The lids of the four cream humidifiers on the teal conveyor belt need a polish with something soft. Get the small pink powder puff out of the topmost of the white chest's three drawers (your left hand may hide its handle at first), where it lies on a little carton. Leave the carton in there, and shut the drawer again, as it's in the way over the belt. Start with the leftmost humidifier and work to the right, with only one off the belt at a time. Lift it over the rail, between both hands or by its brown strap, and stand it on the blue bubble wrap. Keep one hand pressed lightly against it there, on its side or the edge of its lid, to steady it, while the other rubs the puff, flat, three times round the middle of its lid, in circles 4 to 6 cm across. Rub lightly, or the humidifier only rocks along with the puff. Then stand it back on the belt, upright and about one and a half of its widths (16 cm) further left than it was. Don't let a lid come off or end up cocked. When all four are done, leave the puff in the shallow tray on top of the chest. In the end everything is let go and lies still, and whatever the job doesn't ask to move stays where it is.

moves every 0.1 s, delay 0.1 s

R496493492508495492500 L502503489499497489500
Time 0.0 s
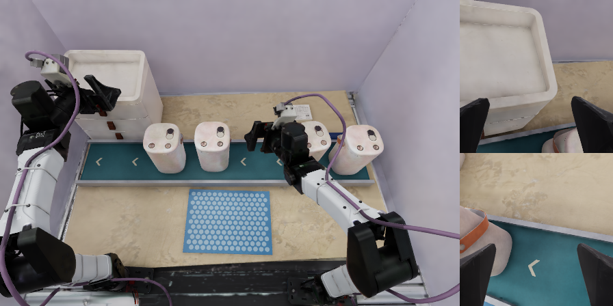C562 R525676364462537585592528528089 L411638374524519595594471482089

R493486484516491484500 L504506478497495478500
R489479474525485473500 L507513471495491464500
R483462470534480467500 L508507469497488455500
R478451470539478465500 L507513483498486450500
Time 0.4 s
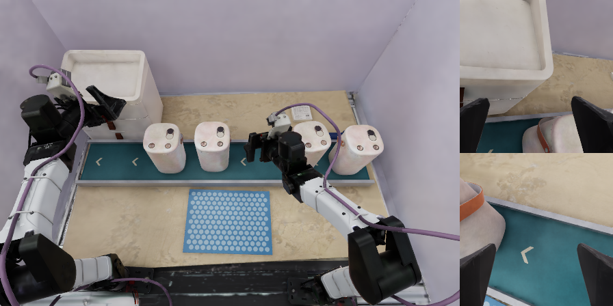C562 R524680357459538583591512539089 L414647367524523594586451490089

R477452471540479465500 L508524497497486447500
R472459470538480465500 L506530507497486446500
R468465468536481464500 L505531510497486447500
R465468466534480464500 L506529506498487449500
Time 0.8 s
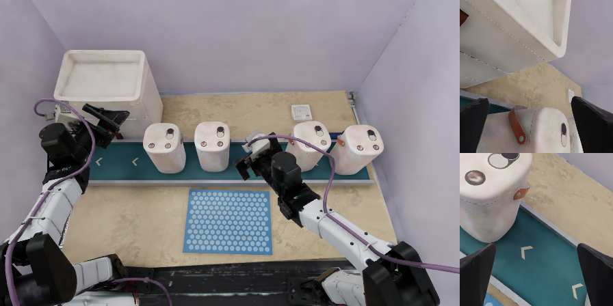C562 R513671344446525580572464560089 L417665363519523596546412512089

R463470464533480464500 L508526503500487451500
R465471464533479465500 L514524497500491457500
R466475464533479465500 L518523494500495462500
R469474466533478466500 L519508502503501474500
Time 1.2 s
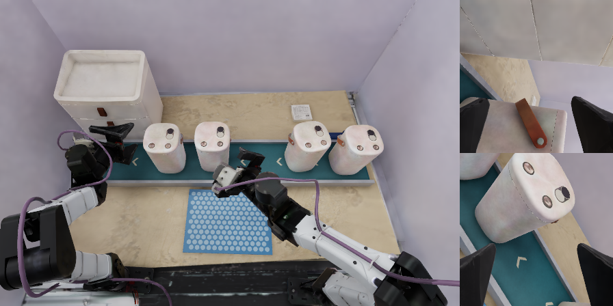C562 R499665331433522571538428558089 L422683360518525595503403525089

R470472468533477467500 L519495511506506485500
R475475470532477468500 L518487517507509495500
R476476472530478469500 L519485518507512500500
R476477473527479473500 L515482516508510502500
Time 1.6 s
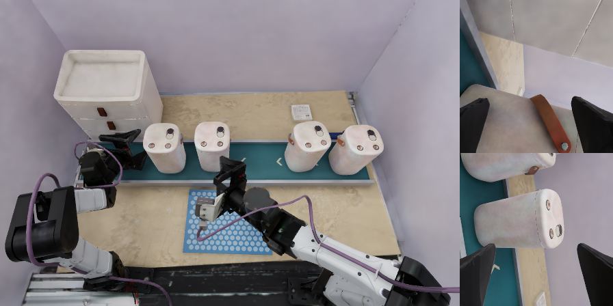C562 R492662322426525562505409542089 L426688362523525594491404528089

R474476474525480477500 L510484511507508502500
R481477482518486485500 L506488505506505502500
R489478490513492493500 L504487505506504503500
R495480496508496498500 L503487505506504503500
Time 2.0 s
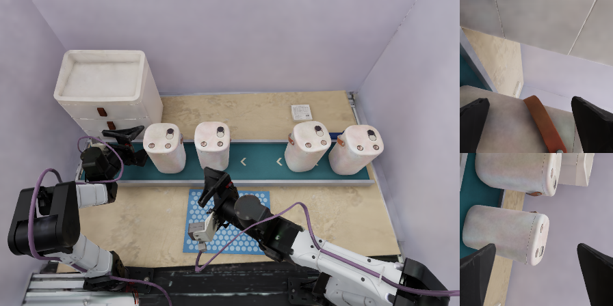C562 R486661315422531554477405522089 L428687364528523593492404527089

R497480498506498501500 L503488505506503503500
R497480498504498502500 L502489505505503502500
R497480498504499503500 L501492503504502502500
R497481498503499503500 L501495502503501501500
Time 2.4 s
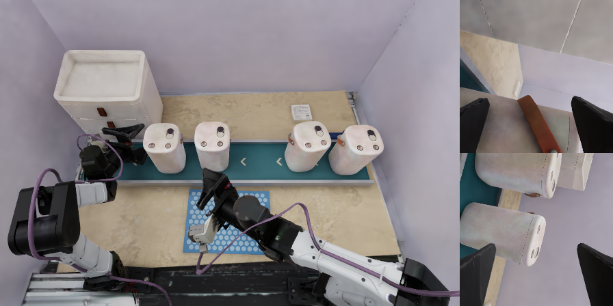C562 R486660314422532553474405518089 L429684365530521593494403524089

R497485499502499503500 L500498501
R498493500
hold
R500503500
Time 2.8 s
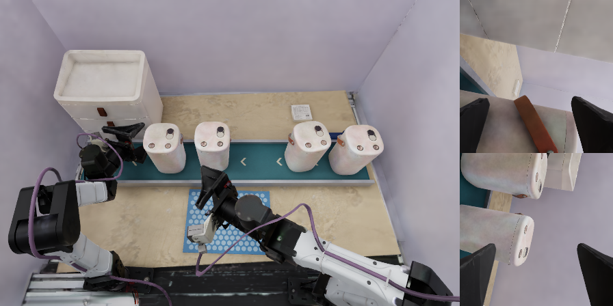C562 R485655314420528553477404515089 L429684365531519593495402522089

R500503500
R500503500
R500502500
R500503500
R500502500
R500502500
R500502500
R500502501
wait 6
L508504499498505500500
L517507499497510500500
L521503500497513500500
L524497500498514501500
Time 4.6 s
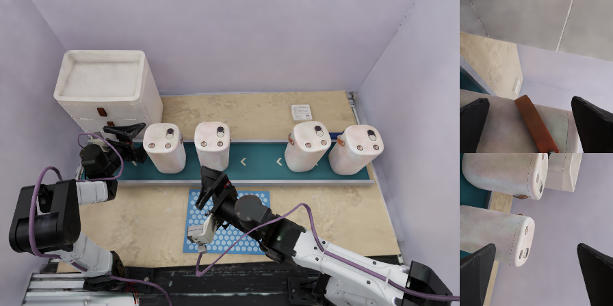C562 R485656314420528553476404516089 L431684365533519592495403522089

L517488499500511500500
L511481497500508500500
L507475496501508498500
L505467496503508497500
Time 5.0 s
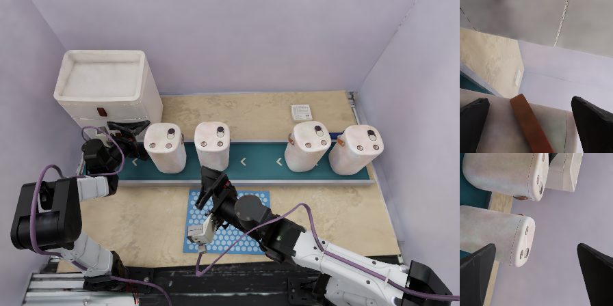C562 R485656314420528553476404516089 L434682367540520590497403523089

L504462498505509496500
L505461499505509495500
L502463501503508495500
L500464502503507495500
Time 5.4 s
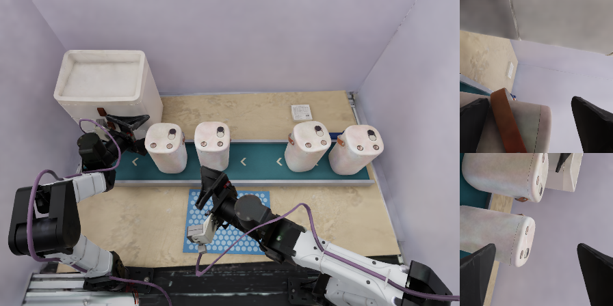C562 R485656314420528553476404516089 L435674368546514588496402518089

L499463499502505496500
L498463497501503497500
L497463494500502497500
L497460493500502497500
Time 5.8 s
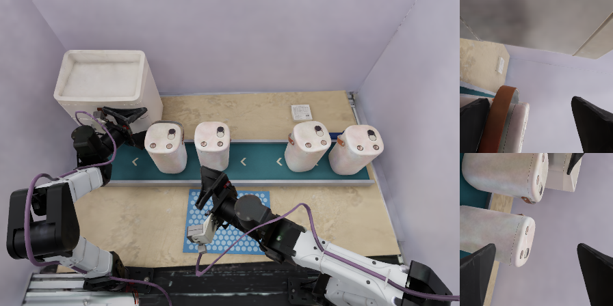C562 R485656314420528553476404516089 L435666369549511586495401516089

L499462491501503498500
L500467489500505498500
L502474486500507499500
L502479483500508500500
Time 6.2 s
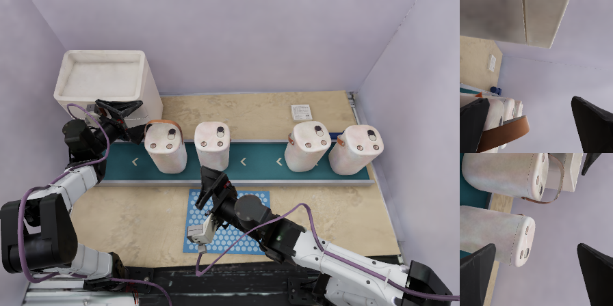C562 R485656314420528553476404516089 L435657368551509586494401514089

L502482482500508500500
L503483481501509501500
L502484482500508501500
L500485483500508501500
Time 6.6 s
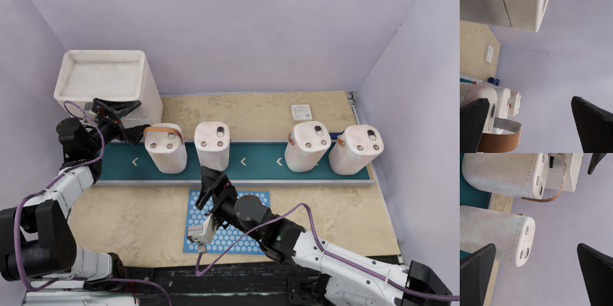C562 R485656314420528553476404516089 L436654364556509582494401515089

L492483488498502501500
L485479493497498502500
L478475495497493503500
L474472495497491504500
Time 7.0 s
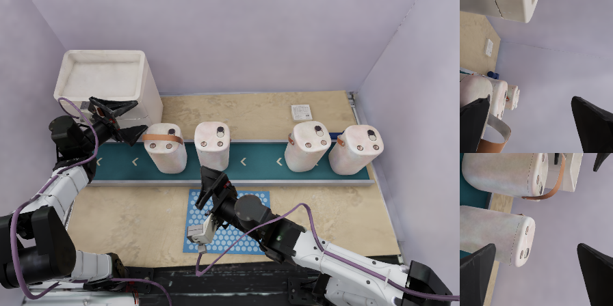C562 R485656314420528553476404516089 L433650363556511582495402517089

L471483486496489504500
L470495479494488504500
L477503480493490503500
L479508479494491503500
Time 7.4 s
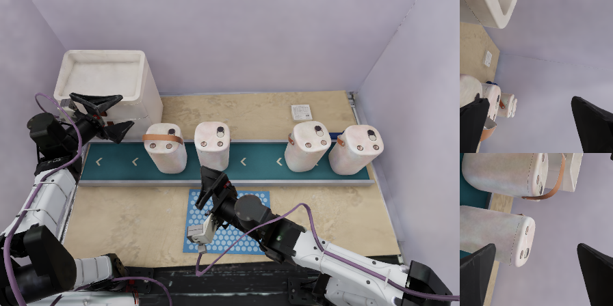C562 R485656314420528553476404516089 L426643360548512587496401516089

L482512481493492502500
L481514481493492501500
L483510482495493501500
L486507484496495502500
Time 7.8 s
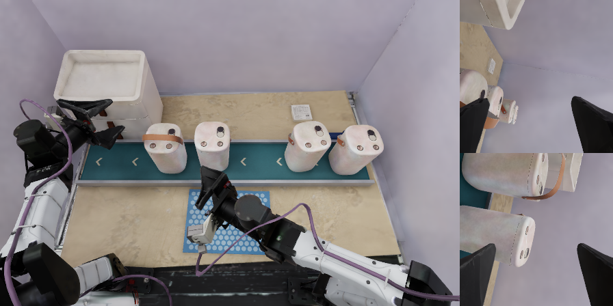C562 R485656314420528553476404516089 L420643355540515590497402518089

L489506487497496501500
L490506489497496501500
L491506490497497501500
L491505489497497501500
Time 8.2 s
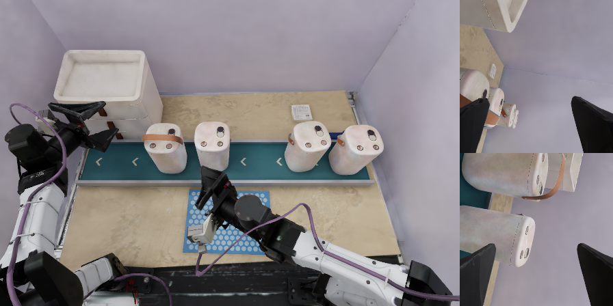C562 R485656314420528553476404516089 L417642353537516592497402518089

L491505490497497501500
L494505491498498501500
L497505492
L498506493
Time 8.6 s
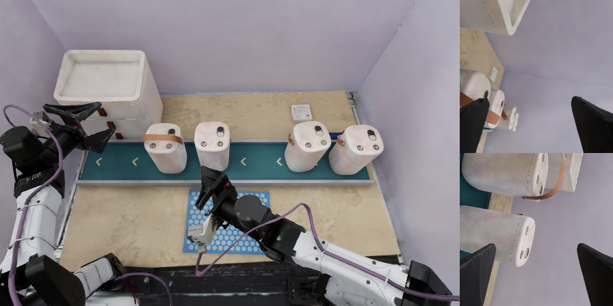C562 R485656314420528553476404516089 L415641352534516593498402518089

L498507493
L499507493
L500506494
L501505496
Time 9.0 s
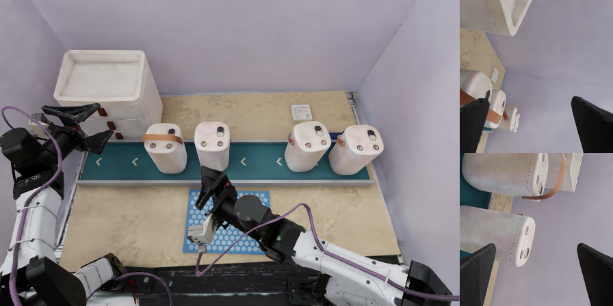C562 R485656314420528553476404516089 L415642351533517593498402518089

L501503498
L500502499
hold
hold
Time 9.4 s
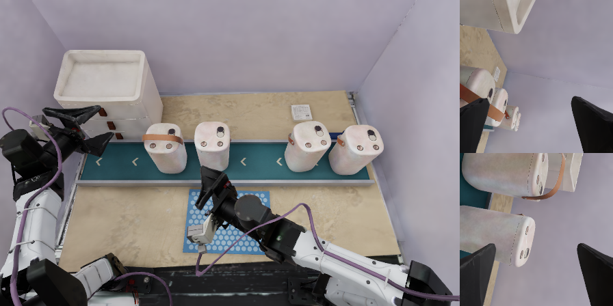C562 R485656314420528553476404516089 L415643350533518593498402520089

hold
hold
L497503505502501510488
L493506510503502521488
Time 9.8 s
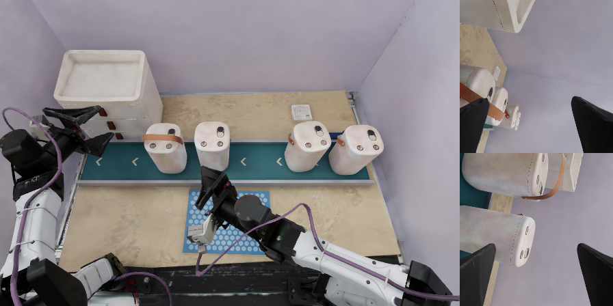C562 R485656314420528553476404516089 L415643350534518592499402519086

L488514516505504535468
L483519521506505546476
L478524523507504553474
L475527523507503557490
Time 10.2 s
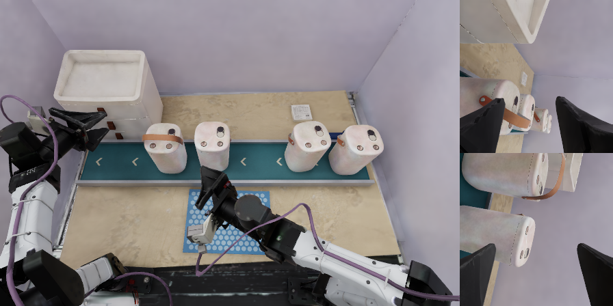C562 R485656314420528553476404516089 L410649354530527591533407516051

L474524524507503557493
L473520526508503557500
L473520526508503555500
L473523525507502554500
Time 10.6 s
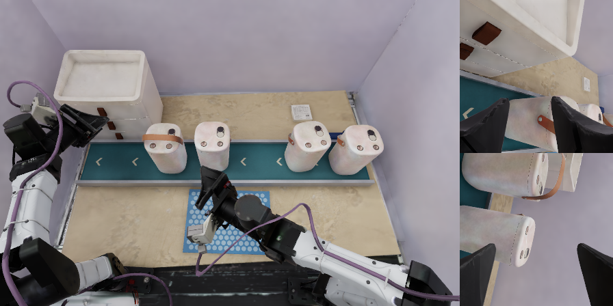C562 R485656314420528553476404516089 L404658358519536591575435510045

L474521524507502551500
L475518525508502549500
L478520521506502544500
L481524518504502540500
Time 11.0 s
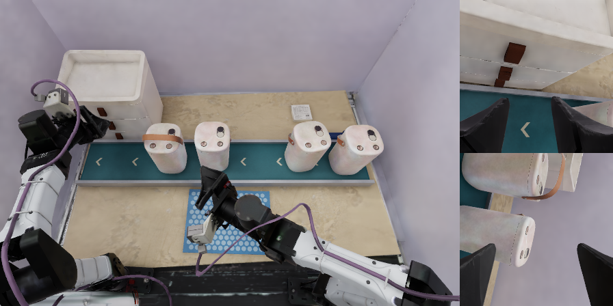C562 R485656314420528553476404516089 L398665363507540591596473504045

L486516514503501528500
L490506511503500519500
L493497510504499511500
L496494509504498506500
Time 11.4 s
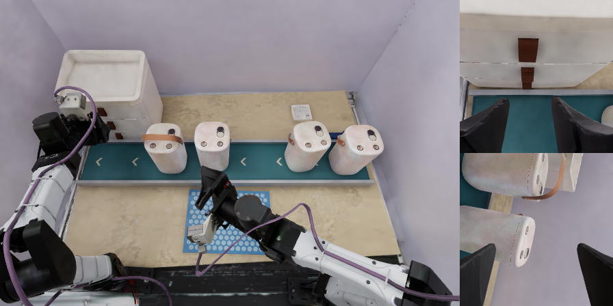C562 R485656314420528553476404516089 L395670364501543590600495501045

L498495508504498504500
L500496507503499502500
L501497506503499502500
L500500504
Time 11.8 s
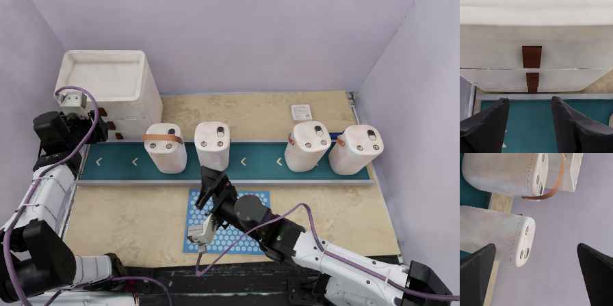C562 R485656314420528553476404516089 L395669365499540592600498502045

L499501502
hold
hold
hold
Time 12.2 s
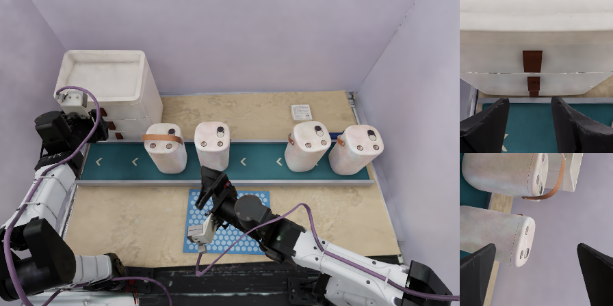C562 R485656314420528553476404516089 L395669366498539592600499503045

hold
L500496509500500499500
L499491518502499499500
L500491527
L501485533504499498500
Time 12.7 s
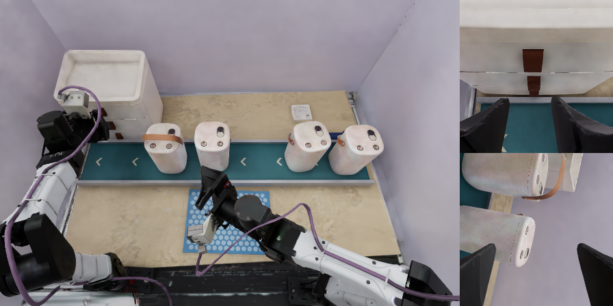C562 R485656314420528553476404516089 L395672369498542591600498503045

L502481531505499498500
L502481526505499498500
L501482519504499498488
L501482515504499498488
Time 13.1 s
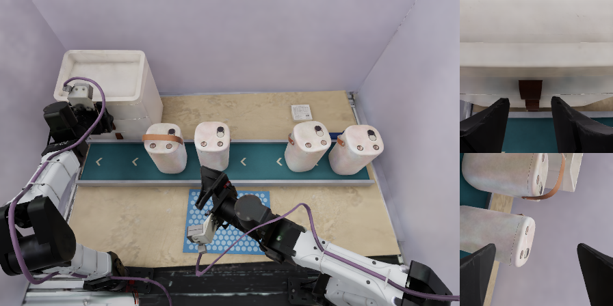C562 R485656314420528553476404516089 L395672376499541591600498502041

L501483511504499498460
L501484508503499498467
L501483507504499499480
L501483506504499499482
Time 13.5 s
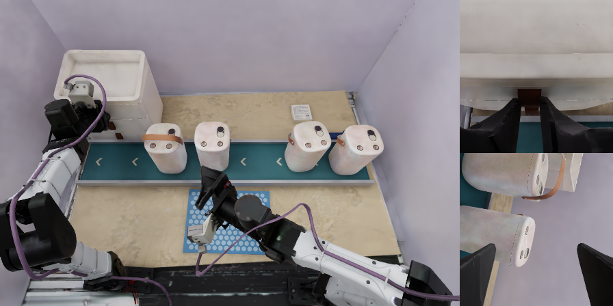C562 R485656314420528553476404516089 L395672377498541591600498503019

L501481502504500499482
L501480498505500499482
L501481492504501499490
L500481485504501500490
L502485471503502500490
L505488458502503499490
L505488464502503499490
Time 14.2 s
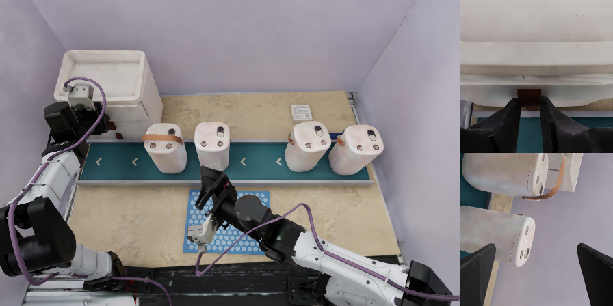C562 R485656314420528553476404516089 L395672373498541591600499503019

L506488463501503499490
L506489464502503498490
L505489467502503498490
L505490467502504498490
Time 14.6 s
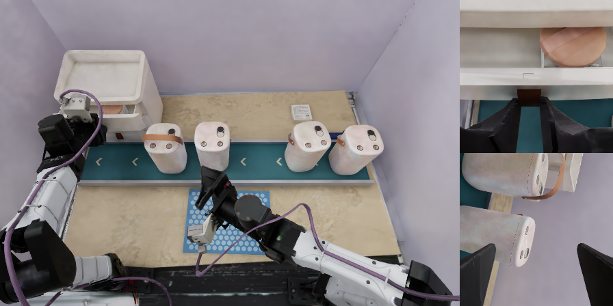C562 R485656314420528553476404516089 L396672361498542591600499503019

L505490473502503498490
L505491474503503498490
L505491478503503498490
L504491481503503498490
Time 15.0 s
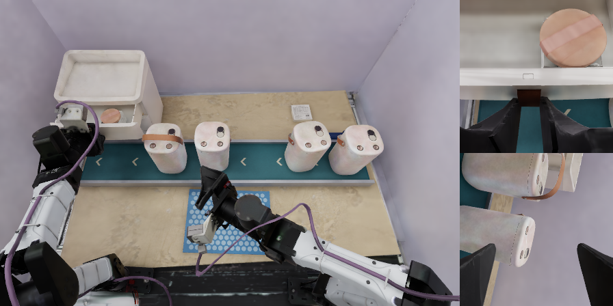C562 R485656314420528553476404516089 L396672354498542591600499503019

L503491484503503498490
L503491485503502498490
L502491486503502498490
L502491487503502498490
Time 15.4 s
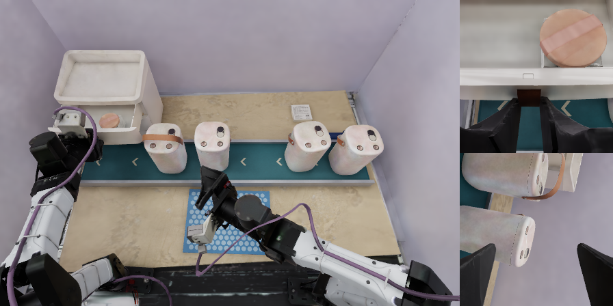C562 R485656314420528553476404516089 L396672350498542591600499503019

L501492487503502499490
L501491488503501499490
L501492491503501499490
L501491494503501499490
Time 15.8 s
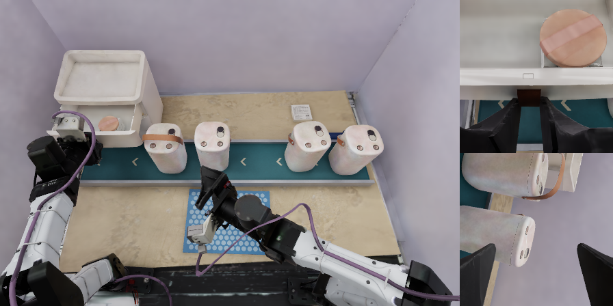C562 R485656314420528553476404516089 L396672348498542591600499503019

L501491496503501499490
L501491496503501499490
L501491496503501499490
L501491496503501499490
L501492498503501499490
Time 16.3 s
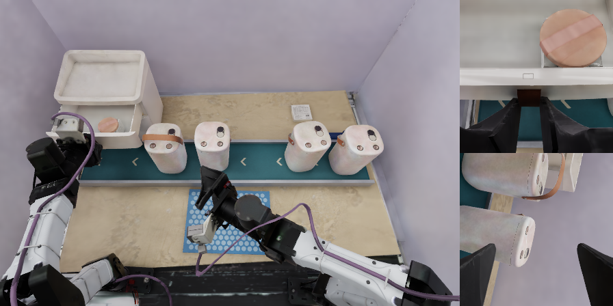C562 R485656314420528553476404516089 L396672346498542591600499503019

L501492501503501499490
L501492503503501499490
L502492503503501499490
L502492503503501499490
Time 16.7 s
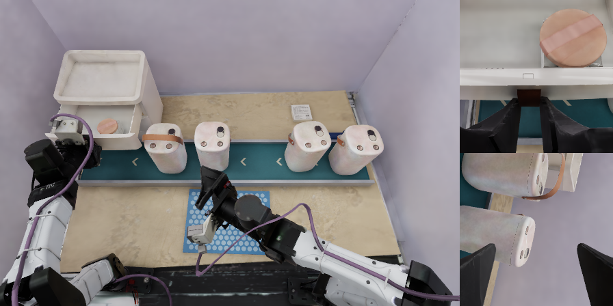C562 R485656314420528553476404516089 L396672346498543590600499502019

L507501498499501495514
L512509492496502491509
L511506488495502493531
L505509485492501497521
L504517482483501499518
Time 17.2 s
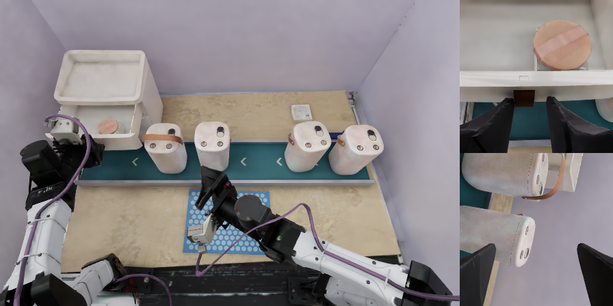C562 R485656314420528553476404516089 L399667345503537593600494499049

L502524479475499499500
L503511477465498500513
L505502474456498502511
L506498481451497503517
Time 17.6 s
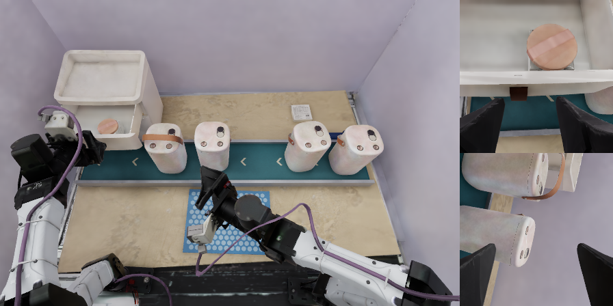C562 R485656314420528553476404516089 L400659344504548588600490501063

L508503484449496504510
L509523496452496504507
L511536505456496505500
L512543509463498505500
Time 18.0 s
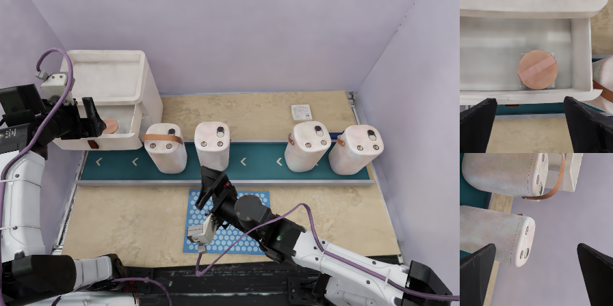C562 R485656314420528553476404516089 L404648352505569572599490503072

L512541511469500506500
L502533508482500508500
L493525507493501510500
L490522499495500510500
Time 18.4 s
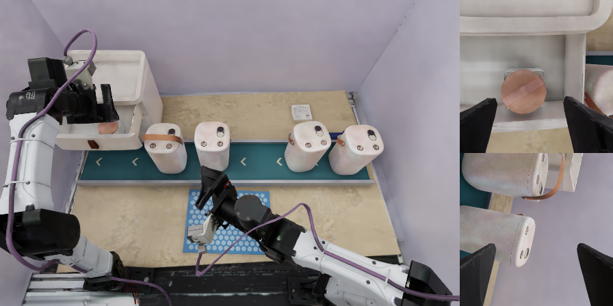C562 R485656314420528553476404516089 L408653361505577563600491503072

L491521497495501509500
L493518493493501509500
L494518491492501508500
L494519488491501508500
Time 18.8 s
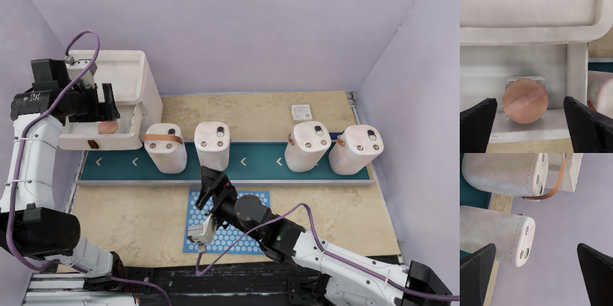C562 R485656314420528553476404516089 L407653363504575566600492503072

L494519488491501508500
L495518488491501507500
L496514489492501506500
L498510492494501503500
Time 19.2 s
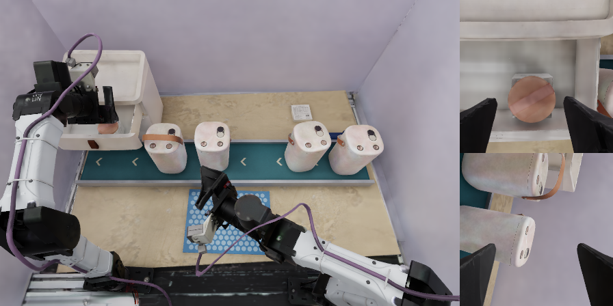C562 R485656314420528553476404516089 L405656361500577563600497503072

L500508495496501501500
L500506497
L501504499
hold
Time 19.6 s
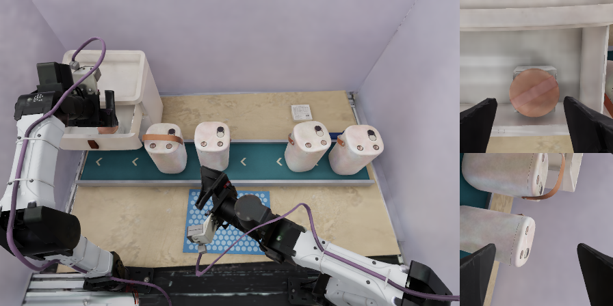C562 R485656314420528553476404516089 L405658359499580560600499502072

hold
L500500502
L501500502
L501500502
L502500502
L501500502
L501500502
L501500502
L501500502
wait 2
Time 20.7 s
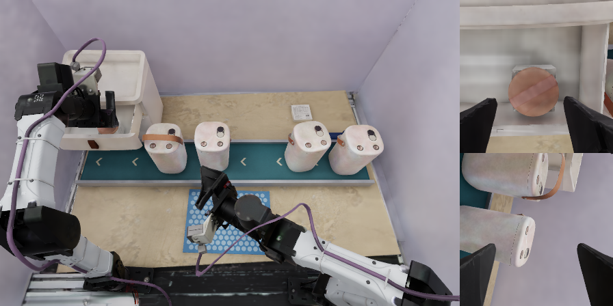C562 R485656314420528553476404516089 L405658359500580560600499502072

hold
L501502503
L501504503
L502506504
L502509504
L502509503
L501509503
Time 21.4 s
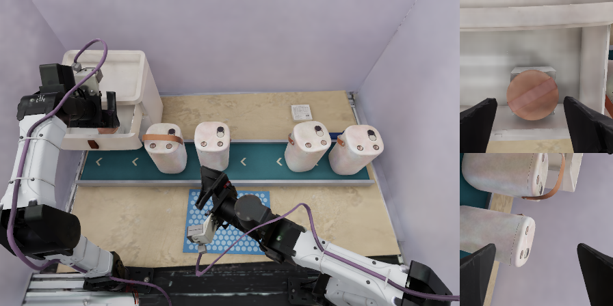C562 R485656314420528553476404516089 L406660360500581559600499502072

L500508502
L500507502
L500504501
hold
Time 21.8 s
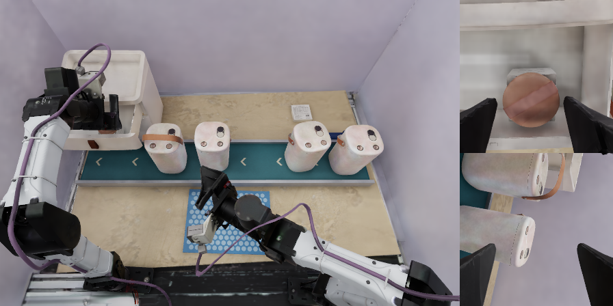C562 R485656314420528553476404516089 L406663360500581558600498502072

L500497501
L500497501
L500497500
L500498500
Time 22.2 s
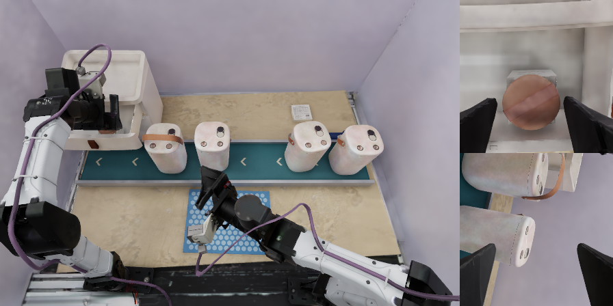C562 R485656314420528553476404516089 L406663360500581559600498502072

L500498499
L500497499
L500496499
L499496499
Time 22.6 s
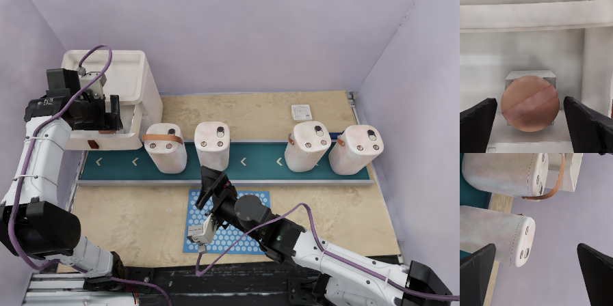C562 R485656314420528553476404516089 L406664361500581559600498502072

L499496499
L499496499
L499497499
hold
hold
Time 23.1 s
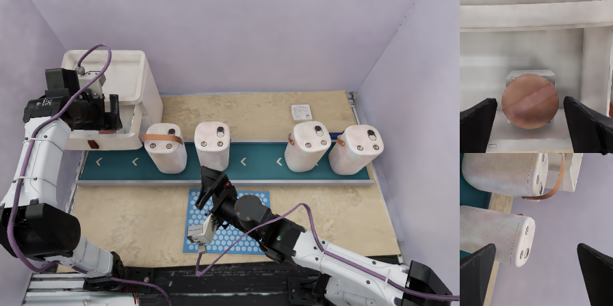C562 R485656314420528553476404516089 L406663360500580560600499502072

hold
hold
L500501500499500500461
L500501500499500500461
L500501500499500500473
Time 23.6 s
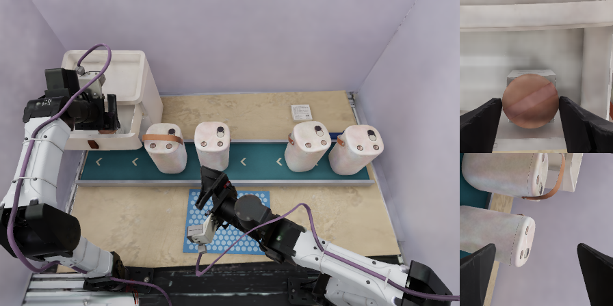C562 R485656314420528553476404516089 L406663360500580560600499502053

L500501500499500500481
L500501500499500500481
L500500500499500500481
hold
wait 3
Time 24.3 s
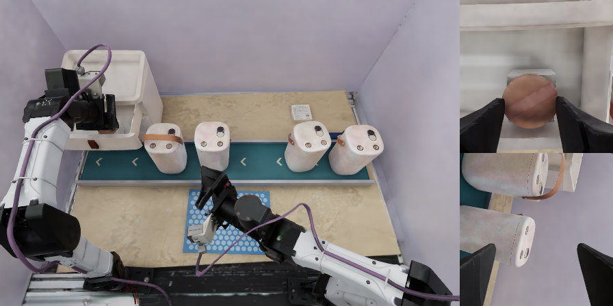C562 R485656314420528553476404516089 L406662360499580560600499502053

hold
L500501500
L500500499
L500497497498500500490
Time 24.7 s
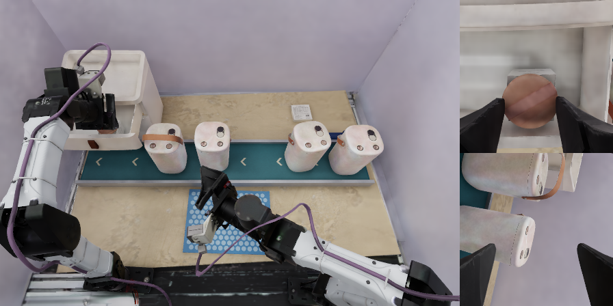C562 R485656314420528553476404516089 L406662360500580559600499502053

L500494496497500500490
L500482494
L500473492499500500490
L499473482500501500490
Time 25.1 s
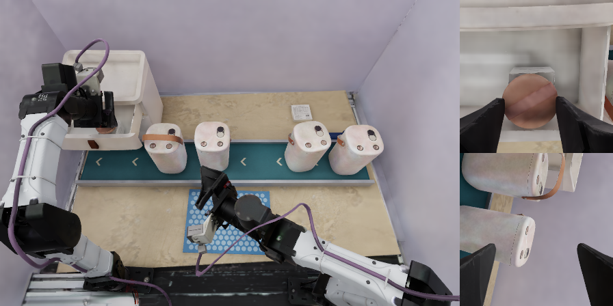C562 R485656314420528553476404516089 L406657360499581559600499502053

L499478472500502500490
L499490458498502500490
L501491448500503500490
L500495451500503500490
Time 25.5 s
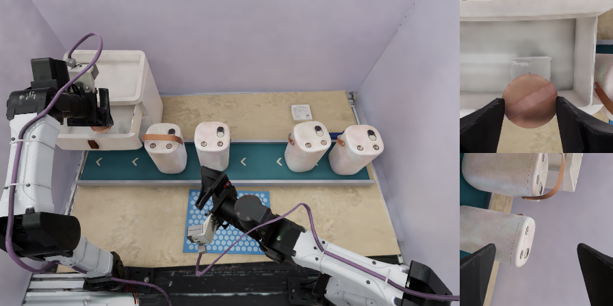C562 R485656314420528553476404516089 L407652354499581559600499502053

L497497454503503500490
L495500460504503501490
L495516469503502501490
L496520481504502501490
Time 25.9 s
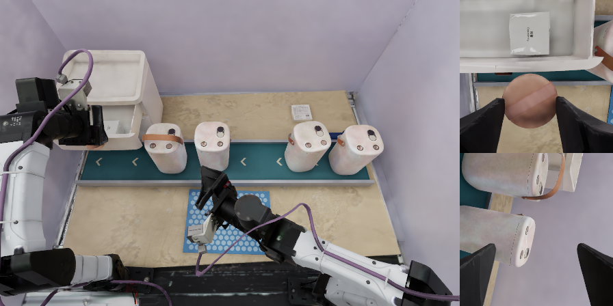C562 R485656314420528553476404516089 L407651338499581559600499502053

L497518495505502501490
L497518502504502500490
L497515505503501500490
L497514504503501500490
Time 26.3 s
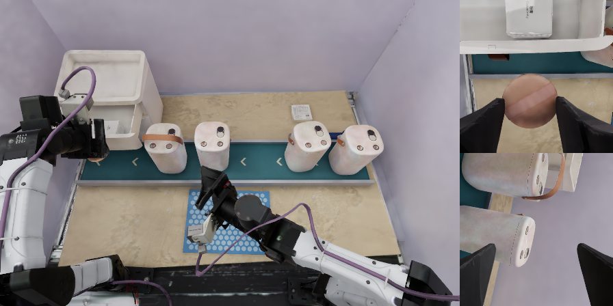C562 R485656314420528553476404516089 L407658335499581559600499503053

L498512502503501500490
L498510502503501500490
L498509501503501500490
L498508501
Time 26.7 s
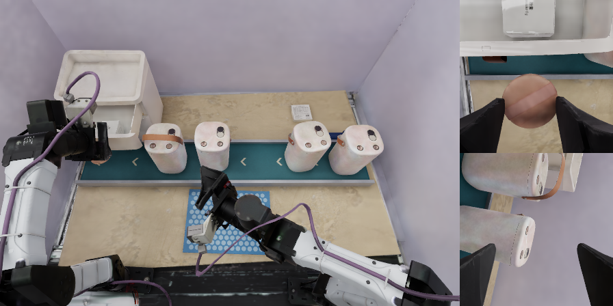C562 R485656314420528553476404516089 L407661335499581558600499503053

L499509500
L499508500502500500490
L498505501
L498502501
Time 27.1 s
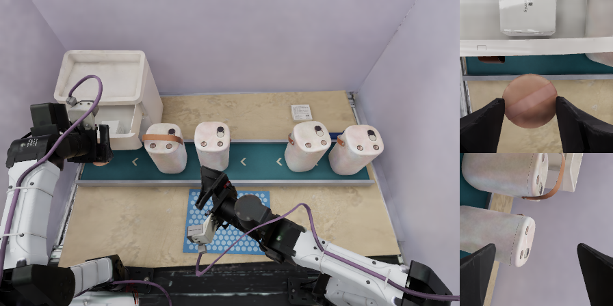C562 R485656314420528553476404516089 L407664335499582558600499502053

L498502501
L498502501
L498502501
L498502500
L499502500
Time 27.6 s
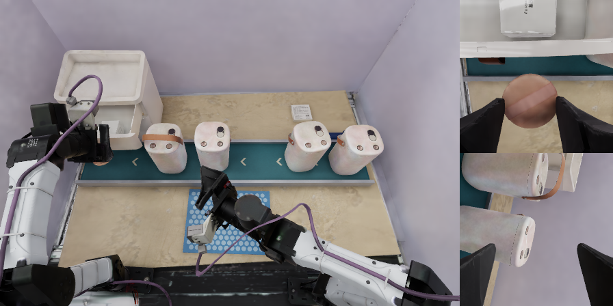C562 R485656314420528553476404516089 L407664336499581558600499502053

hold
hold
hold
hold
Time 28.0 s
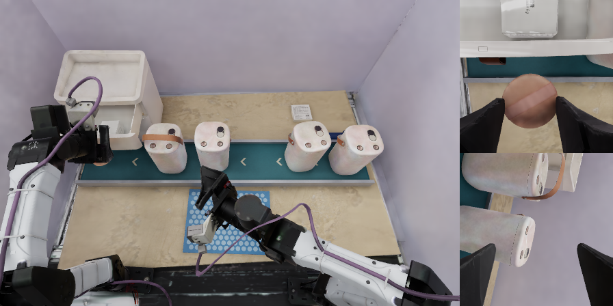C562 R485656314420528553476404516089 L406664336499580560600499503053

hold
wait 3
L502498503500501499490
L503496507500502499490
L504496513500501499490
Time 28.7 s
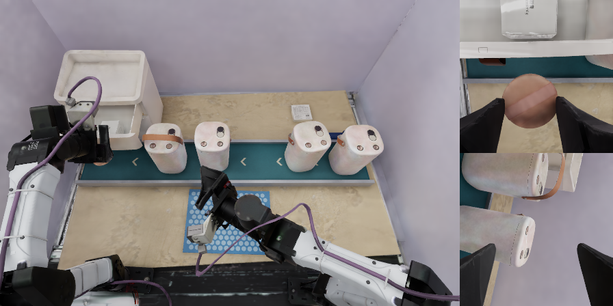C562 R485656314420528553476404516089 L407664336500580560600498502053

L504497519499500499490
L503496528
L502496533500498500490
L503495539
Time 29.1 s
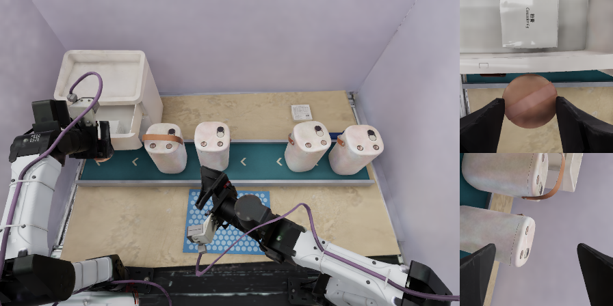C562 R485656314420528553476404516089 L406665341501581558600498502053

L503495543
L503495545501498500490
L504497543500498500490
L505498542
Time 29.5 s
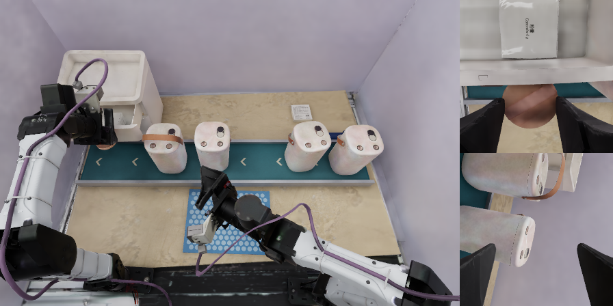C562 R485656314420528553476404516089 L406665352501582557600497502053

L505498540499498500490
L505498529
L505498525
L505499520
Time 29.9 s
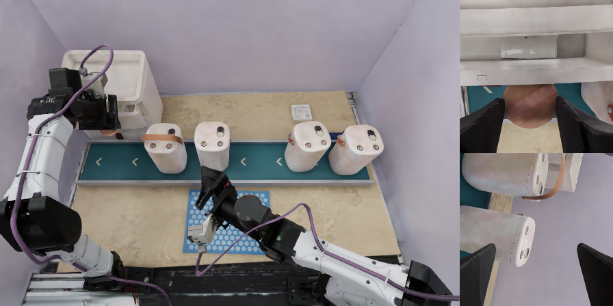C562 R485656314420528553476404516089 L406666362501582557600497502053

L505498518
L504499518500499501490
L504499515
L504499511
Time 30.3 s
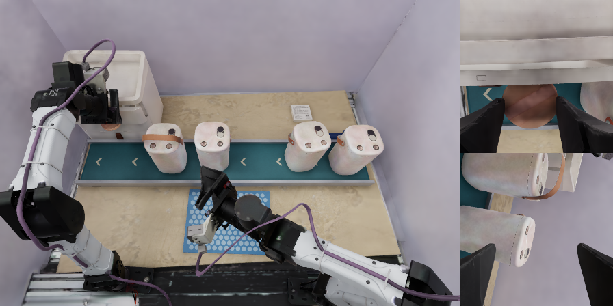C562 R485656314420528553476404516089 L406666367501582558600497502053

L503499511
L501498511501499501490
L500498512
L500498513502500502490
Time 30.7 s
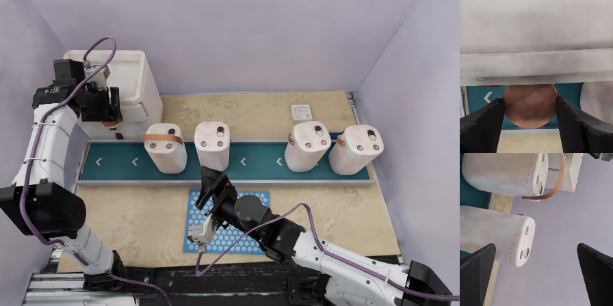C562 R485656314420528553476404516089 L406666369501582558600497502053

L499497515503500502490
L501497513502500502490
L501497512503500502490
L502496511502500502490
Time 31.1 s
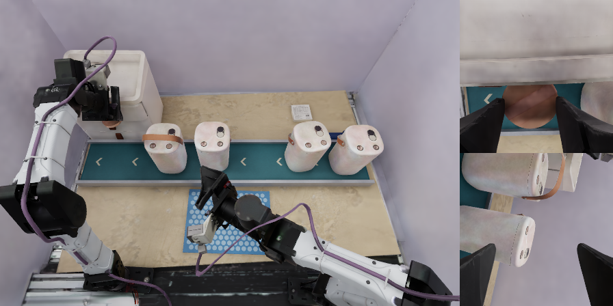C562 R485656314420528553476404516089 L406666370501582558600497502053

L501496510502500502490
L501496510502500502490
L501496509
L500497508
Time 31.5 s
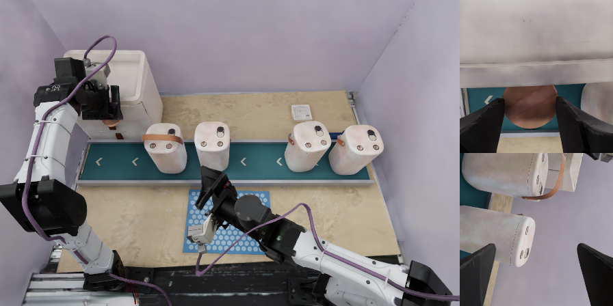C562 R485656314420528553476404516089 L405666371501581558600498502053

L500497505
L500498503
L500498502
L500498502
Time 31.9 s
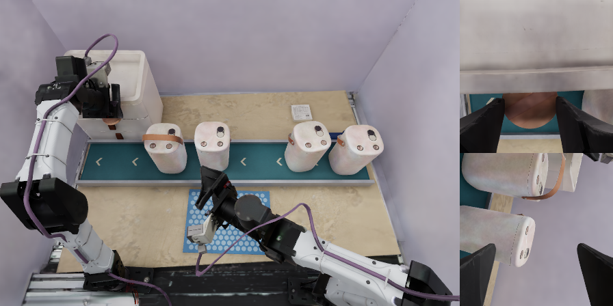C562 R485656314420528553476404516089 L405666372499581558600499503053

L500499502
L500498502
L500498502
L500498502
L500499502
L500499502
L500499502
L500499502
hold
L500499501
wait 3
L500499501
hold
hold
L500499482498500500490
L500500463496500499490
R500501501 L499499446494501499490
R500501502500502500500 L501498431491501499490
R500498506500505502500 L498492425491500498490
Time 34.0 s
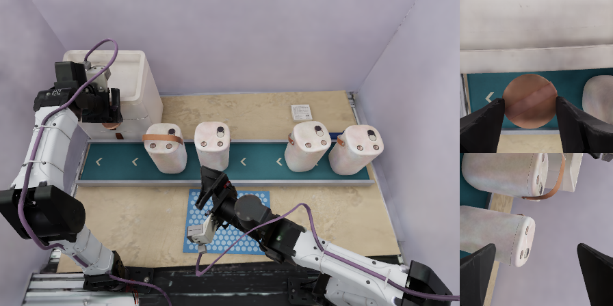C562 R485656314420528553476404516089 L406665367499581559600500502053

R499495510500508505500 L493493419490498498490
R489493522499515507480 L488493411488495497490
R479490530499521509480 L486494405487494496490
R460491540498529509476 L487493403487493495490
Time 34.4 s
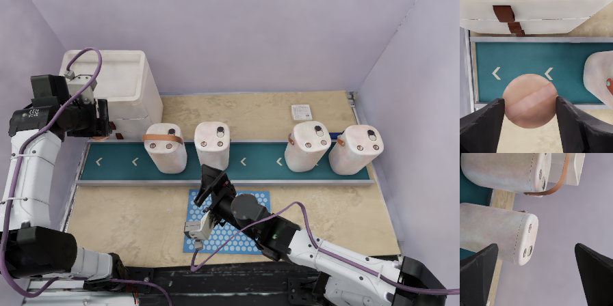C562 R482658318425529559479404520070 L403655347496578563600500506053

R450493545498536509489 L488494402487494495490
R445493546498536508492 L491492404488495494490
R448494543498534508500 L494491407489496494490
R463493537499526506500 L496493412488496492490
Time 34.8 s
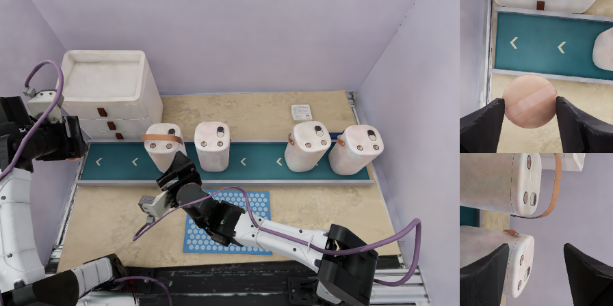C562 R463657330440526575490404525060 L396646328490575565599501514053

R475492533499519504500 L498494416489496491490
R485493523499510501500 L486486429494492494490
R488492517500503500500 L475480439499488497490
R495496510 L487489458498493496490
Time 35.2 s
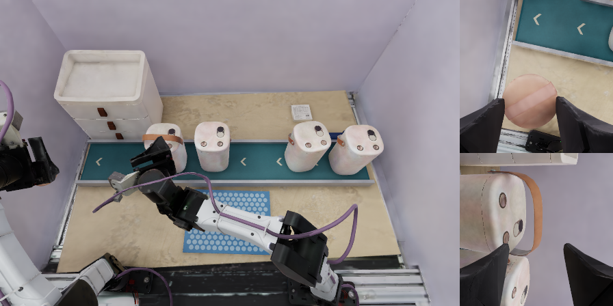C562 R450654339450522584500403525060 L385635305477572565595503530053

R499499506 L504501474496499493490
R500502503 L520514486493505490490
R499502502 L522517489493505488490
R499502501 L520516489493504489490
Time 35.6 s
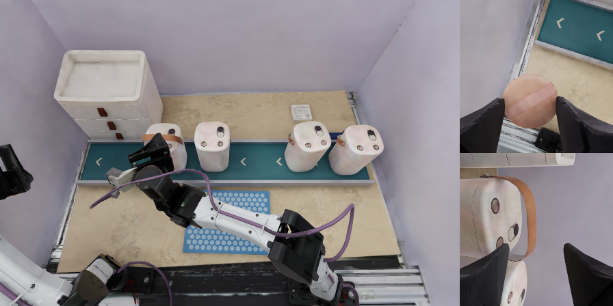C562 R450654340451522584500403525060 L381632301472570566594506534053

R499501501 L519516489493503489490
L518515490493502490490
L515513491494501491490
L511510492495500493490
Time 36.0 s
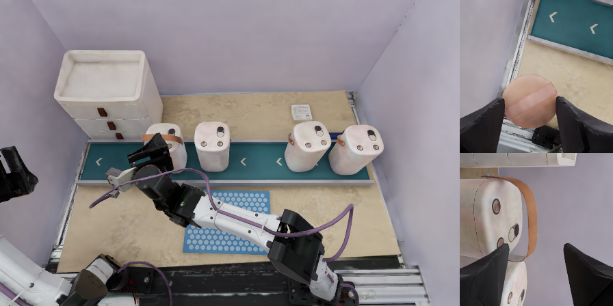C562 R449654340451523584499403526060 L383634300477572565595502531053

L508507493496500495490
L505505495498499497490
L502502498
hold
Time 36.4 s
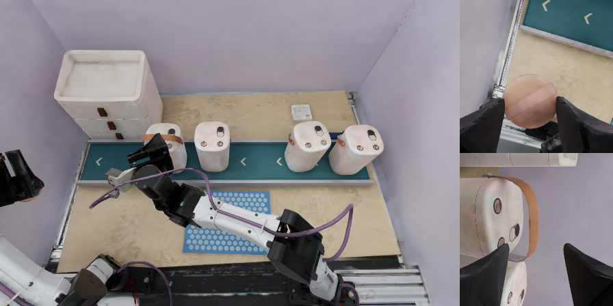C562 R449654340451523584498403526060 L386636299481576563595498531053

hold
hold
R495502509500500499500
R491504516500499498500
R492505515
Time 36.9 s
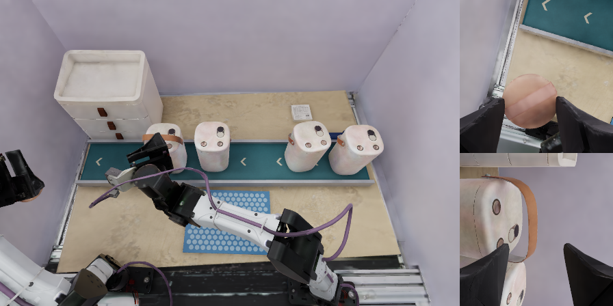C562 R448653342451523584499403525060 L386636299481576563595498531053

R495507516500499498500
R495504513501499499500
R494499514
R495499512502499501494
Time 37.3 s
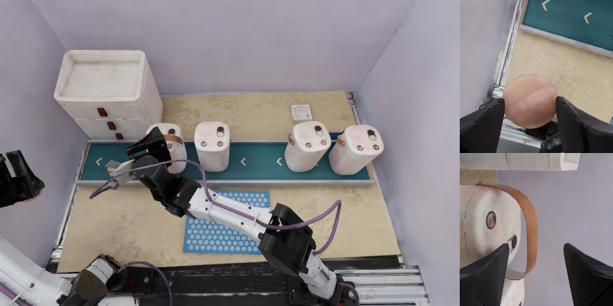C562 R446655347451523584497403525060 L386636298481576563595498531053

R497501510502500501494
R498502509503500501500
R497501508504500502500
R497498506504500502500
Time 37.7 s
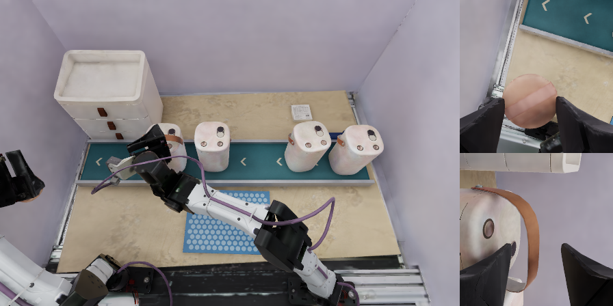C562 R446657350452523584496403524054 L386636299481576563595498531053

R499496505506500503487
R501496505507500503487
R501495504507500503491
R501500502504500502500
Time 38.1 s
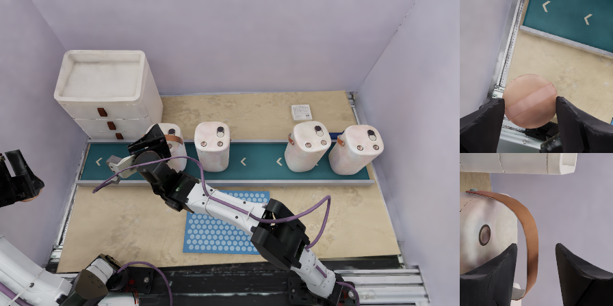C562 R446656352451518586497402519042 L386635299481575563595498531053

R501505500
R501507499
R501508499
R501508499
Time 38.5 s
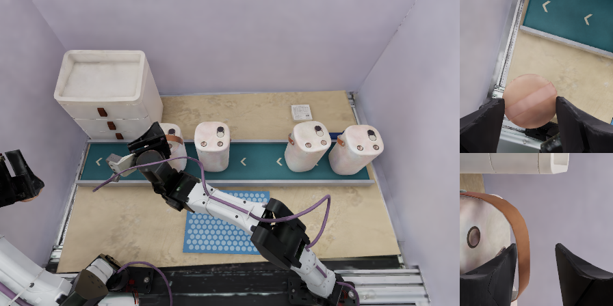C562 R446655353451516586498402517042 L386635299481575563595498531053

R500508499
R500504499
hold
hold
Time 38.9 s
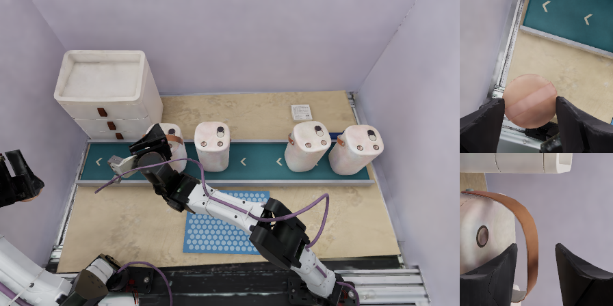C562 R446657353451516586498402518042 L386635299481575563595498531053

hold
hold
R499497498505500500474
R498493496510499500474
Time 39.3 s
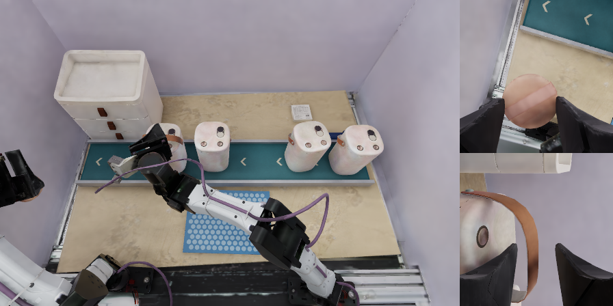C562 R446657353451515586498401517035 L386635299481575563595498531053

R498493505508499499474
R497490515504499499491
R498490523502499500486
R500490528500500500491
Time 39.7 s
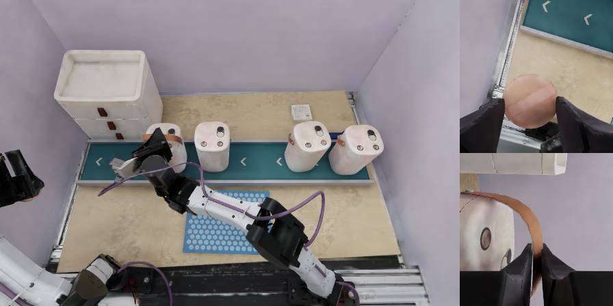C562 R445657355451511586498401511007 L386635299481575563595498531053

R505476519500500500494
R503462506500500500500
R500456499
R498454498
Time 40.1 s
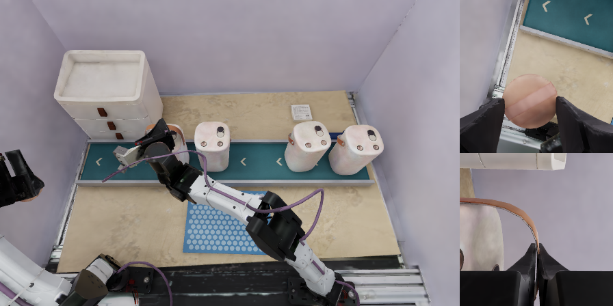C562 R447656361452514587495401513002 L386636299481575563595498531053

R498456497503500504499
R499463497503500504499
R500471496503500503499
R500472496503500503499
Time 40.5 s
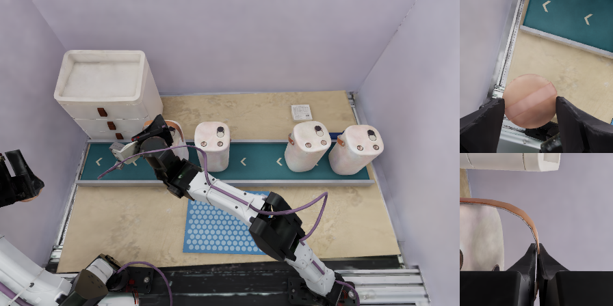C562 R446652361452514587495401513002 L386636299481575563595498531053

R500470497503500504499
R500469497503500505499
R500470497503500505499
R500476497503500504499
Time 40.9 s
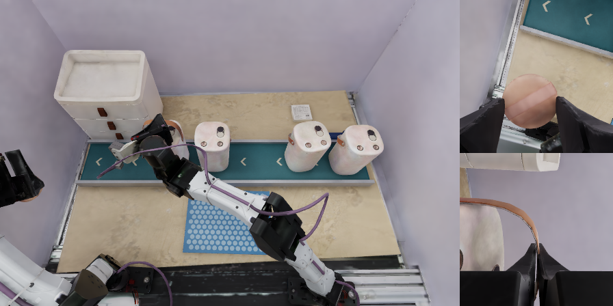C562 R446649362452513587496401513002 L386636299481575563595498531053

R501484496502500503499
R501489497
R502490498
R503490499
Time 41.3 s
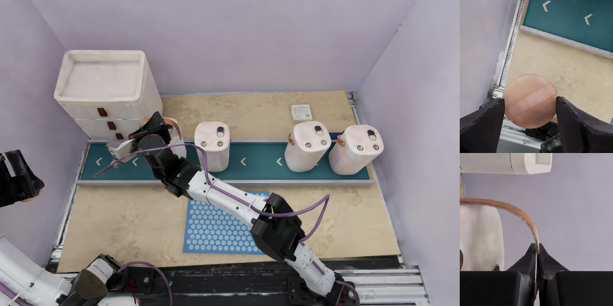C562 R445648361451512586496401512002 L386636299481575563595498531053

R504490499
R504490499
R503491500
R503493500
R502498500
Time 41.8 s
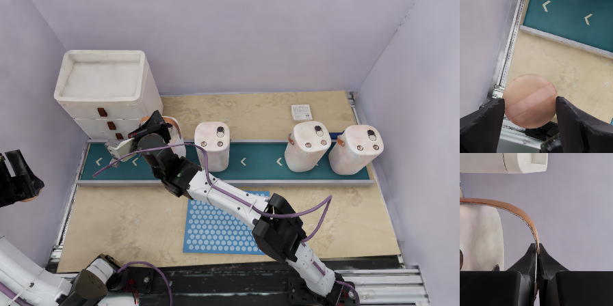C562 R446645360451511587498401511002 L386636299481575563595498531053

hold
R500504501
R500504501
R500504501
R500504501
R499504501
R499504501
R500504501
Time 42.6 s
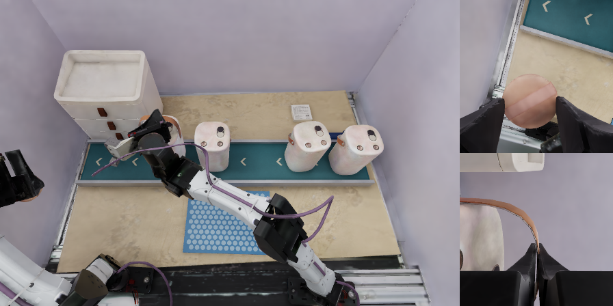C562 R446644360451510587499401511002 L386636299481575563595498531053

R500504501
R500492491502499501499
R500481480503498503499
R500479467503496504499
R499473456504494505499
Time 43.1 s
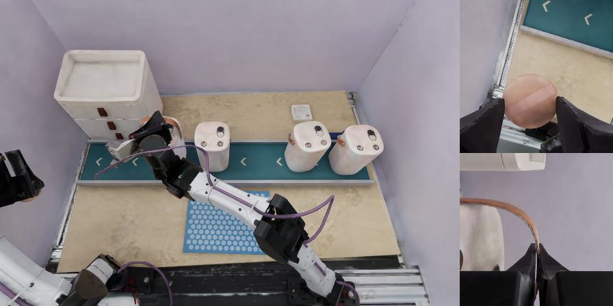C562 R447645358451510586498401511002 L386636299481575563595498531053

R504472446504491506499
R511475441503489505499
R523483438503487504499
R531486437503485503499
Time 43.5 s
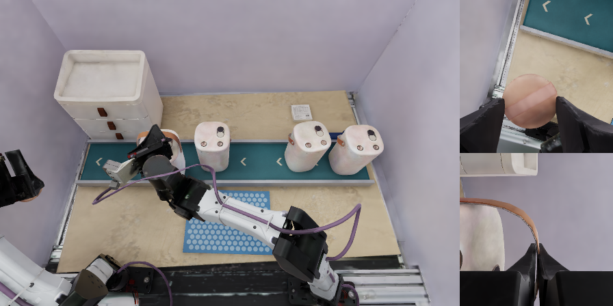C562 R451640340443507582500400509002 L386636299481575563595498531053

R544492445504484503499
R552496453504484502499
R557501462504484502499
R557505468503484501499
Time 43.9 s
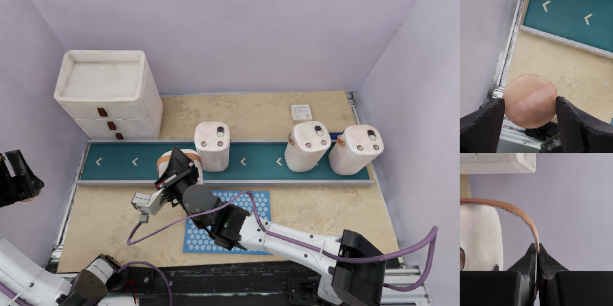C562 R471638323432505573500400506002 L386636299481575563595498531053

R551512477503486502499
R544519484504487501499
R530529491503490501499
R521537495503491500499
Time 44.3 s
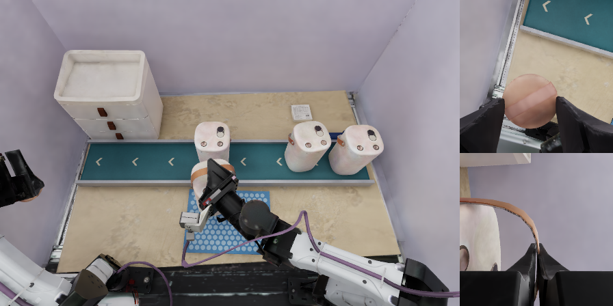C562 R489640318427500568503400503002 L386636299481575563595498531053

R507545500501494499499
R499549503499496498499
R494543503498497498499
R492540503498497497499
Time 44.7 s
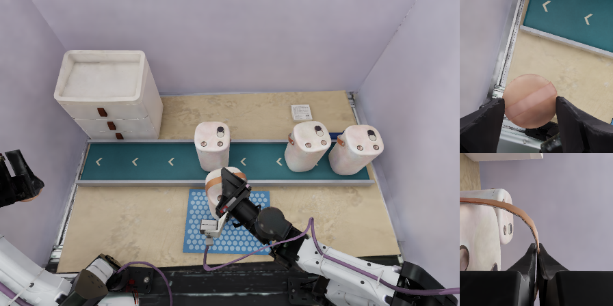C562 R495653318425501566501400503002 L386636299481575563595498531053

R493532501495498496499
R494525501493498496499
R497527498486499493527
R499535494479500489527
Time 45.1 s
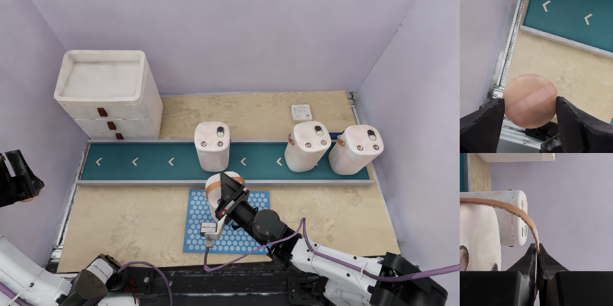C562 R495660318425505566498400506004 L386636299481575563595498531053

R503537488471502485532
R506537483466504483511
R507548481461505478512
R510561480457506474506
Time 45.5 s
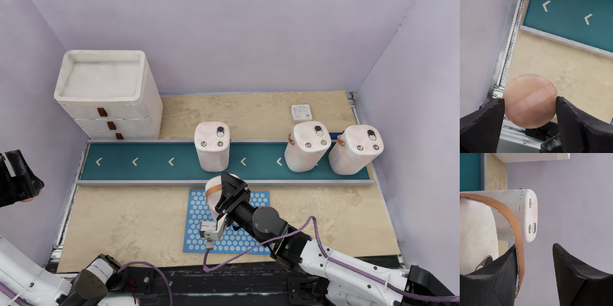C562 R495658316426518564495402521037 L386636299481575563595498531053

R508556485460506475500
R509550488462506476500
R504534493469506481500
R500519498474505486500
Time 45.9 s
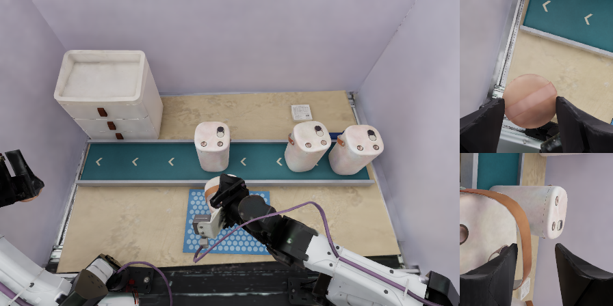C562 R495660314432542560485412546041 L386636299481575563595498531053

R501519497481504489500
R502525496484502490500
R504532494487501490500
R504534495488501490500
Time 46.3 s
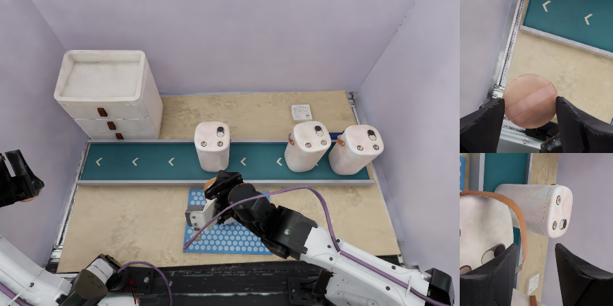C562 R495657314435551557484418555042 L386636299481575563595498531053

R502530496489500491500
R501529497490500492500
R502526497491500493500
R503519496494500494500
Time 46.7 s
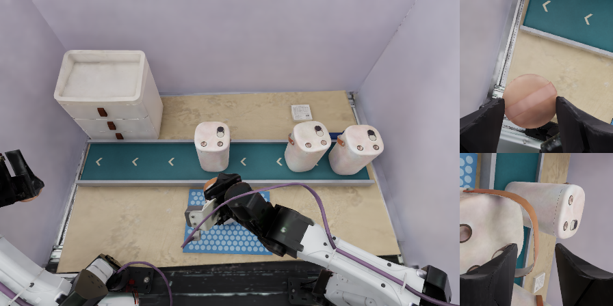C562 R494661314438556555481421559042 L386636299481575563595498531053

R503509497496500497500
R502503498
hold
hold
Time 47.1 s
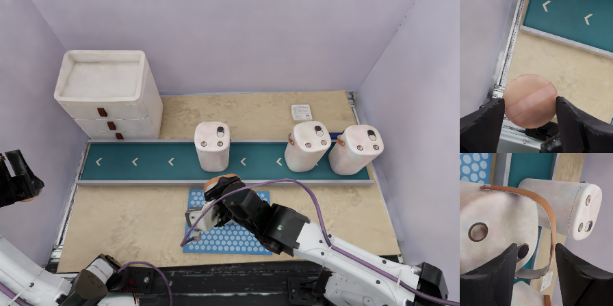C562 R495665313440561552478425563042 L386636299481575563595498531053

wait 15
R496496507501499499500
R493493513502498498500
R489490519503498499492 L503501499500501500490
R488492521503499501492 L506502498499502500490
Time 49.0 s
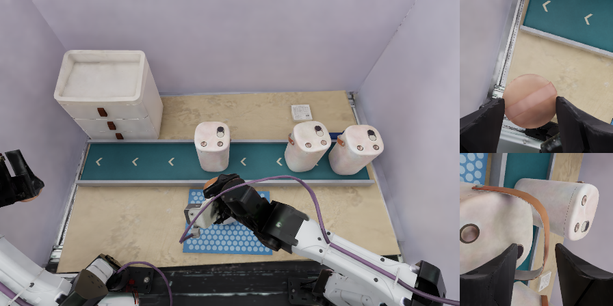C562 R494663316440560553478424561040 L386636299481575563595498531053

R493504515501499500489 L512505498499505500490
R497514511500499499494 L517506498499508499490
R500512502501500500491 L534508500500517500490
R502508496501501502494 L548508503500525501490
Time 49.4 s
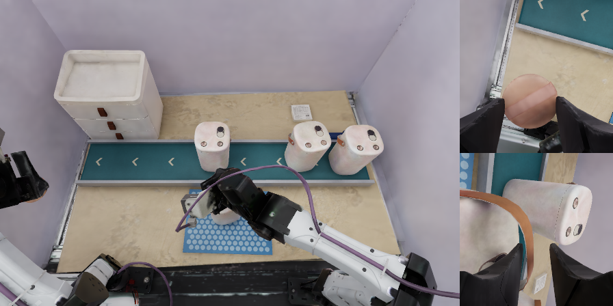C562 R492663321440559554480423561028 L389637299485576563596498526053

R507511487500501500494 L563509509502535502490
R512511481498502499500 L569507512504540503490
R513507476 L571510515503543502490
R513506473498502498500 L571511520503545501490
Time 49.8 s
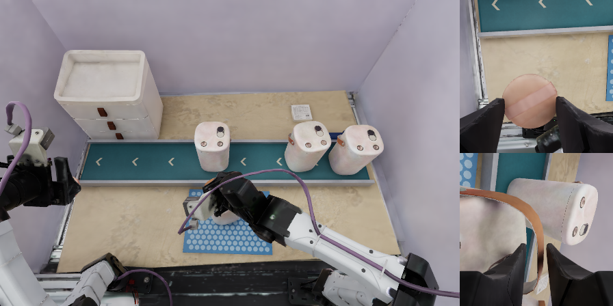C562 R494665318440559554480423561023 L411641302511576564599498485053

R515509472498502497500 L574510522503547500490
R516513472497503496500 L576510521504548500490
R518516471497503496500 L580506520506549499490
R520517471497503495500 L582502519508550498490
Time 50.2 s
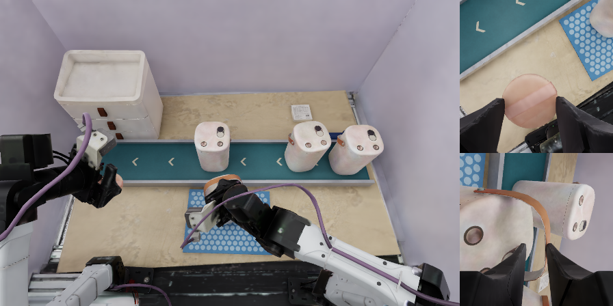C562 R495663311438556555482422559023 L436645307541577549578498438053

R520520470496503495500 L583501516508550497490
R521522470496503494500 L583503514507549497490
R520524472496502494500 L582501513507545496490
R521526474496502493500 L581497512508542494490
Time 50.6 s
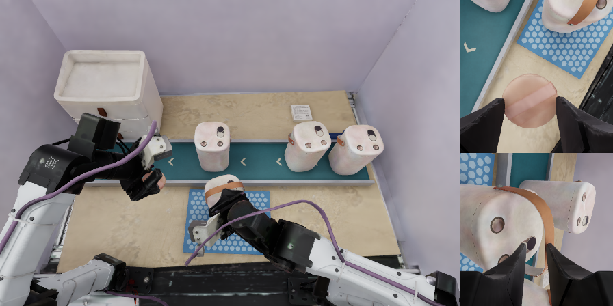C562 R497663305437555555483421559023 L457651311557579524544495410053

R520526479496501494500 L572501510507530494490
R520526484497501494500 L564507508505520495490
R521526490498500494500 L554509502504510496490
R521526495498499494500 L548507500503504495490
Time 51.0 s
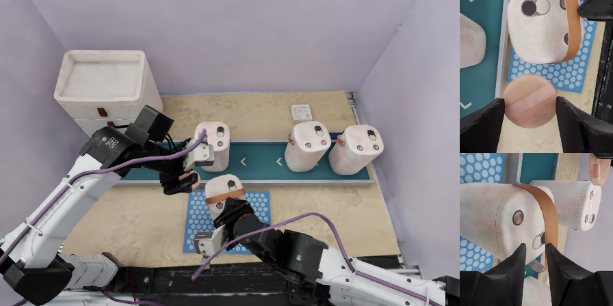C562 R500664300436554554483421559023 L478656313562578506514496401053

R522527499498500494500 L541505498503502496490
R522528501497500493500 L537507496501501497490
R521528501495502492500 L525506499
R518528500494502491500 L515504501
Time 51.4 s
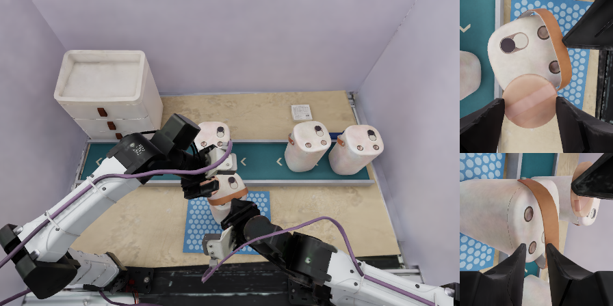C562 R504666300435553555484420558023 L491659311564576503508497400053

R513525497495501492500 L506501504
R510522495495500493500 L503499504
R509522495496500493500 L502499503
R509522495496500493500 L502499503
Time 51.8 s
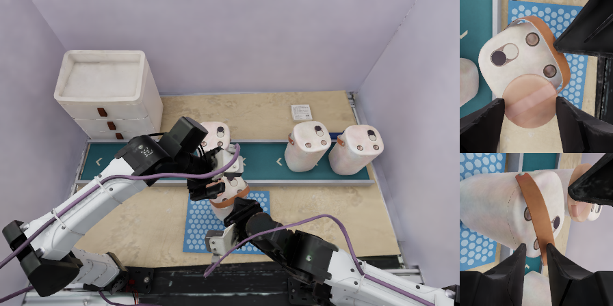C562 R505667301436554555484421559023 L493659311565576503508497400053

R510522495496500493500 L501499502
R510522495496500493500
R509520495496500493500
R506514496497500495500
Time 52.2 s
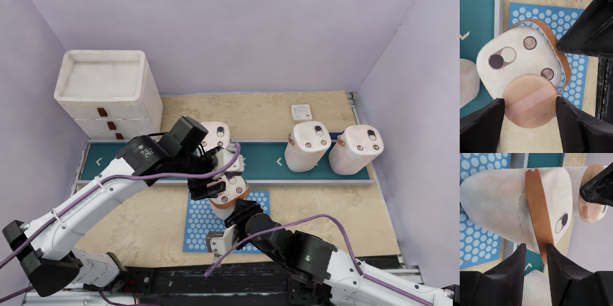C562 R507671300439559554480423561023 L494659311565576504509497400053

R502505498
hold
R498498501
R498497501
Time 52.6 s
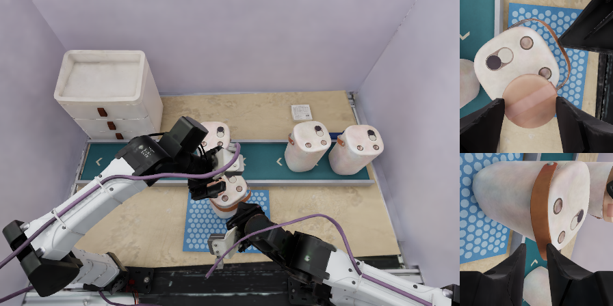C562 R508673300441561553478425562023 L494659311565576504509497400053

R498497501
R498497501
R498497501
R498497501
R498497501
R498497501
R498497501
R498497501
R498497501
R498497501
R498497501
R499497500
R499498500
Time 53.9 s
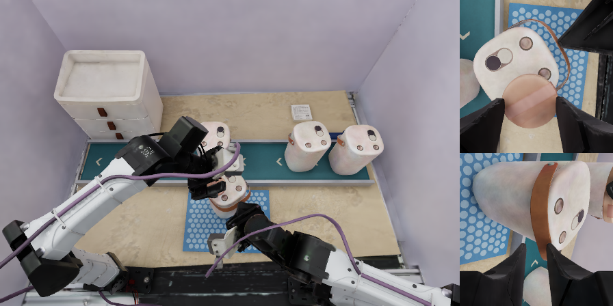C562 R508673300441561553478425562023 L494659311565576504509497400053

R499498500
R505498495 L489489496501503499490
R512499491500500499500 L479478493502505498490
R513496489502497502500 L466473492501505498490
R514496487503495503500 L461468490501506498490
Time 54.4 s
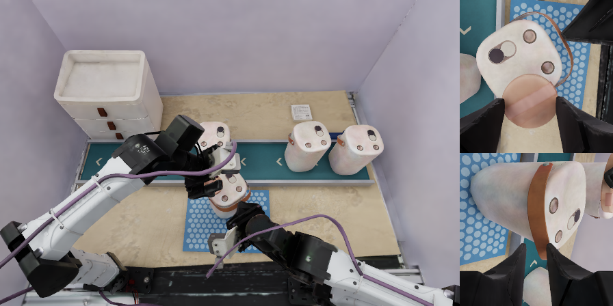C562 R509670300438558554481423561023 L489658312564577504510497401053

R517502493509489506535 L458470494501505497490
R519504502515484509535 L458477497500503498490
R523509519522479512540 L458486503499501499490
R521506530528475515533 L459490508498499500490
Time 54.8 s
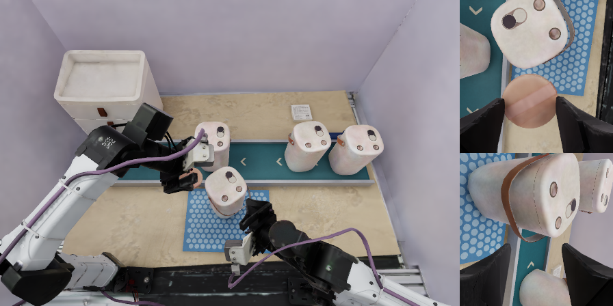C562 R516672300431549553484418555058 L476652314565576507513499401053

R508506534531473516528 L475491504
R496506532533470515513 L490491497499503498490
R481504527529473515500 L502493491499506497490
R475498526527478515500 L505494491499506497490
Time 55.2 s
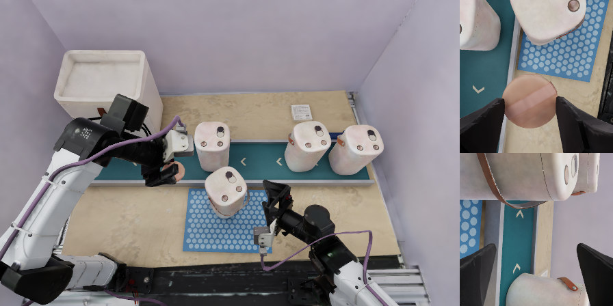C562 R525684316419529551491408538088 L466651317563577510518498402053

R473486523524486514500 L506494492499506497490
R476481523520493511500 L506494492499505497490
R482485515513498506500 L506494494499504498490
R486488509507500503500 L505495496500503498490
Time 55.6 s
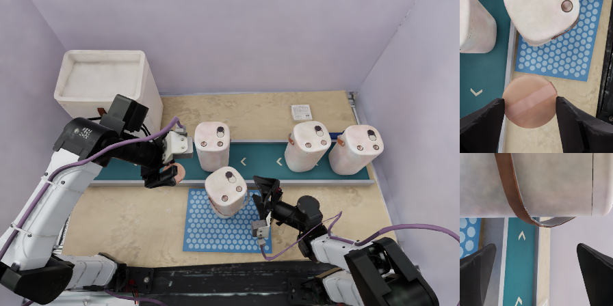C562 R519690322413520545495405532088 L467650316564576508515498401053

R490488506505501502500 L503498498
R495496505 L502501499
R499500504 L501502500
R499499503 L500502501
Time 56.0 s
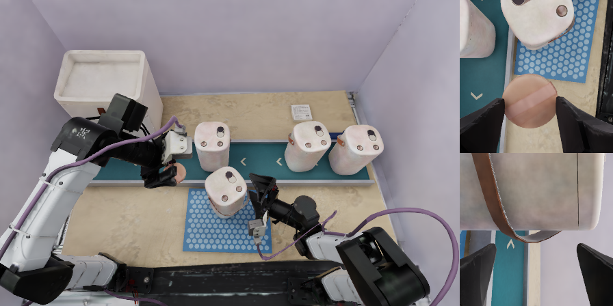C562 R516687323412515545497404526088 L467649315566575507513498401053

R499499502 L500502501
R498500502 L500502501
R498500502
hold
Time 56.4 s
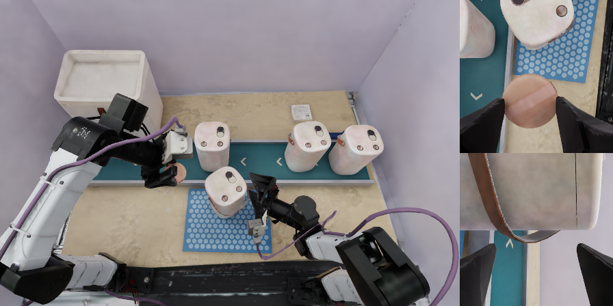C562 R516687323412515546497403526088 L468649315566575507513498401053

hold
R501503500
R500503499
R500503499
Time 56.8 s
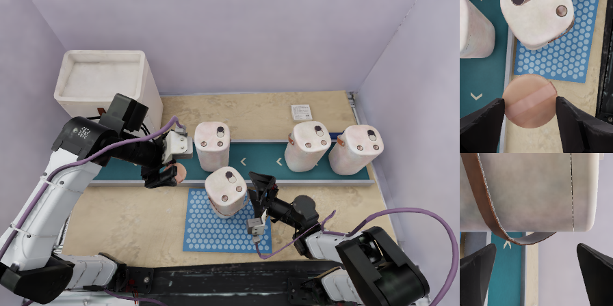C562 R516687324413515546497403526088 L468649315566575507513497401053

R500502499
R500502499
R500502499
R500502499
R500502499
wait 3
R498499499500502499500
R495499498499505499500
R492497496499504499500
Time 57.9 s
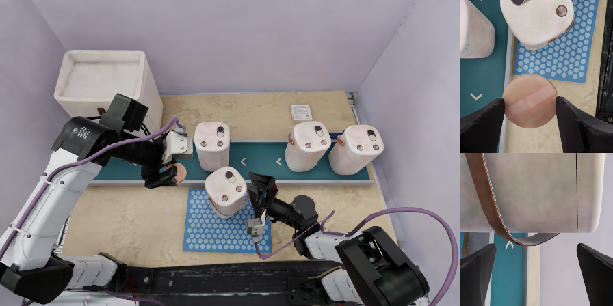C562 R515688323413517546496404527088 L468649315566575507513497401053

R493493495499504499500
R497486497502503500500
R498481498503502499500
R499474499506500500500
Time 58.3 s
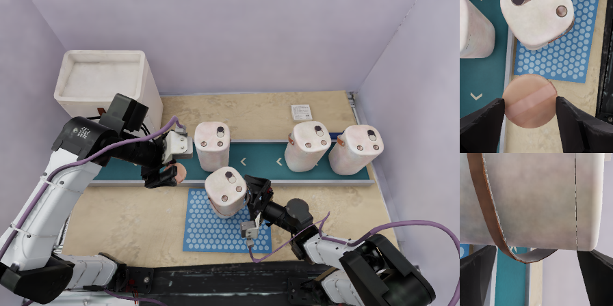C562 R513686321414518548495404528088 L468649315566575507513497401053

R499469498508499500500
R500467498510499501500
R501469497510499501500
R504475494510499501500
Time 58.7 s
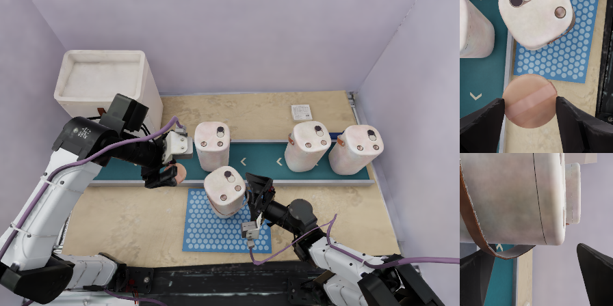C562 R513679320414514549497403523088 L468649315566575507513497401053

R506480492510499500500
R509480488512500501500
R511484484513501501500
R512494479511501501489
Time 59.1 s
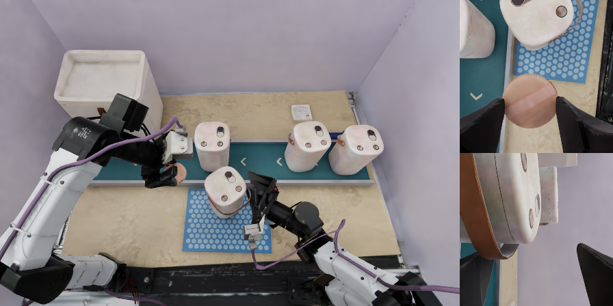C562 R515672317414508550499401514088 L468649315566575507513498401053

R510498477510502501489
R506501479507502499475
R503502483505502498482
R499493490505502499474
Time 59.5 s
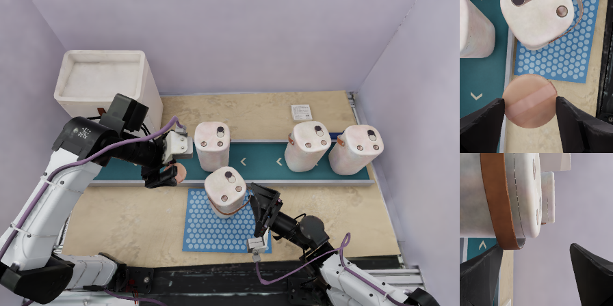C562 R515672310413504549500400509062 L468649315566575507513498401053

R497491494503502500486
R496492497501501500480
R496487499502501501489
R499487502502501502492
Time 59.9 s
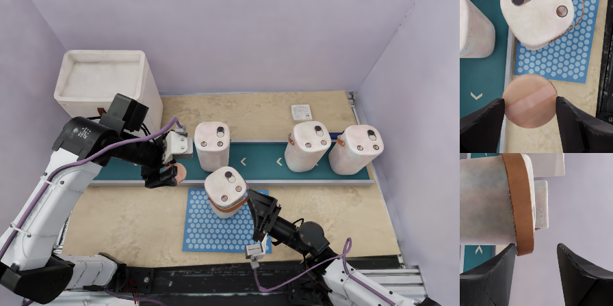C562 R514671308412505548499400508038 L468649315566575507513498401053

R500487503503502502500
R501490503502502502500
R501491503502502501500
R501491502502501502500
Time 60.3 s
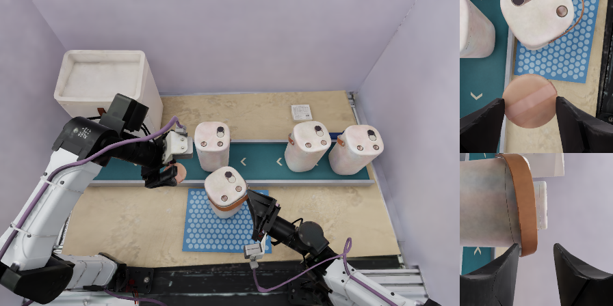C562 R513670308413504548500400508038 L468649315566575507513498401053

R501490502503501502500
R501490502503501502500
R501491502502501502500
R501492501
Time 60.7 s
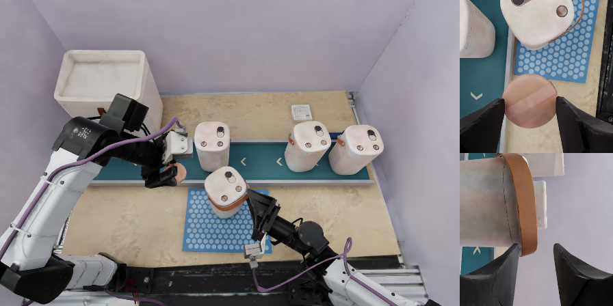C562 R513669308413504549500400508038 L468650315566575507513498401053

R501495501
hold
hold
hold
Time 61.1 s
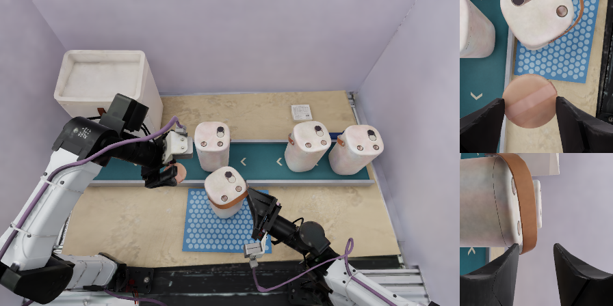C562 R513667308413502549501400507038 L468650315566575507513498401053

R495501505498499496500
R491501509496498492500
R488497513496498491500
R487498513497498491500
R486501509498498493500
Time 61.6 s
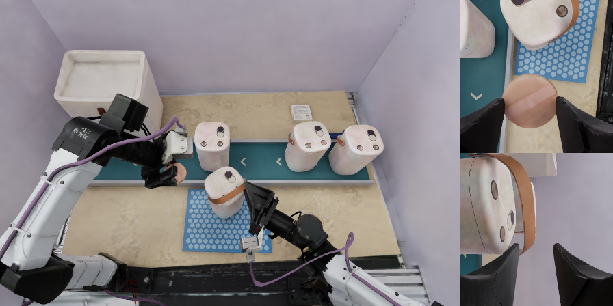C562 R510662312413504549499400507038 L468650316566575507513498401053

R485501506500498496500
R483503501500497497500
R483503499500497498500
R484501498501497498500
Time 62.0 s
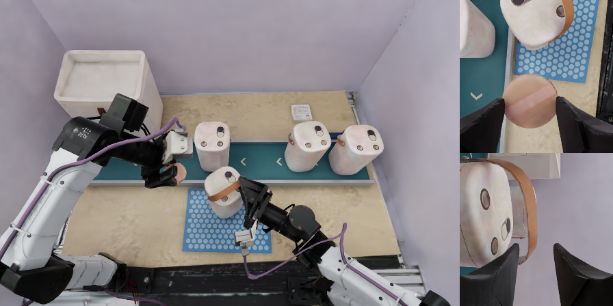C562 R506662314413507548497400509038 L468650316566575507513498401053

R487499498
R489499497
R490501496502498499500
R490501497501498498500
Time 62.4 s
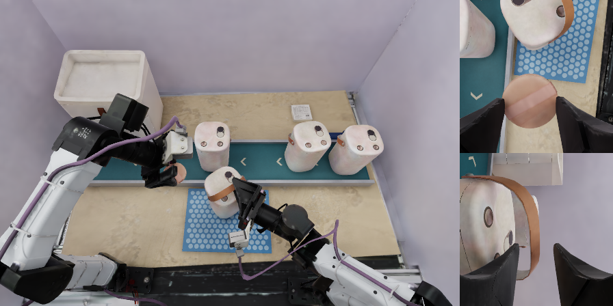C562 R502663313412508546496401509038 L468650316566575507513498401053

R490501497501498498500
R491500498
R494502498
R497503499
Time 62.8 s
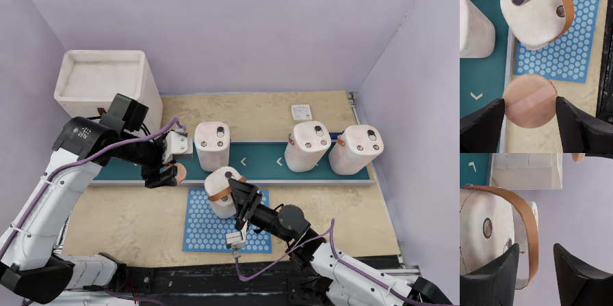C562 R500662313411508545495401509038 L468650316566575507513498401053

R498502498
R498501498
R498501498
R498501498
R498501499
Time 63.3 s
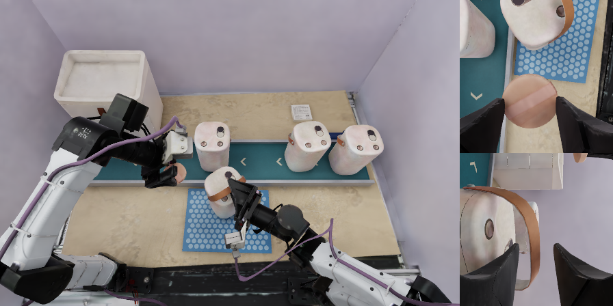C562 R500663312411509545495401509038 L468650316566575507513498401053

R499501499
hold
R500503500
R500503500
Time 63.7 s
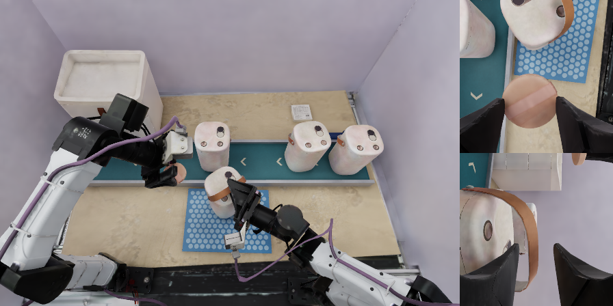C562 R500663312411509545494400508038 L468650316566575507513498401053

R500503500
R500502500
R500502500
R500502500
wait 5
R497500504
R494499509500499501500
R496501507501499500500
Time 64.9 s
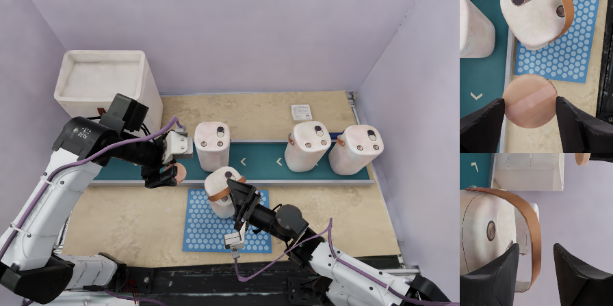C562 R499664313411510545493401509038 L468650316566575507513498401053

R500501502503499501500
R503489499508499505478
R503482498512499508478
R498486506509499506476
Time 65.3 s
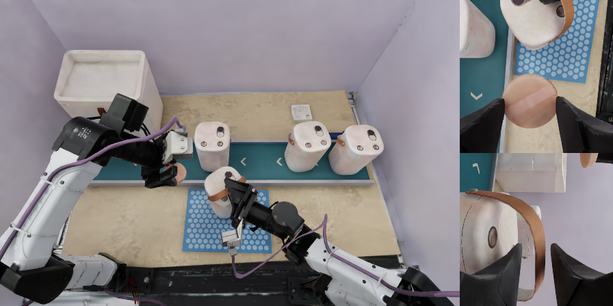C562 R498662314411507544495400506017 L468650316566575507513498401053

R494492513506499504491
R491494518504499502486
R489492520503499502492
R495485512504500503495
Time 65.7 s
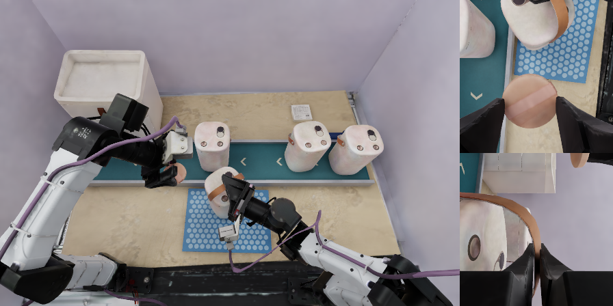C562 R494661319410504544497400502002 L468650316566575507513498401053

R501479503505500504500
R504471499506500505500
R505463499508501506500
R505459500508502506499
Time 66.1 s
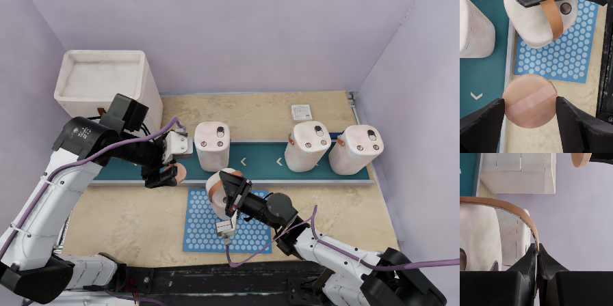C562 R494661320410505544496400503001 L468650316566575507513498401053

R505457500508504507499
R507458501508507507499
R511461503507512507499
R512466502506516506499
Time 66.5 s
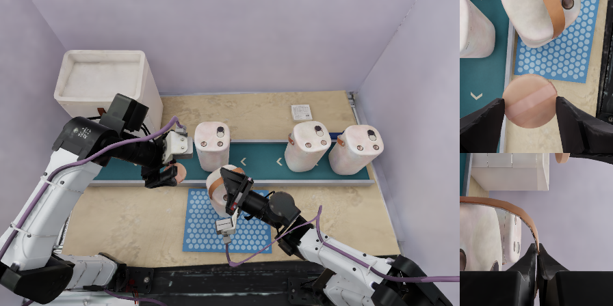C562 R495656320412503547497400501001 L468650316566575507513498401053

R514468501506519507499
R513477501506520506499
R512486501505521506499
R510490499505518506499
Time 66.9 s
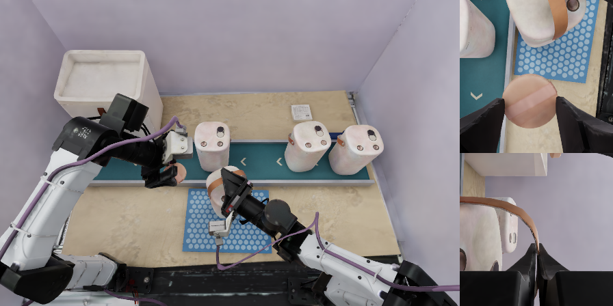C562 R495655319419503559498400501001 L468650316566575507513498401053

R508493498505516507499
R508495498505511507499
R508497497506508507499
R508499497505505506499
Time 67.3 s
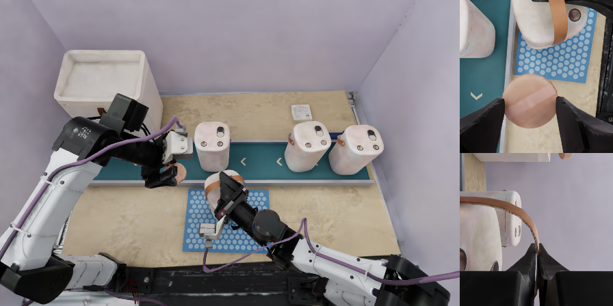C562 R494658318426504567497400502001 L468650316566575507513498401053

R507499497505503506499
R506502498504502504499
R506505498502501502499
R505502498500501502499
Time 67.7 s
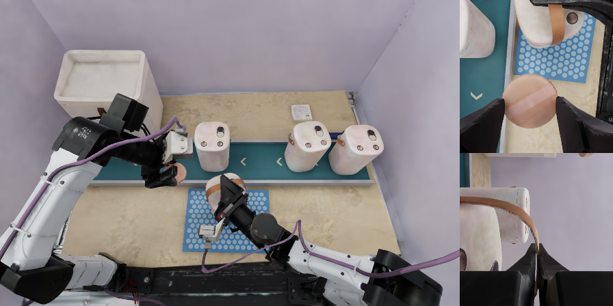C562 R495661317427504568496400502001 L468650316566575507513498401053

R505503498497501501499
R505507496492501499527
R506511494487500496527
R508516488477500492532
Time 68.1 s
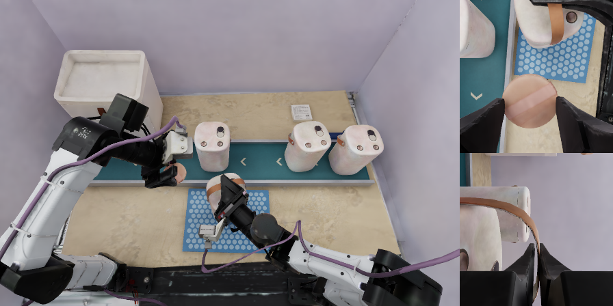C562 R495663317427508568494400506026 L468650316566575507513498401053

R509515485470500491511
R510520484463502488512
R512532484459504484506
R509535487460504483500
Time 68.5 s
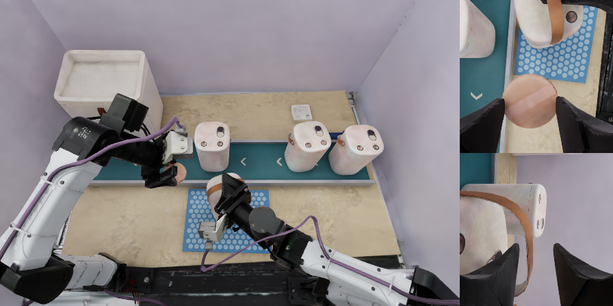C562 R496660315429529565489405530041 L468650316566575507513498401053

R509532489464505484500
R504520493471505488500
R501509496477505491500
R502507497484504494500
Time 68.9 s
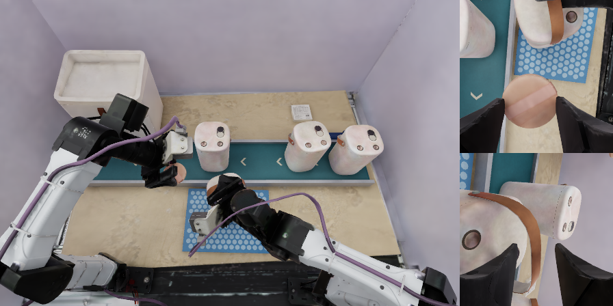C562 R495663314435551557480417552041 L468650316566575507513498401053

R505509496489503496500
R508512496493502497500
R507510497495502498500
R505506499496501500500
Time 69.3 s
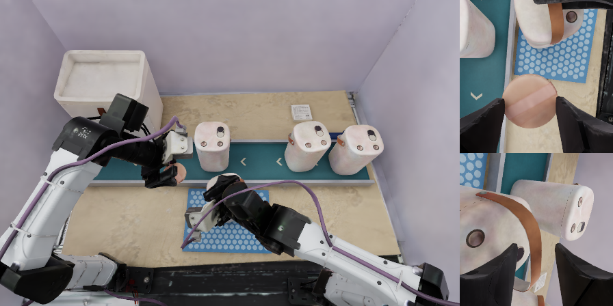C562 R495663313439559553477423560041 L468650316566575507513498401053

R503504499497501501500
R502503500
hold
hold
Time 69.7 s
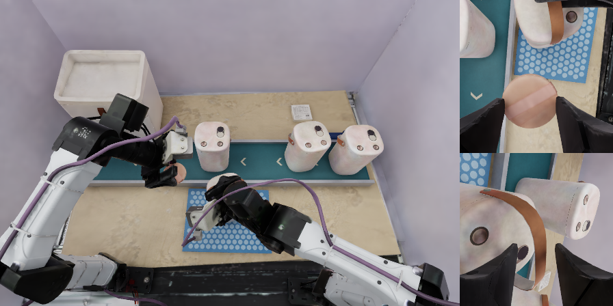C562 R496664313440560552478424562041 L468650316566575507513498401053

hold
hold
R499505503501499499500 L504500502
R498509507502498499500 L509501504500498500490
R502508505502499499490 L512501504
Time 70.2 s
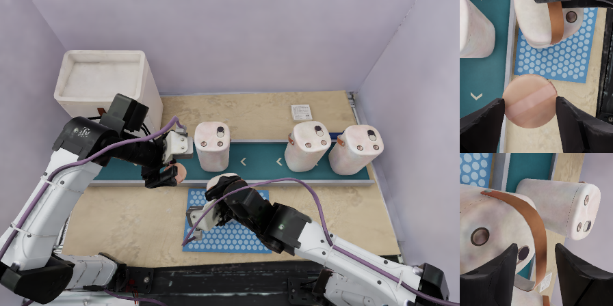C562 R496664313439560552478425562041 L468650315565575506513497401053

R505507502502500500490 L513500505502498500490
R509505491502501499487 L512500504
R512501482502501499494 L512500503501499500490
R513499476502501500495 L512501503
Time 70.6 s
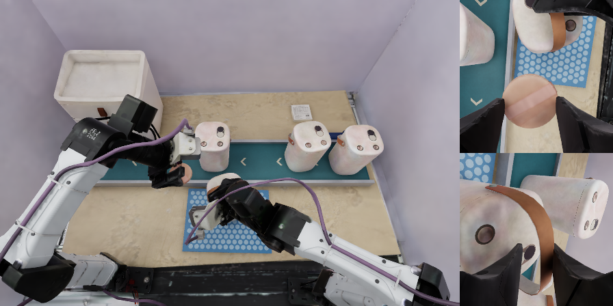C562 R498667313440561552478425563027 L472650315565575507512498401053

R513499473 L512502503500499500490
R513505474 L512501503
R513510476500502498500 L512499503502500499490
R514512479500502497500 L513503503501499500490
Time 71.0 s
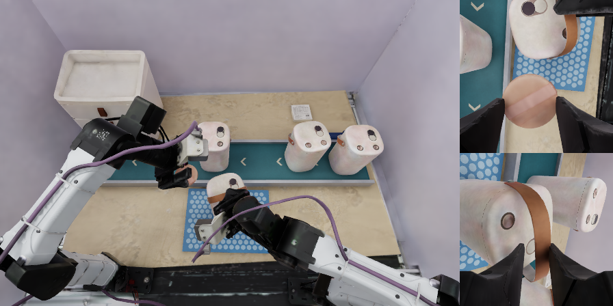C562 R500666305438559552479424561026 L475651315565576505511497401053

R514513481 L513508503500499501490
R514511487501500498500 L520512504500497500490
R513511491502499499500 L526513505500496500490
R512509497 L531512505501497499490
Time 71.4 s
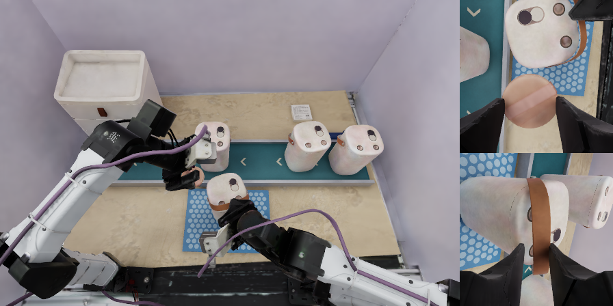C562 R504669300438560551478425562026 L481654314564576504510496401053

R509507500503498500500 L532509505502497498490
R506503502503498500500 L528508505502497498490
R503502502503498500500 L519505505502497498490
R502500503503498500500 L516502505502498498490
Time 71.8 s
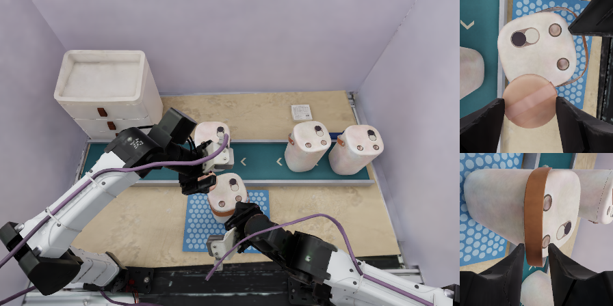C562 R507671299438560551477425562026 L490658314565576503509496400053

R502501504503498500500 L513502503
R503502504 L513502501
R503501504 L513503500501500500490
R502500503 L512503501
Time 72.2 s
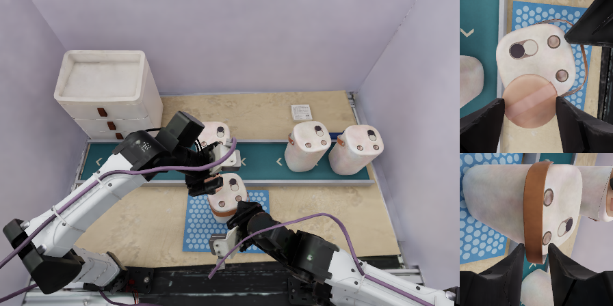C562 R509672300439560551477425562026 L493659313565576503509497400053

R502500503502499501500 L511502502
R501500502 L509499503
R501501503501500500500 L506496504502499498490
R502502504501501499500 L504495505502499498490
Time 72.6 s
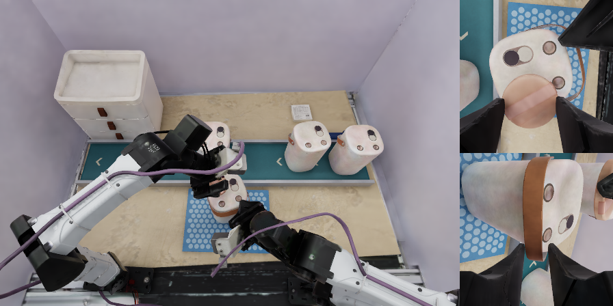C562 R509672300439560551478425562026 L495661312564577502508496400053

R502502504 L503496505502499498490
R501502502 L503496505502499498490
R500502501 L503496505
R500502501 L502496505
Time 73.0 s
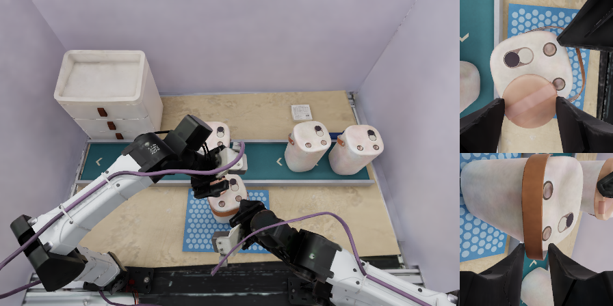C562 R510672301439560551478425562026 L496660313565576503508497400053

R499502501 L501497503
R499502501 L501497502
R499502501 L501498501
R500502501 L500498501
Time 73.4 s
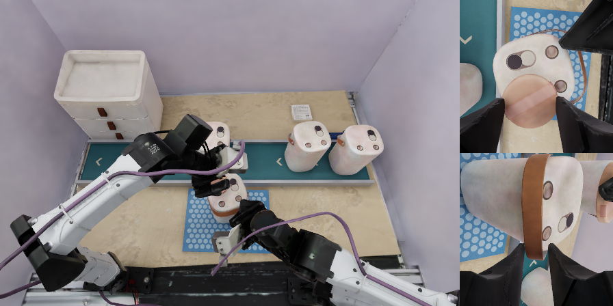C562 R510672301439560551478425562026 L496660313565576503508497400053

R500502501 L500498501
hold
hold
hold
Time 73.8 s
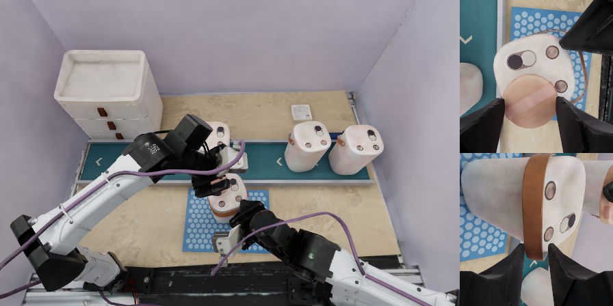C562 R510673301439561551477425562026 L496660313565576503508498400053

hold
hold
hold
hold
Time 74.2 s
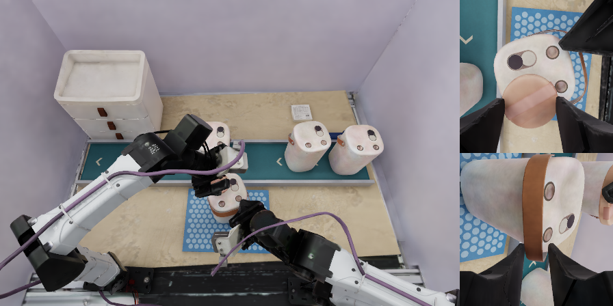C562 R510673301439560551477425562026 L496660313565576504508498400053

hold
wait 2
R501504500 L494497502504497496490
R501509500498500499500 L489493505507494492490
R502514499498500498495 L484498503508492491490
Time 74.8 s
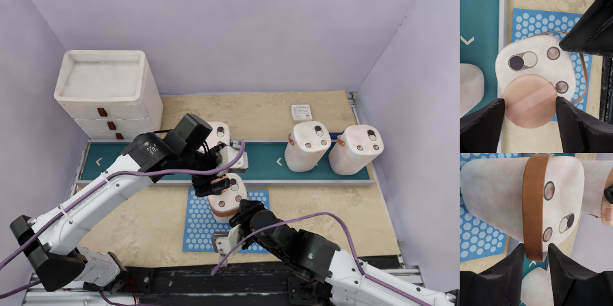C562 R510673301439560552477425562026 L496660313566575505509499400053

R502515498497499497495 L481501503508491492490
R503515497496499497494 L488510505505493496490
R505517495495499496500 L496519507500496500490
R507520493494499494500 L501524508497498503490
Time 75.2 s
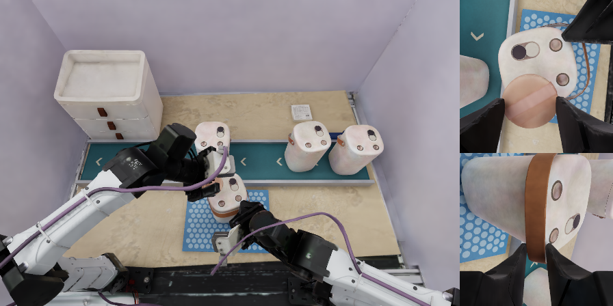C562 R510675302440560552477424561020 L492660313570570514515504401053

R509523491493499493500 L503526506496499504490
R510525490492499492500 L503525504496499504490
R511527489491499491500 L502521503496500504490
R512529489491499491500 L502518501497500503490
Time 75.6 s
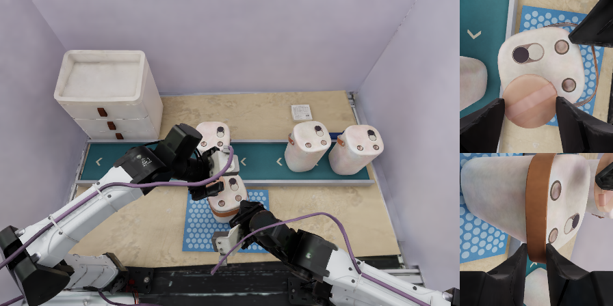C562 R510675302440560552477424561020 L493664314568572512515502401053

R514531488490499490494 L501514500497500503490
R515533487489499488494 L500510499
R516535486488499488492 L499507499
R517536485487499487490 L499506499
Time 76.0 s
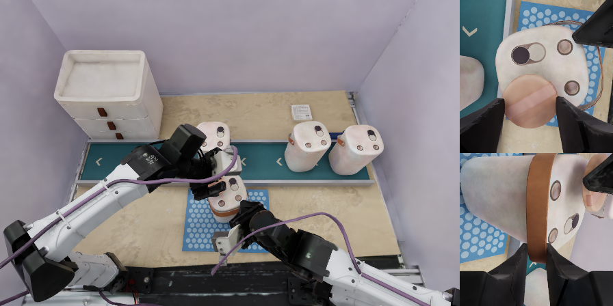C562 R510675302440560552477424561019 L494667315567574511515500401053

R517535485488499488490 L499505499
R517535485487500488490 L499505499
R516534485487500489504 L499505499
R517535485487500489500 L499505499
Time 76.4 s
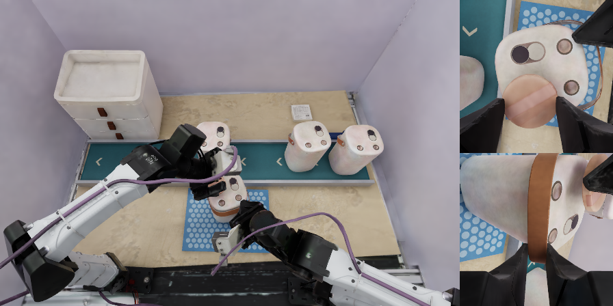C562 R510675302440560553476424560018 L494667315566574511515500401053

R516534485487500489500 L499505499
R516534485487500489500 L499505499
R516535485487500489500 L499504499
R516533485487500489500 L500502499
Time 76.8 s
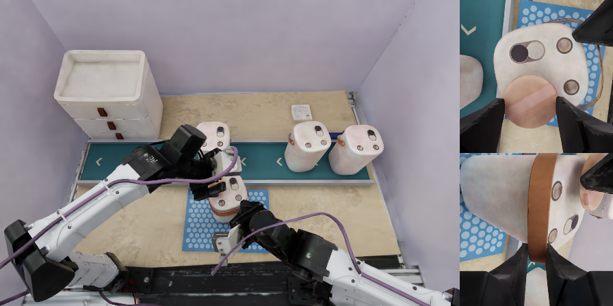C562 R510675302440560553476424560018 L493668315566575510516500401053

R516533485487500489500
R517534485487500489500
R516533485487500490500
R516533485487500490500 L507506508499500501490
R516534485487500489500 L515513516498500502490
R516535485487500489500 L527514512498503502490
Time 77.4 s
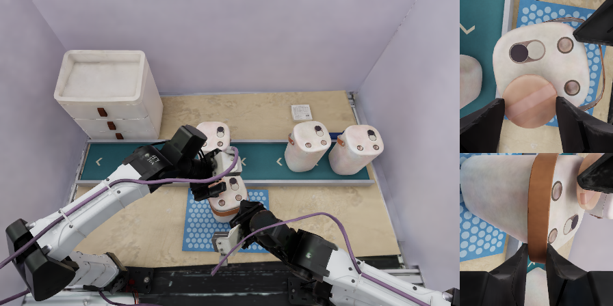C562 R510675302440560553476424560018 L494671316564576509516498401053

R516534485487500489500 L537504506499506500490
R514534483487499490500 L533506486497510500490
R512532482487498490500 L530506466496513501490
R512532482487497490500 L521504465495512501490
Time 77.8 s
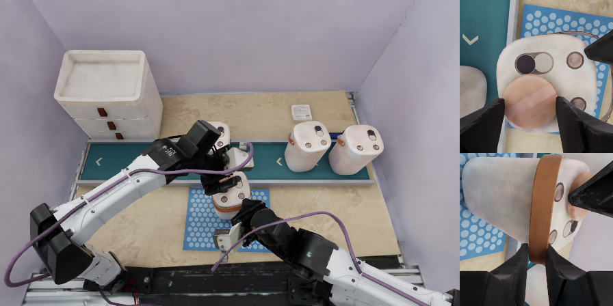C562 R511675303441560554478424561018 L501671318564576508513500401053

R512532482488497490500 L509505460495511502490
R511532482488497490500 L495506460494508503490
R511532481488497490500 L478506467495504503490
R512532482488498490500 L466505469495501504490
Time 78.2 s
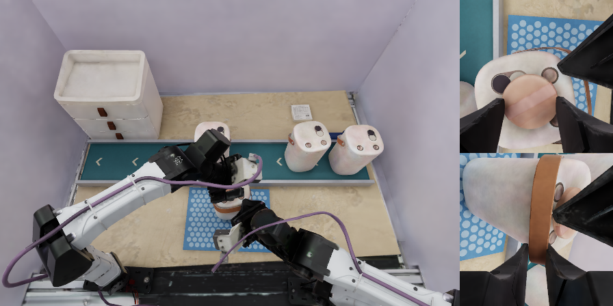C562 R511675303441560553477424560018 L505671312566575505506501400053

R513532483488499490500 L461503486496496504490
R513532483488499490500 L461500504497492503490
R513532483488499490500 L472502521497491502490
R513532483488499490500 L483501534498490501490
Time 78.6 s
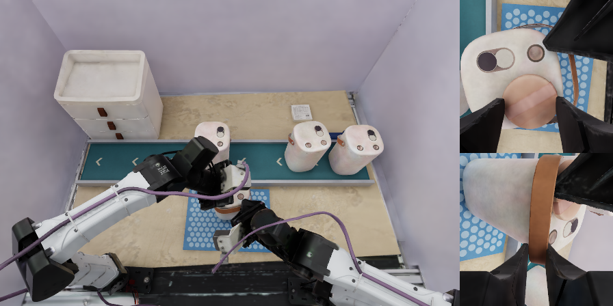C562 R511675303441560553477424560018 L497671311565575508511501401053

R513532483488499490500 L503501527497496500490
R513532483488499490500 L521500521497501500490
R513532482487499490500 L530500507498505501490
R513532481487498490500 L534501493498509501490
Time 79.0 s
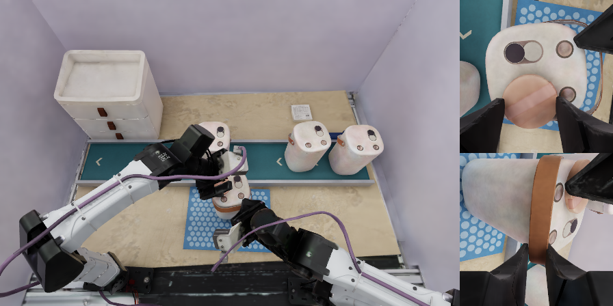C562 R511675304441560555478423560018 L499671318565576508515497401053

R512532481487497490500 L525502474498511501490
R512532481487497490500 L517503457497513502490
R512532481488497490500 L510503460496512502490
R512532481488497489500 L492504465496508503490
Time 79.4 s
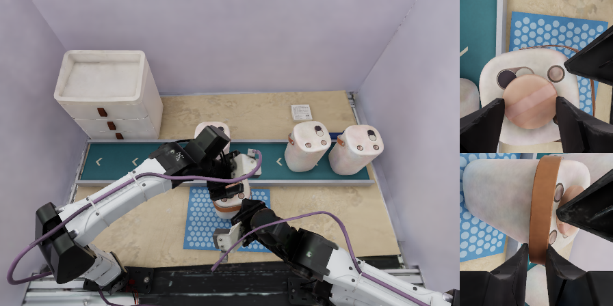C562 R511675303441560554478424561018 L506671313564577504507499400053

R512532482488497489500 L477504468495504503490
R513532482488498489500 L464502476497500503490
R513532482488498490500 L455500483497497503490
R513532482488498490500 L461498504497493503490
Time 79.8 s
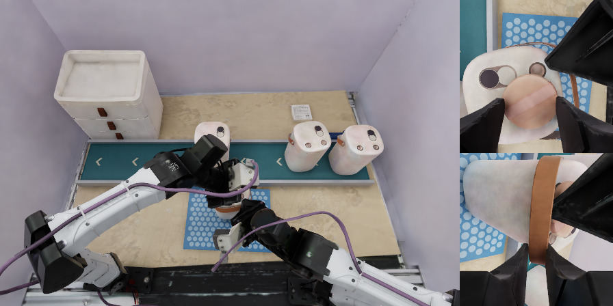C562 R511675303441560554478424561018 L502671309566575505506501400053

R513532482488498490500 L469498522498490502490
R513532482488498489500 L480499523499492502490
R513532482488498489500 L497500522499496500490
R513532483488498489500 L511500521
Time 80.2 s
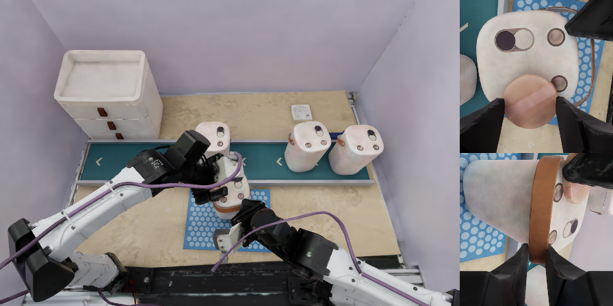C562 R511675303441560554478424561018 L494671313564576509515500401053

R513532482488498490500 L525499517498503499490
R513532482488498490500 L535499511498506498490
R512532481488497490500 L534500491497510499490
R512532481488496489500 L530502473497513499490
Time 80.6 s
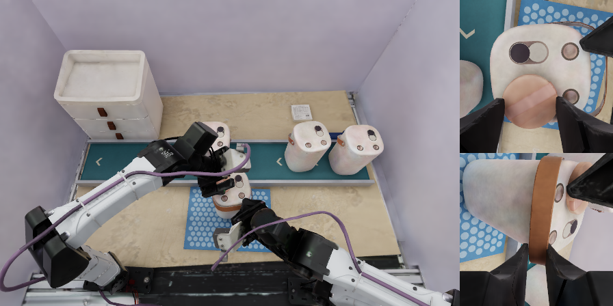C562 R512675304442560555479424561018 L499671319563577508515498401053

R511533480488496489500 L518502458496514500490
R511532481488496489500 L507503450495514501490
R512532481488497489500 L487503460496508502490
R512532482488497489500 L469502469496503502490
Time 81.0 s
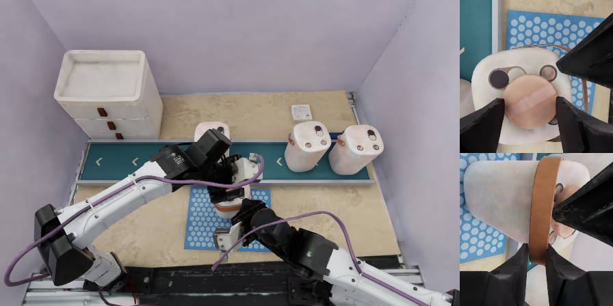C562 R511675303441560554479424561018 L504671312564577505507501400053

R513532482488497489500 L462502485497498502490
R513532482488497489500 L460500501497493502490
R513532482488497489500 L472499520498491501490
R513532482488497489500 L482498533498490500490
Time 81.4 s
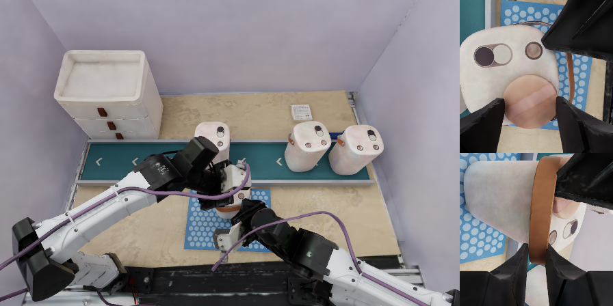C562 R511675303441560554479424561018 L498671310565576507510501400053

R513532482488497489500 L490499524499494500490
R513532482488497489500 L508498518498499500490
R513532481488497489500 L521497515499503500490
R513532481488497489500 L532498508499506500490
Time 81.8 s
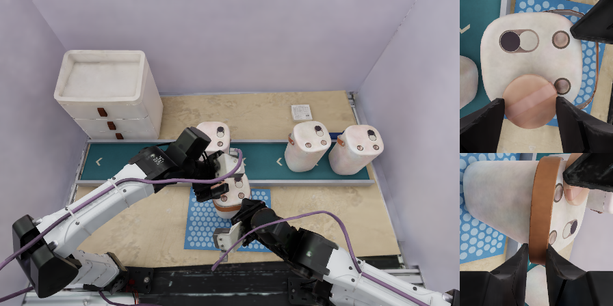C562 R511675304441560554479424561018 L496671316564576508516498401053

R512532481488497489500 L536499495498509500490
R512532480488497489500 L527500479498511500490
R512532480488496489500 L520501469497512500490
R512532480488496489500 L511500465496511500490
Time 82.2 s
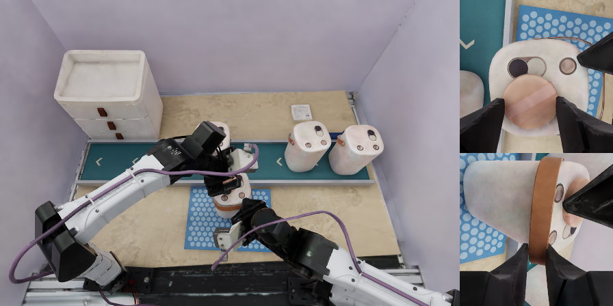C562 R511675304441560554479424561018 L503671316564577506511498401053

R512532481488496489500 L506501467496509501490
R512532481488497488500 L497502473496507501490
R512532481488497488500 L492501475496506501490
R513532481488497489500 L489501474495506501490
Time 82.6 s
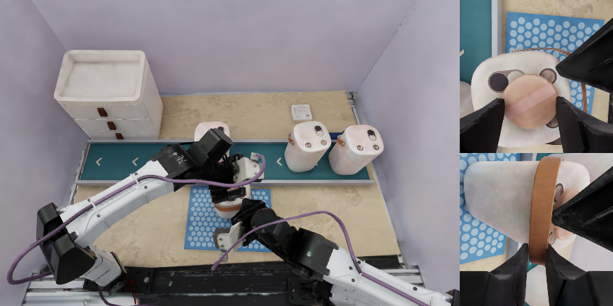C562 R511675304441560554479424561018 L505671313564577504507499400053

R513532481488497489500 L488501473495505502490
R513532481488497489500 L486501474495505503490
R513532482488497489500 L485501474495505503490
R513532482488497489500 L485503476495504503490
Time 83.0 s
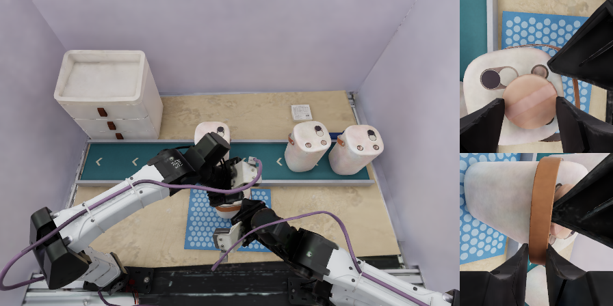C562 R511675303441560554479424561018 L504671311565576504506500400053

R513532482488497489500 L486503478495504503490
R513532482488497489500 L488503480495504504490
R513532482488497488500 L490502482495504504490
R513532482488497489500 L490502483495504504490
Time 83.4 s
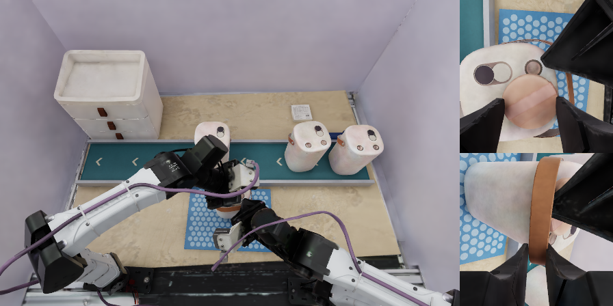C562 R511675303441560554479424561018 L503671309565576504506500400053

R513532482488497489500 L500500500500500500490
R513532482488497489500
R513532481488497489500
R513532481488497489500
R513532482488497489500
R513532482488497488500
R513532482488497489500
R513532482488497489500
R513532482488497489500
R513532482488497489500
R513532481488497489500
R513532481488497489500
R513532482488497489500 L500496502
R513532482488497489500 L500492504
R513532482488497488500 L499487508
R513532481488497489500 L498481511500499501490
R513532482488497489500 L494479515501497503490
R513532482488497489500 L489480518502496505490
R513532482488497489500 L482486521502494507490
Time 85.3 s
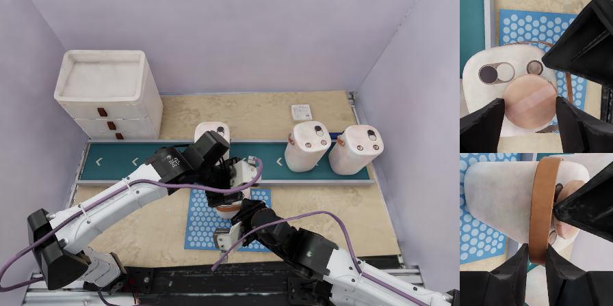C562 R511675303441560554479424561018 L503667310563578503507499400053

R513532481488497489500 L480492521502493509490
R513532481488497489500 L481496518502493508490
R513532482488497489500 L486498517502495507490
R513532482488497488500 L491499517502496506490
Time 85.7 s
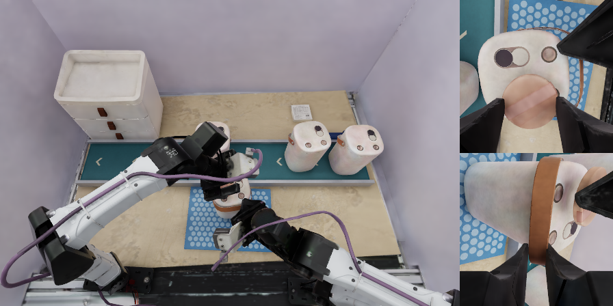C562 R511675303441560554479424561018 L499667313557582505512498401053

R513532482488497488500 L495497517502496504490
R513532482488497489500 L498498516502497503490
R513532482488497489500 L500498514502498502490
R513532482488497489500 L502497515502499501490
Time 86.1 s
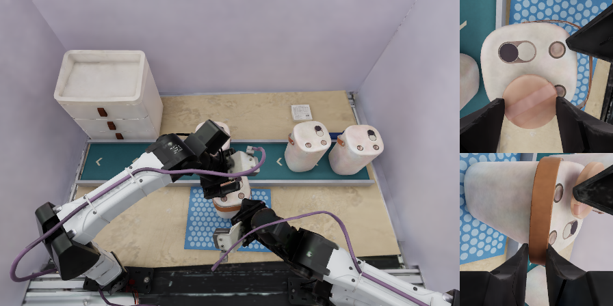C562 R511675303441560554479424561018 L498668315553584505514498401053

R513532481488497489500 L503497514
R513532481488497489500 L501495513503499500490
R513532482488497489500 L499494512503499500490
R513532482488497488500 L499492511504499499490
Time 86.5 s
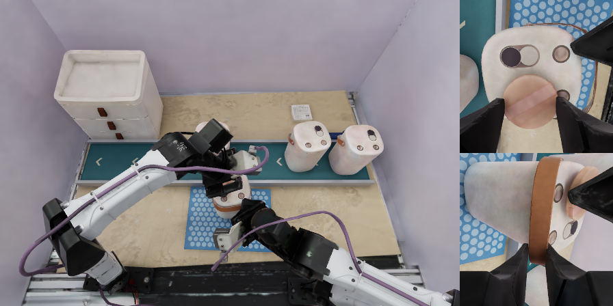C562 R511675303441560554479424561018 L499670316552585504514497401053

R513532482488497488500 L499492511504499499490
R513532482488497489500 L499492511504499499490
R513532482488497489500 L499492511504499499490
R513532482488497489500 L499493510503499499490
R513532481488497489500 L499495508
R513532481488497489500 L500498504
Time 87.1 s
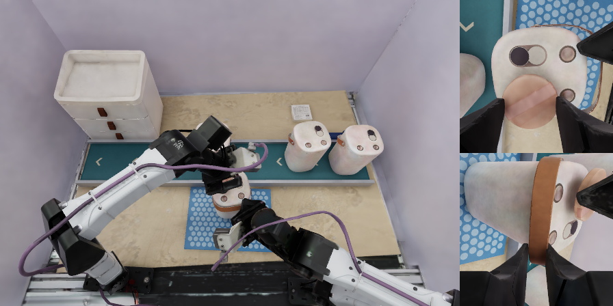C562 R511675303441560554479424561018 L499667318553584508515500401053

R513532482488497489500
R513532482488497489500 L500502499
R513532482488497488500 L500501498
R513532481488497489500
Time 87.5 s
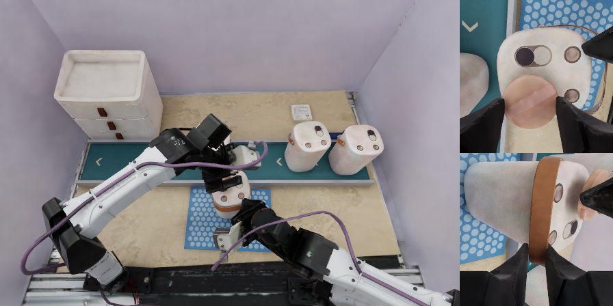C562 R511675303441560554479424561018 L499668319553585508515500401053

R513532482488497489500
R513532482488497489500 L507508508500499501490
R513532482488497489500 L515517518
R513532481488497489500 L529517515500502500490
R513532481488497489500 L540511508500505498490
R512532481488497489500 L536501488499508497490
R512532480488496488500 L529505470497510499490
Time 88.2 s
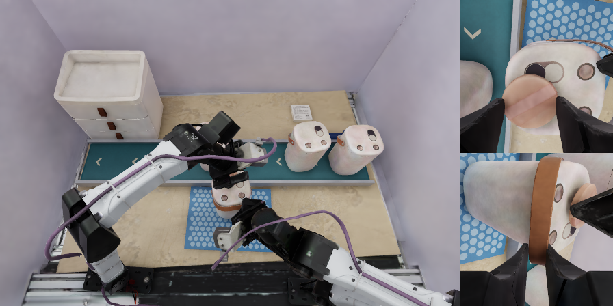C562 R511675304441560554480424561018 L506672324551586506513499401053

R512532480488496488500 L518504466497509500490
R512532481488497489500 L504508459495508502490
R512532481488497489500 L490510456494507505490
R512532481488497489500 L485508462494505505490
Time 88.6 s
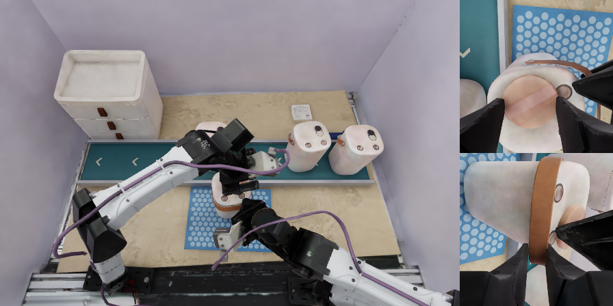C562 R511675304441560554479424561018 L510672318552585504507500400053

R512532481489497488500 L472509465494503507490
R512532481489497488500 L460511472494499508490
R513532481489497488500 L461510478495498508490
R513532482488497488500 L462508493496495507490
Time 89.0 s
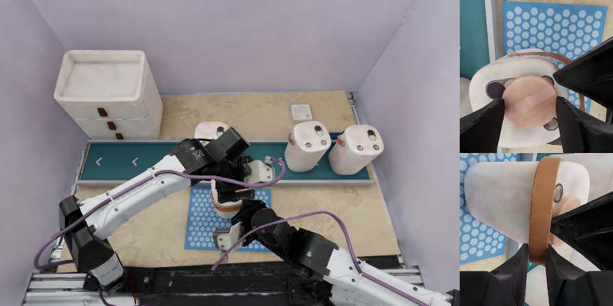C562 R511675303441560554479424561018 L506671312552585502504500400053

R513532482488497489500 L466508512498491506490
R513532482488497488500 L477507529500489503490
R513532482488497488500 L486504539502489501490
R513532481488497489500 L493503535503491500490
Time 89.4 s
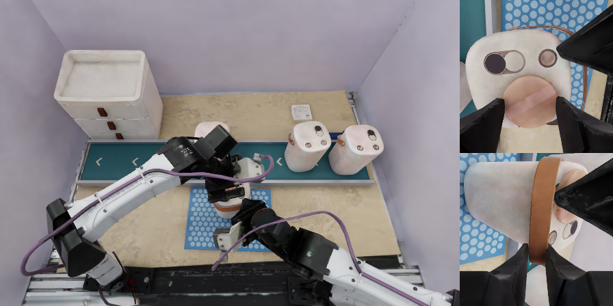C562 R511675304441560554479424561018 L499671315551586503511497401053

R513532481488497488500 L513502529503496498490
R513532481488497488500 L529501521502501497490
R513532481488497488500 L529500516502502497490
R513532481488497489500 L532503500500505497490
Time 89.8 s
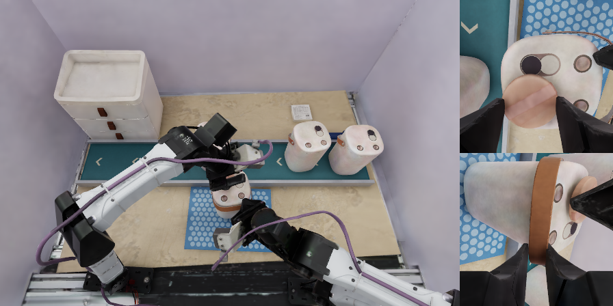C562 R511675304441560554479424561018 L503671324551585507515499401053

R513532481488497489500 L530505484498507498490
R513532481488497488500 L524504467497510499490
R513532481488497488500 L516507455495511501490
R513532481488497489500 L506508457495509502490
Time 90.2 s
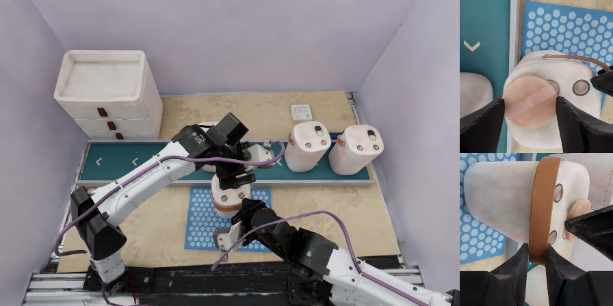C562 R511675304441560554479424561018 L509672320552585504509500400053

R513532481488497489500 L487510458494506505490
R513532481488497489500 L472512456493504507490
R513532481488497488500 L472511461492503507490
R513532482489497488500 L463511471492499508490
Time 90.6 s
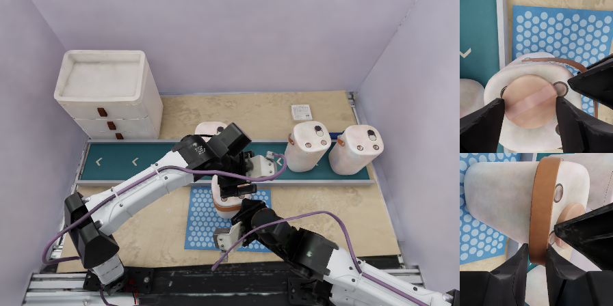C562 R511675303441560554479424561018 L507671314552585504505502400053

R513532482489497488500 L457511484494495509490
R513532482489497488500 L463511504496492506490
R513532482488497488500 L469511519498489504490
R513532482488497488500 L479512524498490503490
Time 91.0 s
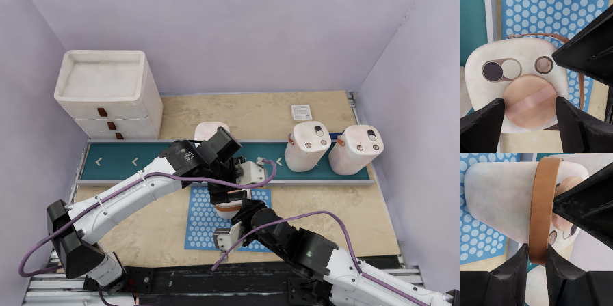C562 R511675303441560554479424561018 L500671314551586504509500400053

R513532482488497488500 L496512527499492501490
R513532482488497489500 L512510529500495499490
R513532482488497488500 L515508525501497498490
R513532481488497488500 L528506520501500497490
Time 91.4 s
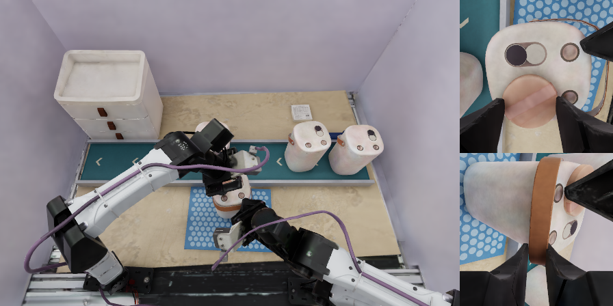C562 R511675304441560554480424561018 L500672319550586505513498401053

R512532480488496488500 L538506513501503495490
R512532480488496488500 L539506496499506497490
R512532480488496488500 L533507476497509498490
R512532480488496488500 L525506472497508498490
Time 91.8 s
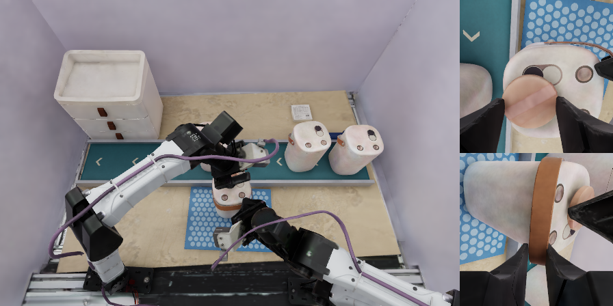C562 R511675304441560555480424562018 L505672322551586505512499401053

R512532480488496488500 L513507462495509501490
R512532480488496488500 L498509457494507503490
R512532480488496488500 L492511463494505504490
R512532481489496488500 L476512466494502505490
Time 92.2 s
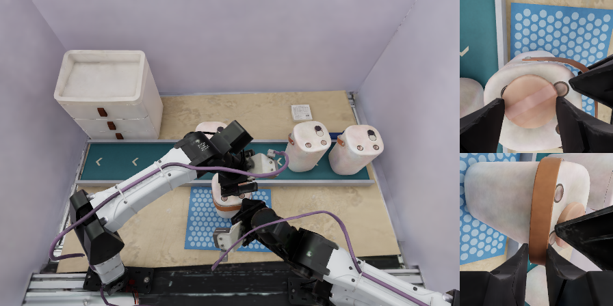C562 R511675304441560554479424562018 L509672316552585504506501400053

R513532481489497488500 L464513469494500508490
R513532481489497488500 L465512474493499508490
R513532482489497488500 L461511488494495508490
R513532482489497488500 L464510503496492507490
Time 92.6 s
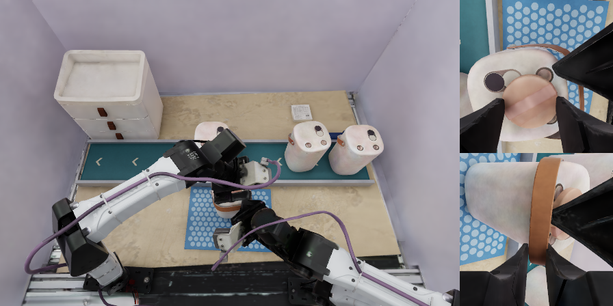C562 R511675303440560554479424561018 L504672311551586503505500400053

R513532482489497488500 L473508520498490504490
R513532482488497488500 L481505534500489502490
R513532482488497488500 L488505533500490502490
R513532482488497488500 L508503528501495500490
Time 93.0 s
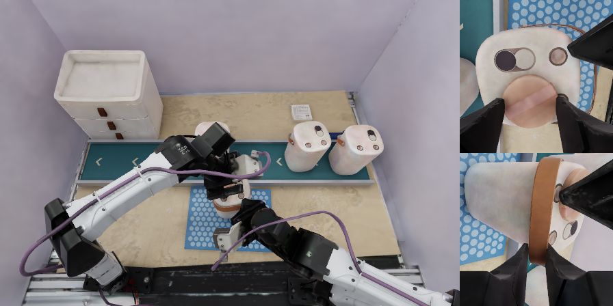C562 R511675304441560554479424561018 L499671316551586505512499401053

R513532481488497488500 L525503522501499498490
R513532481488497488500 L525502514
R513532481488497488500 L530502501500504497490
R513532481488497488500 L533500488499506497490
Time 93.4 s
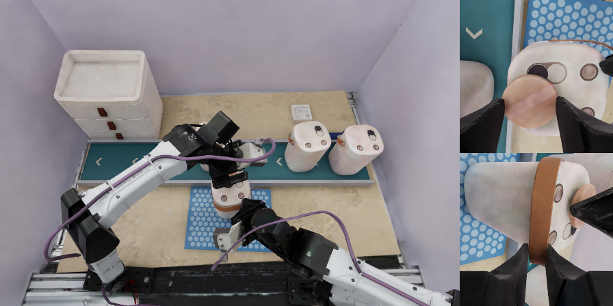C562 R511675304441560554480424561018 L503672324551586507514499401053

R513532481488497488500 L528501475497508499490
R513532481488497488500 L520502465496509500490
R513532481488497488500 L507504461494508502490
R513532481488497488500 L500506466494505502490
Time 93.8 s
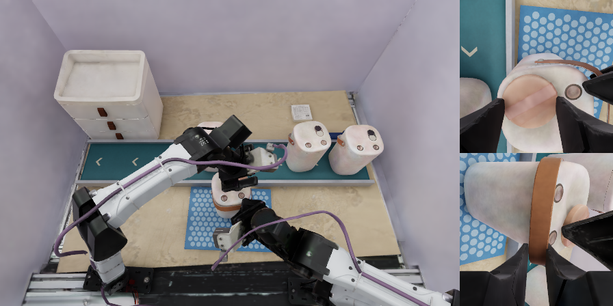C562 R511675304441560554480424561018 L510671320552585504507500400053

R513532481488497488500 L491509470494503503490
R513532481488497488500 L486508472494502504490
R513532481488497488500 L483508471494502505490
R513532481488497488500 L483508471493502506490
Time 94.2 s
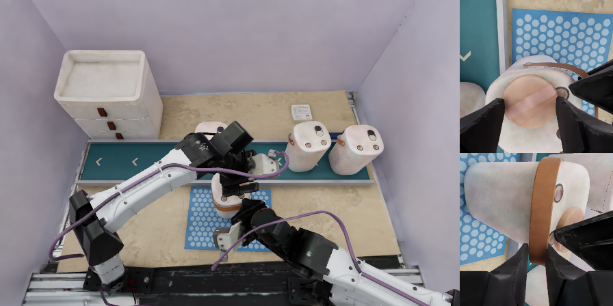C562 R511675304441560554479424561018 L510672316553585503505501400053

R513532481489497488500 L482508473493502506490
R513532481489497488500 L482509473493501506490
R513532481489497488500 L481511473493501506490
R513532481488497488500 L480513473493501507490
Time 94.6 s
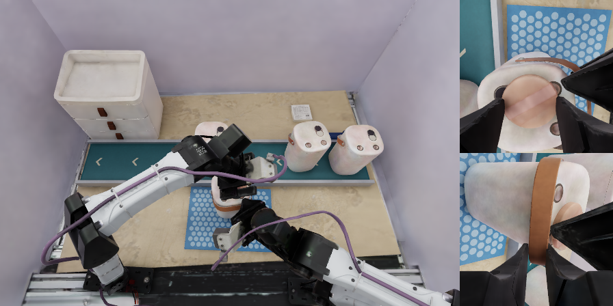C562 R511675304441560554479424561018 L509672315553585503504501400053

R513532481488497488500 L482513475493501507490
R513532481488497488500 L484513477493501507490
R514532481488497488500 L485513478493501507490
R514532482488497488500 L485512478493501507490
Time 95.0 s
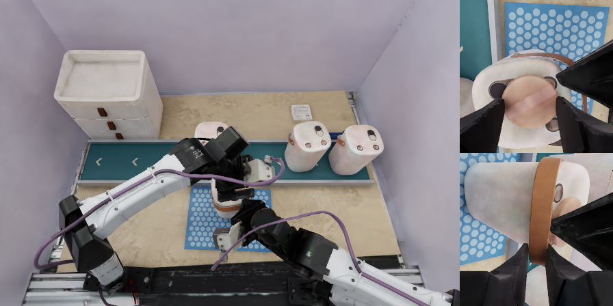C562 R511675304441560554479424561018 L508672314553585503504501400053

R513532481488497488500 L485512478493501507490
R513532481488497488500 L500500500500500500490
R514532481488497488500 L500500500
R514532482488497488500 L501500502
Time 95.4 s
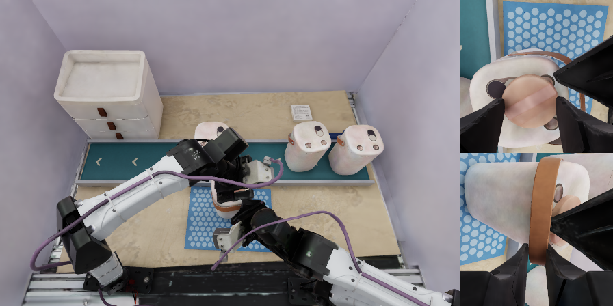C562 R511675304441560554479424561018 L507672313553585503504501400053

R513532481488497488500
R513532481488497488500 L501500501
R514532481488497488500 L501500502
R514532482488497488500 L501500502
R514532482488497488500
R513532481488497488500
R513532481488497488500
R514532482488497488500 L501500501
R514532482488497488500 L502500501
R513532481488497488500 L502500501
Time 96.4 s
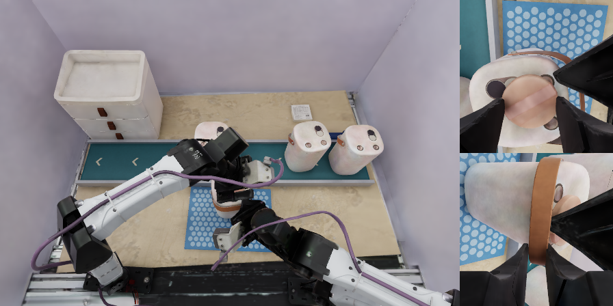C562 R511675304441560554479424561018 L507672313553585503504501400053

R513532481488497488500 L502500502
R513532481488497488500
R514532482488497488500
R514532481488497488500
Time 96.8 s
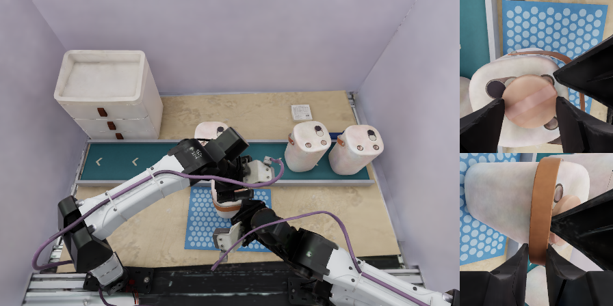C562 R511675304441560554479424561018 L507672313552585502504500400053

R506505491495499495506 L499484504502502497490
R498478501501500502500 L497468509503503494490
R498477500501500503508 L488455511504500493490
R499481499 L482446514505497491490
R499477499502501504514 L467454513505489493490
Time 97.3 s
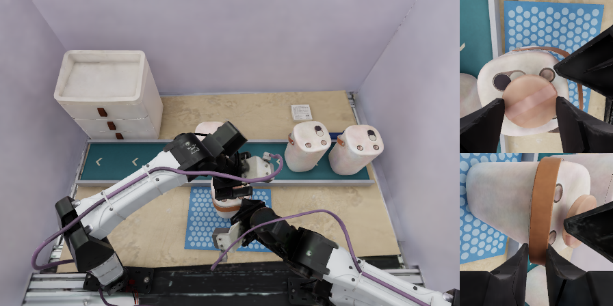C562 R511674303441561553478425562018 L505665315553585503505500400053

R499471500503502505507 L455459509505483493490
R497465501505502509505 L439461503506474491490
R494460502507503513500 L427465501507466491490
R494461504508502513500 L420471498506462493490
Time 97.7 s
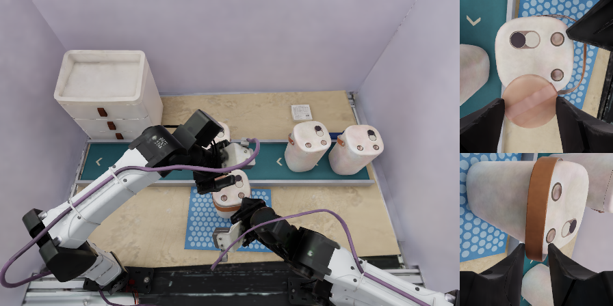C562 R511672303441560554480425562026 L488657314553583514524501403053

R495463506509502512500 L421474499506461494490
R493464509511500511500 L423478499505461494490
R492465511512498510500 L422483498503462496490
R491463514515497510500 L424481497504463495490
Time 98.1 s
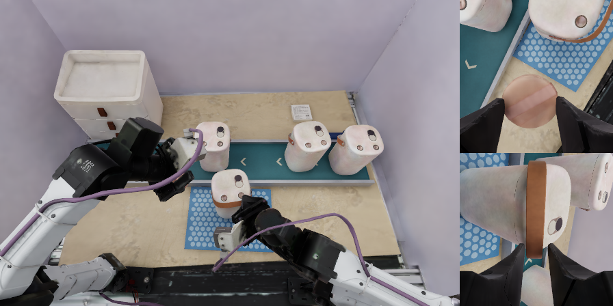C562 R510667304437553556485420559026 L463649311548580537558503418053

R491463516518495510500 L426478497505465494490
R492464516520494510505 L427477497506467495490
R492464516521493510505 L427477497507470496490
R492464510522491511509 L429479500506471497490
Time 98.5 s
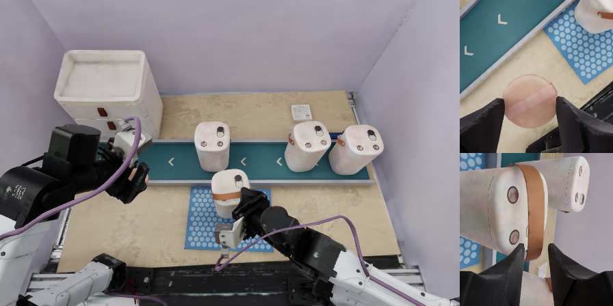C562 R509664308433543561488413548030 L438643308532577554584502446053

R493465506522489512505 L430477503507472497490
R494467501522487512508 L428476504508471498490
R494467499522487512505 L425477504508470499490
R492472501519488511509 L425483498505468499490
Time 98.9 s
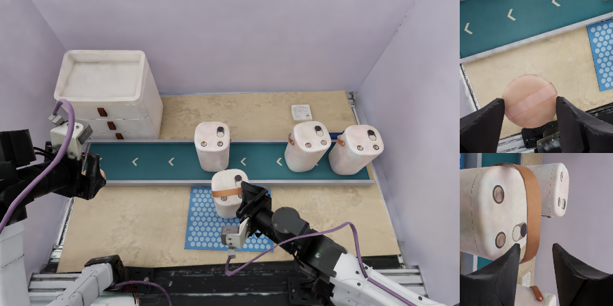C562 R509662310426530560490407535039 L413638306510576565599500485053

R490478503517489509506 L426488492502467498490
R487474510514491508507 L452493495501480499490
R483470516512493508500 L476493499503492500490
R481469519509494507505 L497492504505502503490
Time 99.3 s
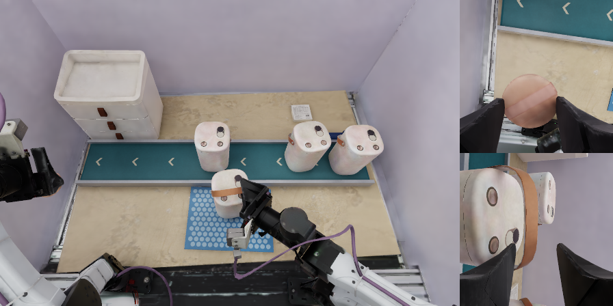C562 R508663313421523557492404527047 L394639303493579560598495518053

R480467520508495507500 L502488503507504504490
R481461522510497507505 L502487504507504505490
R482458524511499508500 L500488504507503505490
R488465521513505507500 L500489505506503505490
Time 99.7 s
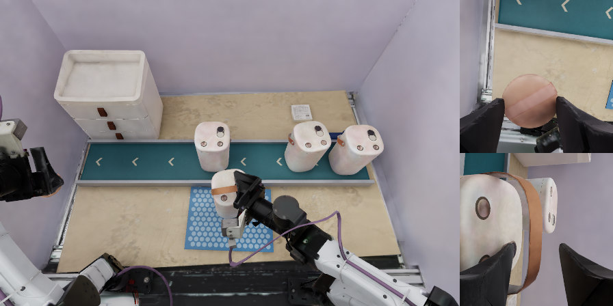C562 R503664319420523555491404527052 L395638303495579562599495515053

R494471519514509506500 L498491505505502504490
R497472511516514506487 L496494505504501503490
R498474506518518505487 L496497505
R494485498516516503481 L497499504
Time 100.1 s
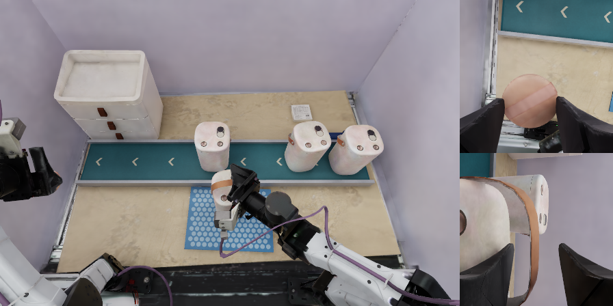C562 R500662322424517563495402519040 L395636304493576565599497513053

R493496496513514501489 L498500502
R498493500510511501492
R502485503508508503500 L499502500
R505482504506506504500
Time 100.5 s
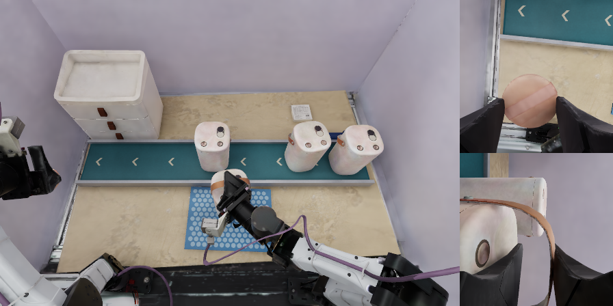C562 R498666321431514571493401513030 L394636304493575566599498513053

R503482502505504504500
R501484501505502503500
R500485500504502503500
R499486499504501503500
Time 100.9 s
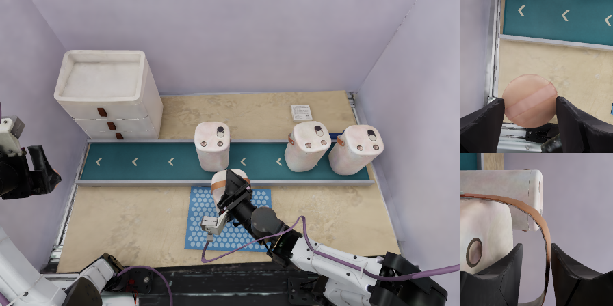C562 R499664321432512573494401511030 L394636304493575566599498513053

R499488499503500503500
R499490500502500502500
R500493500
R500494500
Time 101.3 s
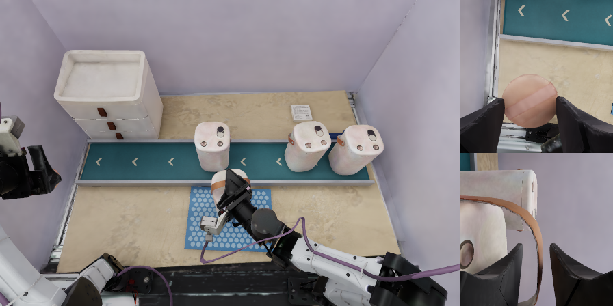C562 R499663321433510573496401509030 L394636304493575566599498513053

R500494500
R499496500
R499498501
hold
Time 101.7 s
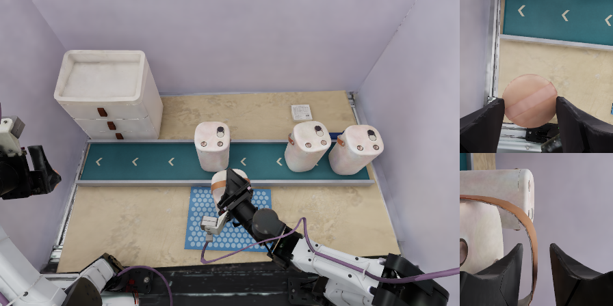C562 R499661321433508574497400508030 L394636304493575566599498513053

hold
hold
hold
hold
R499502500
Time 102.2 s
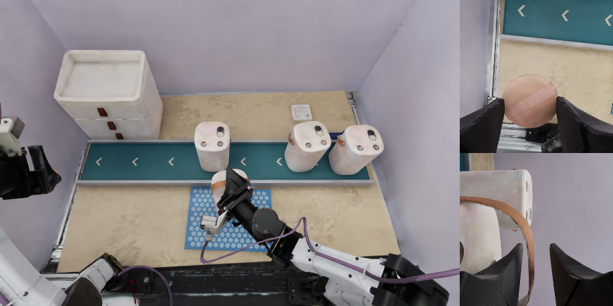C562 R499661321433508574497400508030 L394636304493575566599498513053

R499503500
R499503500
R499503500
R500503500
R500503500
R500502500
hold
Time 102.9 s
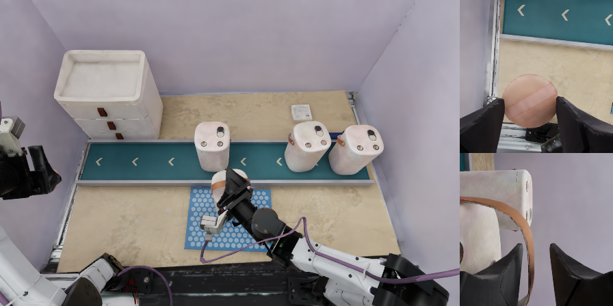C562 R499661321433508574497400508030 L394636304493575566599498513053

hold
hold
hold
R500498500504500502482
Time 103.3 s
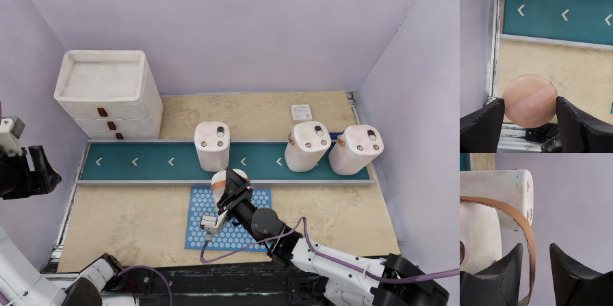C562 R499661321433509574497400508030 L394636304493575566599498513053

R500496499507500503482
R500497500508500503475
R502499499508499502487
R502494501506499502493
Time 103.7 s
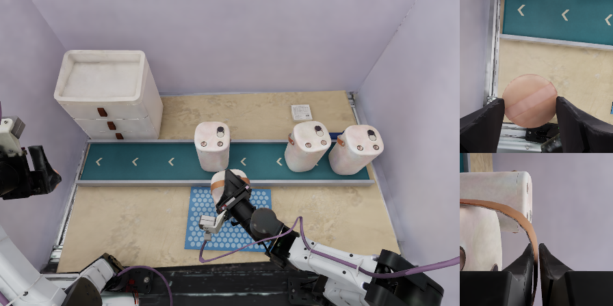C562 R498662322432506573497400505001 L394636304493575566599498513053

R502490503504499502500
R503479502505500504500
R504468501507500506500
R504456499507501507499
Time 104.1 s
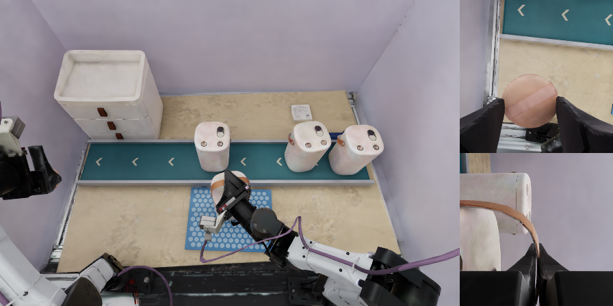C562 R498662322432506573497400504001 L394636304493575566599498513053

R504445499508501507499
R503437498507501508499
R502437498506502507499
R490449500502502505499
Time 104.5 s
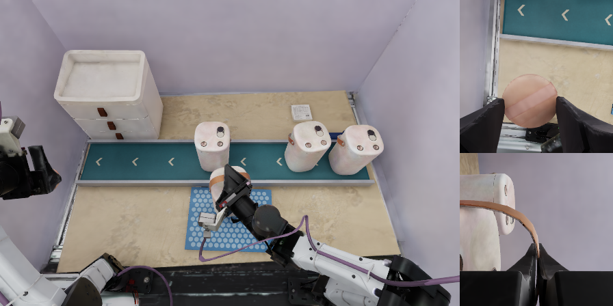C562 R498651322432501573500400502001 L394636304493575566599498513053

R480461502498502502499
R462467503497501502499
R451472504497500502499
R437480508497499502499
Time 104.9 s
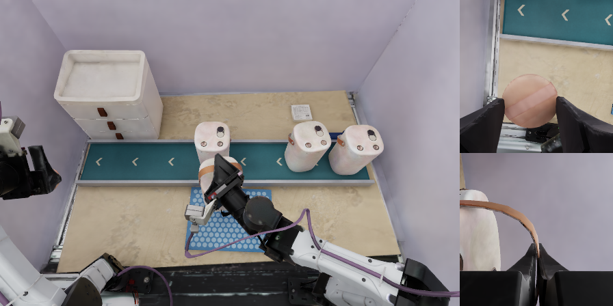C562 R487638323431501572501400503001 L394636304493575566599498513053

R430484511497498503499
R426486521497497503499
R426487528497496504499
R430487537498496504499
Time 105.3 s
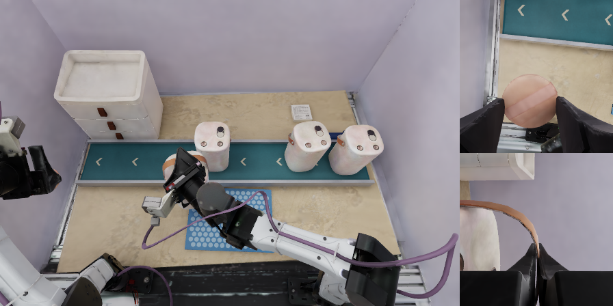C562 R462638328428506570498400507001 L394636304493575566599498513053

R432489541498495503499
R437491548498494502499
R443494553497495502499
R454498554497496502499
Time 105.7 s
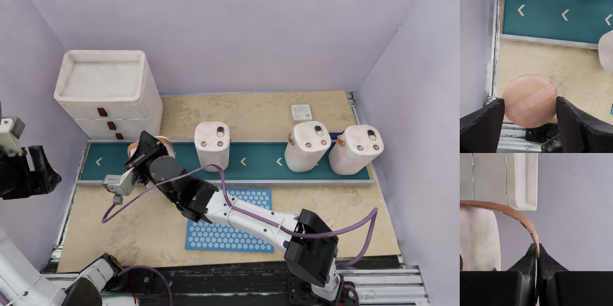C562 R440638340425508566498400510001 L394636304493575566599498513053

R462501552497496501499
R472505543498497502499
R479505536499497503499
R486508525500498504499
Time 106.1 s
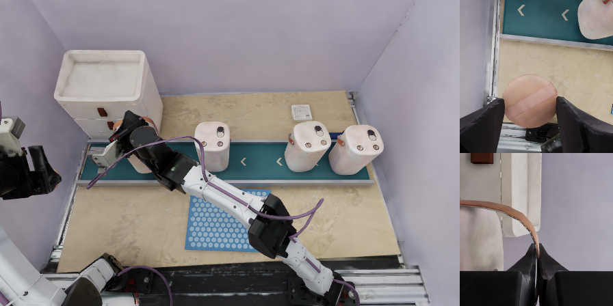C562 R427642357424510565498401512001 L394636304493575566599498513053

R490508517502499505499
R499493506503499507499
R505475499505500510499
R505476497504500508499
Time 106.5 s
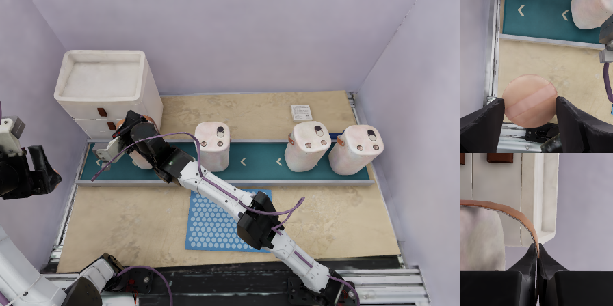C562 R424652363424513564495401515001 L394636304493575566599498513053

R506481498503500507499
R505475495502500506531
R504481492499501504531
R506478486498501504536
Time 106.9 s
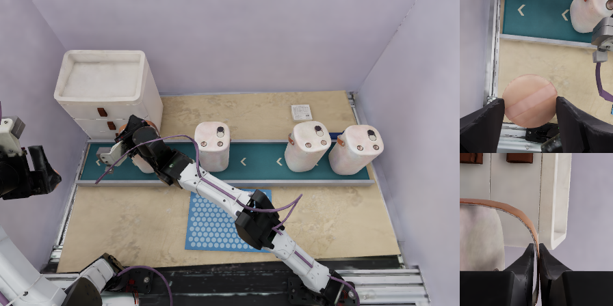C562 R424657363425515564494401516030 L394636304493575565599498513053

R509475478497502504512
R511472469497501504514
R513464464498502506507
R512465462499502506507
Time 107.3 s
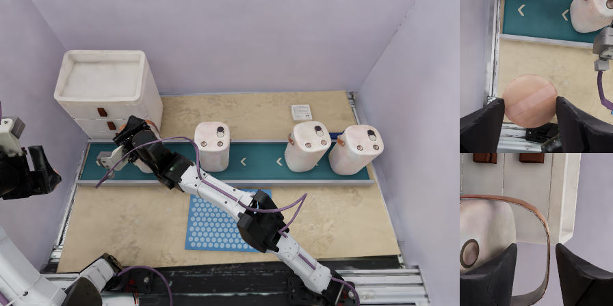C562 R426659358425521563491403521045 L394636304493575565599498513053

R513467463500502506500
R510475473500502504500
R507484482500501502500
R503488492
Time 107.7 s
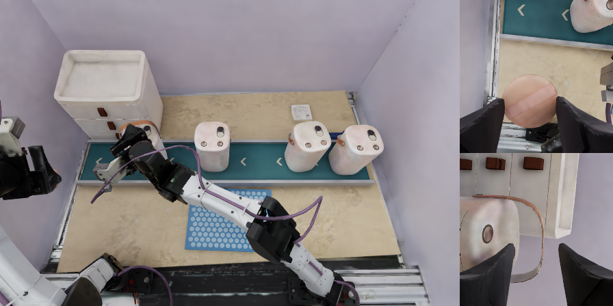C562 R427655348424522561490403523049 L394636304493575565599498513053

R503495496502502501500
R503495497
R503494497
R502494496
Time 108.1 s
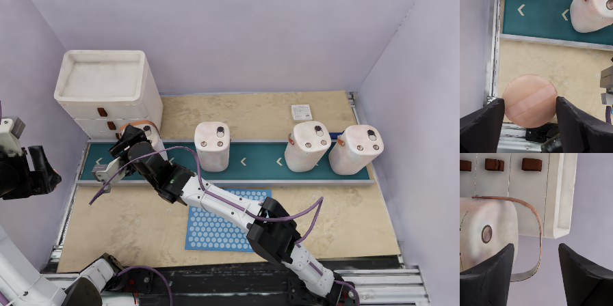C562 R427655348425522562490403523049 L394636304493575565599498513053

R502494496
R502494496
R502494496
R502494496
R502490497
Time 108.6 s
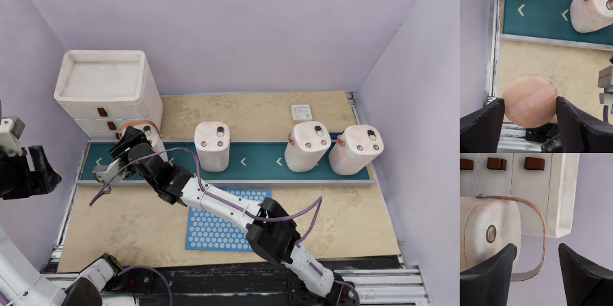C562 R427657347425523563490403523049 L394636304493575565599498513053

R502487499
R503486500
R503487500
R502491500
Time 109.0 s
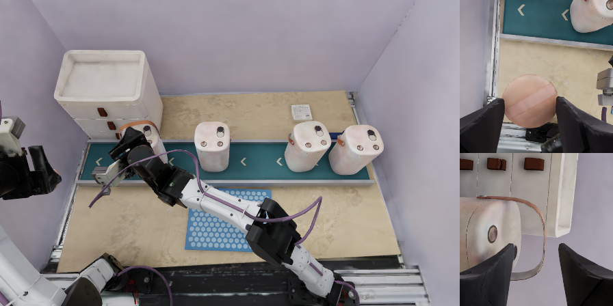C562 R428655347425521563491403521049 L394636304493575565599498513053

R501497500
R500504501
R499507501
R499507501
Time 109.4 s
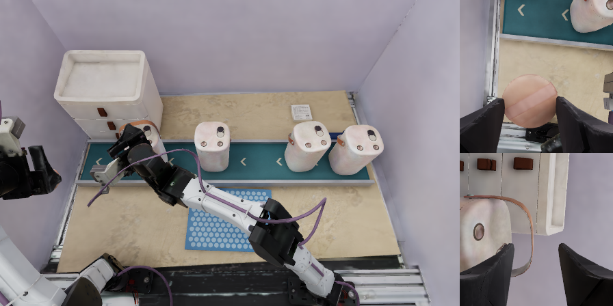C562 R428652347425519563493402520049 L394636304493575565599498513053

R499507501
R499507501
R499507501
R500506501
R499506501
R499506501
R499506501
R499506501
R500506501
R507488491501500502500
R514470482502501505500
R518470471502500506500
R518457462504500510500
R522468465504497512483
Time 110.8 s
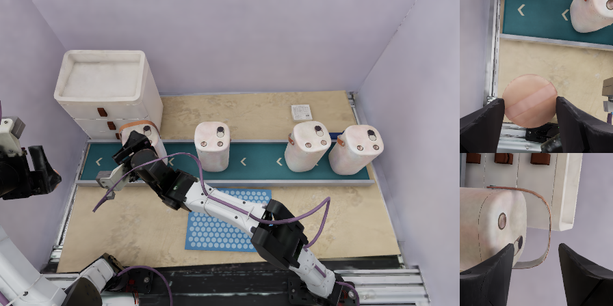C562 R432656341426524563488403522049 L394636304493575565599498513053

R525487474502495512483
R530521488499494508465
R530542495496492505476
R527566508491491500480
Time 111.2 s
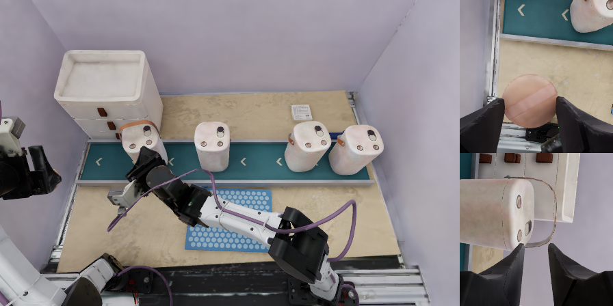C562 R441664334423524559487404523011 L394636304493575565599498513053

R523579515488489496500
R513569524485486495500
R504570528483484493500
R500566527481484492500
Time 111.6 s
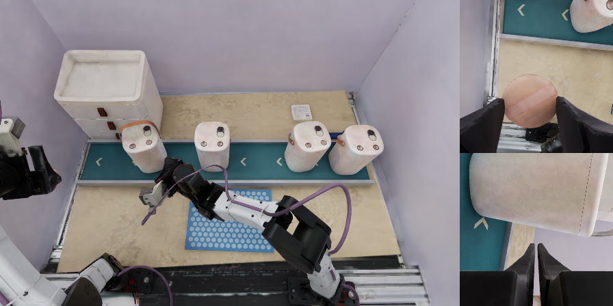C562 R450688343422538549477409535004 L394636304493575565599498513053

R497553525482486492500
R492528517489490496500
R489514512494494498500
R486510503496496499500
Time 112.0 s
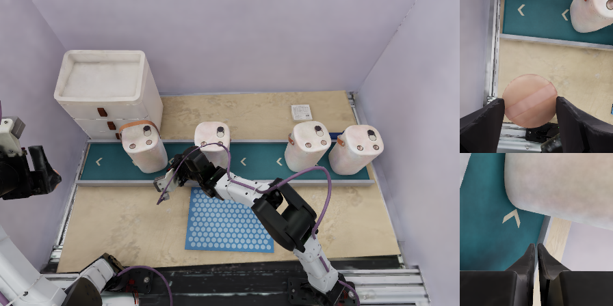C562 R451700353422549539469416544004 L394636304493575565599498513053

R484511500496497500500
R488510498497498500500
R490508496497498500500
R492504495497498500500
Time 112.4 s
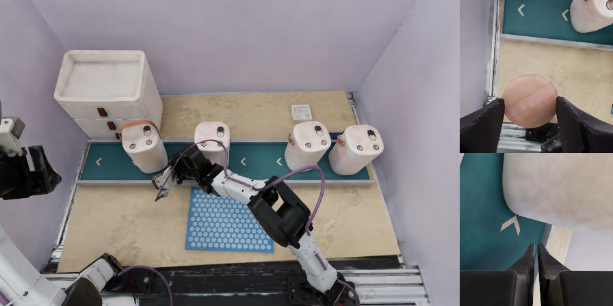C562 R449703354422550538468416545003 L394636304493575565599498513053

R492501495498498501500
R492500496498498501500
R492501496498498501500
R493501496
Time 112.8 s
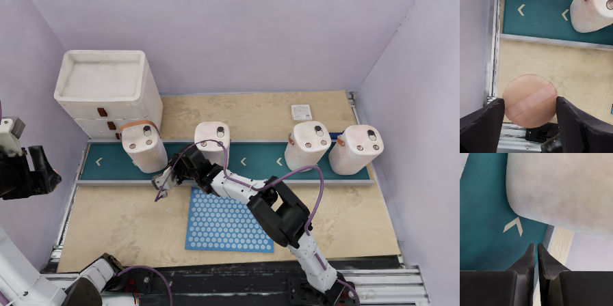C562 R449703354422550537468417545003 L394636304493575565599498513053

R495502496
R498503497
R500502499
hold
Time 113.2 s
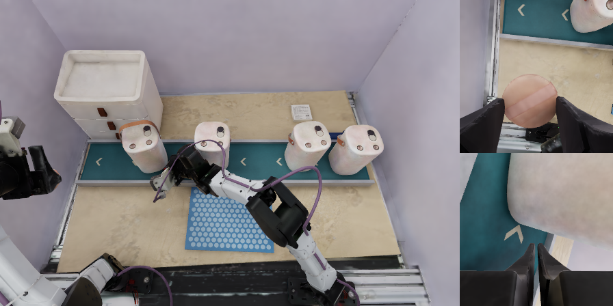C562 R447704353421551535467417546003 L394636304493575565599498513053

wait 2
R494499499
R487502497499501500500
R481502495499500501500
R479504494
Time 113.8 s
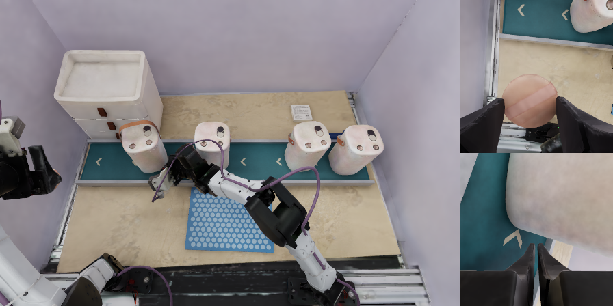C562 R445703353421550535468417546003 L394636304493575565599498513053

R480504493500499501500
R479502493500498502500
R479502493501498502500
R478502494
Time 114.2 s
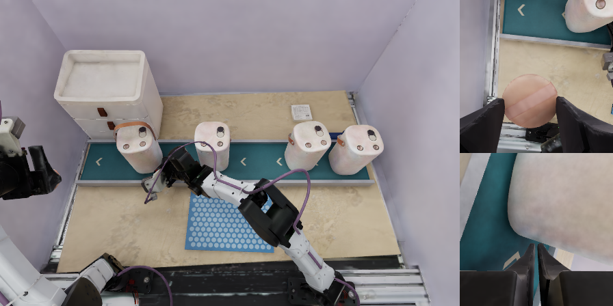C562 R439705351420549534469417547003 L394636304493575565599498513053

R478502496
R479504497
R480504497
R482506497
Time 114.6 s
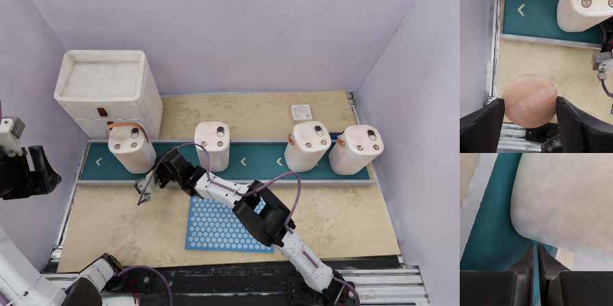C562 R432706351419548533469417546003 L394636304493575565599498513053

R482506496500499499500
R482505496
R483505496
R484505496
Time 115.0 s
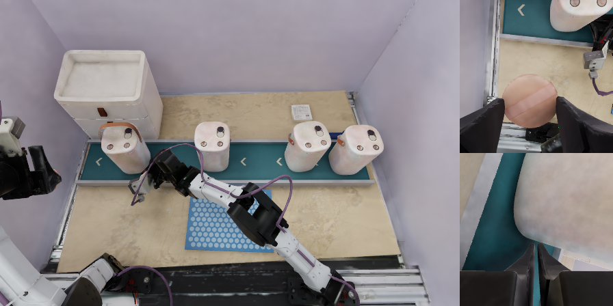C562 R428707351419548532469417546003 L394636304493575565599498513053

R484506495500499500500
R485507495
R486508495
R486507495
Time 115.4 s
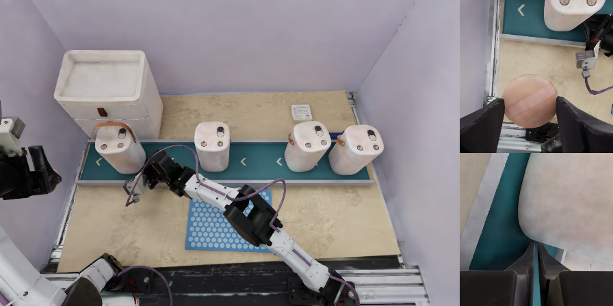C562 R423709350418548532469416545003 L394636304493575565599498513053

R490507495
R491508496501499499500
R491510496
R493511497
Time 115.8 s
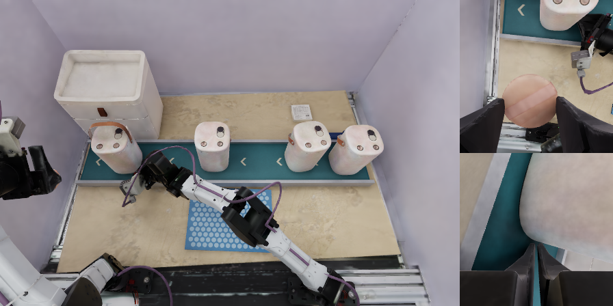C562 R420708351417546532470416545003 L394636304493575565599498513053

R493511498501498499500
R495512498501498498500
R495512498501498498500
R497514497500498498500
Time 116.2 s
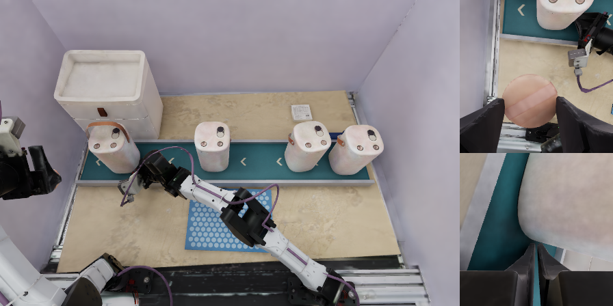C562 R418709352417545533471415543003 L394636304493575565599498513053

R499514495500498497500
R500514495500498497500
R500514495500498497500
R500514495500498497500
R500514495500498497500
R500500500500500500500
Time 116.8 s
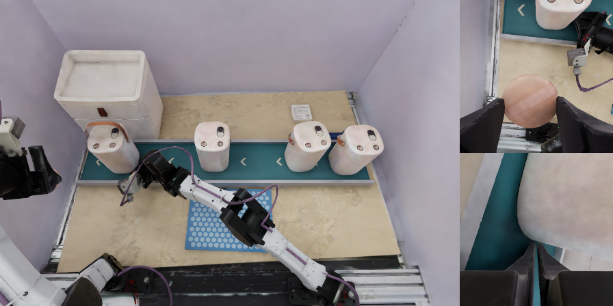C562 R417709352417544533471414543003 L394636304493575565599498513053

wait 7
R506480505503500503500
R513459509505500506500
R520453508505500506500
R527447507505500504500
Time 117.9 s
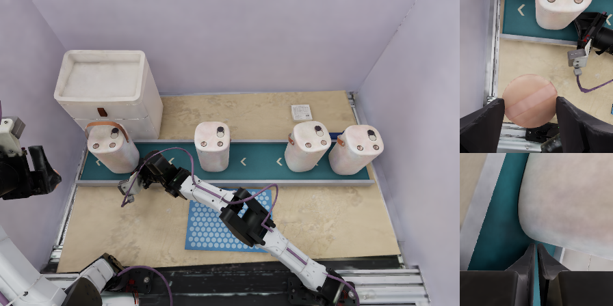C562 R418709351416544532471414542003 L394636304493575565599498513053

R533438505503501503506
R538429505502501503506
R543413503501501504524
R547403500500501505520
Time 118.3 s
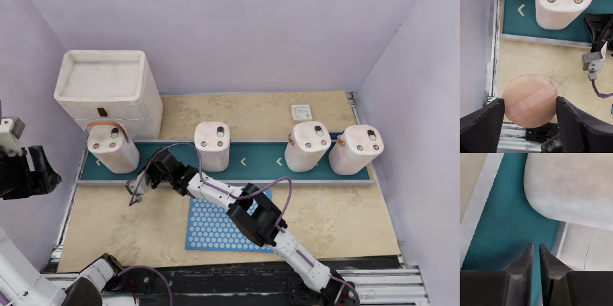C562 R429701349417548530468417546013 L394636304493575565599498513053

R551399497499502504534
R554403494497502503521
R555405493497501503534
R555409491496501502521
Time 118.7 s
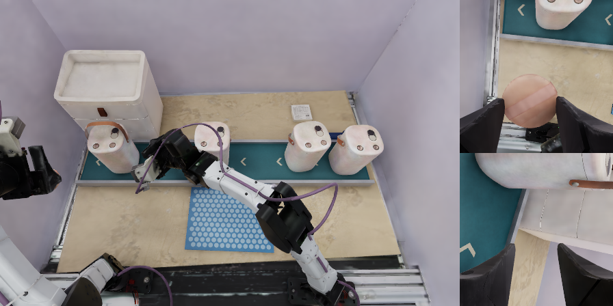C562 R441672349415544530473416547053 L394636304493575565599498513053

R557419491496500501534
R558426491497499500521
R564443497496498501516
R570457503496497501500
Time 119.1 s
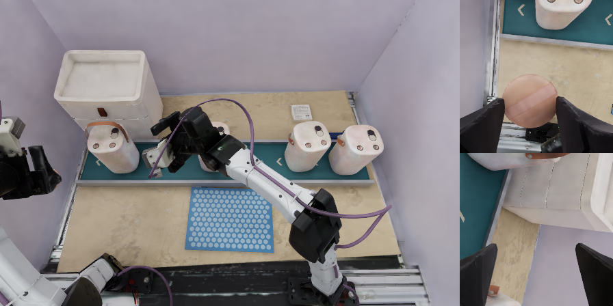C562 R456654349415546527473419552087 L394636304493575565599498513053

R578465511496497502500
R582471515497497502500
R582487517494497501500
R580499517492497500500
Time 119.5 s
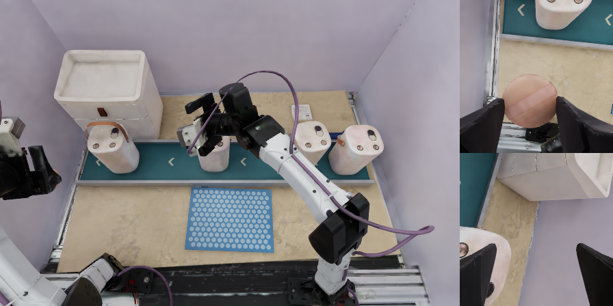C562 R480647359415546527476422557088 L394636304493575565599498513053

R576504517492498500500
R572503519495498501500
R553515521500498502500
R536531522503498502500
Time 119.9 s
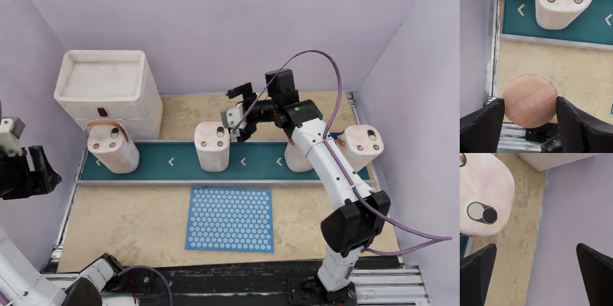C562 R504649369416547527479426564088 L394636304493575565599498513053

R513555518504499502500
R497570517505499502500
R492572517505500501500
R490564519506501501500
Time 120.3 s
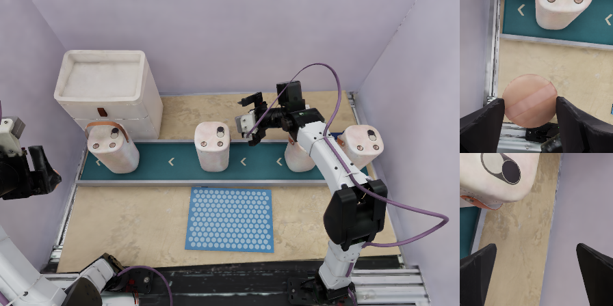C562 R508668372416548525479428566088 L394636304493575565599498513053

R487536517506502501500
R486514514506502501500
R485502508504501500500
R484502502500500500500
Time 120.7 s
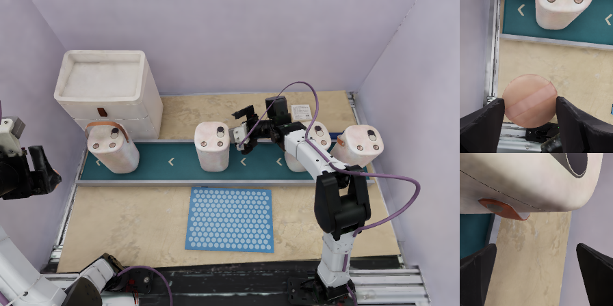C562 R502684375416548525479428566088 L394636304493575565599498513053

R490501501
R496498503
R502495504
R504492506503502499500
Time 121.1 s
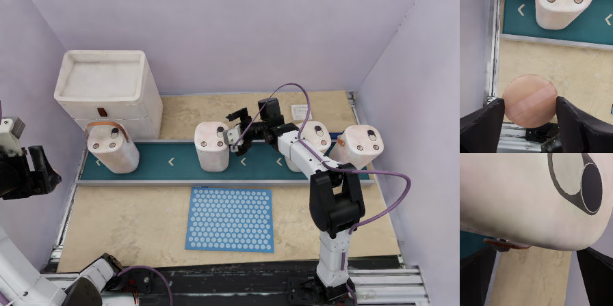C562 R499687374415548522478430568088 L394636304493575565599498513053

R504492506503502499500
R503492505503502499500
R503494503
R503496502
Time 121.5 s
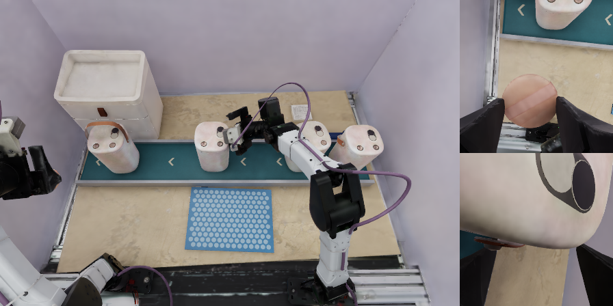C562 R499686375416549524478430567088 L394636304493575565599498513053

R502495501
R501495500
R501495500
R501495500
R501495500
R500495500
R499496499
R500496499
R500496500
R500496500
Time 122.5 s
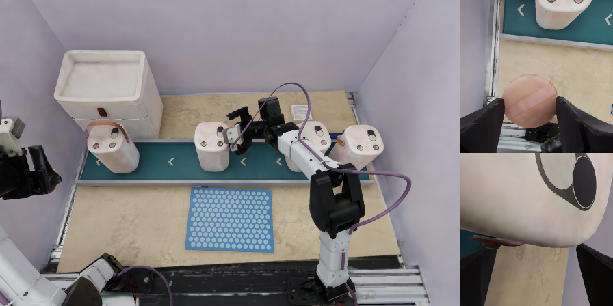C562 R500686375416549524478429567088 L394636304493575565599498513053

R499497499
R499498499
hold
hold
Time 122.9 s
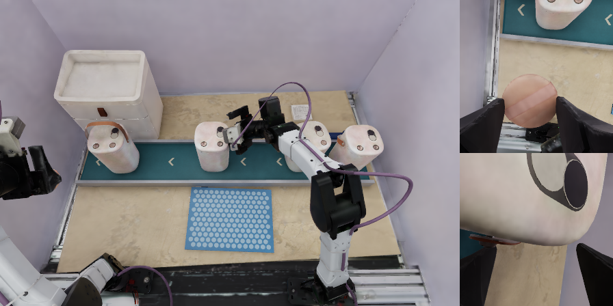C562 R500685375416549525478429567088 L394636304493575565599498513053

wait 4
R500502500
R493502495505494503500
R485501490510487505500
R482498488514484508500
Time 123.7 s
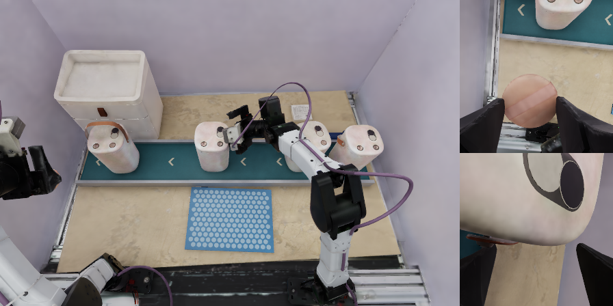C562 R499685375415547524478426564088 L394636304493575565599498513053

R480492489515483509500
R484484493519484512500
R488479496521485513500
R492478495521486513500
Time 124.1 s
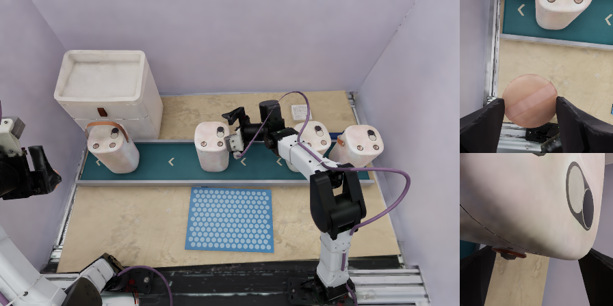C562 R495682373408535519477415548088 L394636304493575565599498513053

R493474495520486513500
R495466496519486513500
R496462497517487512500
R498465496513488510500
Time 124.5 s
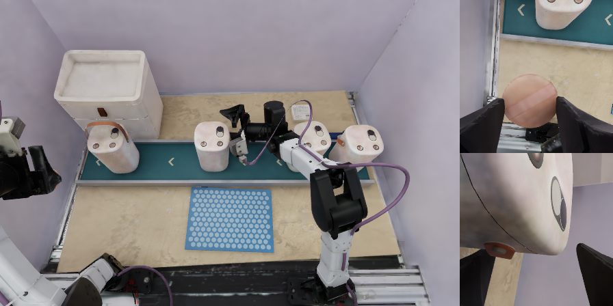C562 R493674373403521514484406530088 L394636304493575565599498513053

R500469497509490508500
R497464497505492505500
R494456498502494504500
R493455496502494503500
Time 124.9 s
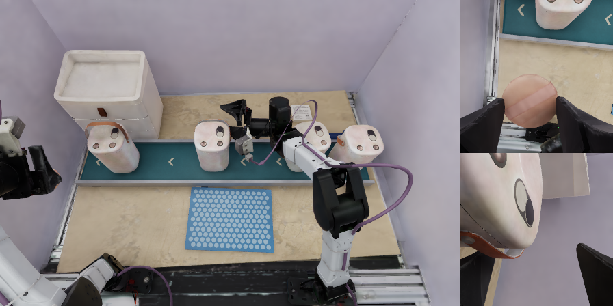C562 R493665373401514509488403521088 L394636304493575565599498513053

R494460492501494502500
R496478489497491501500
R496495489493487500500
R496502489492487499500
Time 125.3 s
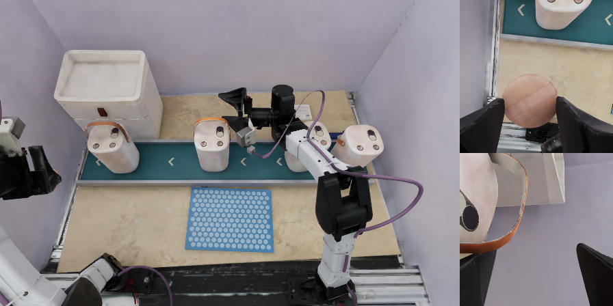C562 R492654372401511504490402516088 L394636304493575565599498513053

R496507488492488499500
R498515488491490498500
R499519489491491498500
R501513490491494498500
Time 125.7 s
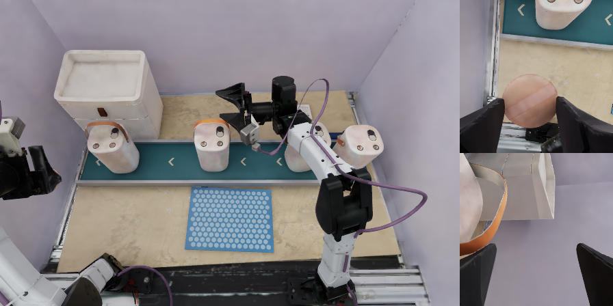C562 R491647368401510493489401512088 L394636304493575565599498513053

R503507491493497498500
R518500492493506499500
R530491491494514499500
R537483490496522499500
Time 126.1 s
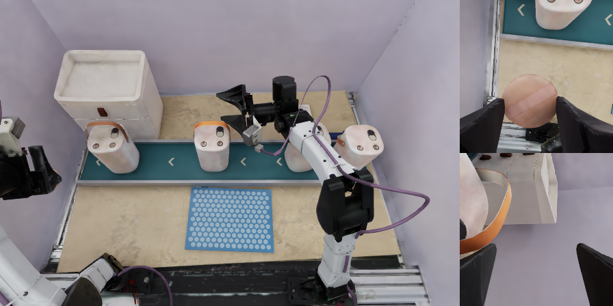C562 R495648365401512494488402516088 L394636304493575565599498513053

R536473494499527499500
R530483487500536498500
R526500479499545497500
R521517473496552496491
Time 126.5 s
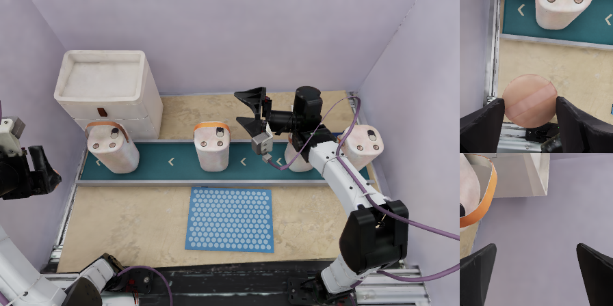C562 R505640359403513519490402515088 L394636304493575565599498513053

R517517474497556496491
R501524493496552496484
R489537510493550497490
R472543516492541498483
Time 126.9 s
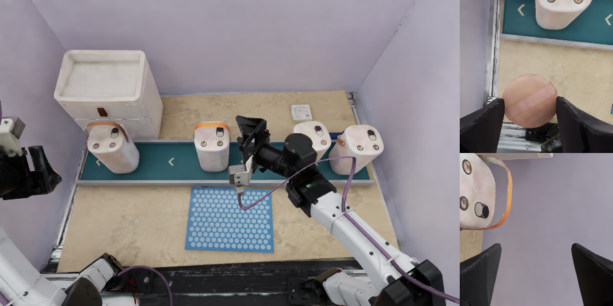C562 R503641344418516555493402518074 L394636304493575565599498513053

R463547511491535498489
R479531510495526499492
R496507512499520502500
R508491516502515505500
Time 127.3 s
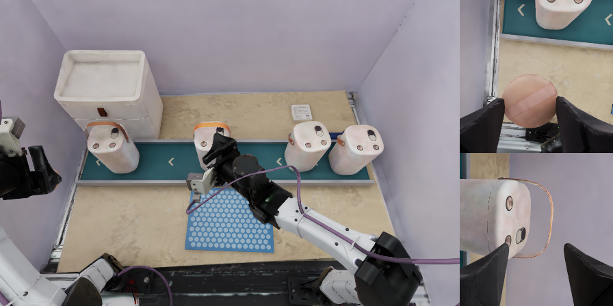C562 R490657342435528571490405528060 L394636304493575565599498513053

R508488515503511505500
R504492512502507505500
R502495510501506504500
R500497508501504503500
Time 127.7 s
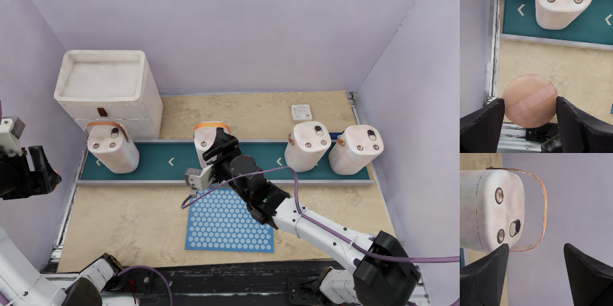C562 R492654344440524576495404527060 L394636304493575565599498513053

R499501506
R499504502
R499503500
hold
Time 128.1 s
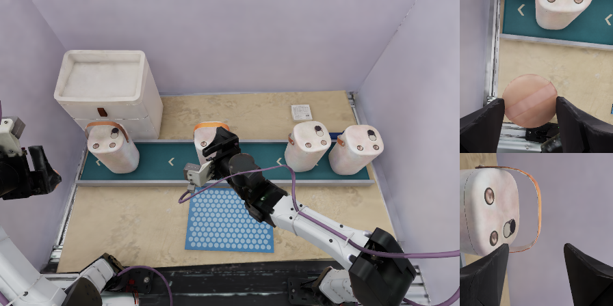C562 R492653346442522578498403526060 L394636304493575565599498513053

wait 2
R496504514500501498500
R492506527500503498500
R491507531500503497500
R492510529499503496500
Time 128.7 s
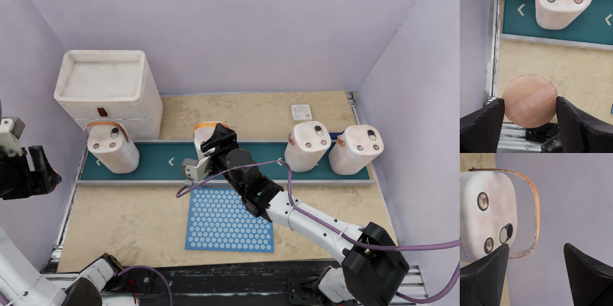C562 R490655352444523579498404527060 L394636304493575565599498513053

R493509523499502496500
R493505520499502496500
R495507515499501495500
R497510512498501495493
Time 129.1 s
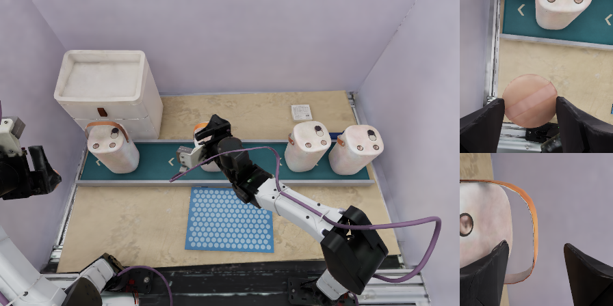C562 R487655359445523581499404526060 L394636304493575565599498513053

R497510509498500495493
R497509509498500496495
R497508508498500496500
R497508507498500496500
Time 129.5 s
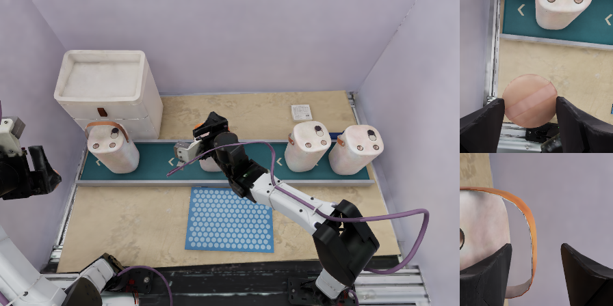C562 R486656362446523581499404527054 L394636304493575565599498513053

R497508505498500496500
R497508504498500497488
R497508504498500498488
R498507503498500498491
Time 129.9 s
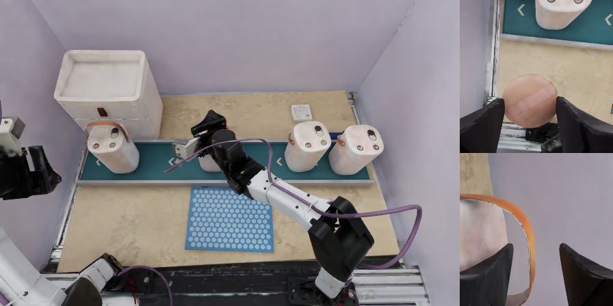C562 R484656364447523581499404527043 L394636304493575565599498513053

R499506501
R500506500
R501505500
R501505500
R501505500
R501505500
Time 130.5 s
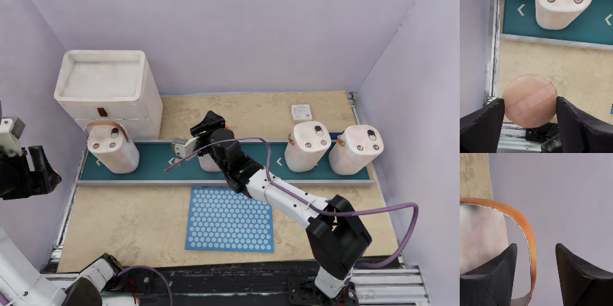C562 R484657365447523581499404527042 L394636304493575565599498513053

R501505499
R500504500
R500503500
hold
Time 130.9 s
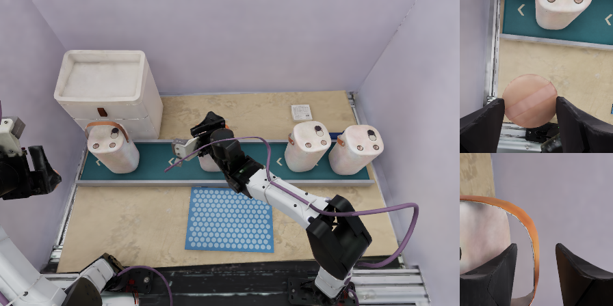C562 R484658365447525581497404528042 L394636304493575565599498513053

hold
hold
hold
R501491495505499501469
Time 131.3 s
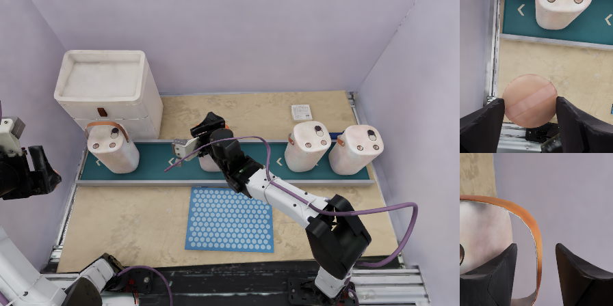C562 R484658365447526581497404528042 L394636304493575565599498513053

R502483489510499501469
R501491491511498500466
R501499494509498499487
R500499500505498498494
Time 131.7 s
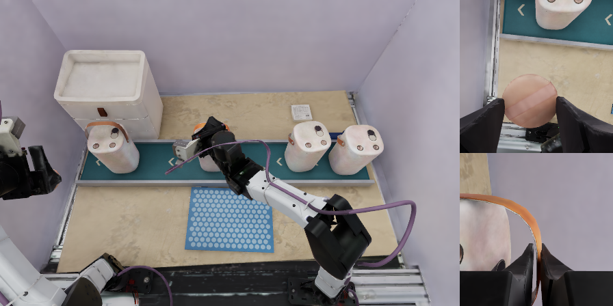C562 R484658365447521582497403524004 L394636304493575565599498513053

R499501504501498497500
R500485502501498498500
R500468499501499500500
R500461499
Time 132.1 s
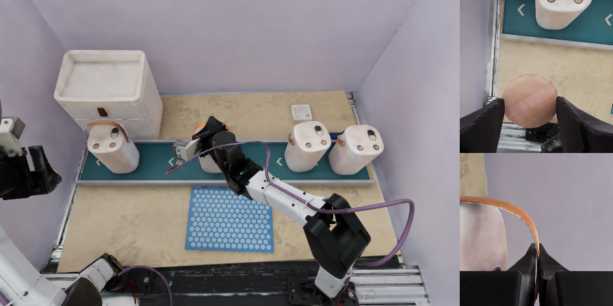C562 R485658366447523582495403524001 L394636304493575565599498513053

R498454500503499503499
R498456499504499504499
R499462497505499504499
R501470496505499504499
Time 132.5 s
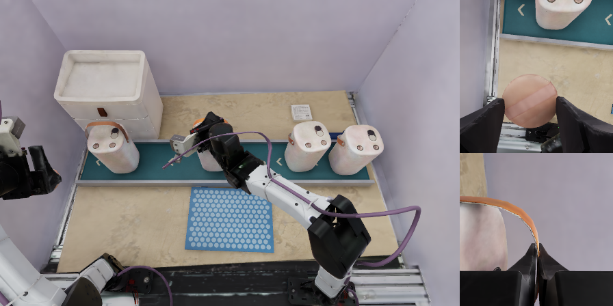C562 R484653367448525582494404525001 L394636304493575565599498513053

R501473496505499504499
R501471496505499505499
R500470496506499505499
R500470496506499505499
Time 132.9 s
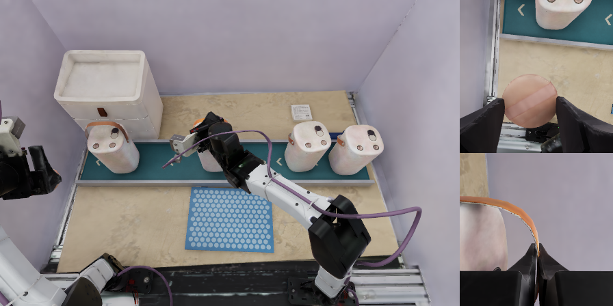C562 R484653366448526581493404526001 L394636304493575565599498513053

R500472497506499505499
R501476498505499504499
R499484500504499503499
R498493501502499502499
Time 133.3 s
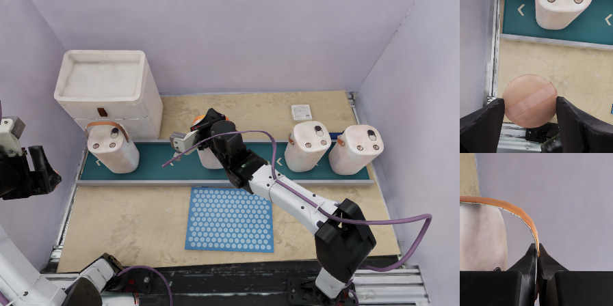C562 R485646365447521582497403522001 L394636304493575565599498513053

R498500501
R498504501
R499505501
R499505501
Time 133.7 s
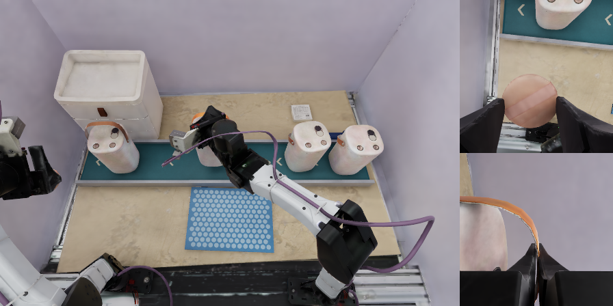C562 R484645365446519582498402521001 L394636304493575565599498513053

R500505501
R500505501
R500505501
R500505501
R500505501
R500505501
R500505501
R500505500
R500505500
R500505500
R501495489501498500499
R501485478503496501499
R505484464503494501499
R510480453503492502499
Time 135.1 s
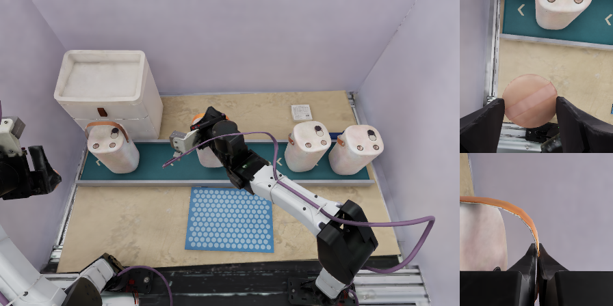C562 R485646364446520582497402522001 L394636304493575565599498513053

R511472437506489504499
R511469429508487506499
R513477421512487506499
R514485418515487506499
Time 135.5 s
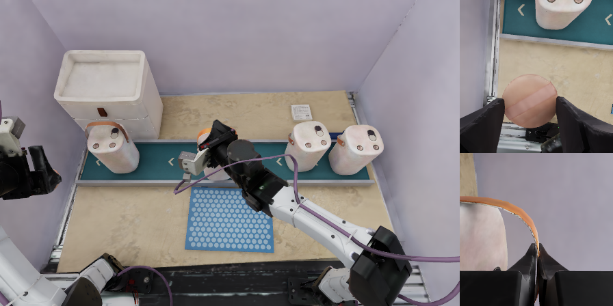C562 R490641347438515577498402518001 L394636304493575565599498513053

R513499425516489506499
R512508435516491507499
R507523452514494506499
R504535464512496504499
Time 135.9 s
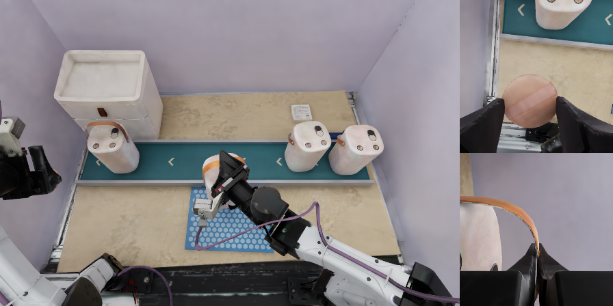C562 R495644322427501568501400504001 L394636304493575565599498513053

R502538479507498502499
R501536489504499501499
R501529496501500501499
R501525497500501500499
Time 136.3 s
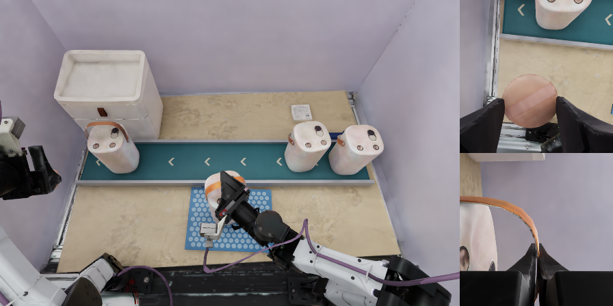C562 R495657318425500566500400500001 L394636304493575565599498513053

R502524497498501498499
R502525496497501496499
R503521496495501495499
R503518496493501496499
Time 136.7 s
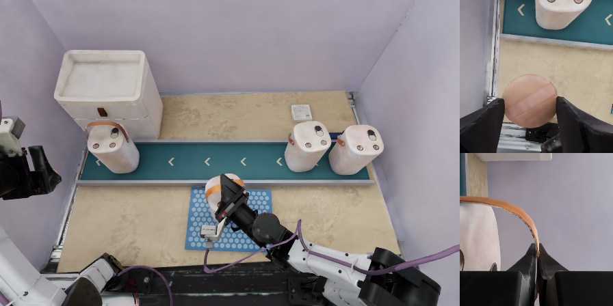C562 R495661318425502566499400501001 L394636304493575565599498513053

R504520495488501494527
R505524493483501492527
R508529488474502487532
R510533483466503484511
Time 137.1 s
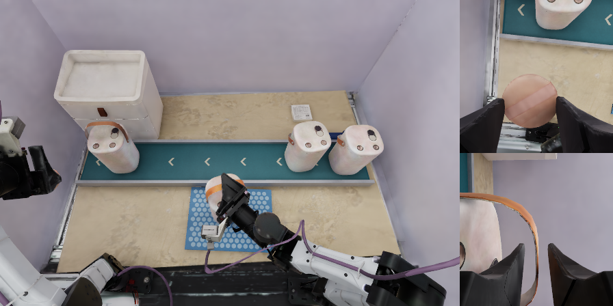C562 R496661317425506566498400506028 L394636304493575565599498513053

R510544480458504479512
R512556478453505474506
R512557482456506474500
R513550484460507476500
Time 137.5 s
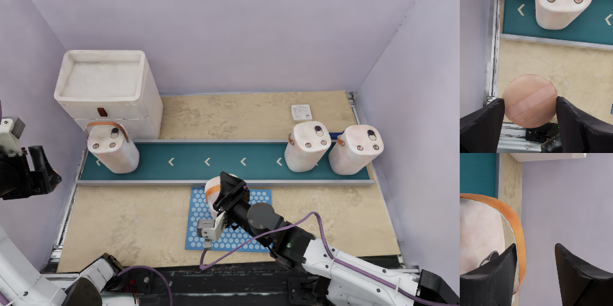C562 R495659315428532562489407536041 L394636304493575565599498513053

R509536489467506481500
R504520494473506486500
R506517493480504489500
R509521491485503490500
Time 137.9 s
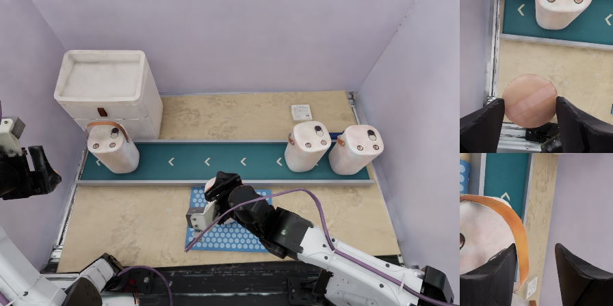C562 R493659315434549557484417553041 L394636304493575565599498513053

R512528490488502491500
R511528490490501491500
R509525492491501492500
R509523492492501493500
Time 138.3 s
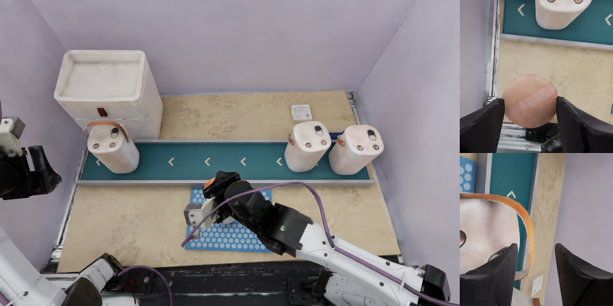C562 R494660314436554555482420557041 L394636304493575565599498513053

R508521494493501493500
R506516495495501495500
R505512496496500496500
R503506498
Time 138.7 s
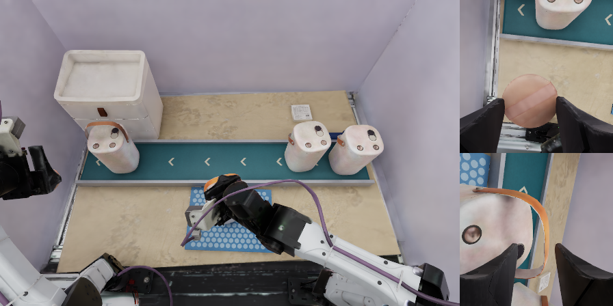C562 R495664313439560553479424562041 L394636304493575565599498513053

R501503499
hold
hold
hold
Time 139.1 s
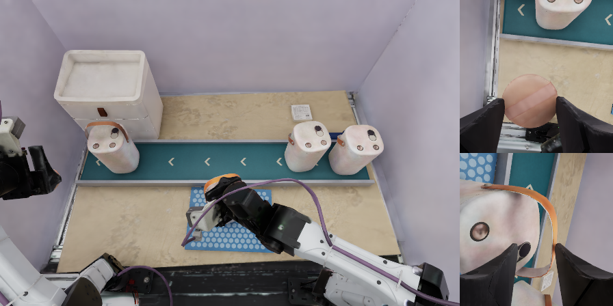C562 R496665313440561552478425563041 L394636304493575565599498513053

hold
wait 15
R500498499498500498500
R499496499495499496500
R498496502490500493500
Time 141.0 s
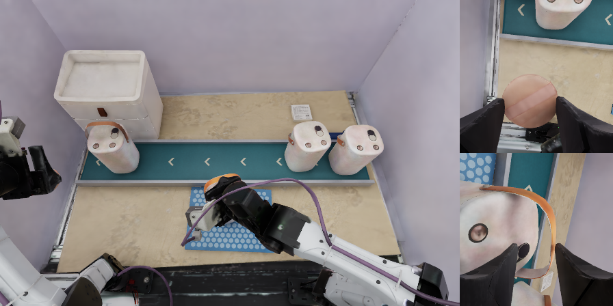C562 R495664313440561552478425563041 L394636304493575565599498513053

R500499504487501491500
R502505506484503489500
R505510506482504487500
R505512505483504489500
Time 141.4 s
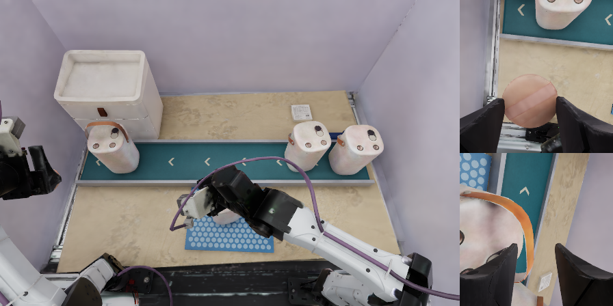C562 R491661318444569547475432569041 L394636304493575565599498513053

R505512504486504491500
R507513498489503493500
R507513495492502495491
R506513494494502497491
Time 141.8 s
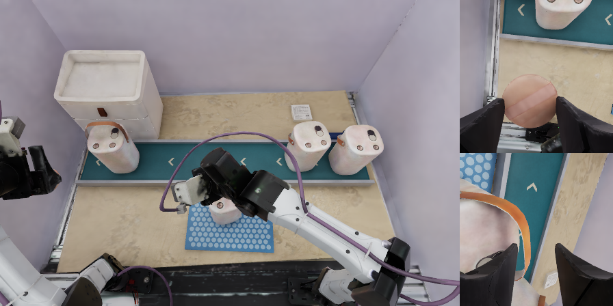C562 R491662321450575543473439575040 L394636304493575565599498513053

R505513496495502498493
R504515497496502498500
R504515498496502498500
R504515497497501498494
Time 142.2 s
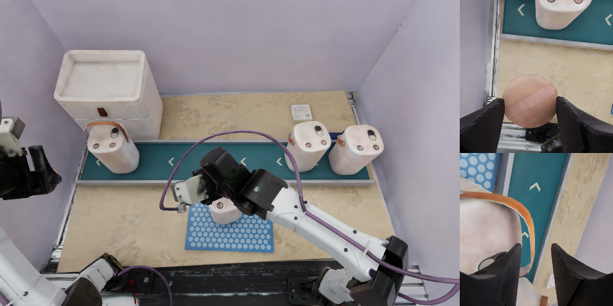C562 R491663321450576542473441576033 L394636304493575565599498513053

R505516497497501498494
R506516495497501498492
R506514495497501498500
R505511495498501498500
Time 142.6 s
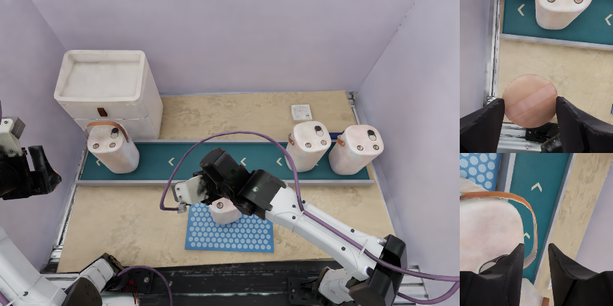C562 R491665322451576541473441576025 L394636304493575565599498513053

R505509495
R505509495
R506509495498501498500
R506508495498501498500
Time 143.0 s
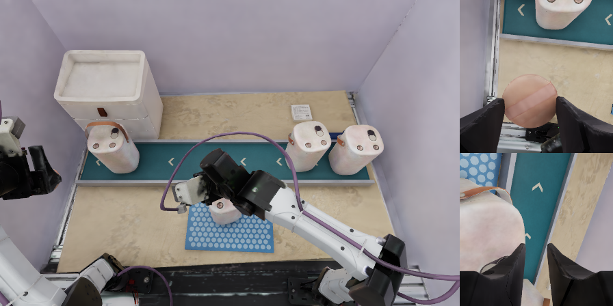C562 R491666321451577541473441576024 L394636304493575565599498513053

R505506496
R504502497
R503500498
R503499498
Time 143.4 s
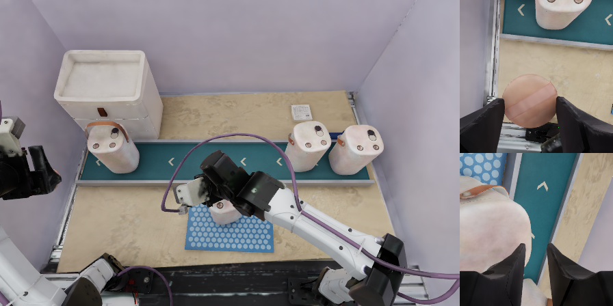C562 R492668321452578540472443577024 L394636304493575565599498513053

R502498498
R502498498
R502498498
R502499499
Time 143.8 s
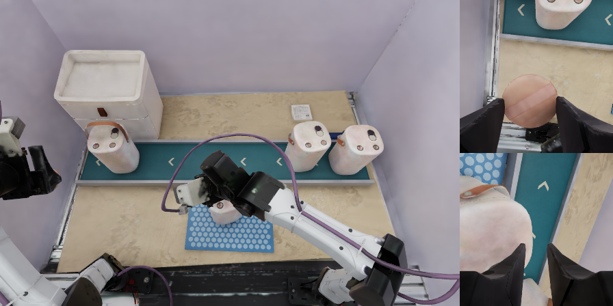C562 R492668321452578541473443577024 L394636304493575565599498513053

hold
hold
hold
hold
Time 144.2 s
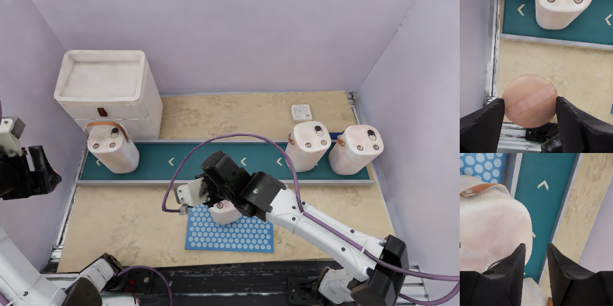C562 R492668320452578541473443577024 L394636304493575565599498513053

hold
hold
R503489495503500502500 L515505499499507502490
R507478491506500503500 L530509499498514503490
R512476486509499505500 L550512503498525504490
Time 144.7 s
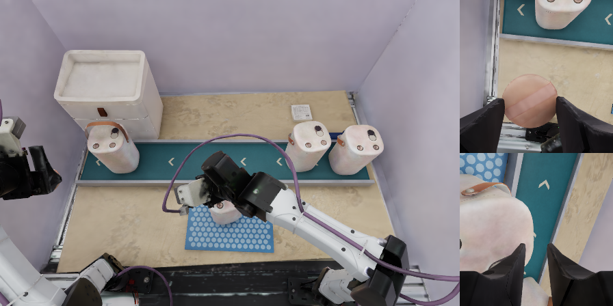C562 R493667320452578541473443577024 L396637304495576565599498510053

R513476483511499507500 L560512507499531504490
R516487478511499507500 L566515512498536505490
R515494478512499507500 L568518517496539505490
R514497477512499508500 L572514518498542505490
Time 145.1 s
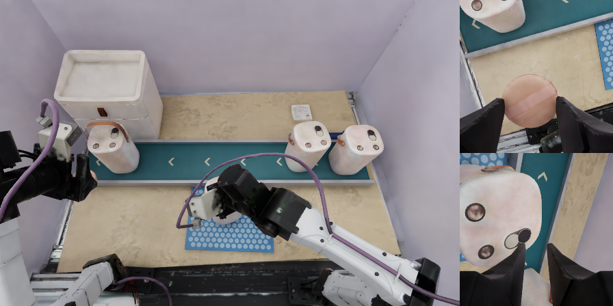C562 R501663311447572546475436572024 L421641306521577560593502464053

R514496477513499508500 L574508517500543504490
R511494480513499509500 L576510516500544503490
R509495481512499509500 L577511514501545504490
R503499489509499507500 L577509511501546503490
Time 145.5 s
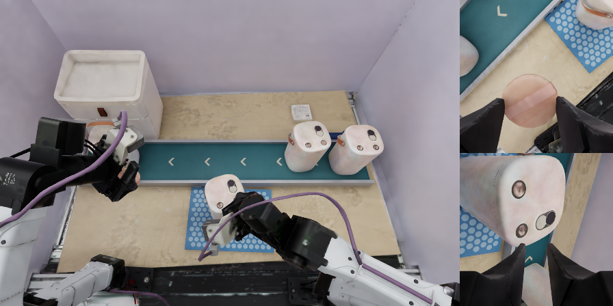C562 R508665303443565549476429566024 L443645310541581541570500429053

R498502495507499505500 L578507508502546501490
R494506502505500504500 L578504508503543499490
R493510504504500502500 L577506508503540498490
R494512504503500502500 L570508508502528498490
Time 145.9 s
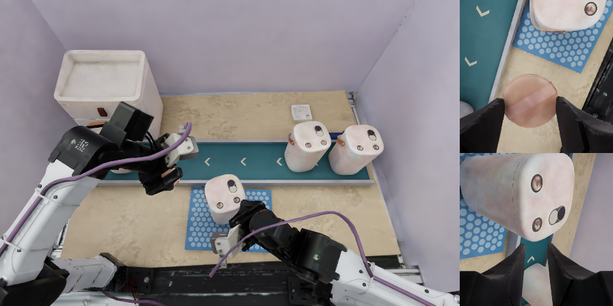C562 R510669299440562551477426563024 L469651314552585514527499404053

R495512504502500502500 L563509507503518498490
R494506504502500502500 L551512501502509498490
R493499505503500503500 L543514498501504498490
R492493505503500503500 L537512497501501499490
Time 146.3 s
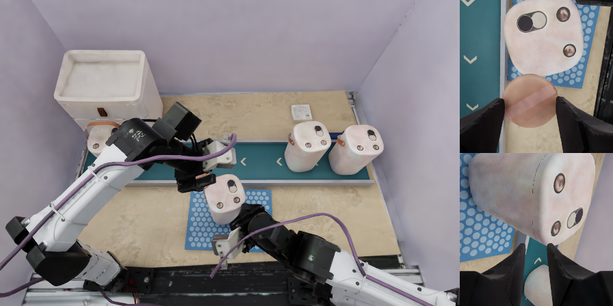C562 R511674299441563550476427564024 L487656314553584504509499400053

R492493505503500503500 L534513496500501500490
R493495504503500503500 L523512498
R494495504503500503500 L513507502
R494496504502500502500 L504502505
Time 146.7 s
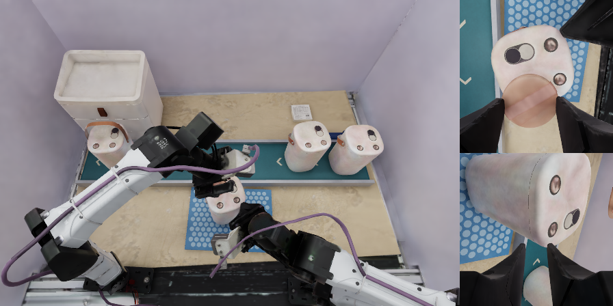C562 R510673300440562551477426563024 L495660311553585501506498400053

R496498503 L501500505501497499490
R498500502 L501500505
L501500504
L500501503
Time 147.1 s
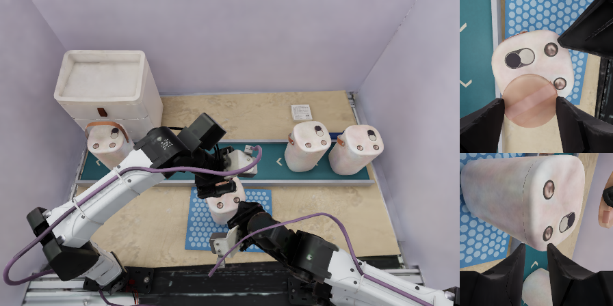C562 R509673300439561551478425563024 L496659312554584503507499400053

L499501502
L499501501
L498501501
L498502500
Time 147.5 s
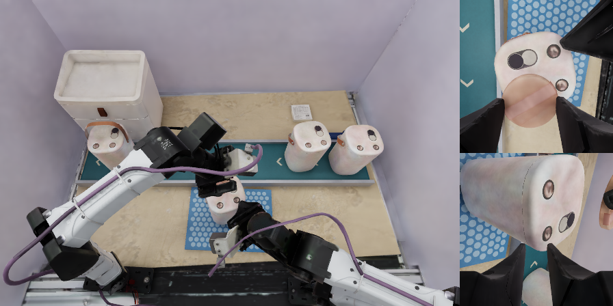C562 R509673300439560552478425562024 L496659312554584503508499400053

L498501500
hold
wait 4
R500504499 L498497501502499493490
R501509499499500499500 L496494503505497486490
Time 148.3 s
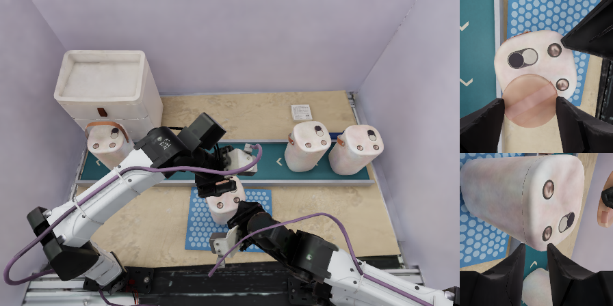C562 R509673300439560552478425562024 L496660313554584504509499400053

R502514498498499498500 L494497504507496480490
R502520497497499497500 L497493505509496474490
R504523495496499495500 L505498506507498479490
R505524494496499495500 L511503507503499485490
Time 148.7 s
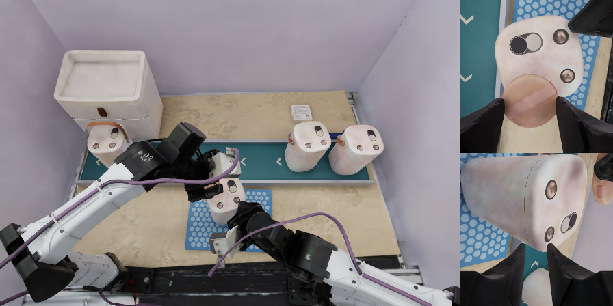C562 R509675300441562551477426563024 L489664312564576512516502401053

R506521494496499495500 L515507508500501491490
R506520494496499496500 L512507505499501495490
R508523492495499494495 L511508503498502498490
R509526491494499493495 L512509502497502500490
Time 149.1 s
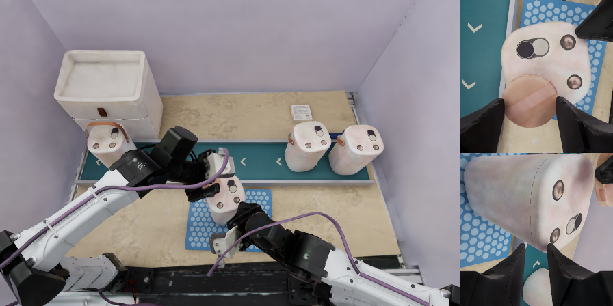C562 R509675300441562551476426563023 L491666314568572514517503401053

R510529489493499492500 L512510502496502501490
R511529488493498492500 L511507501497502501490
R511532487492498491500 L510500500
R512534485491498490500 L509495499500502498490
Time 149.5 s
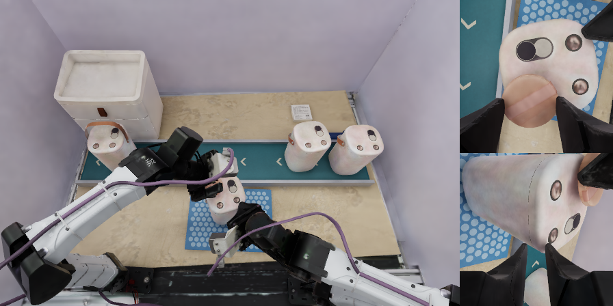C562 R509675301441562552477425562020 L491670315565575511517500401053

R512534485491498490500 L509493499500502497490
R513536484491498489500 L509493499500502497490
R514537483490499488500 L509493499500502497490
R514537483490499489500 L508493499500502498490
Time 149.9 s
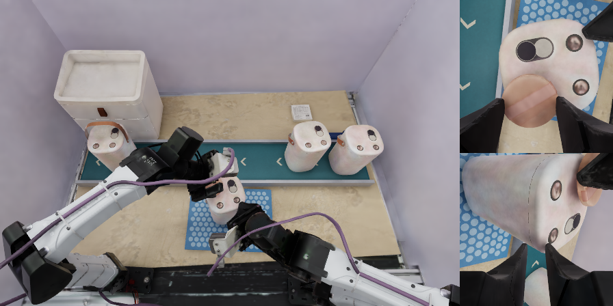C562 R509675300441562552476425562020 L492670315566575511517500401053

R514537484490499489500 L506495500
R514537484490498489500 L504498498
R514537484489498489500 L502501497
R514537484489498489500 L501501498
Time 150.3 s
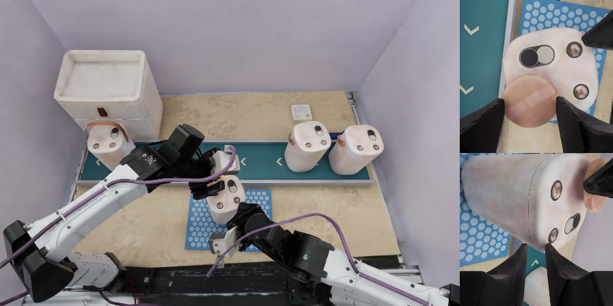C562 R509675300441562552476425562020 L493668316567573511516500401053

R514537483489498489500
R513536484490498490500
R513535484490498490500
R513535484490498490500
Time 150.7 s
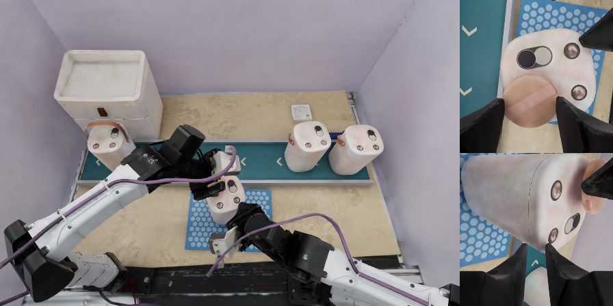C562 R509675301441562553476425562020 L493668315567573511516500401053

R513535484490498490500
R513535484490498490500 L513505504500502500490
R513535484490498490500 L526511508499504501490
R513535484490498490500 L531514510499504501490
R513535484489498490500 L532513499498507501490
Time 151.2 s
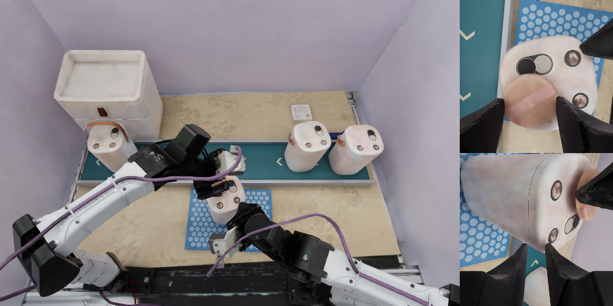C562 R509675301441561553477425562020 L499671317566575507513498401053

R513535484489498490500 L530505487498508499490
R512535483489498490500 L520508471497510501490
R512535483489498490500 L508510459496510502490
R512534484489498490500 L497510458495509503490
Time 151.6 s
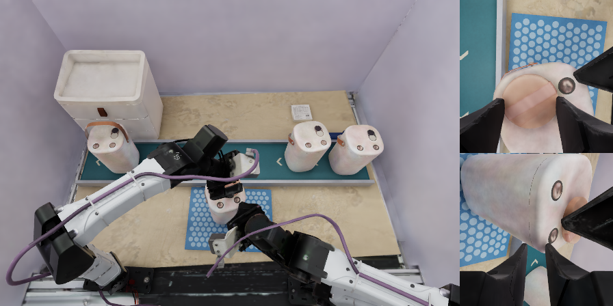C562 R509675300441561553476425561020 L506671313567575502505498400053

R513534484489498490500 L478513460495505505490
R513534485489498490500 L464515460495503507490
R513533485489498490500 L453515475497497507490
R513534485489498490500 L448514488498493507490
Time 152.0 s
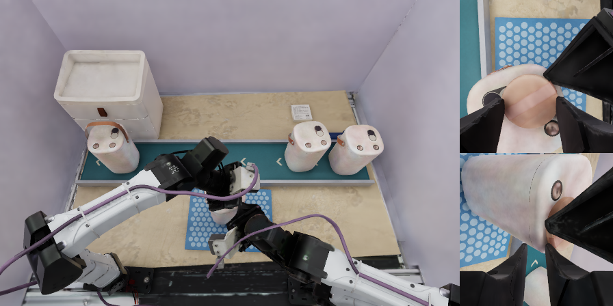C562 R509675300441561553476425561020 L504671306568574501501500400053

R513534485489498490500 L459513510499490506490
R513533485489498490500 L472510530500488505490
R513533485489498490500 L482510534501489504490
R513533485490498490500 L498508535501492503490
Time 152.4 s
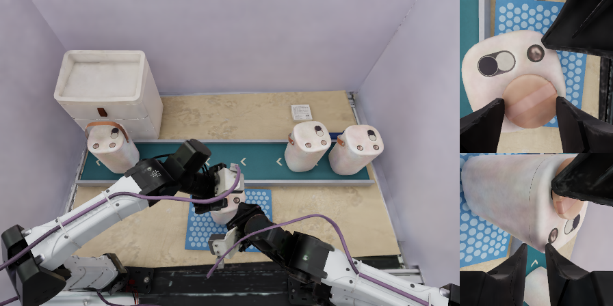C562 R509675300441561553477425561020 L495671308567574505509498400053

R513533484489498490500 L511504538502494501490
R513532484490498491500 L510504535502495501490
R513532484490498491500 L518504523501499501490
R513532484490498491500 L525505510500503501490
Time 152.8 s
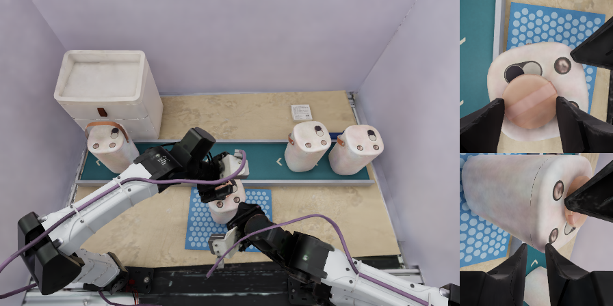C562 R509675300441561553477424561020 L499671315567574505511497401053

R513533484489498490500 L525506491499507502490
R513532484489498490500 L519508472497510503490
R513532484489498490500 L508508469497509503490
R514532485490499490500 L495510463496508505490
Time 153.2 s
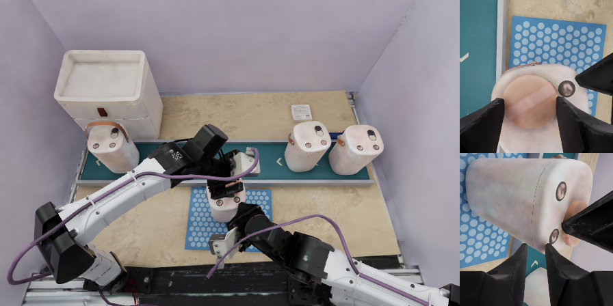C562 R509675300441561553477424561020 L506671315568574503506498400053

R514532485490499490500 L481513460496506506490
R514532485490499490500 L475513462496505507490
R515532486490499490500 L462514466496501507490
R515532486490499490500 L452517476497497509490
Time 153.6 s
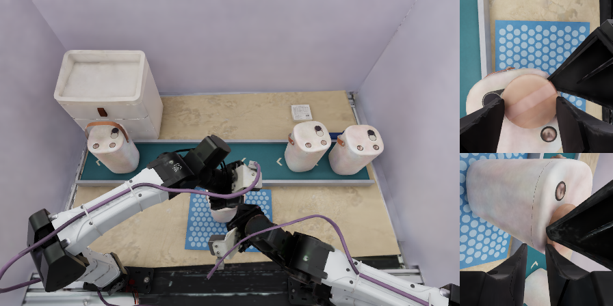C562 R508675300440561552477424561020 L505670307568573500501499400053

R515532486490499490500 L450519492498493508490
R515532486490499490500 L454514510500489506490
R515532486490499490500 L469512528500488505490
R515532486490499490500 L483511540501488504490
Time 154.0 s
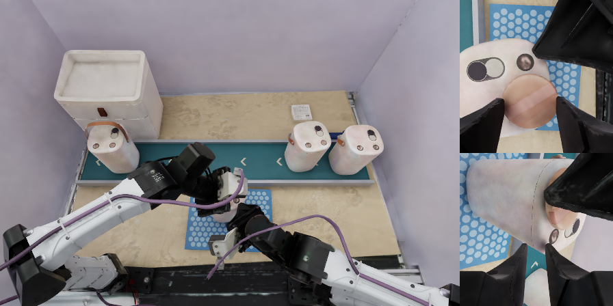C562 R508675300440561552477424561020 L496671306568573504507499400053

R515532486490499490500 L494511538501491503490
R515532486490499490500 L512508533501496502490
R515532486490499489500 L523506530501499501490
R515532485490499489500 L530507515500503502490
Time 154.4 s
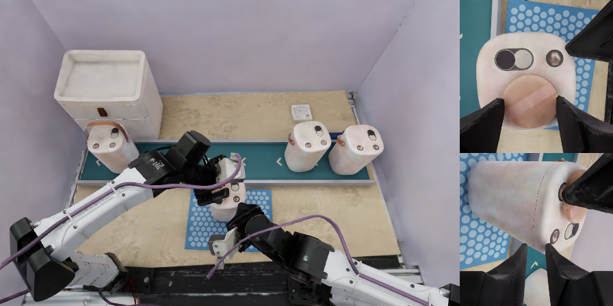C562 R508675300440561553477424561020 L499671314568573506511498401053

R515532485490499490500 L532508499498507502490
R515532486490499489500 L517510477497508503490
R515531486490499489500 L504512460496510505490
R515531486490499489500 L494513457495509506490
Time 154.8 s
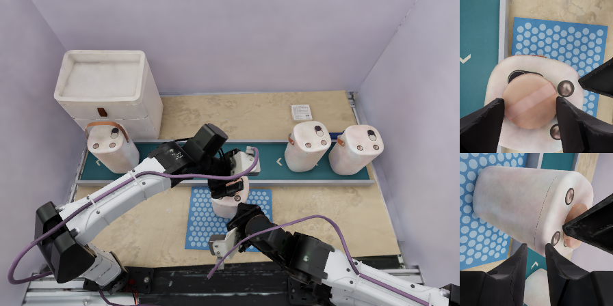C562 R508675300440560552477424561020 L506671315568573503507498400053

R515531487490499489500 L477515457495506507490
R516531487490500489500 L463517458495503508490
R516531487491500489500 L451517471497498508490
R518531488491501488500 L447517484498494508490
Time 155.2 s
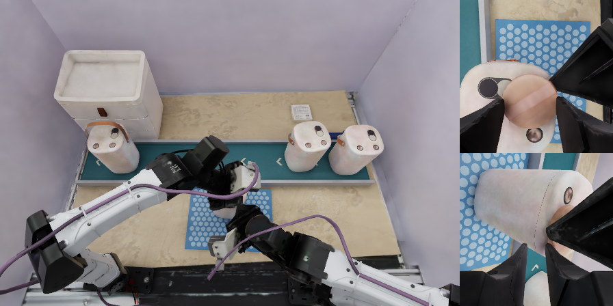C562 R507675299439560551477425561020 L503671306569573501501500400053

R518531488491501488500 L458515507499490507490
R518531488491501488500 L469512527500488506490
R518531489491501488500 L479512533501488505490
R518531488491501488500 L493509536501491504490
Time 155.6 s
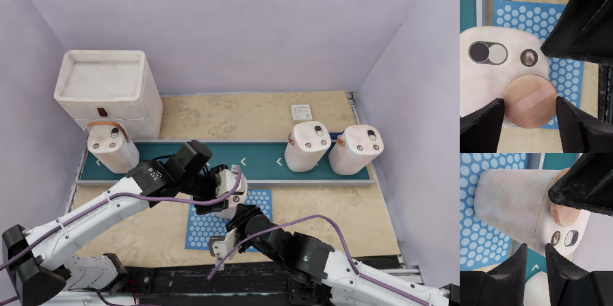C562 R508676299440562550476426563020 L496671307568573505508499400053

R516527490492500489500 L506506539501493503490
R503497500 L506508533501495503490
R491477508506501508500 L515506521500499502490
R488475510507501509500 L522510511500503503490
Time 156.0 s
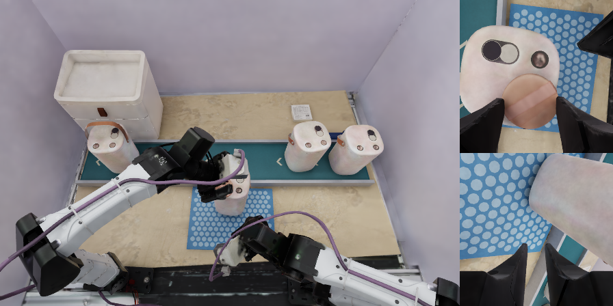C562 R516690294453578541463441571020 L499670314569572506511497401053

R488478510506501508500 L523511496499506504490
R489481509505500507500 L520514481499508505490
R491485508505500505500 L502517469499507507490
R495491505503500503500 L488516470499505508490
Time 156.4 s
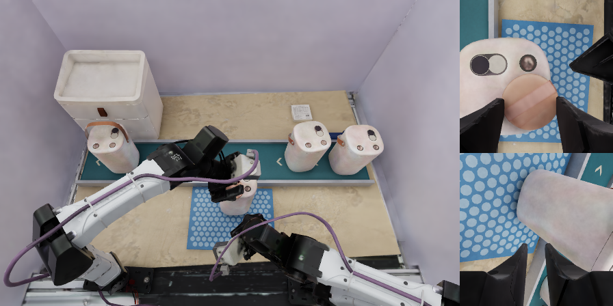C562 R513686295448574543467436570020 L507670312569572499504495400053

R498496503 L479516473499503508490
R500499502 L476515477499502507490
L472517481499500508490
L471519487498498509490
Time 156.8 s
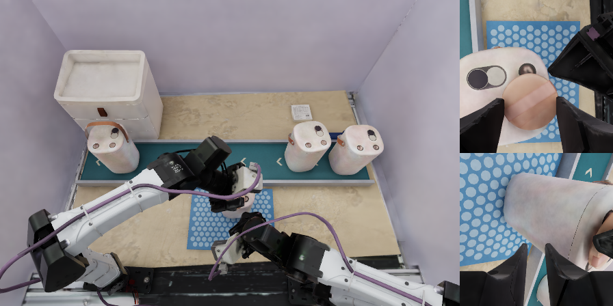C562 R512684296446572544468434569020 L507670305569572496499496400053

L470520491498497509490
L470520492498497510490
L471521492498497510490
L471521492498497510490
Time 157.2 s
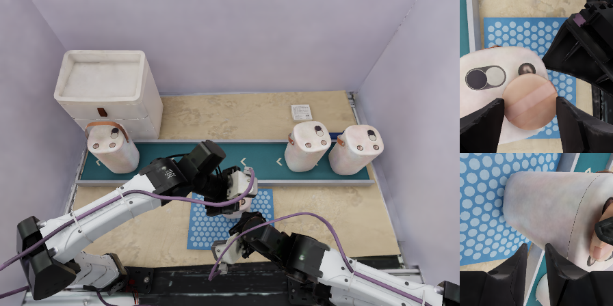C562 R512684296447572545468434568020 L504670303569572498499497400053

L470521493498497510490
L470521494497497510490
L473521495497497510490
L475521496497497510490
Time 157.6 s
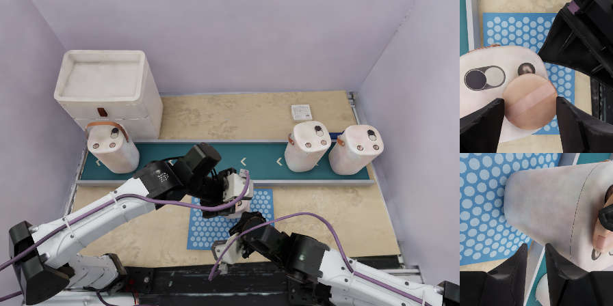C562 R512684296447572545468434568020 L502670302569572499501498400053

L477521495497498510490
L477520495497498510490
L500500500500500500490
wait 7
R504501498
R506501496
R510501493 L501500502
R514501490 L503501503
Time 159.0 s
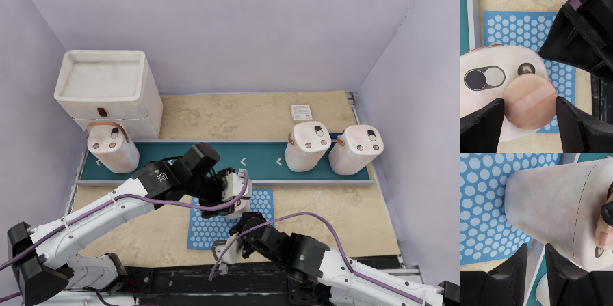C562 R512684296446572545468434568020 L501670302569572499501498400053

R518502489 L505501506
R521507486 L508501508
R517511488499500497500 L509501510
R512512491498500497500 L509501510
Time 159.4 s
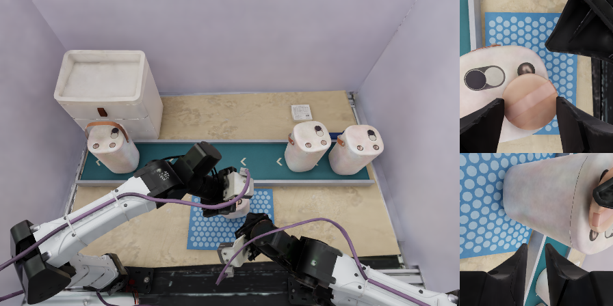C562 R516681294445569546470432567020 L503670304569572499501498400053

R508512494498501497500 L509501510
R506512495498501497500 L509501511
R505511495498501497500 L509501511
R505511495498500497500 L509500511
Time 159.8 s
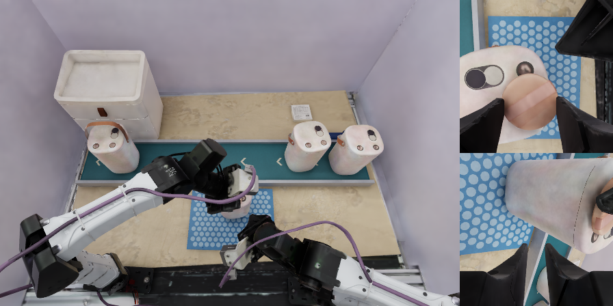C562 R517682293445570546469432567020 L505671305569573499501498400053

R504510496498500498500 L507497510
R503506498 L506495509
R501502499 L504488508
R500499499 L502482507
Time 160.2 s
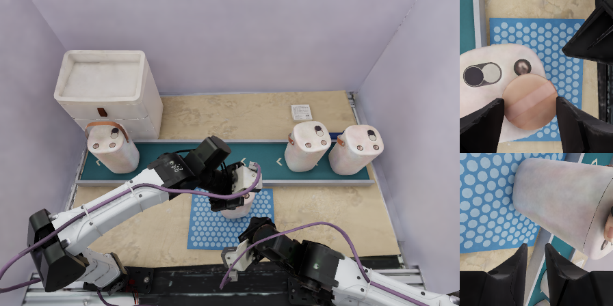C562 R518684292447572545467434568020 L507671307568573498501497400053

L498470506
L494463505
L482462505501498499490
L471465505501496499490
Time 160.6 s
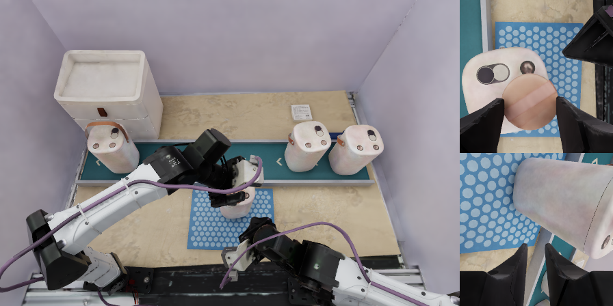C562 R518684292447572545468434568020 L507664308569573499502498400053

L473477503500497500490
L466477502501496499490
L464476502503495497490
L458476504503494497490
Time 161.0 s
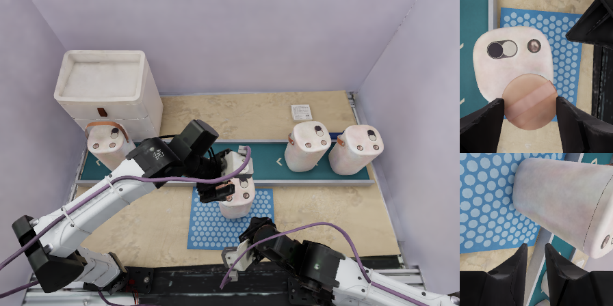C562 R518684292447572545468434568020 L497658310567575502509496400053

L454478504503493497490
L453484503501493499490
L454491501500494500490
L454493501499494500490
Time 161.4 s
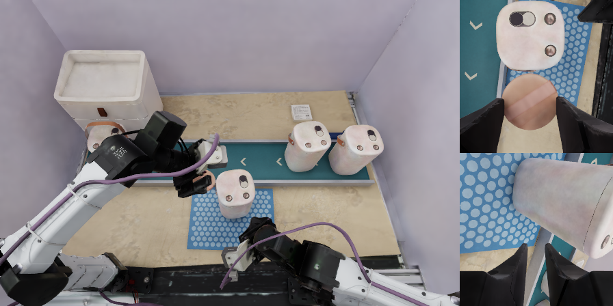C562 R518684292447572545468434568020 L485652312568573511518498402053

L454493500500494500490
L457491500500495500490
L469493497
L475495496500499500490
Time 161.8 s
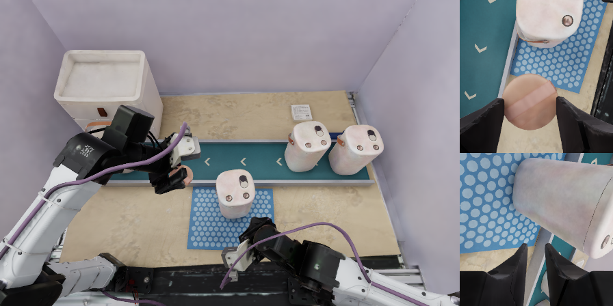C562 R518684292447572545468434568020 L470650314566573518528498404053

L479494497500500499490
L480491498501499499490
L482489499502499498490
L486488498503500498490
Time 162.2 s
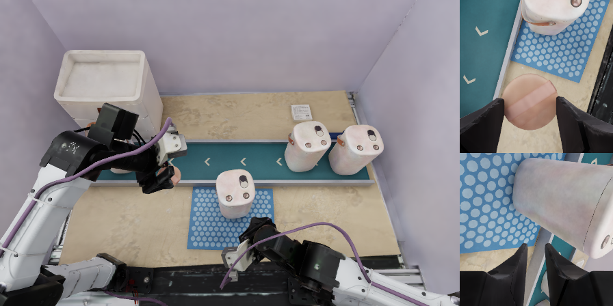C562 R518684292447572545468434568020 L462650314563575518533495406053

L489487498504501497490
L490487499504501497490
L491487499504501497490
L492487500504501497490
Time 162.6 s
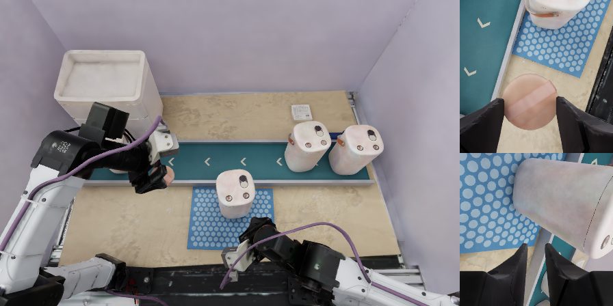C562 R518684292447572545468434568020 L459650314563575519534495406053

L493487500504501498490
L496488499504501498490
L498489499504502498490
L499490499504502497490
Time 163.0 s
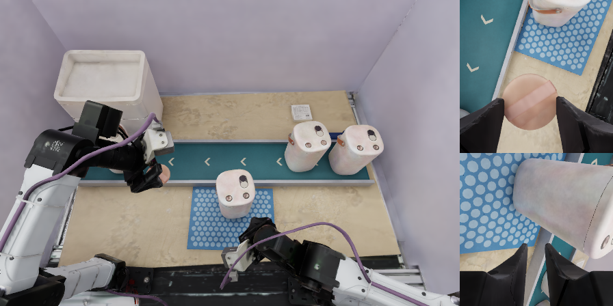C562 R518684292447572545468434568020 L457649314563575520535495407053

L500490499504502497490
L500490499504502497490
L501490499504502497490
L500491499504501498490
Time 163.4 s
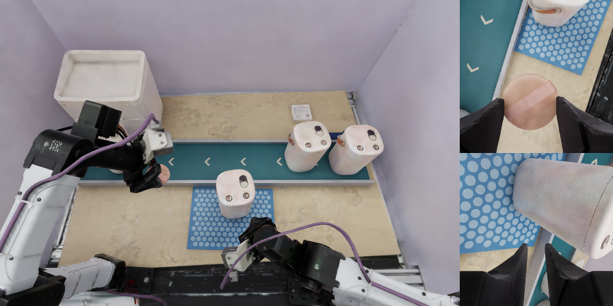C562 R518684292447572545468434568020 L457648314564575520534496406053

L500493499503501498490
L500497500
hold
L500501502
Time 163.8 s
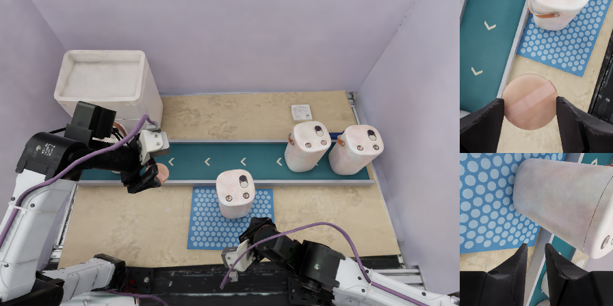C562 R518684292447572545468434568020 L457646313565573521533498406053

L501502501
L500502501
L500502501
L500502501
L500502501
L500502501
L500502501
L501502501
L501502501
L500502501
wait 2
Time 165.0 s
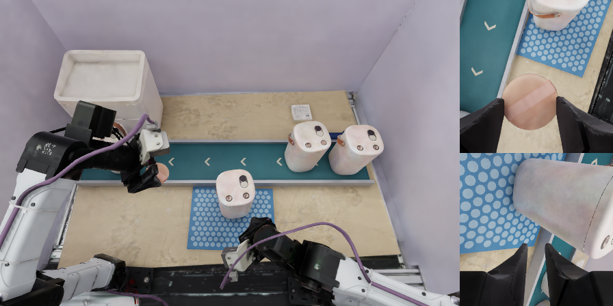C562 R518684292447572545468434568020 L457646314565573521533498406053

hold
R505497501502495503500
R511493501503490507500
R523494511507482513510
R531494521510475519510
R522488541516467523528
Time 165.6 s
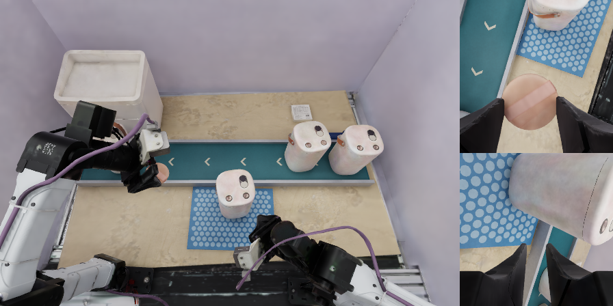C562 R525683295439566545471429565025 L457646314565573521533498406053

R503475553522459528521
R477474566522457527540
R467476578522460528540
R461474581521469525532
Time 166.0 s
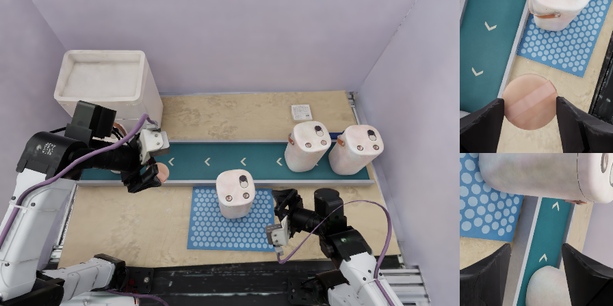C562 R534687313422552535475423558067 L457646314565573521533498406053

R457468575522478521511
R464471553519488514500
R472487535511496509500
R479501515504500505500
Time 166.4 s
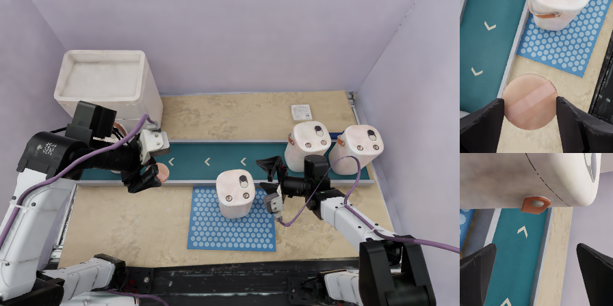C562 R522687334409535523478413545088 L457646314565573521533498406053

R482507506500502503500
R485510501499503502500
R486513498498503501500
R489511497498503501500
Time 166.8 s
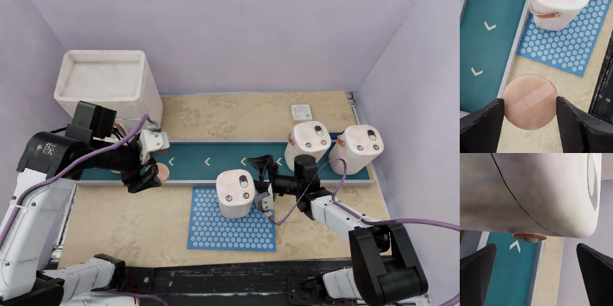C562 R516689334408533523480413544088 L457646314565573521533498406053

R490508497498503500500
R492504497
R492503496
R492502494499501501500
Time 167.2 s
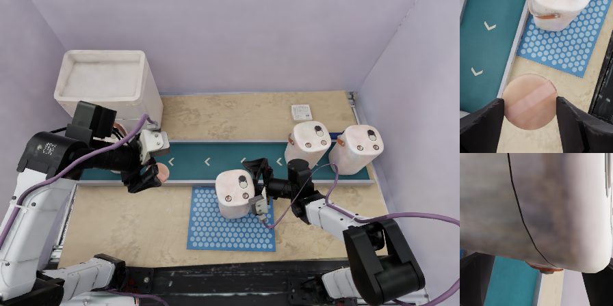C562 R513691332409533524480413545088 L457646314565573521533498406053

R491500492499499502500
R496492497501498502500
R501486501504497503500
R503484503505496504500
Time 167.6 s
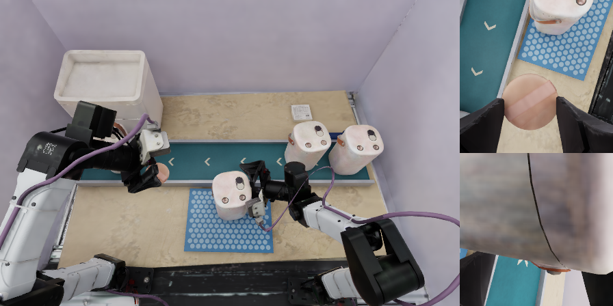C562 R511692331409533523479413545088 L457646314565573521533498406053

R504483504507495505500
R504486502505495505500
R504490501504495504500
R502492500503496504500
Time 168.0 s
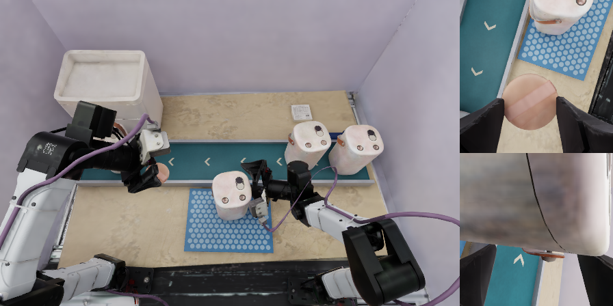C562 R512690331407530521480411542088 L457646314565573521533498406053

R501493500503497503500
R500494501502498502500
R500496501502498502500
R501496501
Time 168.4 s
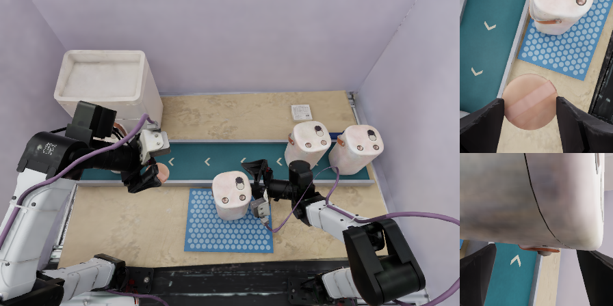C562 R512689331406529520481411541088 L457646314565573521533498406053

R501496501
R501497501
hold
hold
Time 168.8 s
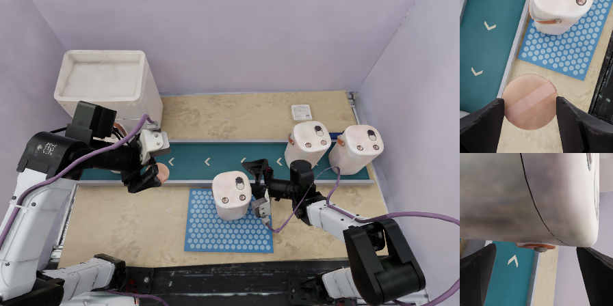C562 R512688331406527519482410539088 L457646314565573521533498406053

hold
hold
hold
hold
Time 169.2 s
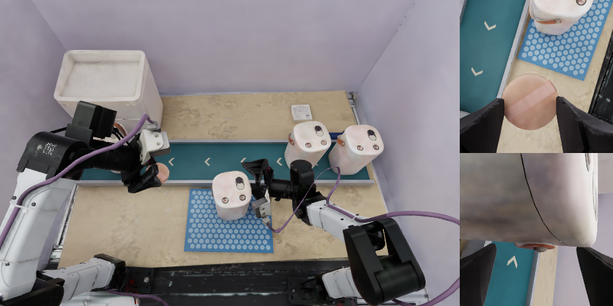C562 R512688331406527519482410539088 L457646314565573521533498406053

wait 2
R497502499498501499500
R494504497497502499500
R492503498497502499500
R491501500496502499500
R490494502498500500500
R489487504501497501500
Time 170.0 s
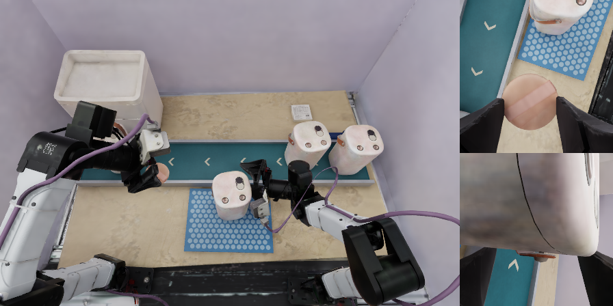C562 R511688330406528519482410540088 L457646314565573521533498406053

R489478502505492504500
R490474498507488506500
R494475488508482508500
R498475481509478509500
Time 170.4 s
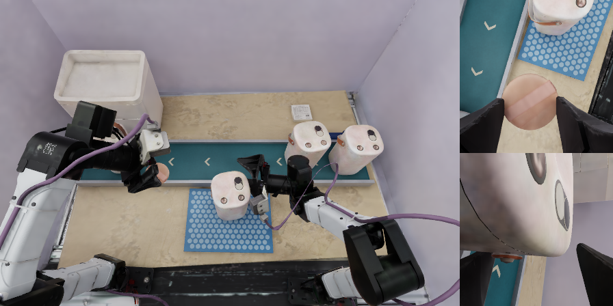C562 R508682332404523515483407533088 L457646314565573521533498406053

R504473482510478510500
R506472484509478510500
R501467489507483509500
R495463492506488507500
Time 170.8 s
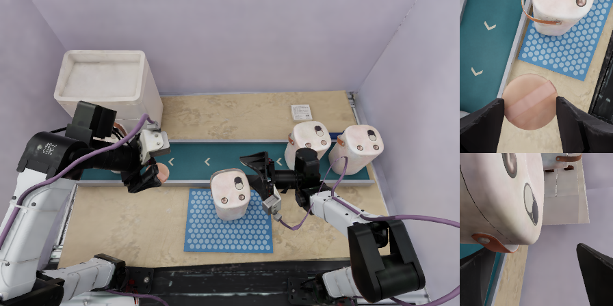C562 R510673330401513500487403519088 L457646314565573521533498406053

R489466492503491505500
R487467493501493503500
R488467489501491503500
R492469484500489502500
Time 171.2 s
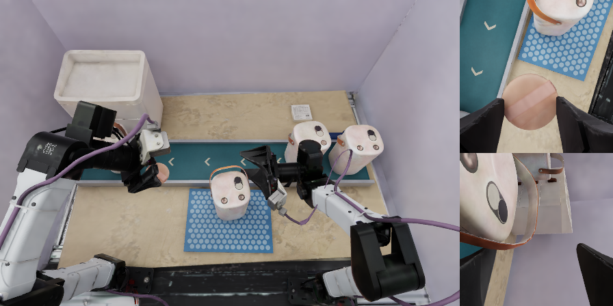C562 R508664330401508492492401512088 L457646314565573521533498406053

R497480479497491501500
R499489477494494500500
R502496476494497499500
R503497479494499499500
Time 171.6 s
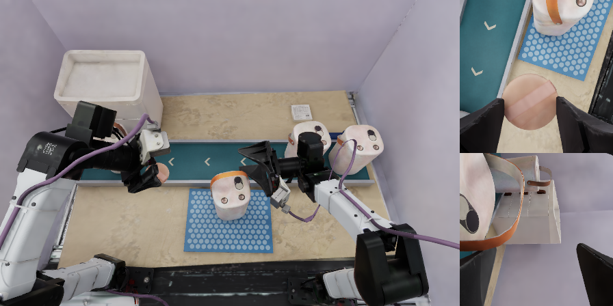C562 R508658327401507486492401510088 L457646314565573521533498406053

R505498480493501499500
R507499481492502499500
R517494486491506498500
R525488493492511498500
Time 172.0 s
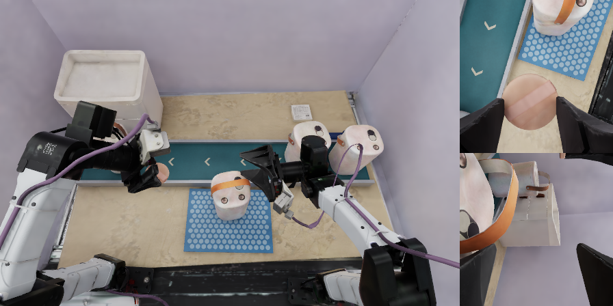C562 R509655323401506487492401511088 L457646314565573521533498406053

R530486496492517497500
R530488495492520496500
R526503483491530493500
R524514475490539491500
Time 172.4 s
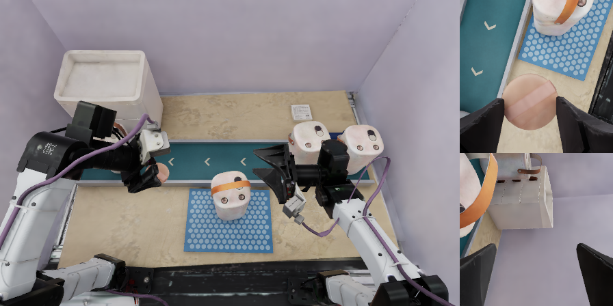C562 R519647322400508504492401510088 L457646314565573521533498406053

R524526469489548489491
R525525471491553489491
R512530488489552493483
R502541505487552497489
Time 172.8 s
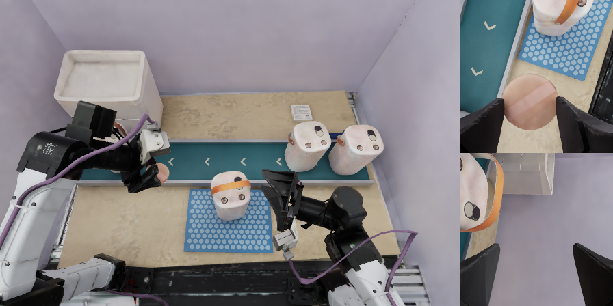C562 R521645305408511538491401508077 L457646314565573521533498406053

R481549511485546497483
R466548506488541497490
R476528506495534500493
R492510508500529503500
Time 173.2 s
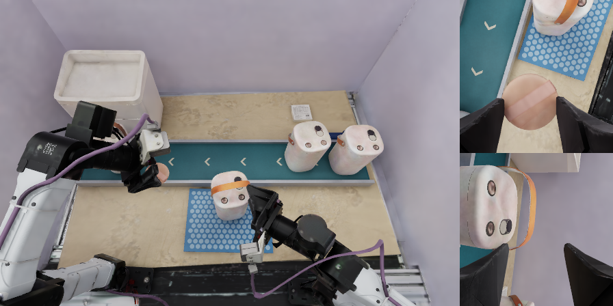C562 R508660302419527552484404524061 L457646314565573521533498406053

R512496514503525506500
R523485517504520509500
R517486511503514508500
R512492507502509506500
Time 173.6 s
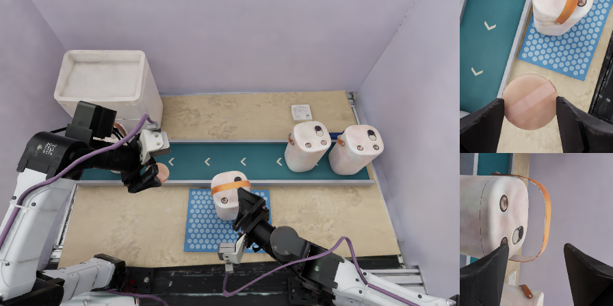C562 R508661304428526564488404525061 L457646314565573521533498406053

R509496505501507505500
R507497504501505504500
R504498502500503502500
R502499501
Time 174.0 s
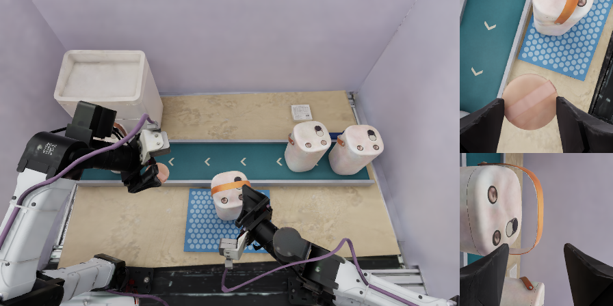C562 R510660306431522569493403525061 L457646314565573521533498406053

hold
hold
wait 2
R497502499491501496500
R495503498481503492500
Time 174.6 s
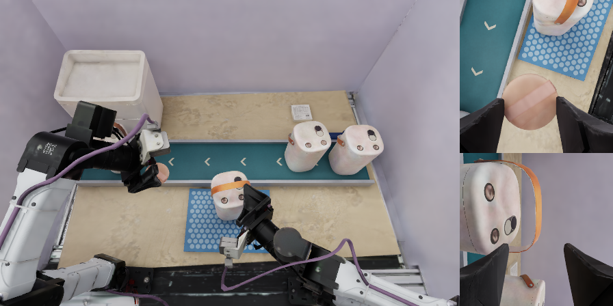C562 R511660306432523569494404526061 L457646314565573521533498406053

R494506497473505489500
R496510496468507487500
R499519495468507487500
R501522495470507487500
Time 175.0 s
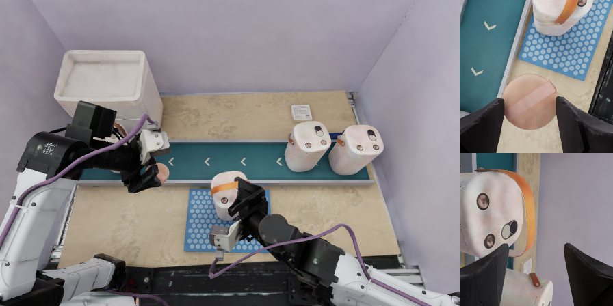C562 R507657307438543565490413548061 L457646314565573521533498406053

R497517499477504490500
R494510504484502493500
R490504510492499497500
R486498514498497499500
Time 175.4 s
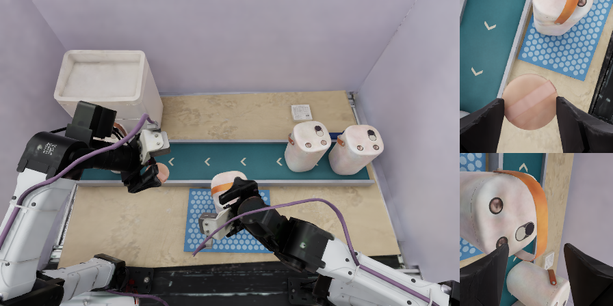C562 R505661309445558560486423562061 L457646314565573521533498406053

R486499515499497500500
R485497515
R485499514500498500493
R487501513500499499493
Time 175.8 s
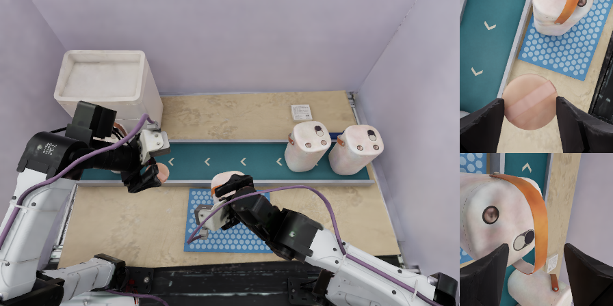C562 R503664313446560559486425564059 L457646314565573521533498406053

R489499509500498500495
R492495507
R494491504
R493490503
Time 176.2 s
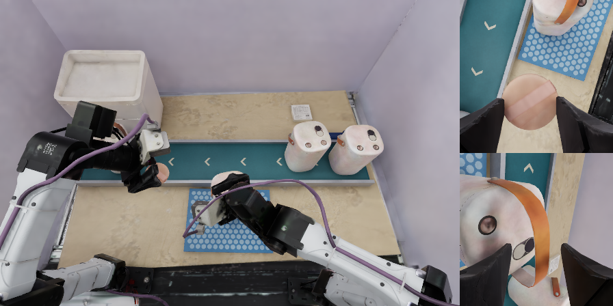C562 R502666315448562559485425565054 L457646314565573521533498406053

R493491502
R493491502
R494492502
R496496501
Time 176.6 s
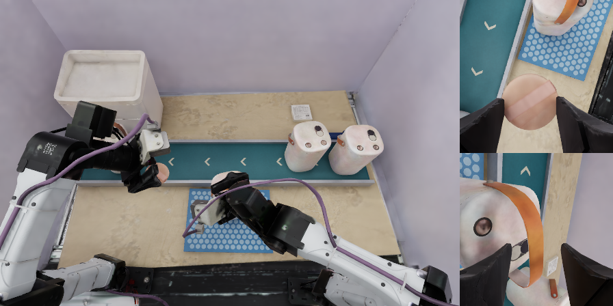C562 R501664315446560559485425564054 L457646314565573521533498406053

hold
R500502500
hold
hold
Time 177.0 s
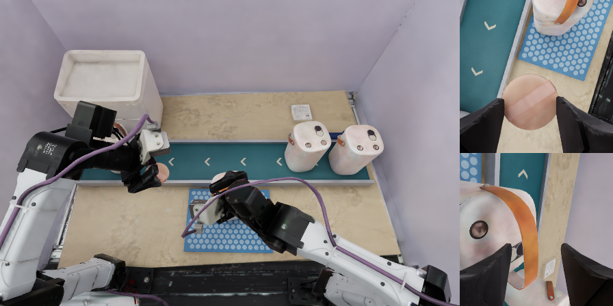C562 R500663315445560558485424564054 L457646314565573521533498406053

hold
R501509499499501499493 L507501504
R501518499499501498493 L514502509501501501490
R504516495499502499482 L523503510501503501490
R508515491499503500486 L529504509501506501490
R514514483498504499482 L531502507502507501490
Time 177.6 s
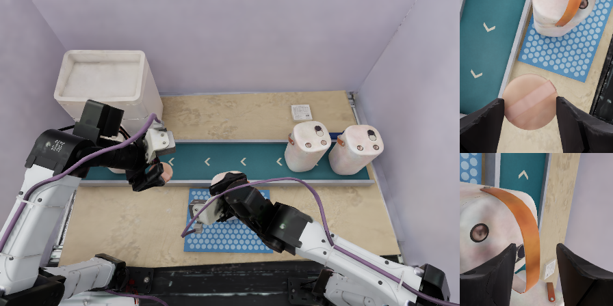C562 R500666316446561558484425564035 L461649315564574518530497405053

R517511475498505498491 L531499507503507500490
R516508470499504499493 L532496506503507500490
R517510469499504498500 L532495507504507499490
R519516471498504497500 L532495507503507499490
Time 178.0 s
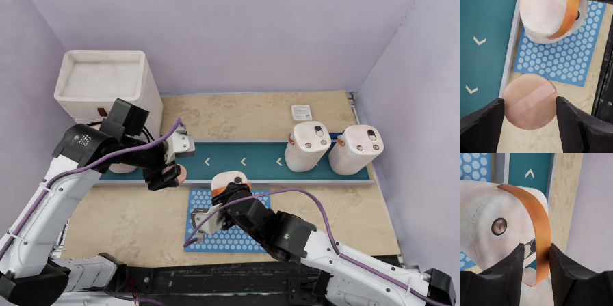C562 R501665309445559559486424563026 L470651316564576511522496402053

R520520474498504497500 L532496506503507499490
R519520478498503497500 L533496507503507499490
R519520481499502498500 L535497508504506498490
R518517488499501498500 L537504506503504498490
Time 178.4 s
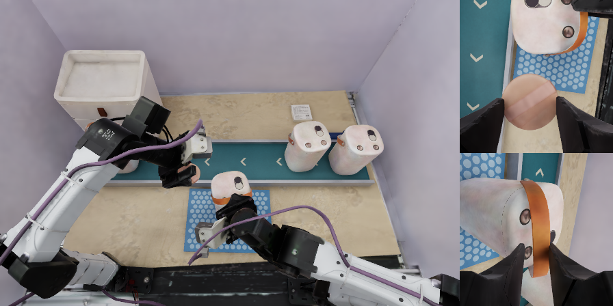C562 R504667303444559558486424563026 L477653317564577507515496401053

R518516493500500498500 L537509505502501498490
R514512497 L530507504
R513512499 L528508502
R511511500 L525508501501499499490
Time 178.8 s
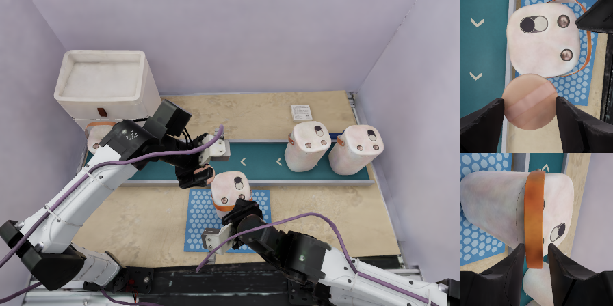C562 R507669301444559558485424563026 L487655318565576505511497401053

R511512500 L525508500
R510511499 L522507499
R508509499 L518507499501500499490
R507508499 L516505498
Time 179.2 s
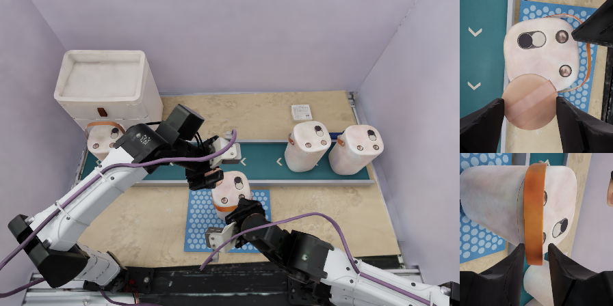C562 R509671302445559558485424563026 L493658317565576505511498401053

R506508500 L515504498500501499490
R507509499 L515504497
R507509499 L514504498500501500490
R507509499499501499500 L515502497
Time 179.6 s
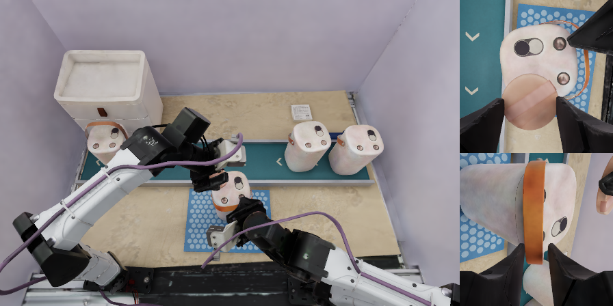C562 R510671303445559558485424563026 L495659316565576504510497401053

R506508499 L514501497501502499490
R506508499 L511500499
R505508498 L508498501
R505508498 L507498501
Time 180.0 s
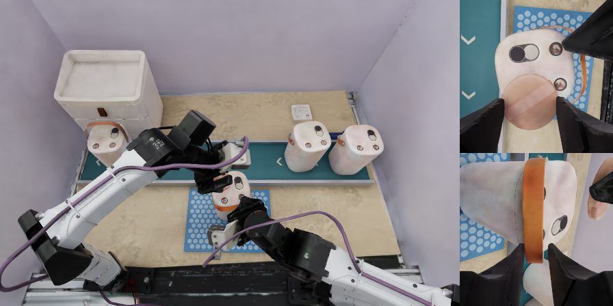C562 R510671303445559559485424563026 L497660315564576503509497400053

R504508497 L507498501
R504508497 L507498501
R504508497 L506498500
R503505498 L505498500
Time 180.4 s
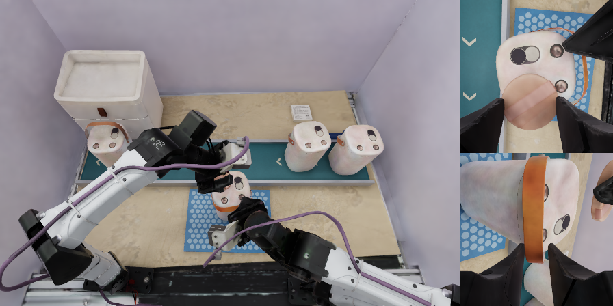C562 R511672303445560558485424564026 L498660316565576504509497400053

R502502499 L503497500
L501497501
L500497501
L500498501
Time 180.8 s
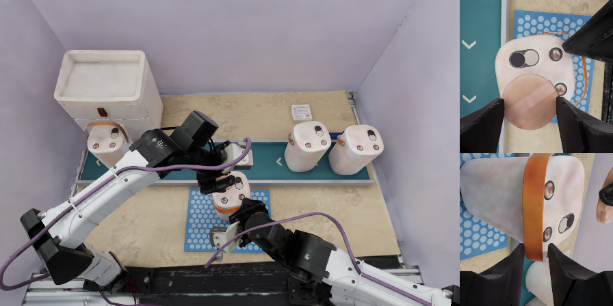C562 R512673302446560558484425564026 L499660316565576504508498400053

L500498501
L500498501
L500498501
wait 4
R501504499501499498500 L496499501502497500490
R501509499501497496500 L493499503504495500490
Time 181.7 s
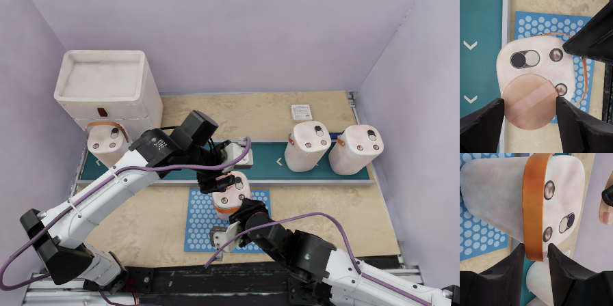C562 R512673302446560558485425564026 L499660316565576504509498400053

R502513498502496494500 L490505503505494501490
R503514497502495492500 L487511501504494503490
R503514496501495492493 L491516501502495504490
R505516495499496491493 L497517502500497504490
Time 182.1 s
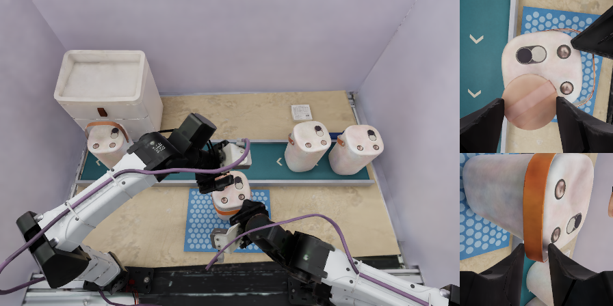C562 R512675302446561558482424563025 L497661317563577510513501401053

R505518494497496491495 L501516502499498503490
R507522491495496490500 L503518500498500503490
R508525490494496489500 L503521499497500504490
R509527489493497489500 L503521498496501505490
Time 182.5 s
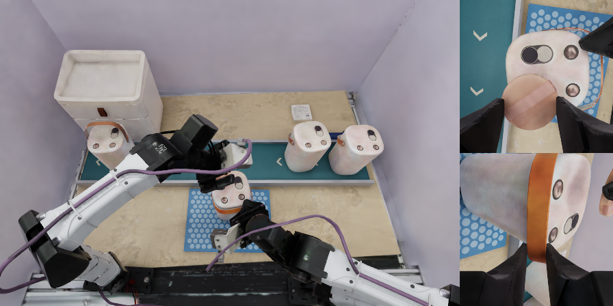C562 R512675303446560559481423561020 L498664319562578512515503401053

R510527489493497489500 L501518498496501504490
R511529488492497488494 L499514497497501503490
R512532487491497487494 L498508497
R513533486491497486493 L498505496
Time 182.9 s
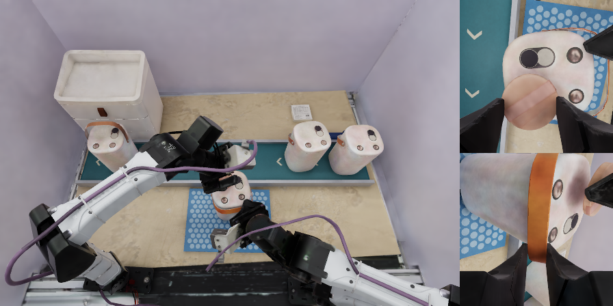C562 R512675303446560559481423561019 L499667319560579510515501401053

R514535485490497485504 L498505496
R514534485490497485500 L498505496
R514534485490497485500 L498505496
R514534485490497486500 L498505496
R514534486490497486500 L498504497
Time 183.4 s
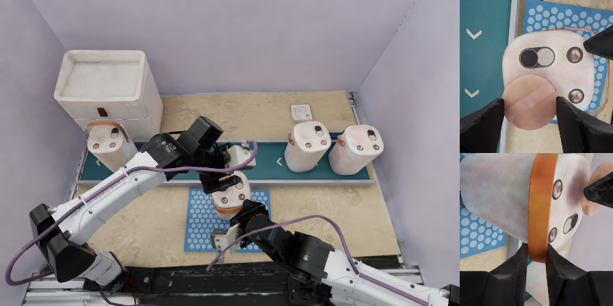C562 R512675303446560559481423561018 L498668319560580509515500401053

R514534486490497486500 L499502498
R514534485490497486500
R514534485490497485500
R514534485490497485500
R514534485490497486500 L512504506
R514534486490497486500 L524510513500502500490
R514534486490497486500 L529513516
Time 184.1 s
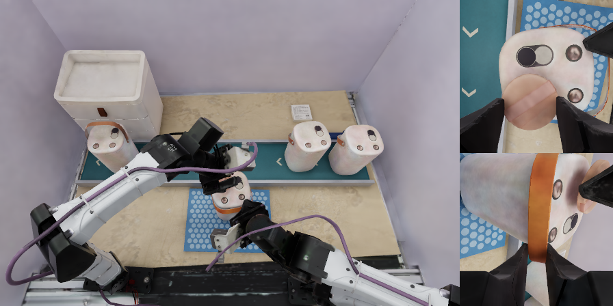C562 R512675303446560559481423561018 L499669318559580508515499401053

R514534485490497486500 L533510506499505499490
R513535485490496486500 L533504492499507498490
R513535484489496486500 L522505475497509500490
R512533485490496487500 L513505462495510502490
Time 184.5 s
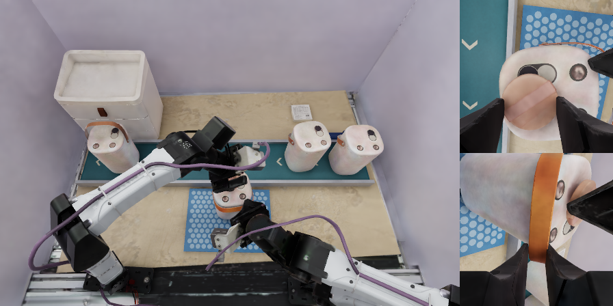C562 R513675303447560560481423560018 L506671319559581505510500400053

R511532485490496487500 L503506461494508503490
R511531485490496488500 L483509464494505505490
R511531486490496488500 L469510463494502507490
R512530486490497488500 L459512474494498507490
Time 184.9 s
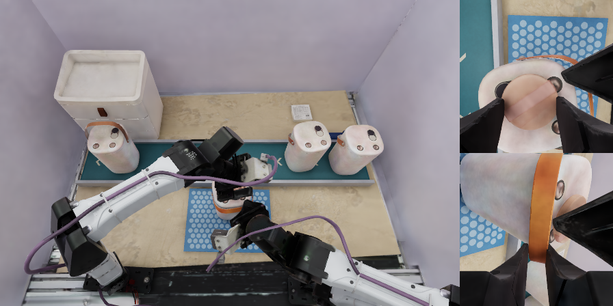C562 R512675303446560559479423560018 L507671313560580504504501400053

R513531487490498489500 L454511487495495508490
R513530487490499489500 L464508511497491506490
R514530487490499489500 L475507529498489504490
R513531487490499488500 L483509532499490504490
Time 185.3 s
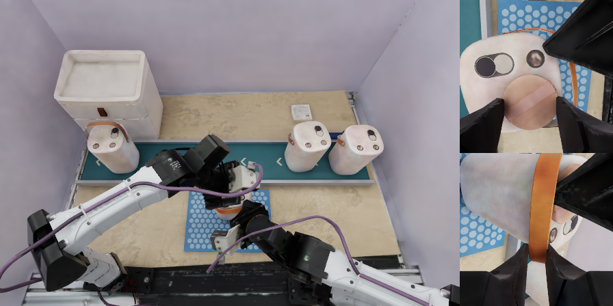C562 R512675303446560559479423560018 L500671310559580504507500400053

R514531487490499488500 L499508536500492502490
R514531487490499488500 L512505541502493501490
R514532486489498488500 L512505539503494501490
R514532485489498488500 L521504529502497500490
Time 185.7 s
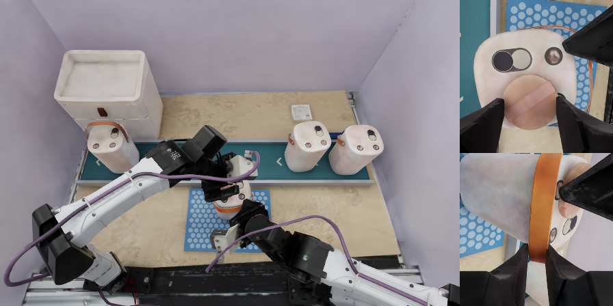C562 R512675303447560560480422560018 L502671316560580504511496401053

R513531484490497488500 L529502517502502499490
R513530484490497489500 L529503500500505501490
R512530484490496488500 L524504482499508502490
R512531484490496488500 L506506466498508504490
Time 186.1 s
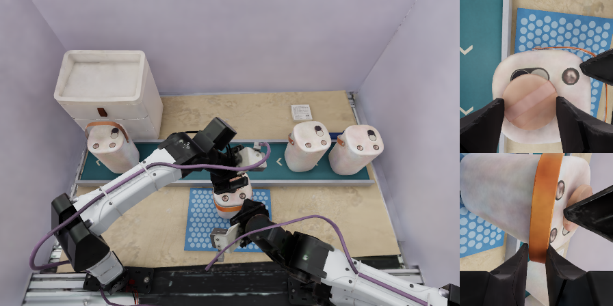C562 R513675304447560561481422560018 L506671319560580504510497401053

R512530484490496488500 L494507457496508505490
R512530484490496488500 L486508463495505506490
R513530485490497488500 L471508470495501507490
R513530485490497488500 L459509480495497508490
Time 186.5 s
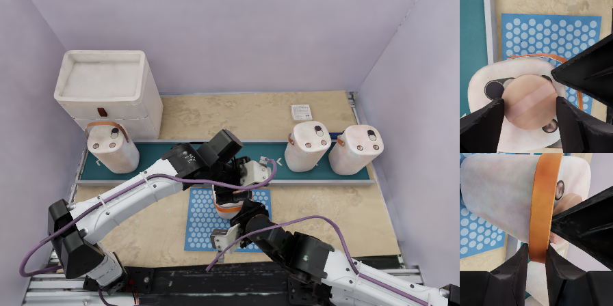C562 R512675303447560560480422560018 L508671310560580501502500400053

R513530485490497488500 L455507498497492507490
R513530486490497488500 L456505512498490507490
R514530486490497488500 L472503531500488505490
R513530486490497488500 L487503541501489502490
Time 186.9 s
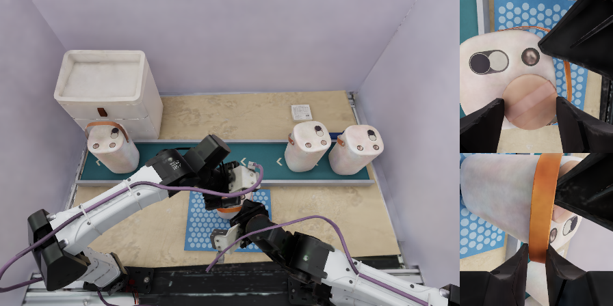C562 R512675303446560560480422560018 L499671310558581504508499400053

R513530486490497488500 L498501539502491501490
R513530485490497488500 L516499536502496499490
R513530485490497488500 L528499532502499498490
R513530485490497488500 L535500517500503498490
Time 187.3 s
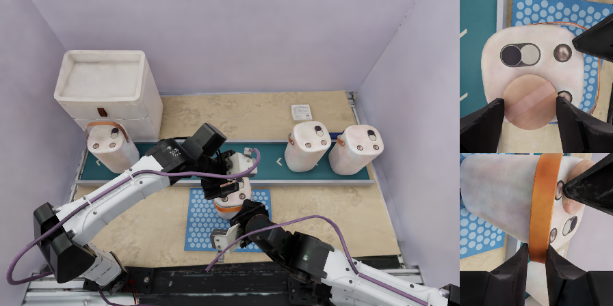C562 R512675303447560560481422560018 L501671318559581506512498401053

R513530485490497488500 L536500500499506499490
R513530485490497488500 L522502480497508501490
R513529484490496488500 L511504464496509502490
R513530484490496488500 L500503462495507503490
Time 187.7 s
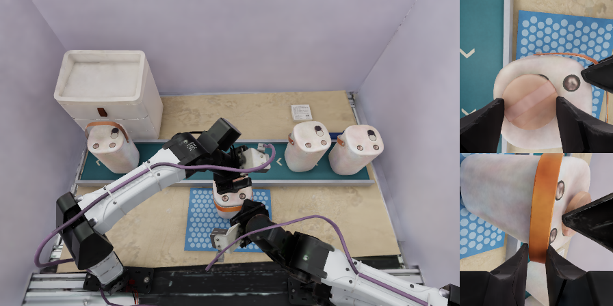C562 R512675303447560560481422560018 L509671317559581503507499400053

R513530485490496488500 L483505462495505505490
R513530485490497488500 L471507461494503507490
R513530485490497488500 L459508475495498507490
R513530486491497488500 L453507489497494507490
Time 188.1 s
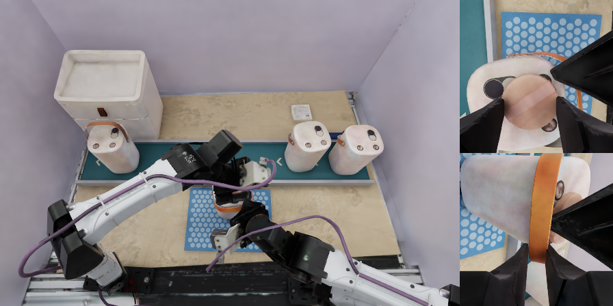C562 R512675303446560560481422560018 L506671309559581501503500400053

R513530486490497488500 L463505512499491505490
R513530486490497488500 L473503530500489504490
R514530486490497488500 L482503533500489503490
R514530485490497488500 L498501536501492501490
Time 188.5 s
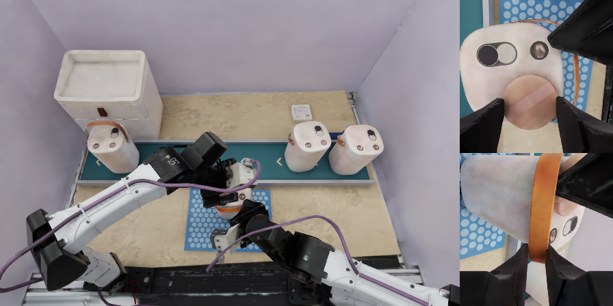C562 R512675303446560560481422560018 L498671312558581504510498400053

R514530485490497488500 L512499540502494499490
R514530485490497488500 L513500536502495500490
R513530485490497488500 L522500525501499499490
R513530485490497487500 L530499514501502498490
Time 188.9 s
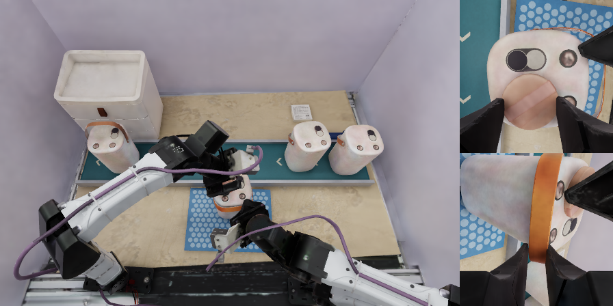C562 R512675303446560560481422560018 L501671318559581506512498401053

R513530485490497487500 L531502497499506499490
R513530485490497488500 L526503480497508500490
R513530484490496488500 L512505466496509502490
R513530485490496487500 L502506462495508503490
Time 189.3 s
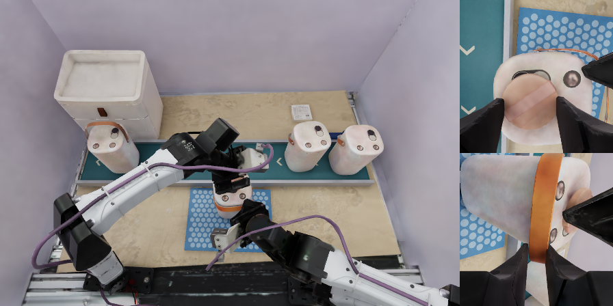C562 R512675303447560560481422560018 L508671317559581503507499400053

R513530485490496487500 L491509465495506504490
R513530485491497487500 L487508468494504504490
R513530486491497487500 L482511471493503506490
R514530486491497487500 L480510477493501506490
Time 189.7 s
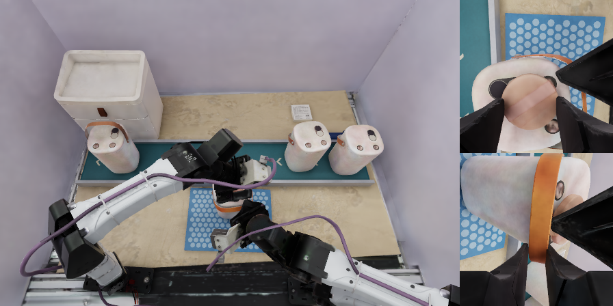C562 R512675303446560559481423560018 L508671311560580503503501400053

R514530486491497487500 L477512482493500507490
R514530486491497487500 L476512483493499507490
R514530486491497487500 L475511485493499508490
R514530486491497487500 L474512486493499508490
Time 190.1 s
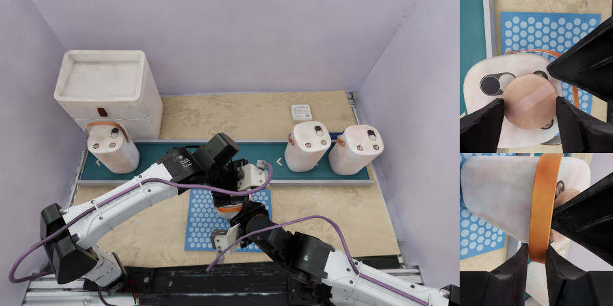C562 R512675303446560559481423560018 L507671310561579503503502400053

R514530486491498487500 L474514486493498509490
R514530486491498487500 L474515486493498509490
R514530486491498487500 L475515487493498509490
R514530486491498488500 L477515488493498509490
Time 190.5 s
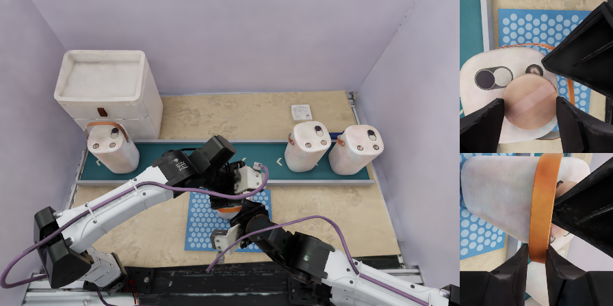C562 R512675303446560559480422560018 L505671309561579503503502400053

R514530486491498488500 L478515489493498510490
R514530486491498488500 L479514490493499510490
R514530486491498488500 L500500500500500500490
R514530486491498487500
R514530487491498488500
R514530486491498488500 L498501499
R514530486491498488500 L498501499
R514530486491498488500 L498501499
R514530486491498488500 L498501499
R514530486491498487500 L498501499
R514530486491498488500 L498501499
R514530486490498488500 L498501499
R514530486491498488500 L498501499
R514530486491498488500 L498501499
R514530486491498487500 L498501499
R514530486491498488500 L498501499
R514530487491498488500 L498501499
R514530486491498488500 L499501499
R514530486491498487500
R508501497498500495500 L500482504502502497490
R501471508505502502500 L502464508505504493490
R501471508505502503508 L493452511505501492490
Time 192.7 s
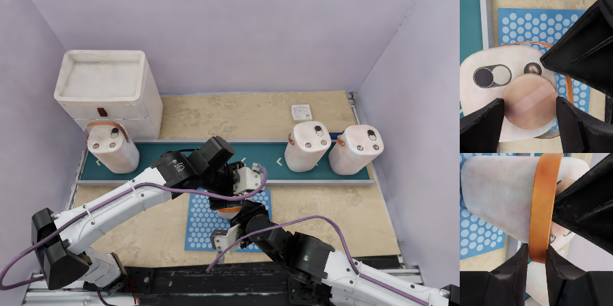C562 R512675303446560559480423560018 L503671308560580502503500400053

R502475506504502502500 L489443516506498491490
R500471505505503504514 L473448517506490492490
R500466505505504505507 L461455515505483493490
R497458506507505510505 L444461510504474493490
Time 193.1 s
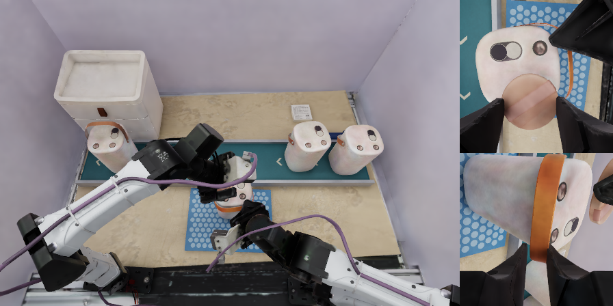C562 R513674302447562558479424561029 L495660311561579507510502400053

R495452509508506514500 L433467508504466494490
R494451510510505515500 L427473506503462495490
R493449511511505515500 L426474507503461496490
R492451513513502513500 L428471510504461495490
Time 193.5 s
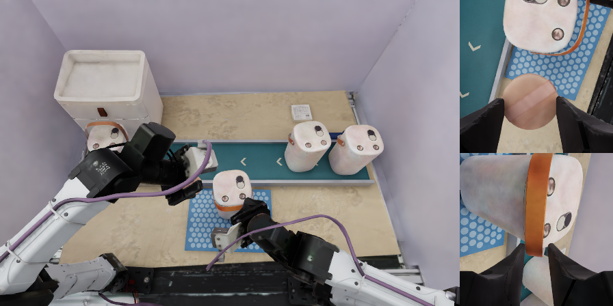C562 R513671303446559560484422561026 L472651308558576528541502409053

R491455515515500511500 L428469511504462495490
R490452518518497512500 L430471510504465496490
R491450521521496512500 L431472509505468496490
R492452521523494512505 L431470511506469497490
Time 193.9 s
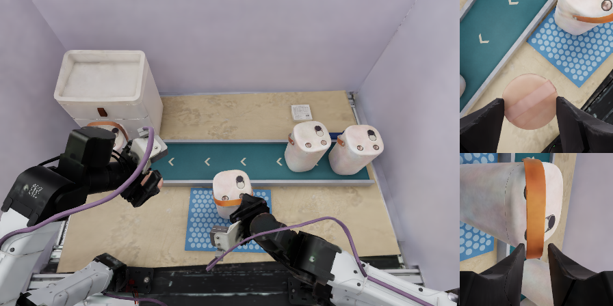C562 R511666305442552563487418556026 L451646308547575546569502428053

R493455520524492512505 L431467513507469497490
R494458515524490512509 L428468515507469498490
R494459510525488512505 L426470517506469500490
R494459505525487513508 L424478509502467500490
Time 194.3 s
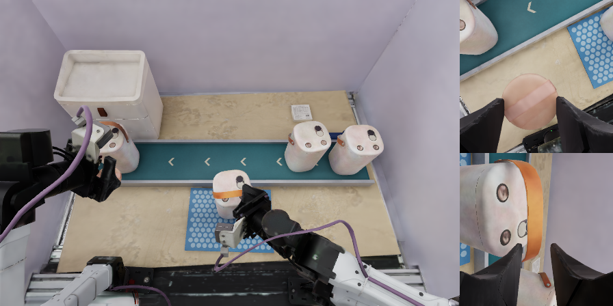C562 R511663310434538565490410542035 L422639308522574563594500467053

R494459502525486513505 L424484502499466499490
R494464505523488511509 L449491502499478499490
R493469507521489510506 L474491504502491501490
R489465514518492509507 L495489509505502502490
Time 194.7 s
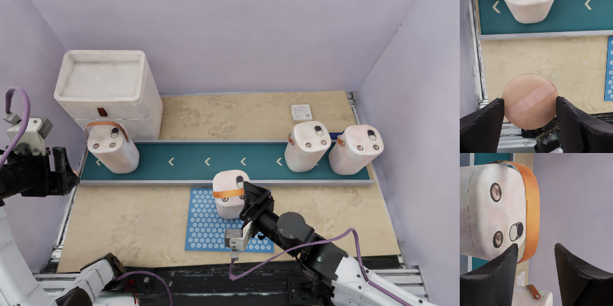C562 R511662310425525561492405530044 L403639305503580560600495501053

R486460520515495509500 L500485510507504504490
R483459524513496508505 L498484511508504504490
R483458526512497507500 L497484513509504505490
R484451528513500508506 L496486512508503504490
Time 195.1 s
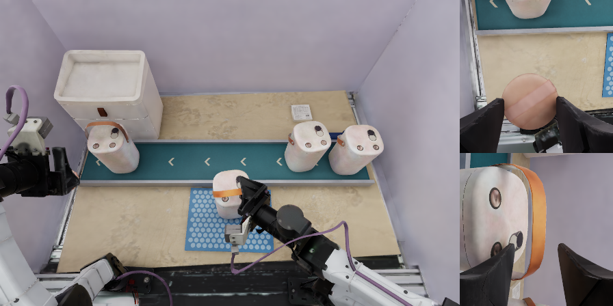C562 R508665315423525559491404528048 L404638305505580560600495499053

R486449530514502509500 L496491511506502503490
R492456526516507508500 L496493509505501502490
R497463522517511507500 L497496507503500501490
R500465514520516506486 L498499504
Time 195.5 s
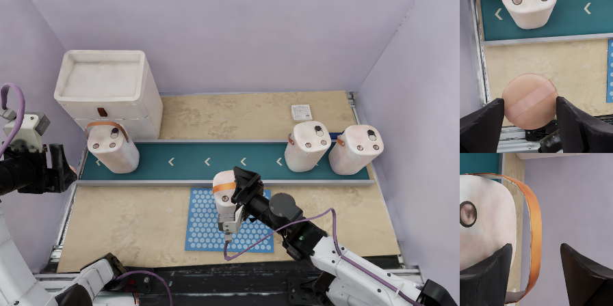C562 R504664322424522561493404526053 L403635307504576565600498496053

R501467508521520506486 L499500502
R495482499518516503480
R492495496514513500489
R497490500511510501493
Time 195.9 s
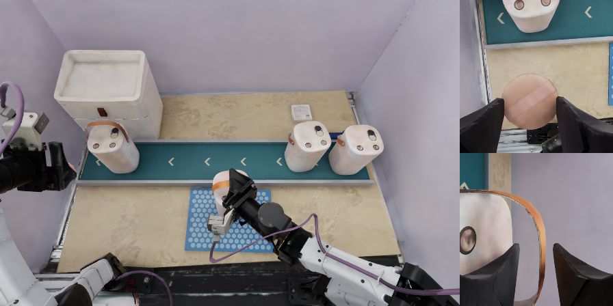C562 R500666320430516569493402516031 L403635308503576565600499496053

R502482503510509503500
R505483504507506503500
R504483504506505503500
R503483504506504503500
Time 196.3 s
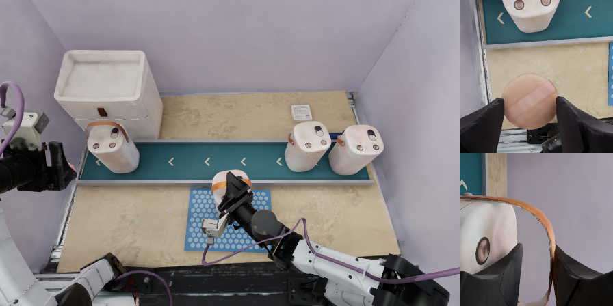C562 R499666320433513573494401513030 L403635308503576565600499496053

R503483504505504503500
R501484503505503503500
R500485502504502503500
R499487501503501502500
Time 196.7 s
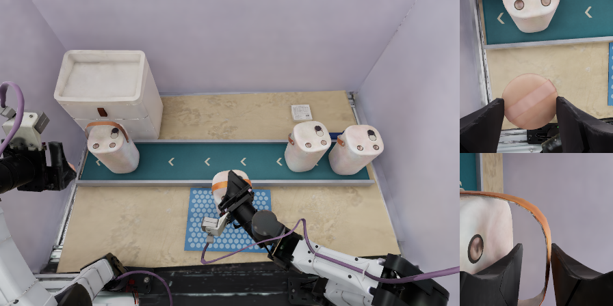C562 R501664320435511575495401510030 L403635308503576565600499496053

R498490501
R498492501
R498493501
R498493501
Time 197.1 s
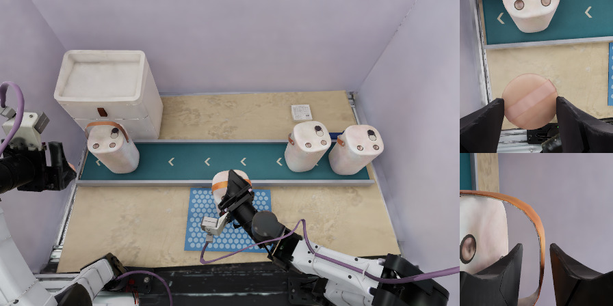C562 R500663321435510576496400509030 L403635308503576565600499496053

R499496500
R499498500
hold
hold
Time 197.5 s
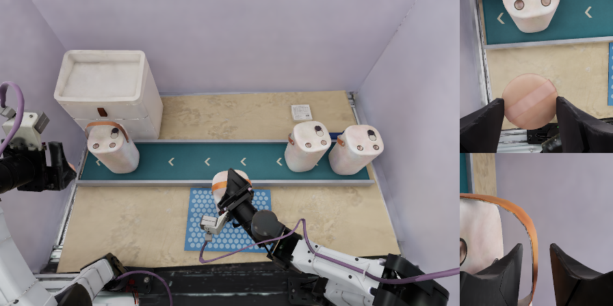C562 R500662321435509576496400508030 L403635308503576565600499496053

R500497498503499501482
R500494497507499503482
R500495498508499503474
R500500498507498501486
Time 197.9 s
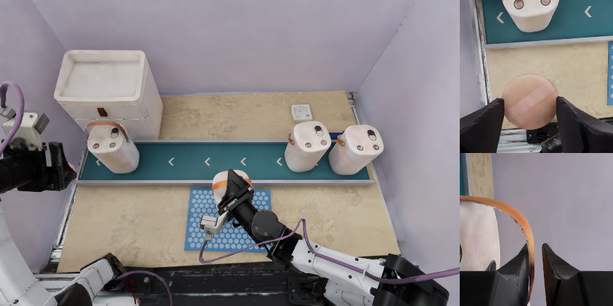C562 R500660321435505576498400505007 L403635308504576565600498496053

R499500502505498500493
R498497506503499500500
R501483505504499503500
R502470503506500506500
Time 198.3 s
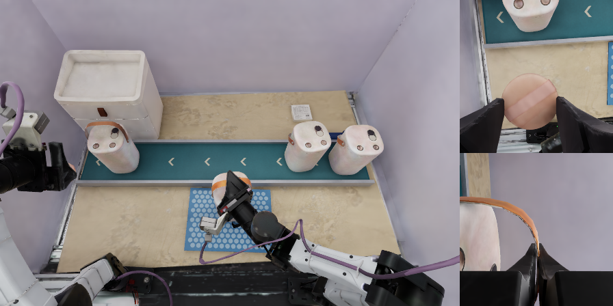C562 R499661321434505575496400504001 L403635308504576565600498496053

R503459502507500507499
R503450500507500507499
R502449502505500506499
R501453504502501504499
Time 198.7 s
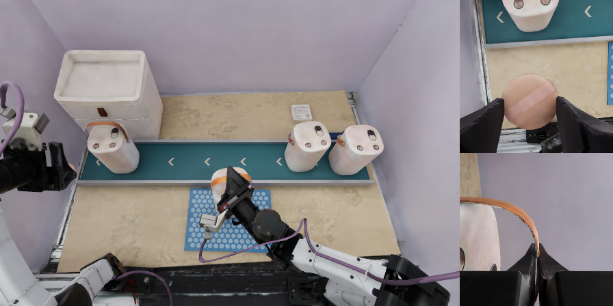C562 R500653321434500575501400500001 L403635308504576565600498496053

R491463513498502501499
R483472522495503499499
R470477533494504499499
R462485541493505500499
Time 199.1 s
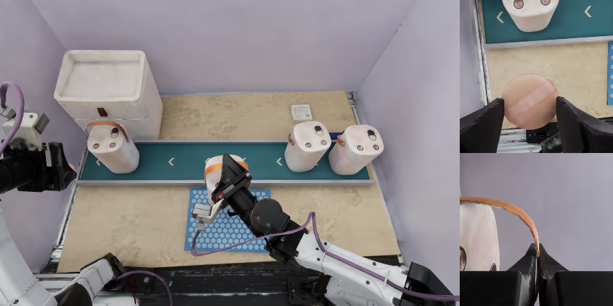C562 R494637326435497576504400499001 L403635308504576565600498496053

R453495550493506499499
R448499555493507500499
R445502558493507500499
R444504559493507501499
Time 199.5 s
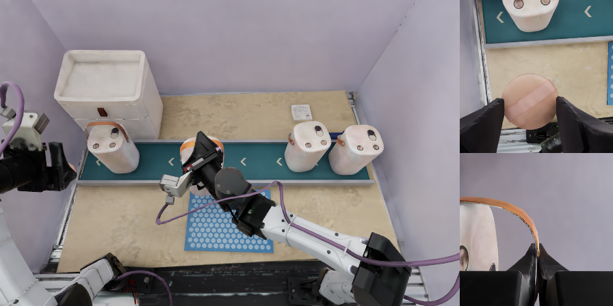C562 R474635341438503578501400505001 L403635308504576565600498496053

R447507557494507501499
R450510556494507501499
R458515549494507501499
R465519543494506501499
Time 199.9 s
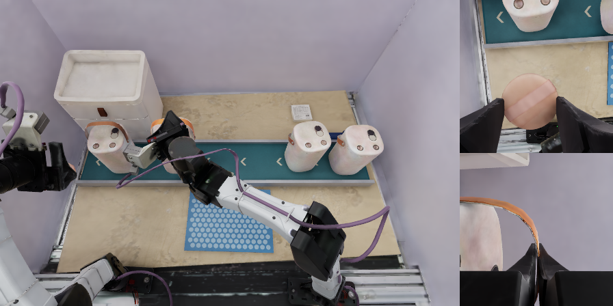C562 R456637355441506580502400509001 L403635308504576565600498496053

R477521533495506502499
R484520527496505503499
R495522519498504504499
R500522513500503504499
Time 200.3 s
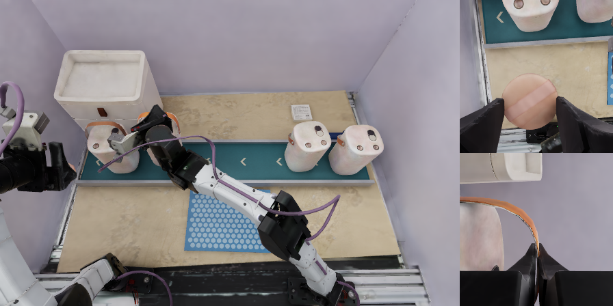C562 R445645364443510582502401514001 L403635308504576565600498496053

R505520509501503503499
R506518507501503503499
R505524507499503501499
R505529506497502499499
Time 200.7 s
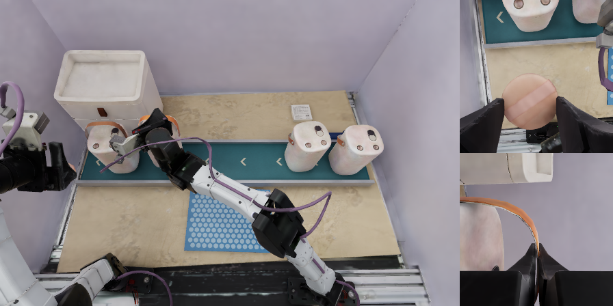C562 R445649365444511582501401515001 L403635308504576565600498496053

R505522501496502499531
R505513496495501499531
R506506489494502500536
R509502485493503500512
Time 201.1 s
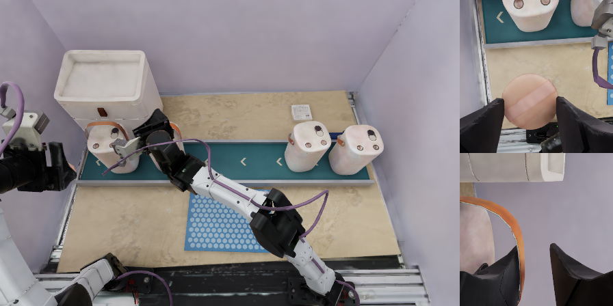C562 R445654365444515582500402517034 L403635308504576565600498496053

R510501475493503500514
R509497466493503500507
R508494461495502501507
R507493461496502501500
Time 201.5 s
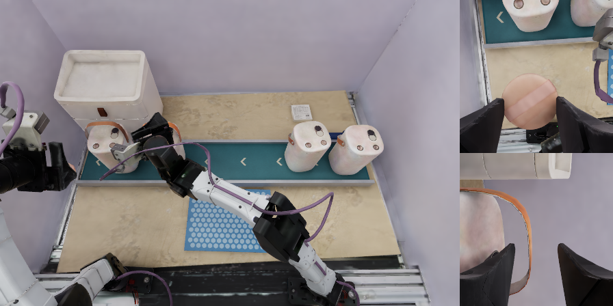C562 R445653357445519582499402522048 L403635308504576565600498496053

R506496472497502500500
R505497483497502499500
R504506493498502498500
R504513498498502496500
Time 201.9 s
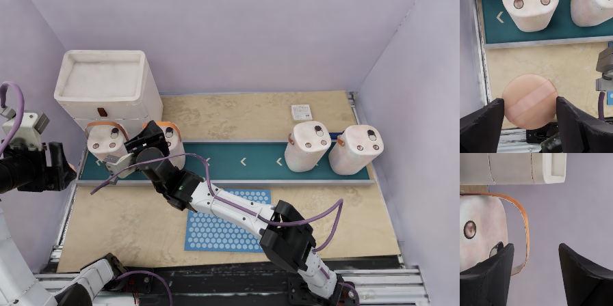C562 R444651349444519581499403523049 L403635308504576565600498496053

R504511499498502497500
R504510499498501497500
R503510499498501497500
R503510499498501497500
R503510499498501497500
R503510499498501497500
R503510499498501497500
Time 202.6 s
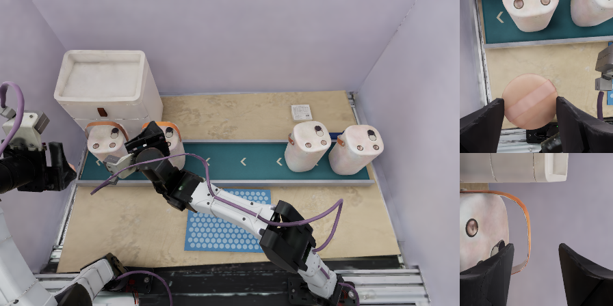C562 R445652350445520581499403523049 L403635308504576565600498496053

R503509499
R502507499
R501506499
R501504499
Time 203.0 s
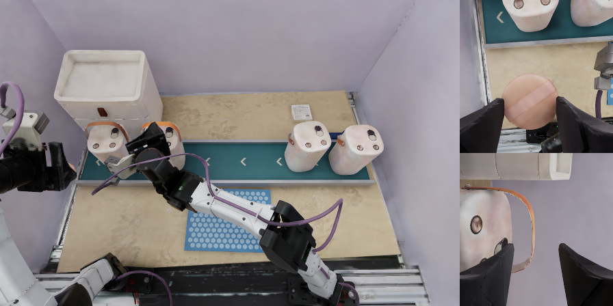C562 R445653349446522581497403524049 L403635308504576565600498496053

R500502499
hold
hold
hold
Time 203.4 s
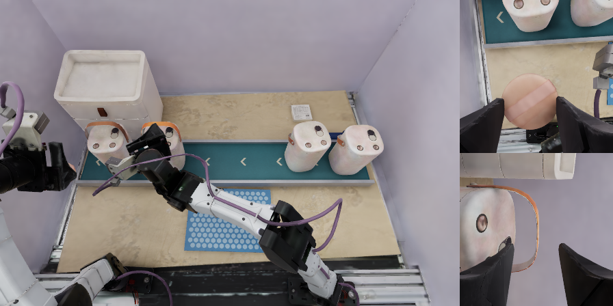C562 R445654349446522581496403524049 L403635308504576565600498496053

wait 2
R505493491501501501500
R510487482501502502500
R515482472502504503500
R516469466504505506500
R533467474507511505514
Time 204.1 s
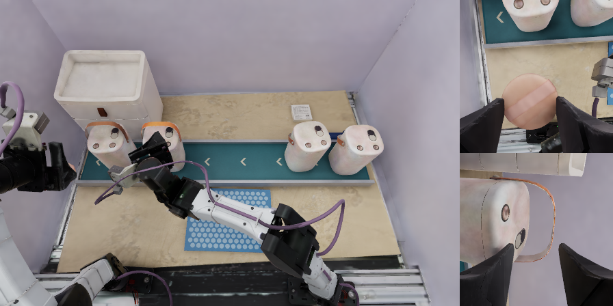C562 R448657342448526582492404526049 L403635308504576565600498497053

R549474484508516502514
R569489498508522499529
R580498507508525496519
R579504512507519497520
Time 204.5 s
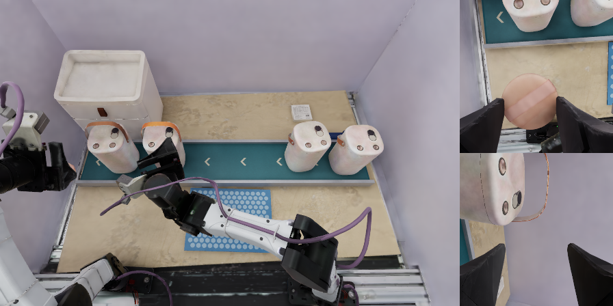C562 R463656336461523589493403522081 L403635308504576565600498497053

R576505517507514499508
R574506523507508501506
R569505525507504503500
R566506526507502503500
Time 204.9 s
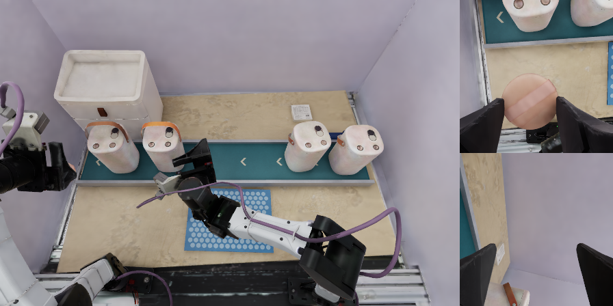C562 R489664341475523594490403521088 L403635308504576565600498497053

R563508526507500503500
R564508525507501502500
R564509525507502501500
R565513525507505499500
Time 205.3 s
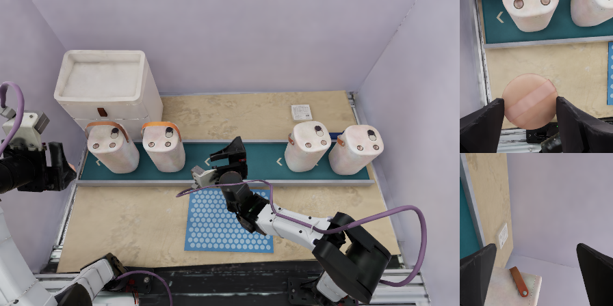C562 R510672348481523595490403521088 L403635308504576565600498497053

R565518526506507497500
R564516526506510496500
R563515526505512495500
R549511526503513497500
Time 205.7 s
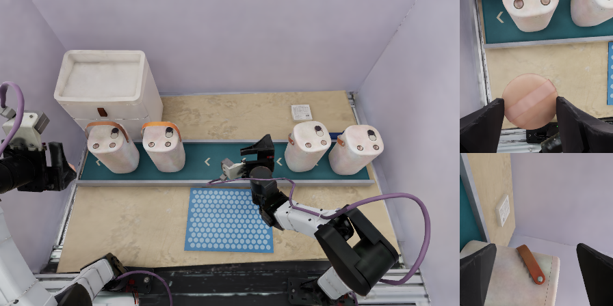C562 R533679356494521598490403520088 L403635308504576565600498497053

R537506526502513499500
R521502525502511500500
R512498526503511501500
R508496520503508501500
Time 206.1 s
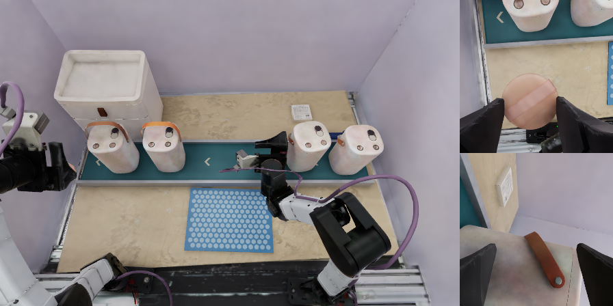C562 R544682363508521597491403522088 L403635308504576565600498497053

R506498513502506501500
R506499508501504500500
R505499507501503500500
R504499508
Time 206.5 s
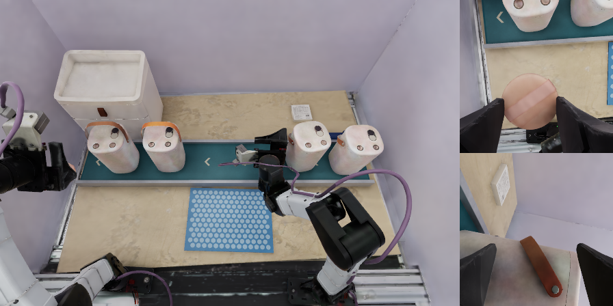C562 R545682364511520597492403521088 L403635308504576565600498497053

R503499508
R503499507
R502500504
hold
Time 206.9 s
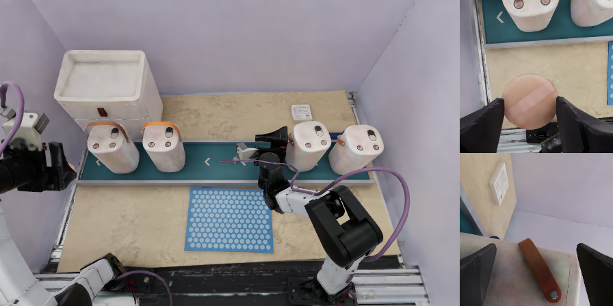C562 R546682366513519597493402520088 L403635308504576565600498497053

hold
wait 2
R507501503500504500500
R515502505500508500500
R519500506500510500500
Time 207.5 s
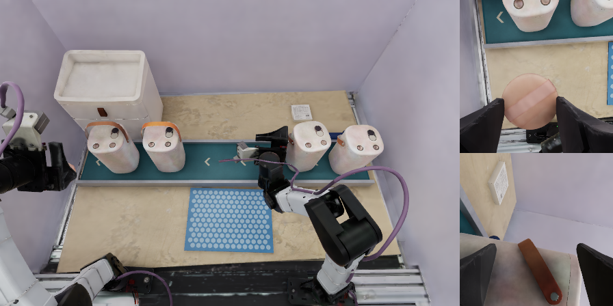C562 R547682367514519597493402520088 L403635308504576565600498497053

R521498505500510500500
R515489501500508500500
R512484498499507500500
R509479496498509500500
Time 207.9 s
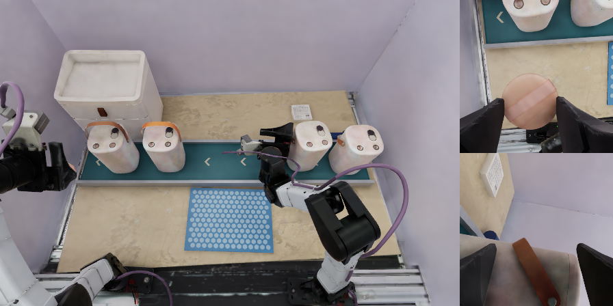C562 R551680369522518596495402520088 L403635308504576565600498497053

R508472495498511500500
R508471496498515499500
R507476497497518498500
R505477498497518497500
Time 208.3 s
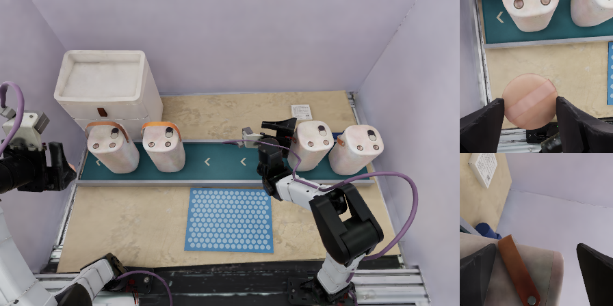C562 R553673371533519593497402521088 L403635308504576565600498497053

R502478497497518497500
R502473495497513498500
R502468492498509499500
R502467490498505500500
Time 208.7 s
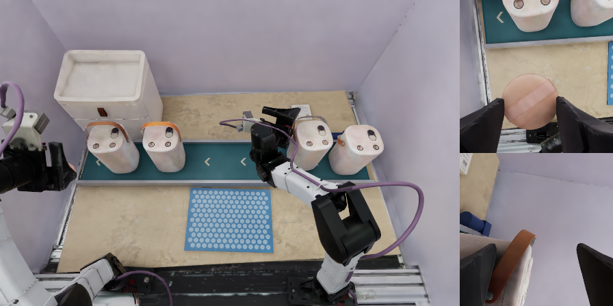C562 R553665373544518588500402520088 L403635308504576565600498497053

R502464489499503500500
R502463487
R503464485502502501500
R503475482501501500500
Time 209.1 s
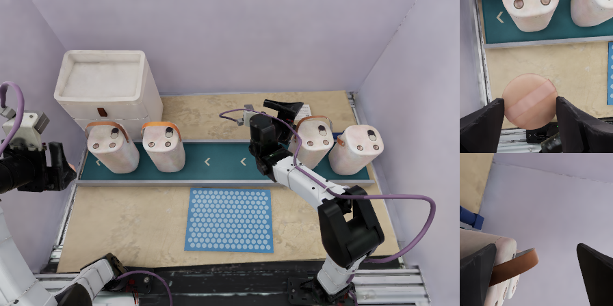C562 R554658372547519586500402521088 L403635308504576565600498497053

R503484480499501499500
R501488480
R501491480498499499500
R496490482498494499500
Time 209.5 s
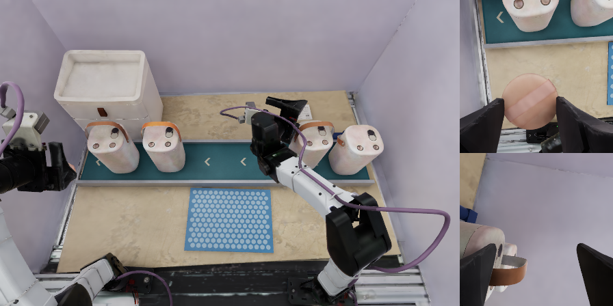C562 R554652370548518586501402520088 L403635308504576565600498497053

R492489484499489499500
R480483486499477498500
R469478488499467497500
R465476486499460498500
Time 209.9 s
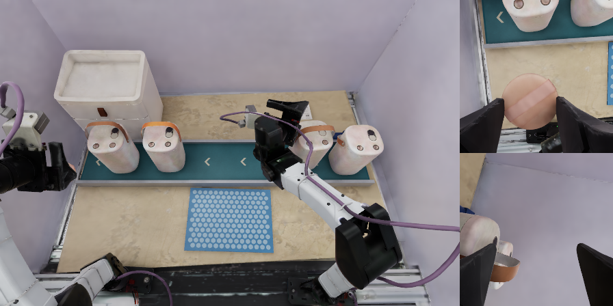C562 R553649366540519590498402521088 L403635308504576565600498497053

R466475483500458499500
R474490467499458499500
R482506453497460499500
R487519446496460500491
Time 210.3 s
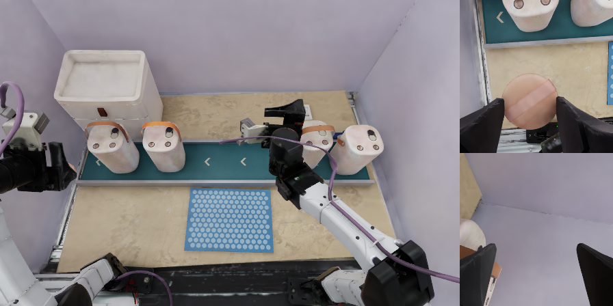C562 R547642359507518598493402518088 L403635308504576565600498497053

R487521446496459501491
R500524466494463504483
R513530484492467505489
R536537503489477505483
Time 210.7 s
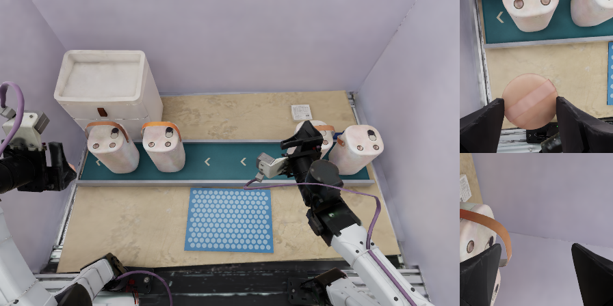C562 R554643346475517596493401515070 L403635308504576565600498497053

R549544510487484505489
R526537505489486504493
R500527499493486503500
R477514495497485502500
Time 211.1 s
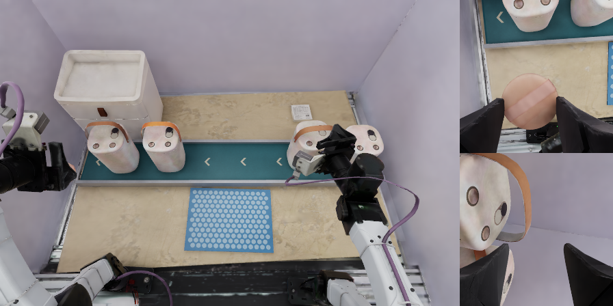C562 R573652350472525593496403525060 L403635308504576565600498497053

R478508494498488501500
R483509494498491501500
R486509494498493500500
R489509495498495500500
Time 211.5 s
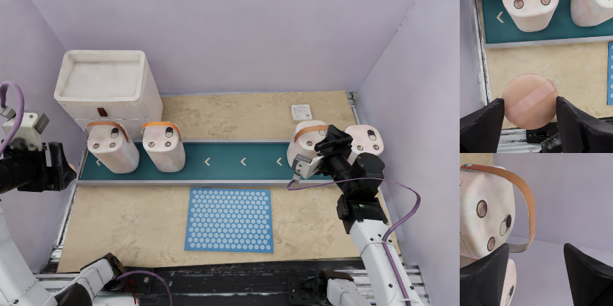C562 R569653350465525590496403525060 L403635308504576565600498497053

R493507496498497500500
R498504497
R500501498
R501501499
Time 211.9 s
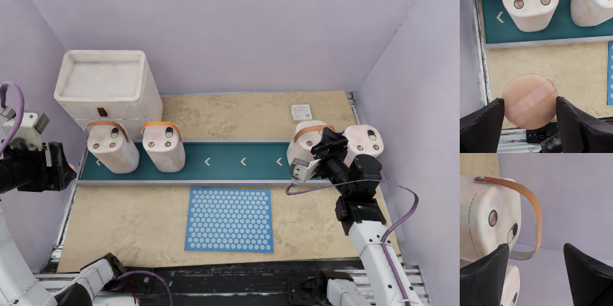C562 R567654349462526589495404526060 L403635308504576565600498497053

R502501500
R502501500
R502501500
R502501501
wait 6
R503492515503502501500
R504483529506504502500
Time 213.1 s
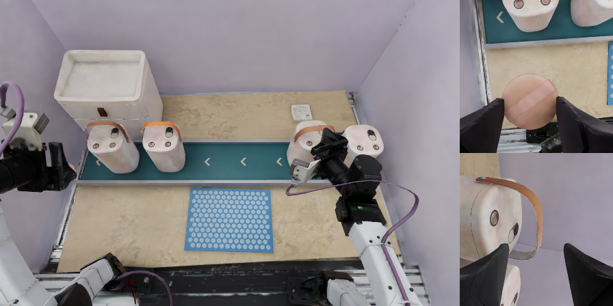C562 R567654348462526589495404526060 L403635308504576565600498497053

R504482538507505503500
R503475538509504503500
R500470528511503502500
R499475521510502502494
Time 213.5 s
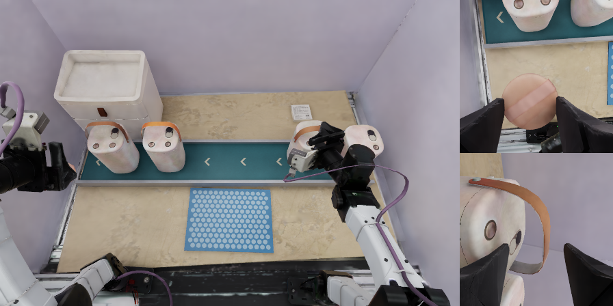C562 R568658358465527590497404528060 L403635308504576565600498497053

R499480516509501502494
R499484515508501502495
R499486514507501501500
R499486511508500501487
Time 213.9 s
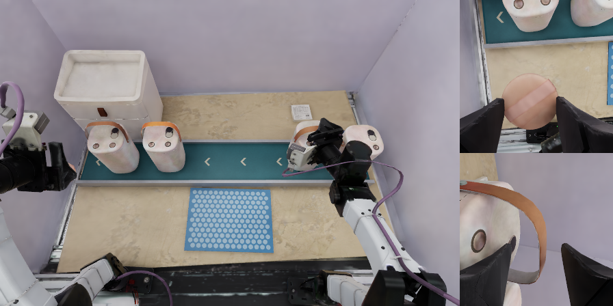C562 R568658361466525590498403526055 L403635308504576565600498497053

R499487508508500501487
R499490507508499501491
R499494505507499501500
R499498503505499501500
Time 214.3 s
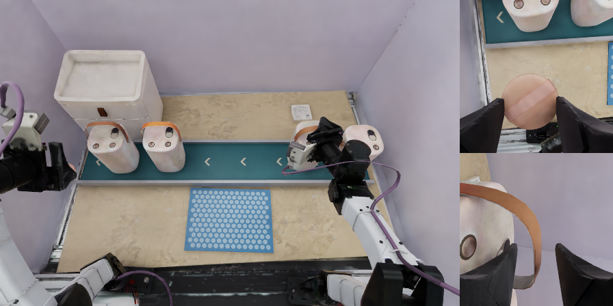C562 R568657363466521592498402521042 L403635308504576565600498497053

R499497502504499501500
R499494502504499501500
R498493502504499501500
R498494502503499501500
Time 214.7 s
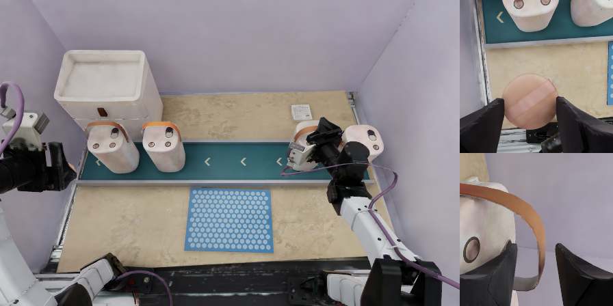C562 R568658363466520592497402520042 L403635308504576565600498497053

R498496502
R499497501
R499498501
R499498500
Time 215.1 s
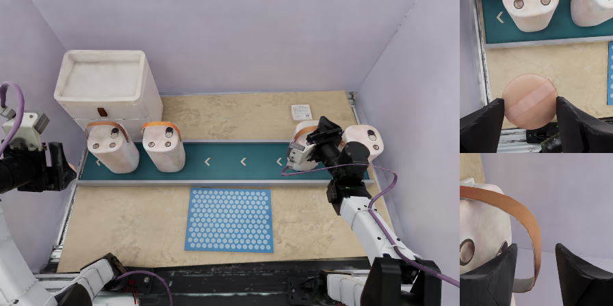C562 R568657363465518592498402518042 L403635308504576565600498497053

hold
hold
hold
R500493499505500500474
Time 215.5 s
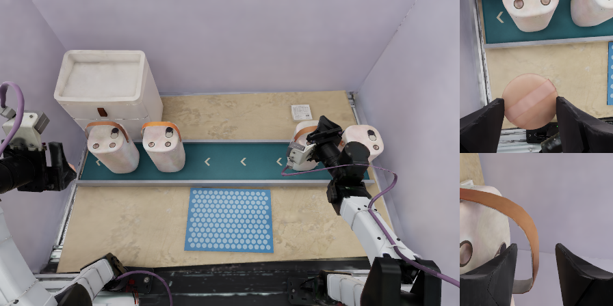C562 R568656363465517592498402518042 L403635308504576565600498497053

R500485497511500500474
R500490506509500500465
R500495516504500500482
R500483513502500500491
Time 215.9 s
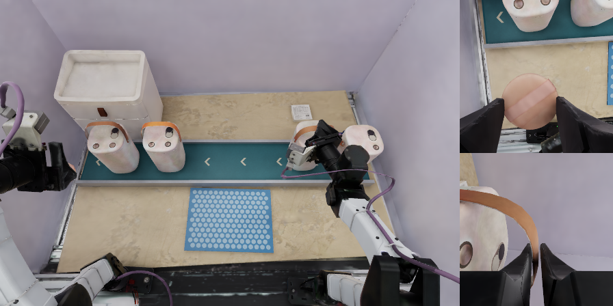C562 R568656363464512592499401513005 L403635308504576565600498497053

R501469505
R502460500
R501452500503501499500
R501453500506501499499
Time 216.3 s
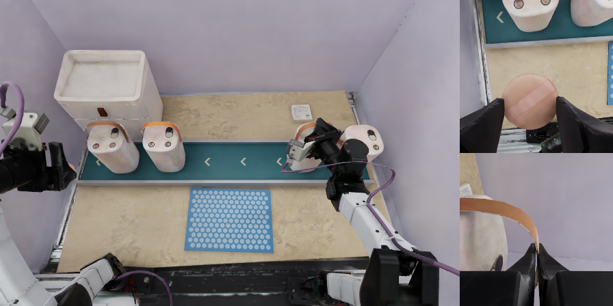C562 R567655366463516592500402518002 L403635308504576565600498497053

R501459500507501499499
R502467499507501499499
R502469499507501499499
R502467500508501498499
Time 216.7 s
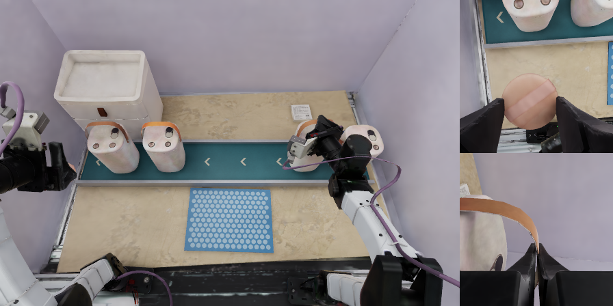C562 R567653366463517591500402519002 L403635308504576565600498497053

R502466500508501498499
R502467500508501498499
R501473499507501498499
R501486499504501499499
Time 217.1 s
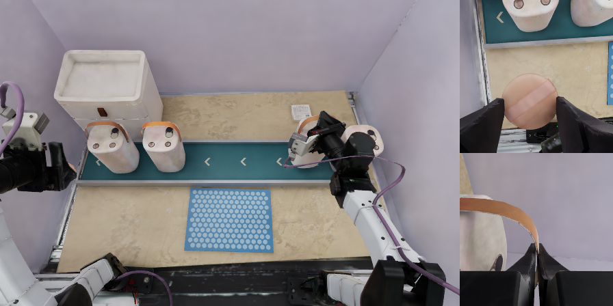C562 R567645366463512592500401512002 L403635308504576565600498497053

hold
R502504502
R501504502
R501504502
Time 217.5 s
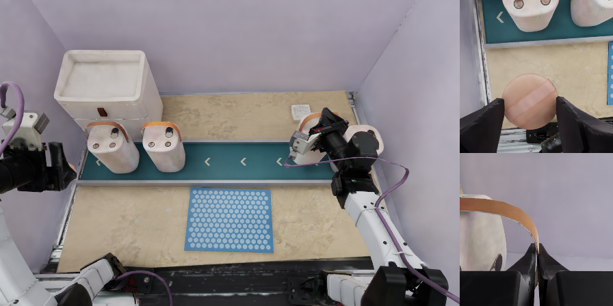C562 R568644365464511593500401511002 L403635308504576565600498497053

R501504502
R500504502
R500504502
R500504501
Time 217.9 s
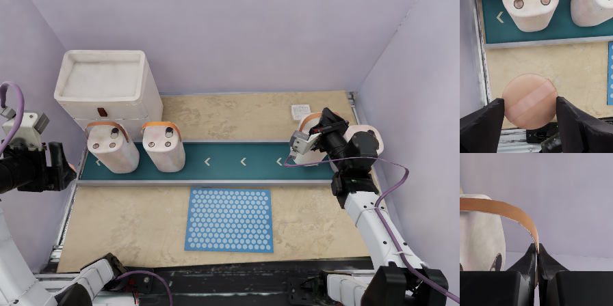C562 R568644366464511593499401511002 L403635308504576565600498497053

R500503501
hold
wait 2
R496494494502500499499
R493489488504501499499
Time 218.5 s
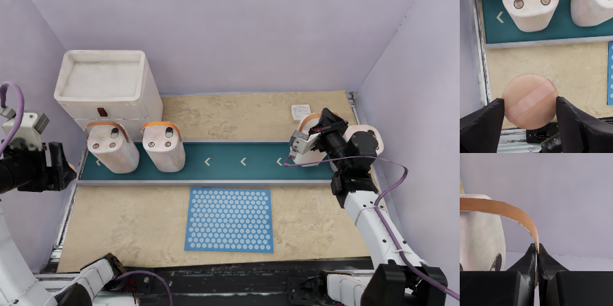C562 R568644366464511593499401512002 L403635308504576565600498497053

R484489480503501499499
R475489473502501500499
R463490465
R457495461
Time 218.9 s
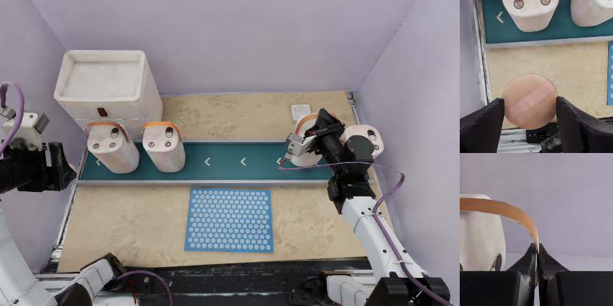C562 R561639360464506593498400506002 L403635308504576565600498497053

R449502457499502501499
R446505455500503502499
R443509454500503503499
R444509456500503503499
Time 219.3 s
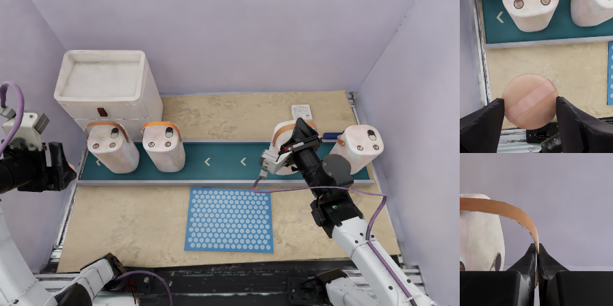C562 R539636346458502591498400502002 L403635308504576565600498497053

R443512457500503502499
R441514459501502501499
R443517460502501502499
R445521462502500502499
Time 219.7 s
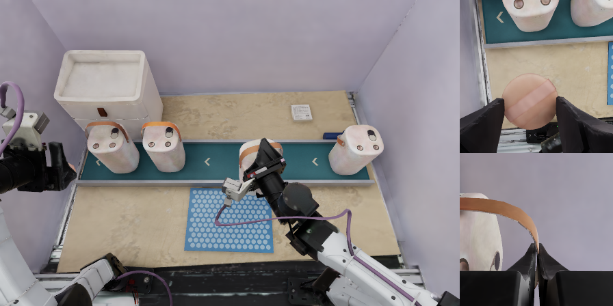C562 R514638330451500587500400500002 L403635308504576565600498497053

R457528467503500502499
R466529470503500503499
R479533478503500503499
R487535484502500502499
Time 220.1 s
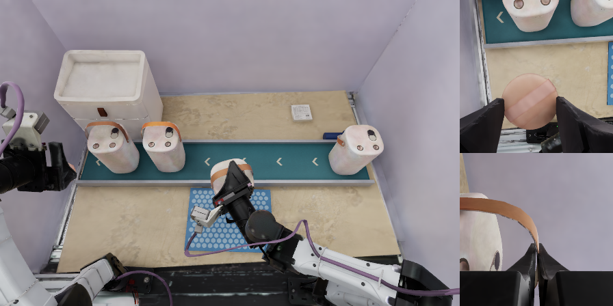C562 R499648319446500584499400499002 L403635308504576565600498497053

R496534490501500501499
R501533494500500500499
R504530496499500498499
R504530496498500496499
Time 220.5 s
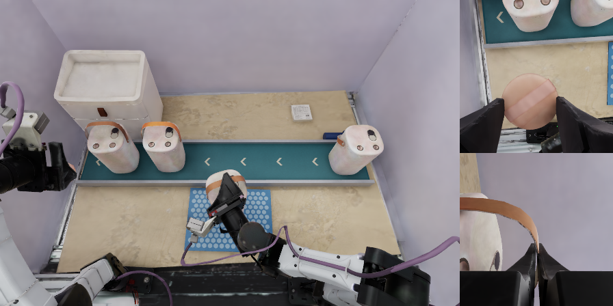C562 R497659318446501584498400499002 L403635308504576565600498497053

R503522496496500496499
R503516496495500497499
R501514495493498495529
R499515494490497494529
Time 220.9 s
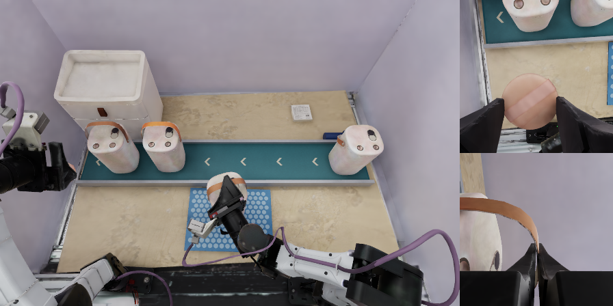C562 R498661318446501584497400500005 L403635308504576565600498497053

R501516492487495493540
R502517492484494492518
R502519491481493491520
R502523490478493490510
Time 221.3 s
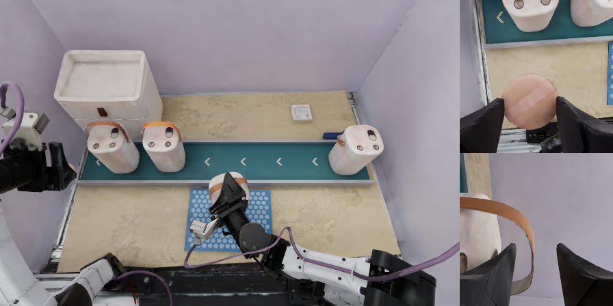C562 R498660316444508582496400507048 L403635308504576565600498497053

R502526490475492490508
R504530489473492489500
R506532489472493488500
R506532487471493488500
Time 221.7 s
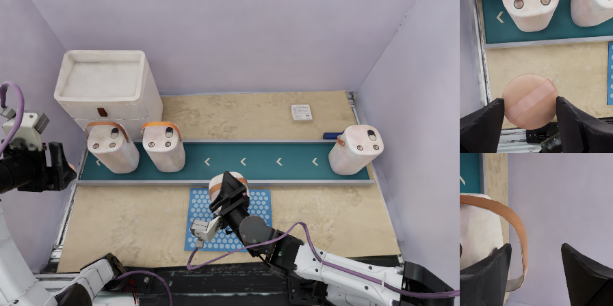C562 R498659315439523576492403522055 L403635308504576565600498497053

R505538486468494487500
R505542486466494486500
R505539486467496487500
R505536486468497487500
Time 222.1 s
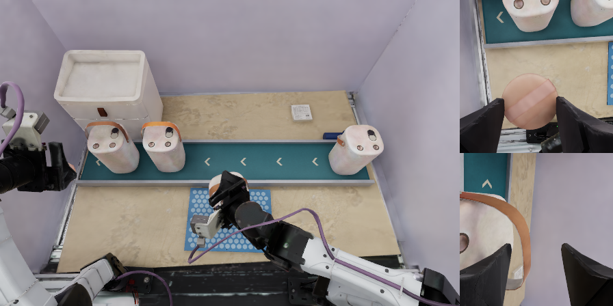C562 R497660315437541566485410541055 L403635308504576565600498497053

R502524489472498490500
R500511492477499494500
R502511492483499495500
R505517490486499494500
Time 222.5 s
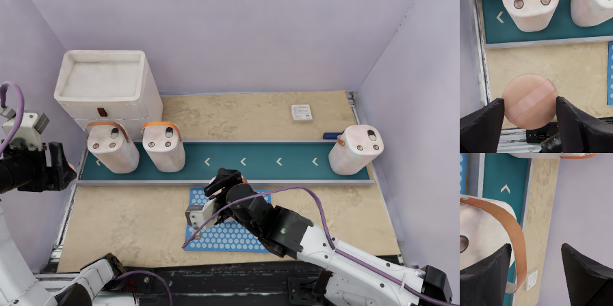C562 R495658316437551559483417553055 L403635308504576565600498497053

R508524488488499493500
R509525489489500493500
R508521491491500494500
R508519492492500494500
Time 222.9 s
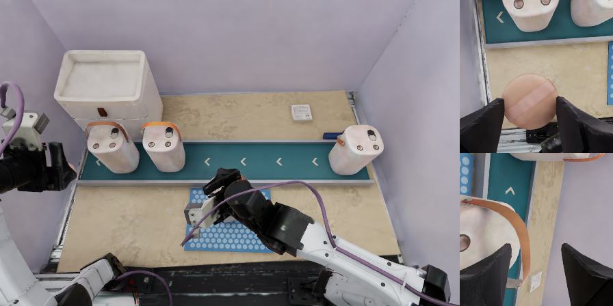C562 R495659315437554556482420557055 L403635308504576565600498497053

R507517493493500495500
R506514494494500496500
R504509496496500497500
R503505498
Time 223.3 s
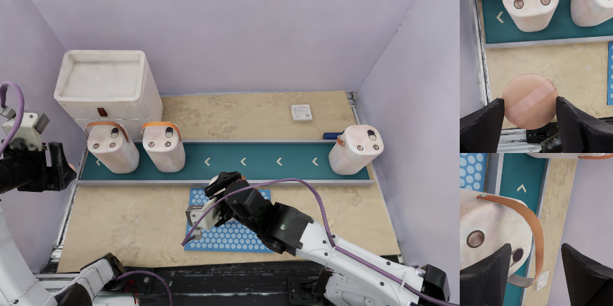C562 R496662313439559553479424561055 L403635308504576565600498497053

R501502499
hold
R499498501
R499497501
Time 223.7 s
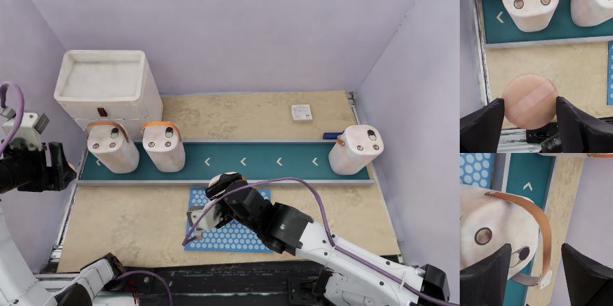C562 R497664313440561552478425563055 L403635308504576565600498497053

R499498501
R499498501
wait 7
R498497508503499501496 L511504501500505502490
R496495515504498502500 L522507502500510503490
R498503517503499500487 L540511504500519503490
R500511515502499499490 L548512505500523503490
R500511509501499499486 L553515510498528503490
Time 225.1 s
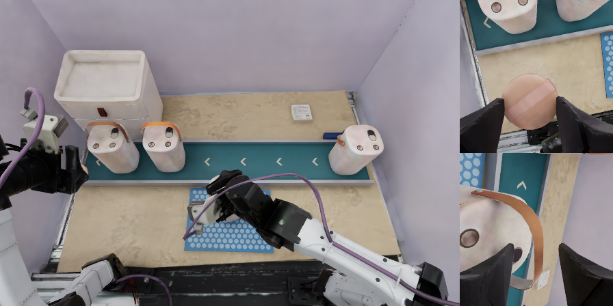C562 R497664317440560554479424561046 L412637308512576564598501481053

R501510506501500500492 L554517514497530503490
R507511496500501499487 L556517514497532503490
R513514486498502498492 L558517512497533503490
R517514476497503497493 L561512510499534503490
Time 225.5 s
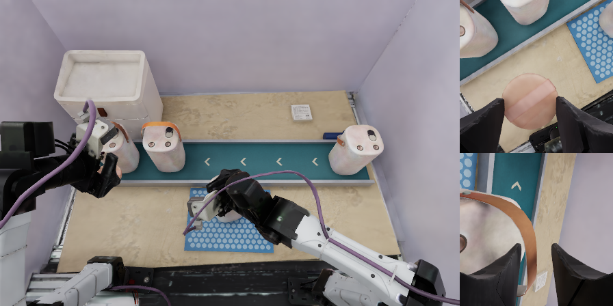C562 R497665319440559554479423561028 L434641311534578552583501444053

R519507470498503498500 L563509510501535502490
R518504466499502498500 L562508508502536502490
R519508468498503498500 L562506507502536501490
R520516470497503496500 L563506505501537500490
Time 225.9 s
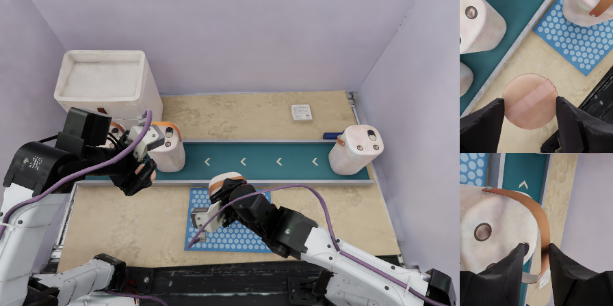C562 R499663311438557555481422560027 L453646313547582533557500418053

R520520472497503495500 L563507503500537500490
R520522474497502495500 L564507503501535499490
R520524476497502495500 L564506505502533498490
R520522482498501496500 L561508505502524498490
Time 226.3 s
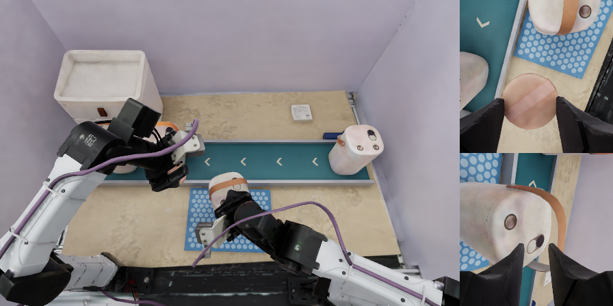C562 R501665304438557554481422560027 L470650315553583515529499404053

R519520486499501497500 L558509506502516498490
R519518492500500497500 L551515501500509498490
R517516496500499498500 L545518498500504499490
R517515500 L539516496499502499490
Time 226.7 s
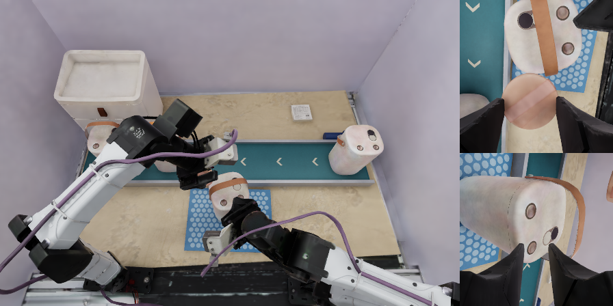C562 R506668301438558553480423560027 L489655315555584504510499400053

R517515502500500498500 L536516494499502499490
R515515503499501497500 L524514496
R512514501498501497500 L514510500
R508512500498500497500 L505506502
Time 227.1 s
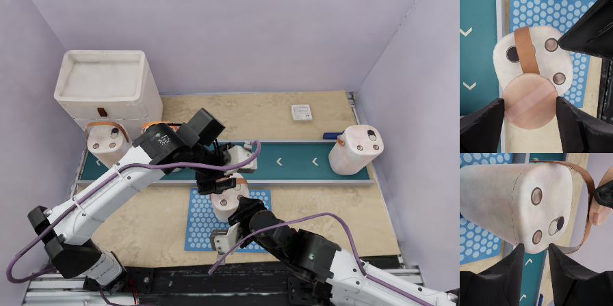C562 R509670302440558555481423561027 L498658313556583502506499400053

R507512498498500497500 L501506502
R505512497498499497500 L501506501
R505512497498499497500 L500506501
R505512497498499497500 L500506501
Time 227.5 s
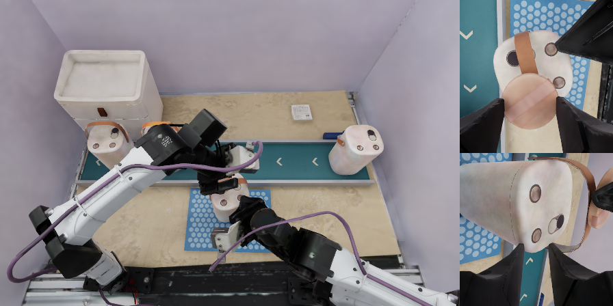C562 R510670303440558555481423561027 L498658314557582503507499400053

R506512497498500497500 L500506501
R505511497499500497500 L500505500
R504507497 L500503500
R503503498
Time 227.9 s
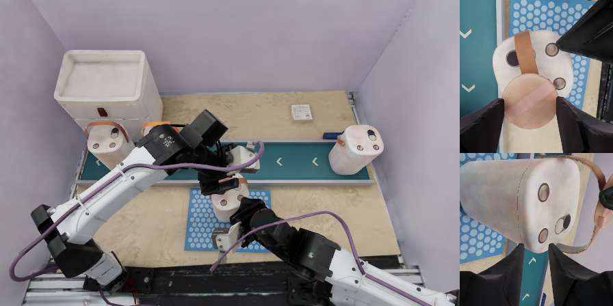C562 R511673302441560554480424562027 L498659314556583503508498400053

R502500499
hold
R501502499
R500502499
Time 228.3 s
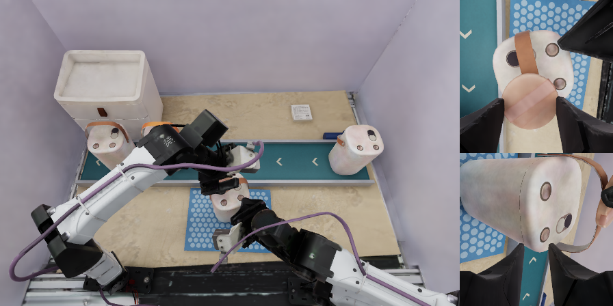C562 R511672302440560554480424562027 L498659314556583503508498400053

hold
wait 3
R499494499 L495492498
R499489497499501499500 L491482498500501502490
R496483498 L484470493501503500490
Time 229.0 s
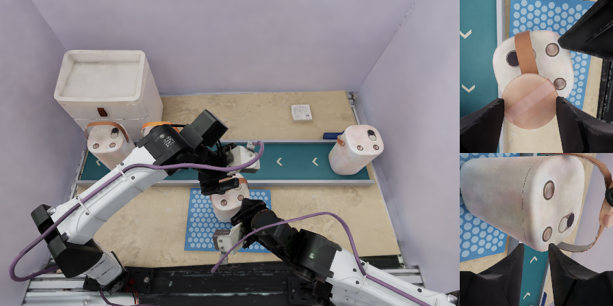C562 R512673302442561553478425563027 L498659314556583502508498400053

R492475501501500500500 L477459490502505498490
R489473505502501502508 L464464491502506497490
R490475506502501502508 L454470493501505497490
R490478507502500501506 L448475492501505496490
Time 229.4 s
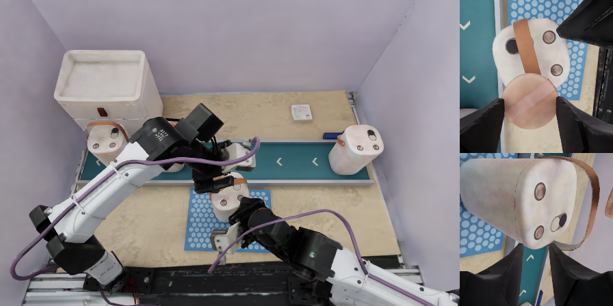C562 R510669302442562553477425562034 L491654314553585501507497400053

R489477507502500502511 L448478495501503496490
R487477509502500503511 L450483498500502497490
R487477509502499503508 L453485503500500497490
R483478515502499504511 L468488500500501497490
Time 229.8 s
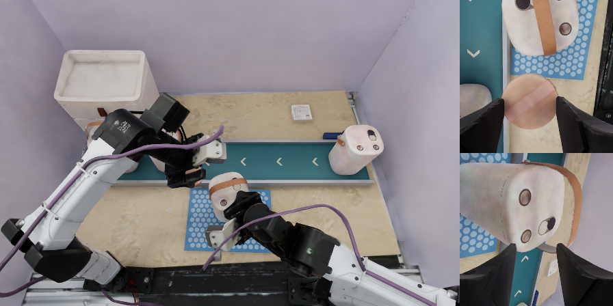C562 R507665303442562553477425562044 L477651316553585503510497401053

R479479519502499505511 L483488493501503497490
R477483522502499505508 L496487487501506496490
R476485524502499505500 L499486487501505495490
R476484524502499506500 L499486487501504495490
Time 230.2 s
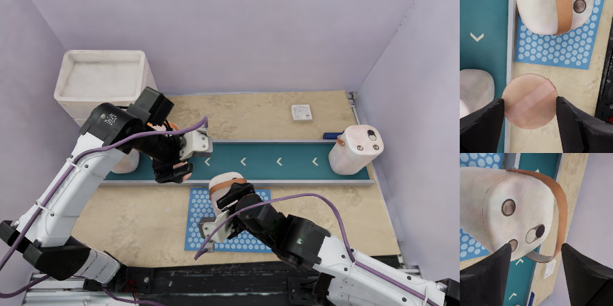C562 R503665308443563553476426563055 L471652318552586503512496401053

R476482525503499506500 L500486488501504495490
R480481519503499507500 L500487489501503495490
R483484515503498507500 L500490492501503497490
R487487513503498506500 L501495497
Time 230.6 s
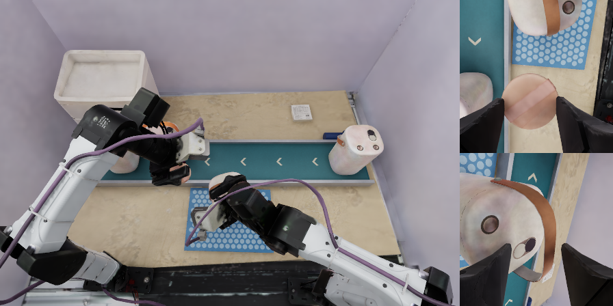C562 R500666313444564553477426564055 L471649315555583502508497400053

R488487512503499506500 L502499500
R489491510503499505493 L501499503
R490492508503499505493 L501499504
R491494508502499504494 L501499504
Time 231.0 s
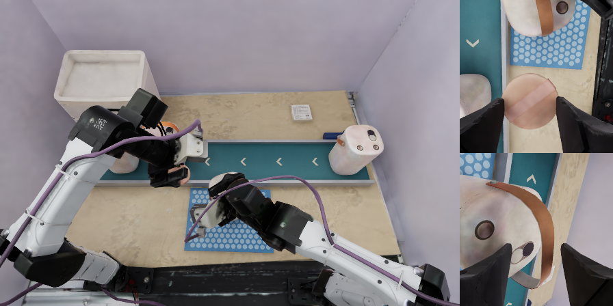C562 R499666314443563553477426563051 L470648314555583501507497400053

R493497508502499504500 L502500503
R494499506501499503500 L501502502
R494499507501499503479 L501502502
R495501507501499503479 L500502503
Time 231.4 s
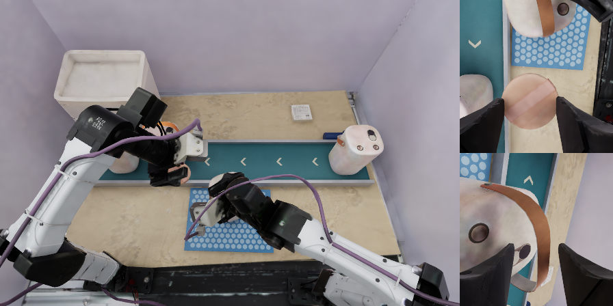C562 R499666316443562553478426563045 L471648314556583502507497400053

R495501507501499502485 L500501502
R495501505
R494498504
R494497504501499503500
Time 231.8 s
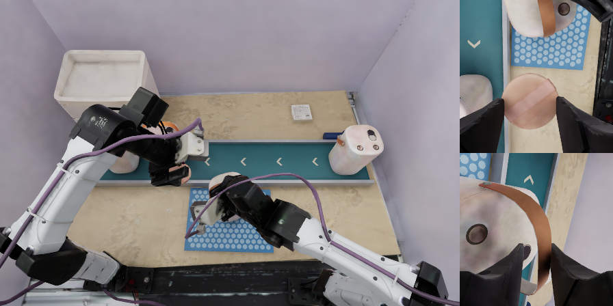C562 R499667316443563553477426563028 L471648315555583501507497400053

R494497503501499503500
R494497504501499503500
R495498503
R497499502
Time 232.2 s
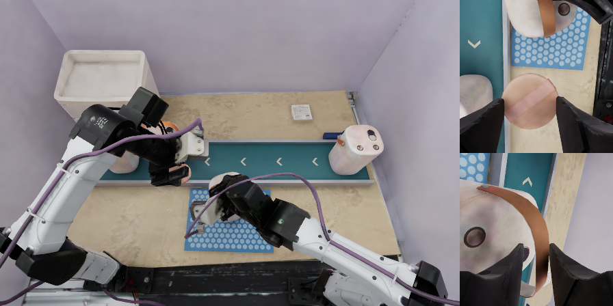C562 R498667317442561553478425563028 L471648315555583501507497400053

R498499501
hold
hold
hold
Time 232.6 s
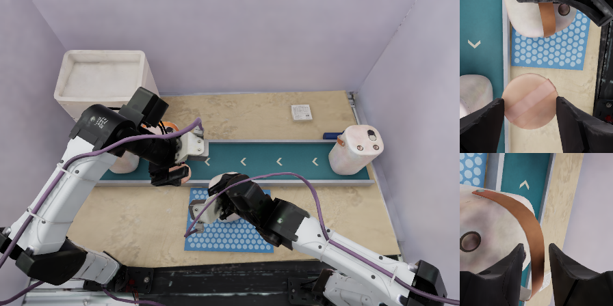C562 R497666317440560553479424562028 L471648315555583501507497400053

hold
R504498495500501501500 L505501503501498500490
R506494490501502502500 L510502505501497499490
R509496485500503501494 L512503506502497500490
R511494484500503501494 L513504505501497500490
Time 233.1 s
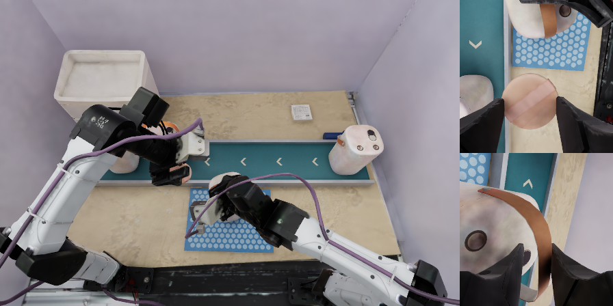C562 R498668316441561553478425563026 L472648315556583503508498400053

R512495480500504501495 L513506504
R515499477499504500500 L513507504
R516502473498504499500 L513508504
R517502473498504499500 L513508504
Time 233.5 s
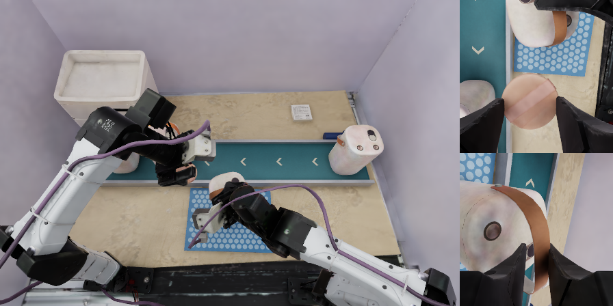C562 R500667310440560553480424562022 L476648315556583504508499400053

R517502474499504499500 L513508504
R517503474499504499500 L513508504
R516505477499503499500 L515509505500497500490
R516506481 L516509505500496500490
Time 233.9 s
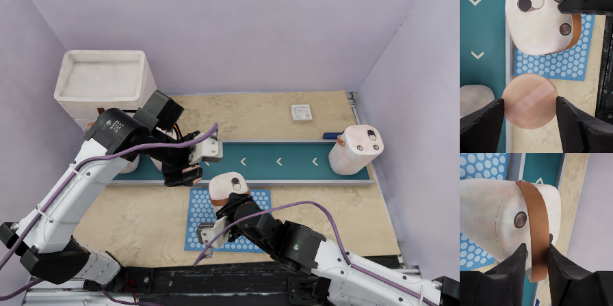C562 R503668303439560553479424562022 L479649315556583504508499400053

R516506488500501500500 L522512506500496500490
R516506493501500500500 L528516506500496500490
R514504498 L532520504499496500490
R511501501 L531520502499497501490
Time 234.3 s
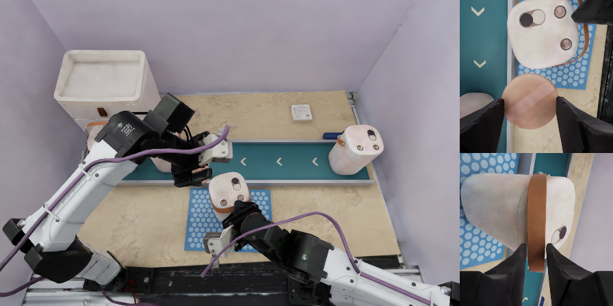C562 R507671300440560552479424562022 L486651316557582505509501400053

R508499503 L526518501498497501490
R505499503 L519514503499497501490
R504498502 L515513502499497501490
R504498502 L513512501
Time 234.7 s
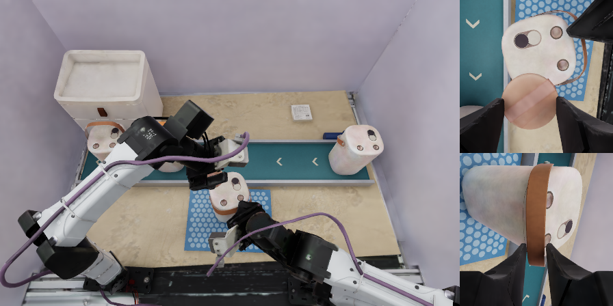C562 R509672301440561553478425562022 L492653315556582504508500400053

R504498502501500501500 L512512500499499501490
R505498502 L511513499
R504497502 L510515500498499502490
R504498502500501501500 L510514499498499502490
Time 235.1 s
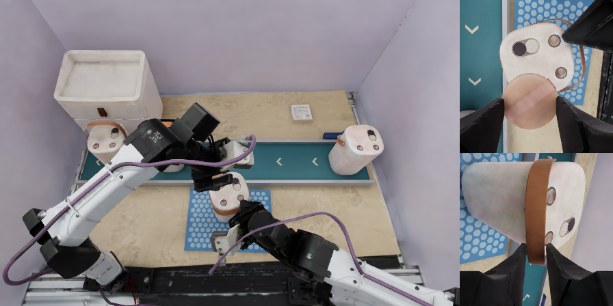C562 R510673302441561553478425562022 L495654314557582504508500400053

R504498502 L510514499
R503497501 L507512500
R502497500 L505511501
R501496499 L503510502
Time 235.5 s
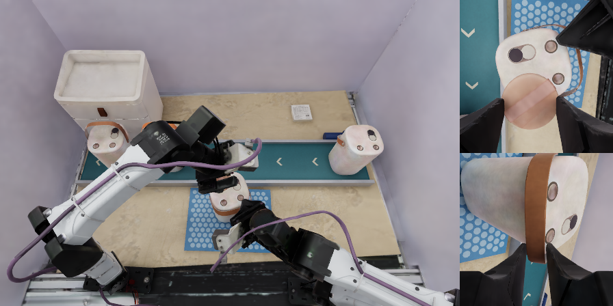C562 R511674302441561553478425563022 L497655314556583503507499400053

R501495499 L502510502
R501495499 L502510502
R501496499 L502510502
R501496499 L502509501
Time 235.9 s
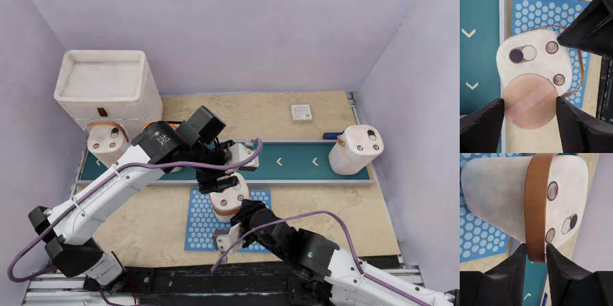C562 R511673302441561553479425563022 L498656314556583504508499400053

R501498500 L502507501
R500500500 L501503500
hold
hold
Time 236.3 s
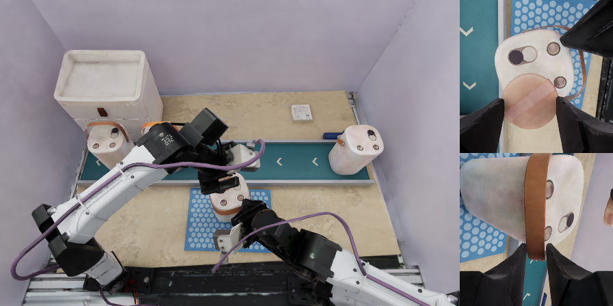C562 R511673302440560553480424562022 L498658314555583503509498400053

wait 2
R500505499501499497500 L496502502502499498490
R501510498501497496500 L492504505504496496490
R502515497501496494500 L488510506505494496490
R502517496501495493500 L488506507506493495490
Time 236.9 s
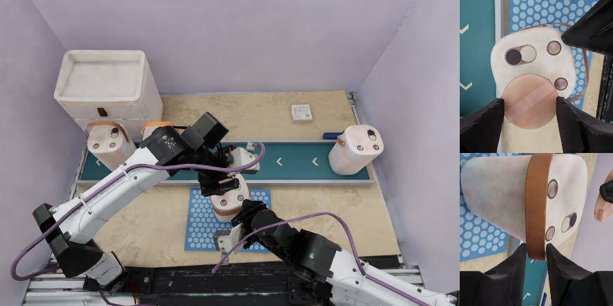C562 R512675302442562553476425562022 L497664313553584503510497401053

R502515496500496494500 L493503510506494495490
R505518495498497493500 L497505512504495497490
R506520493496498492500 L500507512502497499490
R506520493496498492500 L500504509
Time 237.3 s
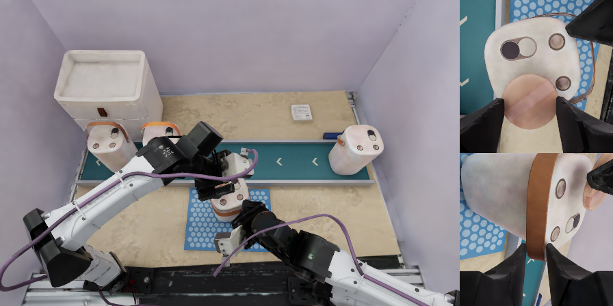C562 R512675302441561553474423559022 L495667314555584507513500401053

R508523491494499491495 L503502509
R509526490493499490495 L504504508500499500490
R511528489492499490495 L506504508499499501490
R511529488492499489500 L505502507
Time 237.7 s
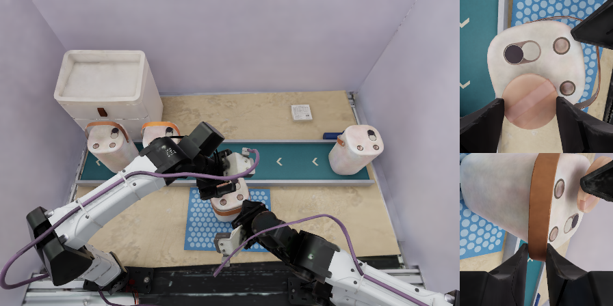C562 R512675302441560554474423558019 L496669315554584507514500401053

R512532486491499488500 L504497506
R513534485490499487500 L503491505
R513535484490498487493 L502489505502500498490
R514536483489498486493 L502489505502500498490
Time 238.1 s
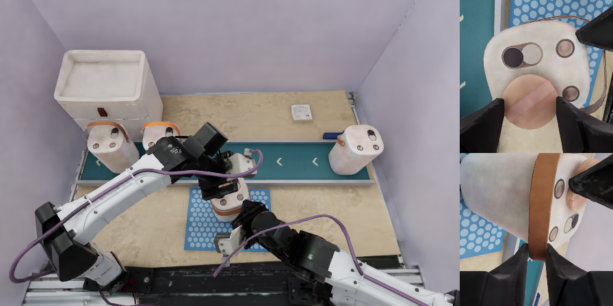C562 R512675302441560554474423558018 L496671315553585505514498401053

R513536483489498486494 L502489505502500498490
R513536483489498486504 L501492504
R513535483489499487500 L499496502
R513533484489499488500 L498500500
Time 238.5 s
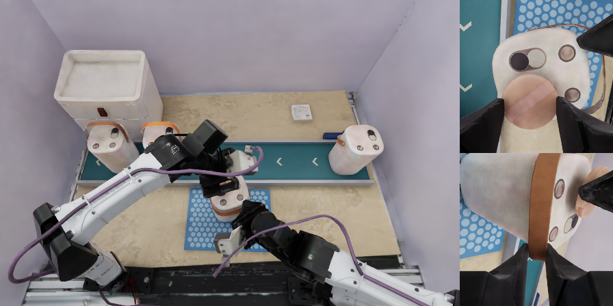C562 R512675302441560554474423558018 L498668316555583508514500401053

R513533484489499488500 L497501500
R513533484489498488500 L497502500
R513532484490499488500 L498501500
R513532484490499489500
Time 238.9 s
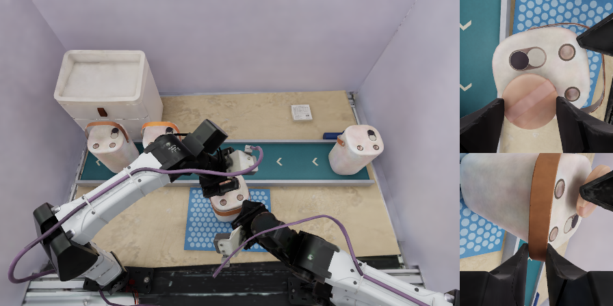C562 R512675302441560554474423558018 L497669316554584507514499401053

R513532484489499489500
R513532484489499489500
R513532484489498489500
R513532484489498489500 L513504508
R513532484489499489500 L525509515501502499490
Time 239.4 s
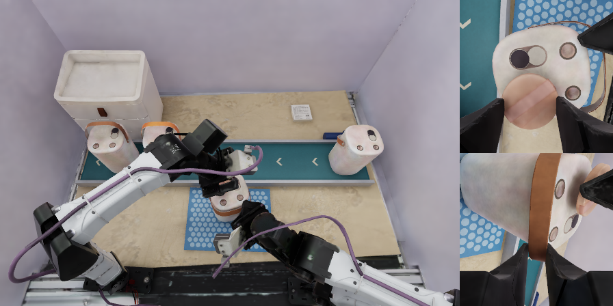C562 R512675302442560554474423557018 L497669316554584507514499401053

R513532484489498489500 L528512516
R513532484489499489500 L529513500499505499490
R513532484489498489500 L531505484499509498490
R512532484489498489500 L521505470498510500490
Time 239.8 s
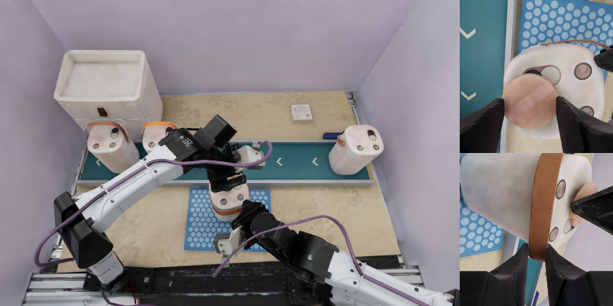C562 R512675302442560555474422557018 L502672321553584506514498401053

R512532484489498489500 L512506456496511502490
R512532484489498489500 L502506455495510502490
R512532484489498489500 L483508457495507505490
R512532484489498489500 L469510456494505506490
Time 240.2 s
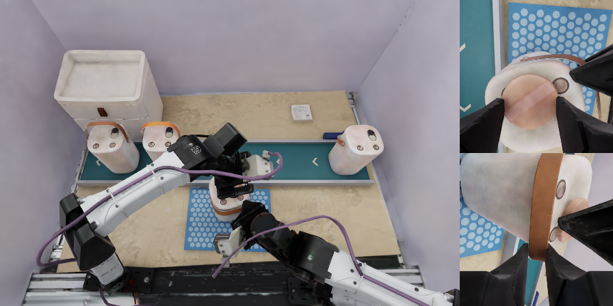C562 R512675302442560555473422557018 L507672315553584503507499400053

R513532484489498489500 L459510468496500507490
R513532485489499489500 L453509482497496506490
R513532485489499489500 L465508504499493505490
R513532485489499489500 L478508523500491503490
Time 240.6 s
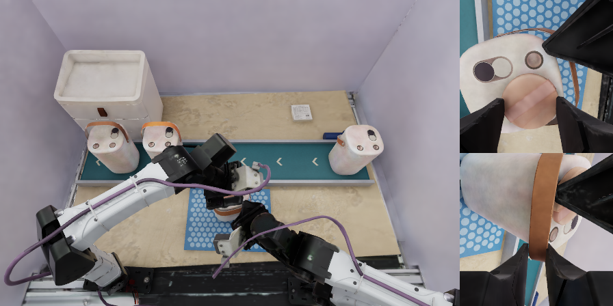C562 R512675302442560555473422557018 L498671308552585502507498400053

R513532485489499489500 L488509527501492502490
R513532485489499489500 L504507530502495500490
R513532484489498489500 L518504533503497498490
R513532484489498489500 L518504530503497498490
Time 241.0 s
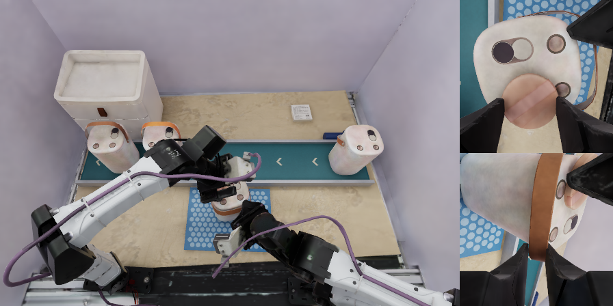C562 R512675302442560555473422557018 L496672314553585504513497401053

R513532484489498489500 L526504519503501498490
R513532484489498489500 L534503506502505497490
R512532483489498489500 L533504489500508498490
R512532483489498489500 L528505471498511500490
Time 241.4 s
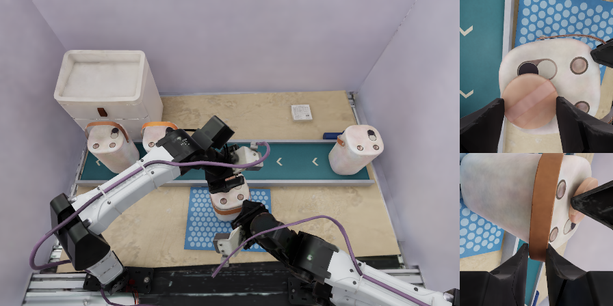C562 R512675302442560555474422557018 L503672320553584505514498401053

R512532483489497489500 L511507456497511502490
R513532484489497489500 L498508449495511504490
R513532484489497489500 L488509456495508504490
R512532484489497489500 L472509463495503506490
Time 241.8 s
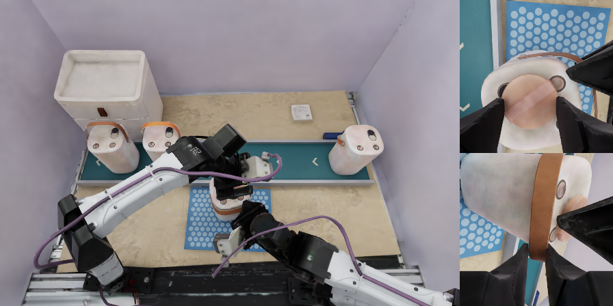C562 R512675302442560555474422557018 L506672313553584502505499400053

R512532484489497489500 L460510471495500507490
R513532484489497489500 L457509488497495506490
R513532484489498489500 L460508504499492505490
R513532484489498489500 L475506522500491503490
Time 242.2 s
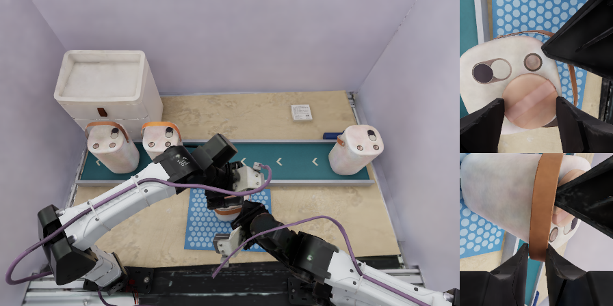C562 R512675302442560555474422557018 L499671308552585502507498400053

R513532484489498489500 L490507533501491501490
R513532484489498489500 L500505531502493500490
R513532484489498489500 L519503526502498498490
R513532484489497489500 L532503523502501496490
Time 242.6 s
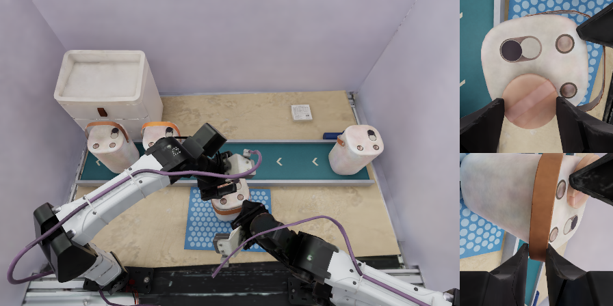C562 R512675302442560555474422557018 L496672316552585506514498401053

R513532484489497489500 L539503509501505497490
R513532484489497489500 L541504493499508497490
R512533483488497489500 L528505473498510499490
R512533483489497489500 L515506457496511500490
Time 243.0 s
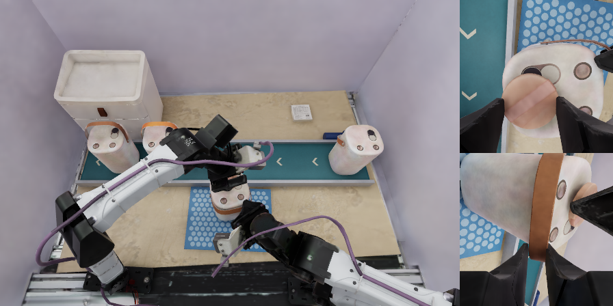C562 R512675302442560555474422558018 L504672320553585506512499401053

R512532484489497489500 L507507455495510501490
R512532484489497489500 L489508454494508503490
R512532484489497489500 L475509452493506506490
R512532484489497489500 L474511459493504506490
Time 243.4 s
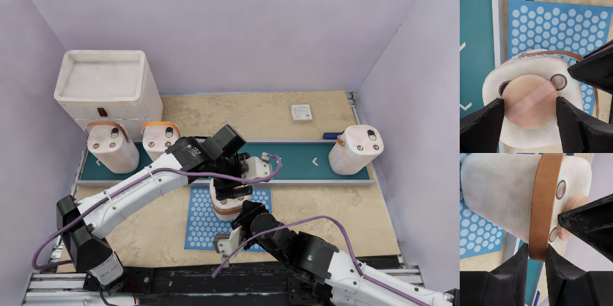C562 R512675302442560555474422558018 L506671314553584504506501400053

R513532485489497489500 L467510471494500506490
R513532485489497489500 L462510485496496506490
R512532484489497489500 L468508505498493504490
R513532484489498489500 L475505521499491502490
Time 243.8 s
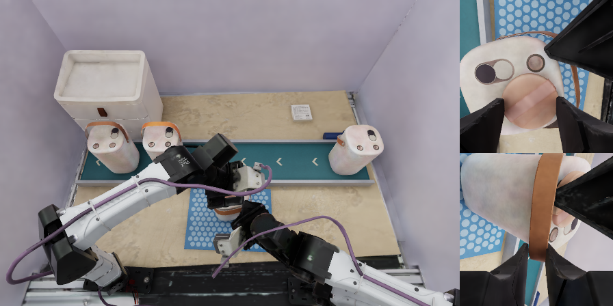C562 R512675302442560555474422558018 L500672309553585503505500400053

R513532485489498489500 L483506523500491502490
R513532485489498489500 L500506526500494500490
R513532485489498489500 L516506529501496498490
R513532485489498489500 L518505525501498498490
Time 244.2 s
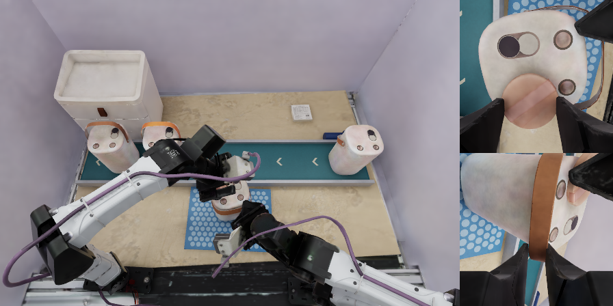C562 R512675302442560555474422558018 L495672315552585506513499401053

R512532484489497489500 L527504516501501497490
R512532484489497489500 L536502506500505496490
R512532484489497488500 L537503490499508497490
R512532484489497488500 L533504473497510498490
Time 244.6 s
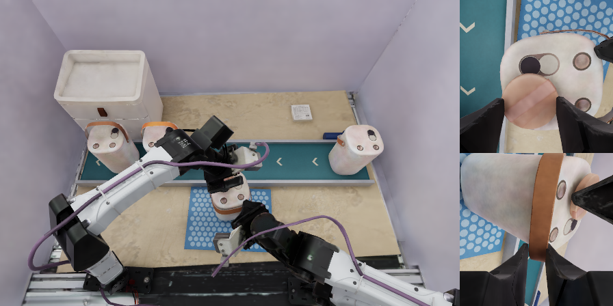C562 R512675302442560555475422558018 L501672321552585506514499401053

R512532484489497488500 L517505458496511500490
R512532484489497488500 L506507454495510502490
R512532484489497488500 L494510457494508503490
R512532484489497488500 L488509462494505503490
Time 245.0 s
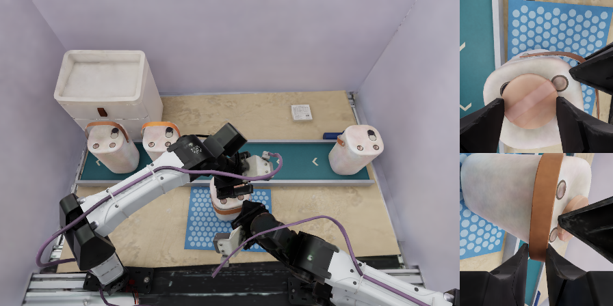C562 R512675302442560555475422558018 L507672314553585503506500400053

R513532484489497488500 L484509466494504504490
R513532484489497488500 L481508470493502505490
R513532484489497488500 L479508475493501505490
R513532485489497488500 L479507477494501505490
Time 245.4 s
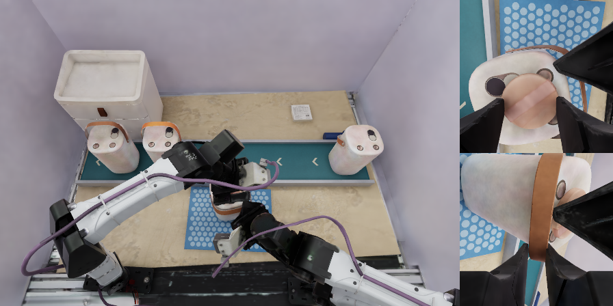C562 R512675302442560555475422558018 L505672311553585502504500400053

R513532484489497488500 L478509478494500505490
R513532484489497488500 L479509479494500505490
R513532485489498488500 L479510480495500505490
R513532485489498488500 L479510481495500506490
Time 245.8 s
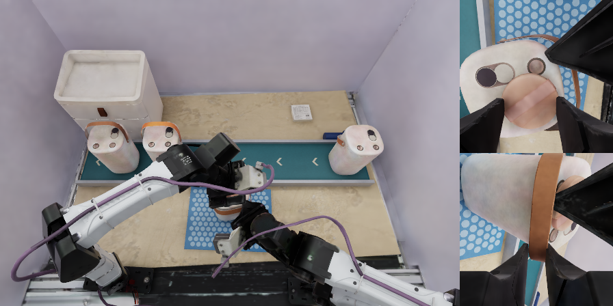C562 R512675302442560555474422558018 L502672309552585502504500400053

R513532485489498488500 L482512483495500506490
R513532485489498488500 L484511484495500506490
R513532485489498488500 L485511485495500505490
R513532485489498488500 L485511485495500505490
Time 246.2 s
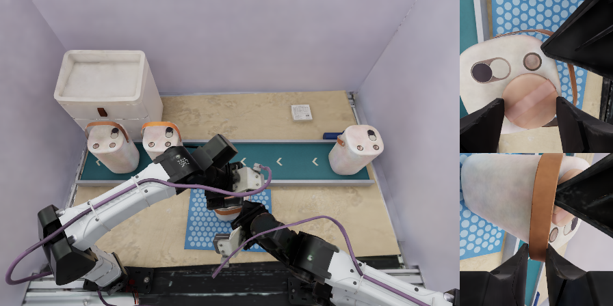C562 R512675302442560555474422558018 L501672308552585502504500400053

R513532485489498488500 L485511485495500505490
R513532485489498488500 L500500500500500500490
R513532485489498488500 L500500500
R513532485489498488500
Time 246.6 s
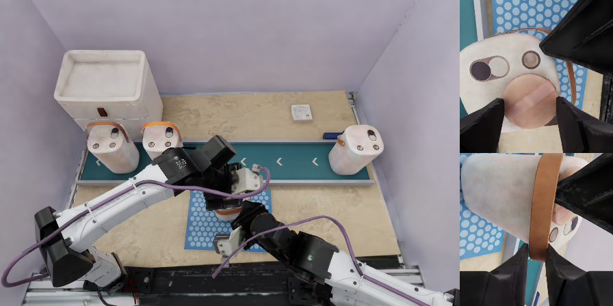C562 R512675302442560555474422558018 L501672307553585502504500400053

R513532485489498488500
R513532485489498488500
R513532485489498488500
R513532485489498488500
R513532485489498488500
R513532485489498488500
R513532485489498488500
R513532485489498488500
R513532485489498488500
R506505495496499495506 L500481502502502496490
R499477506502500502500 L498462504503504493490
R500477505502500503508 L489451506503501492490
R500481503501501502500 L484444508503498491490
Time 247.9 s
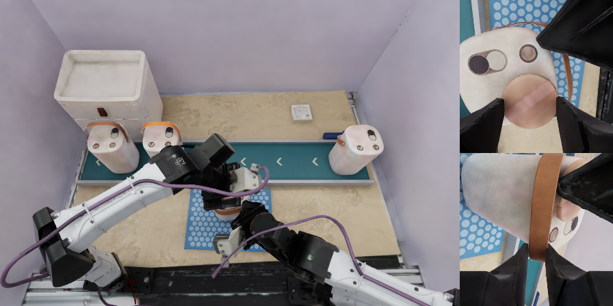C562 R511674302442561554473423558018 L498667308553585501504499400053

R500477502502501504514 L467450503503490492490
R500472502503501505507 L453454497503484493490
R498465504504503509505 L439451490503478491490
R494459505505503513500 L430452486503472490490
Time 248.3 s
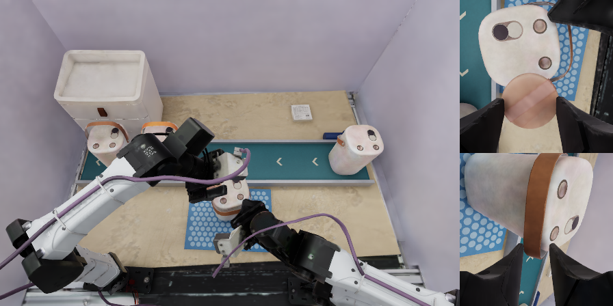C562 R512674302442562553473424559027 L488656308555583507514500401053

R493457508506503514500 L429454487502471490490
R493457510506503514500 L433455488502471489490
R491460512509501513500 L433466493501470493490
R490462513511499511500 L432473496499470496490
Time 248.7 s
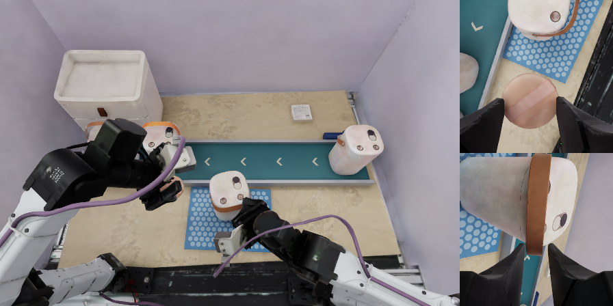C562 R511669302439557555478421558026 L462641302557577529546500411053

R489460516515496513500 L455480499500479497490
R489458518518493513500 L478486499501489498490
R490458518520491514505 L500492499502499497490
R491460517521489514505 L505492502503501497490
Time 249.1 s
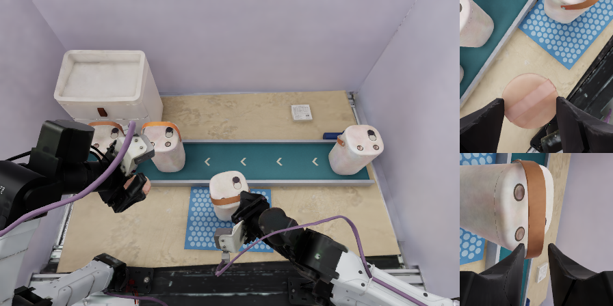C562 R509664306433547557483415549027 L449638301549579537562497422053

R492464512522488514508 L507491504504501496490
R493467507522487514505 L507490505505501496490
R494468502522486513509 L507490506505501496490
R494466501522486514506 L506491506505501496490
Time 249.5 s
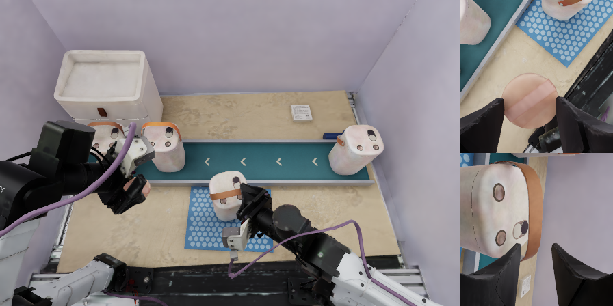C562 R509662309423534555486408536036 L449637300550579536562497422053

R494471504520487512509 L505493506504500497490
R494478506517489510505 L503495504503500498490
R490475513514492509507 L501497502
R486471519512495508500 L500498501
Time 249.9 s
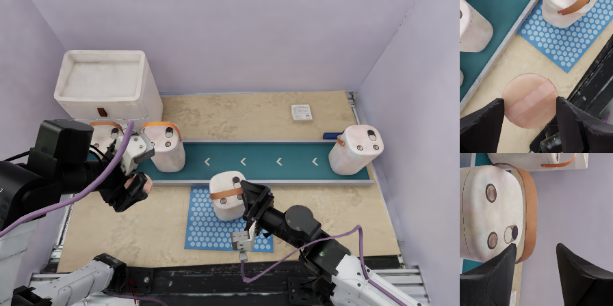C562 R508661310416522550490404526045 L451636302552576539562498421053

R483470522510496507505
R483468523509497506500
R483461525511499507505
R483458527512501508500
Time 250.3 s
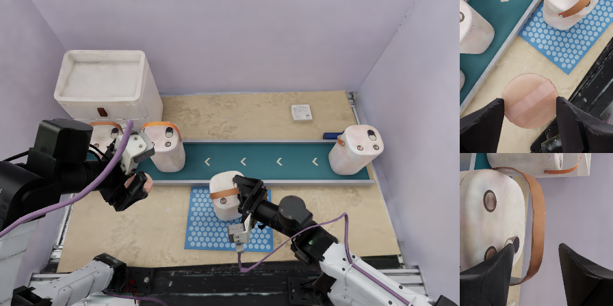C562 R504664315415523548489404526050 L451636302552576539562498421053

R490466524513507507500
R496472522514512506500
R500473515517517506487
R500475508518520506487
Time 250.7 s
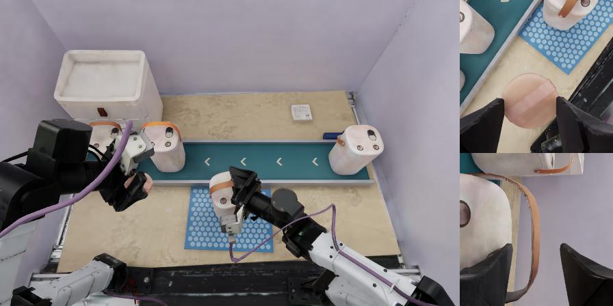C562 R500662321417518553492402521050 L451635302552576539562498421053

R497489500515518504480
R495500496511515502489
R499496501509512502493
R504487505508510503500
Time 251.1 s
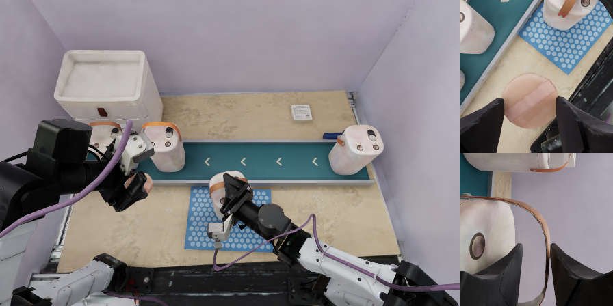C562 R496665317422515561492401514030 L451635302552576539562498421053

R507484507506508504500
R506484506505506504500
R504485504505504503500
R503486503505503503500
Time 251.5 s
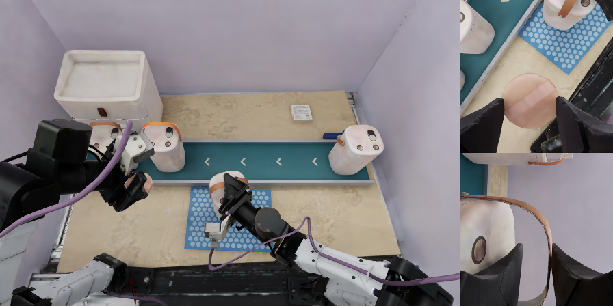C562 R497665318425513565493401511030 L451635302552576539562498421053

R502487502504503503500
R501490502503502502500
R500494501
R500496501
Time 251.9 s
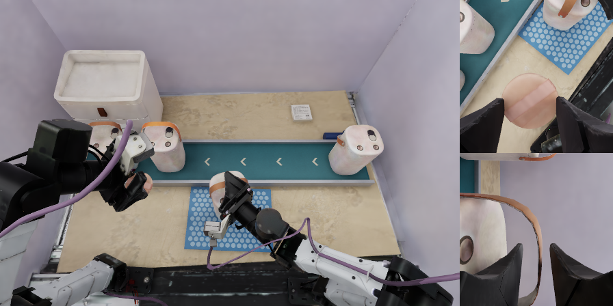C562 R498662319427509567495400509030 L451635302552576539562498421053

R499497500
R499498500
R499498500
R499498500
R499498500
R499498500
R499498500
R499498500
R499498500
R499498500
R499498500
R499498500
hold
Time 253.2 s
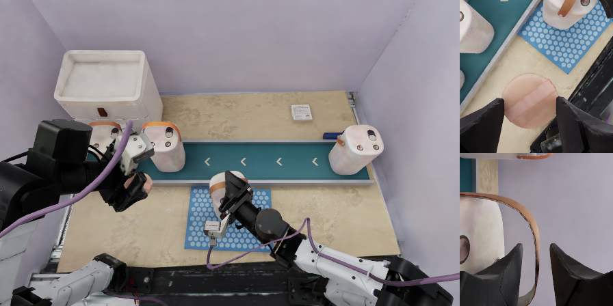C562 R498662319427509568495400508030 L451636302552576539562498421053

hold
hold
hold
hold
hold
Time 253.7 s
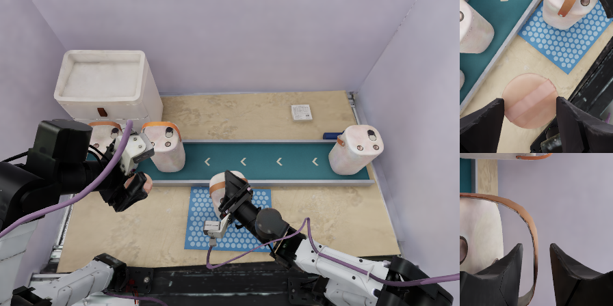C562 R498662319427509568495400508030 L451636302552576539562498421053

hold
hold
R500497500503500502482
R500494499506500504482
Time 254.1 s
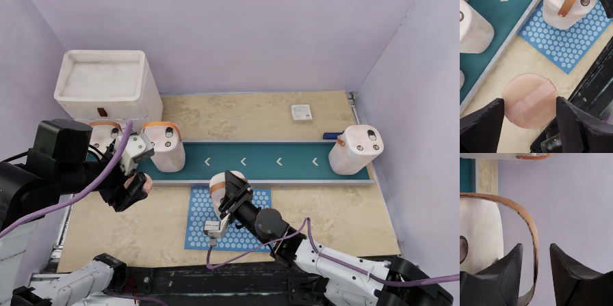C562 R498662319427509568495400508025 L451636302552576539562498421053

R500495500507499504474
R500500500507499502486
R500499503506499502493
R501495506504500502500
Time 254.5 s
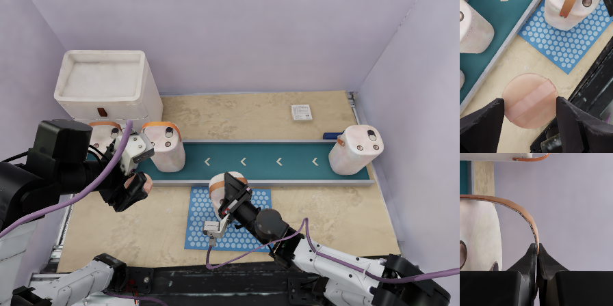C562 R497661319426506567496400505001 L451636302552576539562498421053

R503481505506500504500
R504469503507500506500
R504458502508501507499
R504448501508501507499
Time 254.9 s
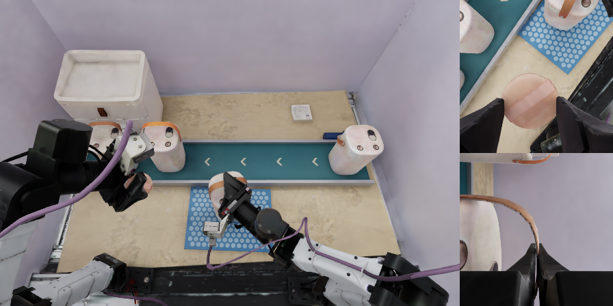C562 R497660319426505567496400504001 L451636302552576539562498421053

R503445502506500507499
R503450502503499505499
R505458510499497503499
R507464518496496500499
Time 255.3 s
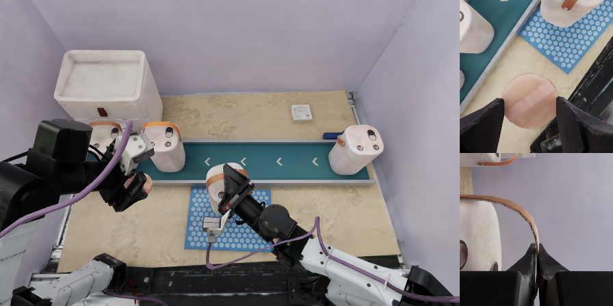C562 R497644319424498566502400500001 L451636302552576539562498421053

R513472534495496499499
R515479544495496499499
R522488557495496499499
R526495566496497499499
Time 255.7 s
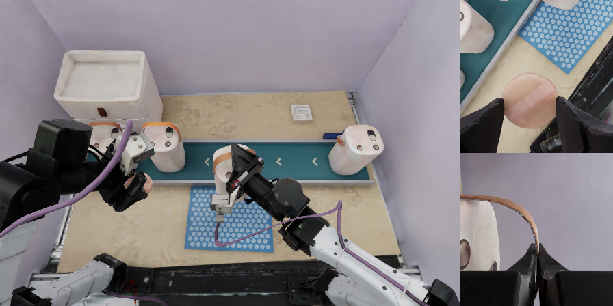C562 R504635333425501567501400503001 L451636302552576539562498421053

R531504570496498498499
R533506567497499499499
R529505557500499500499
R525503549503500501499
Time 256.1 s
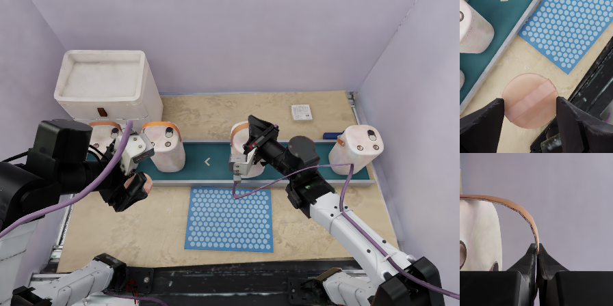C562 R514638354428508569498401510001 L451636302552576539562498421053

R518512533504500501499
R514517522505500501499
R508516511506500501499
R506517506506500501499
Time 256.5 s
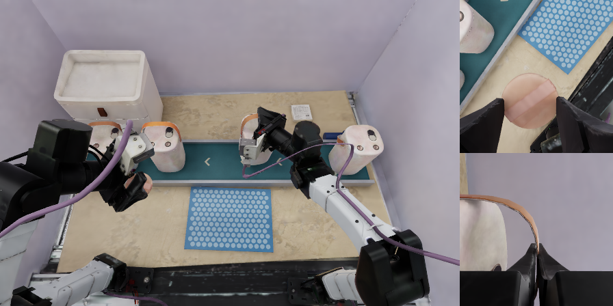C562 R520646366430512570498401514001 L451636302552576539562498421053

R504524502502500500499
R505528502499500499499
R506523499496501499531
R507516495495501499531
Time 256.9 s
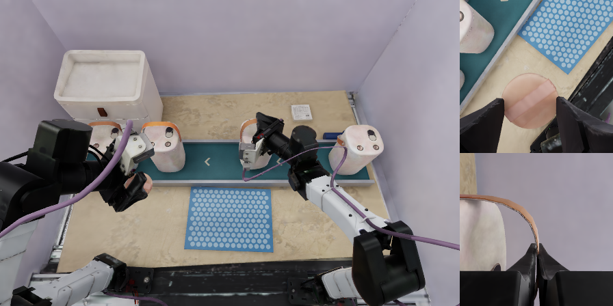C562 R520654365430515570497402517005 L451636302552576539562498421053

R507511487494502499536
R507510478492502499511
R509510469491502499513
R511514465490502499507
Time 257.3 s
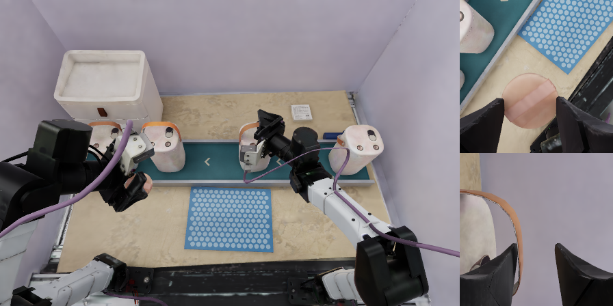C562 R521651361430516569496402519042 L451636302552576539562498421053

R510517464491502499507
R509516465492502499500
R506511476495502499500
R504506486497502499500
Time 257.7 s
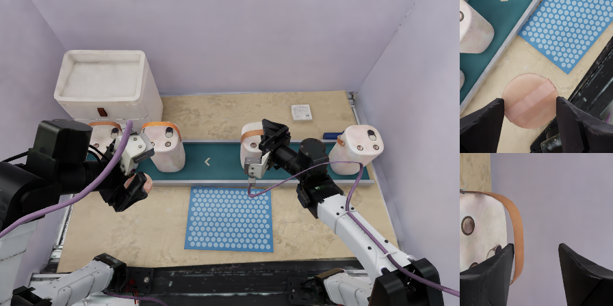C562 R523651352430519569496403522049 L451636302552576539562498421053

R503509496498502499500
R503515500497502498500
R503517501497501498500
R503517501497501498500
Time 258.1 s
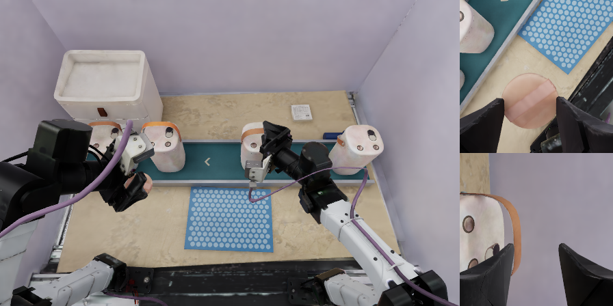C562 R524649350430518569496402521049 L451636302552576539562498421053

R503517501497501498500
R503517501497501498500
R503517501497501498500
R502516500496501498500
R502515501497501498500
R502510501498501499500
R502507501
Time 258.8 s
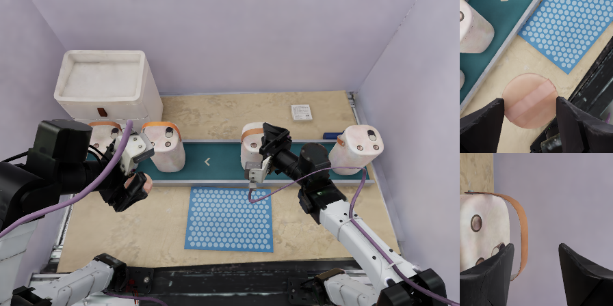C562 R524652350430521569494403523049 L451636302552576539562498421053

R502503501
hold
R500498500
R500498500
R500498500
R500498500
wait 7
R503500488499501500500
R507502477498502499500
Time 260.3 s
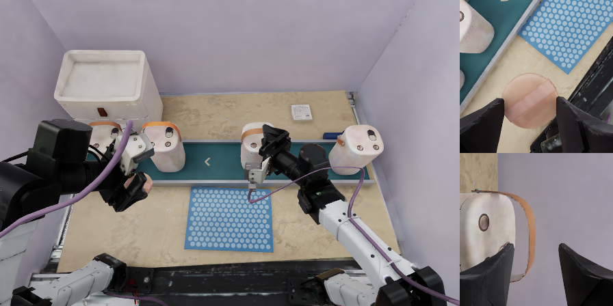C562 R524654350431521569494403524049 L451636302552576539562498421053

R511500467498503499500
R512494463500503498500
R522496471503508497514
R533504482504512496514
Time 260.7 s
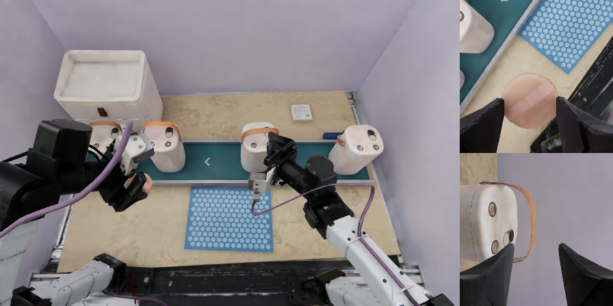C562 R529650340434518572495402520053 L451636302552576539562498421053

R549523497502518494533
R560534508501522492524
R568533518503524493519
R568526521506522494500
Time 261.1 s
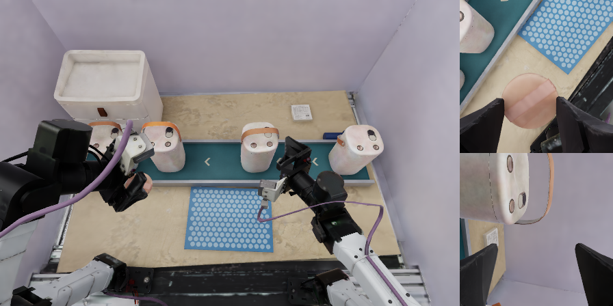C562 R542658340447522582493403521086 L451636302552576539562498421053

R571519526508523494500
R574515529510525494500
R574510533512531493500
R574505536514536492500
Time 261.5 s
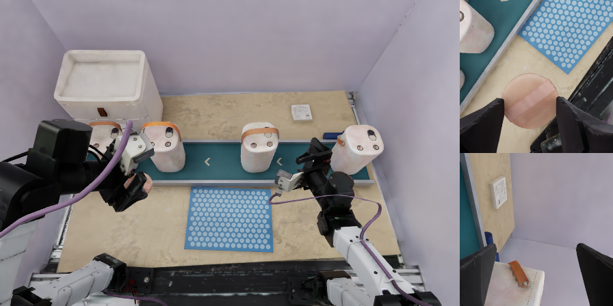C562 R565670348472524593493403523088 L451636302552576539562498421053

R562508535512537492500
R552507534510537493500
R537496532510530495500
R526488529509523498500
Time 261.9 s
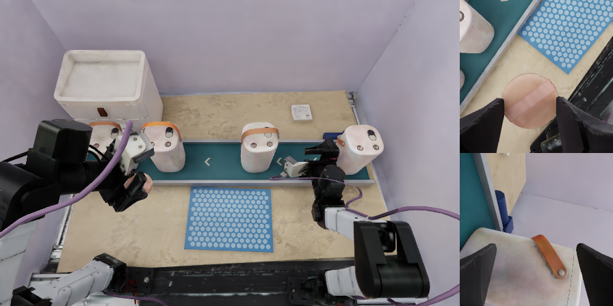C562 R584685359510525596493404526088 L451636302552576539562498421053

R517484524507516500500
R512487521505513501500
R507490516504509501500
R502495510502505501500
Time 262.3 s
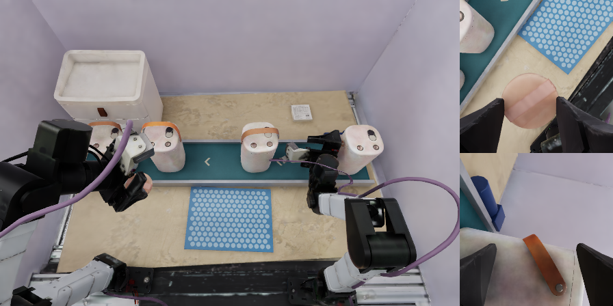C562 R588683365524520595494403522088 L451636302552576539562498421053

R500497505501503502500
R499494505
R498494505
R497494506
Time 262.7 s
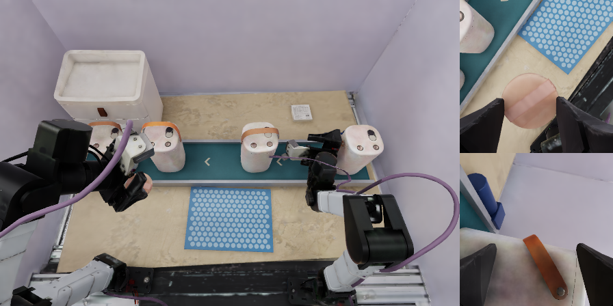C562 R589683365526521594495403523088 L451636302552576539562498421053

R497495505
R498497504
hold
hold
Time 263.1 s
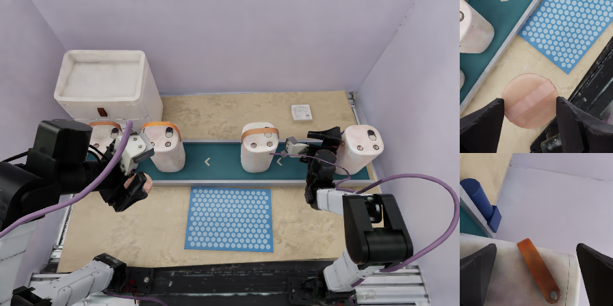C562 R588681367526519595497402521088 L451636302552576539562498421053

hold
hold
hold
hold
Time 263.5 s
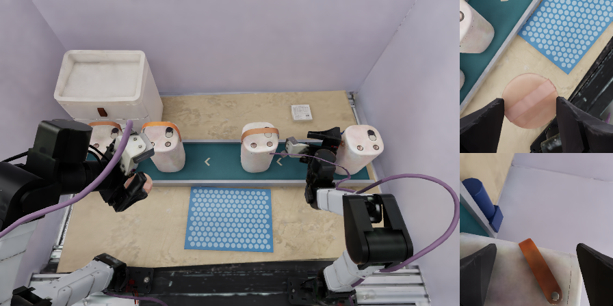C562 R588682367526520594497402522088 L451636302552576539562498421053

R511502501499504499500
R522505501498509499500
R526503502498511499500
R527502501498512499500
R520493498499509500500
R513485497500507500500
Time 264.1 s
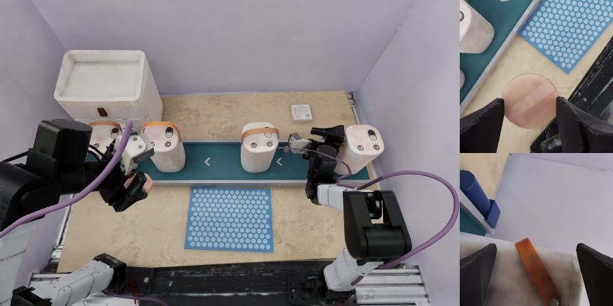C562 R593681369533520592498402522088 L451636302552576539562498421053

R512480494499510500500
R514472493499514499500
R514469494499518499500
R513472496498520498500
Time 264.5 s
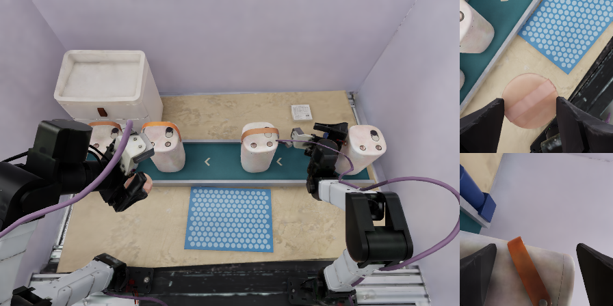C562 R595676370541521589500403523088 L451636302552576539562498421053

R509472496499520499500
R507469495499519499500
R506468494499514499500
R504467494499510499500
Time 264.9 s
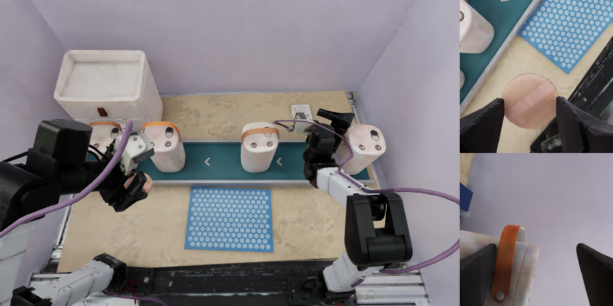C562 R596667371553520582502402522088 L451636302552576539562498421053

R505467492499507499500
R505464491500505500500
R505464488502504500500
R504467487502503500500
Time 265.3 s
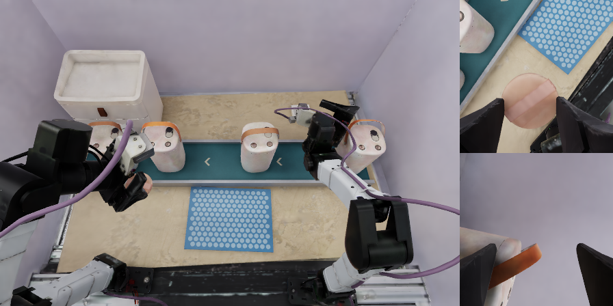C562 R596658371558520579503403523088 L451636302552576539562498421053

R504479483
R504488481499502499500
R502492482498500499500
R500495482498498499500
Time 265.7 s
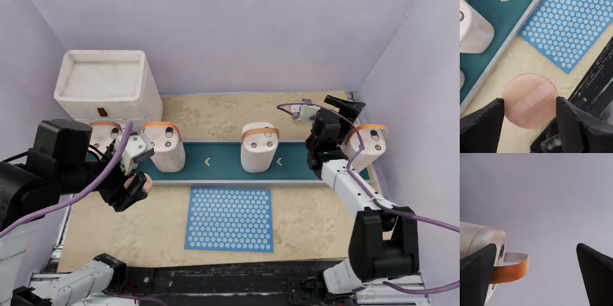C562 R597652369559519578504402521088 L451636302552576539562498421053

R497497484496494499500
R494498486495490498500
R483493491495478498500
R473489494495468498500
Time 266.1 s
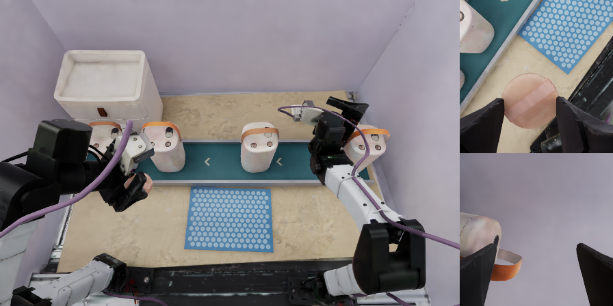C562 R595650365554519582503402521088 L451636302552576539562498421053

R466487492496461498500
R462486489497457499500
R467499473497457500500
R471512459496458500500
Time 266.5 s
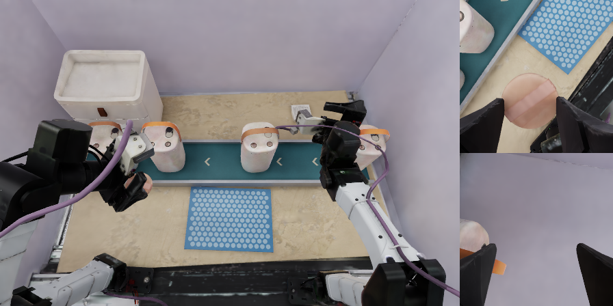C562 R587642361523518596496402519088 L451636302552576539562498421053

R477523451495459501491
R479524452496459503491
R501525472495465505484
R520531489493470507490
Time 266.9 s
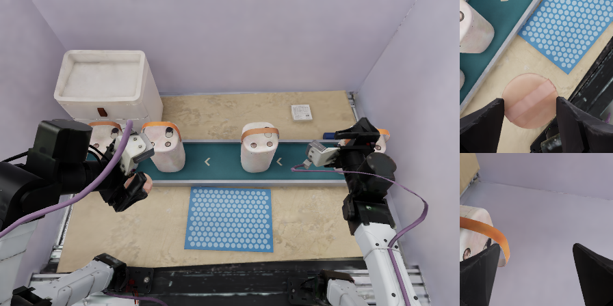C562 R588643347497518598493402518078 L451636302552576539562498421053

R540538501491477508483
R550538503491482509489
R528521502495485506492
R503502499501487502500
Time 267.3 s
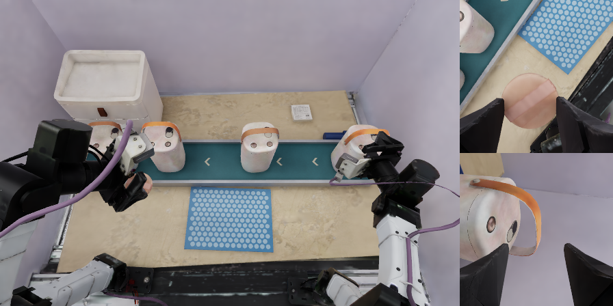C562 R608655347485527595501404528061 L451636302552576539562498421053

R484493500503488500500
R483494500502490499500
R488495499502493499500
R490496499502494499500
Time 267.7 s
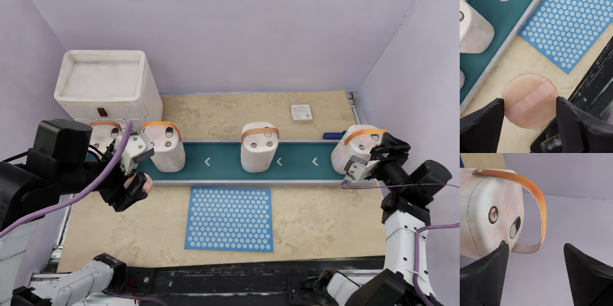C562 R608655347478526594500404527060 L451636302552576539562498421053

R492497498501495499500
R495498498501497499500
R497500498
hold
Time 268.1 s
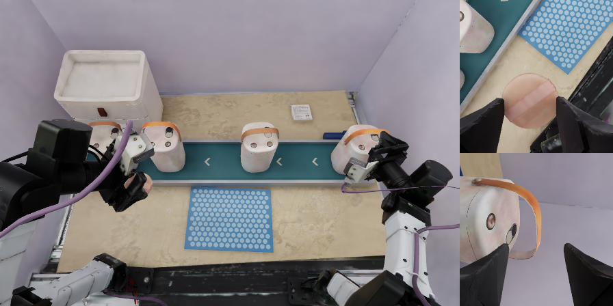C562 R606653347474525593498403525060 L451636302552576539562498421053

R501503500
R502504500
R502504500
R502504500
R502504500
R502504500
R502504500
R501504500
R501503500
R501503500
R501503500
R501503500
R501503500
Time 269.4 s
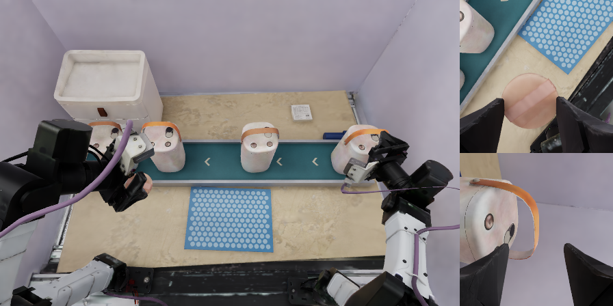C562 R606653346474525593498403525060 L451636302552576539562498421053

R501503500
R500503500
R500502500
hold
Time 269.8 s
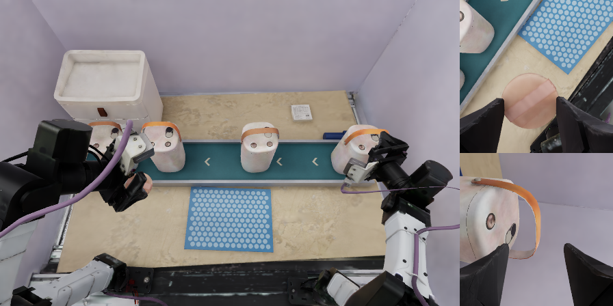C562 R606654346474525593498403526060 L451636302552576539562498421053

hold
hold
R504499513501501501500
R508498523502502501500
R509496526503502501500
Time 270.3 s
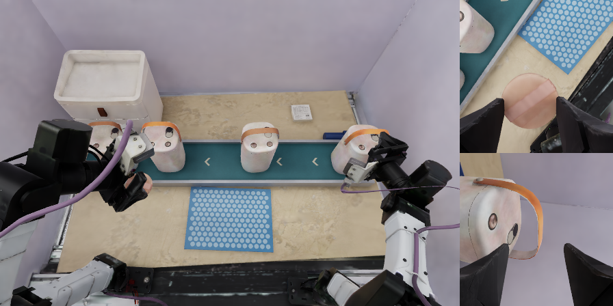C562 R607656347474526593499404527060 L451636302552576539562498421053

R509487527505502499500
R509478524506502498500
R507480523506501498500
R506479519506501497500
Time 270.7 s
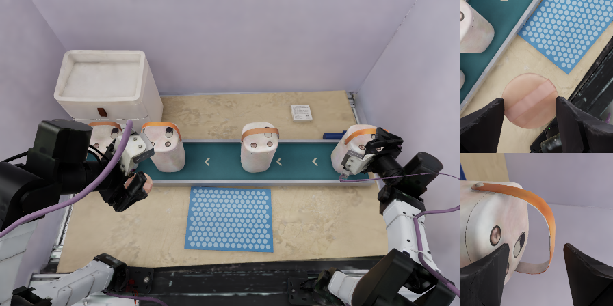C562 R608659355475527593503404528060 L451636302552576539562498421053

R505481515506500497494
R503483513506500497494
R503485513506499498495
R502486514507499498500
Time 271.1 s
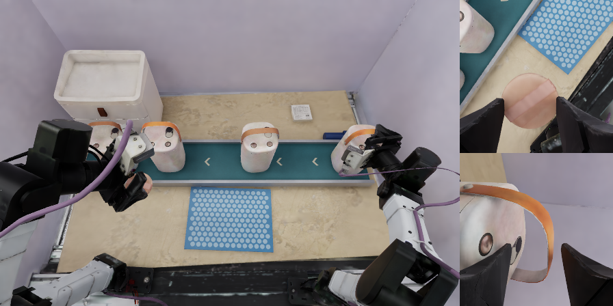C562 R609660358475526593503404527054 L451636302552576539562498421053

R502486512506499498500
R502488511507499498488
R501490509508498498488
R500489507508498498491
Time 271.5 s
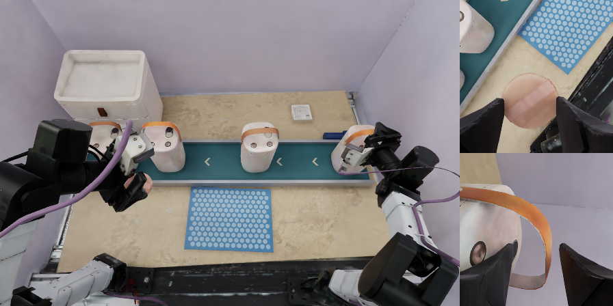C562 R610660360475522594502403524043 L451636302552576539562498421053

R499488504507498498500
R497489502505498499500
R497490501504498499500
R497493501503498499500
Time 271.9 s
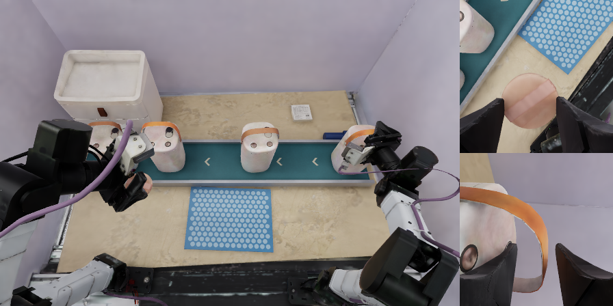C562 R611658361476519595501402520042 L451636302552576539562498421053

R496494501503498499500
R497495501
R498497500
R498498500
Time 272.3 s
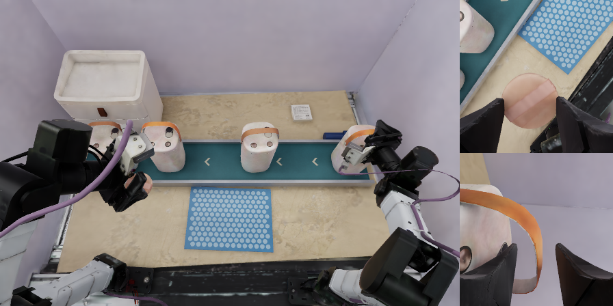C562 R610657362475517595500402518042 L451636302552576539562498421053

hold
hold
hold
R500495498503500500470
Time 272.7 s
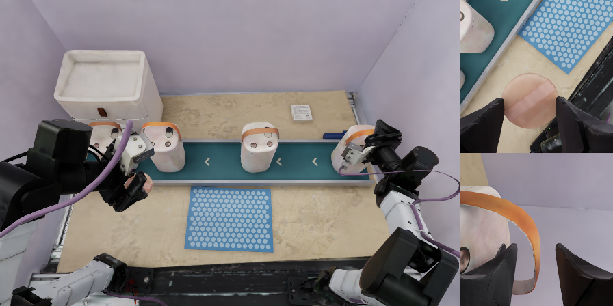C562 R610657362474516595500401517042 L451636302552576539562498421053

R500491496507499499470
R502488498508500499466
R504485501509501498486
R506489509505502499493
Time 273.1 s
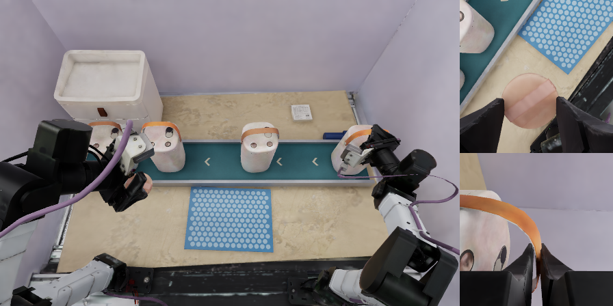C562 R609656361473513595500401513004 L451636302552576539562498421053

R507497515500503501500
R506483511500502500500
R504468505
R503460501501502499499
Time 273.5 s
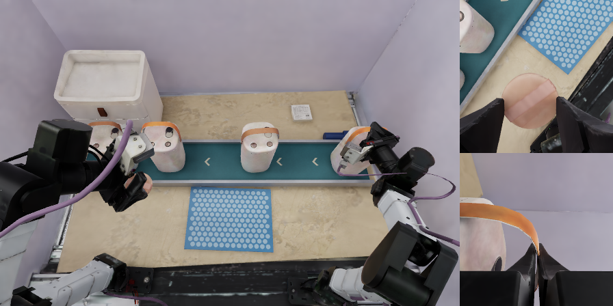C562 R609656364472513595502401514002 L451636302552576539562498421053

R503453501503501498499
R503455501506501496499
R503460501506502496499
R503468499506502496499
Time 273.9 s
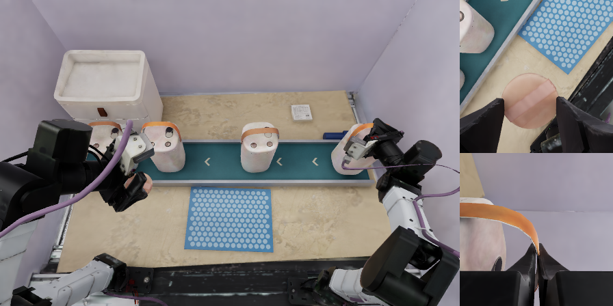C562 R609652364472514595504401516002 L451636302552576539562498421053

R503470499505502496499
R503468499506502495499
R503467499507502495499
R502468500507502495499
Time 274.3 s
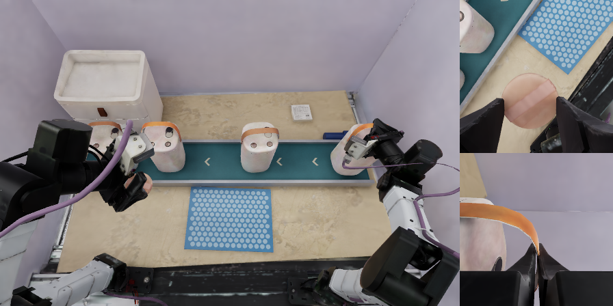C562 R609652364472515595505402517002 L451636302552576539562498421053

R502475500506501495499
R502488500503501497499
R502499501
R502504501
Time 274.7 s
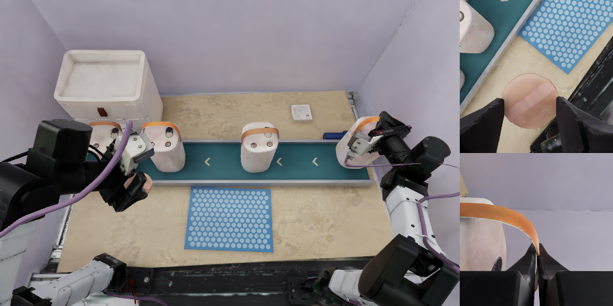C562 R609644364473510596501401511002 L451636302552576539562498421053

R501504501
R501503501
R501503501
R501503501
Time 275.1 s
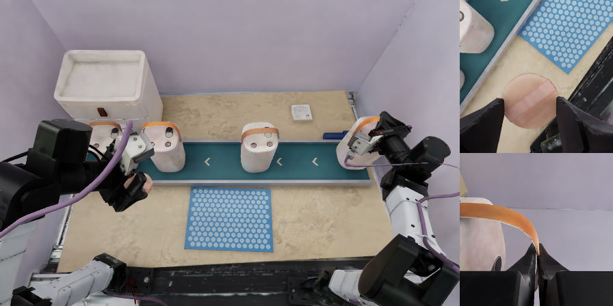C562 R609644364473510596501401511002 L451636302552576539562498421053

R501503501
R501503501
R501503501
R501503501
R500503501
R500503500
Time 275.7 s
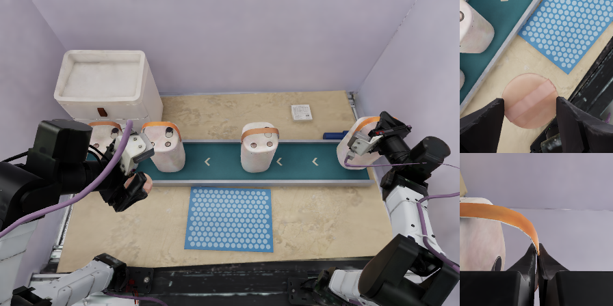C562 R610644364473510596501401511001 L451636302552576539562498421053

hold
hold
hold
hold
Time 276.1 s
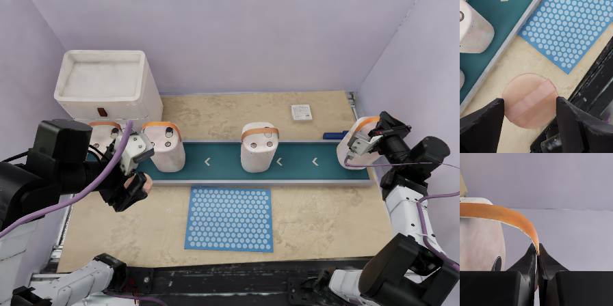C562 R610644364473510596500401511001 L451636302552576539562498421053

hold
R493497494501500500499
R487492488
R475492481
R464490476
R451490470
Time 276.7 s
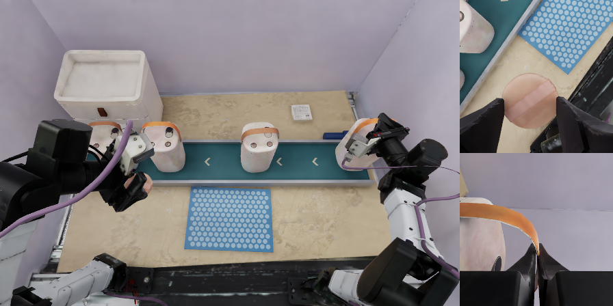C562 R605643361473509596499400509001 L451636302552576539562498421053

R445495467499499502499
R440502463498500503499
R438506461497501504499
R438509461497503504499
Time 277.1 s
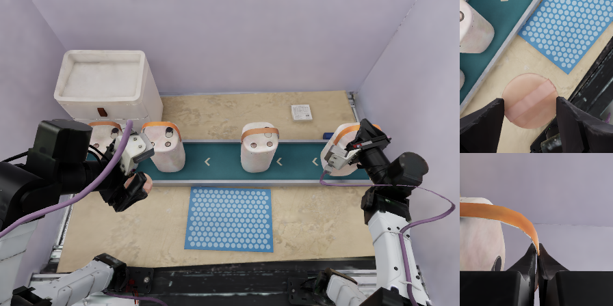C562 R584638350469505595497400505001 L451636302552576539562498421053

R441510462497504504499
R445511464497506504499
R449512466497508504499
R446513471497507504499
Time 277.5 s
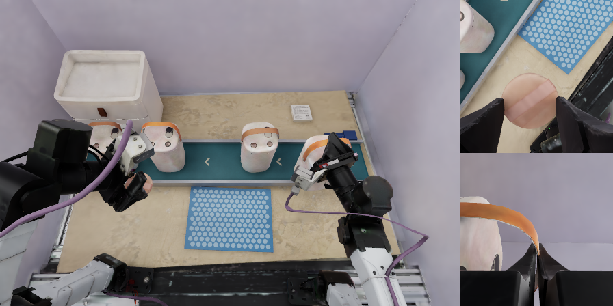C562 R559636336462501593498400500001 L451636302552576539562498421053

R444513476498507504499
R439507479499506505499
R435499481501505506499
R431495483503503506499
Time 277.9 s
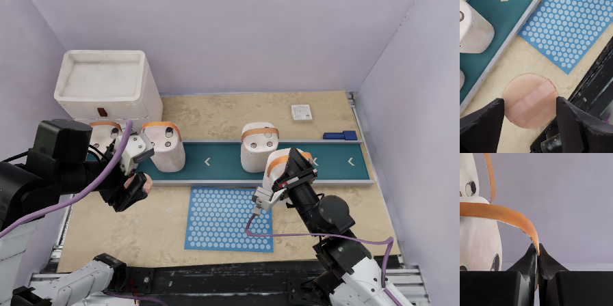C562 R536638327455503589498400502001 L451636302552576539562498421053

R429492485505502507499
R436489488507501509499
R441488490508500511499
R457500492507500510499
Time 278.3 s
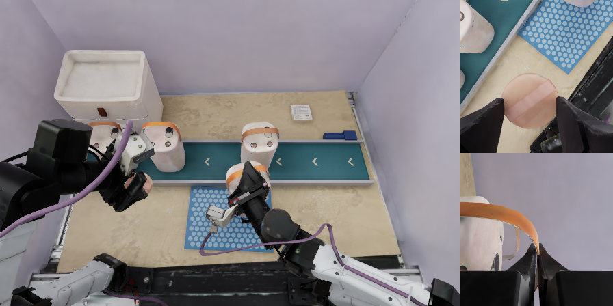C562 R506647320448505585495400503001 L451636302552576539562498421053

R467511493506500508499
R480517495505500507499
R489523495503500506499
R499526496502501503499
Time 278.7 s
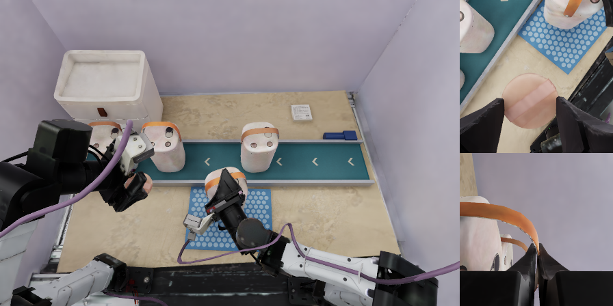C562 R496653318446501584498400500001 L451636302552576539562498421053

R503525497501501502499
R504522498500501500499
R504521498498501498499
R504514498497501498499
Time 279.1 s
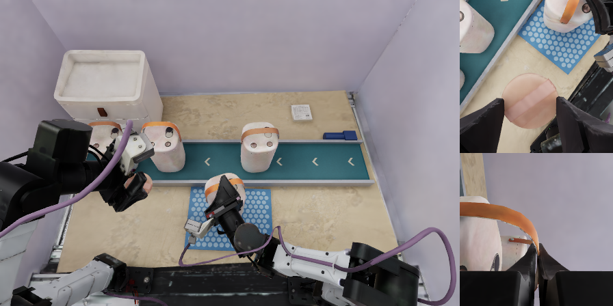C562 R495661318446502584497400500001 L451636302552576539562498421053

R504515497495501496499
R502514496493499495529
R500514494490498494529
R501516491487496493540
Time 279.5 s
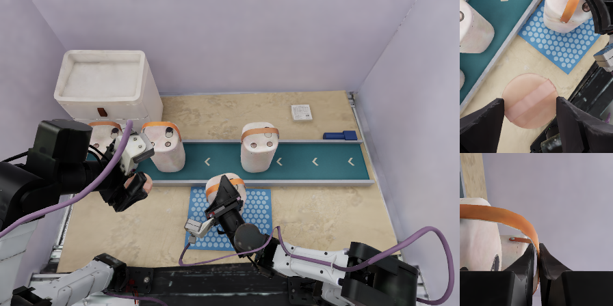C562 R496662318447503584497400501016 L451636302552576539562498421053

R502514487485494493518
R503514488482493493521
R503515489480493492510
R502517489477493492508
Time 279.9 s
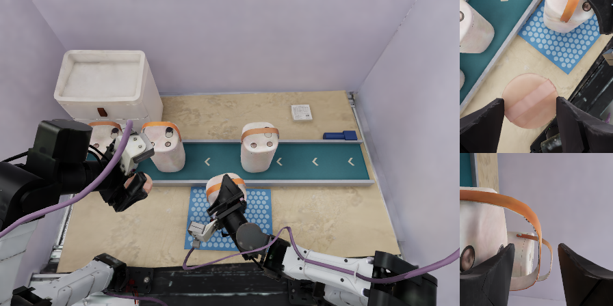C562 R497661315443513581493401512054 L451636302552576539562498421053

R503521490475493491500
R505524490473493490500
R506525490473493490500
R505530489470494489500
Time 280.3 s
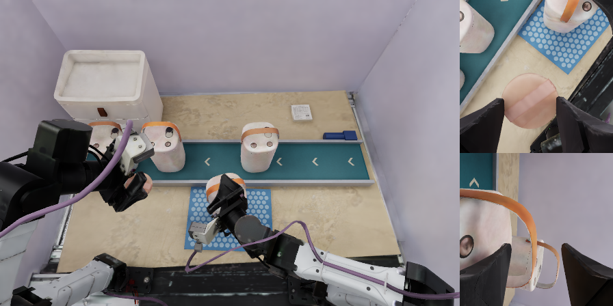C562 R497661314438530573488405528055 L451636302552576539562498421053

R504534487468495488500
R504530488468496489500
R504527489469497490500
R502515493475498492500
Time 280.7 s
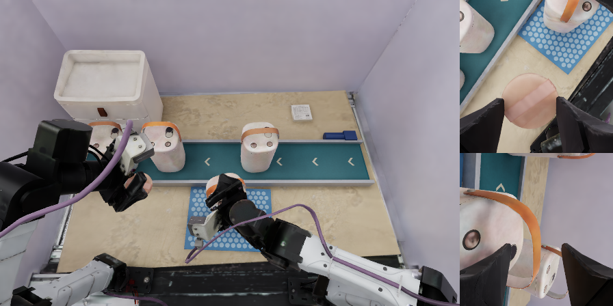C562 R495662313437547562482414548055 L451636302552576539562498421053

R499503496480499495500
R500503495485499496500
R503509493488500496500
R507517492490500495500
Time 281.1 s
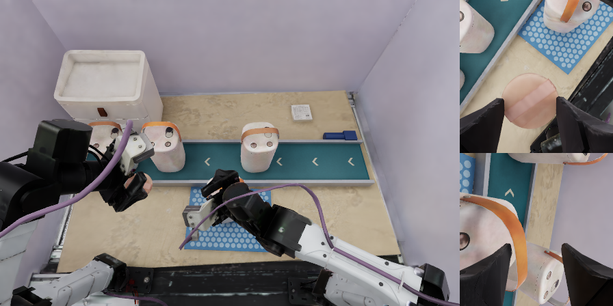C562 R493659314437553556481419555055 L451636302552576539562498421053

R508519492491500495500
R507516494493500495500
R506514495493501496500
R506512496494501496500
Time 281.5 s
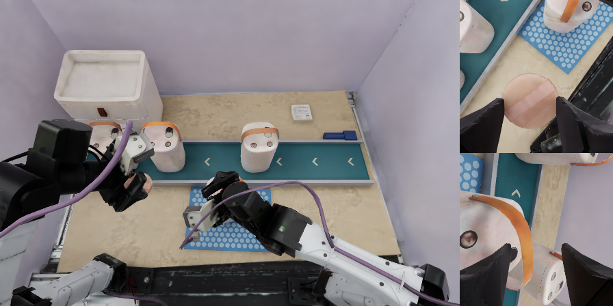C562 R494661313438557554479422559055 L451636302552576539562498421053

R504509497496501497500
R503504498
hold
R500497500
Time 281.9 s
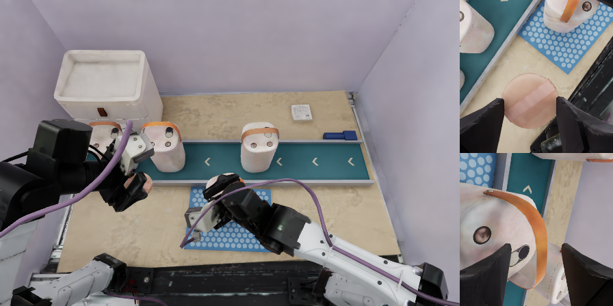C562 R495664312440561552477425562055 L451636302552576539562498421053

R499496501
R499497501
R499498501
hold
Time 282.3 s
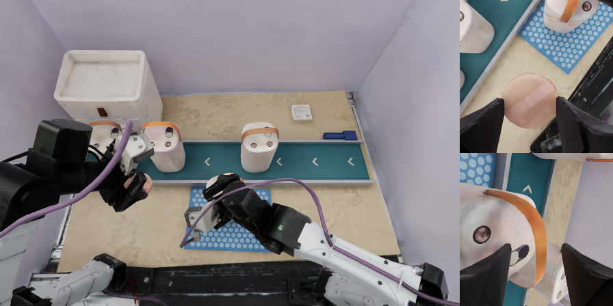C562 R495664312440561552477425562055 L451636302552576539562498421053

hold
R498503504502499501490 L507502506502505501490
R497507507502498500490 L514504512503509502490
R497510510502498500481 L521508514503513503490
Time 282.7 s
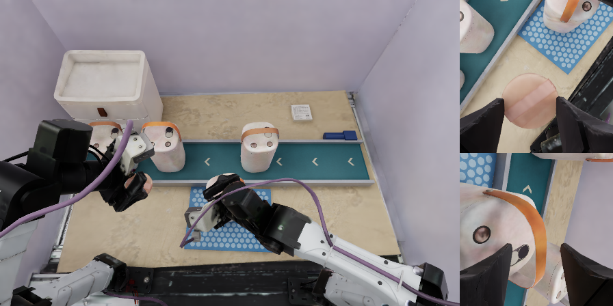C562 R495663313440560552478424562046 L452636302552576538560498420053

R499515511502498499488 L525509515503515504490
R501513508502499499481 L526510514503516504490
R504509504502500500489 L525510513502516504490
R506509496501501500490 L524510513502515504490
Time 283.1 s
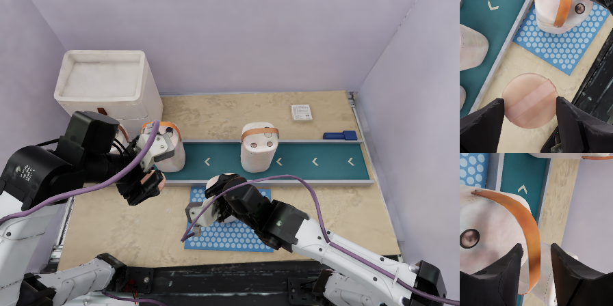C562 R495664316439559553479424561025 L459640306554579529548499412053

R509510489500502499500 L524509512502516503490
R513512482 L525507511503516503490
R516509478499502498500 L525505510503517502490
R517509474 L524505507502517502490
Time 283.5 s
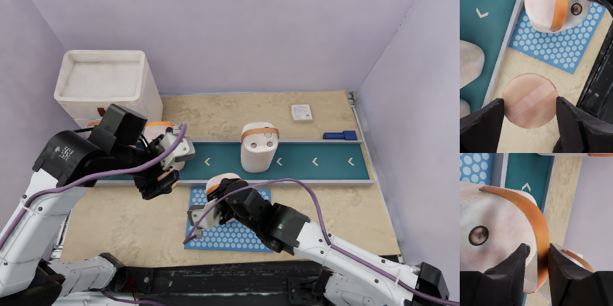C562 R497666313439559553479424561022 L466646310552583519536500407053

R517510473499502498500 L523507506500517503490
R518514472499502497500 L523507505499517503490
R518515472499502496500 L524507505499517503490
R517516476499502496500 L525508506500516502490
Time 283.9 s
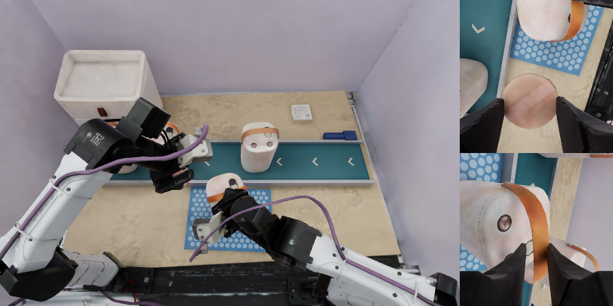C562 R500665305438558553480423561022 L473649314551585512522500403053

R517517479499502497500 L525508507500514502490
R518519486500501497500 L530508507500510501490
R517519490500499497500 L534507507501505500490
R514515495501499497500 L525504503501503499490
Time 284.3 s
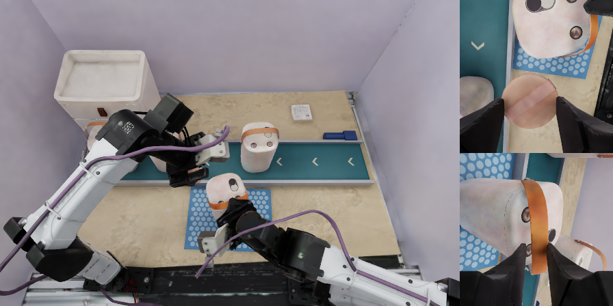C562 R503667300438558552479423561022 L481653317549587505512500401053

R511513499 L523503500
R510512501 L521501500501498498490
R510513501 L522502499501498498490
R508511501 L519504500
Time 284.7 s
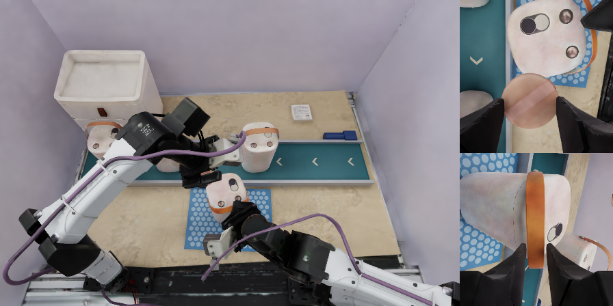C562 R505669300438558552479423560022 L487655316549587505510500400053

R507510501500499499500 L517503499
R507510501 L513502500499498499490
R508511502499500498500 L511503498
R507510501 L511503498
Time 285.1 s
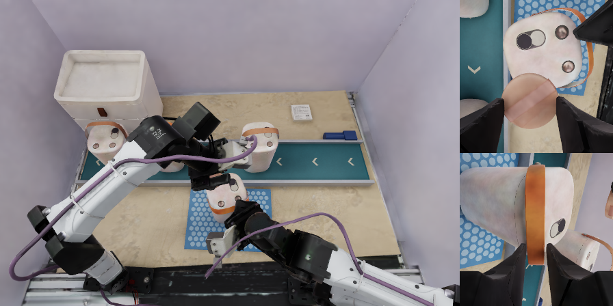C562 R507670301439559553479424561022 L492657315550587504510499400053

R506510501 L510502498499499500490
R507510501499500498500 L510502497
R507511501 L510502498
R506511499 L507500499
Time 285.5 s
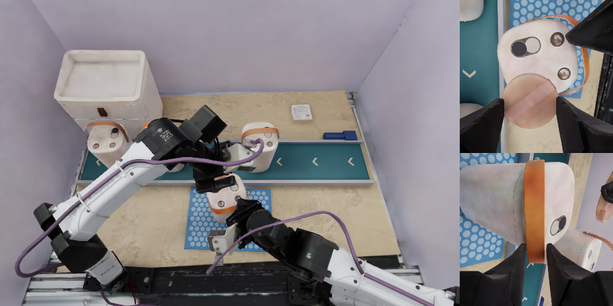C562 R508670302439559553480424562022 L495658314549587502509498400053

R505511498 L505498501
R505510498 L503497502
R505510498 L502497502
R505510498 L502497502
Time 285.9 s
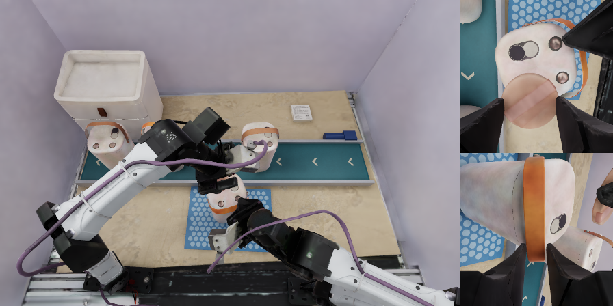C562 R508670302439559553480424562022 L495658314549587503509498400053

R505510498 L502497502
R504508498 L502497502
R501504500 L502498501
R500501500
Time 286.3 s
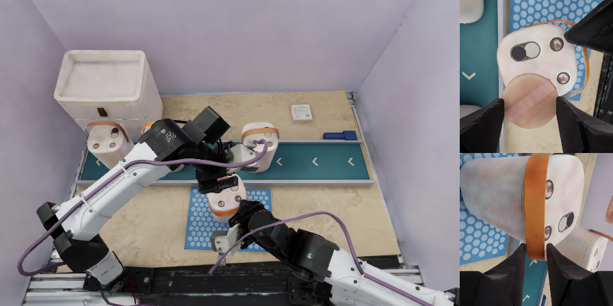C562 R510673301440561552478425562022 L496658314549587504510498401053

hold
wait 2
R499498501
R500504500501498499500 L497504501501499499490
R501509499502497497500 L494508502503497497490
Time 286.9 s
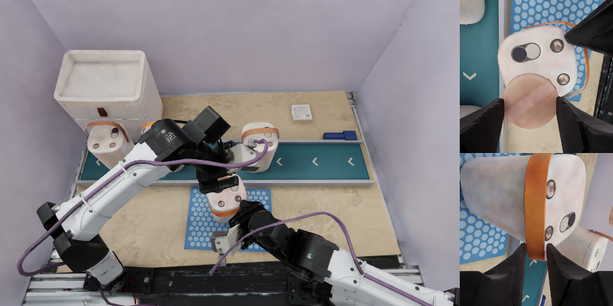C562 R510673301440561552478425562022 L496658314550587504511499401053

R502514497502495495500 L490516502503496498490
R502516496501495493500 L486519501504494498490
R503516495500495494500 L491515503503495498490
R505518494497496493500 L495514505502496499490
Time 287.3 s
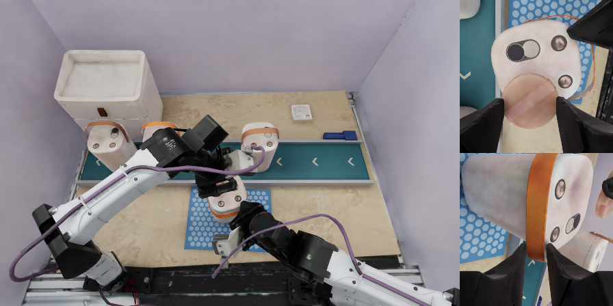C562 R510675301440561552473423558022 L494665313549587506513499401053

R506521493496497492500 L499513506501497500490
R507524491494498491494 L501511506500498501490
R508526490492498490494 L502510505
R510529489491499490495 L504509504498500502490
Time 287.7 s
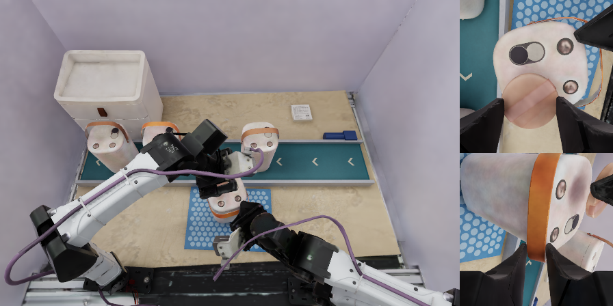C562 R510675302439560553472422556018 L495667315550586508515501401053

R511530489491499489500 L503507503
R511533487490499488500 L501502502
R512535486489499487500 L499498501
R513537485488499487494 L498497500
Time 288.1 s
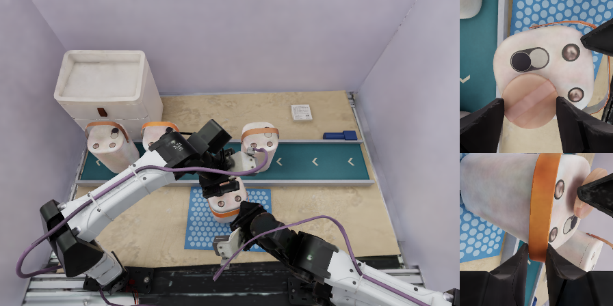C562 R510675302439560553472422556018 L496669316548588507515499401053

R514537485488499486494 L498497500
R515536485488499487494 L498497500
R514536485488499487504 L498498500
R515535485488499487500 L498498499
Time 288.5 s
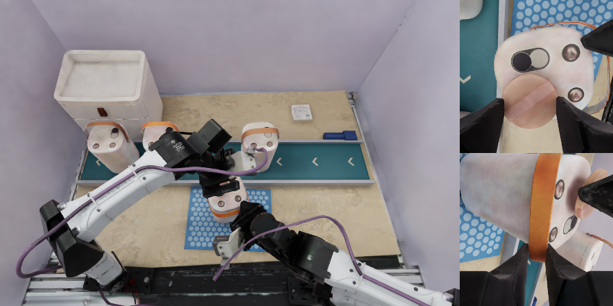C562 R510675302439560553472422556018 L496669316548587507515500401053

R514536485488499487500 L498499499
R514536485488499487500 L498499499
R514536484488499487500 L498499499
R514536484488499487500 L498499499
R514536485488499487500 L498499499
R514536485488499487500
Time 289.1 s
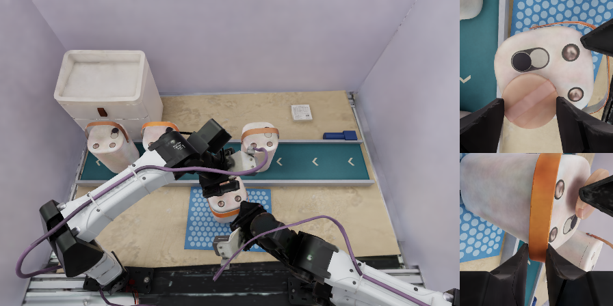C562 R510675302439560552472422556018 L496669316548587507515499401053

R514536485488499487500
R514536485488499487500
R514536485488499487500
R514536485488499487500 L512503507501501499490
R514536484488499487500 L525509514501502498490
R514536485488499487500 L529512515
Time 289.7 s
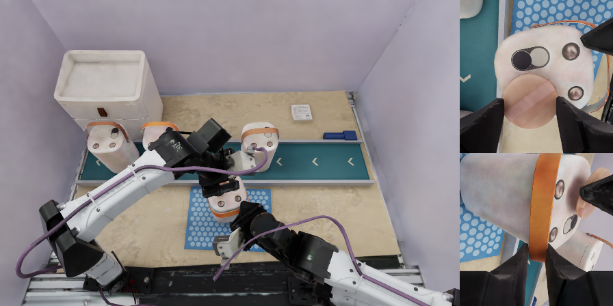C562 R510675302439560552472422556018 L497668317549587508515500401053

R514536485488499487500 L533518502498506500490
R515536485488499487500 L534517486496509500490
R514535485488499487500 L523510471496510501490
R514535484488499487500 L512509457495511502490
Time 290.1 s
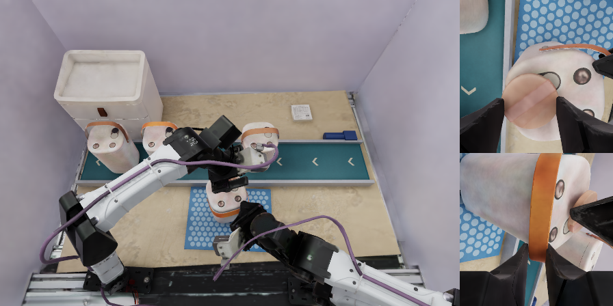C562 R510675302439560552472422556018 L503671319548587505513499401053

R514536484488499487500 L501513458495509504490
R514535485488499487500 L482516461495506506490
R514535485488499487500 L469515464496503508490
R514536485488499487500 L472515471496502508490
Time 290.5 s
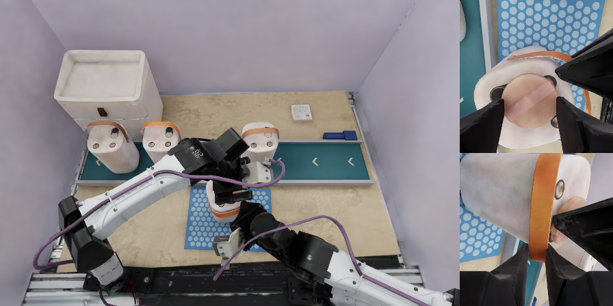C562 R510675302439560552472422556018 L504672310549587501505498400053

R514535485488499487500 L468514484497499508490
R514535485488499487500 L464517497499495508490
R514535485488499487500 L471518515501492506490
R514535485488499487500 L479514531502490504490
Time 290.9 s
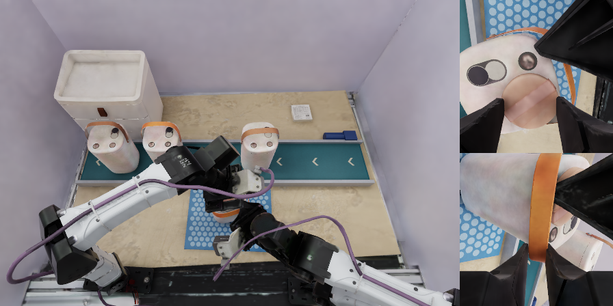C562 R510675302439560552472422556018 L497671306548587501506498400053

R514534485488499488500 L486514533502491504490
R514534485488499488500 L503515535502494502490
R513534484488499488500 L519511536503497500490
R513533485489499488500 L520511532504498500490
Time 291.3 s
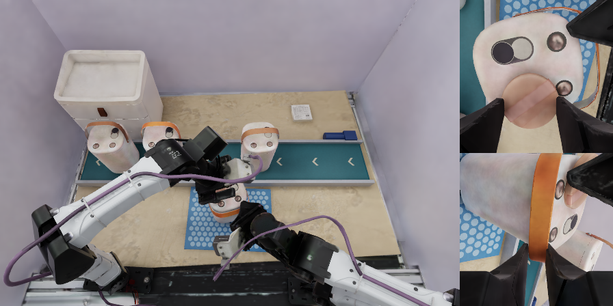C562 R510675302440560553472422556018 L494672313548587504514497401053

R513533485489499488500 L528511521503501500490
R513533485489499488500 L536510508502505499490
R513533485489499488500 L535511491500508500490
R513533485489499488500 L529512473498510502490
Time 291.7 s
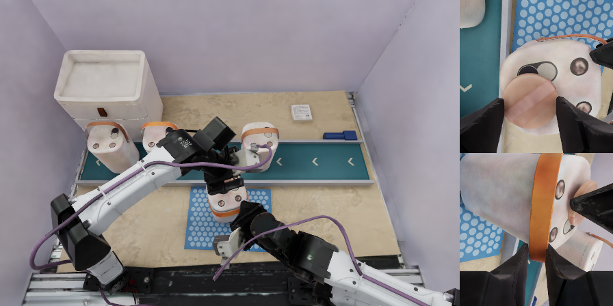C562 R510675302440560553472422556018 L502672319550587505514498401053

R513533485489499488500 L510513459496511505490
R513533485489499488500 L496515452495510507490
R513533485489499488500 L487515459495507508490
R513533486489499488500 L469516468495503509490
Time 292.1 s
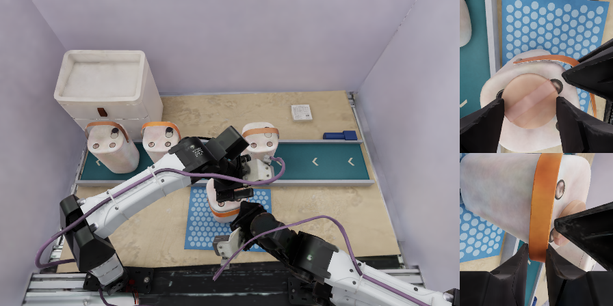C562 R510675302439560553472422556018 L506672311550586502505499400053

R514533486489499488500 L459517476496499510490
R514533486489499488500 L456517495498494509490
R514533486489499488500 L459514509500491507490
R514533486489499488500 L475513527501490505490
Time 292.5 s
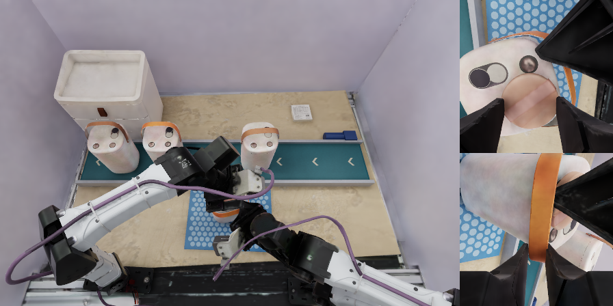C562 R510675302439560552472422556018 L497671307549587502507498400053

R514533486489499488500 L491513537502490504490
R514533485489499488500 L501512535502493503490
R513533485489499488500 L520510531502497501490
R514533485489499488500 L532508526502501499490
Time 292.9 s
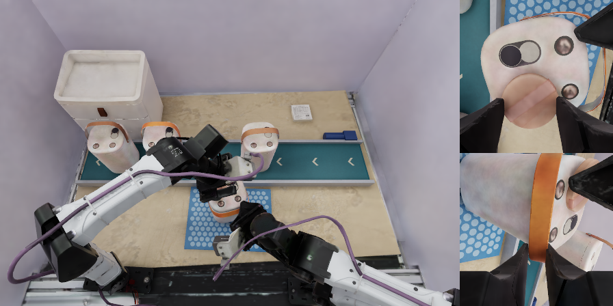C562 R510675302439560552472422556018 L495672315548587506515498401053

R514533486489499488500 L528508518
R514533486489499488500 L529511502500505500490
R514533486489499488500 L530512487498508500490
R514533486489499488500 L523511473497509502490
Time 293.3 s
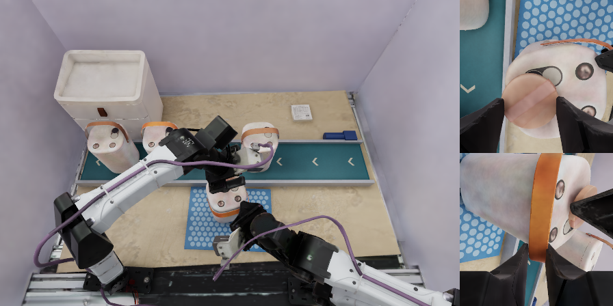C562 R510675302439560552472422556018 L501672320549587506514499401053

R514533486489499488500 L514515459495511504490
R514533485489499488500 L503515459495509505490
R513533485489499488500 L485517460495506507490
R514533485489499488500 L471518459494505509490
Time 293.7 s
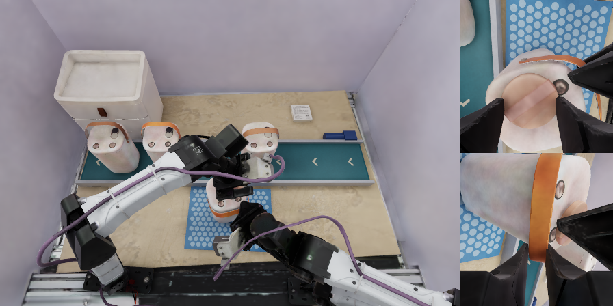C562 R510675301439560552472422556018 L506672313550587503506500400053

R514533486489500488500 L472519464494503509490
R514533486489500488500 L466519477495500510490
R514533486489500488500 L461519490496496510490
R514533486489500488500 L467519510498492507490
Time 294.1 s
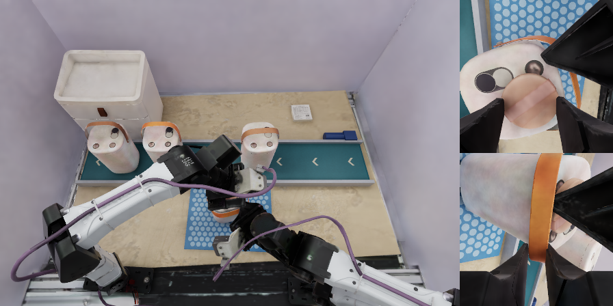C562 R510675301439560552472422556018 L501672307550587502504500400053

R514533486489500488500 L473516525500490506490
R515533486489500488500 L482516526500491506490
R515533486489500488500 L498515530501493504490
R515533486489500488500 L513514533501495502490
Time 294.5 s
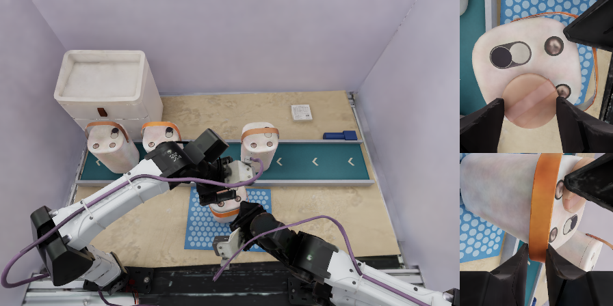C562 R510675301439560552472422556018 L495672312549587505512499401053

R514533486489500488500 L515513530502496502490
R514533486489500488500 L525512522501500500490
R514533485489499488500 L534511511501504499490
R514533485489499488500 L536512495499507500490
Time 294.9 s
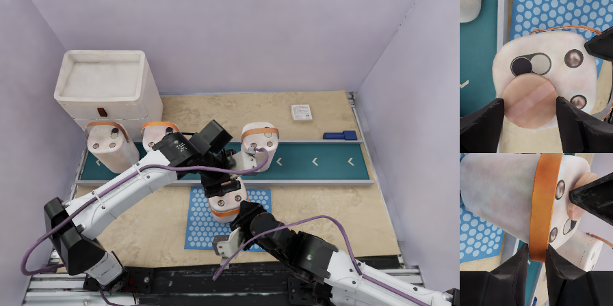C562 R510675302440560553473422557018 L499672318549587506514498401053

R514534485489499487500 L532515477497510501490
R514533485489498487500 L517516463496511503490
R514533485489499487500 L506517459495510505490
R514533485489499487500 L494520462495507506490
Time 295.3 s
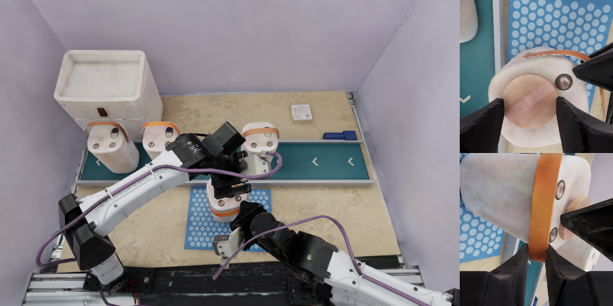C562 R510675302439560553473422557018 L505672315550587503508499400053

R514533486489499487500 L490519466494505506490
R515533486489499488500 L485519468494504507490
R515533486489500488500 L482519473493503508490
R515533486489500488500 L479519477493501509490
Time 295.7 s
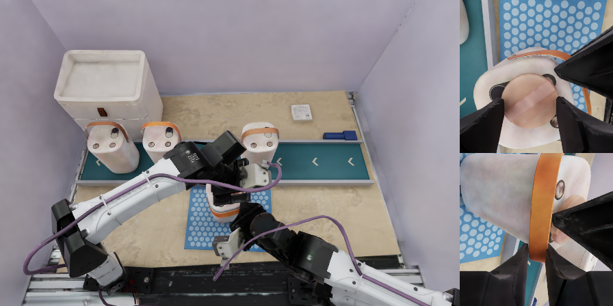C562 R510675301439560552472422556018 L504672310551586503504501400053

R514533486489499488500 L478519479493501509490
R515533486489500488500 L477519480493500510490
R515533486489500488500 L476519481494500510490
R515533486489500488500 L476519482494500510490
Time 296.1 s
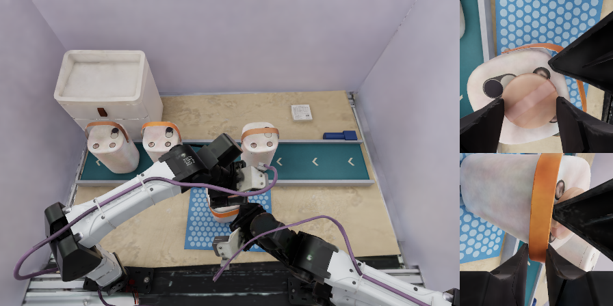C562 R510675301439560552472422556018 L502672309550586503504501400053

R515533486489500488500 L476519482494500510490
R515533487489500488500 L478518484494500510490
R515533486489500488500 L481518485494500510490
R515533486489500488500 L483520486494500509490
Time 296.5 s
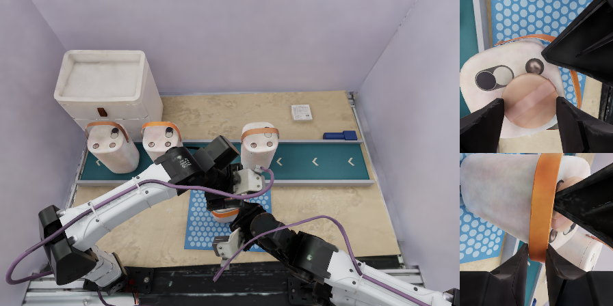C562 R510675301439560552472422556018 L500672307550587502504500400053

R515533486489500488500 L484519487495500509490
R515533487489500488500 L484519487495500509490
R515533487489500488500 L500500500500500500490
R515533486489500488500
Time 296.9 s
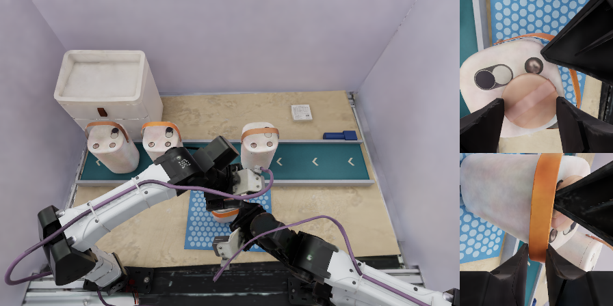C562 R510675301439560552472422556018 L500672307550587503504500400053

R515533486489500488500
R515533486489500488500 L499501499
R515533486489500488500 L498501499
R515533486489500488500 L498501499
R515533486489500488500 L498501499
R515533486489500488500 L499501499
R515533486489500488500
R515533486489500488500
R515533487489500488500
R515533487489500488500
R507506495496501495506 L498484501501502497490
R498478504503501502500 L497468503503504494490
R498477503502501503508 L490457507504502493490
R500481502 L487450513506500492490
R499478502502502503514 L479454526507490491490
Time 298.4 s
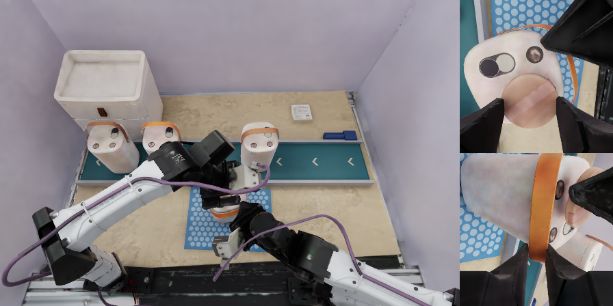C562 R510674301439561551471423557018 L497666308550587502505499400053

R499474501503502504507 L473462538508481491490
R498467503503504508505 L463469552509470490490
R497463504504506511500 L457471561510462489490
R495460506505506513500 L452466568512459487490
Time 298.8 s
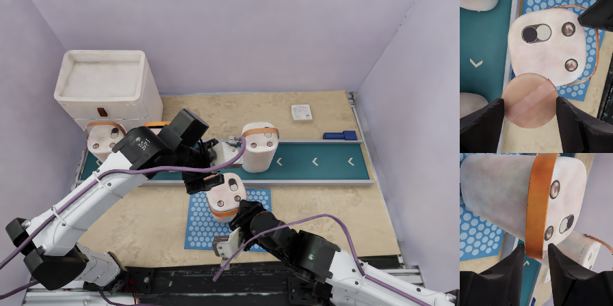C562 R509671301438559552473422557026 L484655319553583519529504404053

R494459507506505513500 L451464571514458487490
R492463509508502511500 L453469573512461489490
R490465511511499510500 L454475575510464491490
R489462514514496511500 L453474574509467492490
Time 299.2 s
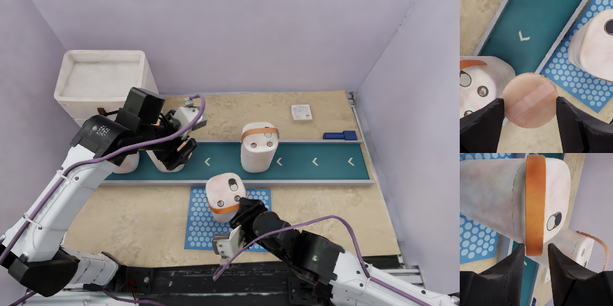C562 R508668302436555553478420556026 L465648335545577544564506424053

R488460516517493513500 L451474574508468494490
R489461516519491514505 L450473573508469494490
R490465515520489514505 L448471571509469494490
R491469510520488513509 L447472571510470493490
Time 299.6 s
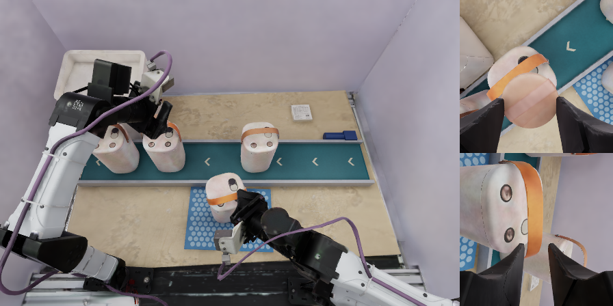C562 R507662306429544555482413546028 L449642353534574559583505445053

R492470506520487513505 L445473573512470493490
R493471501520486513508 L445482575512470493490
R494471499520486513505 L444491576513470494490
R494477502518487512509 L443504573511471495490
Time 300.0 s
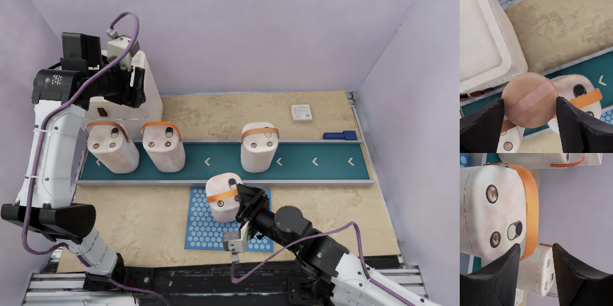C562 R506661308419529551487406532039 L429637373517568572597503475053

R493483504516489510506 L442511571511471495490
R489479511513492508507 L443517563508473497490
R484474517510494507500 L443521556505474498490
R481473520508496506505 L461510541506482499490
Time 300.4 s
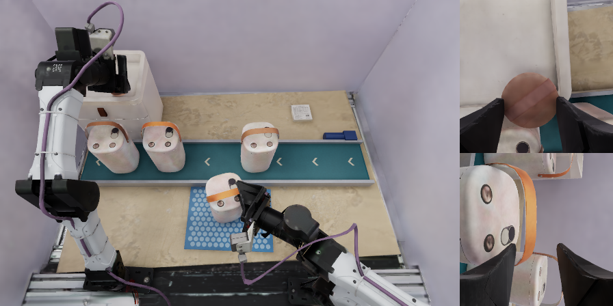C562 R506661310414521547490403524046 L414646386502569573600500498053

R480471522507497506500 L477500527506488500490
R480466523509499507505 L491494514506494500490
R482465525510501507500 L497487512507496501490
R488471523511507506500 L498489513507497501490
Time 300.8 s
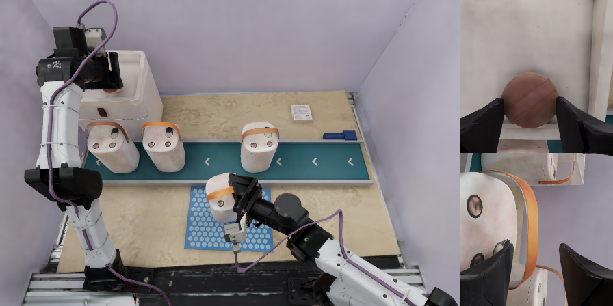C562 R500662315413521545489404524051 L407650391495569572600499508053

R495476520513512506500 L497489513507497501490
R498477513515517506487 L498492513506498501490
R499478507516520506487 L499495512505499501490
R496493498513517503480 L500497510504499501490
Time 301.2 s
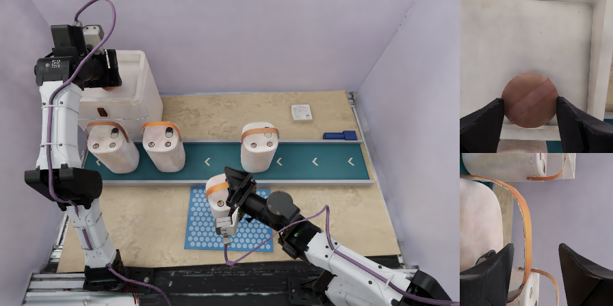C562 R496660318417514553493402516040 L406648392493567574599499510053

R494505495510515501489 L501498506
R498502499507512501493 L501498503
R502494503506509502500
R506485507506508504500
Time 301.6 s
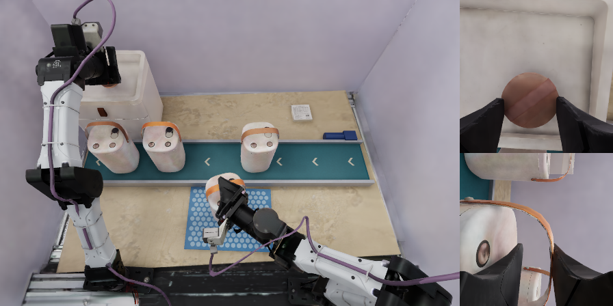C562 R494665315421514559492401512030 L405647394492564576599499511053

R505486505505506504500 L500502498
R504488504504504503500 L501503498
R502490503503503503500 L501503498
R501492502503502502500 L501503498
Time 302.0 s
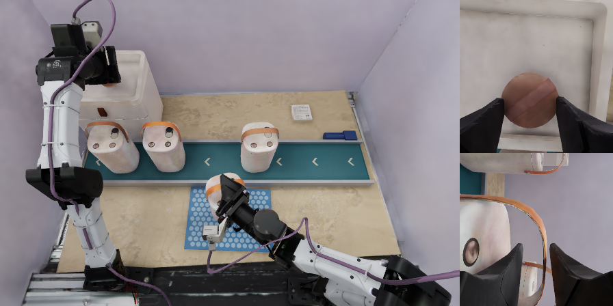C562 R495663317423511563494401510030 L405647395492564577599499511053

R500494501 L500503498
R499496500 L500503498
L500502498
L501502498
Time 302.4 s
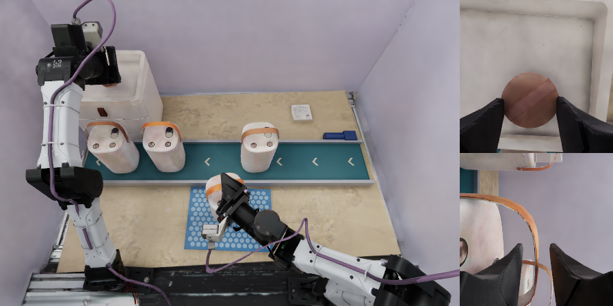C562 R495662317424508565496400507030 L405647395492564576599499511053

L501502498
L500501498
hold
L500498499
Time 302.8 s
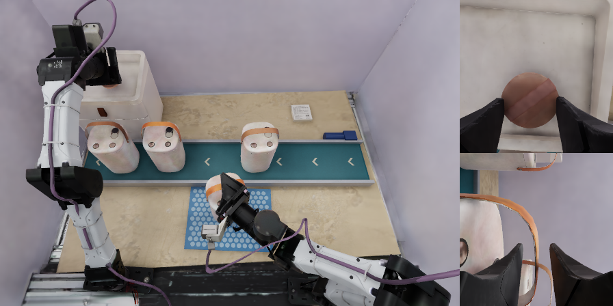C562 R495662317424508565496400507030 L405648394492565576599499511053

L500497499
L500497499
L500497499
L500497500
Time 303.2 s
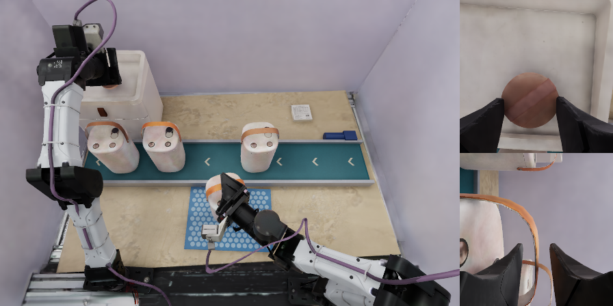C562 R495662317424508565496400507030 L405648394492565575599499511053

L500497500
L500497500
L500497500
L500497500
L500497500
L500497500
L500497500
L500497500
R500497500502500502482 L500497500
R500495499505500503482 L500497500
R500495499506500503475 L500497500
R501497499507500503487 L500497500
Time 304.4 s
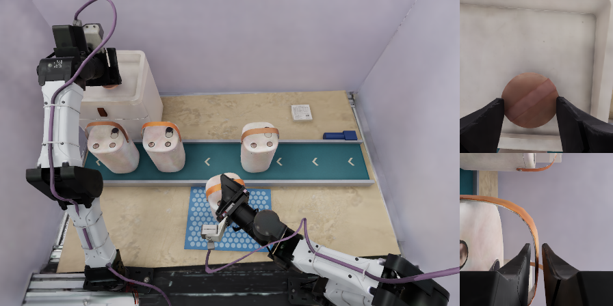C562 R494661317424506564497400506006 L405648394492565575599499511053

R503496498505500502493 L500497500
R504490498504500503500
R504479498504500504500
R504468498506500506500
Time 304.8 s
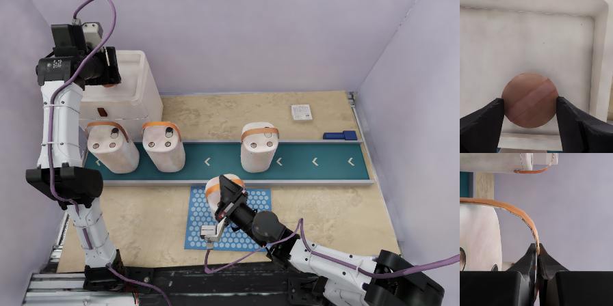C562 R494662317424505564496400504002 L405647394492564576599499511053

R505457498506500507499 L500502499
R505447499507500508499 L500502499
R506441499506500507499 L500502499
R508442499505499506499
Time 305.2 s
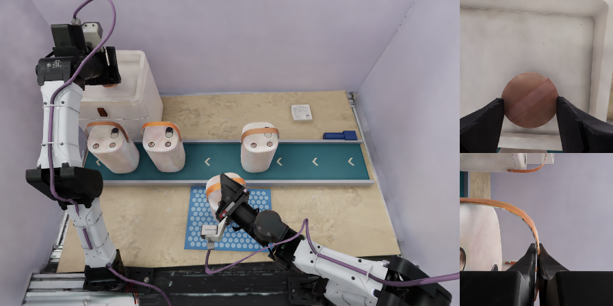C562 R495654317424503564499400502001 L405647394492564576599499511053

R517448499502498504499 L500502500
R524455500499498503499 L500502500
R537462502499498501499
R544466502499498501499
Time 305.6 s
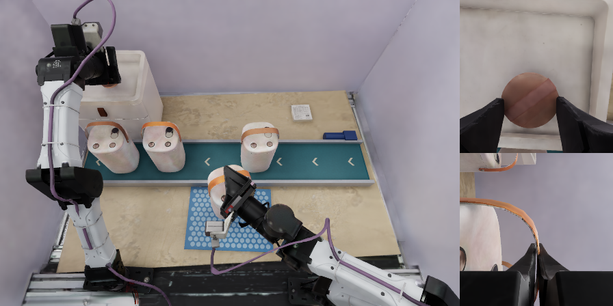C562 R500642317423501563500400502001 L405647394492564576599499511053

R555477501499497500499
R561486500498496499499
R566486501501496499499
R567484501503496498499
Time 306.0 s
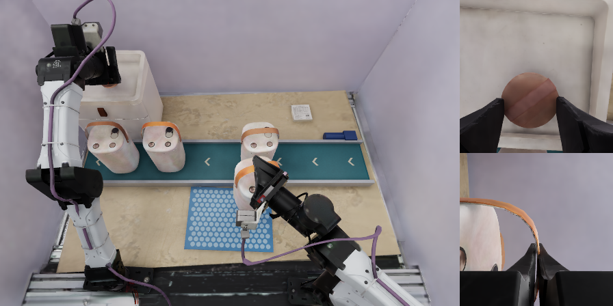C562 R519637321425502566500400503001 L405647394492564576599499511053

R564489512503497497499
R561493522503499496499
R555492536503500496499
R551489546504502496499
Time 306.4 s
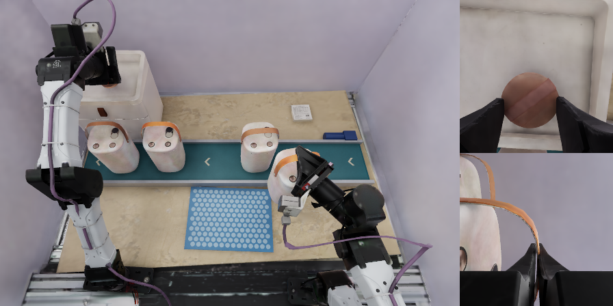C562 R548637331433505574498400506001 L405647394492564576599499511053

R546486558506505497499
R545482567509508497499
R534481563510508497499
R528481559511507497499
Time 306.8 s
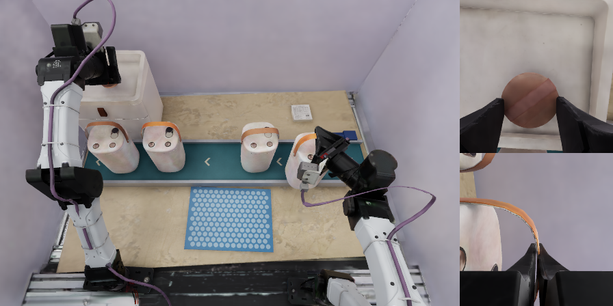C562 R561643353439512578499401514001 L405647394492564576599499511053

R520487545510505497499
R517490536510505497499
R513499520508504497499
R510506510507503497499
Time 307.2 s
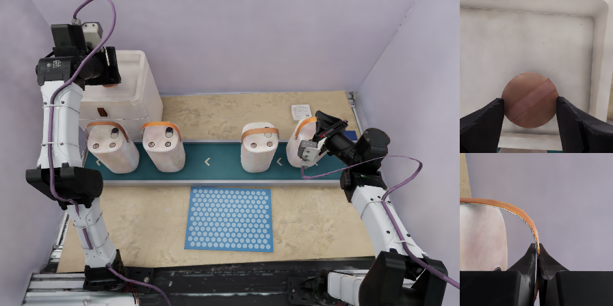C562 R564649366441513579499401515001 L405647394492565576599499511053

R508505503507502498499
R507508499506502498499
R506514498501502499499
R507517497498503500499
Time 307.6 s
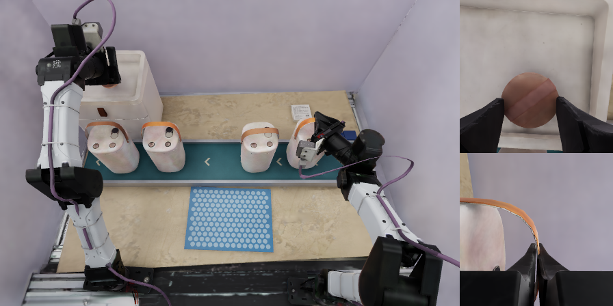C562 R564652367441513580498401514001 L405647394492565576599499511053

R506511494497502500531
R505510490495502500531
R503507482493501500536
R502507473491501500512
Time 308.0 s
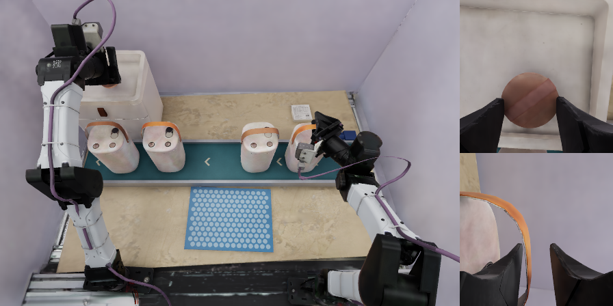C562 R564655366441515579498402518034 L405647394492565576599499511053

R503505465492501500513
R503507460492501500507
R504511461492501501507
R503513462492500501500
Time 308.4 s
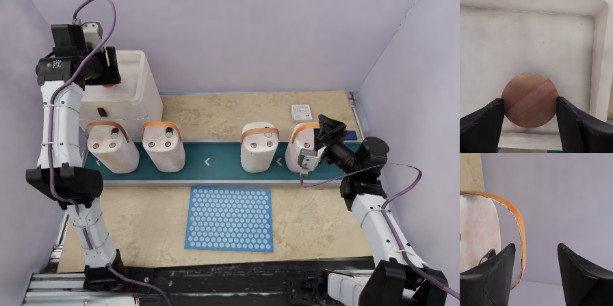C562 R565652357442517580498402520048 L405647394492565576599499511053

R503509473494500501500
R503504483496500501500
R502508492496500501500
R501513496495501501500
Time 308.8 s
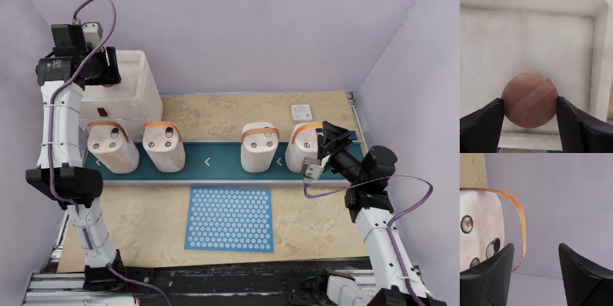C562 R565650352442518580498402520049 L405647394492565576599499511053

R502513496495501501500
R502512496495501501500
R503511496496501500500
R503511497496501500500
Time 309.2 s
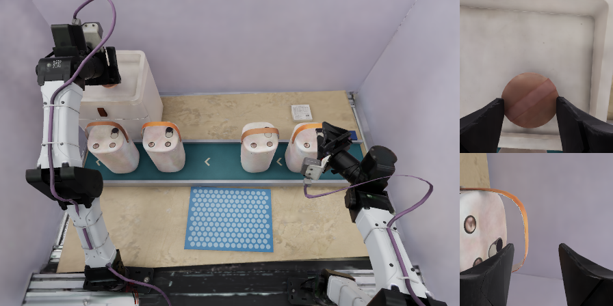C562 R565651352442519579498402521049 L405647394492565576599499511053

R503510497496501500500
R504510497496501501500
R503508497497501501500
R502506498
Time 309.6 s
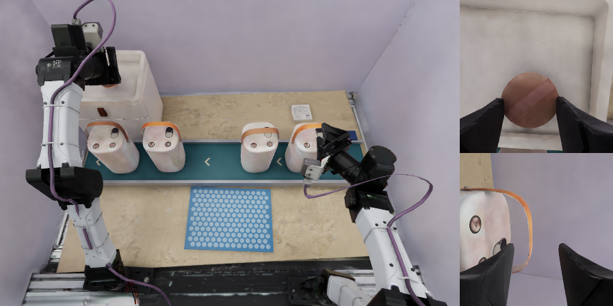C562 R565652352442520579498403523049 L405647394492565576599499511053

R501505498
R501504498
R500504498
hold
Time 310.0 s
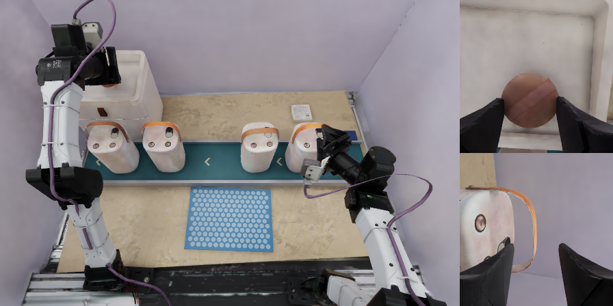C562 R566653351442521579498403524049 L405647394492565576599499511053

hold
R500498500
R500497500
R500497500
R500497500
R500497500
hold
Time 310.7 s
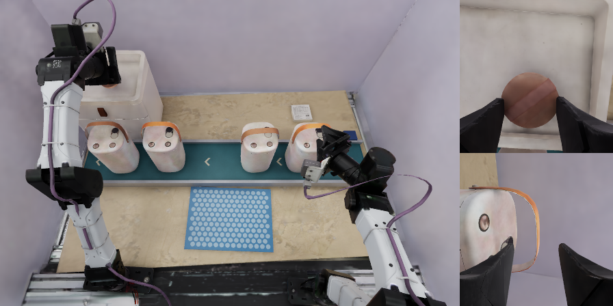C562 R566654351443521579498403525049 L405647394492565576599499511053

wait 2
L500504500
L500507500
L499509500
L499496501505500500490
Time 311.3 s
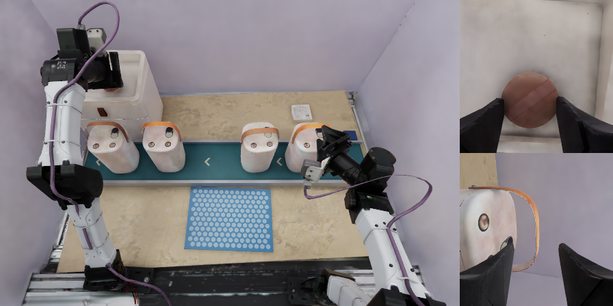C562 R566654351443521579498403525049 L405655394492570571599499511053

L500500500500500500490
hold
hold
hold
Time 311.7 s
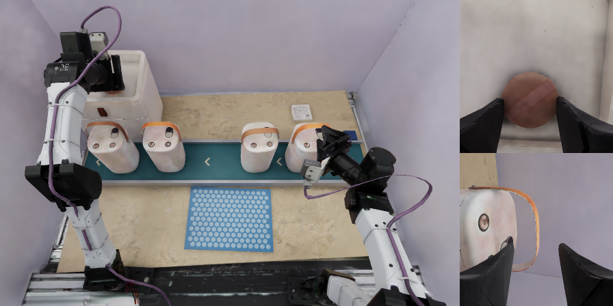C562 R566654351443521579498403525049 L405655393492569572599499511053

hold
hold
hold
hold
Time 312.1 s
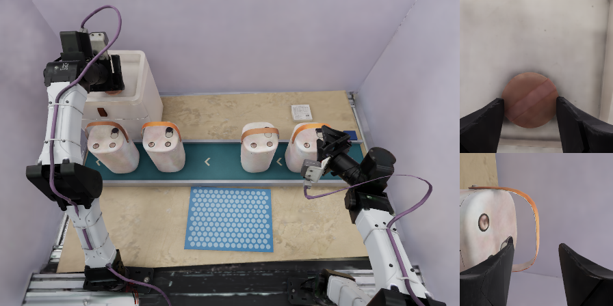C562 R566654351443521579498403525049 L405655393492570571599499511053

hold
R500498495
R500497490
R500495481 L500498501501500500524
R500497473 L500498501501500500524
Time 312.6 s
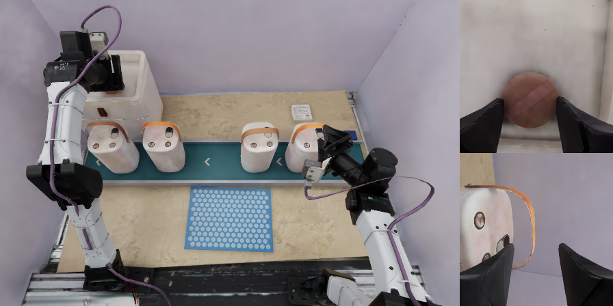C562 R566650349443519580498402521049 L405655393492570571599499511055

R499504467496499500500 L500492499501500500521
R499509466494499501500 L500486498
R498515476493499501500 L500475490
R497521486492498501500 L501469482
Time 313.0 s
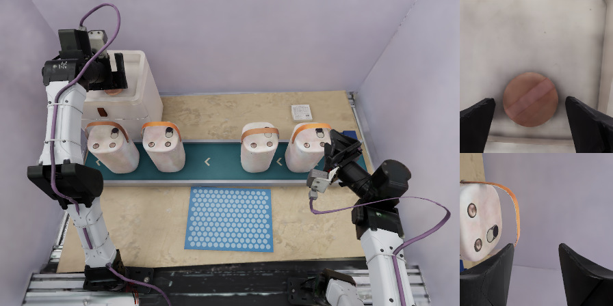C562 R567644341444516581498402518049 L405653394492569572599499511076

R497524495492498501500 L502470470
R499525499492499501500 L502475465497500500500
R500523500493499500500 L502486467495500500500
R500521500494500500500 L502483466497500500500
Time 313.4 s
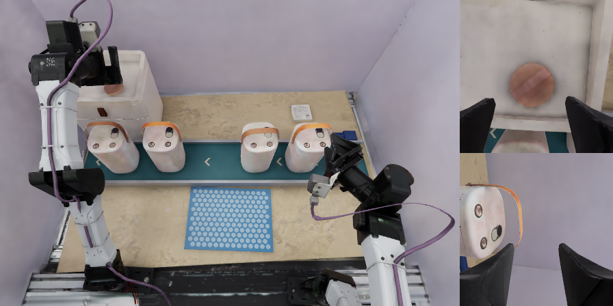C562 R567645339443517580498402519049 L406645389492569572599499512076

R500518500495500500500 L502477468
R500511499497500500500 L502477470
R500504500 L502475475
L501480480
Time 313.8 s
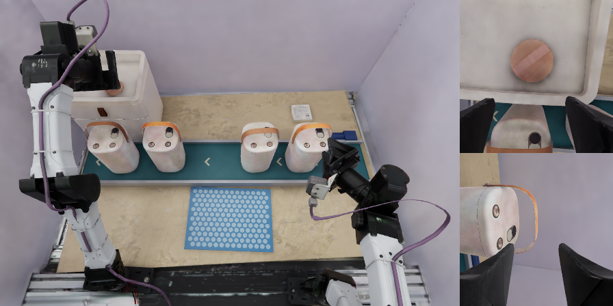C562 R567650338443521579498403524049 L407641380492571570599499511076

L501485484
L501488485
L501488485
L501484486
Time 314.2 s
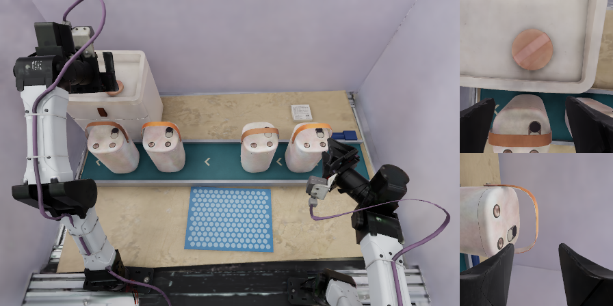C562 R567650338443521579498403524049 L407640378493572570599499511076

L501483487503500500500
L501485489503500500500
L501487491
L501488491
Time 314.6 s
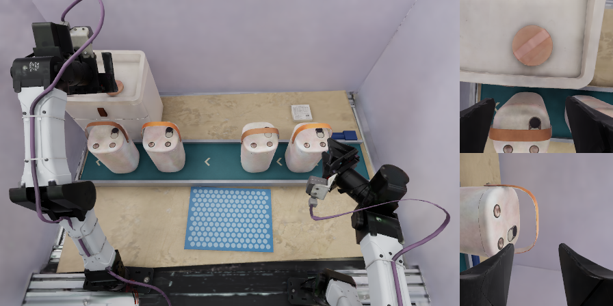C562 R567650338443521579498403525049 L407639376493571570599499511076

L500487491
L501487492503500500500
L500488492
L501493495
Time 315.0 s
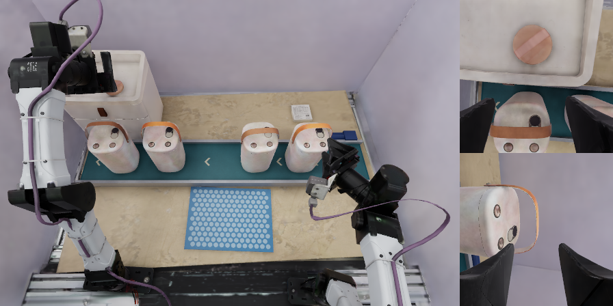C562 R567650338443521579498403525049 L407636375492570571599499511076

hold
L500505502
L500508503
L500506503
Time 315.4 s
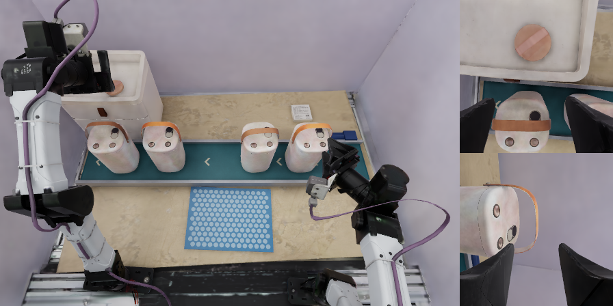C562 R567650339443521579498403524049 L407635373492569572599499511076

L500505503
L500502503
L500501503
L500501503
L500501503
L500501503
L500501503
L500501503
L500501503
L500500502
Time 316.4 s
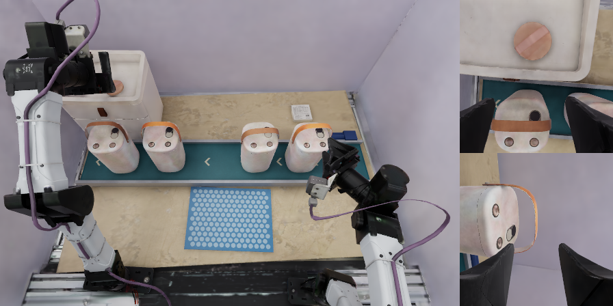C562 R567650339443521579498403524049 L407636374492570571599499511076

hold
hold
hold
hold
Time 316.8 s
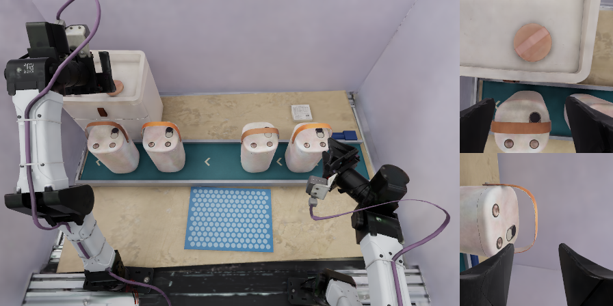C562 R567650339443521579498403524049 L407636374492570571599499511076

hold
hold
hold
hold
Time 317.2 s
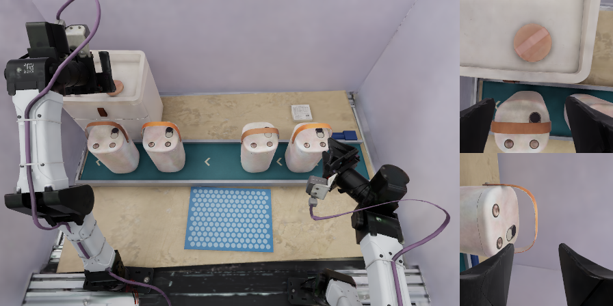C562 R567650339443521579498403524049 L407636374492570571599499511076

hold
hold
hold
hold
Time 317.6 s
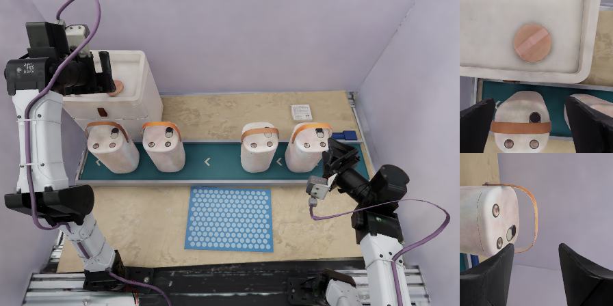C562 R567650339443521579498403524049 L407636374492570571599499511076

hold
hold
hold
hold
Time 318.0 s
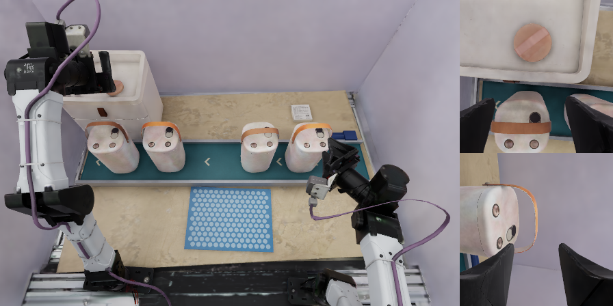C562 R567650339443521579498403524049 L407636374492570571599499511076

done
